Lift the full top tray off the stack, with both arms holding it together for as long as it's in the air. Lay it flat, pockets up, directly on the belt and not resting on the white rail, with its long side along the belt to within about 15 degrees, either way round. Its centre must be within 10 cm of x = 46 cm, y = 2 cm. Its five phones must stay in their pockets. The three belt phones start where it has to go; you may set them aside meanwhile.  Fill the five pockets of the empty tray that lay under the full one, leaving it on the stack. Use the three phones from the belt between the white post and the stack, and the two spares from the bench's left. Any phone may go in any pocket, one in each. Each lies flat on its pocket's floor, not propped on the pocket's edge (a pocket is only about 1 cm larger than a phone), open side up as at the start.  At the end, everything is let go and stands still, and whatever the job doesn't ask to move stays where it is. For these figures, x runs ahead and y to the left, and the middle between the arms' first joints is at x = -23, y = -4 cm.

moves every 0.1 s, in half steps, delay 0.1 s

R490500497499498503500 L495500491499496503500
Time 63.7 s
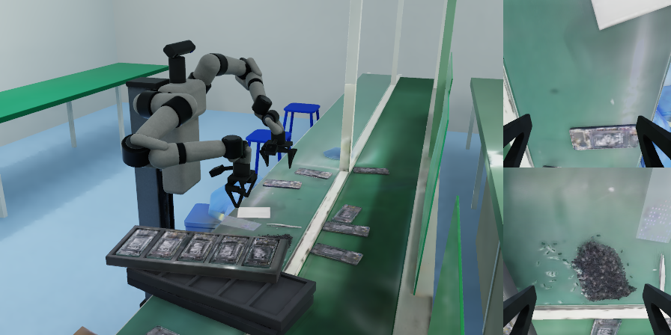C521 R490686641500600501533500594089e414628605 L526685724503600500406503535090e493600794

R482496496497496503500 L493500481496494506500
R459498492495492510500e494436489 L479500467488488515500
R439500491495488517500e494420489 L469500456481482524500
R422496480491484521500 L456498461470482535500e495500510
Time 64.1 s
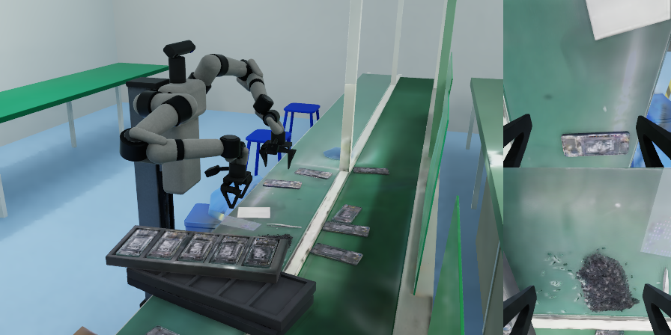C521 R483687641493600499530503595089e412621604 L524685721496600495404498528090e493601794

R420490474488482519500 L448496470460484542500e477482524
R420492481490484519500 L455486472465478543500
R431492485493488515500 L470482471472476538500
R432490485494486513500 L451480442474476546500
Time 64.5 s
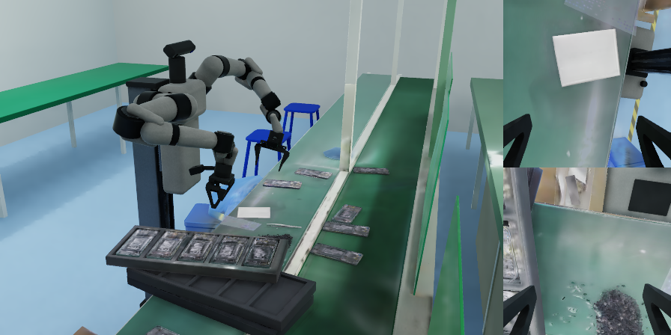C521 R467686637480598491518513598089e410605604 L513682713470590469405475518090e492601797

R440482477490486508500 L448478423478472549500
R443474472487484505500 L457474407481472547500e535538468
R435476475488484507500 L456476403486474548500e539544460
R430476473486484507500 L462480399491474546500
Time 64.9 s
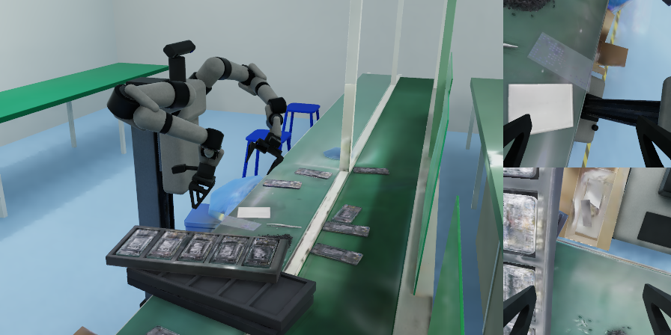C521 R451685634472594483506519598089e406591608 L502678698450570449417445506090e496608793

R425476470486482507500 L467482393491474544500
R421478472486484509500 L471500387498472546500
R425478470484484508500 L472514385504472545500
R431482476484486508500 L469520375506470540500
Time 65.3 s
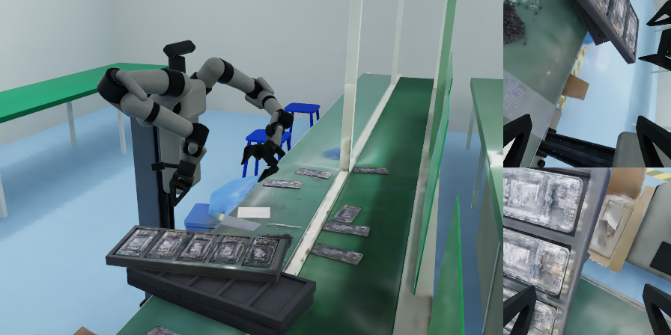C521 R433682629467590471492528596089e399582615 L497676677443551436438422492090e503620782

R442486481486490507500 L463524373509470537500
R457490482487492505500 L464526375512468526500
R462490484489492506500 L466524378516466515500
R478492487493494503500 L460518393514470510500e509518420
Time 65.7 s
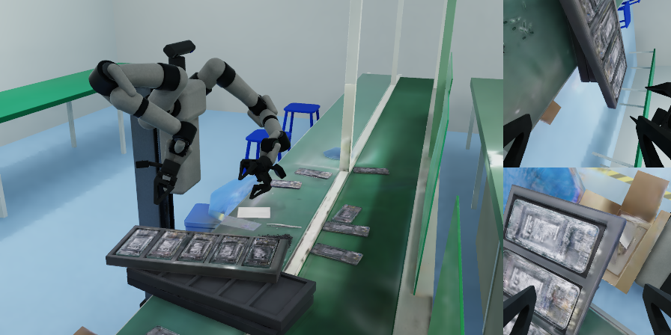C521 R420680626463585462483534592089e392578621 L491681653450546427460412472090e507634765

R486494490496496501500 L462514397513472506500e509506420
R492496495 L474510414510474505500
R494498500500498500500 L483500421506474504500
L475500439501480508500e499504451
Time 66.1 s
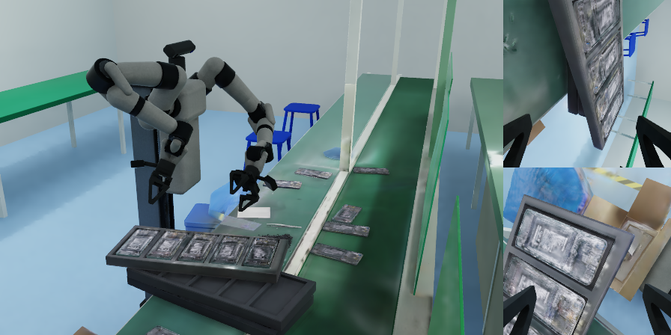C521 R416680625463583458480537591089e389577624 L485684634463549422472413459090e507638752

L474508454502484510500
R504498499e491512503 L492500467498488507500
R504498499e491512503 L499496475498490505500
R514496491 L496500484500494504500e503490486
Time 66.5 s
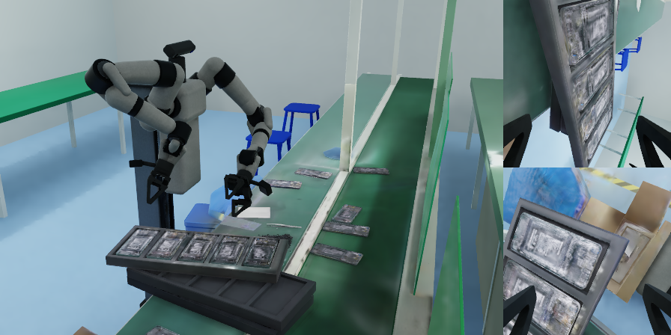C521 R415680625462583459480536591089e388577624 L481685626468548418481412456090e507639745

R509498495 L498502488e506484487
R493502505 L500500494
R493502503 L504496494
L505496496
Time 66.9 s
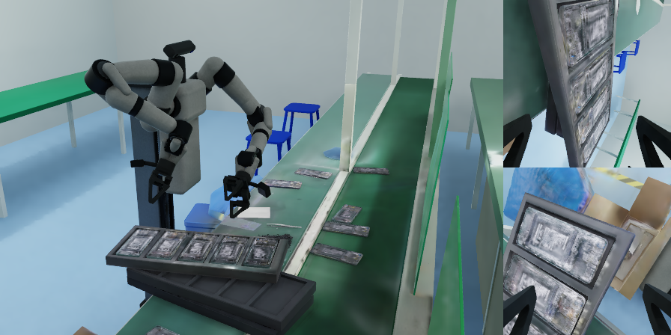C521 R417679625464583458479537591089e388578625 L480686625468547418484412455090e507639744

L505498496
L505498496
L503498497
hold
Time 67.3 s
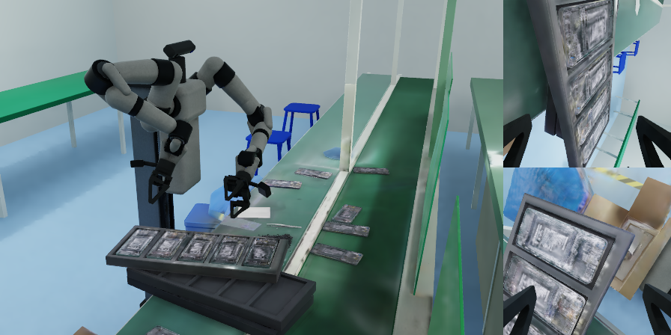C521 R417679624464583458480537591089e388578625 L480685624468547418484412456090e507638744

hold
hold
hold
R498498501499504498500 L500506500494498502475
R497496503496508495500 L500512500491498503475
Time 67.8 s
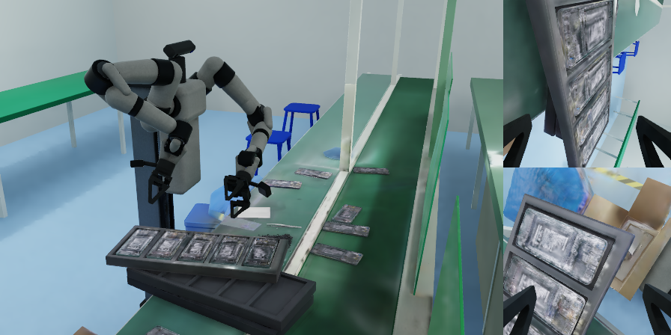C521 R417679624464583458480537591089e387578625 L480685624469546417484411457084e507639744

R493494505497514493500 L498532501483500506487
R494494507497516491500 L494548502476500509500
R498496505497512491500 L492560507471500513500
R498496505497508493500e473506521 L490564508469500514500
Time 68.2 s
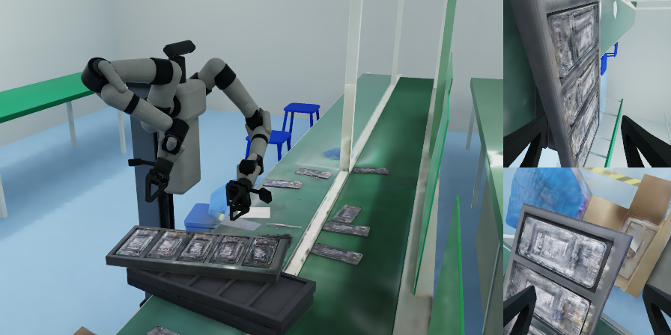C521 R415678625463583459488540591089e384577628 L481689622468531410488405472064e504643744

R501498502498506494500e478508515 L492560507471500513500e464560507
R508496493498502494500 L489550504474500512500e464554501
R512496491 L492536501479500512500
L487528500482502509500
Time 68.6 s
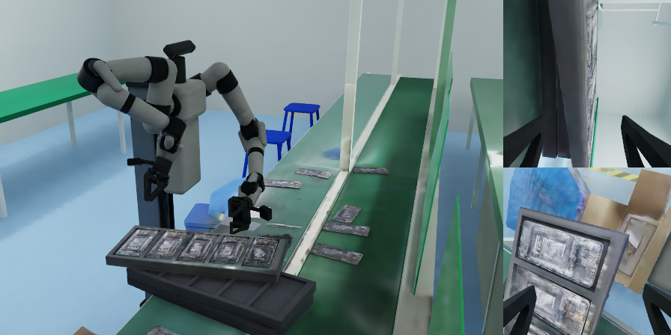C521 R415678626465584459493541591089e381578631 L481700624467510406496401490064e499653746

L493514498487500505500
L493512498493500505500
L494508500
L494506500496502501500
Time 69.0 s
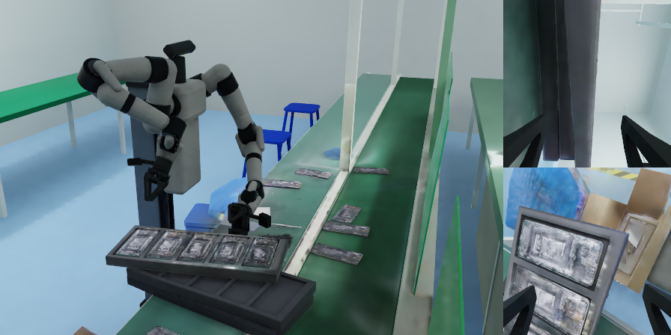C521 R415678626465584460493540591089e380578631 L480704623467502406500400498064e496656744

L494504500
L494504502
L492502501
L494502502
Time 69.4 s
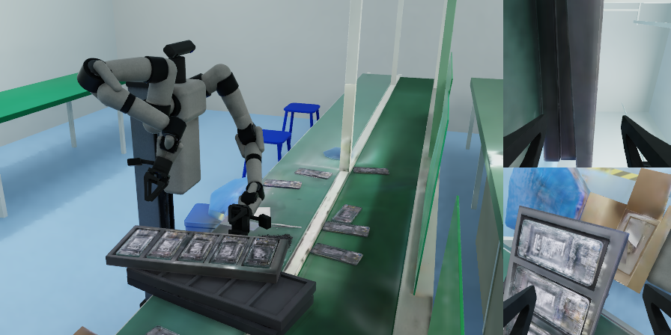C521 R415678626465585460493540591089e380578631 L480704623467501406500400500064e496656744

L494500502
L496500501
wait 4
R499510498 L497500493
R500524496 L494500483
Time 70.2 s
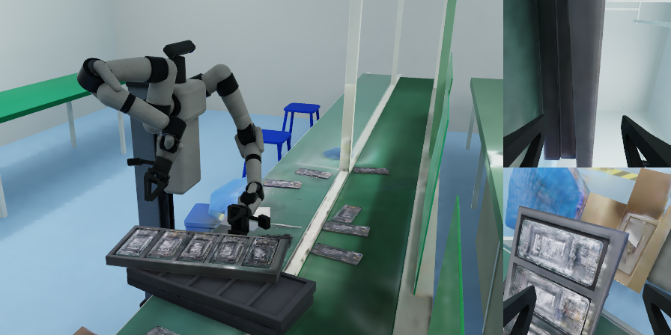C521 R415678626465585460493541591089e381578630 L479704623466500406500400500064e496657743

R497552491 L486500463
R496570489 L481500448
R491576493 L477498443
R495576498 L477496443
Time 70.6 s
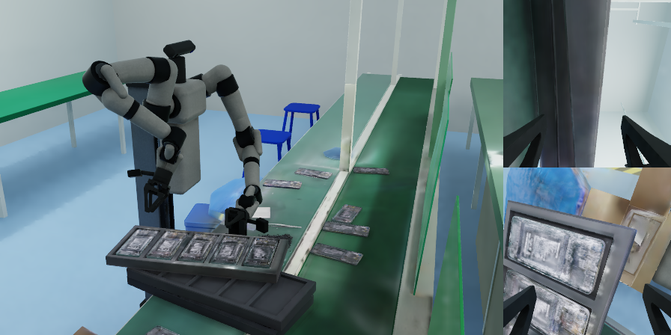C521 R415688623466584459494542591089e387580625 L477705616466500406500400500064e494658737

R495560498 L483498455
R492546496 L486498463
R493526492 L493502475
R490512491 L496502482
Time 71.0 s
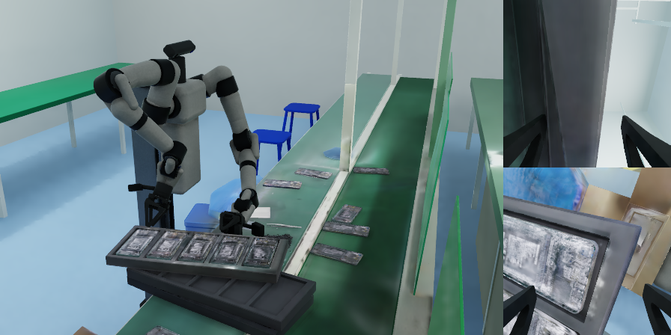C521 R415699621466584459493542591089e396583619 L474704608466499406500400501064e491659730

R493504494 L496502489
R494502496 L497502493
R496502500 L499504496
R496502501
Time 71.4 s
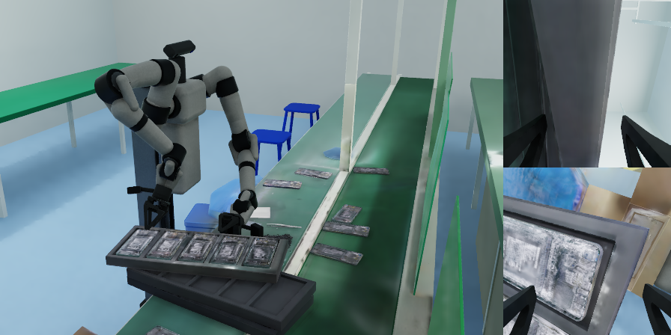C521 R415700619466585459493541591089e397583619 L473704606466499406500400501064e490659727

R496502501
R496502501
R496502500
R496500501
R496500501
hold
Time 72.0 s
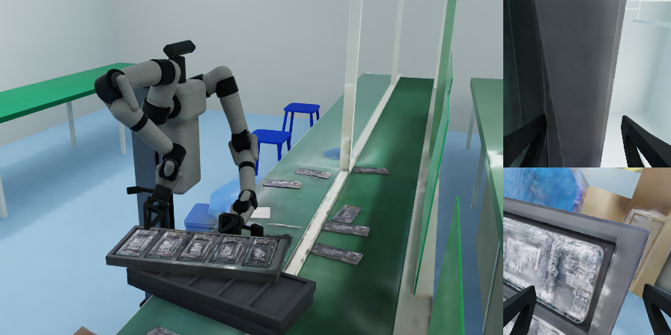C521 R414700619466585459493541591089e397584619 L473704606466500406500400500064e490659727

L500500500500500500460
L500500500500500500460
L500500500500500500464
L500498500500500500484
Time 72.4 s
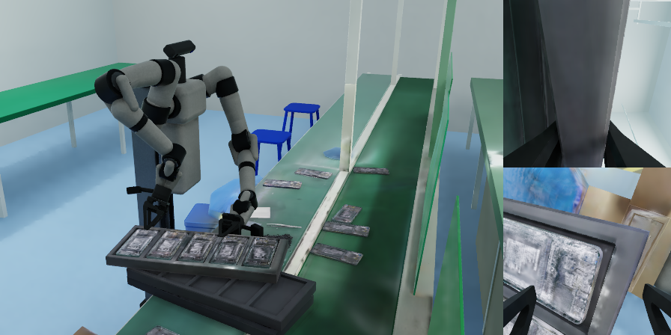C521 R414700619465585459493541591089e397584619 L473705606466500406500400500030e490659727

L500498500500500500485
L500500500500500500485
L500500500500500500485
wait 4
R500496496 L500496500501500504490
R499492492 L502490499505498507490
R497488480497502499500 L504490499505496509490
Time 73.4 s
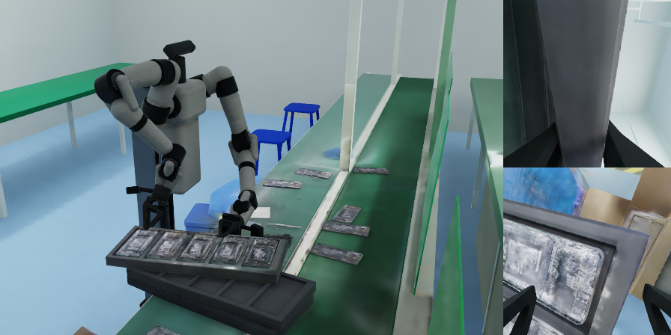C521 R413700619465584459492541591089e396583619 L473705606466501406500400499030e490659727

R499486468496500500500 L506490498501494508490
R501484444491500499500 L513492495498484507490
R499486423489498498500 L516490492498474505490
R507486397482496496500 L521490488496466506490
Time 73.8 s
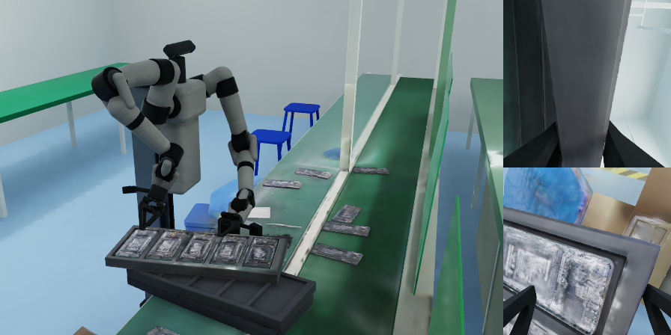C521 R411698613464583458491542590089e394582620 L473704605471503404502400497030e489660729

R508484384479496495500 L523490487495464504490
R516484377476494494500 L520492486497464503490
R522484375476494492500 L518492485497466503490
R529486372475494490500 L516494481497466503490
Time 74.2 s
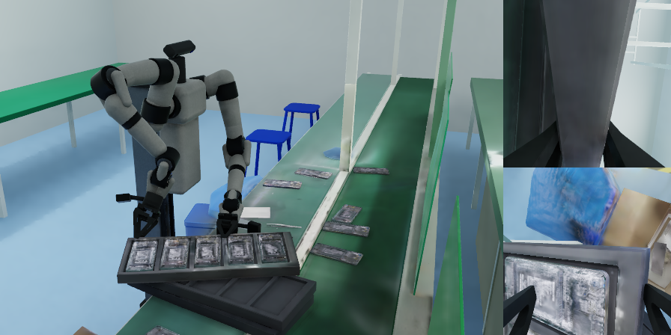C521 R411696593467578448489552585090e394582620 L477704603495502400503400498030e483666731

R539484368472492489500 L516498479497464503490
R547484369471490485500 L512500476497464503490
R551486374475488484500 L512500474498466501490
R554486386477488483500 L510498475498470501490
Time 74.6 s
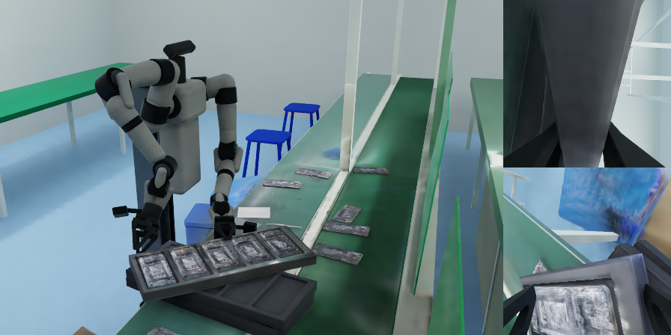C521 R416695569475571434489565575090e398583618 L479704599519501402504400500030e475670727

R558486397479490482500 L511498477499472503490
R550492428484492485500 L508496482498478501490
R539498451490494489500 L508500488499486498490
R529506474493496494500 L507498495500492496490
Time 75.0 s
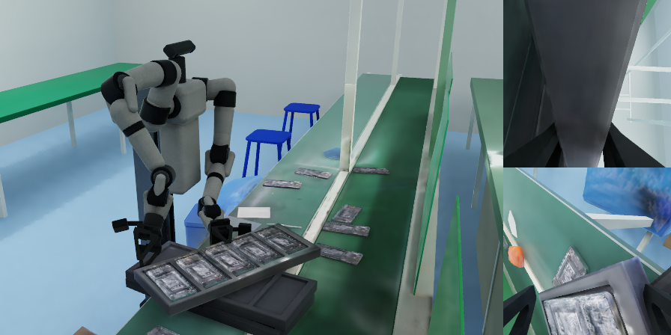C521 R422695553484565426491574567090e402585616 L480704594534501406503400500030e468671721

R526510484496496495500 L506500498502496493490e490502495
R524504489495498493500 L506500500
R524496489495498493500 L506500500
R522492490496498495500 L506498500
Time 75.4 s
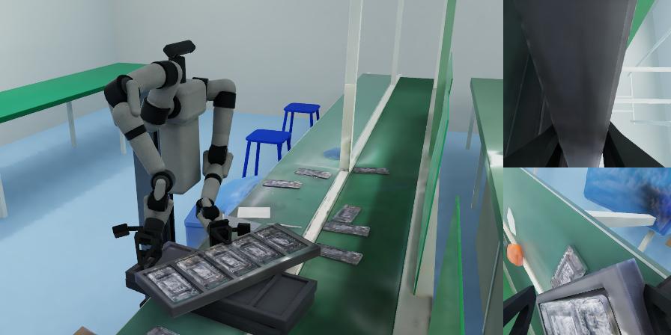C521 R423698552485565425491574566090e404587614 L480705594536500407500400500029e466671720

R522492490496498495500 L506498500
R522492490496498495500 L506496500
R522492490496498495500 L506498500
R522492490496498495500 L504500500
R520492490496498495500 L504500500
R515494494
R505496496
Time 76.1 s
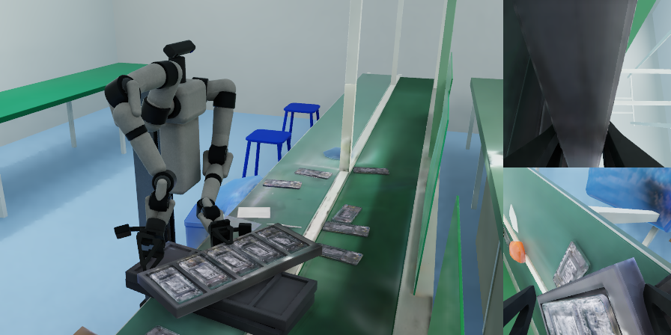C521 R425697551486564424491575565090e405587614 L482705594537500407500400500029e466671720

R506496498
R506496498
R506496498
R504496499
R504496499
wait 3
R493498505499502498500 L500500500500500500537
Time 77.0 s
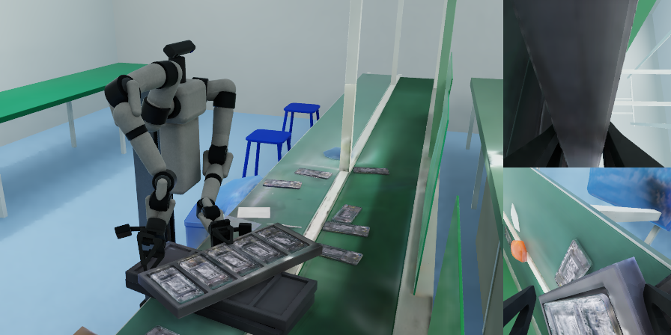C521 R425697551487564424492576565090e404587614 L482704594537500407500400500029e466671719

R485496512499504496500 L500500500500500500537
R480476520 L500500500500500500527
R471458526 L500500500500500500507
R465436521504504505500 L497500510
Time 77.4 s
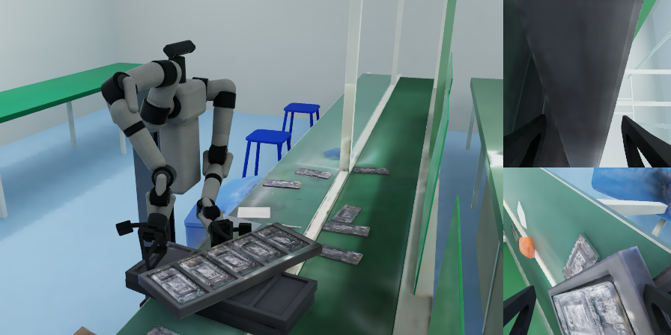C521 R427691551490562422495578562090e401585616 L482704594537500407500400500064e466671720

R461428521507504506500 L492500520
R468440518507504506500 L482498543
R470456516506504504500 L475508565
R474488516507502506500 L472496574
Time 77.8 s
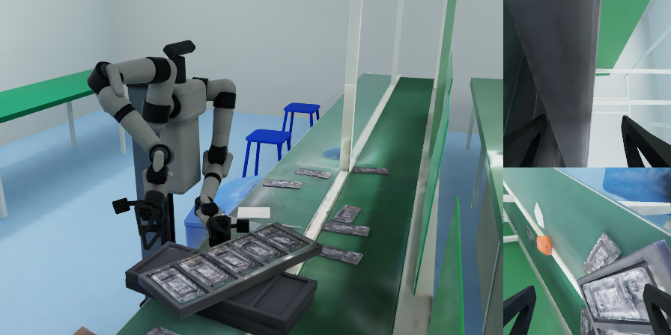C521 R426675552489561421495579561090e390579623 L479702599537498407500400502064e466673725

R474510516508504505500 L478480572
R476520515508504505500 L486452550
R477520517507504506500 L497442531
R477520517507502506500 L501446519
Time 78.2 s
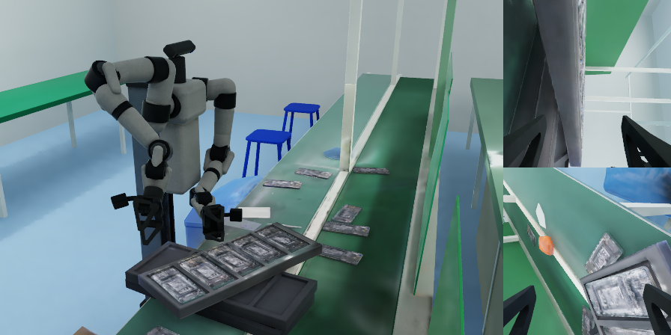C521 R425673553489561421495579562090e388578625 L474697611537501407502400499064e468675737

R478520515507502506500 L500452513
R483518513506502504500 L499470509e504500511
R488510509 L499484509e500502511
R491506505 L500492506
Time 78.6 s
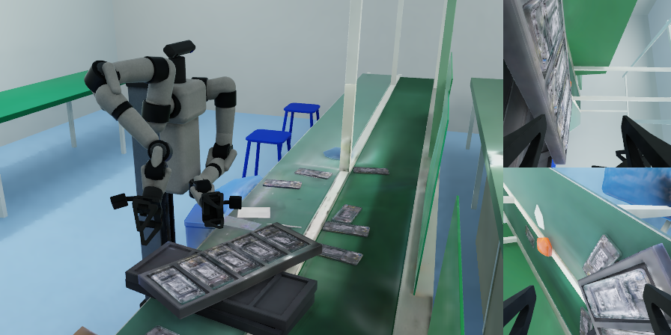C521 R424674553489562422495578562090e388578625 L474687613537499407500400501064e470674739

R493506505 L499494503
R495504504
R497502503
hold
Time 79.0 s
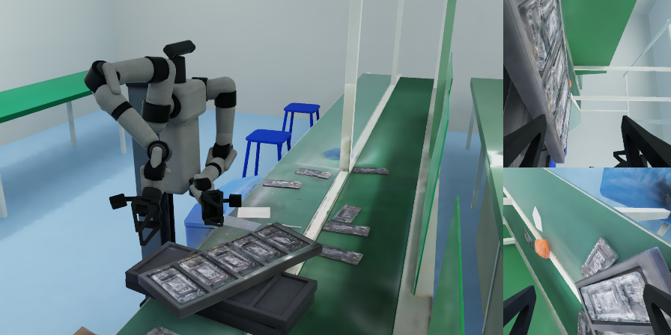C521 R423674554488562423494577563090e388578625 L473686613537500407500400501064e470674740

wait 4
R503502501504504494500
R503502503507508491500
R508502505513518478500
R515498505516526468500
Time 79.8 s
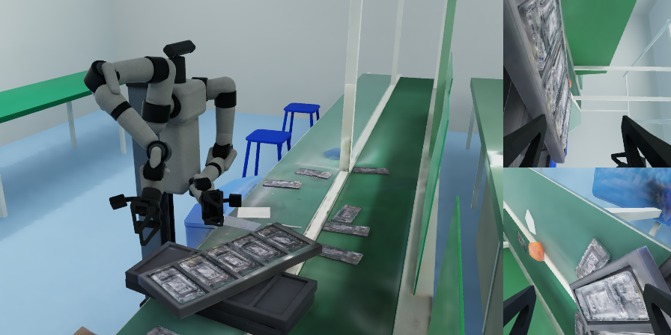C521 R423676556487567427500574567090e387578625 L473686613537500407500400500064e470674740

R520498508524536457500
R520502514532544448500
R522498513533548441500
R523500515533550441500
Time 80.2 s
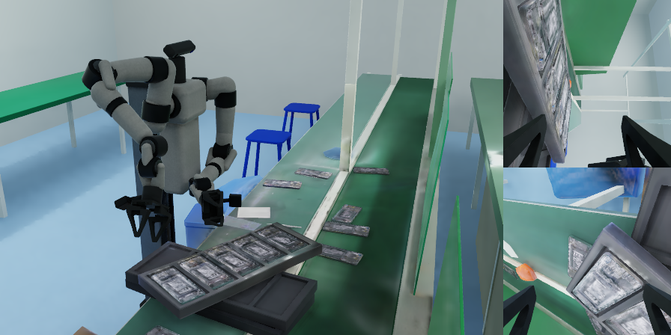C521 R426678560493584446540552575090e385577627 L473686613537500407500400500064e470674740

R519500512532550443500
R523500511533548445500
R517502511531542450500
R515500507526538456500
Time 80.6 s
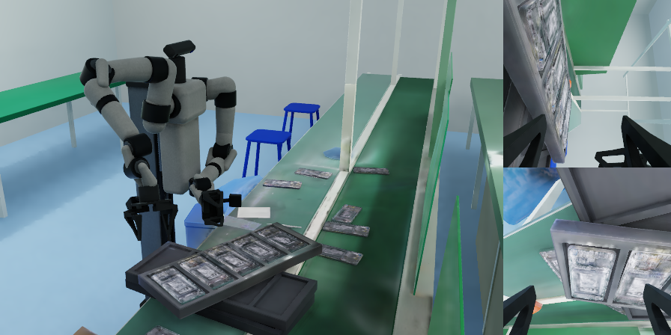C521 R431679565515594468578509562090e383577628 L473686613537500407500400500064e470674740

R514500508522534462500
R511502507518528468500
R505504507516522475500
R503502501512520481500
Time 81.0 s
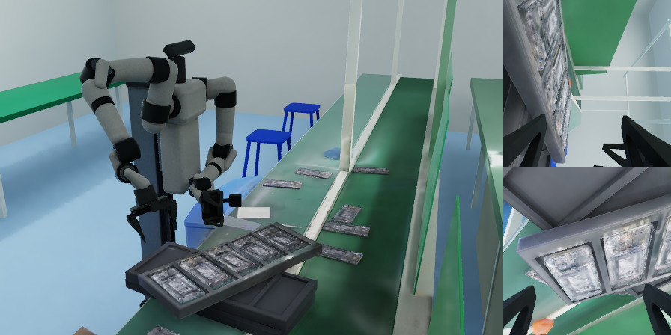C521 R434679567534592478588478543090e383577628 L473686613537500407500400500064e470674740

R504500499508514486500
R502500499505510490500
R499500496502506495500
R499500496500504496500
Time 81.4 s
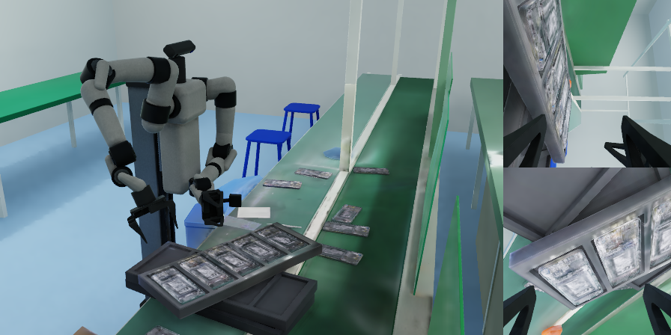C521 R435679568540589480588468534090e384577628 L473686613537500407500400500064e470674740

R498498494
R498498494
R500498494
R500498494
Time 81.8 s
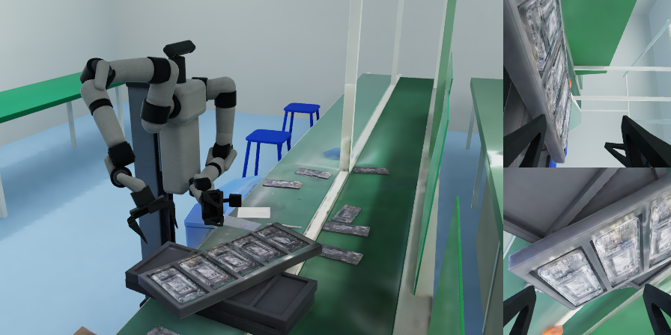C521 R435679568541589480588466533090e384577628 L473686613537500407500400500064e470674740

R500498496
hold
hold
R501510497500504500500
R499520498
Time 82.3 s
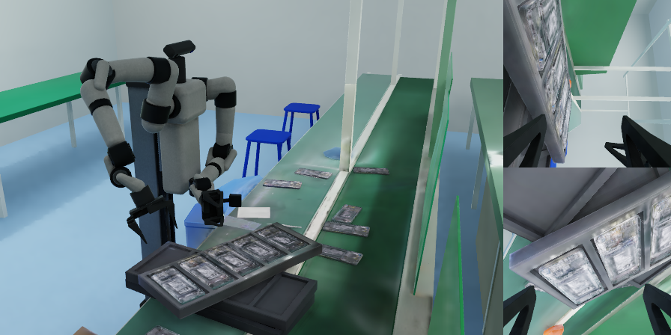C521 R435679568542589479588466532090e384577628 L473686613537500407500400500064e470674740

R497546499500508500500
R497564499500512500500
R500574504500508500500
R503572503500504500500
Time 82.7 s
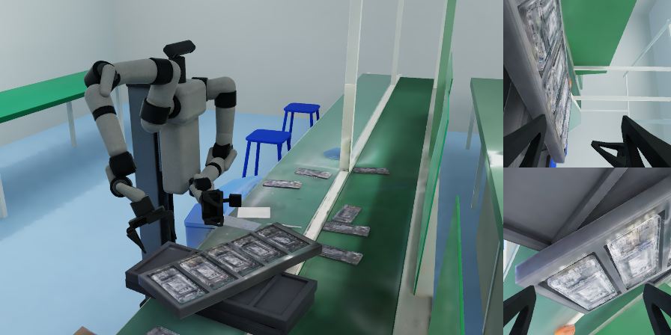C521 R434688566540588475590466526090e389579624 L473686613537500407500400500064e470674740

R508560499
R513548495
R519526487
R522512483
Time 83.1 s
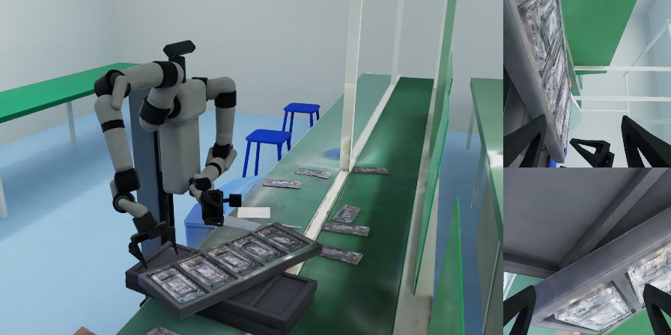C521 R435699565539588474591467524090e397584618 L473686613537500407500400500064e470674740

R525498480
R520500484499500498500
R515500484499504496500
R516498479496506495500
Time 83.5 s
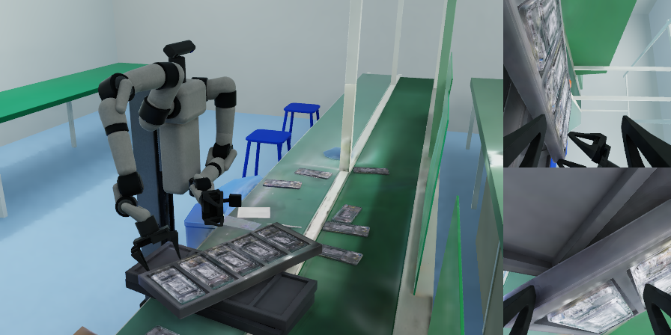C521 R437700561539588474591467523090e400586616 L473686613537500407500400500064e470674740

R521494471493508492500
R527492462490508491500
R525490465492508490500
R525490469493506492500
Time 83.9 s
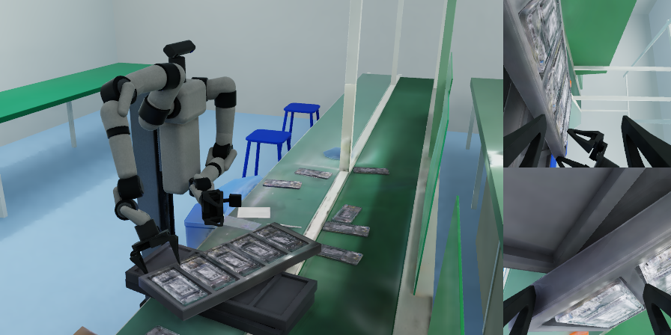C521 R437701557539587469592465518090e402588614 L473686613537500407500400500064e470674740

R522490479495502493500
R520492486496500495500
R513490500498500494500
R505488509
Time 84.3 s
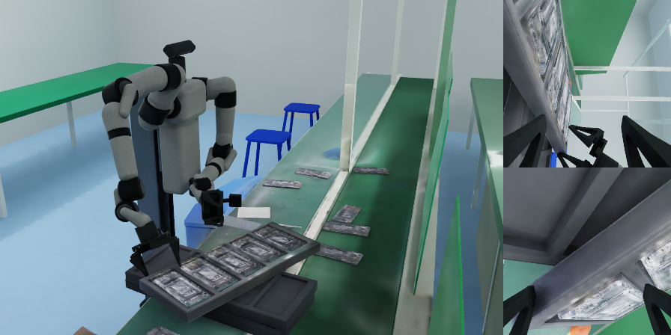C521 R438701554539585466592464516090e402588614 L473686613537500407500400500064e470674740

R499466515
R491444516
R486420509
R489408504
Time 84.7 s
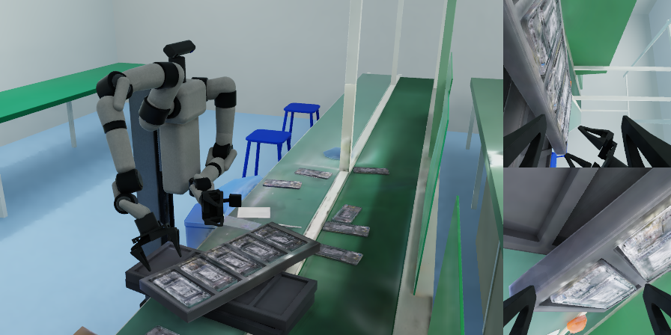C521 R438693556542584466591462516090e397584618 L473686613537500407500400500064e470674740

R498416501
R499432498
R504462499e486482514
R504486500e501488502
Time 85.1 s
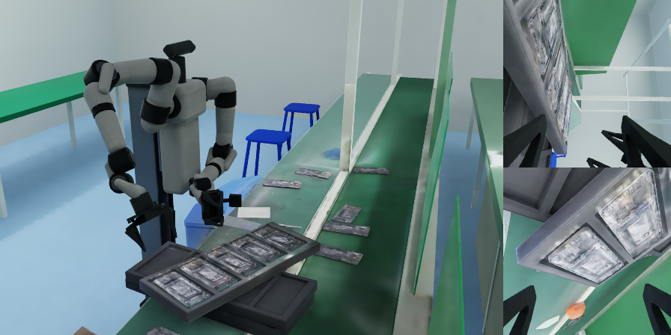C521 R437678556542584465591461516090e387578625 L473686613537500407500400500064e470674740

R491508505
R485516512
R500502504
R501502504
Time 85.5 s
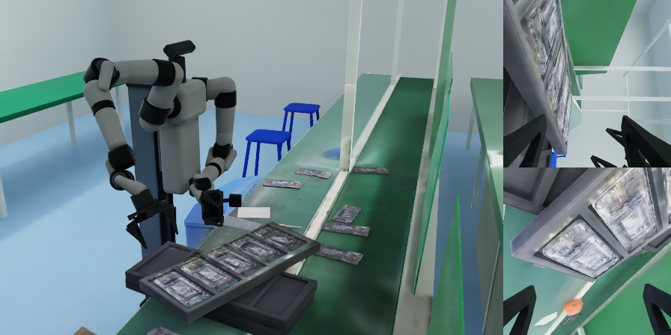C521 R437677556542583464591461516090e387577625 L473686613537500407500400500064e470674740

R501500504
hold
hold
hold
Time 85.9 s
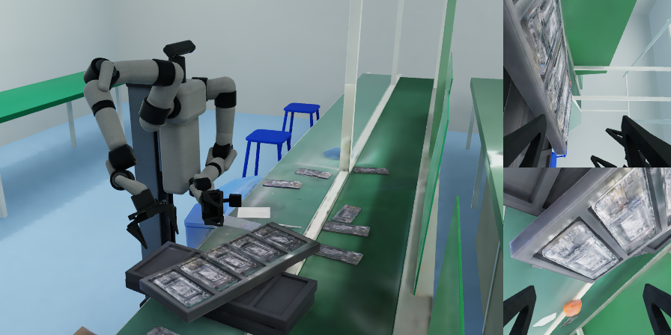C521 R437678556542584465591461517090e387577625 L473686613537500407500400500064e470674740

hold
L507498506501504497526
L513498512502506495526
L528498528508516488514
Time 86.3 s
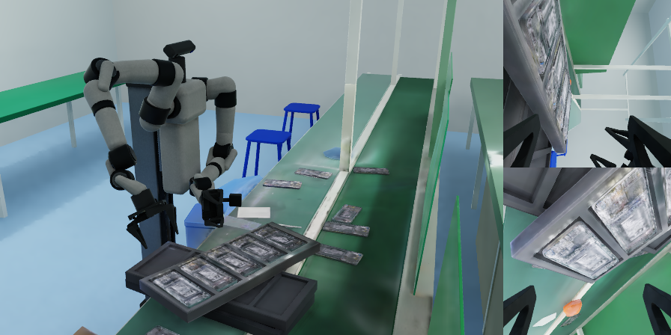C521 R437678556542584465591461517090e387577625 L474686614535499406499400500082e472673742

L542498540513522482500
L569496560515528471500
L577498570519536465500
L587498579522540462500
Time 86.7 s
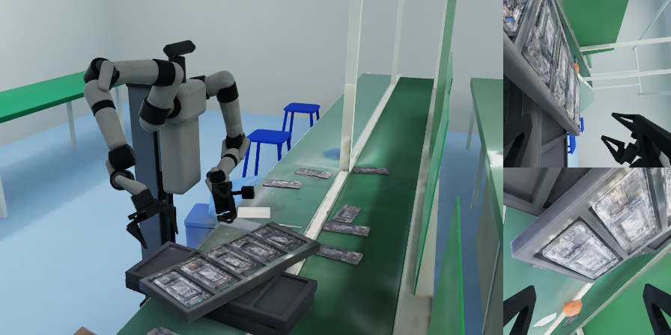C521 R437678556542584465591461517090e387577625 L481685623517504402485401493089e486664752

L592490581521540460500
L591486584520542461500
L591488584520542463500
L593488583522542462500
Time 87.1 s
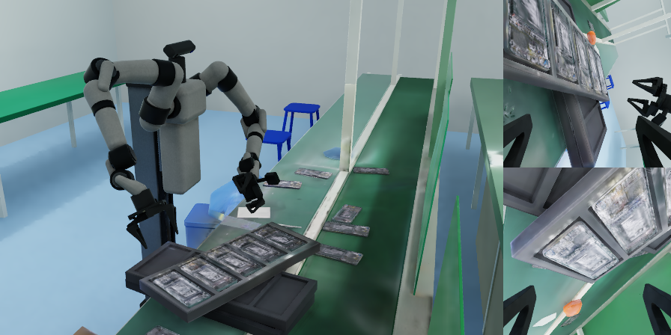C521 R437678557542584465591461517090e387577625 L496684639489517402457410489089e502642766

L593488583521540460500
L593488583519542459500
L590488582520542461500
L591486579520540463500
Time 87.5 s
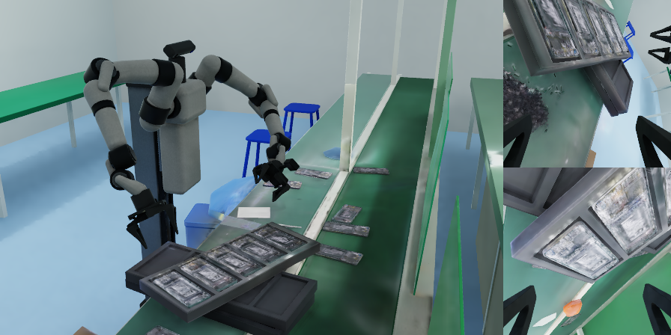C521 R437678557542584465591461517090e387577625 L512683656467536413432427495089e508621771

L587482579520542463500e506440498
L577484570517536466500e502454495
L567488560515530471500
L545492545512524481500
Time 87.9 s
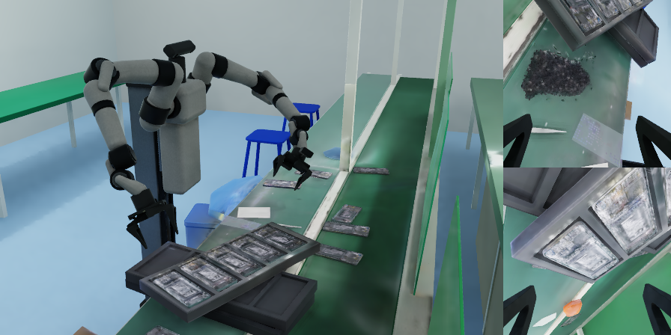C521 R437678557542584465591461517090e387577625 L529680671457557430416446508089e509609770

L533494532510518486500
L518498519506510493500
L510500511503506497500
hold
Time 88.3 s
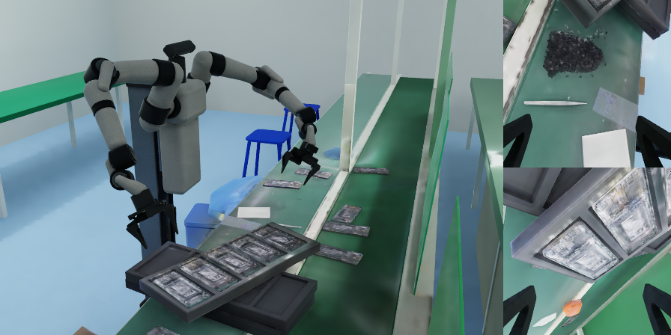C521 R437678557542584465591461517090e387577625 L536680678456565438413453513089e509605770

hold
hold
hold
hold
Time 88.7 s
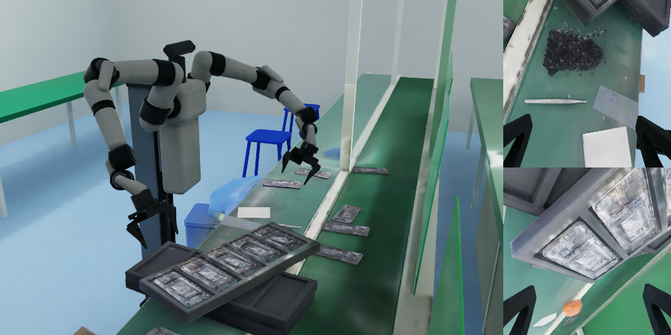C521 R437678557542584465591461517090e387577625 L536680678455565438413453514089e509605769

hold
L499500498e500500500
L499502496501502497500e501502497
L502502493500506494500e502506495
L504504488497508493500e504510494
L504504482497510491500e505514492
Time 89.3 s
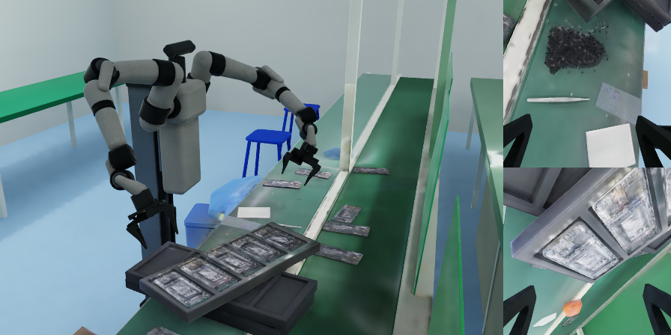C521 R437678557542584465591461517090e387577625 L537681678456567440412456516089e509605768

L502508478496514489500e507520489
L502512478495516487500e507524489
L505512475494516485500e506526487
L509512473496516482500e507528485
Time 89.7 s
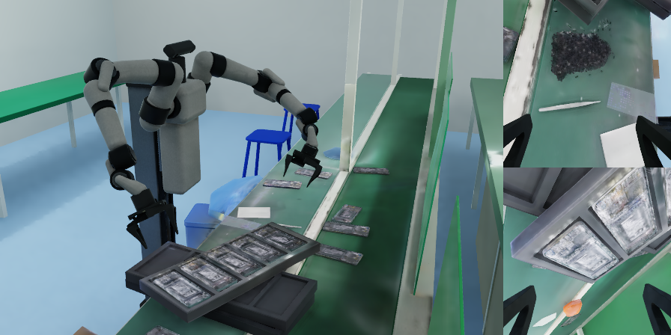C521 R437678557542584465591461517090e387577625 L538682674457570443410466527089e510608766

L510512471496518482500e506532483
L510512469495520481500e506536481
L511514466494522479500e506538481
L513516465496522478500e505540479
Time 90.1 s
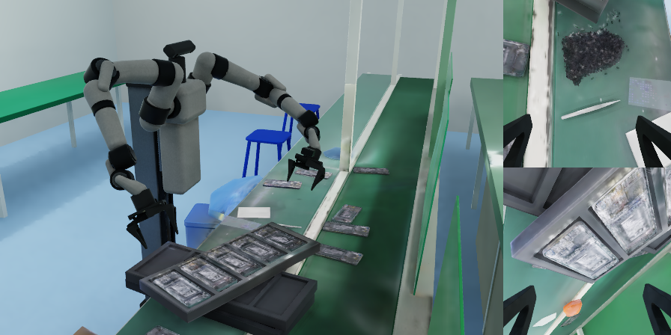C521 R437678557542584465591461517090e387577625 L542683668460575448411481540089e512614763

L515514467496520478500e504540477
L518514468497520475500e502542478
L523516470499518475500e500544477
L525516469499518475500e499546475
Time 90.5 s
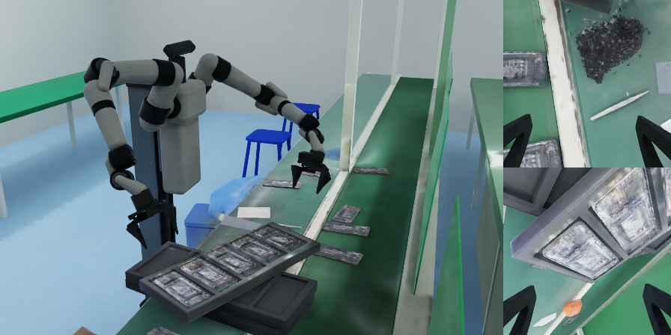C521 R437678557542584465591461517090e387577625 L547686662468582452416499554089e512621759

L526516473499516475500e497544475
L532516477501514474500e495544476
L534516481503512473500e493546475
L537518484505510473500e491548476
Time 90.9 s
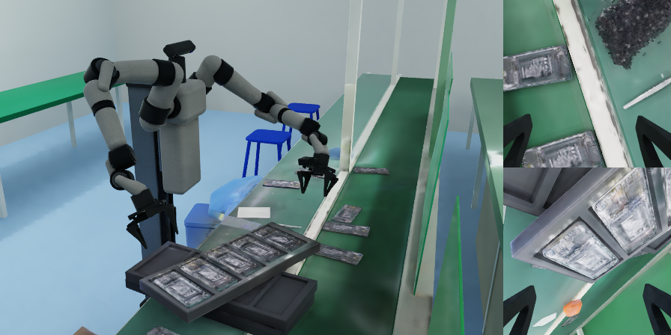C521 R437678557542584465591461517090e387577625 L554688657481588457425515564089e512629754

L537518491507510474500e488546474
L539518496508508476500e488546474
L543520501509504478500e487544475
L545524511513500478500e485544476
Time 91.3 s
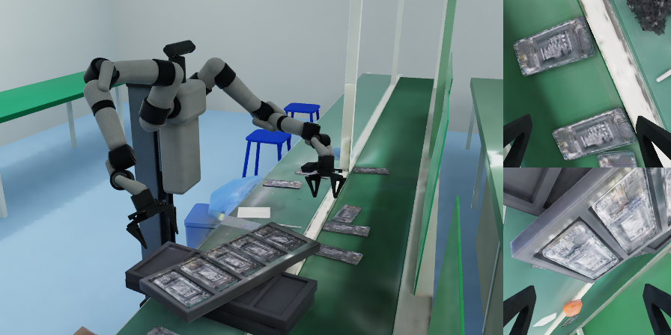C521 R437678557542584465591461517090e387577625 L564690656498593463434526570089e510637749

L543526518514498480500e483542477
L540526521515496482500e483540477
L541528530518494485500e481538477
L537530535519494487500e481536477
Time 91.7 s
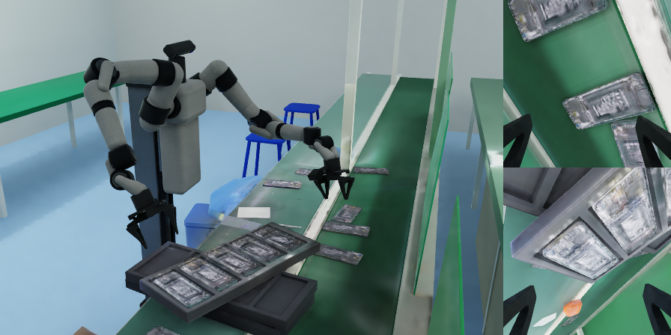C521 R437678557542584465591461517090e387577625 L574693661514596475437528572089e507645744

L532530539519492487500e480536480
L527532545520490490500e479534482
L524534549521490492500e478532480
L523530549519490493500e480528482
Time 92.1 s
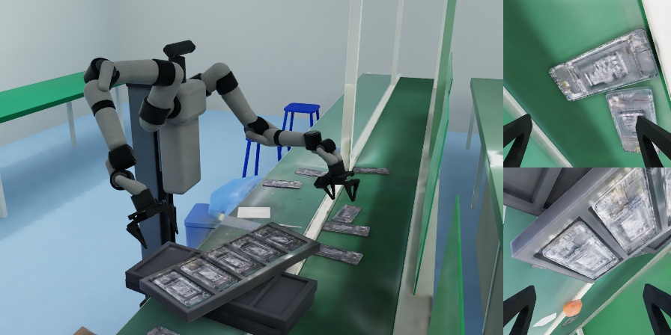C521 R437678557542584465591461517090e387577625 L582698670525596491436524573089e504651740

L514532550519490495500e479526484
L509534552520488497500e480524486
L506532551519488499500e482522485
L505530547517490500500e484520485
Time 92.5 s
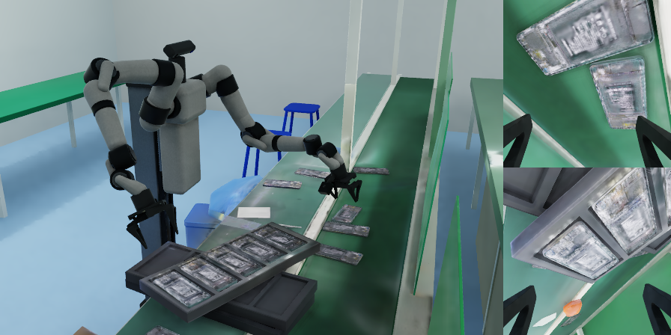C521 R437678557542584465591461517090e387577625 L587702680531595507432516571089e500655737

L501528544515492501500e485518488
L498526539513492501500e486516490
L496524536511492502500e488514492
L496520529510494503500e489510493
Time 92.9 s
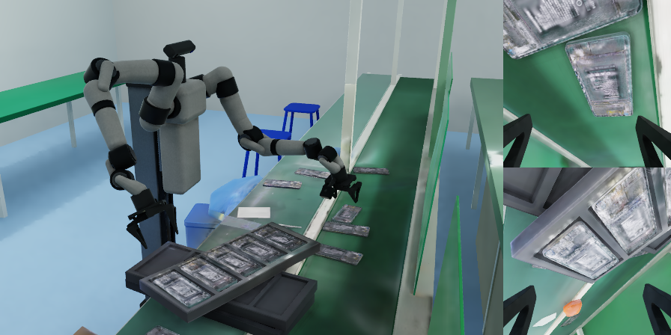C521 R437678557542584465591461517090e387577625 L588705689531593520428509569089e498658734

L495516521505496502500e492508496
L496512512503496503500e495506498
L496510508e497504499
L497506503
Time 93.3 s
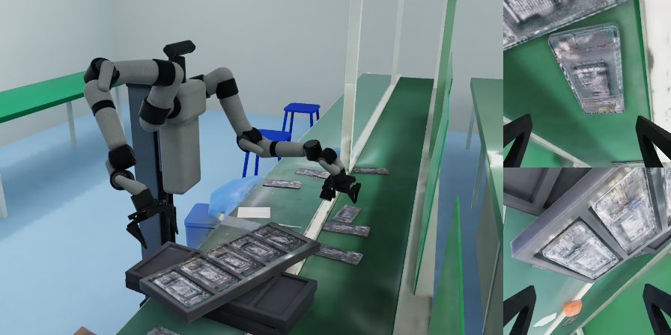C521 R437678557542584465591461517090e387577625 L588707692530592525426505567089e497659733

L500504504
L500504504
L499504503
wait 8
R510502505498498501500 L503510503
R519504512499496503500 L504520505500496500500
R541508525498492505500 L507540508503492501500
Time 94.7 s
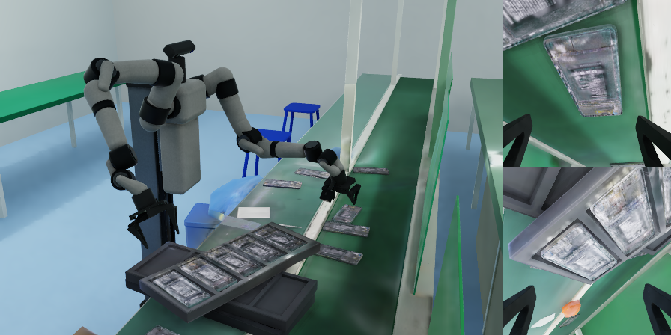C521 R438678558542584465591462518090e387577625 L587710693528593525426504567089e497659733

R557512534496488508500 L513548506503490501500
R590514554495482508500 L512546504501492502500
R605518564494480513500 L517530500
R619516573494476513500 L516520496
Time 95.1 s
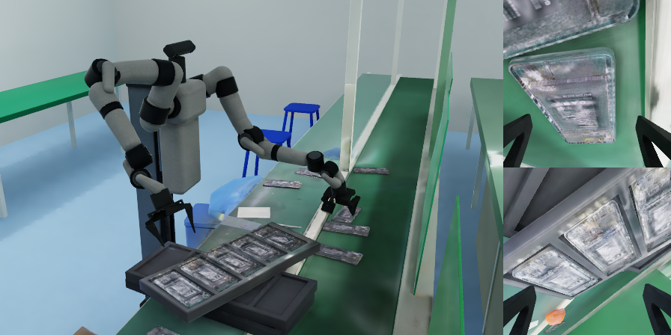C521 R451681566540586467591468527090e389578624 L588722696523593528421501562089e499656729

R625514573495474515500 L511514496
R633506570494474513500 L509506495
R637504571493472511500 L507502497
R635506571493472511500 L509496497
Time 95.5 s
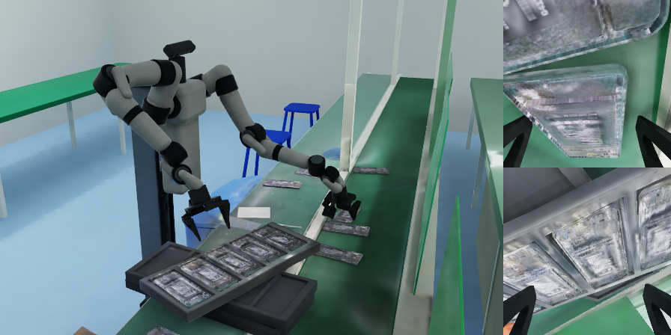C521 R474685581536589471588479544090e397581618 L589726696524593528421501562089e500653727

R635506569495472510500 L509496497
R635504571495472510500 L507496497
R631508571496474512500 L506496498
R630514575498476511500e597558475 L504496499
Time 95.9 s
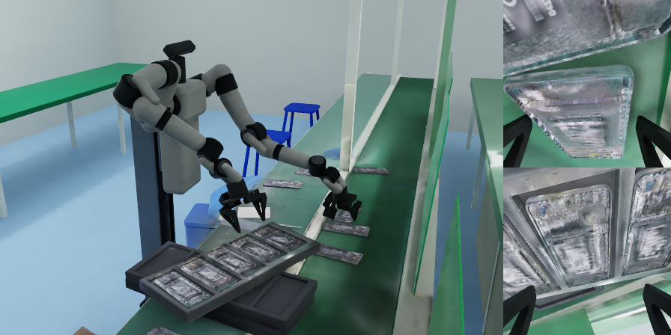C521 R501685594535590474578487561090e414587612 L589726696524593528421502562089e501651726

R631518577498476511500e603566483 L506494500
R621534583499476513500 L506494500
R614542583497476514500 L504496499
R616536583497476510500 L502496499
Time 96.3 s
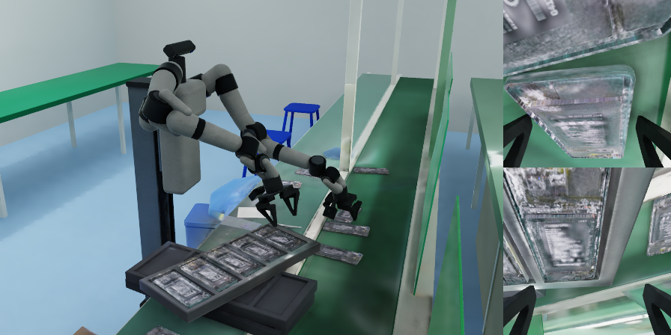C521 R527688608531592477568495573090e434598610 L589726696524593528421502562089e501651726

R613534580498476505500 L502496499
R592544570497480503500
R575554564497482503500
R561556550499484503500e562564541
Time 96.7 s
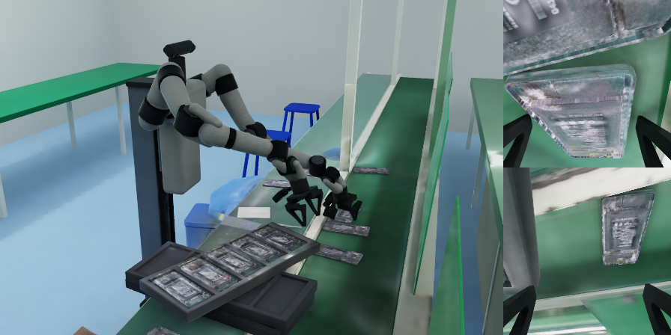C521 R548695621532592479556500583090e454610616 L589726696525593528421502562089e501651726

R556552541501488502500e557558543
R538552528503492501500
R525548521503494501500
R517534511
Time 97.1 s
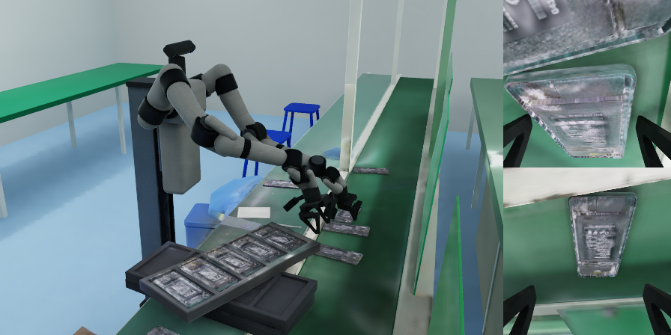C521 R558704626533592480549501587090e464619624 L589726696525593528421502562089e501651726

R512522504
R506512504
R502510506
R501506502
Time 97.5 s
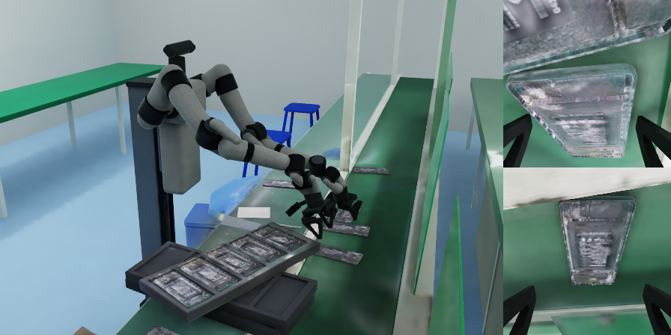C521 R560708627533593481549501587090e467622627 L590726696525593528421502562089e501651726

R503504501
hold
hold
hold
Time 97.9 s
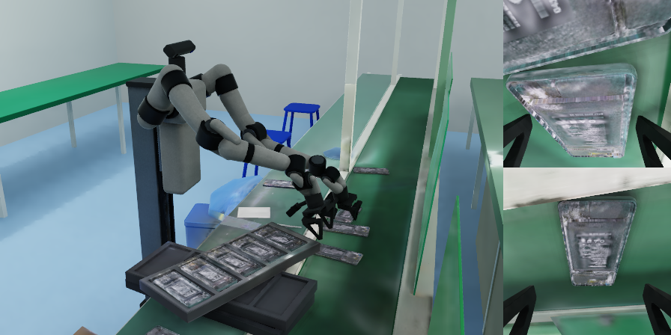C521 R560708627533593481549501587090e467622627 L590726696525593528421502562089e501651726

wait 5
R501510502
R503522503
R505542507
R509556512
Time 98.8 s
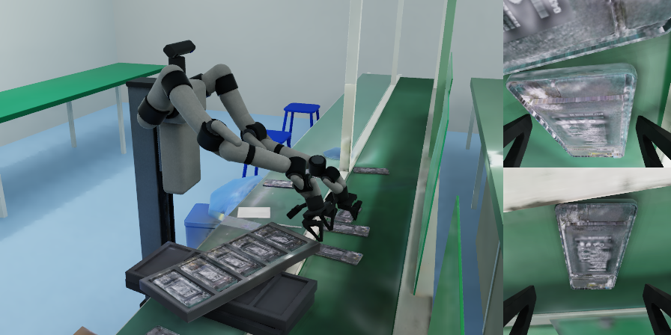C521 R560711627533593481549501587090e469624629 L590726696525593528421502562089e501651726

R507556512
R507550512
R507536508
R505526507
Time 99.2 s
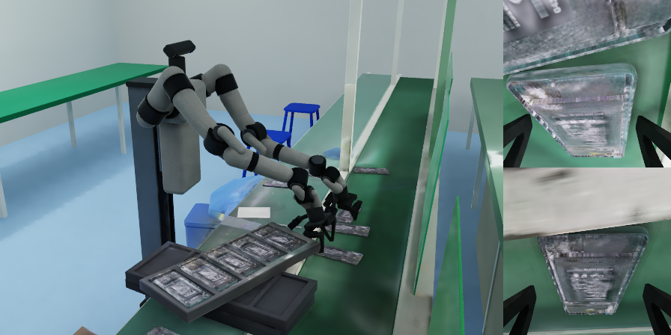C521 R562722627533593481549501587090e473629635 L590726696525593528421502562089e501651726

R505518507
R503512503
R501508502
R501506502
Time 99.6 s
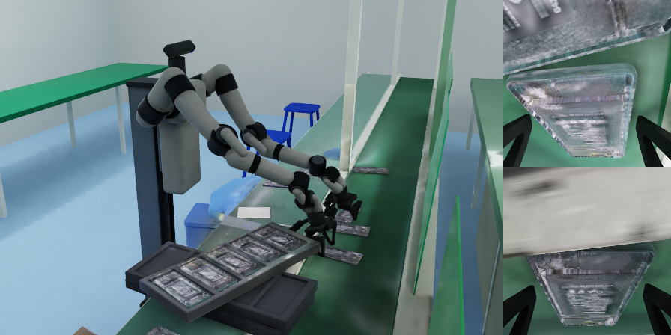C521 R562725628533593481549501587090e475631639 L590726696525593528421502562089e501651726

hold
hold
hold
hold
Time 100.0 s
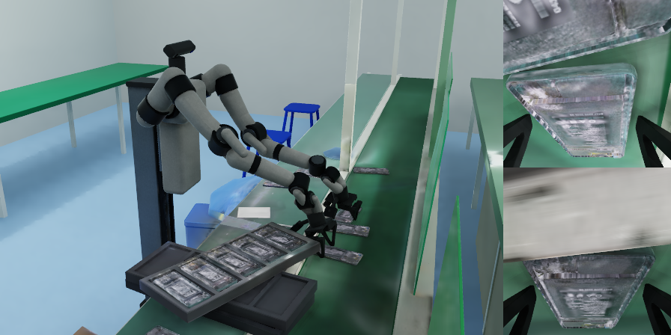C521 R562726628533593481549500587090e475631640 L590726696525593528421502562089e501651726

hold
L499498498503508501500
L500496496503516501500
L499498496503526503500
L498504505503530503500
L496512512503530503500
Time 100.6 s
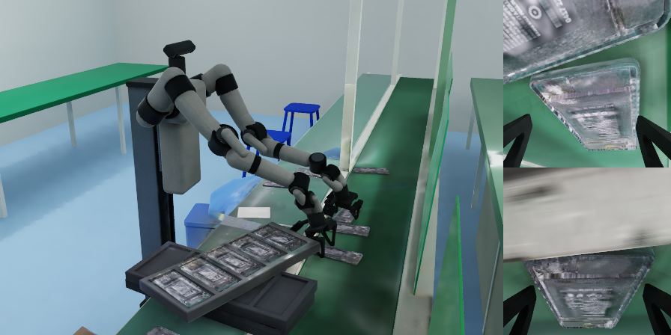C521 R562726628533593481549500587090e475631640 L590723693529593525431502572089e501652728

L495514510501530504500
L498508507501530502500
L500504506500530500500
L500504506500526500500
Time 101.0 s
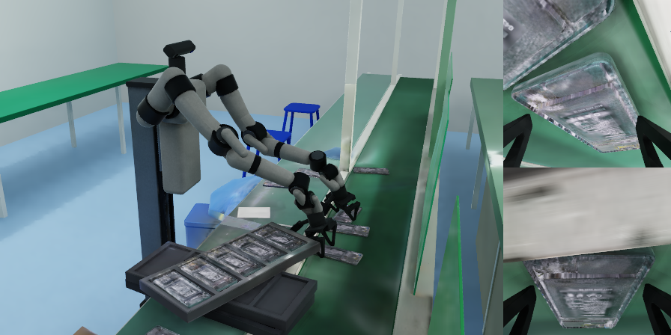C521 R562726628533593481549500587090e475631640 L590724694532593519448500585089e502654734

L499506509501522502500
L498504507501516502500
L500504506500512500500
L500504506502500499500
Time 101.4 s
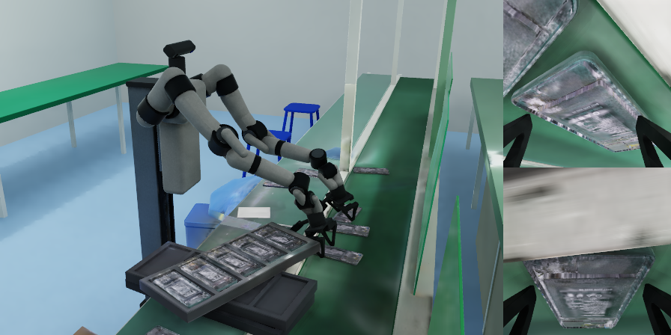C521 R562726628533593481549500587090e475631640 L590725694535593514460501592089e502654737

L498504507501490502500
L497504503501476502500
L498504505501466502500
L494506496501462502500
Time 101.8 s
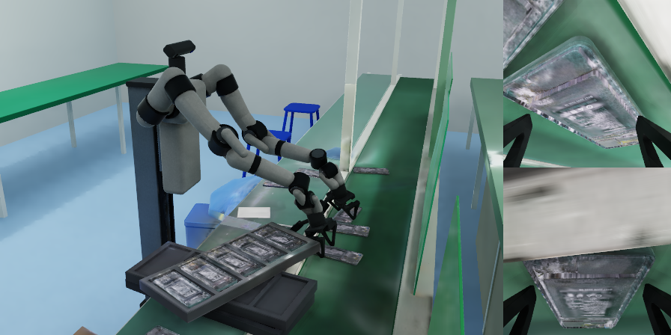C521 R562726628533593481549500587090e475631640 L591724696534592519451500587089e502653736

L492508496501460502500
L493506498501470502500
L498500494498478501500
L501496497500486500500
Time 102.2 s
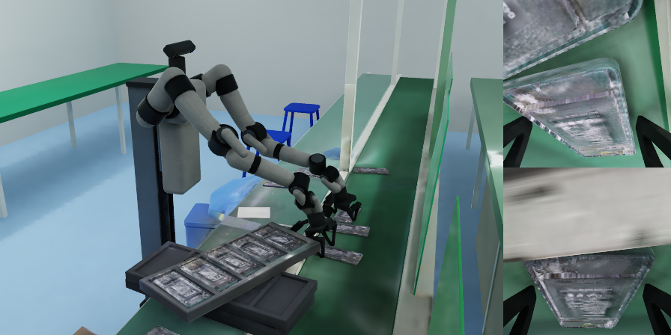C521 R562726628533593481549500587090e475631640 L590726696527593526431500572089e501653730

L502496499500492500500
hold
hold
hold
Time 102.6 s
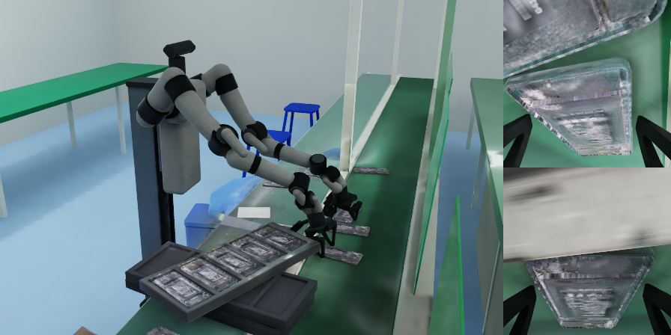C521 R562726628533593481549500587090e475631640 L590726695526593527427500569089e502651728

hold
hold
hold
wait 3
R500500500498502501472 L500500500500500500472
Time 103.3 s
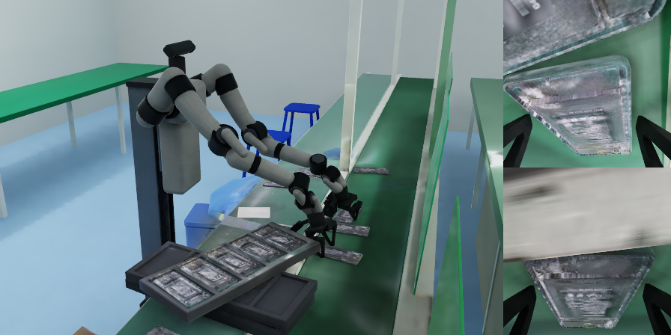C521 R562726628533593481549500587090e475631640 L590726696526593527427500569089e502651727

R500500500498502501472 L500500500500500500472
R499500498498500501485 L499500498500500500482
R499500498500500500488 L500500500500500500483
R500498500500500500488 L500500500500500500483
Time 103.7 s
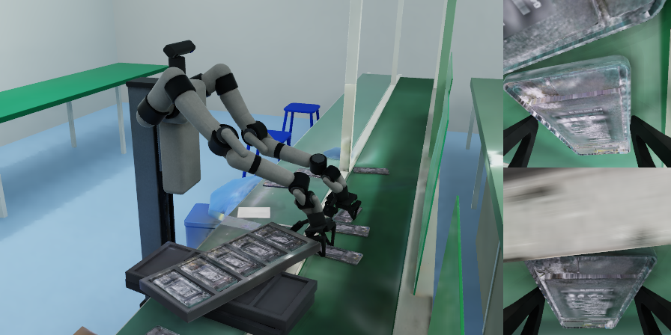C521 R562726628533593481549501587074e476631640 L590726696526593528427500568079e502651728

R499500498500500500488
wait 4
R509496497 L500500500500504500490
R518492496 L500500500500508500490
R516472503 L499502503500518500490
R513452517500498500490 L501500504500526500484
R510430515495500498490 L500506511501526502485
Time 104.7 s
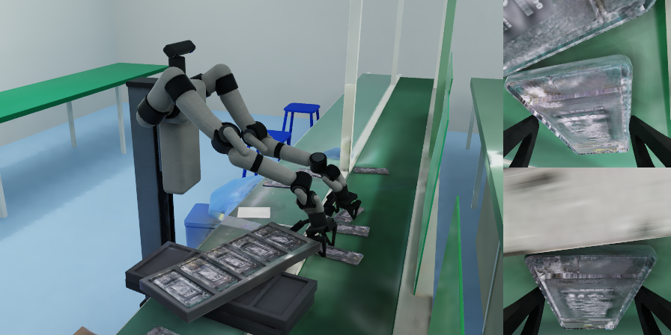C521 R562725628531593482549501587074e477629641 L590725695528593525433500574077e502652729

R512412510492504495490 L501504508500526500485
R489422510488514496490 L501500504499522498490
R471436515488524496490 L501502504500516500490
R444452515489532500490 L500500500500508500490
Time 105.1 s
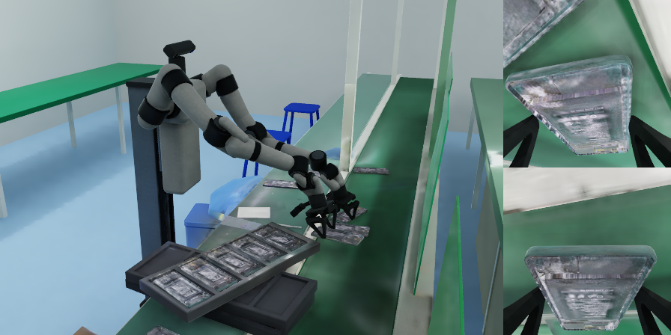C521 R562711634531592475554504584074e471622633 L590725696531593521445500584077e502654734

R430456507492540501490
R414448493492544501490e441478445
R409442489494548500490e440476448
R398444489496548500490
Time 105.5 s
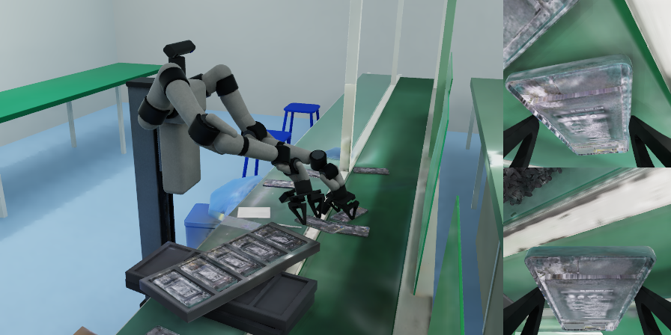C521 R547701638523590463575508565074e461617622 L590725696531593520447500585077e502654735

R390448490496548501490
R388448491496548500490
R392448491496546495490
R390460496497544493490
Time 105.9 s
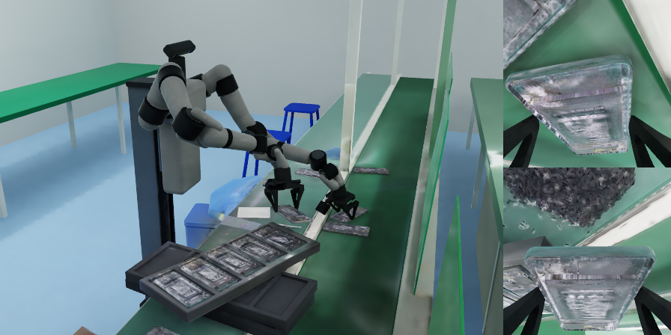C521 R525692638508589456593509536074e450610615 L590725696532593520447500585077e502654735

R384474498500542494490
R387486501501540491490e469460497
R392494502500540489490e479460501
R401504505500538489490
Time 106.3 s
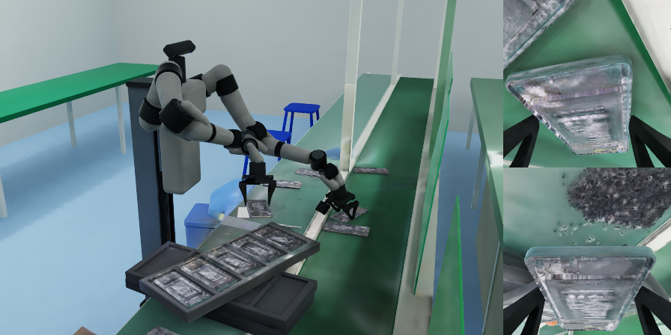C521 R500689639498589455600505506074e443604613 L590725696532593520447500585077e502654735

R411514507504536488490
R432534502505530490490
R445552497506528493490e492540495
R461574493506524500490
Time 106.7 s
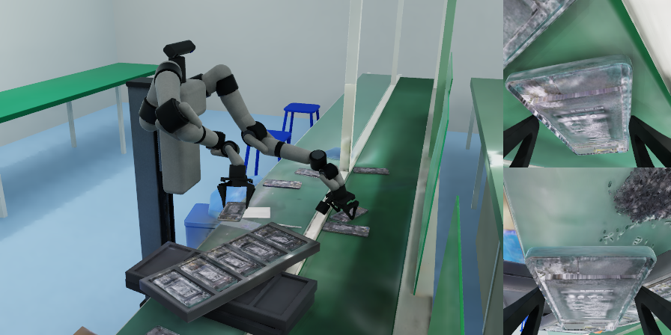C521 R484693640494591459598498481074e440606613 L590725696532593520447500585077e502654735

R472584487507522502490
R485582488505516502490
R484576491503512503490
R490566495503508501490
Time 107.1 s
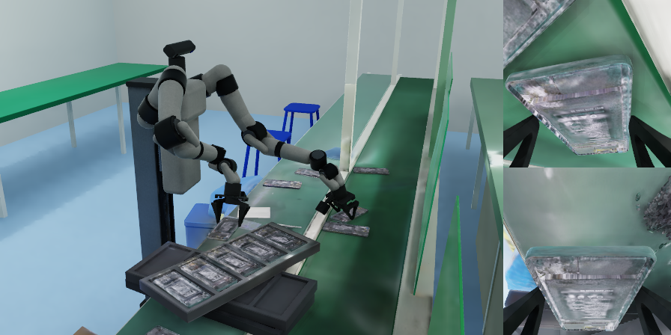C521 R478708638488592463595500468074e438618612 L590725696532593520447500585077e502654735

R498556501
R501544502
R503534501
R505522502
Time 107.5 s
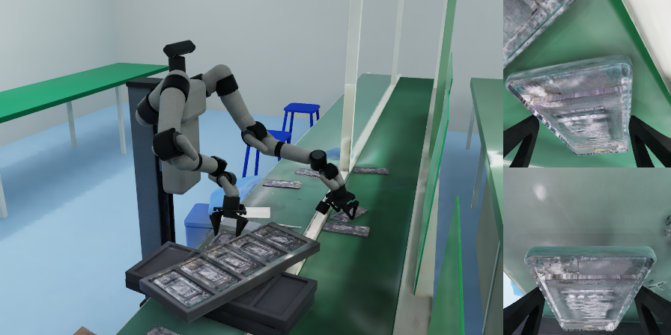C521 R477719637486592464594501465074e436627612 L590725696532593520447500585077e502654735

R506514500
R506508500
R508504499
R508502499
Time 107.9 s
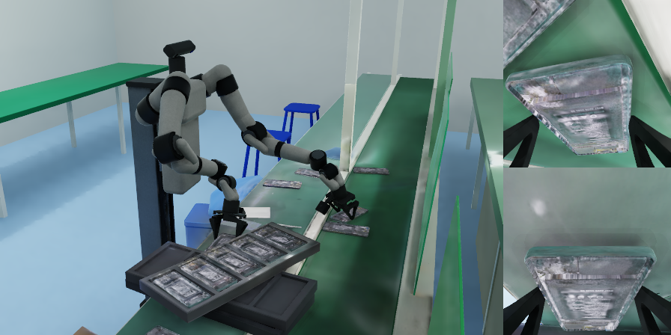C521 R476722638485592465594502465074e436629613 L590725696532593520447500585077e502654735

R508500499
R506500500
R506500500
R506500500
R506500498
R504500499
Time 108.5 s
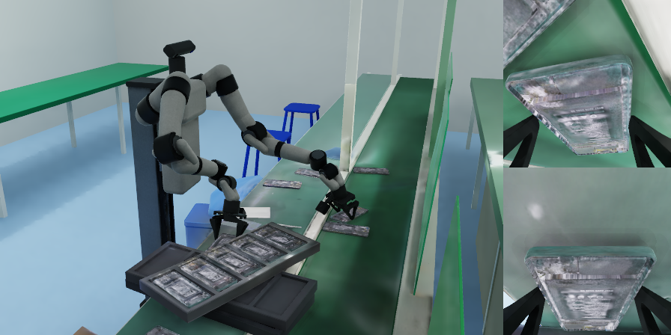C521 R477722638486592465594501466074e436629613 L590725696532593520447500585077e502654735

hold
hold
hold
R502500499500500500517 L500500500500500500514
R502498499501500502517 L500500500500500500514
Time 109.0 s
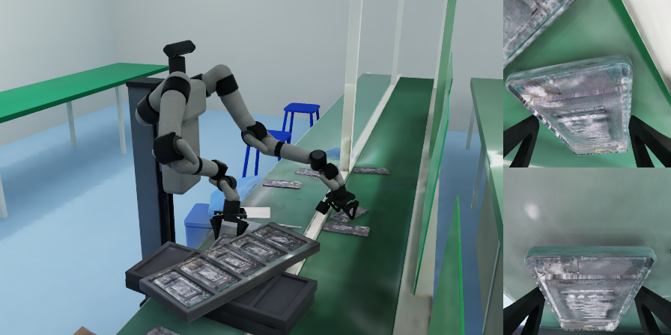C521 R477722637486593465594501466076e436629613 L590725696532593520447500585077e502654735

R500500500501502502513 L500500500500500500512
hold
hold
hold
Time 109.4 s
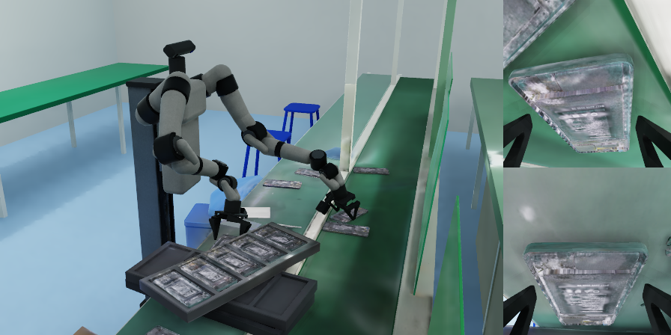C521 R478722638487593465594501466089e437630613 L591725696532593520447500585089e502654735

hold
hold
hold
R500486500 L500500500500492500500
R499474498 L500500500500484500500
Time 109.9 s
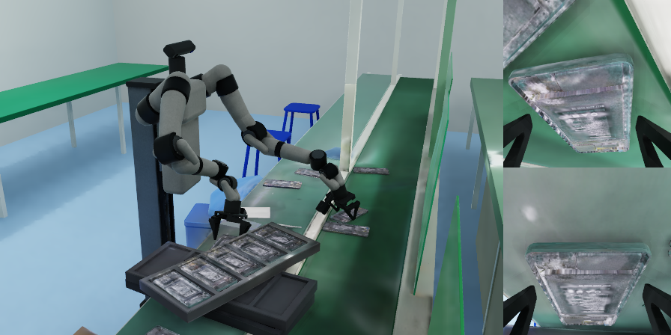C521 R477722638486593465594501465089e437629613 L591725696532593520447500585089e502654735

R502444499 L498502501500476500500
R495424498 L497500497500472500500
R499428496 L499498498500476500500
R500444494 L497498499500482500500
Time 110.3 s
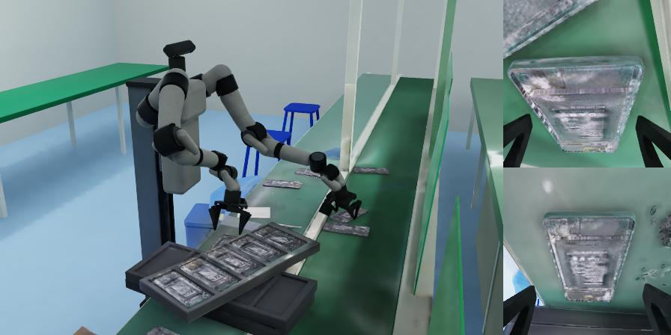C521 R478711638486593466594501465089e437622612 L590726697529592525434500575089e501653732

R495468498 L500496500500488500500
R494482500 L504496499500494500500
R494492500 L502496499
R492498501 L504494500
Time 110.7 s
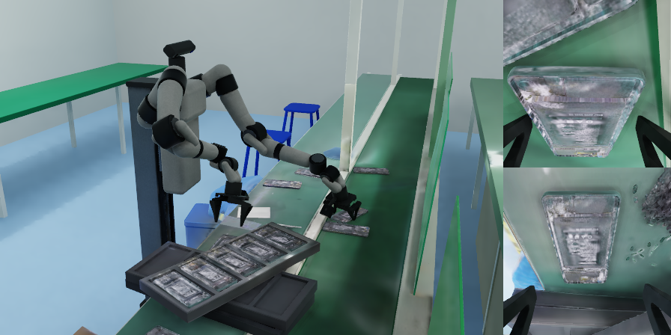C521 R479705637487593465594500465089e437616611 L590726697526593527429499571089e501653730

R492500501 L503496501
R492500501 L503496501
R492500501
R492500501
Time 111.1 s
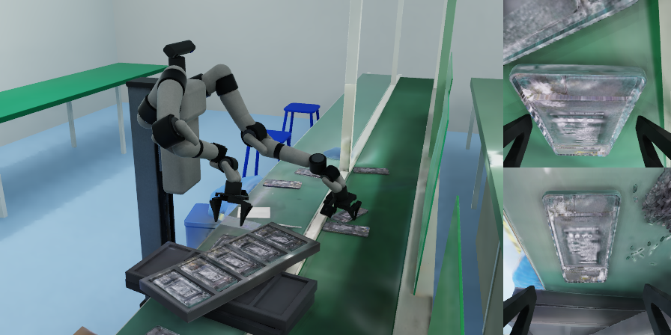C521 R479704637486593465594501465089e437616611 L590726697526593527429499571089e501652729

R496500500
hold
hold
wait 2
L500500500500500500472
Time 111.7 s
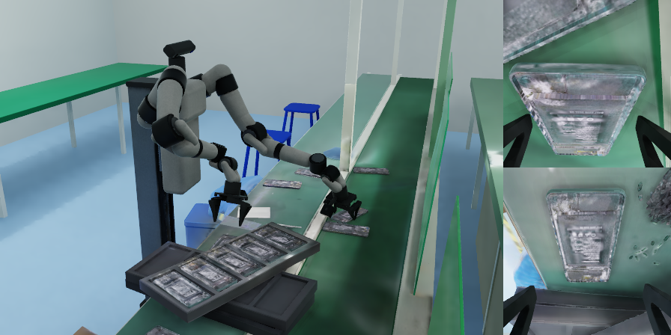C521 R478704637486593465594501465089e437615611 L590726697526593527429499571089e501652729

L500500500500500500472
L500502500500498500484
L500502500500500500488
L501498497500500500488
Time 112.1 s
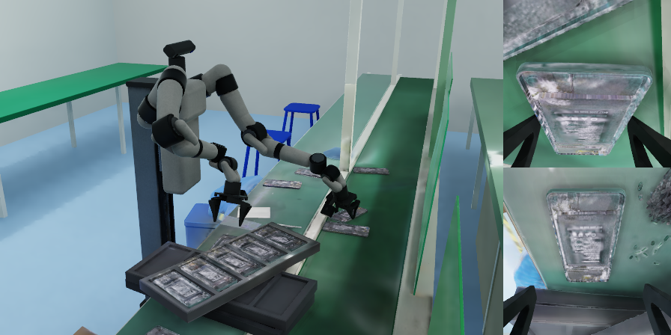C521 R478704637486593465594501465089e437615611 L590726697526593527429499570075e501652729

L501498497500500500488
hold
hold
hold
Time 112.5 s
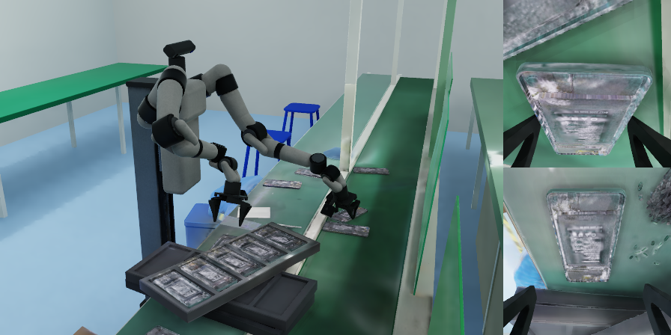C521 R478704637486593465594501465089e437615611 L590726697526593528428499570075e502652729

hold
L507494495
L515488494
L513464495
L507442495
L494432500497508499490
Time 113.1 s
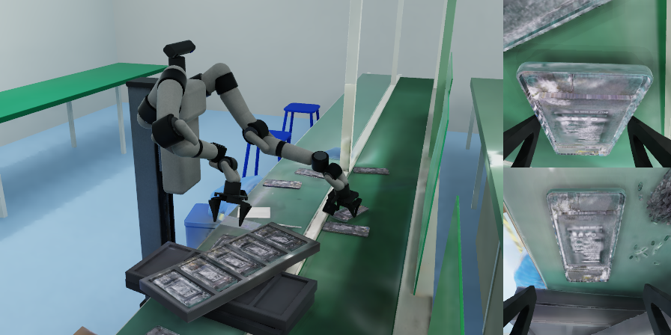C521 R478704637486593465594501465089e437615611 L592721696525593527428499569075e502651729

L479442518500510500490
L458470543503516501490
L442492551503522503490
L426510559504530505490
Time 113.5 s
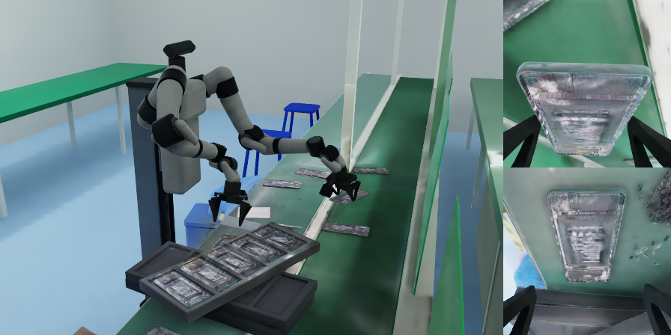C521 R478704637486593465594501465089e437615611 L589706698530592523435503576075e497659740

L418514567503536503490
L406516575503542503490
L400518582503544503490e440512642
L405518584505542502490e447488644
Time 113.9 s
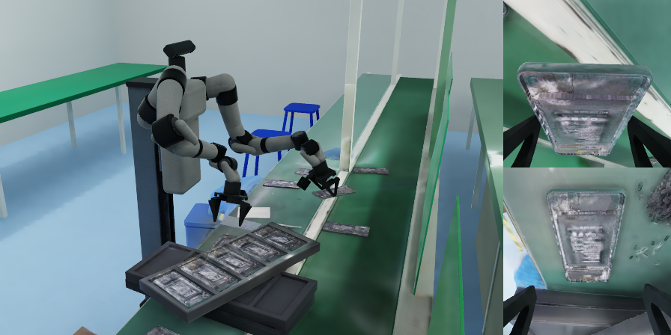C521 R478704637486593465594501465089e437615611 L572706709535593514458502591075e487668760

L410514578505542502490
L417510569503538501490
L420510560503536501490
L423516552501532504490e459450592
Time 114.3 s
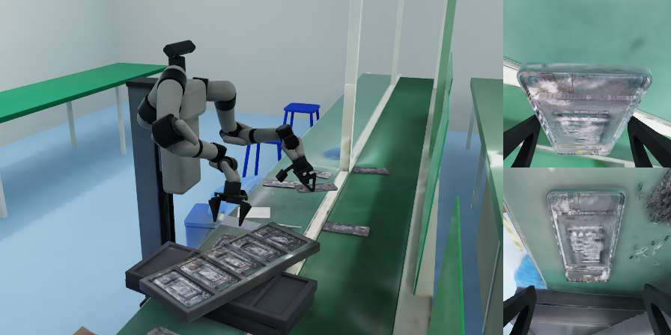C521 R478704637486593465594501465089e437615611 L557706723539592505485501599075e476664784

L426522547502530506490e462450580
L441534541503524503490
L450546531503520503490
L459556515500514504490
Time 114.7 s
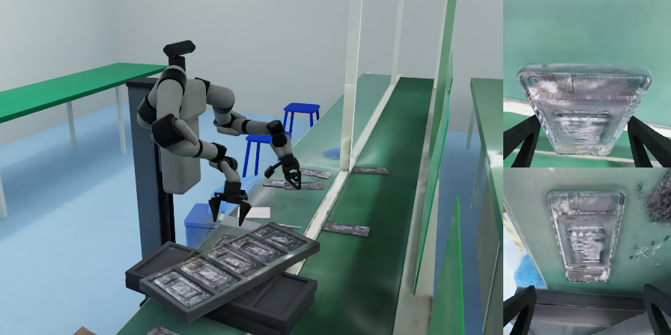C521 R478704637486593465594501465089e437615611 L546710732539592499503500600075e469657797

L474552510499508503490
L489540506
L490534502
L489526498
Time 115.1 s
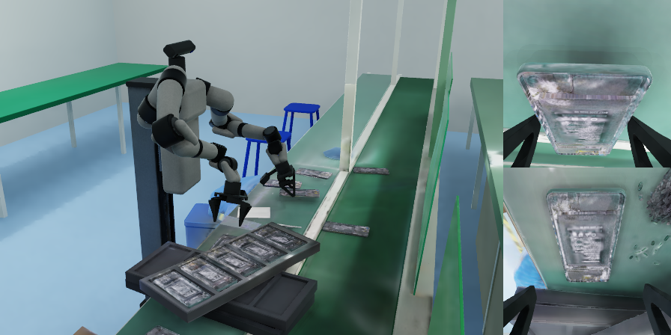C521 R478704637486593465594501465089e437615611 L543718735539592497508499600075e465658798

L492518496
L492512496
L492510496
L493508498
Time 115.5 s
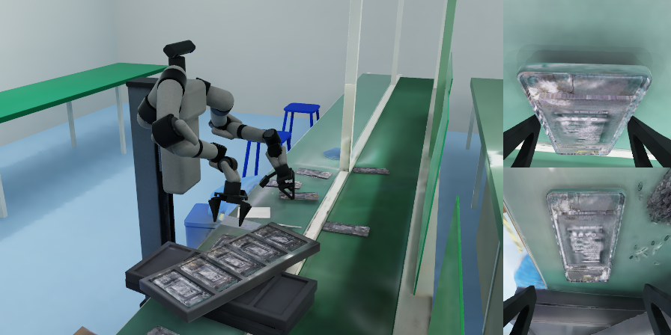C521 R478704637486593465594501465089e437615611 L542720735539592497509499600075e465659798

L493508498
L492506496
L492506496
L490506497
L493506498
L496504500
L496502500
hold
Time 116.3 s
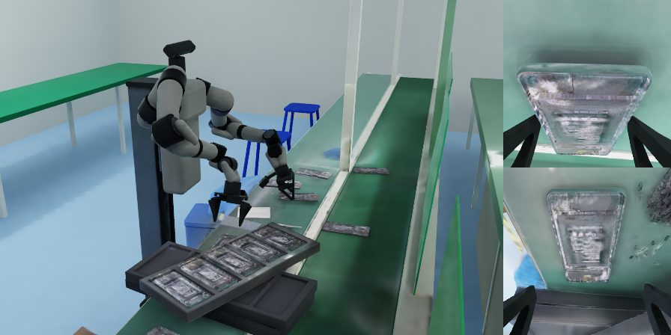C521 R478704637486593465594501465089e437615611 L542721734538592497509500600075e465659798

hold
hold
hold
L500500500500500500516
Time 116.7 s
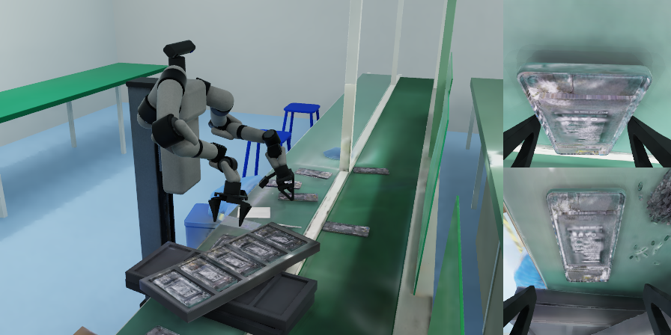C521 R478704637486593465594501465089e437615611 L542721734538593497509500600075e464659798

L500500500501500502516
L500500500500500500513
hold
hold
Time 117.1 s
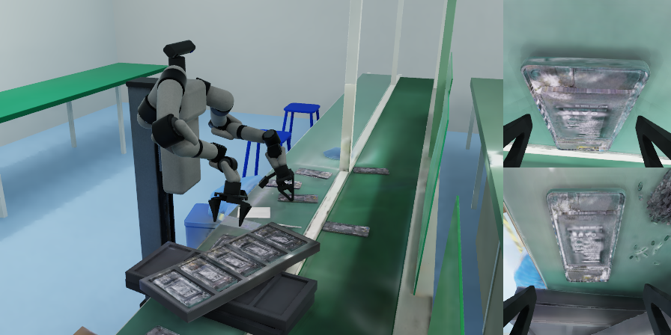C521 R478704637486593465594501465089e437615611 L542721734538593497509500600089e464659798

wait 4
L502488499
L501476497
L508452482500502500500
L517434466500504500500
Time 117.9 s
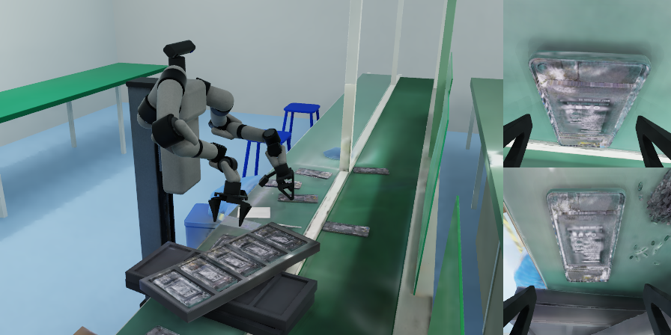C521 R478704637486593465594501465089e437615611 L541719733537593496508501600089e466659797

L544434428501508497500
L557446396501512497500
L572454373499512498500
L586450364498512494500
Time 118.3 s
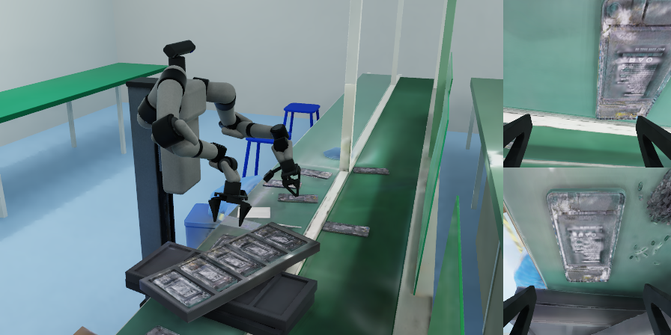C521 R478704637486593465594501465089e437615611 L547710718535594496515499599089e478658789

L584450358496512495500
L576454365497512497500
L565462378499512496500
L558466387499512496500
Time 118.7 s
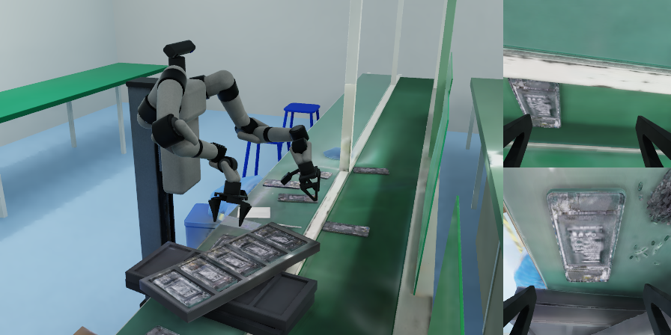C521 R478704637486593465594501465089e437615611 L563704693536593493522499598089e496657767

L548482399497510499500e548458405
L543494414497508499500e538458413
L533510439497506499500
L524520457
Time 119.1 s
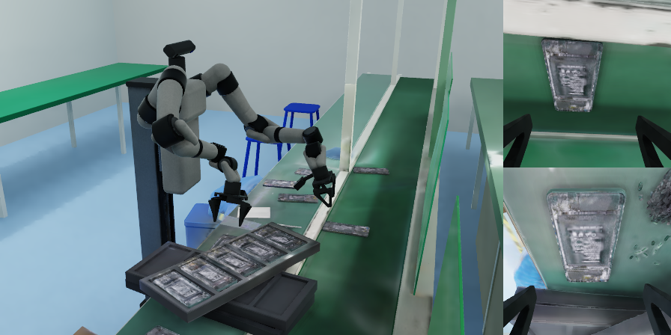C521 R478704637486593465594501465089e437615611 L573703676536593491527499596089e504650749

L512522474
L507518485
L505508490
L504502492
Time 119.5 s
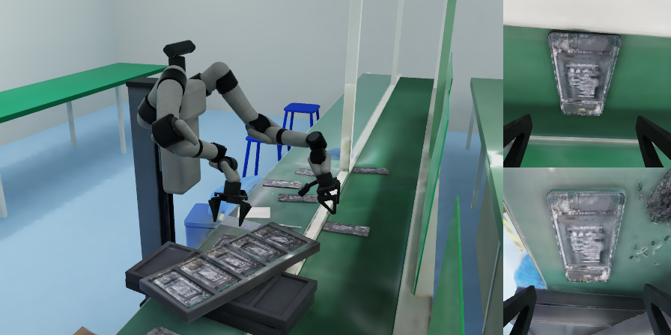C521 R478704637486593465594501465089e437615611 L576708673536593490528500596089e506648743

L500500494
L500498496
L500498496
L500498496
L501498497
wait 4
L500512500500502500500
L502522499500504500500
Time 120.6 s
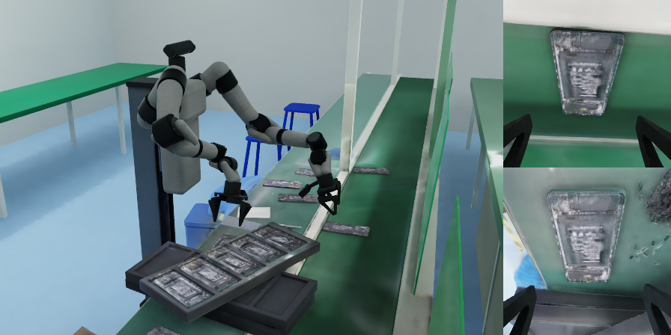C521 R478704637486593465594501465089e437615611 L576708672536593489529500596089e506647742

L502544499501504502500
L503556501500504500500
L501554497
L501548497500502500500
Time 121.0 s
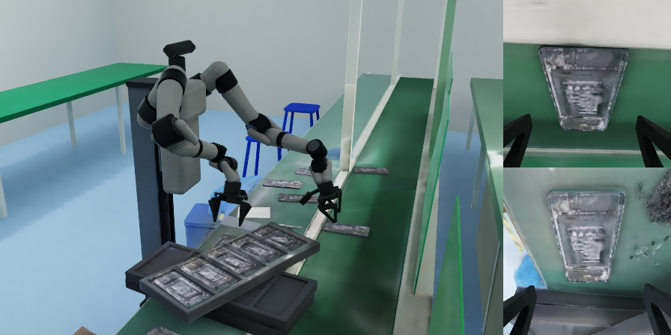C521 R478704637486593465594501465089e437615611 L577717672536593488531500595089e506647739

L502536495
L504524494
L504512494
L502508495e510476486
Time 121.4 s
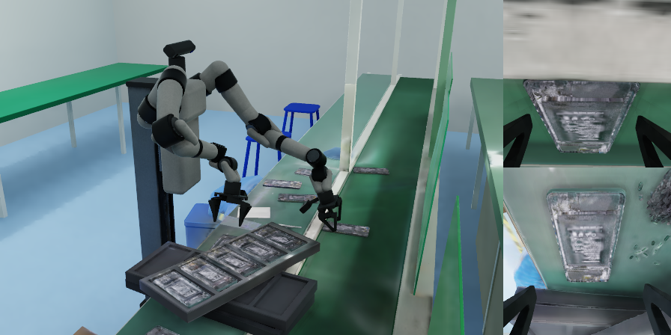C521 R478704637486593465594501465089e437615611 L578725672536593488532499595089e506645735

L502506499e511474490
L503502501
hold
hold
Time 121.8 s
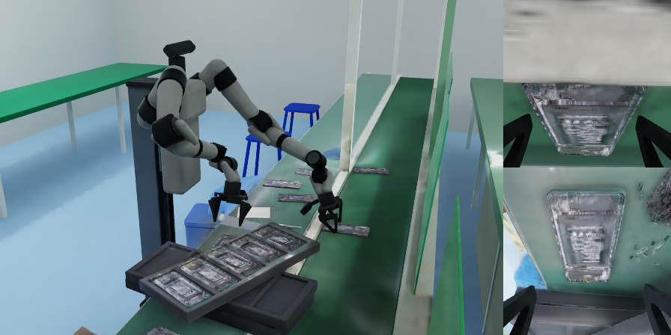C521 R478704637486593465594501465089e437615611 L578726671536592488532499595089e507642733

hold
hold
L497500499501500502472
L497500499501500502472
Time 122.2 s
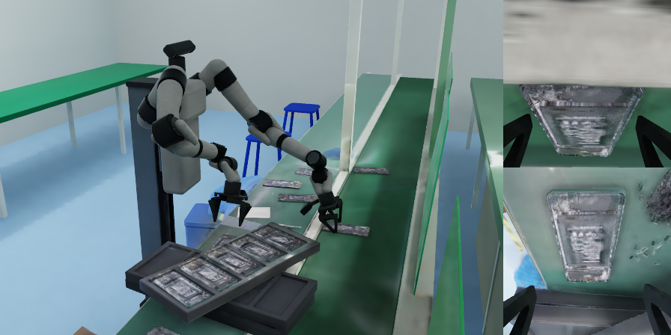C521 R478704637486593465594501465089e437615611 L578726671536593488532499595083e507642733

L499500498500500500484
L500500500500500500488
L500500500500500500488
L501500502500500500488
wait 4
L507496497
L515492494
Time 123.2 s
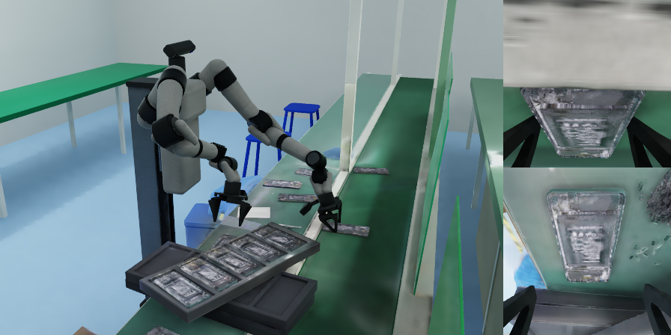C521 R478704637486593465594501465089e437615611 L578726671536593488532499595074e507641732

L519466489501504502490
L517442487501508502490e514444475
L522420483503522501490e515430467
L526412484503534501490
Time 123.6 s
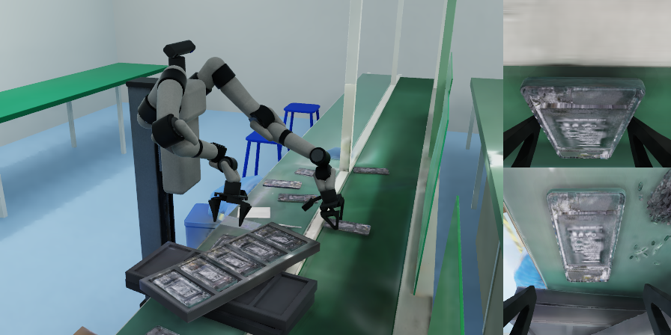C521 R478704637486593465594501465089e437615611 L579721671532594488537499593075e509635728

L510432492502534499490
L490460502500532500490
L480476516501530497490
L482482539502526495490e515476574
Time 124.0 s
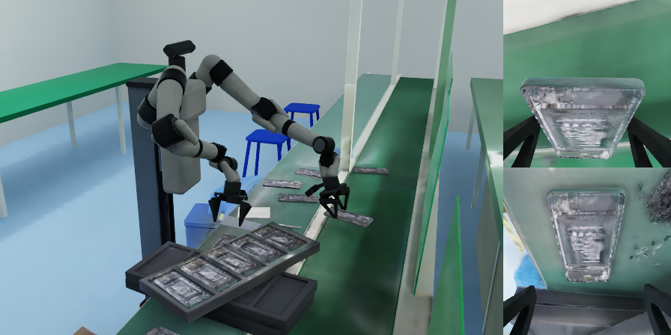C521 R478704637486593465594501465089e437615611 L578710667527594481559500581075e511627728

L480480554502526493490e514470595
L477468553498528490490
L463466556495528487490
L448476562494528489490
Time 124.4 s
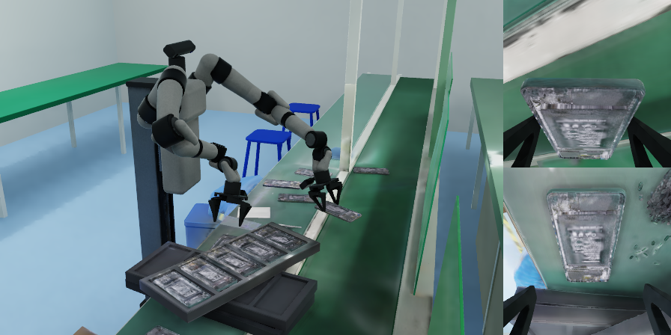C521 R478704637486593465594501465089e437615611 L570707675526593475575497566075e512624747

L428492576493528492490
L420496583491528493490
L419500581492528495490
L425504575493528498490
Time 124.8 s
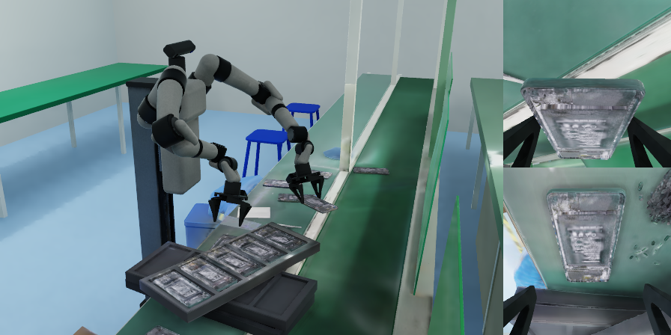C521 R478704637486593465594501465089e437615611 L552706688523590464588497548075e509619769

L434506563498528501490
L439508555501528502490
L457514539505528502490
L465524526508526504490e503474486
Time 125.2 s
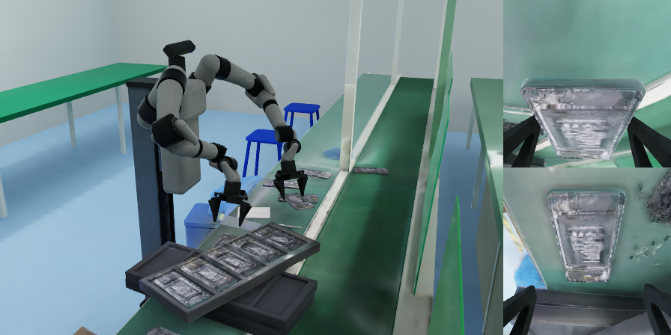C521 R478704637486593465594501465089e437615611 L538709702513591460596499529074e504614780

L482534515507518502490e512482470
L496534501504512500490
L508526486499506498490
L500526489
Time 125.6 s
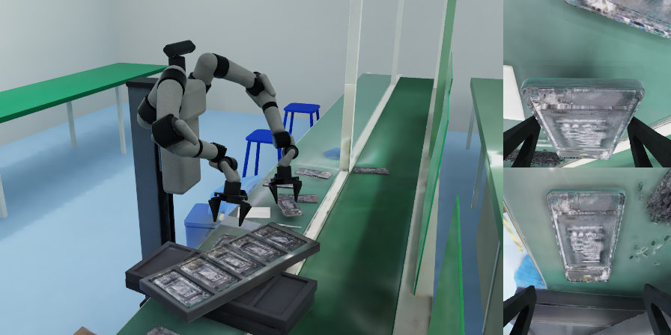C521 R478704637486593465594501465089e437615611 L533717706507593464598500518075e505612777

L498522494e509496473
L499516496e510486471
L507502491
L518492485
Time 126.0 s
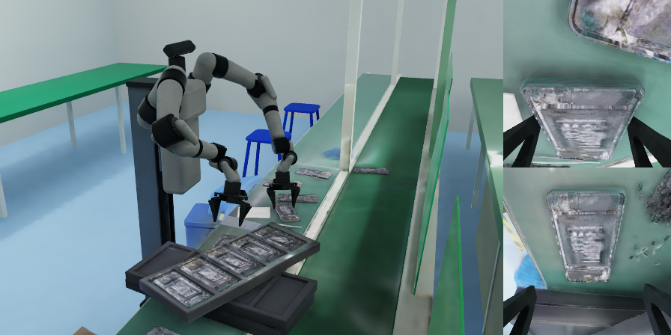C521 R478704637486593465594501465089e437615611 L531722707504593464598502517075e506613774

L509494490
L509496495e504488488
L507496495e504490488
L509494495
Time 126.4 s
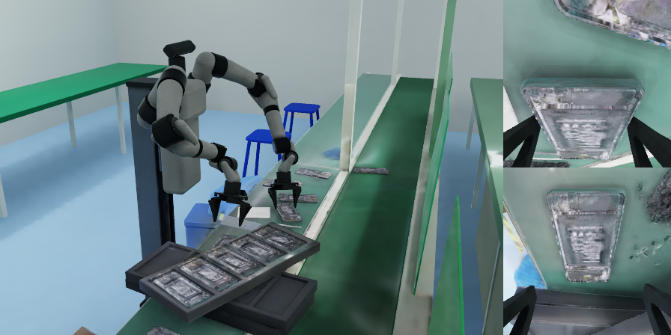C521 R478704637486593465594501465089e437615611 L532722706505593464598502517075e506612772

L508494493
L506496498
hold
hold
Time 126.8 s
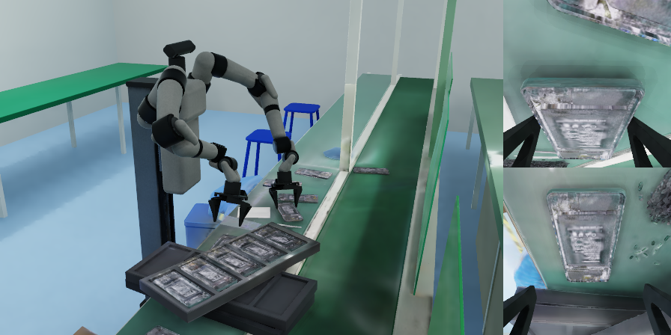C521 R478704637486593465594501465089e437615611 L533722705506593463598501518075e507611772

hold
hold
hold
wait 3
R501500502504504500476 L499500498501500502517
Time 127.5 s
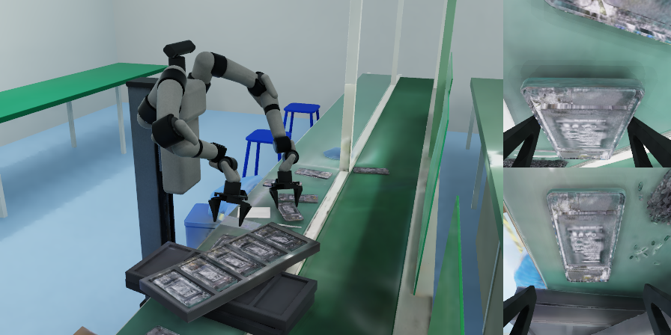C521 R478704637486593465594501465089e436615611 L534721705507593463598500517075e507611772

R501500504510508503476 L499500498501500502517
R508498504520522508487 L499500498500502500513
R502500506530530512500 Le505482479
R507490497535534513500 L499486503e503468480
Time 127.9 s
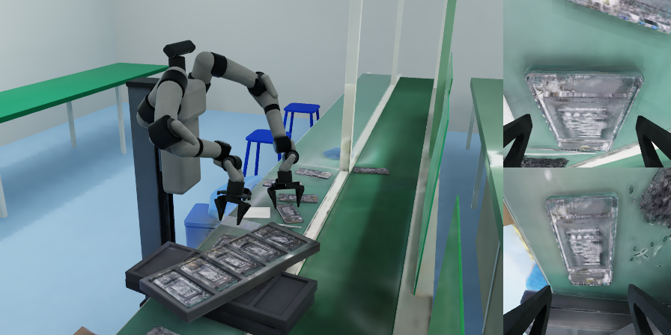C521 R480703638481595476590507456064e434616610 L533721705506593463599501517089e507610771

R500488494538536516500 L503466497
R503480486536534512500 L502440489498494507500
R506474483538530509500e472484487 L488434490500488517500
R509470478539528507500e474472488 L477444483503476531500
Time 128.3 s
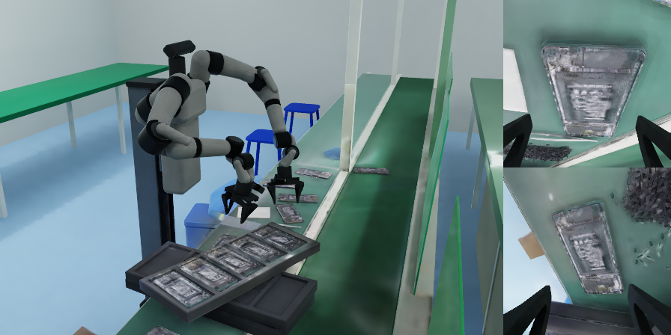C521 R484698636472596507576527440064e427618607 L532714703503593463598504519089e507604769

R522464462535528502500 L468456471505470543500
R534456449535530496500 L447452466512468560500
R528458454544532499500 L437442462519466568500
R518474457551538500500 L440438460518466566500
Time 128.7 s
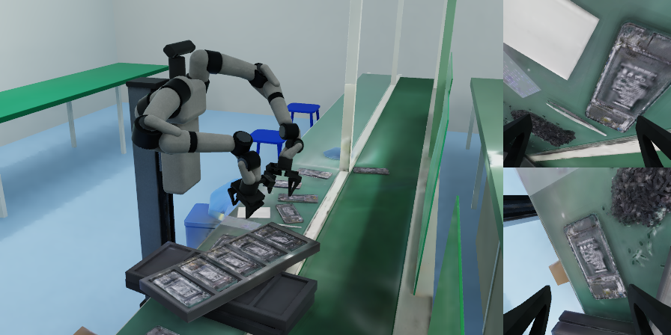C521 R490688629477589539564544437064e422614604 L524703699478592468584535542089e508602767

R518480457554542495500 L444444463514468561500
R514490452553544489500e476496498 L449462472512464555500e509530490
R512498440550548486500e476498498 L454472472509460552500e504532500
R507504414541554478500 L450482474506458555500
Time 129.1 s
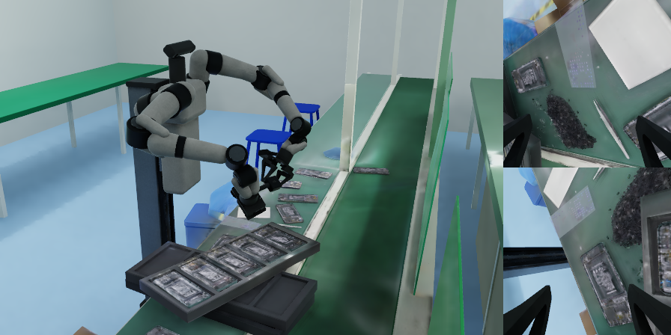C521 R495683620499567574549564442064e418614603 L513690689449578465550560562089e510603761

R503506399534556472500 L452492486508460557500
R482514389524556472500 L457486476506460555500
R472516391519556472500 L457480469504458558500
R448512389516558473500 L455482472504458563500
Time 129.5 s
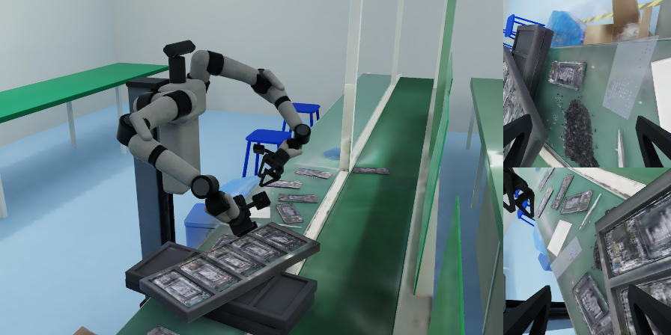C521 R496682601542543580542569441064e412612603 L505684684434555448501569572089e510606761

R428512388516560475500 L462486472502458563500
R407508394516560479500 L465488468502460568500
R402494404517558477500 L467490468500462570500
R393488414518554479500 L472494466500464570500e493552511
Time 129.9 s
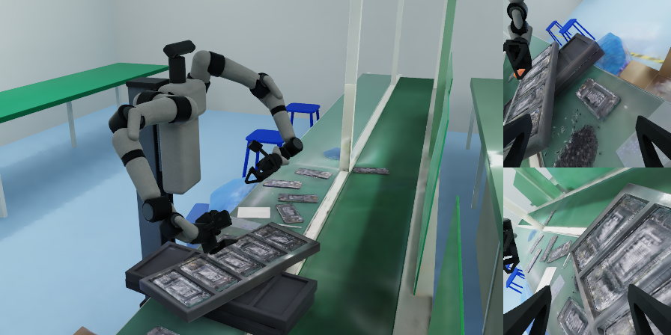C521 R482682579579521557529570434064e408607605 L498679677434522428449558564089e510612761

R388486418518554480500 L477494466502466570500e492556514
R383486426522554483500 L482498464503472571500
R379486432523552483500 L491504465504476569500
R389494441530528500500 L501506461502476570500
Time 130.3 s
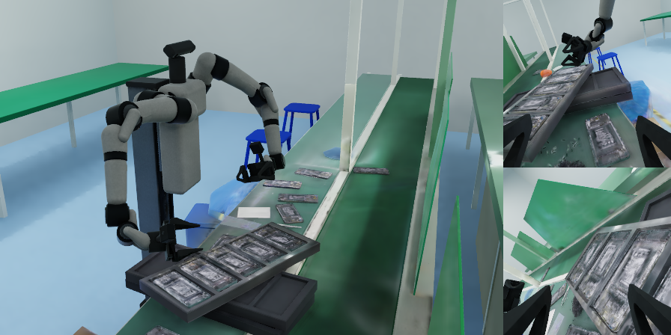C521 R458680563597504523512577437064e406604606 L496675669450491414415524547089e508621762

R457486465520510497500 L491506476503488542500
R508480482502502493500 L486514492503500514500
R509496501 L494512500
L496510501
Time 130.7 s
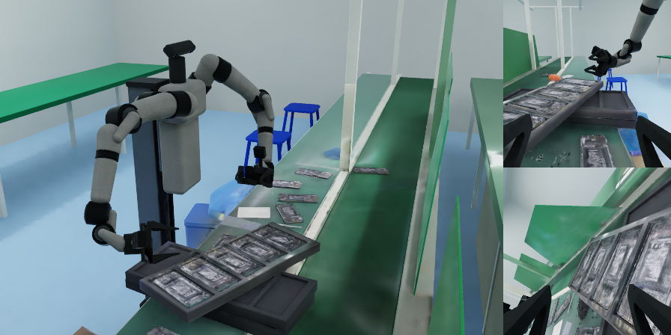C521 R449678557599501515507583445064e405606607 L495675665460479411408502540089e507627762

R499504503 L498510501
R499504503 L498510501
L498508501
L498506501
L498506501
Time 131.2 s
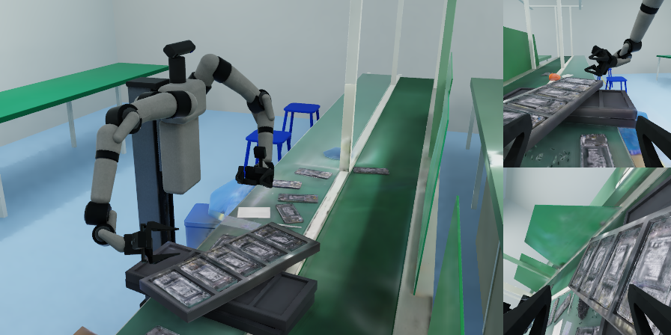C521 R449678557599501515507583445064e405606607 L495675665460480411408502540089e507627762

L498504501
hold
hold
hold
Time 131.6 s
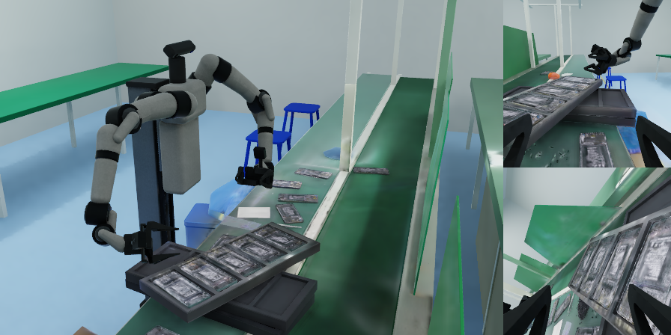C521 R449678557599501515507583445064e405606607 L495676665460480411409502540089e507627762

hold
R503500490503500501500
R508500480505502502500
R520498456510506503500
R532496437511508502500
R537494422511514496500
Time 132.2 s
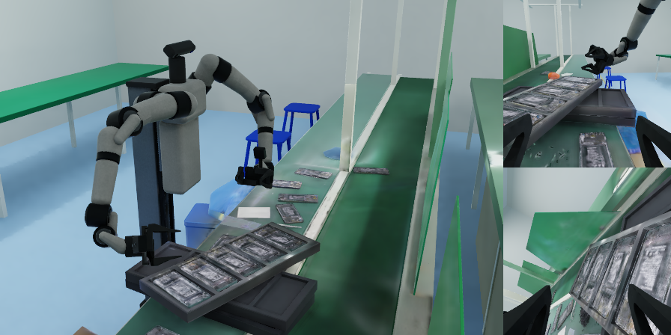C521 R451677551599500512506586449064e407610606 L495676665460480411409502540089e507627762

R538494418511518490500
R522498432509516490500
R506500449508512493500
R487506464509510497500
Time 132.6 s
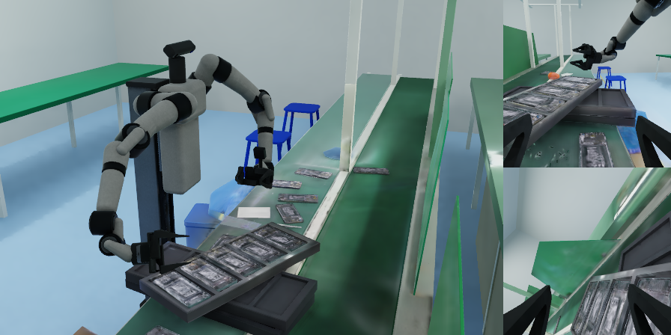C521 R458673535600492502508588453064e411622605 L495676665460480411409502540089e507627762

R479506473509510497500
R468510484510508498500
R460508485509508497500e468538512
R443502489511508494500e466532513
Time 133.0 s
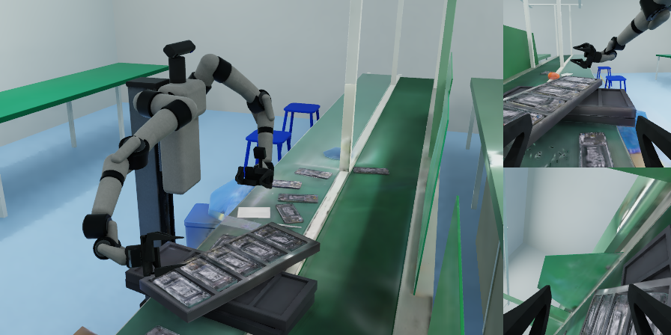C521 R455670529599485495511589457064e410631606 L495676665460480411409502540089e507627762

R426500496512506493500
R407496503511508494500
R401494509509508495500
R414498515508508499500
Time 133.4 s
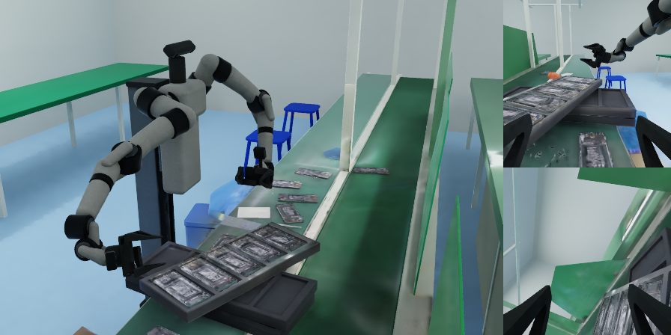C521 R440669529597479488515591462064e403636609 L495676665460480411409502540089e507627762

R425512523511508507500
R429540533517512517500e418544560
R427558533520516520500
R443562532520518520500
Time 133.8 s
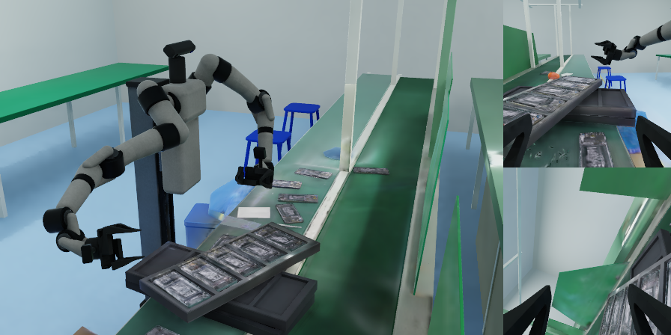C521 R427668533596482480511594466064e388643618 L495676665460480411409502540089e507627762

R458556531520518520500
R470548528519520516500
R476548528518520513500e504562558
R476552532519522510500e522570558
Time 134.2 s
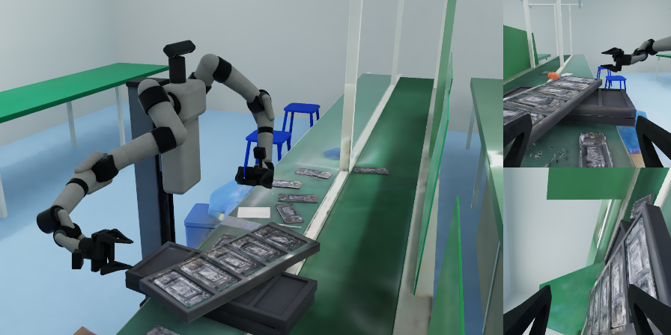C521 R419679539594499467494598479064e380652630 L495676665460480411409502540089e507627762

R483550530517524506500
R489544534516516498500
R489542534516510492500
R497548527514502486500
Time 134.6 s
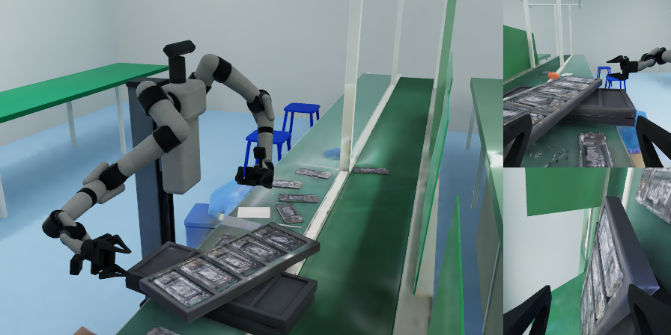C521 R416690546589507456489599493064e383663640 L495676665460480411409502540089e507627762

R505554519511498483500
R507554512508496488500
R500546504504498494500
R499532498
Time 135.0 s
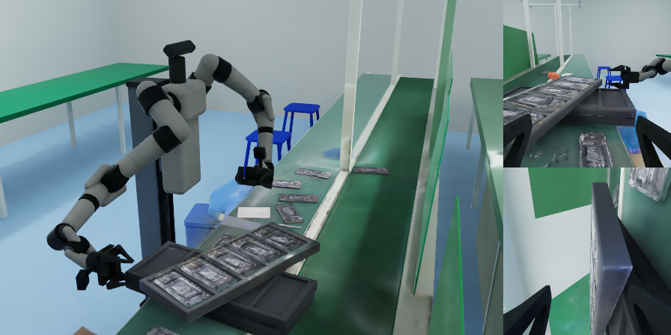C521 R418699549590499457501600500064e384665641 L495676665460480411409502540089e507627762

R503522497
R500510496
R501510497
R499506498
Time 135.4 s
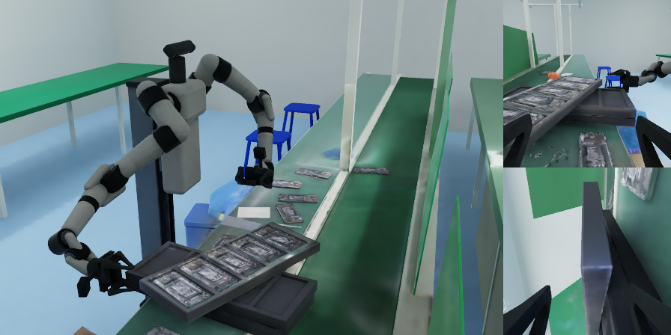C521 R418703549590499457502600500064e384664639 L495676665460480411409502540089e507627762

hold
hold
hold
L500502496500496506476
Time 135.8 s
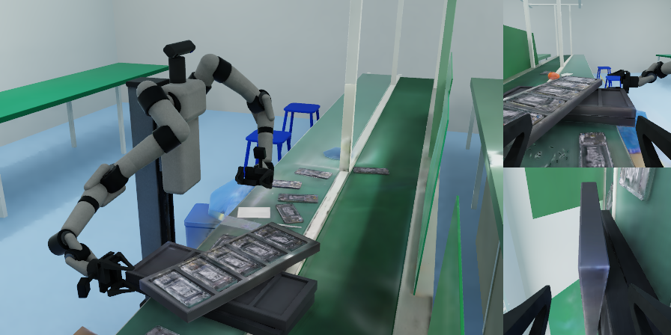C521 R418704549590499457501600500064e384664639 L495676665460480411409502540089e507627762

L500502489500494513476
L499504479500490528487
L494504472498488541500
L495502463496492559500
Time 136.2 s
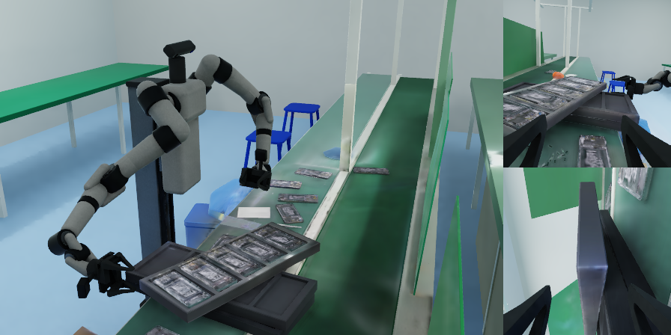C521 R417704549590500457501600500064e384664639 L495677663468477408407489535064e506630762

L503494456495494572500
L511490443495492583500
L511490436497490589500
L513498427499486588500e468568495
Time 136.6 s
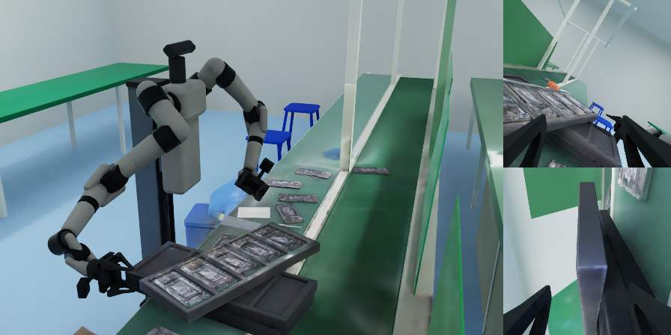C521 R417704549590500457500600500064e384663639 L497677652490464407423444530064e502640762

L514504422500482585500e463574486
L509528426505472581500
L500542432507464576500
L488542438507460566500
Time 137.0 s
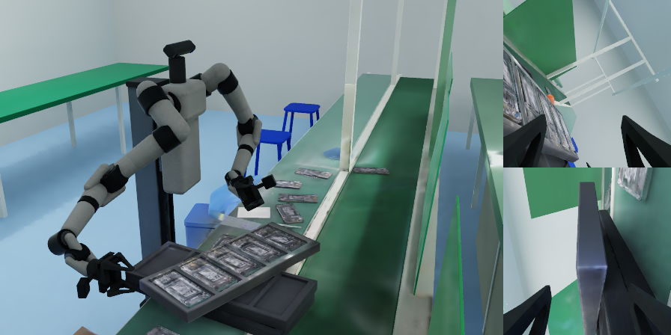C521 R417704549590500457500600500064e384663639 L500680638526470408463409519064e495654758

L484536444506460557500
L473538455510462543500
L468544465514462533500
L466550472511470519500e422544435
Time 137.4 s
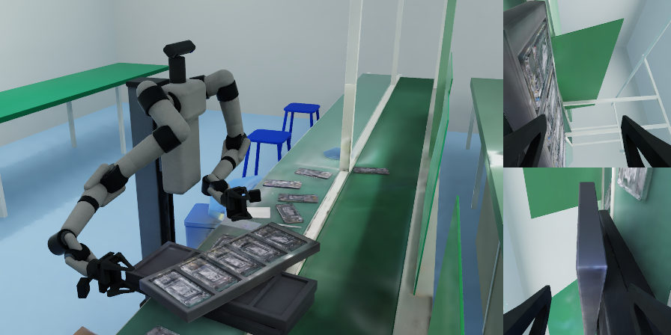C521 R417704549590500457500600500064e384663639 L496688628558491419494400507064e482667745

L467556474509478512500e422536446
L486558486507484506500
L499552492505490502500
L505534496
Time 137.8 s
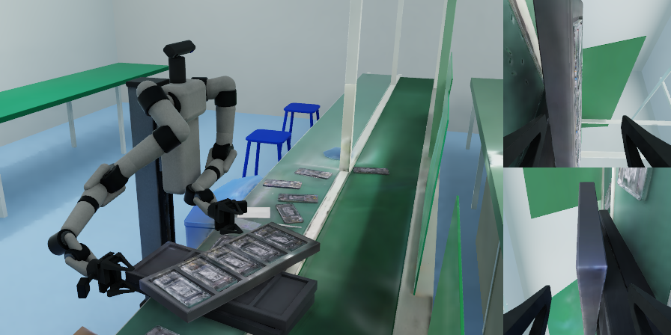C521 R417704549590500457500600500064e384663639 L491698623568500427501400501064e470673735

L504528499
L505512496
L506506498
L503508501
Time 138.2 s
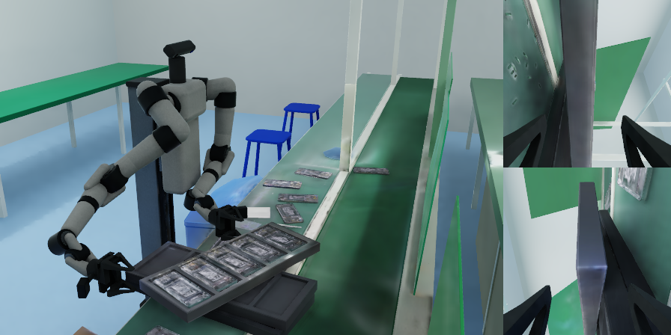C521 R417704549590500457500600500064e384663639 L491703622569500427500400500064e468674734

L503506503
L503506503
L504504500
L505504502
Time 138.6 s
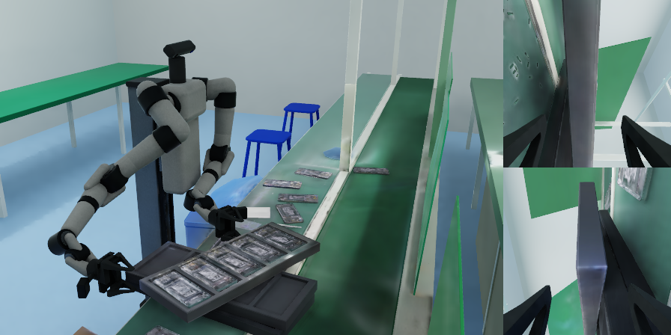C521 R417704549590500457500600500064e384663639 L491704622569500428500400500064e468674733

hold
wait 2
R509500495 L508500493
R518500491 L514500486
R540498481 L531498469
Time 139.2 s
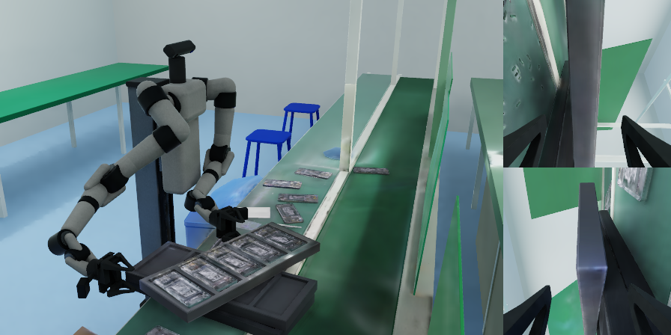C521 R418704549590500457500600500064e385664638 L492704622569501428501400499064e468674732

R556498473 L541496455
R562496471 L547492453
R556496473 L543486454
R544498480 L535490463
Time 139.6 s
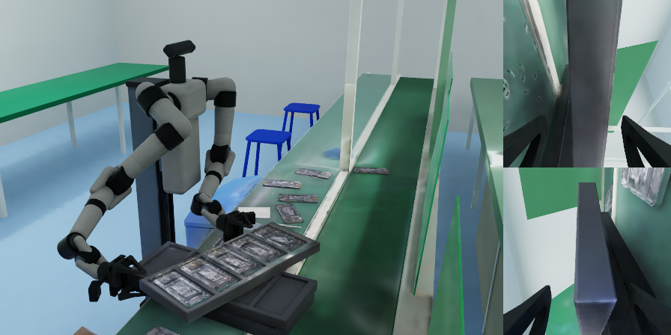C521 R428704544590501457499600500064e390664635 L499705614570502428502400499064e469672726

R537500484 L527492471
R524500489 L520492480
R519500493 L516492486
R511502494 L511494490e497500493
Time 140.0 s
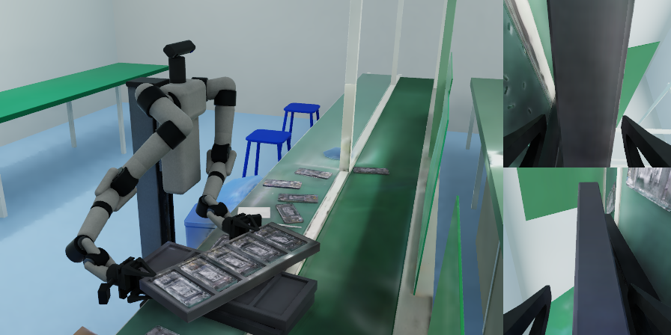C521 R434703541590500457499600500064e394664632 L504705609569501428502400499064e470670721

R509502497 L510494492e495500493
R506500498 L503496497
R506498498 L497502499
R504498499 L497502499
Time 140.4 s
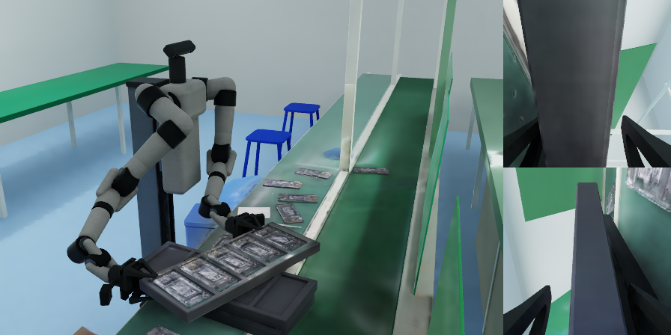C521 R435704541590501457500600500064e395664632 L506704608570500428500400500064e470670720

hold
L497500499
L497500499
hold
hold
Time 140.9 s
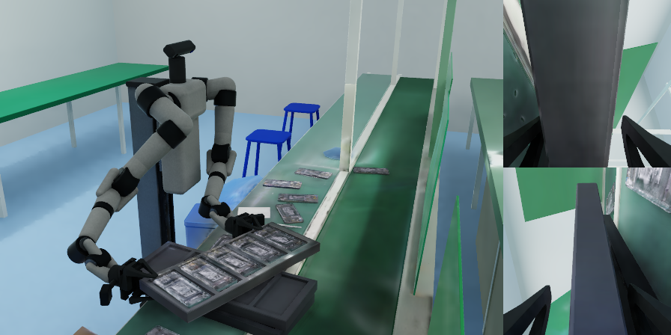C521 R435704541590501457500600500064e395664632 L506704608570500428500400500064e470670720

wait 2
R502500499499500503460 L499500498500500500460
R502500499499500503460 L500500500500500500460
R500498500500500500464 L500498500500500500463
R497498499500500500484 L500498500500500500484
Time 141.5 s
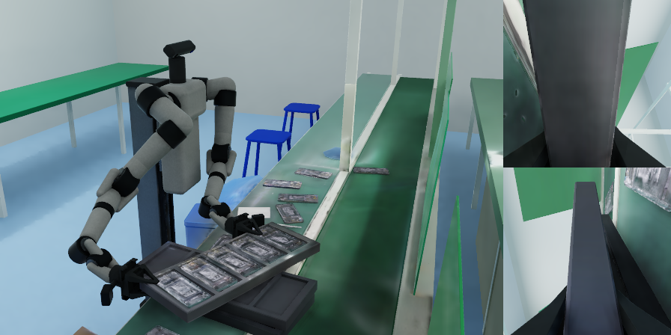C521 R435704541590501457499600500029e395664632 L506704608570501428500400500029e470670720

R499496498500500500487 L500500500500500500486
R499496498500500500487 L501500502500500500486
R499496498499500498487 L500500500500500500486
hold
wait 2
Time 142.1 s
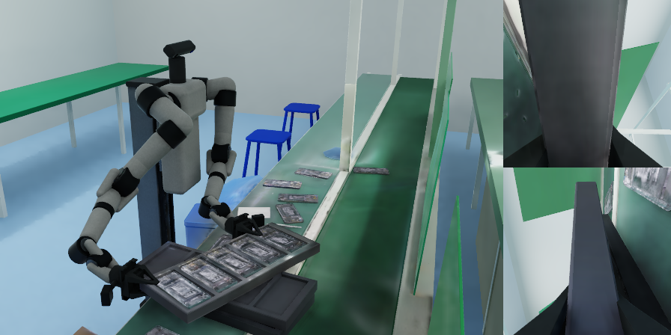C521 R435705541590501457499600501028e395664632 L506704608570501428500400499028e470670720

hold
R500490500 L503492501
R502482499 L503484501
R506462498 L506462498
R514446497 L513442495
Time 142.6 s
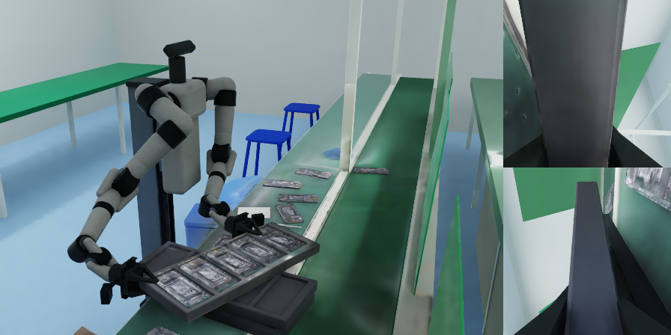C521 R435703541590503457498600501028e395665633 L505704608570503428502400498028e470670721

R542430493497498497490 L537428497497498497490
R570418489496496495490 L563416498496496495490
R607434488496494495490 L590434501495494493490
R627458491496494495490 L608458505496494495490e533486503
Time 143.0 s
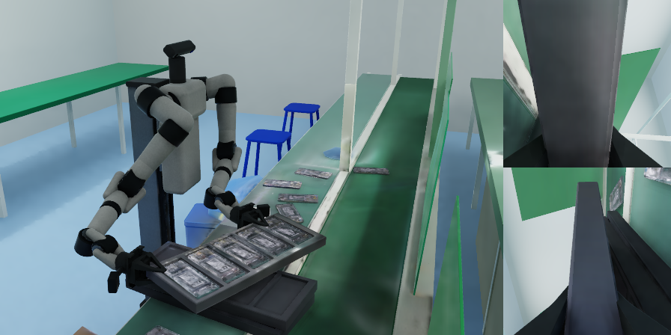C521 R443694540591505459495600503028e401668634 L513695609570506429505400497028e476668723

R638480498499494498490 L617480512499492496490e527490505
R637488500500492500490 L617486516499492498490
R636484505497492499490e553502493 L613484522499492498490
R638478509497492499490e551500494 L612480527497492499490
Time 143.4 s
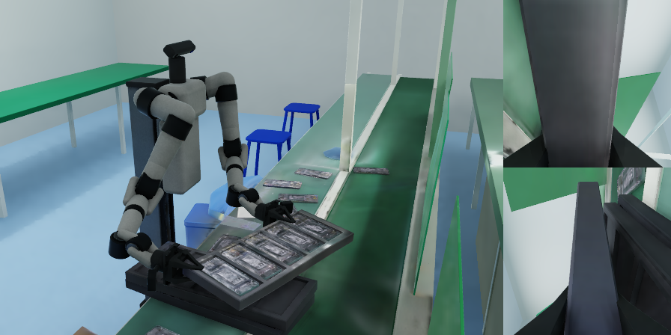C521 R469693541593508463493600504028e414669634 L535695612574508433507400496028e481665723

R634480516499492498490 L609480534499492496490
R630482522500492500490 L606480539499492496490
R629484531500490500490 L602480552499492498490
R627486538500490500490 L599482559499490498490e520496525
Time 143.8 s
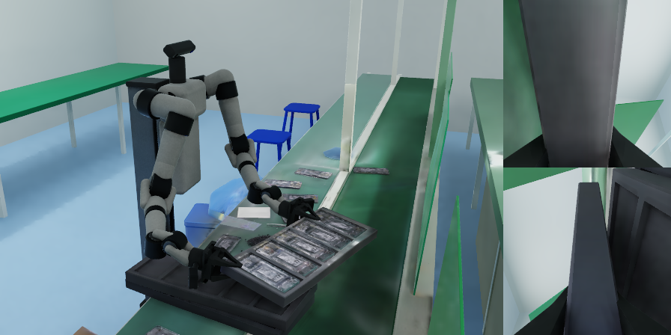C521 R494694545595510469490599505028e424670634 L555697621578511438510401495028e487663726

R622486547500490500490 L591480567499490498490e515502529
R618486552501490502490 L585484575500488500490
R612490561501488502490 L577488582502488499490
R608492567501488502490 L575484587502488499490
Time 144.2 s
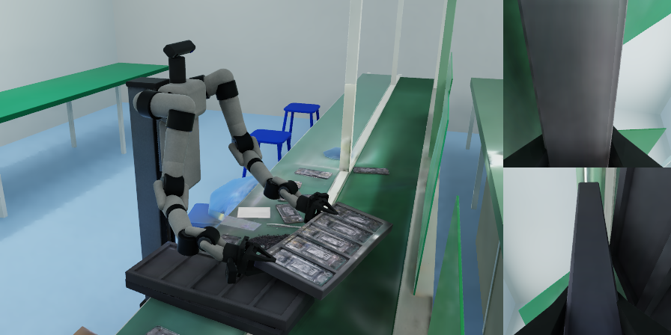C521 R516695555596515477486599506028e433670636 L571699636582516444514401494028e491663733

R602488573501488502490 L571480593502488499490
R601484578501488502490 L566480597502488499490
R594488580501488502490 L560478597502490499490e499510554
R586490581501490502490 L554480599502490499490e494512551
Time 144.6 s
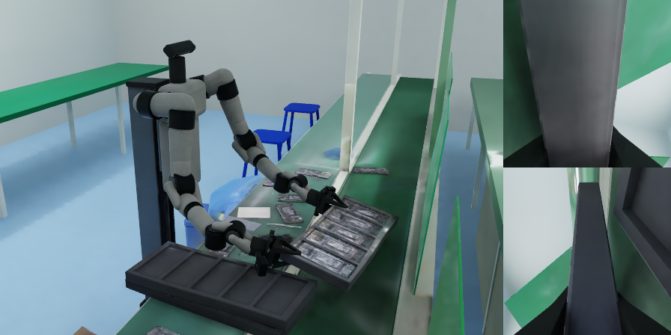C521 R535698570597519485482598508028e441671641 L583701655585521452519402492028e492663743

R578490578501490502490 L546484596502488499490
R575494575503490501490 L542490589502490499490
R571492570501490502490 L541486581501490497490
R569488566500492500490 L542480578501490497490
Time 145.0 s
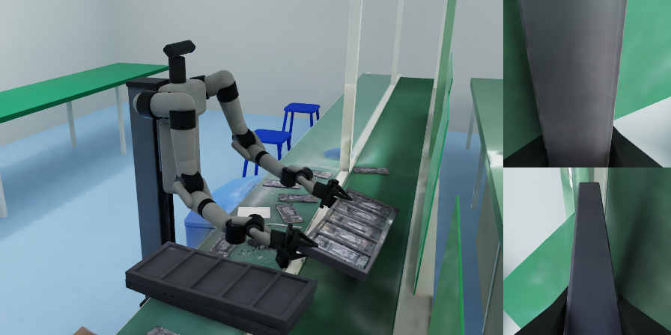C521 R548700586597523493478597509028e447672647 L590702674587525458523403491028e491665752

R565490559500492500490 L538478569501492497490
R561492556500492500490 L537482565501492497490
R554498548500494500490 L533492554499494498490e494506513
R548504542499496498490 L530496546499496496490e493508505
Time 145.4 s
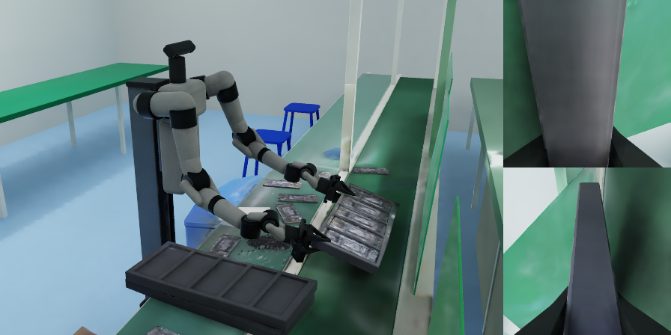C521 R559703598597525498475596509028e451670649 L596704688589528464526404490028e491664758

R537514531499496498490 L524506536500496496490
R529518521 L521512522500496494490
R523512511 L517510511498498494490
R521504505 L517504506497498493490
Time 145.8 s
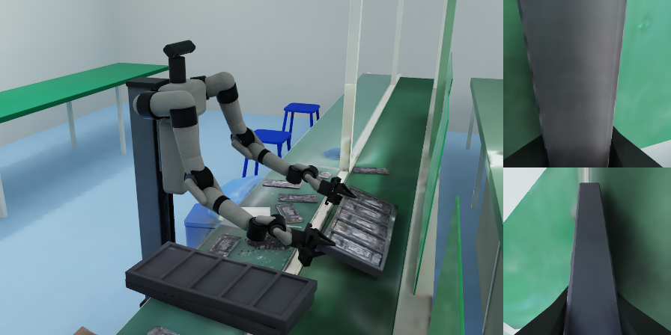C521 R563710604596527501473596511028e454669649 L598711695589530466528405489028e490665758

R519496499496498495490 L516496503497498493490
R515500499 L513498500
R511500500 L513496500e497506486
R508500504 L511494500e498506488
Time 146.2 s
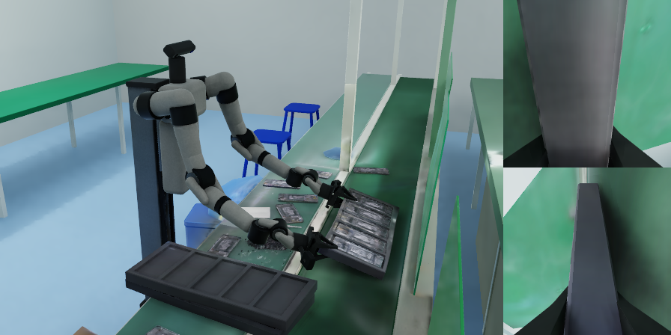C521 R565712604597525501475596510028e455667647 L599713695590528466526404490028e490666757

R506500504 L507498502
R505500502 L505500502
R505498502 L505496502
R505498502 L505496502
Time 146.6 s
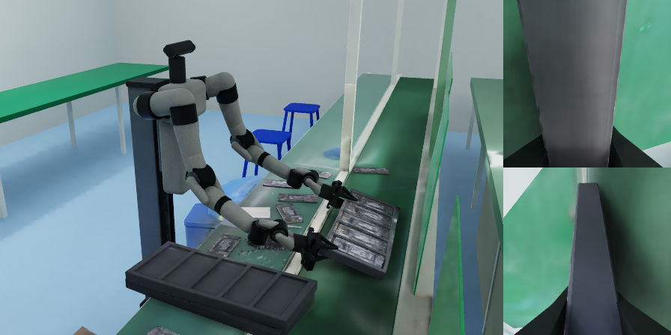C521 R565713604597524501476597510028e456666646 L600713695590527466525404490028e490666755

R505496502 L505496502
R506496504 L505496502
R506498504 L505494502
R504500505 L505494502
R504498505 L505494502
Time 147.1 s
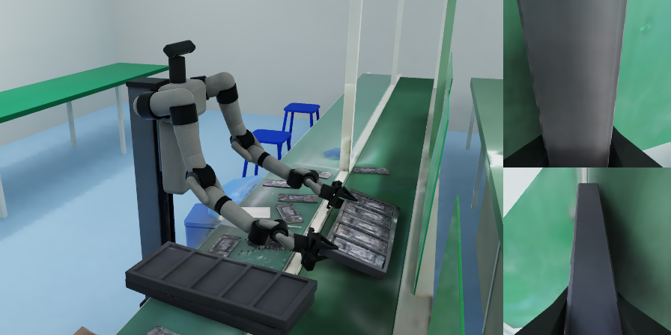C521 R566713604597524501476597509028e456666646 L600713695590527466525404490028e490666755

R503500503 L505496502
L505494502
L503496501
L503496501
L503498501
hold
L503496501
L503496501
L502496499
R499504503502500506538 L500502500502500506538
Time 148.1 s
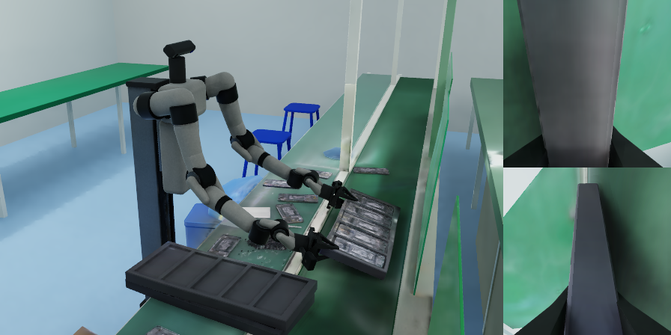C521 R566713604597525501475597509028e456666646 L600713695590527466525404490028e490666755

R499508503504500511538 L500504500504500511538
R497512499508500516528 L500510500506500517527
R499510496511502517507 L499510496507502519507
R493512494511504519500 L495512498508502522500
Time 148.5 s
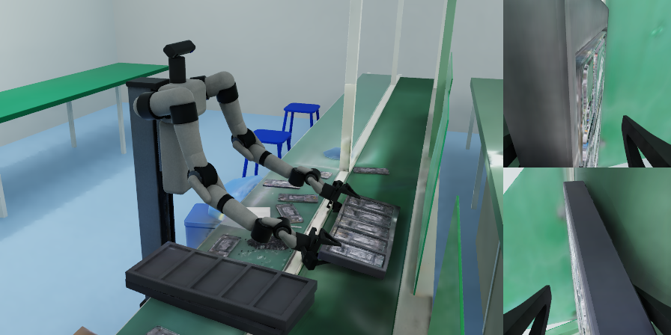C521 R566715605594534503466593510064e458665646 L600715696588535468533406487065e491665755

R493510494511504519500 L493512494508502522500
R487510494511502519500 L487510494508502521500
R481508494511502519500 L482510498508502521500
R474504493510504515500 L474504499505502519500
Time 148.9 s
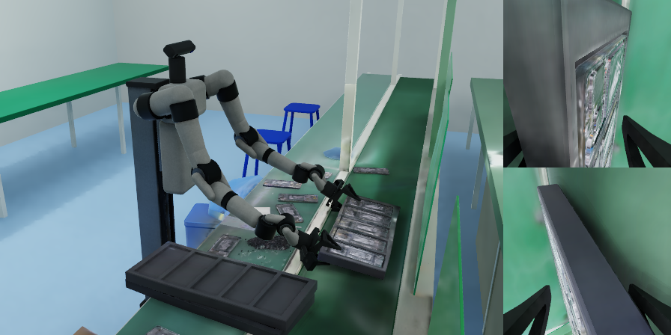C521 R564717604588548505452586515064e461662646 L599717697582550471547413483065e494663755

R469504497509504512500 L470502498504502516500
R473498512508502505500 L463498503503502507500
R478494527506496500500 L462492508
R468490512502500493500 L465486509499502496500
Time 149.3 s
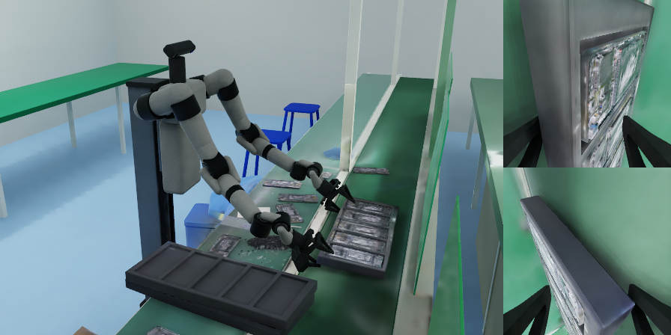C521 R558718603584555505445582518064e468659654 L593718698577557472554418481066e495660760

R460490502498502490500 L460494508498502494500
R463488505500502487500 L460494508497502491500
R470488511500504487500e506502540 L464492507497502491500
R474478510498504484500e513494542 L462492508497502491500
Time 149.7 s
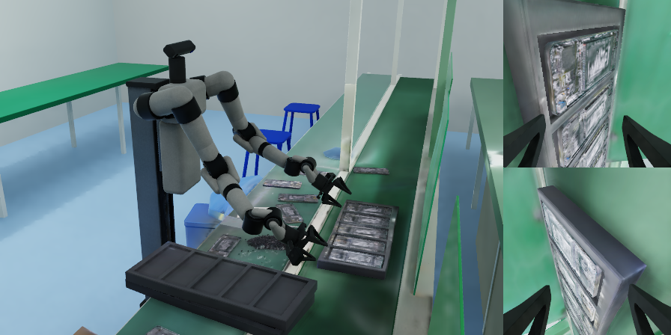C521 R553712604587549504451586514065e468661661 L590710700582549470546413484066e491661767

R478474515500502483500 L460492508496502489500
R481454513495500476500 L460478508494502483500
R476446509494502472500 L463464509494500479500
R472462510495502476500 L467470508496500482500
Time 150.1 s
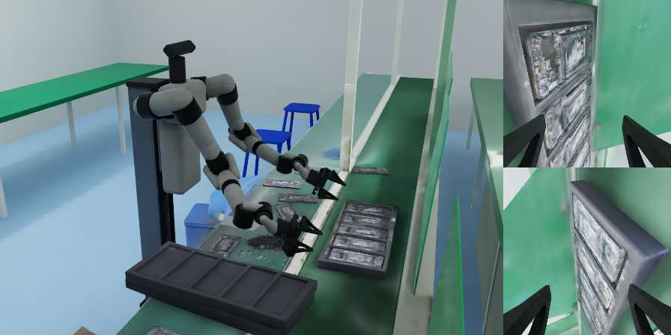C521 R549703605593536502464593510065e469661668 L586702700587536467534407488066e486663773

R479472512497502482500 L473482508495500487500
R486482507500500487500e495504517 L479500506
R491490505501500491500 L480510503500500500500
R490504502 L484514502
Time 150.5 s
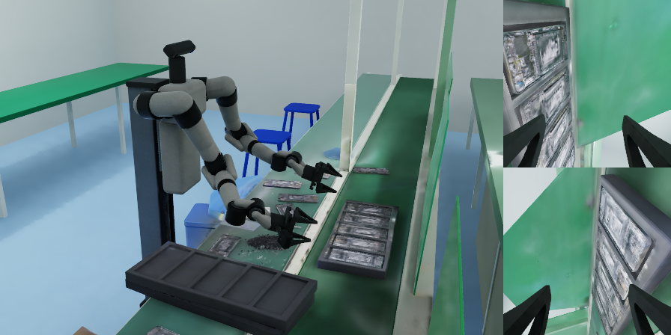C521 R547696607597525502475596507065e467663672 L583695702591525467524403492066e483663777

R490506497 L485516499
R491506499 L487520500
R491506499 L487518500
R491508499 L487518499
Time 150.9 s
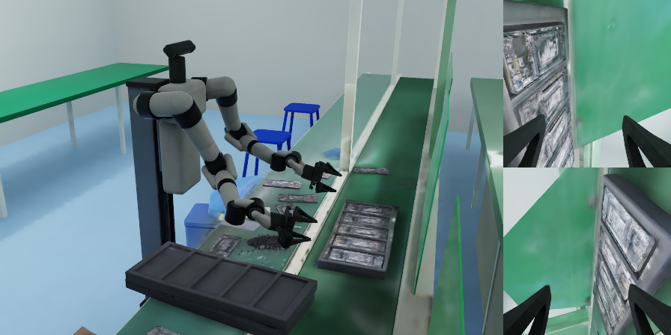C521 R547695607597524502476597507065e468663673 L583695702591525467523403492066e483663777

R493506498 L489516498
R496506500 L493508498
R496504501 L497504499
L497504499
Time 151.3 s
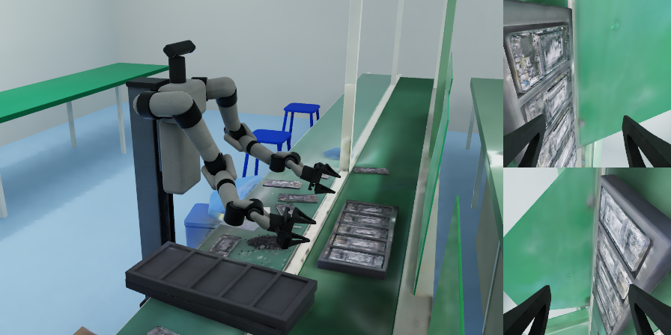C521 R546696607597525501475597508065e467664673 L582696702591526467524403491066e482664777

hold
hold
hold
R500498504499496503526 L493502505503504503524
R500498511497490503526 L490500512506508504524
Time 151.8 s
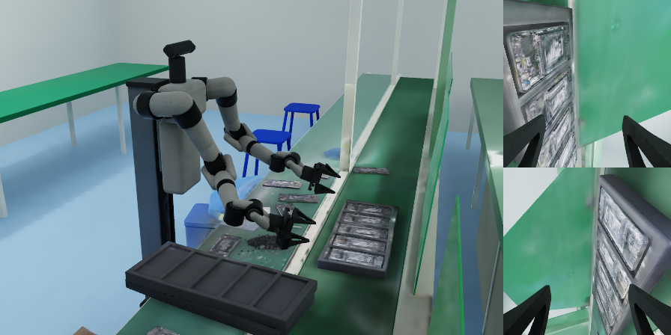C521 R546697607597525502475597508070e467664672 L582696702591526467524403491071e482663778

R498500522491476505515 L477502525515518505514
R495504532485464506500 L468508533522528507500
R495504538473452497500 L458512548537536503500
R489514540467448491500 L454512553551540498500
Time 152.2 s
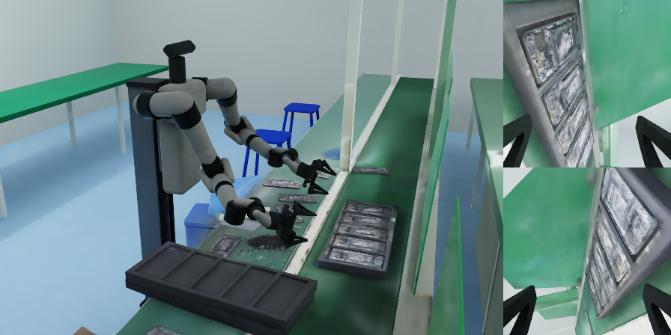C521 R546695613595525518475597495089e462667667 L576697706584533457525406476089e482656787

R480526531462452491500 L456504565558536500500
R476528522461456487500 L459498575562532505500
R479520518459456481500e391498378 L479482570553522504500e533370532
R480520516456456478500e410476384 L487480562544516505500e540362509
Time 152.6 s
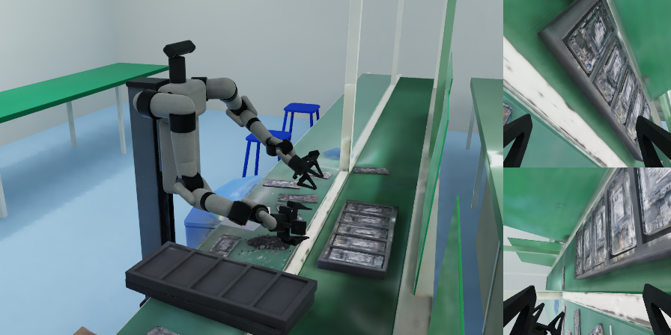C521 R545696621587522545495593465089e444674649 L565700719571554454517424437089e484637799

R478518521450450480500 L497476555537512503500
R479516525446446480500 L512464551532510499500
R483502536446442488500 L509466546530510502500
R488490536447444496500 L501474544529510504500
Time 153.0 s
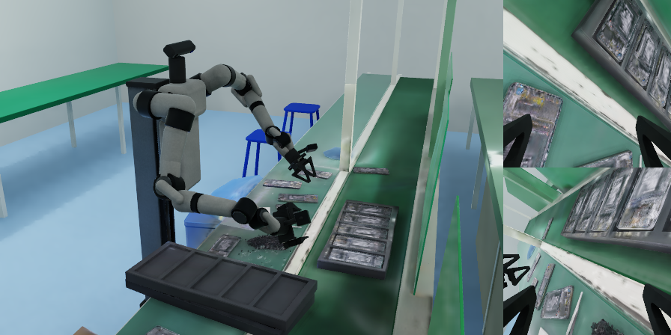C521 R541700629569527567526577441089e432667630 L560700729563569463513444418089e490614798

R491484544446440499500 L506466545531512503500
R493480550449436500500 L502462535530516506500
R491478550449436502500 L491464550533522513500
R493474545451436499500 L484464561535526519500
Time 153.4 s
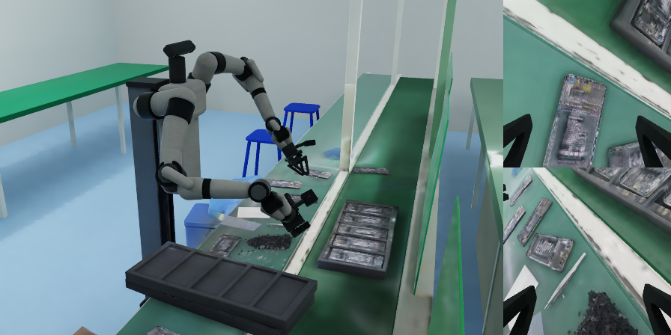C521 R537699641536553577554556437089e437653619 L554700741553581475509466406089e491597793

R496476546452434497500 L473470565531530525500
R497476550454434498500 L467476559524534530500
R500484551454436496500 L461482557516536530500
R502486557455434493500 L457486557512534532500
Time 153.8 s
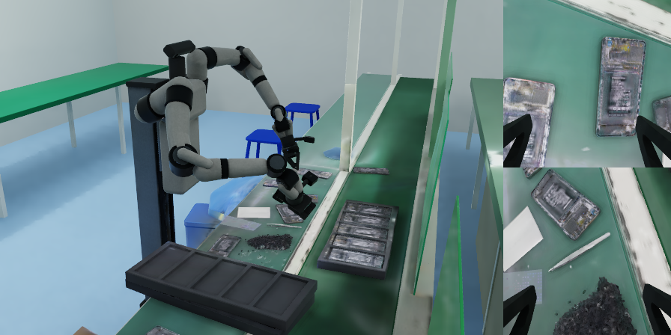C521 R535697652502576565581537454089e447639617 L545697753528594483490485402089e488587791

R502494563454438491500 L462490559512520527500
R504500569452442490500 L466490553511510524500
R505502577454450485500 L473502548514502520500
R507500581457456482500e555456539 L482514549519496516500
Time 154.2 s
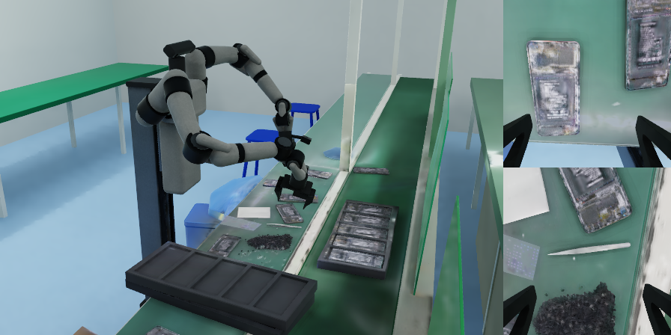C521 R534698665484593533596523483089e459630622 L537696765507599489479490403089e486585791

R507498576460470483500e556456547 L488528536517498511500
R511492575460480485500 L487540516510502509500e528514477
R512486583459488487500 L489534506507502506500e524510478
R506484598456490491500 L502520499
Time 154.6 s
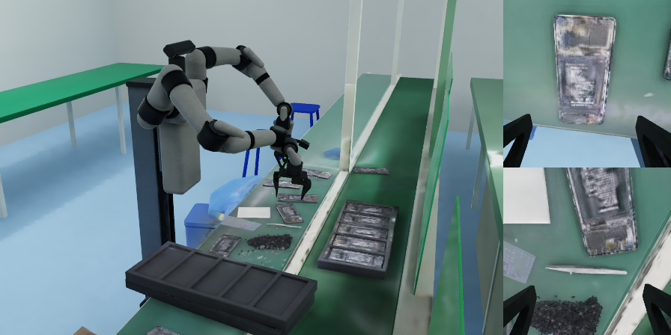C521 R533698681488599502599512496089e470623633 L533702773499600500480500402089e489587789

R503484601460486489500 L513506489
R505482594464480488500 L510504492
R504498569472476487500e535464594 L504502494
R506510551478474487500e521474573 L504500494
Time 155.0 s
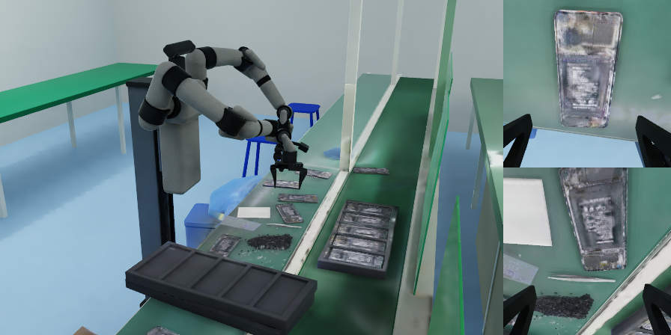C521 R532697699495597476600506504089e481618653 L533704773499600501480501402089e491588788

R509522524486480490500 L507498495
R509530512491486493500 L507498495
R508530499495492493500 L506498493
R502528495497494497500 L502498495
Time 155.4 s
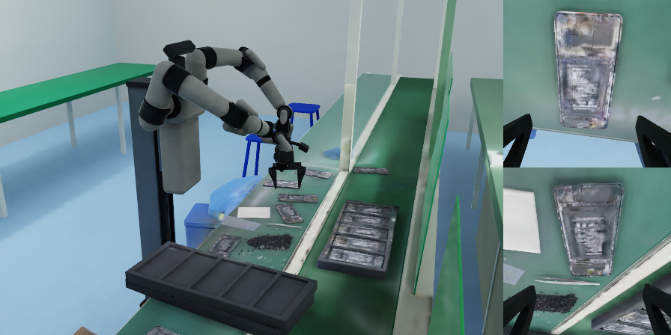C521 R533701704503594467599502515089e484616662 L534704773499600501480500402089e491588788

R505516496
R506510493
R505506496
R505504496
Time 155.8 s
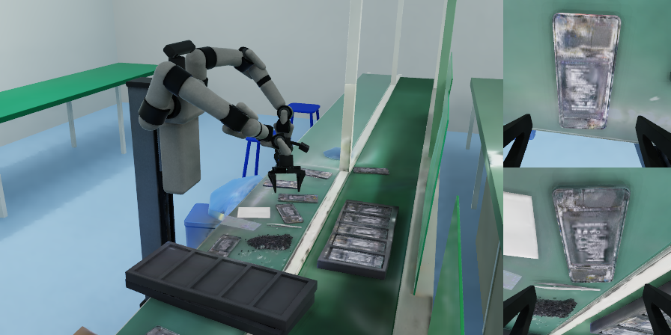C521 R533704704504594467599502516089e484619662 L534704773499600500480500402089e491588788

R505504496
R505502496
R505502496
R503502497
R503502497
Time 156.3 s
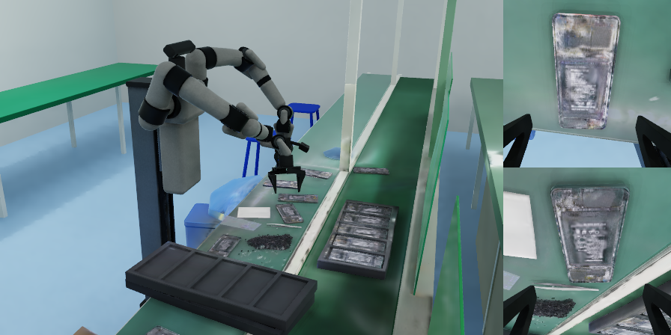C521 R533704704505594466599501517089e484619662 L534704773499600500480500402089e491588788

hold
hold
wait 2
R501512497 L500512500
R502522495 L501524502
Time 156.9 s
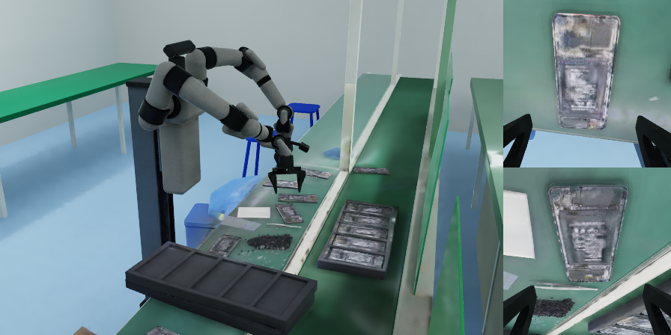C521 R534704703505594466599501517089e483619662 L534704773499600500480500402089e491588787

R500544489 L499548503500504500500
R500558489 L495566504501506502500
R497560493 L494566502
R499552496 L494558502
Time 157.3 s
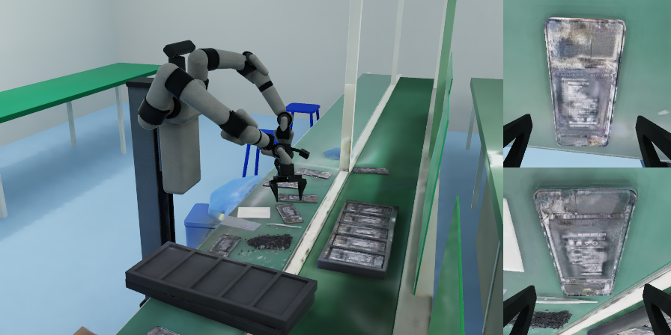C521 R535713701505594465599501517089e483624663 L534713773499600499479499402089e495593786

R500538500 L498544501
R498530501 L497536503
R498520501 L499526503
R499514503 L499518503
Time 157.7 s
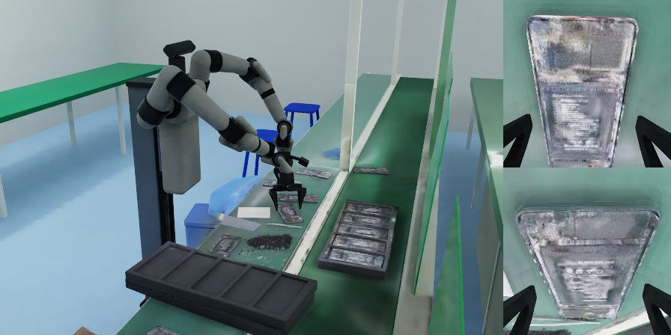C521 R534721700505594466599501517089e482630664 L534721773499600499479499402089e498599784

R501508502 L501512502
R501506502 L501510502
L500506504
L500504504
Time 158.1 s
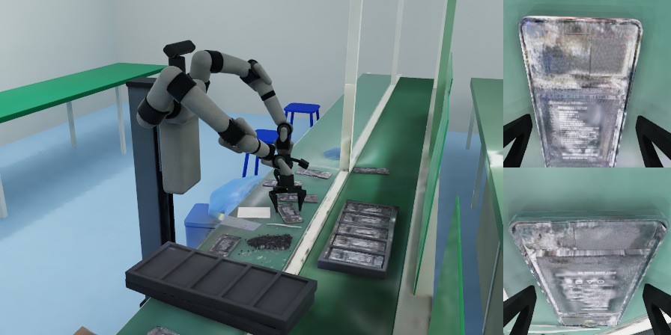C521 R534723700505594466599501517089e481631664 L534723773499600499479499402089e498600783

L500502504
L500502504
L500502504
L499502503
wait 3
R500500500500498500472 L499500503502502499472
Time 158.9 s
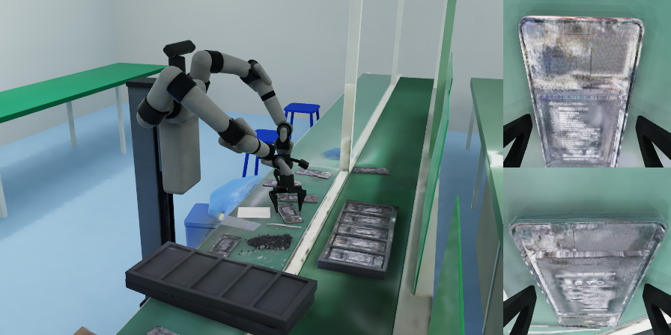C521 R535723700505594466599501517089e481631665 L534723773499600500478499402089e498600783

R500500500500498500472 L501500502502502499472
R499500498500500500485 L499500498500500500485
R500498500500500500488 L499500498500500500488
R500498500500500500488 L499500498500500500488
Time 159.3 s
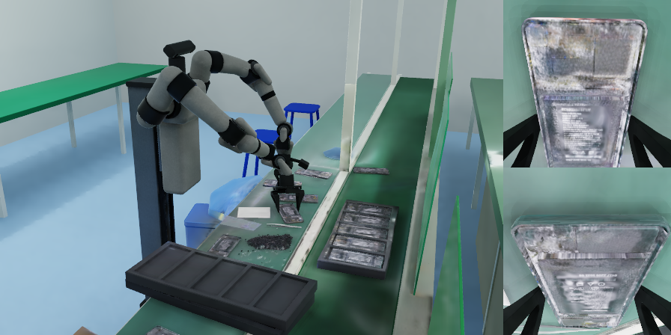C521 R535723700505594466598501518074e481631664 L534723773499600500478500402075e498600783

R500500500500500500488 L500500500500500500488
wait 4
R500488500
R500476500
R498446501 L500488500
R500422496 L502478499
R502396482 L500448496500502500490
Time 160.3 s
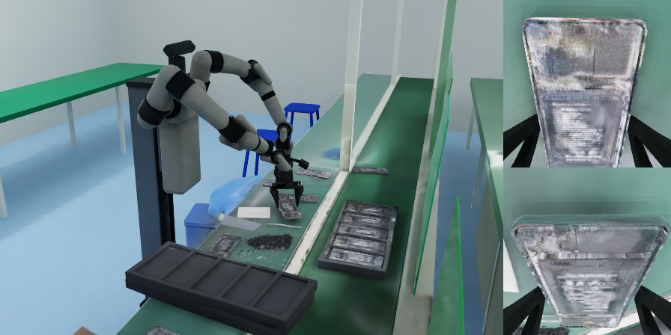C521 R534717701506594466598501519074e482626662 L534723772499600500477499403075e498599784

R503378469500506500490 L504422492500504500490
R503394433497510499490 L509422478501512497490
R500416408497514497490 L510436458501520497490
R488454370497520499490 L502466425502534499490
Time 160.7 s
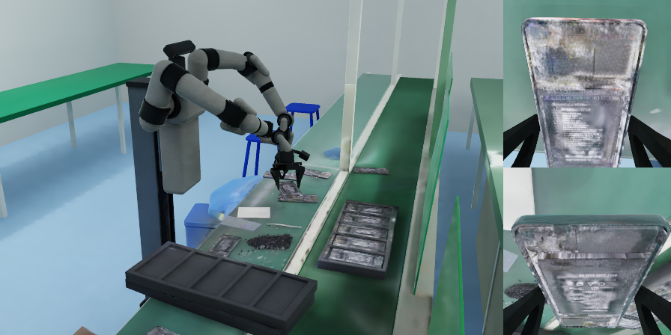C521 R533696695506594466598500517074e481612652 L534711768499600499472499404075e496592784

R487474351499522498490 L502486401501546497490
R487488338499524498490 L500496379500554500490
R487492338499522498490 L499496377500554500490
R489490344499522496490 L505496375500554500490e535498423
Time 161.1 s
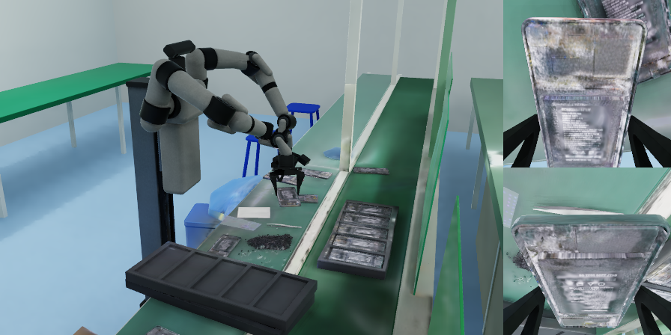C521 R530692666502594465600499504074e472606635 L534709750499600501444500417075e500591777

R486490343499522496490 L503494371498554501490e533498415
R487490345500522496490 L506494378499552498490
R485492345501522497490 L505496392501550497490
R483494346501522497490 L504496401502544499490
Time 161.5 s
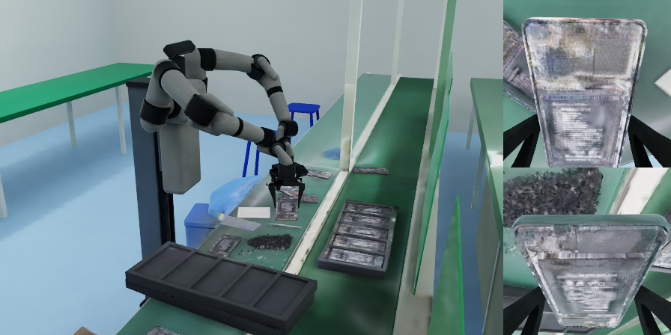C521 R528690636500593464600496491074e459602622 L533709724499600500417499444075e506592762

R480498343499522498490 L506496406500540500490
R480498343499522498490 L503498411500538500490
R483494344500522496490e455510470 L503502422500534500490
R483494346500522496490e463516475 L503518439502526499490
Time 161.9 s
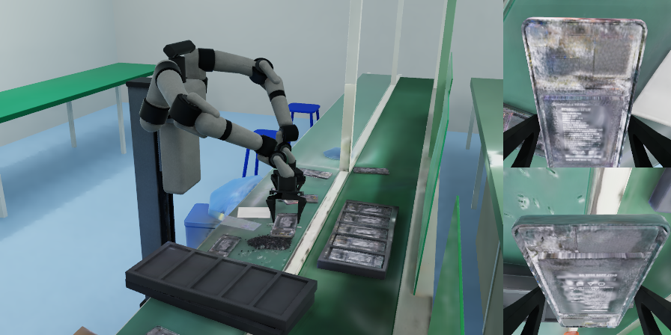C521 R525689605497593464597495477074e449601615 L534709707499600500405499469075e509595749

R476498344499522498490 L503532450502522499490
R474502354500520500490 L495544470501514502490
R484498365499518498490 L493548481501508502490
R489496378499516496490 L498540494
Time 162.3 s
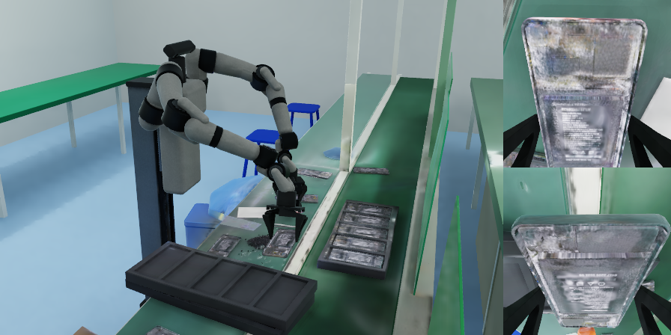C521 R521689576493594465593494464074e445604612 L535715698500600500402500482075e510600741

R489498391499514496490 L502532499
R494502410501512497490 L500522500
R496508420501510497490 L501516502e502518506
R497522439502508499490e536540512 L501508502e503512507
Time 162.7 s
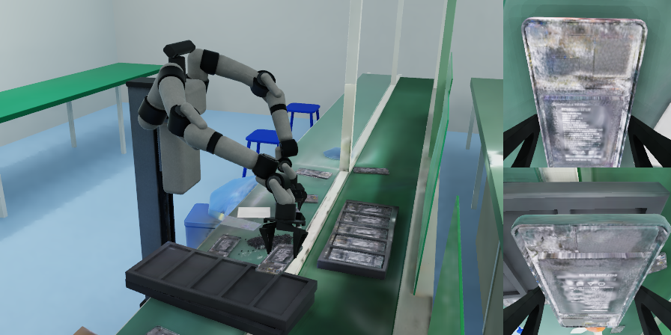C521 R519688553492593465589491455074e449609613 L535721697500600500401500483075e510605739

R500534453500506500490 L501504502
R496548478 L502502506
R499550496504502500490 L504500505
R505532502 L506498504
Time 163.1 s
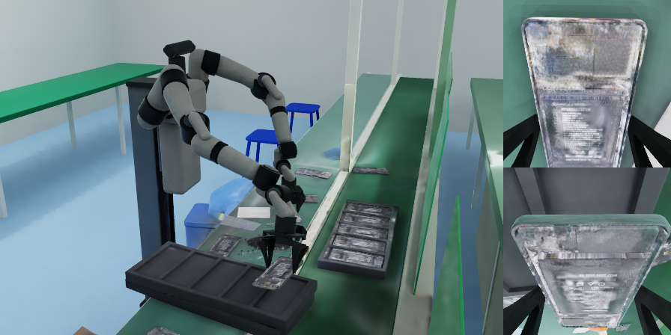C521 R517694543490593464587491452074e456615616 L533723696499600500401499484075e510607739

R503522503 L506496504
R504508499 L505498502
R502504499
hold
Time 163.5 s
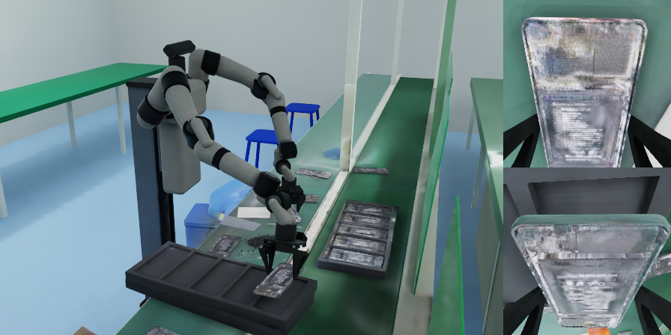C521 R518698543491593465587491452074e458619617 L534722696499600500401499484075e510607739

hold
hold
hold
hold
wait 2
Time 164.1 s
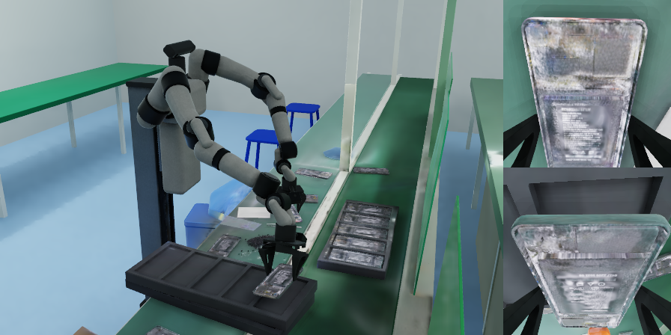C521 R518698543490593465587491451074e458619617 L534722696499600500401499484075e510607739

hold
R503506497
R504510494
R505524496500498500490
R506534498
R503538503
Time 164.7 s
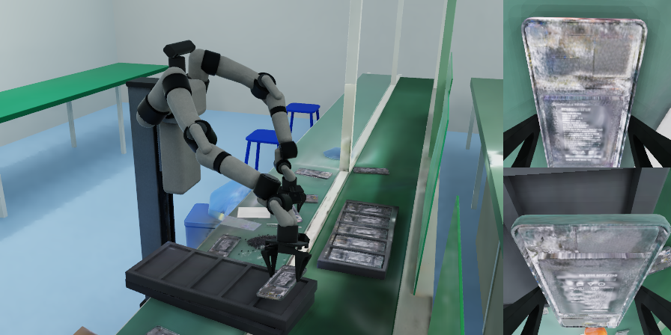C521 R520698540493593464587487452074e460623618 L534722696499600500401499484075e510607739

R502536510
R505526513
R505512509
R507496502
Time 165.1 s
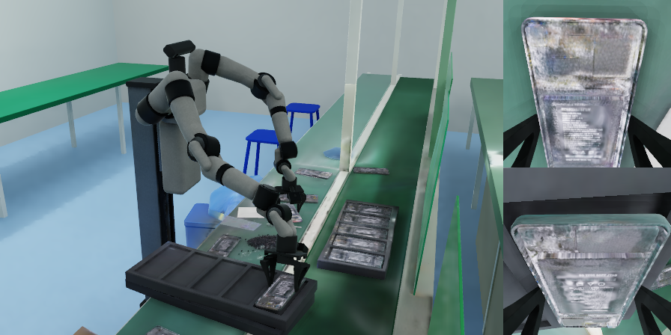C521 R519706542492593465587489452074e461632621 L534722696499600500401499484075e510607739

R502496499
hold
hold
hold
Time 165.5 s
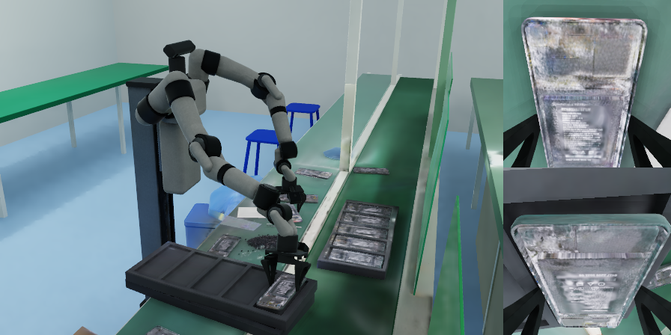C521 R520705542493593465587489452074e462633622 L534722696499600500401499484075e510607739

hold
hold
hold
hold
R502500499500498500517
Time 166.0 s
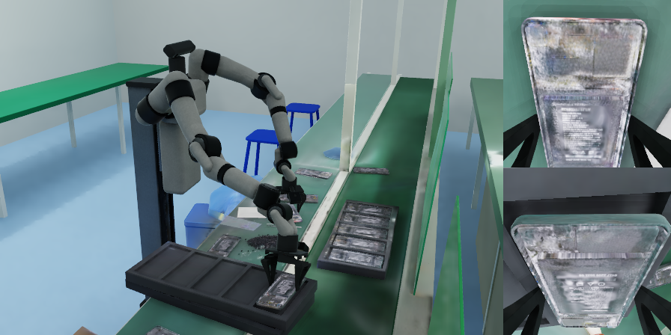C521 R520705541492593465587490452074e462633622 L534722696499600500401499484075e510607739

R502500499500498500517
R501500497500500500513
hold
R501504502
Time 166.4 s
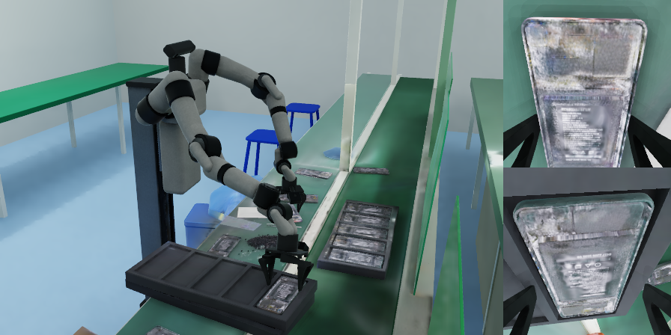C521 R520705541492593465587489453089e462633622 L534722696499600500401499484075e510607739

R501504502
hold
hold
hold
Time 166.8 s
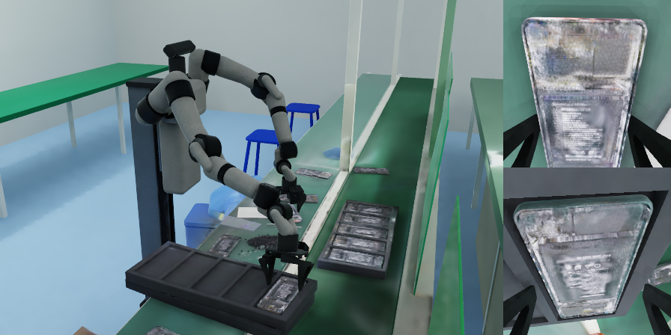C521 R520705541492593465588489453089e462633622 L534722696499600500401499484075e510607739

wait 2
R502490499 L498500501500500500517
R502478499 L500500500500500500517
R503464501 L498500501500500500513
R504452505e459560494
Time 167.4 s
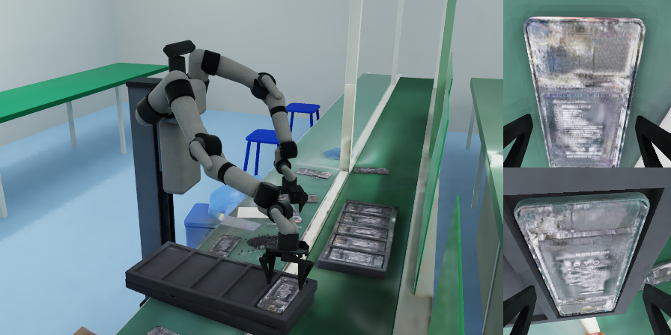C521 R520704542491593465588491453089e462632622 L534722696499600500401499483089e510606739

R518446508500498500500e445604497 L498488501
R511468524504494505500e449632506 L501478502
R505522549507490514500e488596526 L506454515497496499500
R521568569508484516500 L510436526497494499500
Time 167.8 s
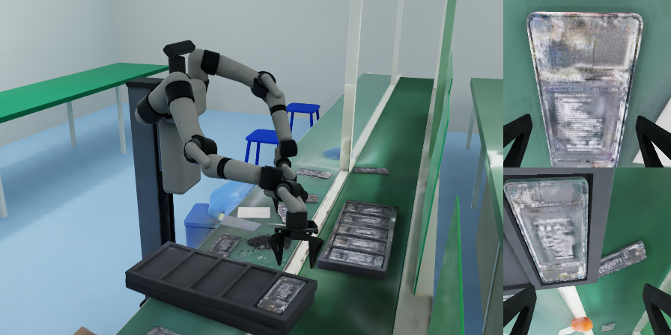C521 R525690542495593463589487456089e459634620 L534720697499600501401499483089e510604741

R561536573502476506500 L526440563497484497500
R574488556494476496500 L534452592496478495500
R556480552494482496500 L539466622496470495500
R534496562498486501500 L538474637496468495500e476474603
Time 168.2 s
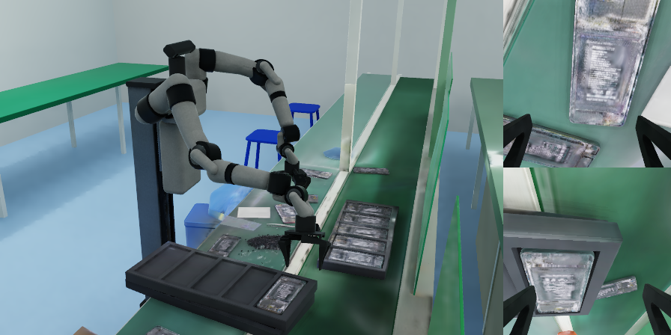C521 R535696555497593463594491469089e461641625 L538709710500600497404500472089e508595753

R521508590503486501500 L541476638493466494500e470480603
R516516611507486502500 L541476638493466494500
R514514636510484503500e457560516 L536478636494466496500
R513508651510484503500e459550515 L533478635494468496500
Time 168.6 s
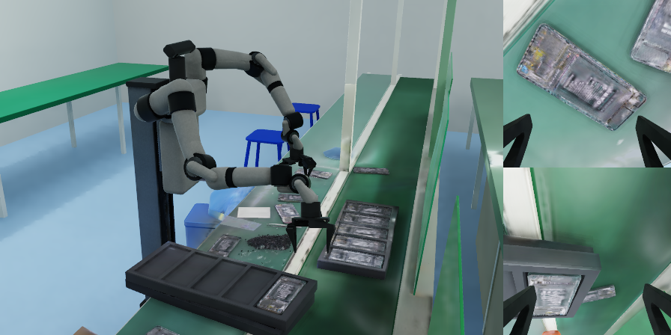C521 R541694573502593463597490479089e456651628 L547705737505600494413502451089e502590771

R505500652509484501500 L537476635494468496500
R495500647513488500500 L539474639494468496500
R488496641511488502500e468440437 L538476637493468494500e465500556
R485490632510492503500e489436453 L537476635493468494500e469504550
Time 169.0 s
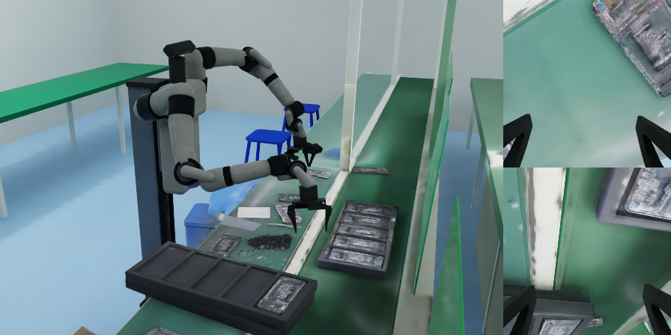C521 R543696607506596472599491490089e449653626 L554700763510599492426501433089e496587781

R496470627508492499500 L531482629495468498500
R501470636510490498500 L521490625496470500500
R495484647511492500500e537452501 L521494603495476498500
R492486650510492503500e547454512 L526492588494478496500
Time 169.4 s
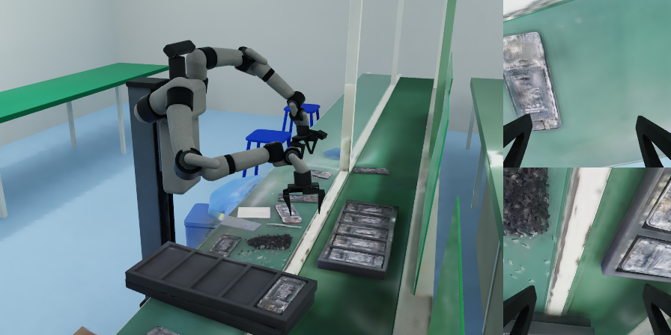C521 R542693634507598479600492495089e450644621 L561695789515599491443501418089e492588788

R498480650506490500500 L521508573496482500500
R499480652504490499500 L517522562497484499500
R488496652497488503500e572454550 L510536539498490501500
R485502644491488505500 L508542516
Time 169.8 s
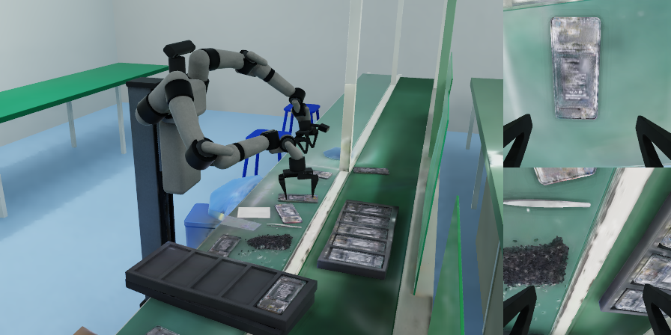C521 R540691665507598483600493501089e461637627 L566695806519598492455502411089e493592789

R488506628485488506500 L507536495496500501500
R485512625482488509500 L504528492e507522502
R478514613482488509500 L502518495e502514506
R480506601485488506500 L496514500
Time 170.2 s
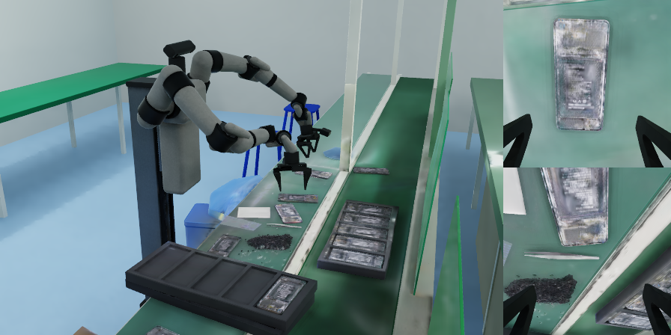C521 R537695690504596472600498509089e475628643 L569700805519598490456500410089e496596788

R481508582491490503500 L489512506
R483516564494492502500 L493506505
R486532531e510494539 L497504503
R488544509497498503500e506498528 L496504501
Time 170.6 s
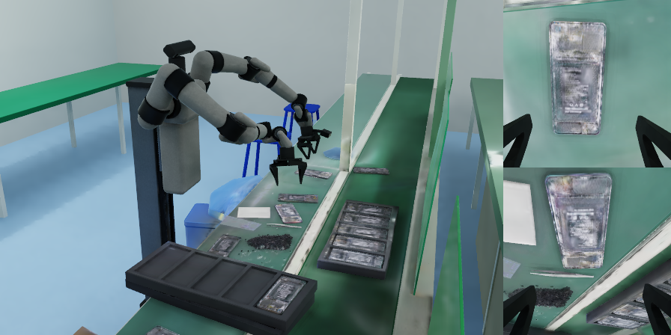C521 R534697705506594467599500517089e482625657 L569701805519598490455499410089e496597788

R494538496 L496504501
R500524496 L496504501
R496518500 L496504501
R495516498e503486509 L498504501
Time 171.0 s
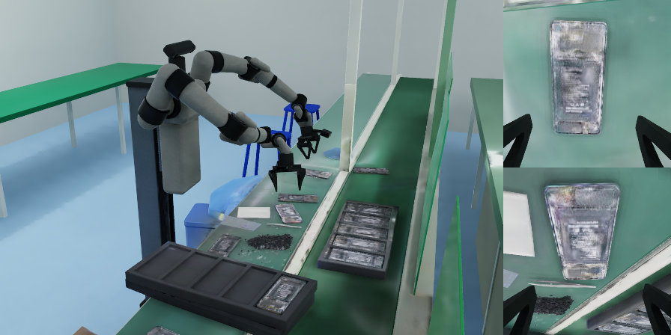C521 R534703705506594466599500517089e482625660 L568702805519598490456499410089e496597788

R497510497e506482511
R499502496
hold
hold
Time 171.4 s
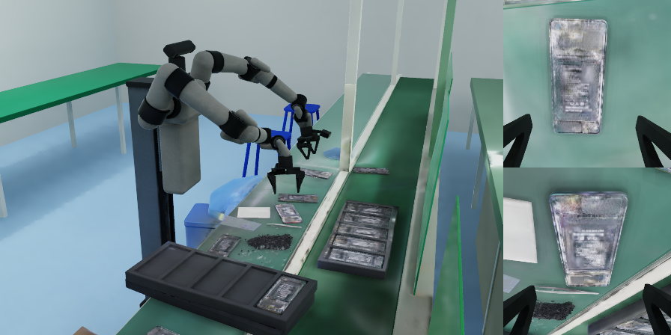C521 R533705705505594466598502518089e483624661 L568702805518598490455499410089e496598788

R499500496
R499500496
R500500496
hold
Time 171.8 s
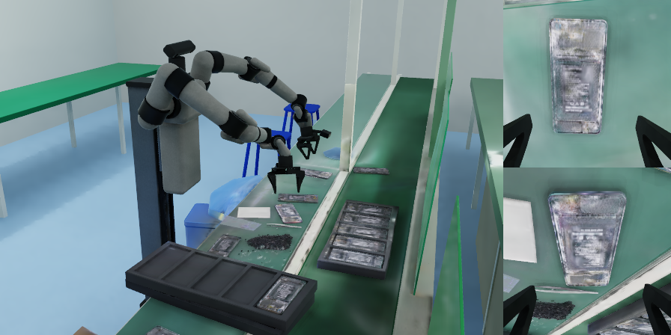C521 R533705705505594466598501518089e483624661 L568702805518598490455499410089e496598788

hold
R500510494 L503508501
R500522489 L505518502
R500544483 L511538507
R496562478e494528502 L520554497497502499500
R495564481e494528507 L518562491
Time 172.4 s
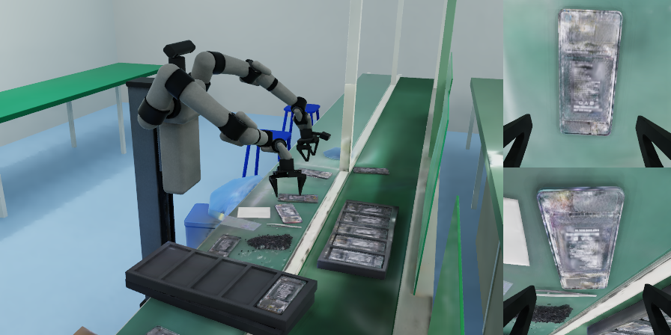C521 R535709702506594466599500517089e482626661 L569707809519598492456501410089e498602786

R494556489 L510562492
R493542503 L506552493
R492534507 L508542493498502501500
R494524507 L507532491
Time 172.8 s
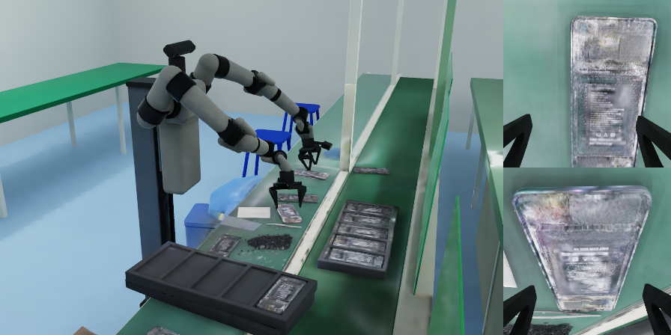C521 R534719699505594465599501516089e481630661 L571718809518598492455501410089e502612782

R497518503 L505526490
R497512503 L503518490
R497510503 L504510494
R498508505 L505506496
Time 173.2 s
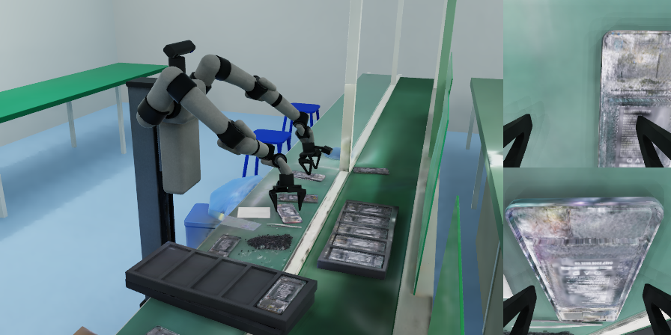C521 R534721699505594466599501516089e481632662 L571722809517598491455500411089e504616779

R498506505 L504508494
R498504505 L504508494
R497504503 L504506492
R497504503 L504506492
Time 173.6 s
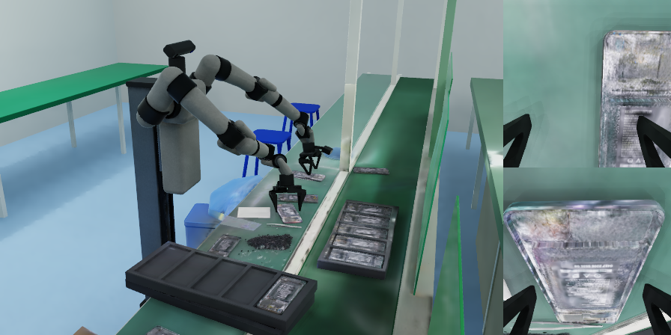C521 R534722699505594466599501516089e481633662 L571722809517598490455499411091e504617778

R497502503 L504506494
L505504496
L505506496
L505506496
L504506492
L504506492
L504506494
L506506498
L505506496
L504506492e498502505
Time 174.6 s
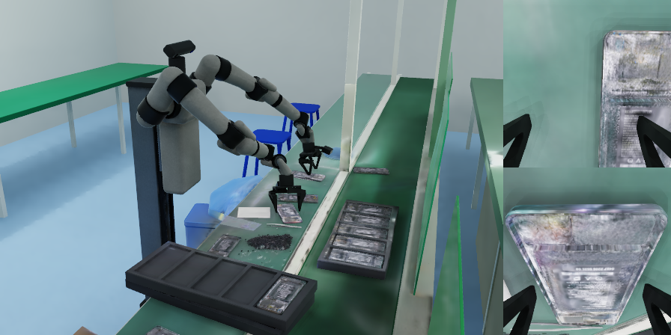C521 R534722699505594466599501517089e480633662 L571722809517598490455499411091e504617778

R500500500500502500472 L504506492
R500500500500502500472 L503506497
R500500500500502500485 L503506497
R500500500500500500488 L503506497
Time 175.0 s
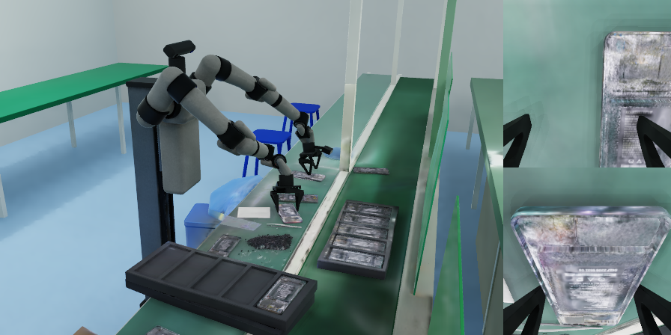C521 R534722700505594466599501517074e480633662 L571722809517598490455499411091e504617779

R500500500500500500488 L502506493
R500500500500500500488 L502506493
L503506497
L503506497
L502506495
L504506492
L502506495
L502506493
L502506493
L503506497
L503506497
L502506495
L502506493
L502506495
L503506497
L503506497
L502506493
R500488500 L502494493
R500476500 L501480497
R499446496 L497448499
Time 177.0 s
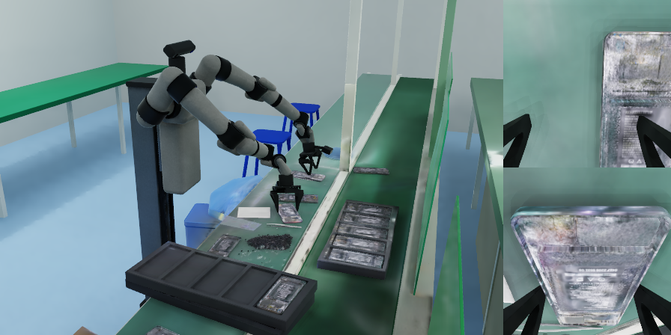C521 R533722700505594466599501517074e481632662 L571722808517598491454500411091e503615780

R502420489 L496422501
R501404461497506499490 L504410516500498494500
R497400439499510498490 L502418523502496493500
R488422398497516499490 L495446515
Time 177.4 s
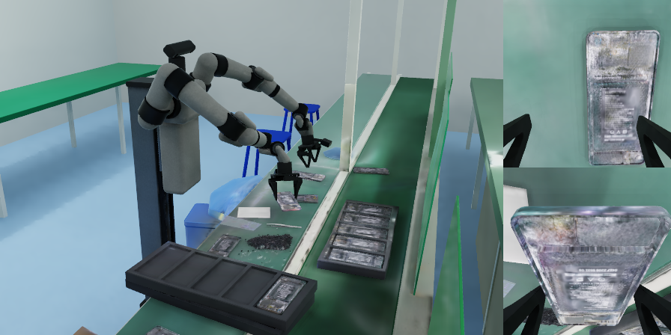C521 R532707699505594467598501517074e481623655 L569711808517598490453499412090e500606785

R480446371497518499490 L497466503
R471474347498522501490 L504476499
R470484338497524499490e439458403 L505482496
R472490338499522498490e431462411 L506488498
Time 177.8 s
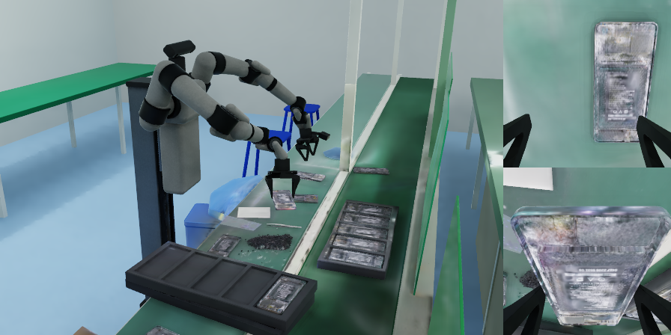C521 R526699675501594466600502506074e473613638 L567705810518598491454500411090e497601788

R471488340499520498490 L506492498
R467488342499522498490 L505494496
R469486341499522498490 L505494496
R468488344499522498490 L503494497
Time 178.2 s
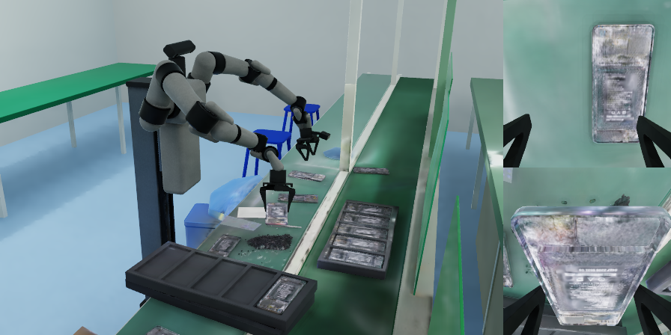C521 R519698644496594466600501493074e459607622 L568705809518598490454500411090e497600788

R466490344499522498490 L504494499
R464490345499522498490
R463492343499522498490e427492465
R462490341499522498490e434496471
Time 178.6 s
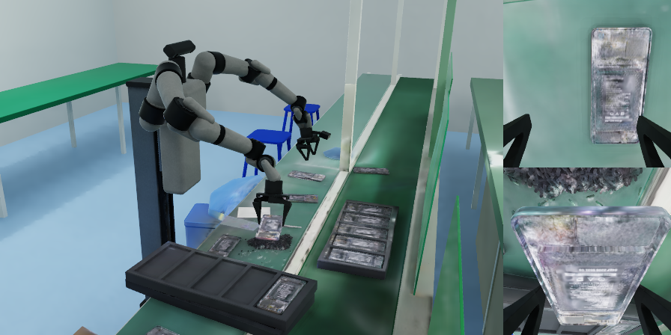C521 R513696615493594467598500480074e445603613 L568704809518598490454499411090e497600788

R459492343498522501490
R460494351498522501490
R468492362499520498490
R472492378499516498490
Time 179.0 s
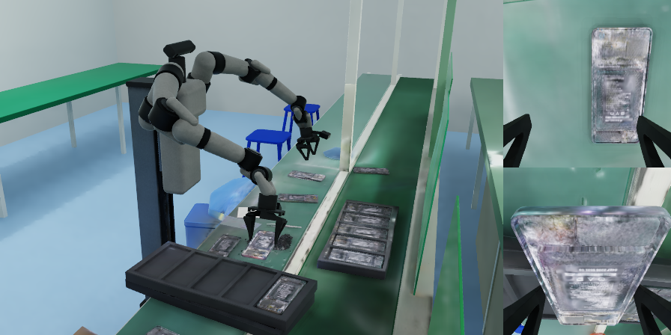C521 R506695585488594467594501467074e435603609 L568704809518598490454499411090e497600788

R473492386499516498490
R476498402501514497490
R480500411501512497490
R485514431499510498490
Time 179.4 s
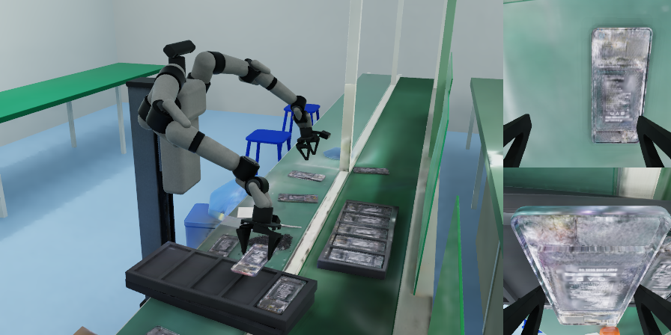C521 R500695563485594469591500458074e434604608 L568704809518598490454499411090e497600788

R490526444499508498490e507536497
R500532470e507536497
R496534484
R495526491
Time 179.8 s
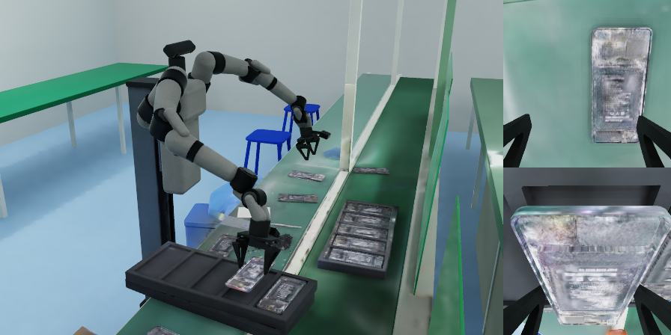C521 R498701554484594470589500454074e436610608 L568704809518598490454499411090e497600788

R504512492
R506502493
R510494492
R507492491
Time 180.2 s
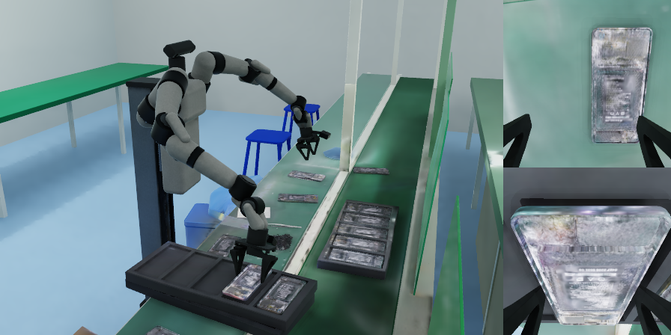C521 R497706554483594471589502454074e437613608 L568704809518598490454499411090e497600788

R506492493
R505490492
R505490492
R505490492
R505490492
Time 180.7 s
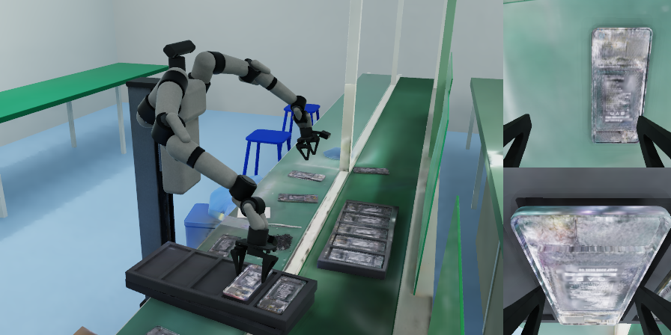C521 R497706554483594470589501454074e437613608 L568704809518598490454499411090e497600788

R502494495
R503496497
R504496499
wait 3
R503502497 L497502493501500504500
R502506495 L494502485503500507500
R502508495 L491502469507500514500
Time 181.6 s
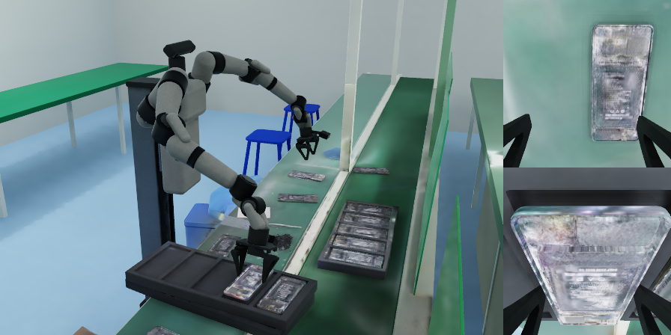C521 R498705552484594470589500454074e437613608 L567704809517598491455499410090e497600788

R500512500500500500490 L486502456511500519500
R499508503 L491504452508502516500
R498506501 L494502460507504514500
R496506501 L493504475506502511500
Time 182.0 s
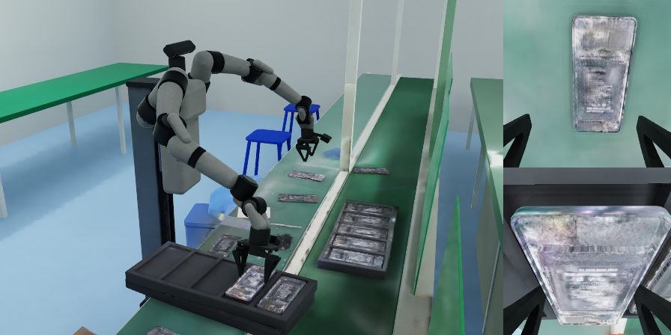C521 R499705551485594469589499454074e438614608 L564704803505600496457499410090e499599784

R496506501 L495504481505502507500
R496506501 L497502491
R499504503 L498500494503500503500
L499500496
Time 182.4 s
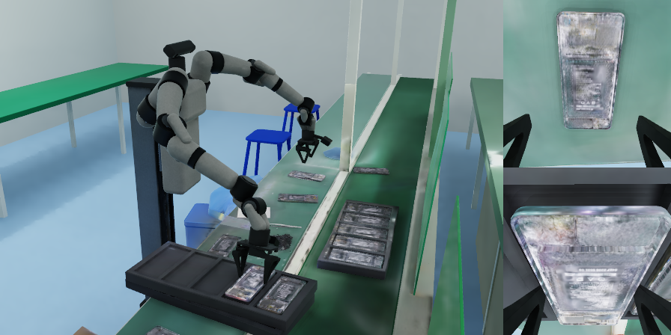C521 R498705551485594469589499454074e438614608 L563704800501600499457500410090e501600782

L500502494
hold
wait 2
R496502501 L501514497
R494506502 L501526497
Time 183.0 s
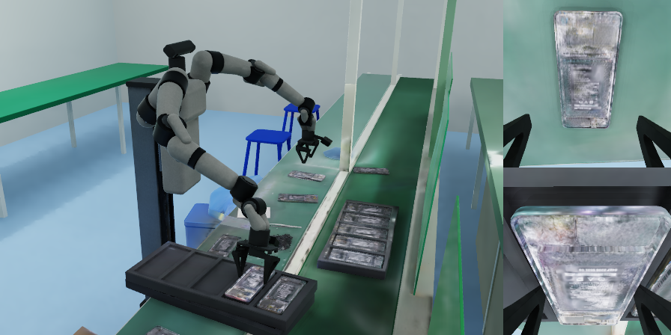C521 R498706552485594469589499454074e438614608 L563704799500600500457500410090e501600782

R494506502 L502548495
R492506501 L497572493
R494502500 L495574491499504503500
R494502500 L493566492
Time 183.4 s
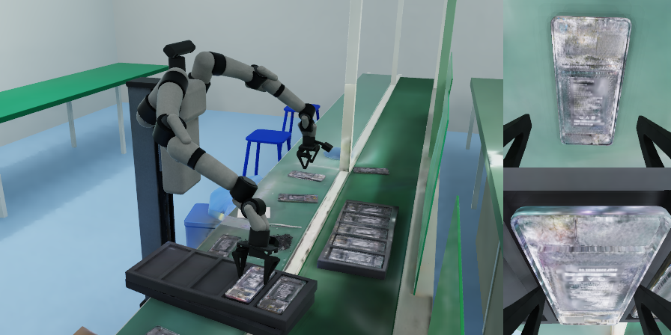C521 R498706552485594469589499454074e438614608 L564713799501600500457500410090e503606779

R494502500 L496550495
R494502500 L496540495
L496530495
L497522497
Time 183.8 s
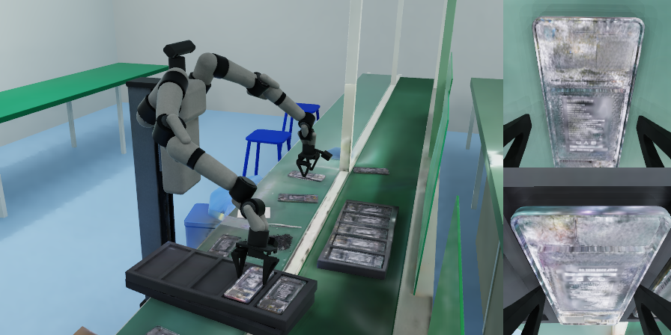C521 R498706552485594469589499454074e437614608 L564721799500600501456501410090e505612776

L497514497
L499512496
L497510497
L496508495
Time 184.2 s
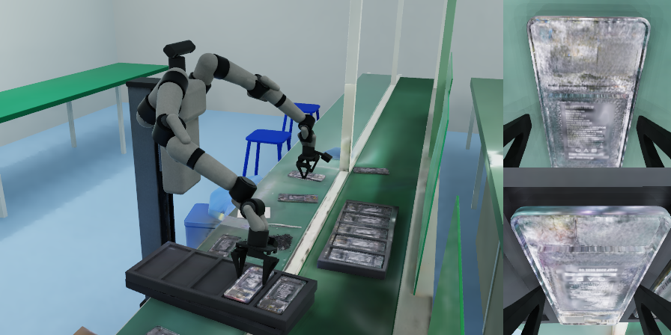C521 R498706552485594469589499454074e437614608 L564723799500600501456501410090e506614775

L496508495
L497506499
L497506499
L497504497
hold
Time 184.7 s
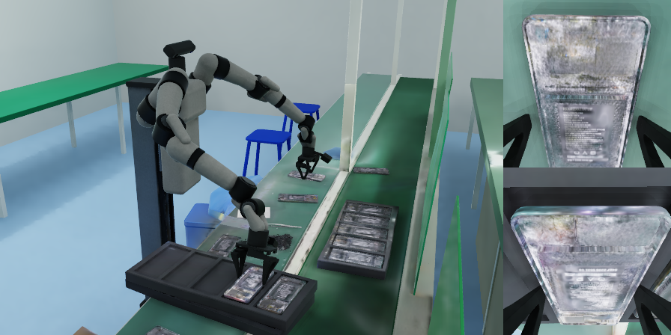C521 R498706552485594469589499454074e437614608 L564723798500600500455500410090e506615775

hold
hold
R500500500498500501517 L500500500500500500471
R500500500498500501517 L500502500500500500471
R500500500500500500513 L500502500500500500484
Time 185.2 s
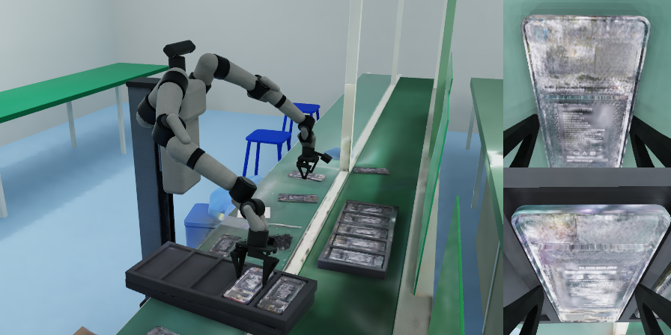C521 R497706552485594469589499454082e437614608 L564723798500600500455500410076e506615775

L500502500500500500488
L500502500500500500488
L500502500500500500488
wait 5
R501488502
R501476502
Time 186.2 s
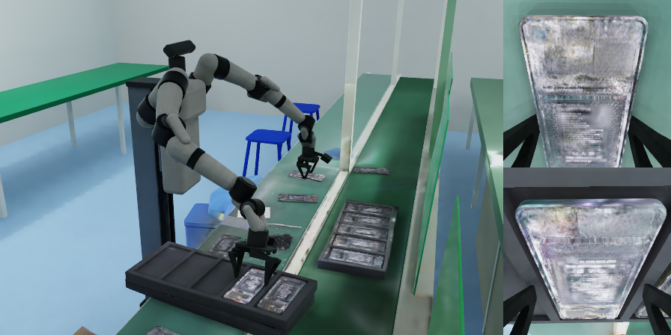C521 R497706552485594468589499454089e437613608 L564724798500600500455500410075e506615775

R502454516503494501500
R506432528503492503500
R517436558510482503500
R524452581515474505500
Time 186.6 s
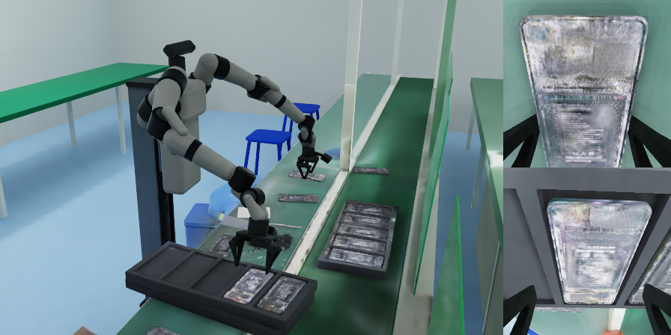C521 R499698557486594470591501459089e434608608 L564724798500600500455500410075e506615775

R529470600528464513500
R533472605536458517500
R540474607535456515500
R546474607532454512500
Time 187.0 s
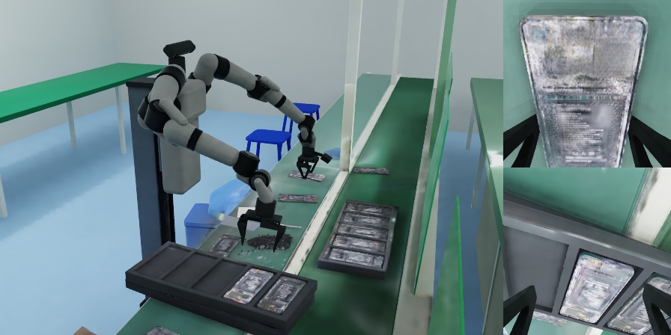C521 R504692577483597485598515486089e433603608 L564724798500600500455500410075e506615775

R544484612531450510500
R540492613529446509500e532524505
R540494613526446507500
R538500614525446505500
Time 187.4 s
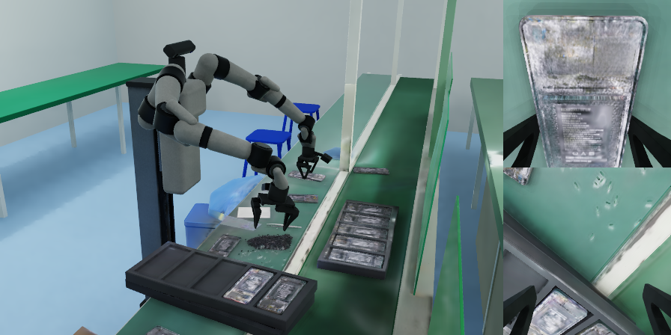C521 R513687598480598499595519525089e440606609 L564724798500600500455500410075e506615775

R534510620527444505500
R535510617527446503500
R538506620522448496500
R538508625521448492500e557512532
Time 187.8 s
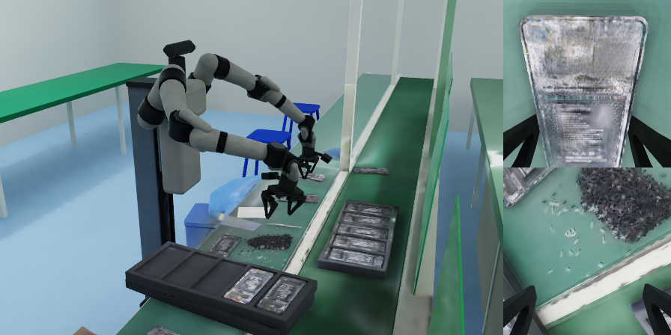C521 R520688620477597508577513562089e449612613 L564724798500600500455500410075e506615775

R537510627517448487500e553508534
R537510627515452482500
R541502632511454477500
R535508634510456475500
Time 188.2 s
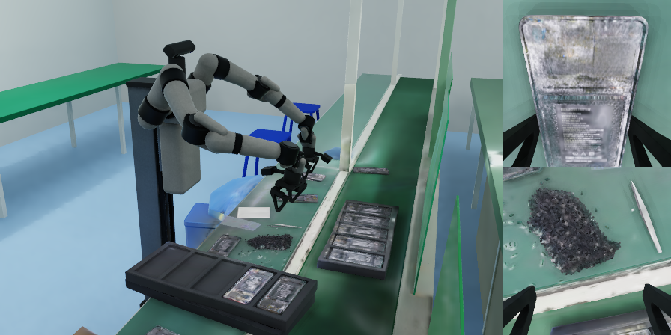C521 R527690645483598512552499586089e458616618 L564724798500600500455500410075e506615775

R528514639507460474500
R524516640505464473500
R521512644500468470500
R516512648498470471500
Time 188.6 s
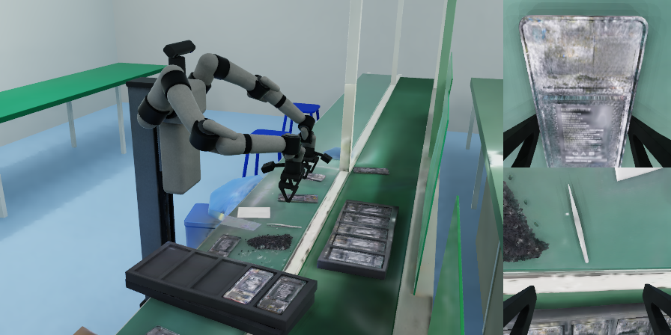C521 R534692671500599512525489596089e463623624 L564724798500600500455500410075e506615775

R508512648494478472500
R505510645492488473500
R495506643488498474500
R490504634484506474500e526552565
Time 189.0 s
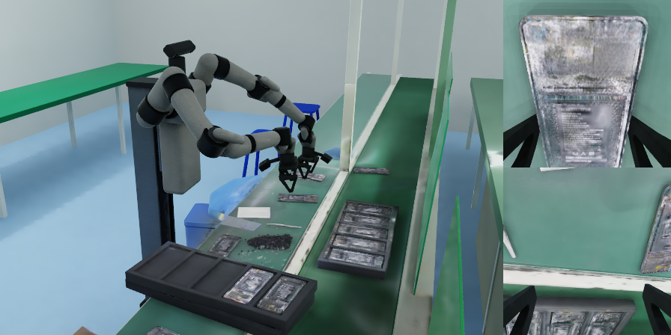C521 R536695700519598507512491599089e469630632 L564724798500600500455500410075e506615775

R489502626484504480500e530542574
R490502621489502487500
R505510599492498490500
R510520584493494494500
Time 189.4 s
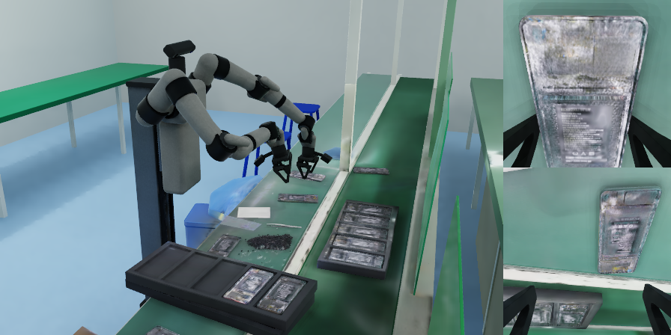C521 R535696724532595497513499599089e474637646 L564724798500600500455500410075e506615775

R510530556497494497500e522496554
R510534539499494498500e515492539
R510526520
R511518507
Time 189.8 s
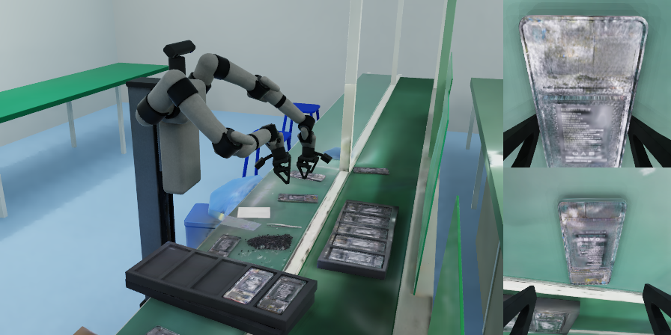C521 R537703734533594496510500599089e478638656 L564724798500600500455500410075e506615775

R502512506
R501508504
R499506503
R499504503
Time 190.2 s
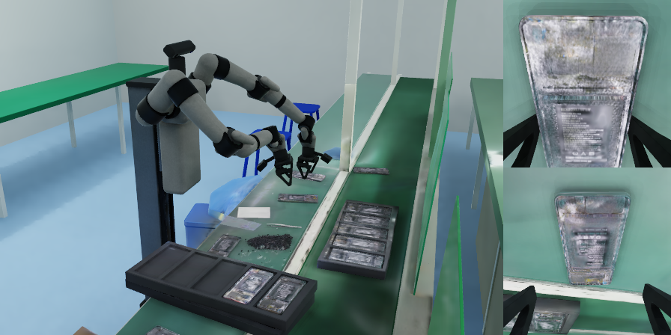C521 R538704734534594496510501599089e478638658 L564724798500600500455500410075e506615775

R497502503
R497502503
R497502503
R497502503
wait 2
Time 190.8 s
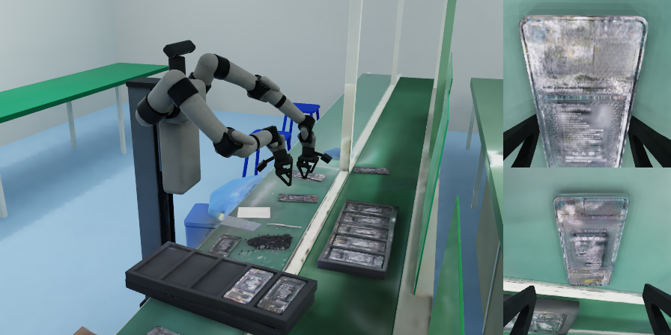C521 R538704734534594496510501600089e478639658 L564724798500600500455500410075e506615775

hold
R506510500
R513522500
R522542501
R527554503500502500500
R518554504
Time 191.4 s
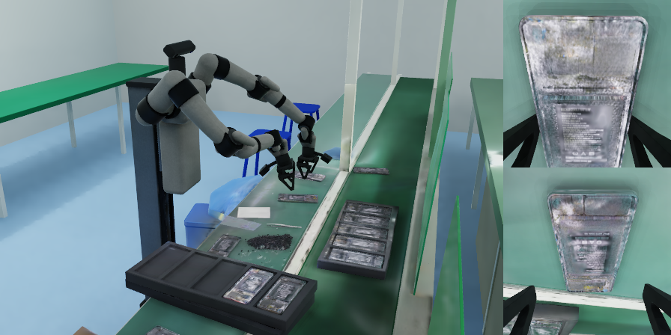C521 R542711734534594495510501599089e479639661 L564724798500600500455500410075e506615775

R511546507
R507536506
R504528505
R501520504
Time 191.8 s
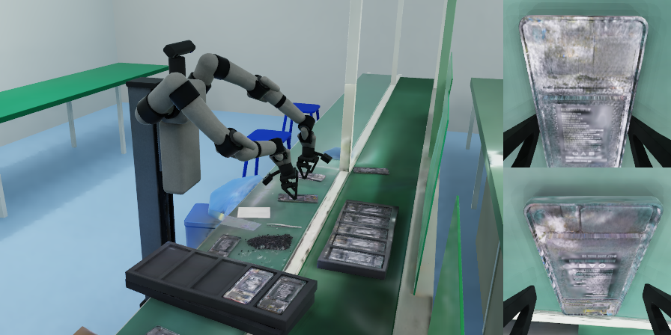C521 R544720734534594495511501599089e479641666 L564724798500600500455500410075e506615775

R501514502
R501508502
R501506502
hold
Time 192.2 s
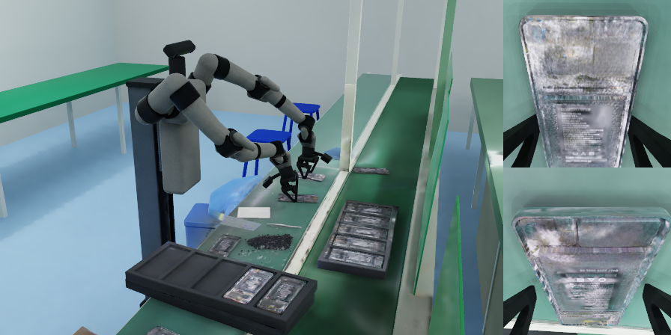C521 R544722734534594495511501599089e479642668 L564724798500600500455500410075e506615775

hold
hold
hold
R500500500500502500472
R500500500500502500472
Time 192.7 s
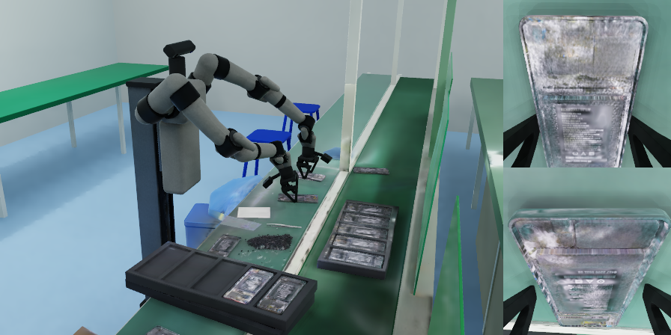C521 R544723734534594495510501599083e479642668 L564724798500600500455500410075e506615775

R500500500500502500485
R500500500500500500488
R500500500500500500488
R500498500500500500488
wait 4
R500488500 L500490500
R500476500 L500478500
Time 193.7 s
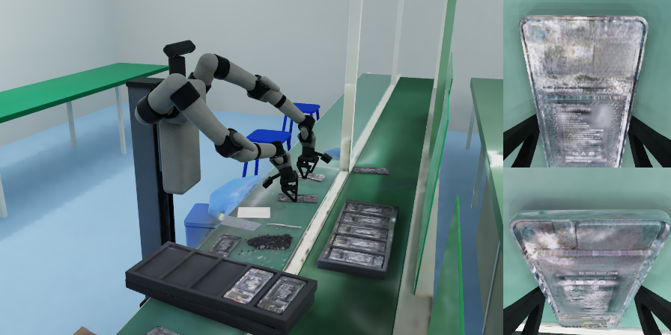C521 R544723734534594495510501599074e479642668 L564724798500600500455500410075e506614775

R499444496 L497446493
R502418489500504500490 L501418487500502500490
R503404467502510499490 L504412475502508495490
R498406443500516500490 L499424456502512495490
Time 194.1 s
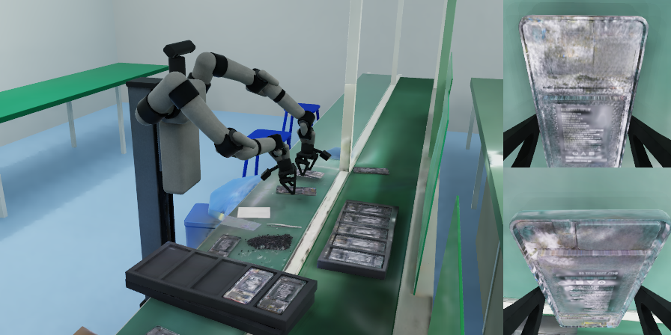C521 R542712734533594496511500599074e478640662 L562716793498600499452498412075e504607778

R487438400498526501490 L477460415499522498490
R479464374498534501490 L472482391501528497490
R466488357498538501490 L468492367499534498490
R464496351498542501490 L470490366500534500490
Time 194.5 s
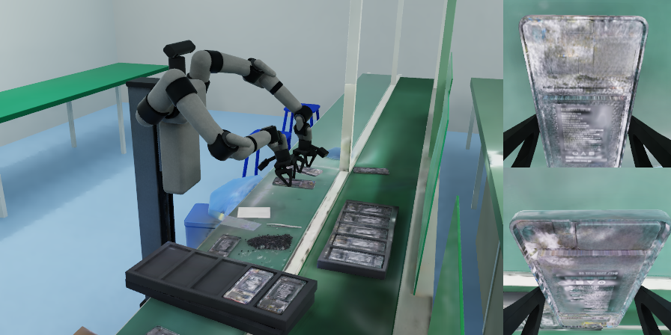C521 R538700717532594491529499596074e473637645 L556710777499600500438499421075e501598781

R460496353498542501490 L469490364500534500490e508500488
R456494354498542501490e432462410 L468492362501536497490e513508484
R453490355498542501490e431452417 L465496366501536497490
R451486356497542499490 L457502373503536501490
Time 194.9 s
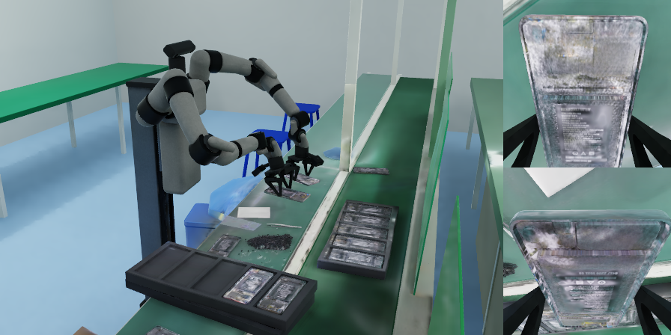C521 R529699689527595482555500583074e460634626 L550708748500600499421499439075e503598777

R452486364499542498490 L462500373502536499490
R449488363499542498490 L467496376502534499490
R447488364499542498490 L471494387502532499490
R447484364499542498490e421436461 L474494395501530497490e520524450
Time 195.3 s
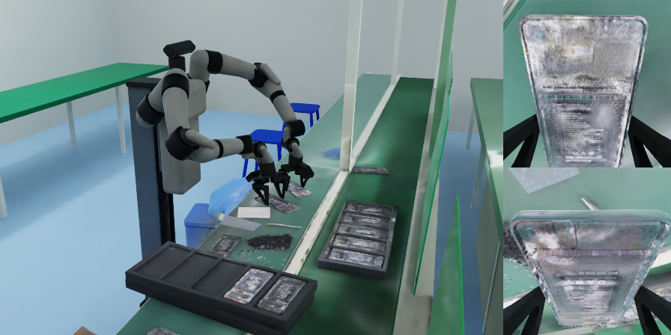C521 R518697663521594474577500564074e444624614 L541710724498600500409498459075e508602768

R450484365499544498490e424432468 L479496403500526496490e517526453
R450482365499544498490 L477502410501524497490
R449484368499542498490 L476522430503520501490
R452484364499544496490 L483534442503516501490
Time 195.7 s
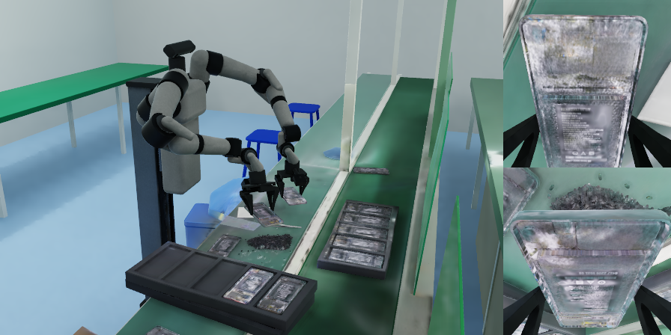C521 R506695637512595470592501538074e429613608 L537710704500600499403500477075e511606758

R449488363499546496490 L488544468503510501490
R447490368499544498490 L491548482
R446494366498544501490 L495540493
R447494362497544499490 L497532497
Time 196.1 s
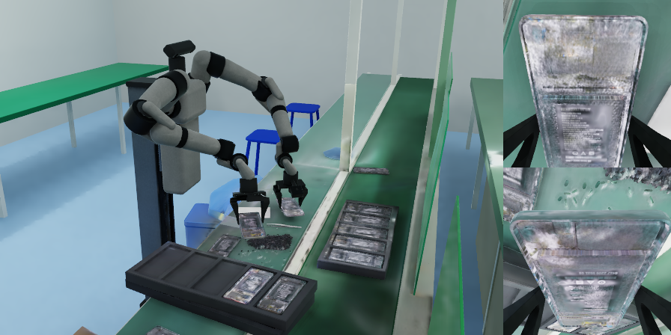C521 R496693612503595468600500509074e418603606 L536718697500600500402500482075e512612751

R452498371497542499490 L499520498
R453500379497540499490 L501514502
R458502392497536499490 L501510502
R461502399497534499490 L501506504
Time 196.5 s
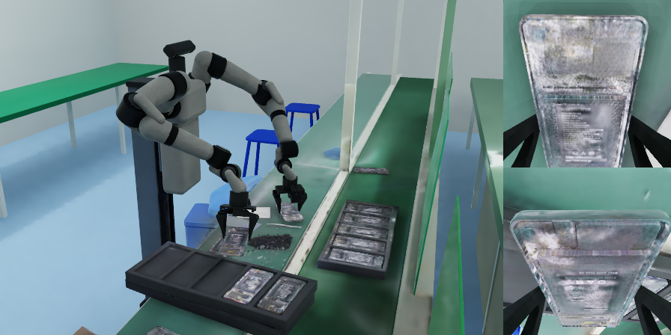C521 R486694587493594468598500480074e413598607 L535722697500600500402500482075e512616749

R469506411497530499490 L501502504
R473508421497526499490
R481518439499520498490
R488528451499514498490
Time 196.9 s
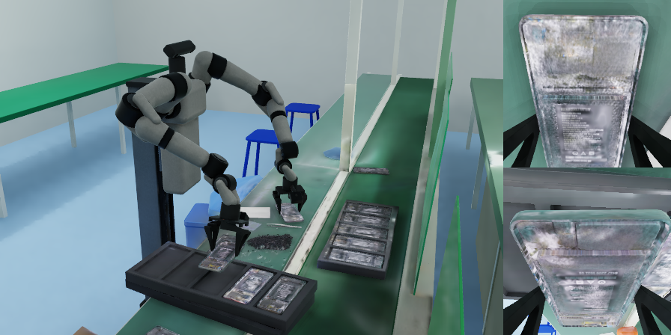C521 R478696569485594468591500459074e413599606 L535722697500600500402500482075e512616749

R497534474499508498490
R499534485
R506524493
R508512493499502496490
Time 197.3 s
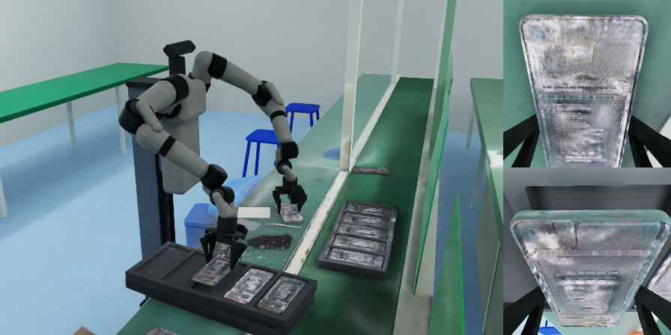C521 R475703565483594469589501455074e415603606 L535723697499600500402500482075e512616749

R508506493
R510500492
R507496491
R508494493
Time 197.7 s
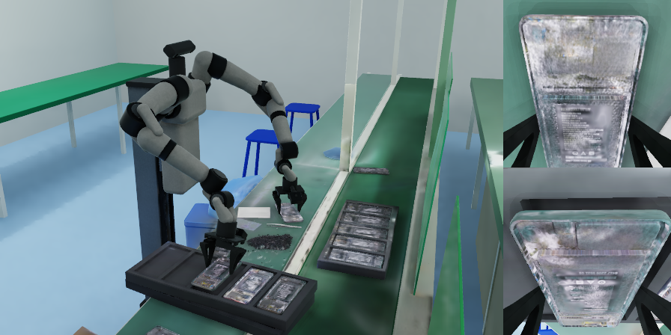C521 R475706565483594470589502454074e416605605 L535723697499600500402500482075e512616749

R508492493
R508492493
R508492493
R506496493
R503498497
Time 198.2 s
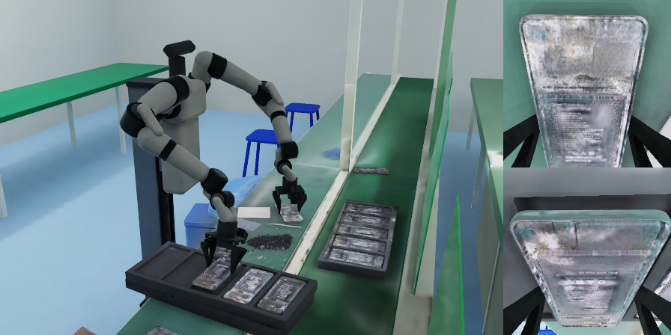C521 R476705564484594470589500454074e416605605 L535723697499600500402499482075e512616749

hold
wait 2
R503504497
R505508496
R505508496
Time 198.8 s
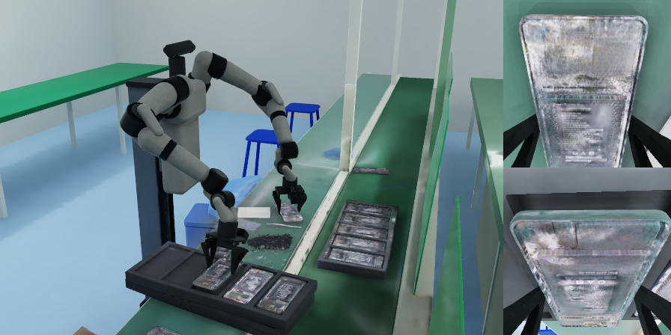C521 R476705564484594469589500454074e416606605 L535723697499600500402499482075e512616749

R503506497
R501504497
hold
hold
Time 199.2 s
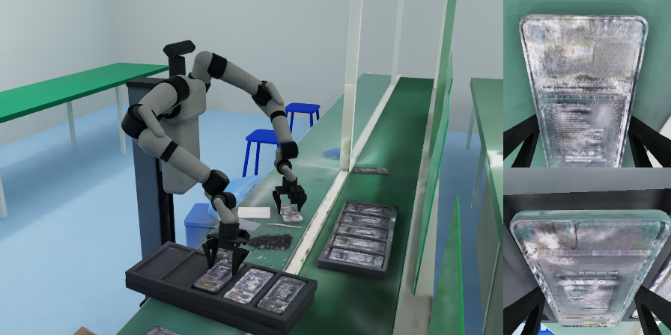C521 R477706563485594469588499453074e417606605 L535723697499600500402499482075e512616749

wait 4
R497504503
R493506505
R493506505
R491506505
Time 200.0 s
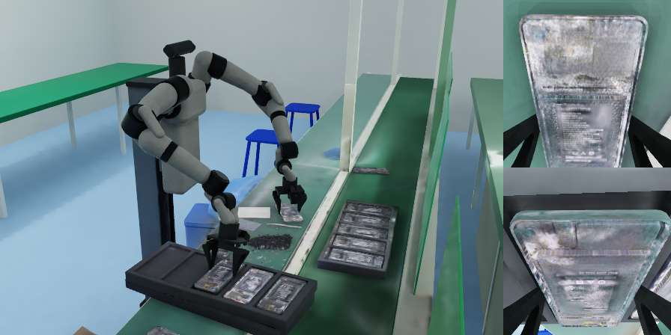C521 R477706563485594469589499454074e417607605 L535723697499600500402499482075e512616749

R493504505
R495502504
R495502504
R495502504
R495502504
R494502502
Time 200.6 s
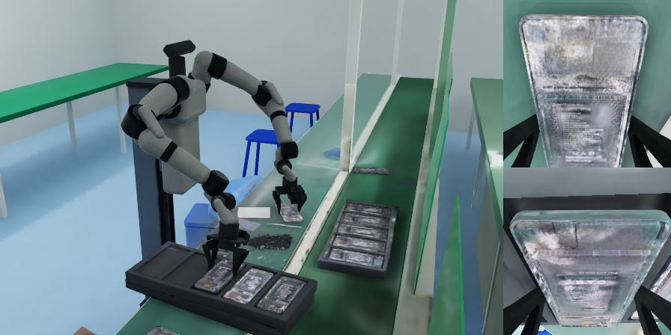C521 R477707563485594469589499454074e417607605 L535723697499600500402499482075e512616749

R496502501
hold
hold
hold
R500500500502498499517
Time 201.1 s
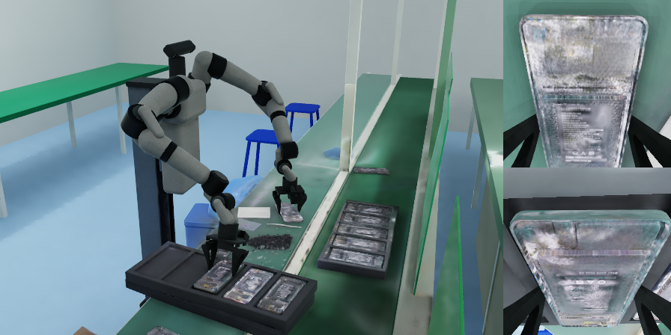C521 R477707563485594469589499454074e416607605 L535723697499600500402499482075e512616749

R500500500502500499517
R500500500500500500513
hold
hold
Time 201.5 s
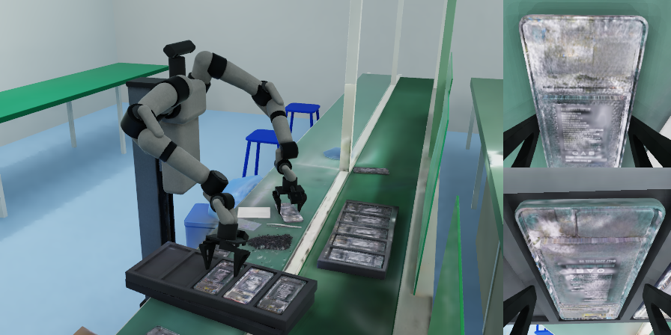C521 R476707563485594469589499454089e416606605 L535723697499600500402499482075e512616749

hold
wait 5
R500490500 L500500500500502500516
R501478502 L500500500500502500516
R499456515 L499500498500500500513
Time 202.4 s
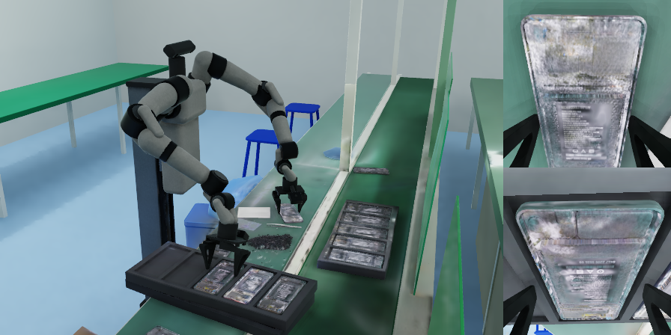C521 R476706564485594469589499455089e416605605 L535723697499600501401499483082e512616749

R496438525
R499444556500498500500 L500488500
R500462579500496500500 L500478500
R498484616501494504500 L503448503
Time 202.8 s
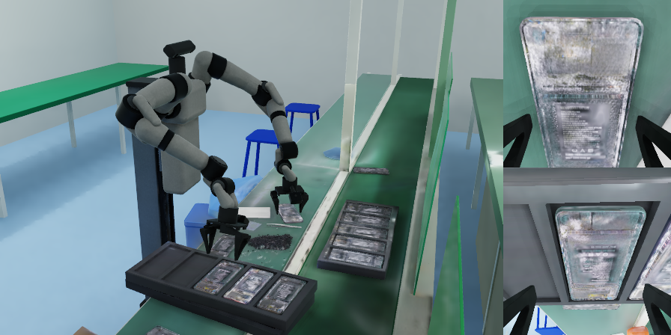C521 R477697572486594469590499456089e413599606 L534722696499600500401499483089e512615749

R500492632499494503500 L507424508
R502496644501492502500 L530412534
R511494643500492500500 L545416552
R511494633500494500500 L568434586
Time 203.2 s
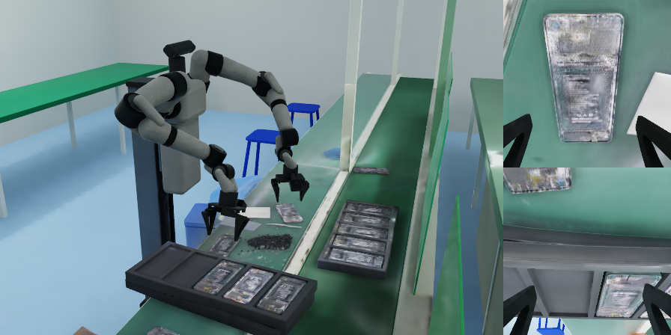C521 R476696600485594469591501459089e413600607 L536708699498600500401498484089e511606754

R509496629502492499500 L583452610
R511496609501494497500 L589462625e476462567
R512498602501494497500 L597460628e476470562
R511508581 L589464620
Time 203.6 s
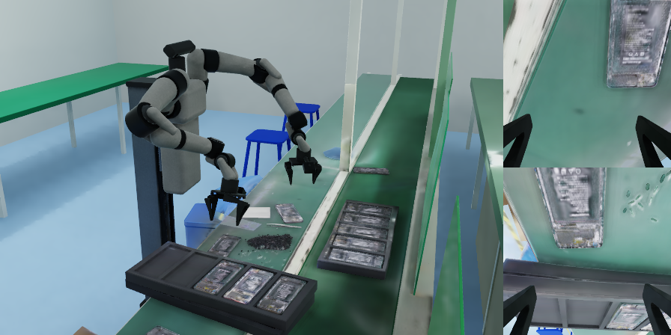C521 R476696624485594469593502462089e421607607 L551699719498600501401499485089e508595764

R509518571499494498500 L586464615
R506528540 L570468598
R503534525 L558474583
R502528506 L538484556
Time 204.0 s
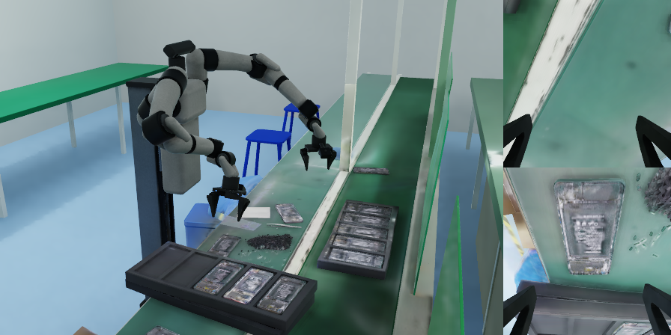C521 R477700637487594469594501465089e430613609 L568693740499600500401499483089e505592770

R498524501e507510502 L528488541
R501512497e504500500 L515494522
R499508496 L509496512
R503502497 L507496506
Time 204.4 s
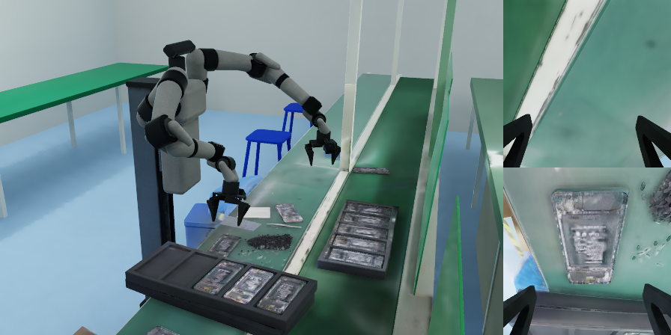C521 R477704637487594469594501465089e432616610 L572691747499600501401499484089e504592771

R500502496 L503496503
Le500504511
Le500504511
L497502503
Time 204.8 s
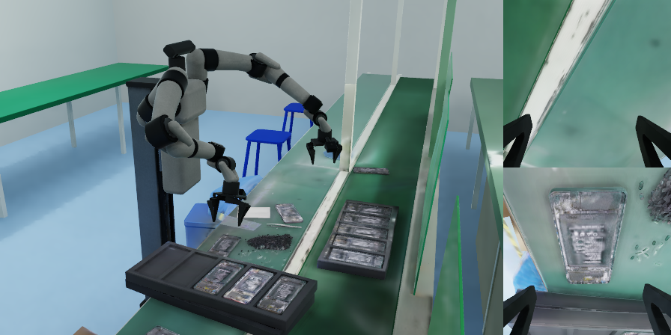C521 R477704637487594468594501465089e432616610 L574690748501600500401501484089e504592772

L493508503
L496504501
hold
hold
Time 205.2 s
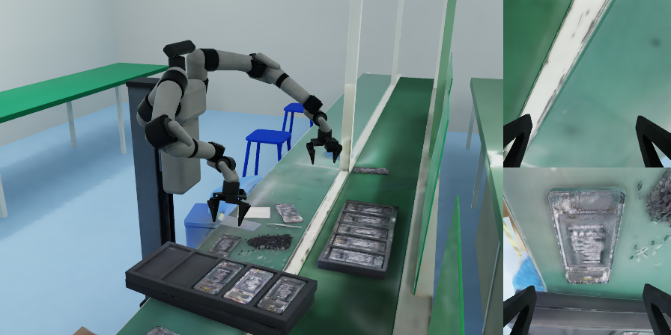C521 R477704637488594468594500465089e432616610 L574690748500600500401500484089e504592772

hold
hold
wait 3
R499512496
R497522493
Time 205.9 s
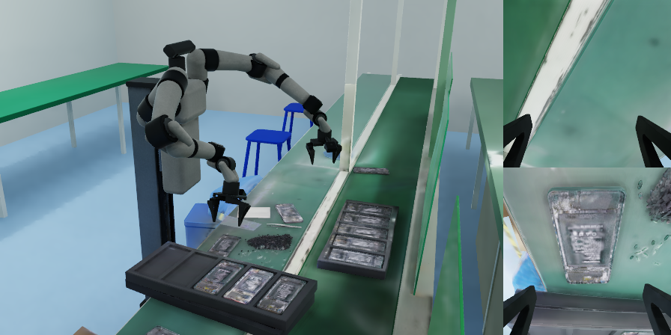C521 R477704637488594468594500465089e432616610 L574690748500600500401500483089e504592772

R491544488
R488558485
R487560488
R489554493
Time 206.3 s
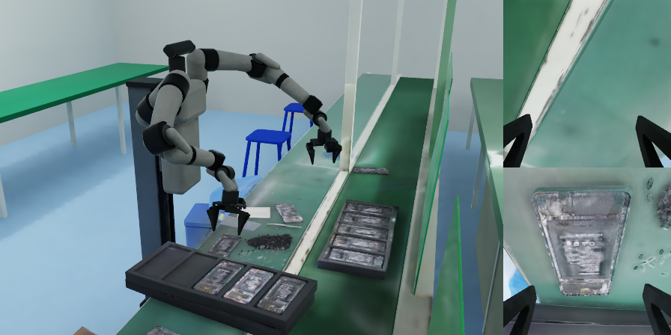C521 R476713633488594467594499465089e430621609 L574690748500600500401500483089e504592772

R495542498
R498532501
R500522504
R502516506
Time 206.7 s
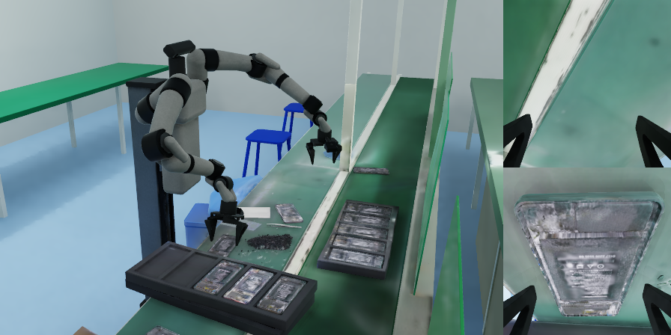C521 R475720632488594467594500465089e429626610 L574690748500600500401500483089e504592772

R502510506
R504508505
R503504503
R501502504
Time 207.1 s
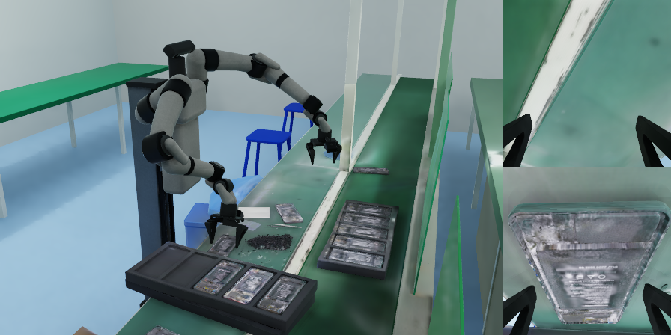C521 R475722632488594467594500465089e429628610 L574690748500600500401500483089e504592772

R501500504
R501500504
R501500504
hold
R501500502501498502472
R501500502501498502472
R501500502500500500485
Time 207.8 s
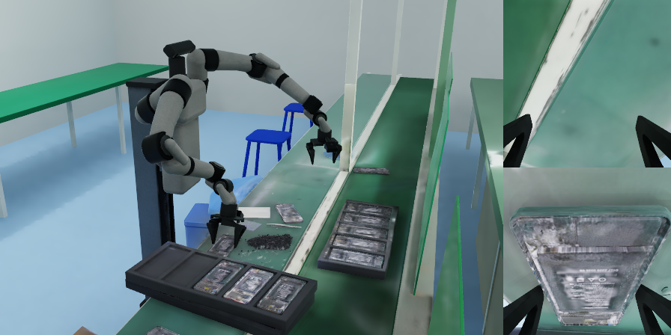C521 R475723632488594468594500465076e429628610 L574690748500600500401500483089e504592772

R498502501501500502488
R500500500500500500488
R500500500500500500488
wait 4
R500488500
R500476500
R499446496
R500420487
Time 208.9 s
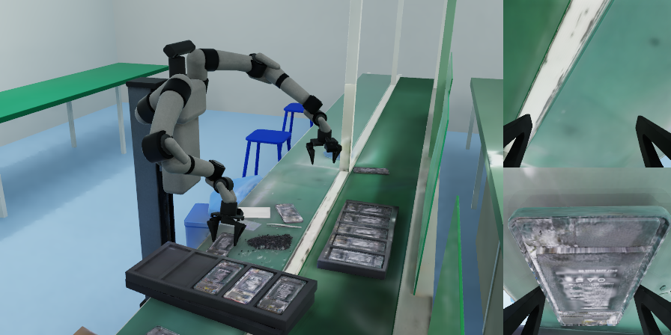C521 R475720634487594469594502466074e428625610 L574690748500600500401500483089e504592772

R494404460497504499490
R485400437497506499490
R466422397497508499490
R461444372495510498490
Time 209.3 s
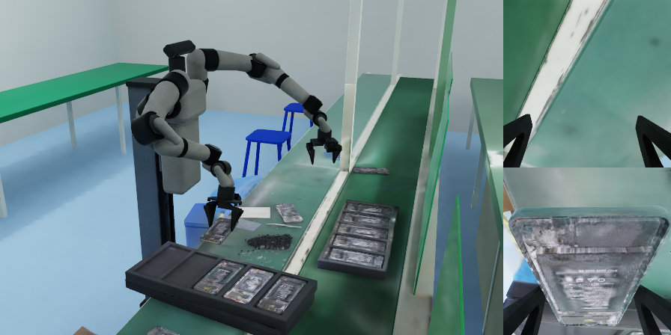C521 R473703627486595470594503465074e421610608 L574690748500600500401500483089e504592772

R450470359493510498490
R438488367496510501490
R446492373496510501490
R455488378496510500490
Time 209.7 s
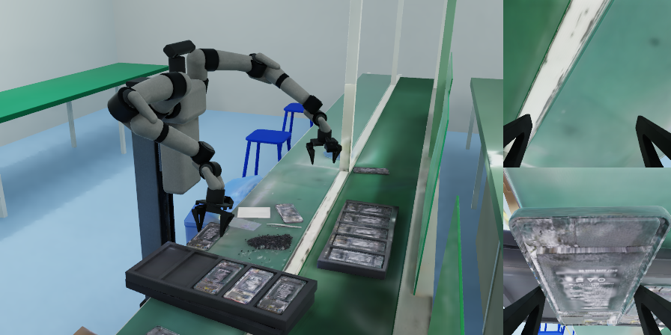C521 R464697602485594470592502460074e407594609 L574690748500600500401500483089e504592772

R464492398497508497490
R468496407497506497490
R476510424
R483520436496504500490
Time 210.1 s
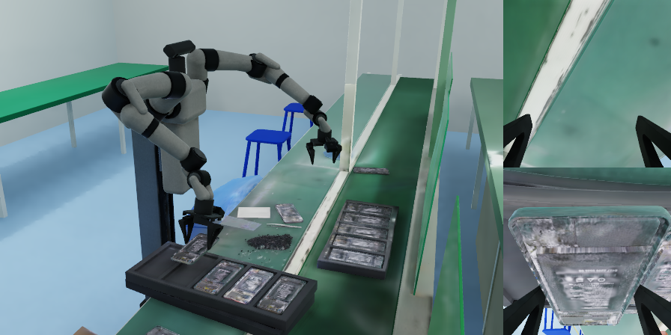C521 R457697582485594470590501456074e403589611 L574690748500600500401500483089e504592772

R487532464
R497534480
R503524490
R502516493
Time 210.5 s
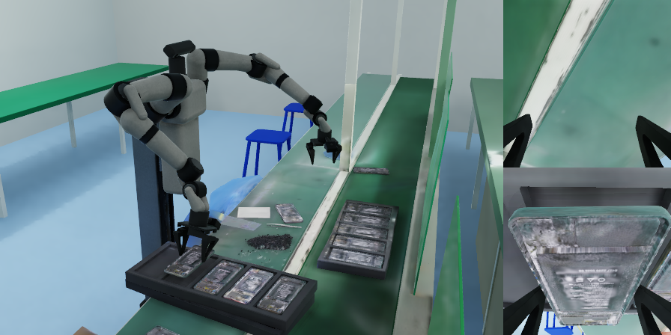C521 R454703576483594470589501455074e405591610 L574690748500600500401500483089e504592772

R504508494
R504504492
R504500494
R504496492
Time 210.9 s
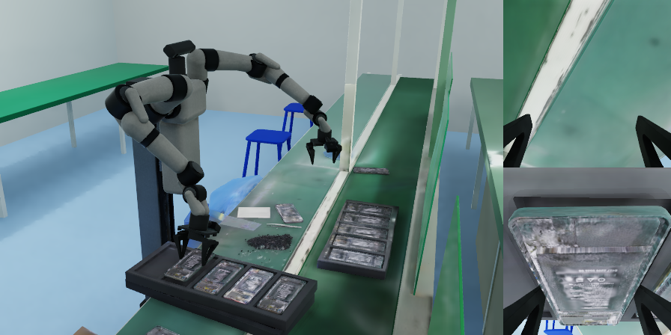C521 R454706576483594470589502455074e406593609 L574690748500600500401500483089e504592772

R503496490
R504496492
R503496490
R500496496
R501498497
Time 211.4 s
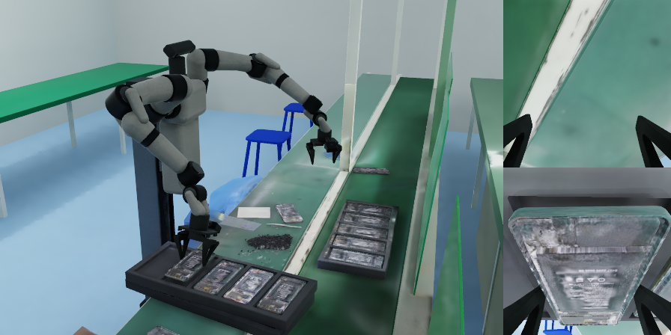C521 R455705576484594470589501455074e406593609 L574690748500600500401500483089e504592772

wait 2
R499502496
R499504496
R498508494
R500510496499502498490
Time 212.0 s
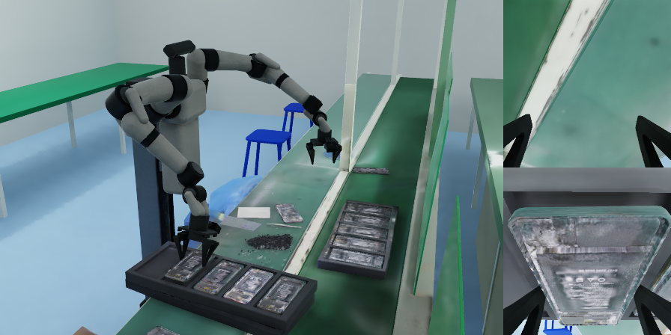C521 R455706575484594469589500455074e406593609 L574690748500600500401500483089e504592772

R501508497
R502506499
hold
hold
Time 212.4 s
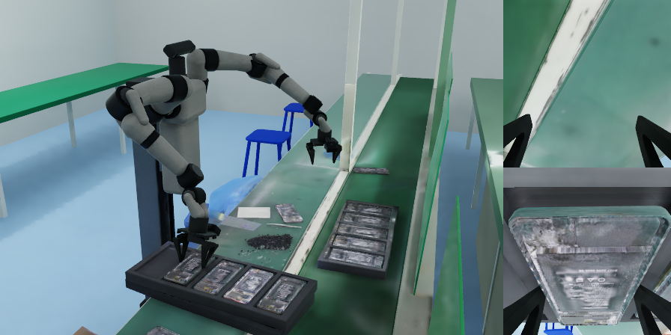C521 R454707574484594469589499454074e406594609 L574690748500600500401500483089e504592772

R501502504
R501502504
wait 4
R500500500500500500517
R498502501500500500517
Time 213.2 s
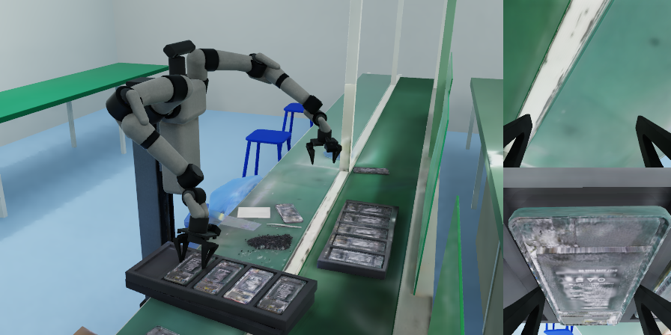C521 R455707574484594469589499454075e406594609 L574690748500600500401500483089e504592772

R500500500500500500513
hold
hold
hold
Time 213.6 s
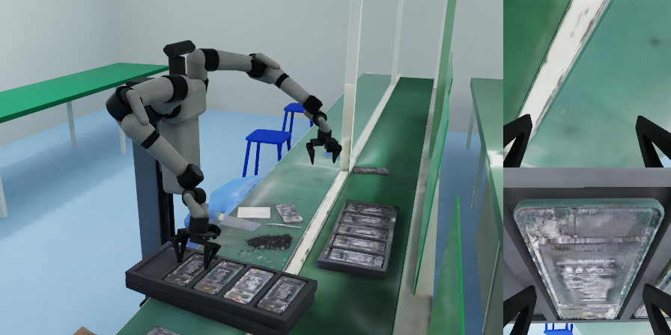C521 R455707574485594469589499454089e406594609 L574690748500600500401500483089e504592772

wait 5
R499490503
R501478502
R507454514500498500500
R517434522
R541442547500496496500
R556460565499496492500
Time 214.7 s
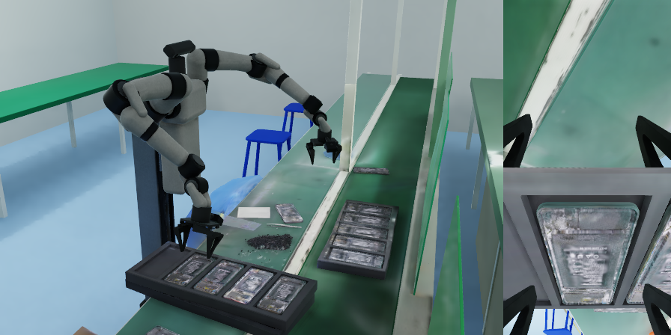C521 R458698578486594469589499454089e405590610 L574690748500600500401500483089e504592772

R579478597504492492500
R594486616507492491500
R598488626508490493500
R591490630509486497500
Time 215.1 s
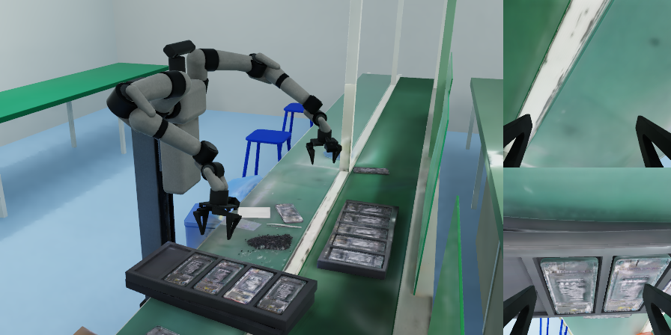C521 R473694596491595471590495457089e408594609 L574690748500600500401500483089e504592772

R588492634510484498500
R589492637511484496500
R586494639509482497500
R582496640507480497500
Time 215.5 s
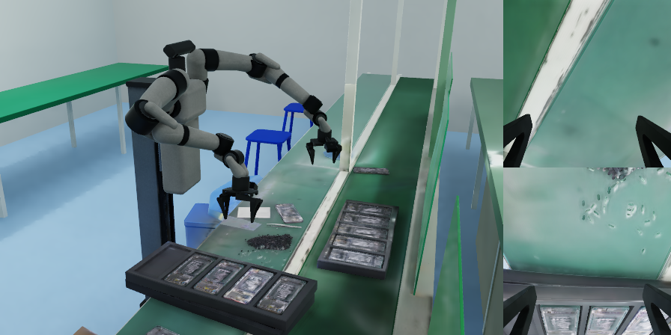C521 R490692622495597477594497465089e422605607 L574690748500600500401500483089e504592772

R581498638503478497500
R582496636500476494500
R577498640498472494500
R577498640495472493500
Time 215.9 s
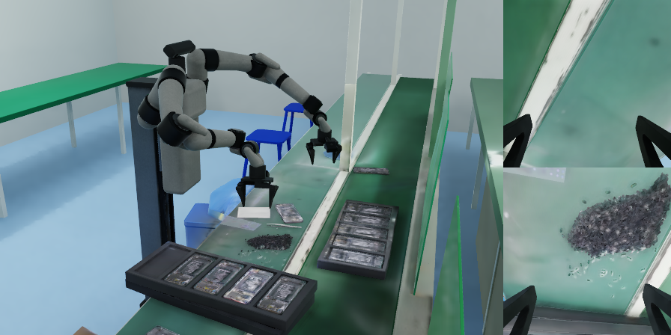C521 R505693649499598479598496479089e444614613 L574690748500600500401500483089e504592772

R573498639494472496500
R572498642494472496500
R563500636491472499500e604488608
R554502629488474502500e593478619
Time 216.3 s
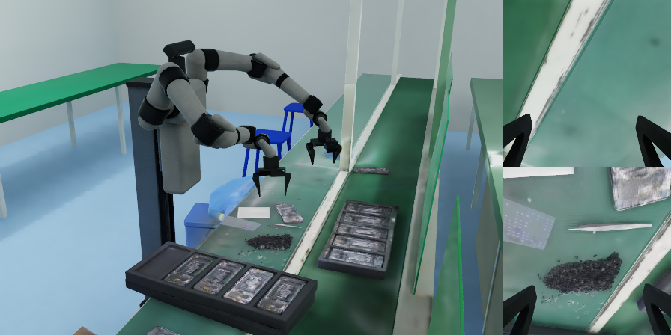C521 R519694676505597475600494497089e466618629 L574690748500600500401500483089e504592772

R551498613486478503500
R544500607489478506500
R530516587493482509500
R528524571494488507500e527502584
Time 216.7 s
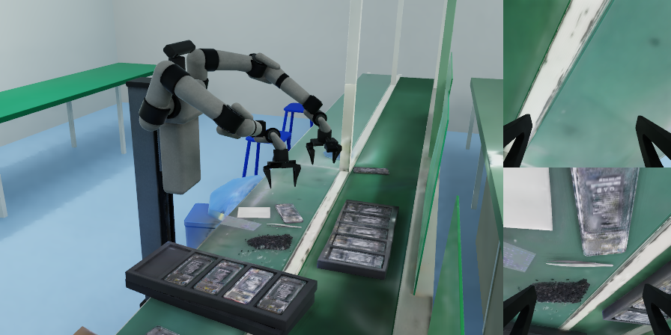C521 R529695697506595468599497512089e480616650 L574690748500600500401500483089e504592772

R519536544497492503500e517506562
R516538530498492501500
R509532512
R502528499
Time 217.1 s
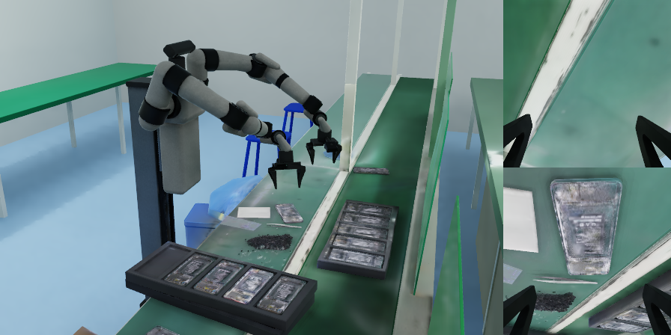C521 R534701705505594466599501516089e484617661 L574690748500600500401500483089e504592772

R501516497
R501512497
R500506500
R500504500e501494504
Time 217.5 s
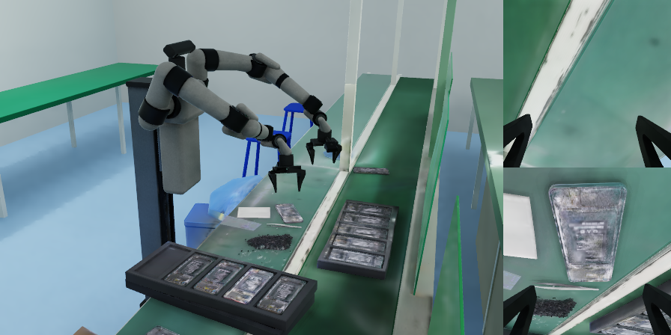C521 R533703704504594466599502516089e484619662 L574690748500600500401500483089e504592772

Re501492504
hold
R506498498
hold
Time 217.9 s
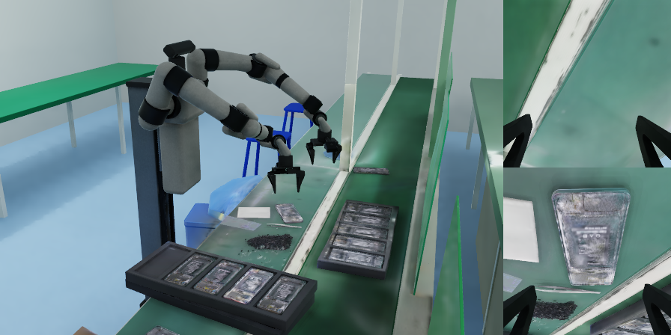C521 R533704705504594467599502516089e484619663 L574690748500600500401500483089e504592772

hold
hold
hold
hold
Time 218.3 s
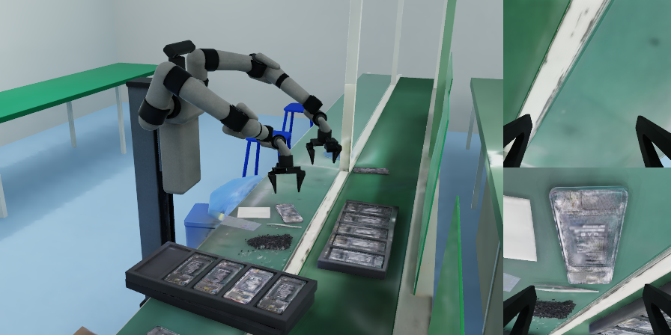C521 R533704705504594466599501517089e484619663 L574690748500600500401500483089e504592772

hold
R500512496
R502524493
R501544487
R499562485501498502500
R498562488
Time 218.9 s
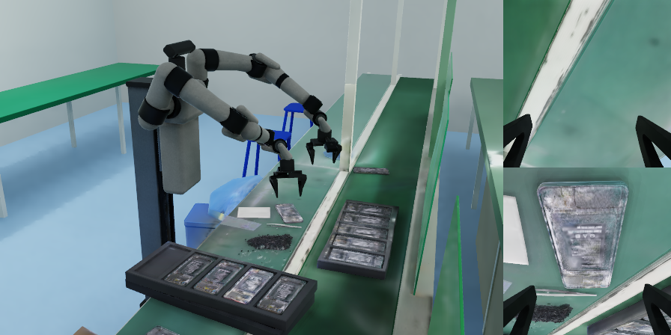C521 R535709702505594466599501517089e483622663 L574690748500600500401500483089e504592772

R495554493
R496540501
R497534503
R499524503
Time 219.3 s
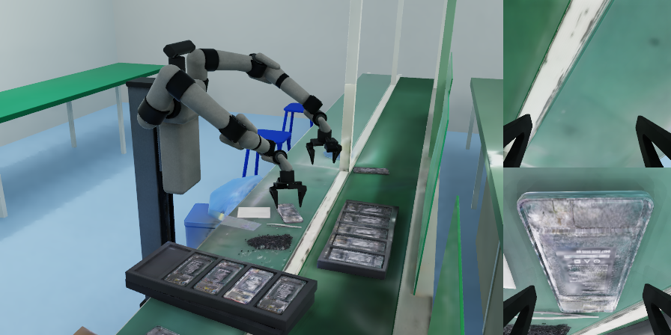C521 R535719700505594466598501517089e482628664 L574690748500600500401500483089e504592772

R496516501
R497510503
R499510503
R498506501
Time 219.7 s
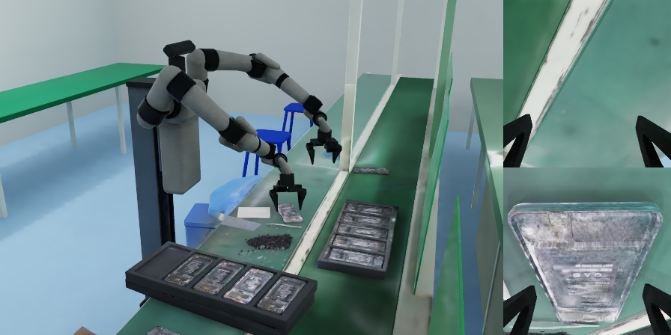C521 R535722700505594466598501517089e482630664 L574690748500600500401500483089e504592772

R496504501
R499502503
hold
R497502503
R497502503
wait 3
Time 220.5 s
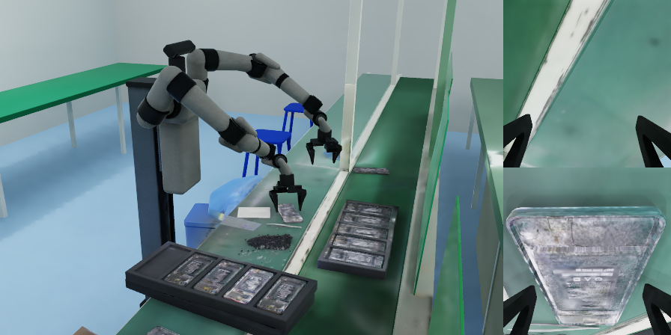C521 R535722700505594466598501518089e482630665 L574690748500600500401500483089e504592772

hold
R499500498500500500472
R500500500500500500472
R500500500500500500485
R500500500499500498488
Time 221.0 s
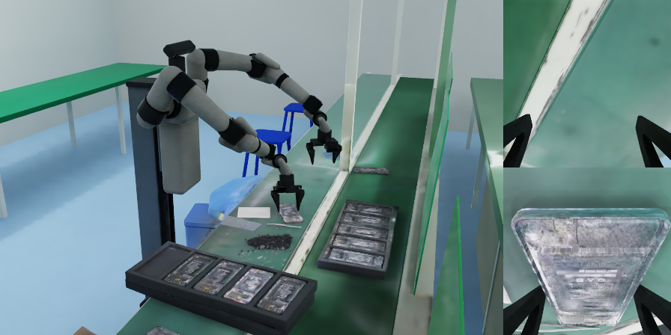C521 R535722700505594466598501518074e481630665 L574690748500600500401500483089e504592772

R499500498500500500488
R500500500500500500488
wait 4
R500488500
R500478500
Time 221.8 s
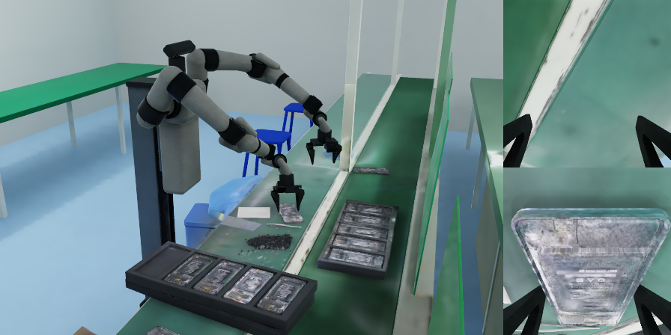C521 R534722700505594466598501518074e482630664 L574690748500600500401500483089e504592772

R497448497
R498422488
R484406468499506498490
R471402451499510498490
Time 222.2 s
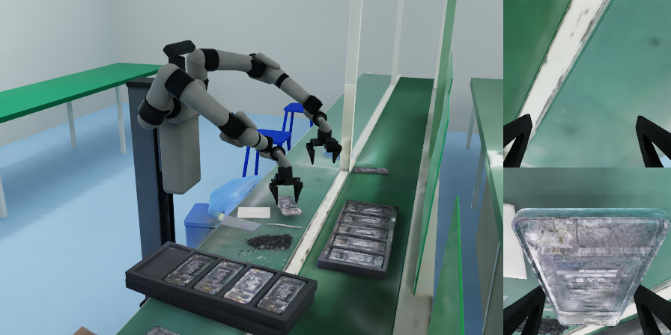C521 R532712701506594467598501519074e482624659 L574690748500600500401500483089e504592772

R443430416498514501490
R429452396497518499490
R412478379498522501490
R407490375498522501490
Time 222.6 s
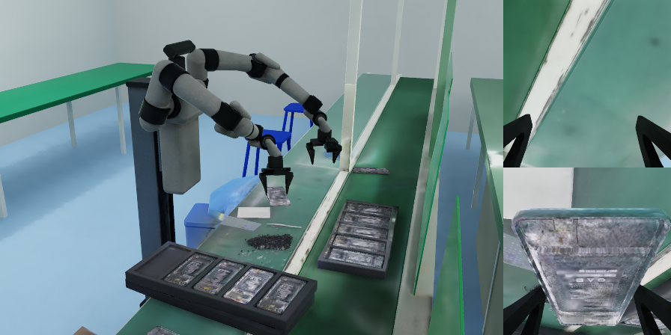C521 R520699686503594467599500510074e477613644 L574690748500600500401500483089e504592772

R401496372498522501490
R402494374498522501490
R403492376497522499490
R405492375497522499490
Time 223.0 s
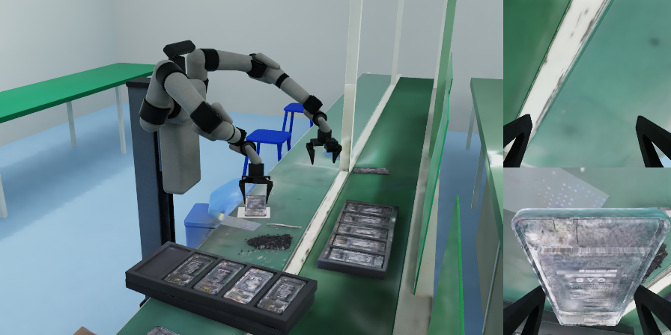C521 R500699663498594467600501497074e461608625 L574690748500600500401500483089e504592772

R401494377498522501490
R401494377497522499490
R400494379497520499490
R395496379500522500490
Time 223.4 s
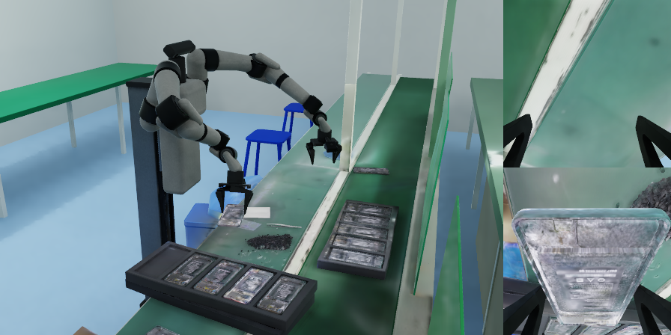C521 R480697640494594466599500483074e437601613 L574690748500600500401500483089e504592772

R397494378500522500490
R395494379498522501490
R399494388498522501490
R406492392497522499490
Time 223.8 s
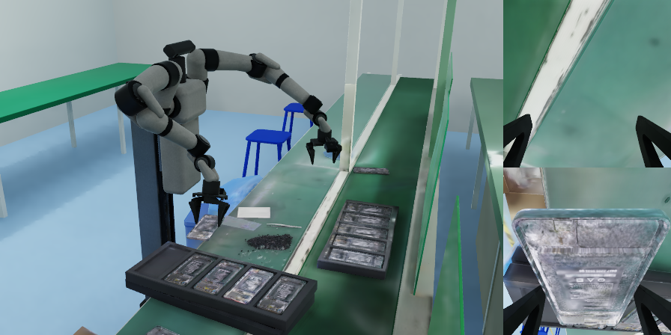C521 R460697618490594468596501471074e410590613 L574690748500600500401500483089e504592772

R417490398497518499490
R421492408498516501490
R432498421497516499490
R441502428497514499490
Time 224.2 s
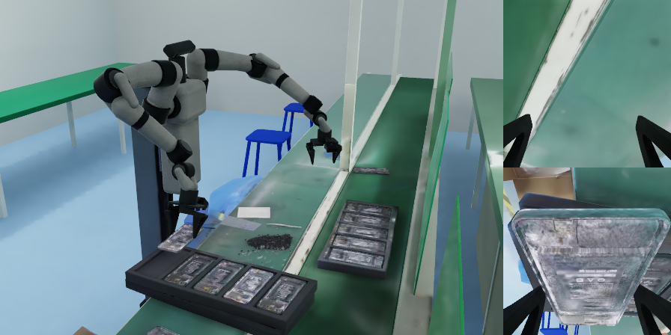C521 R444697599486594469592501460074e396583619 L574690748500600500401500483089e504592772

R455516446500510500490
R466524453499508498490
R481530471
R491532486
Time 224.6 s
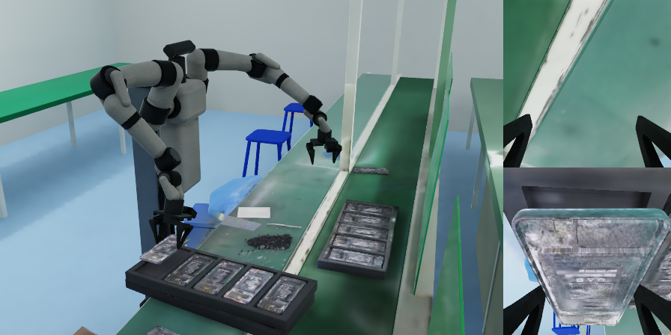C521 R434700588485594469589500454074e394582620 L574690748500600500401500483089e504592772

R502524495502502499490
R505518496
R505510496
R503506497
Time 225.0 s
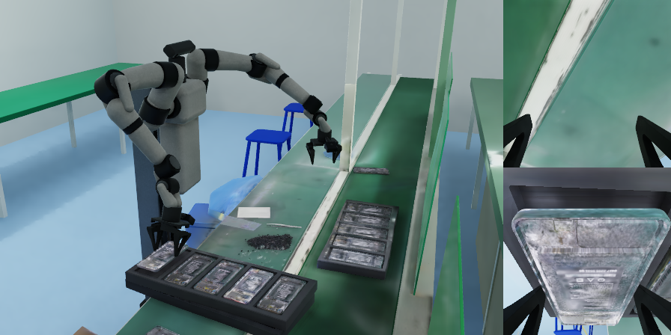C521 R433705587484594470589500454074e397584618 L574690748500600500401500483089e504592772

R505502496
R504500494
R505498496
R505496496
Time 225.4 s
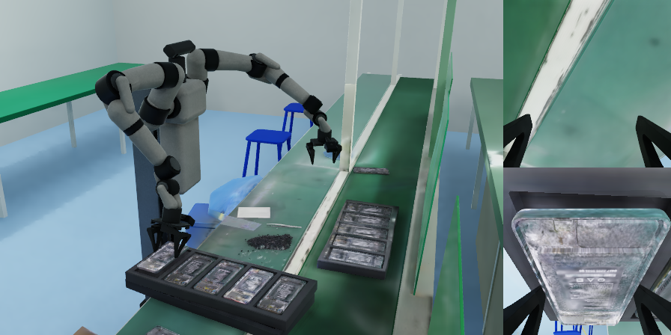C521 R433706588484594470589500454074e397584617 L574690748500600500401500483089e504592772

R504496494
R503498497
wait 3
R501502497
R500506496
R500508496498498501490
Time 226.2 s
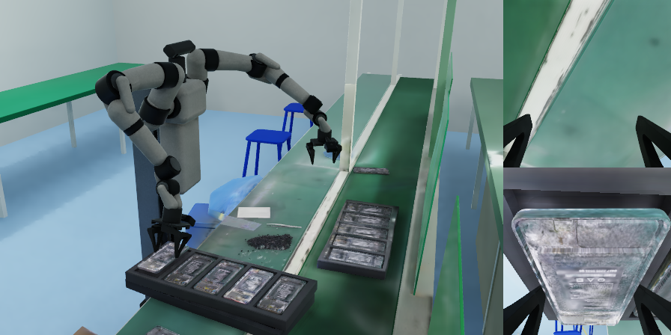C521 R434706587485594470588500453074e398585617 L574690748500600500401500483089e504592772

R497510499
R498510501
R496508500
R498504501
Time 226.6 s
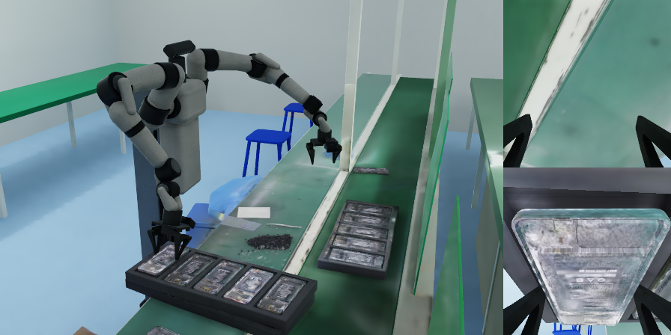C521 R434707586485594469589499454074e399585616 L574690748500600500401500483089e504592772

hold
hold
hold
R501502502500500500517
R500502500500500500517
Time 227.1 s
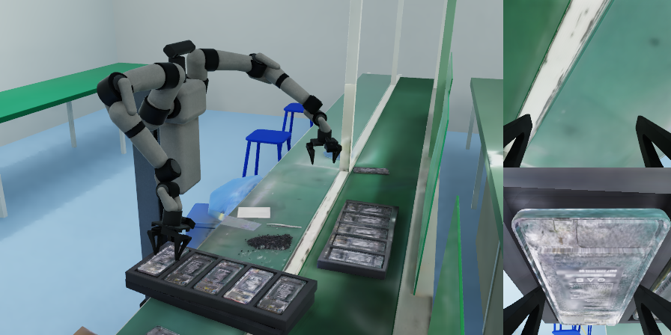C521 R434707586485594469589499454075e399586616 L574690748500600500401500483089e504592772

R498502501500500500513
hold
hold
hold
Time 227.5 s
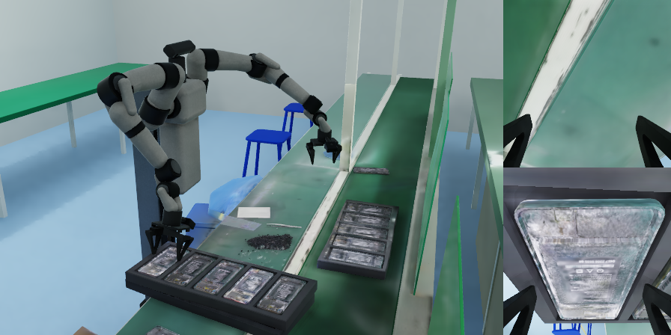C521 R434707586485594469589499454089e399585616 L574690748500600500401500483089e504592772

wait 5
R501488502
R501474502
R497446499
R499422496
R500426494
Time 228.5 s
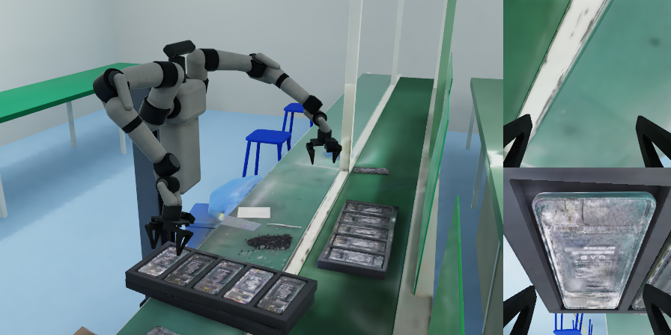C521 R433701587484594470589500454089e395583619 L574690748500600500401500483089e504592772

R498440494
R497464497
R501476497
R499488498
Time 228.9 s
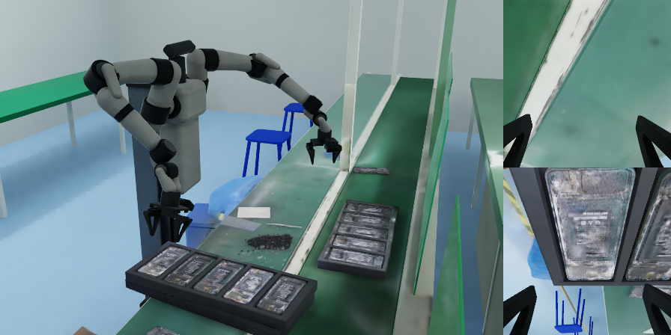C521 R433691586484594470588500453089e387578625 L574690748500600500401500483089e504592772

R502494499
R501496497
hold
hold
hold
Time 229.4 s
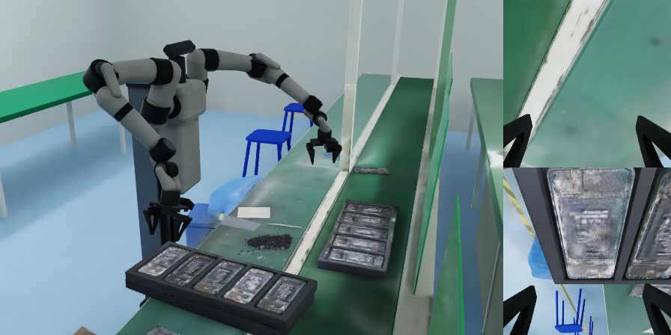C521 R433691587484594470588500453089e386578626 L574690748500600500401500483089e504592772

hold
hold
hold
hold
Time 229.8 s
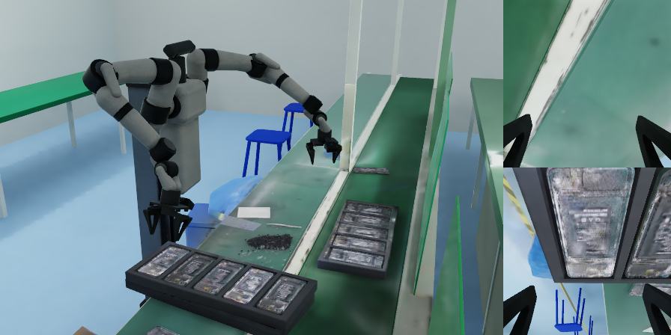C521 R433690586484594470588500453089e386578626 L574690748500600500401500483089e504592772

hold
hold
hold
hold
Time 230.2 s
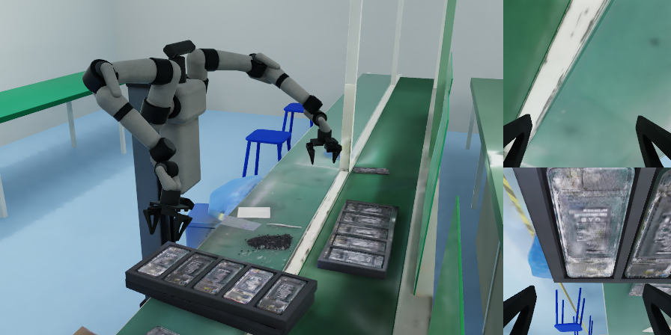C521 R433690586484594469589500453089e386578626 L574690748500600500401500483089e504592772

hold
hold
hold
hold
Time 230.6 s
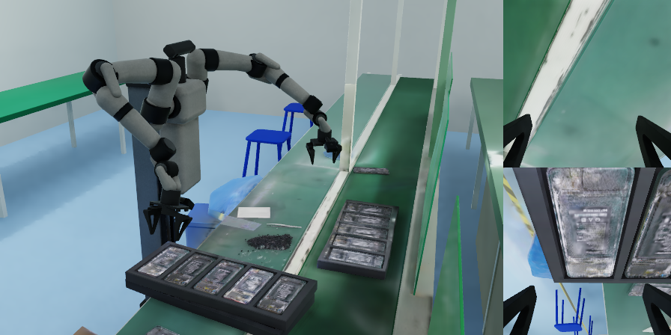C521 R433690586484594469589500454089e386578626 L574690748500600500401500483089e504592772

hold
hold
hold
hold
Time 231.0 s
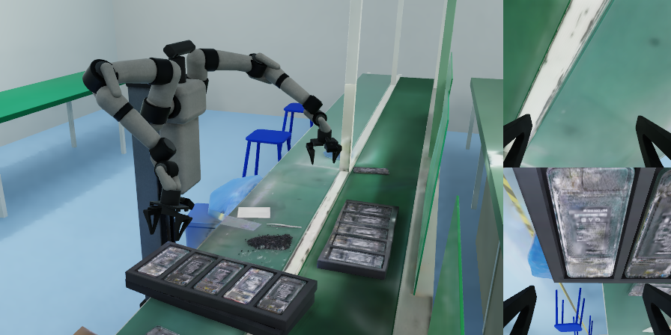C521 R433690586484594470589500454089e386578626 L574690748500600500401500483089e504592772

done
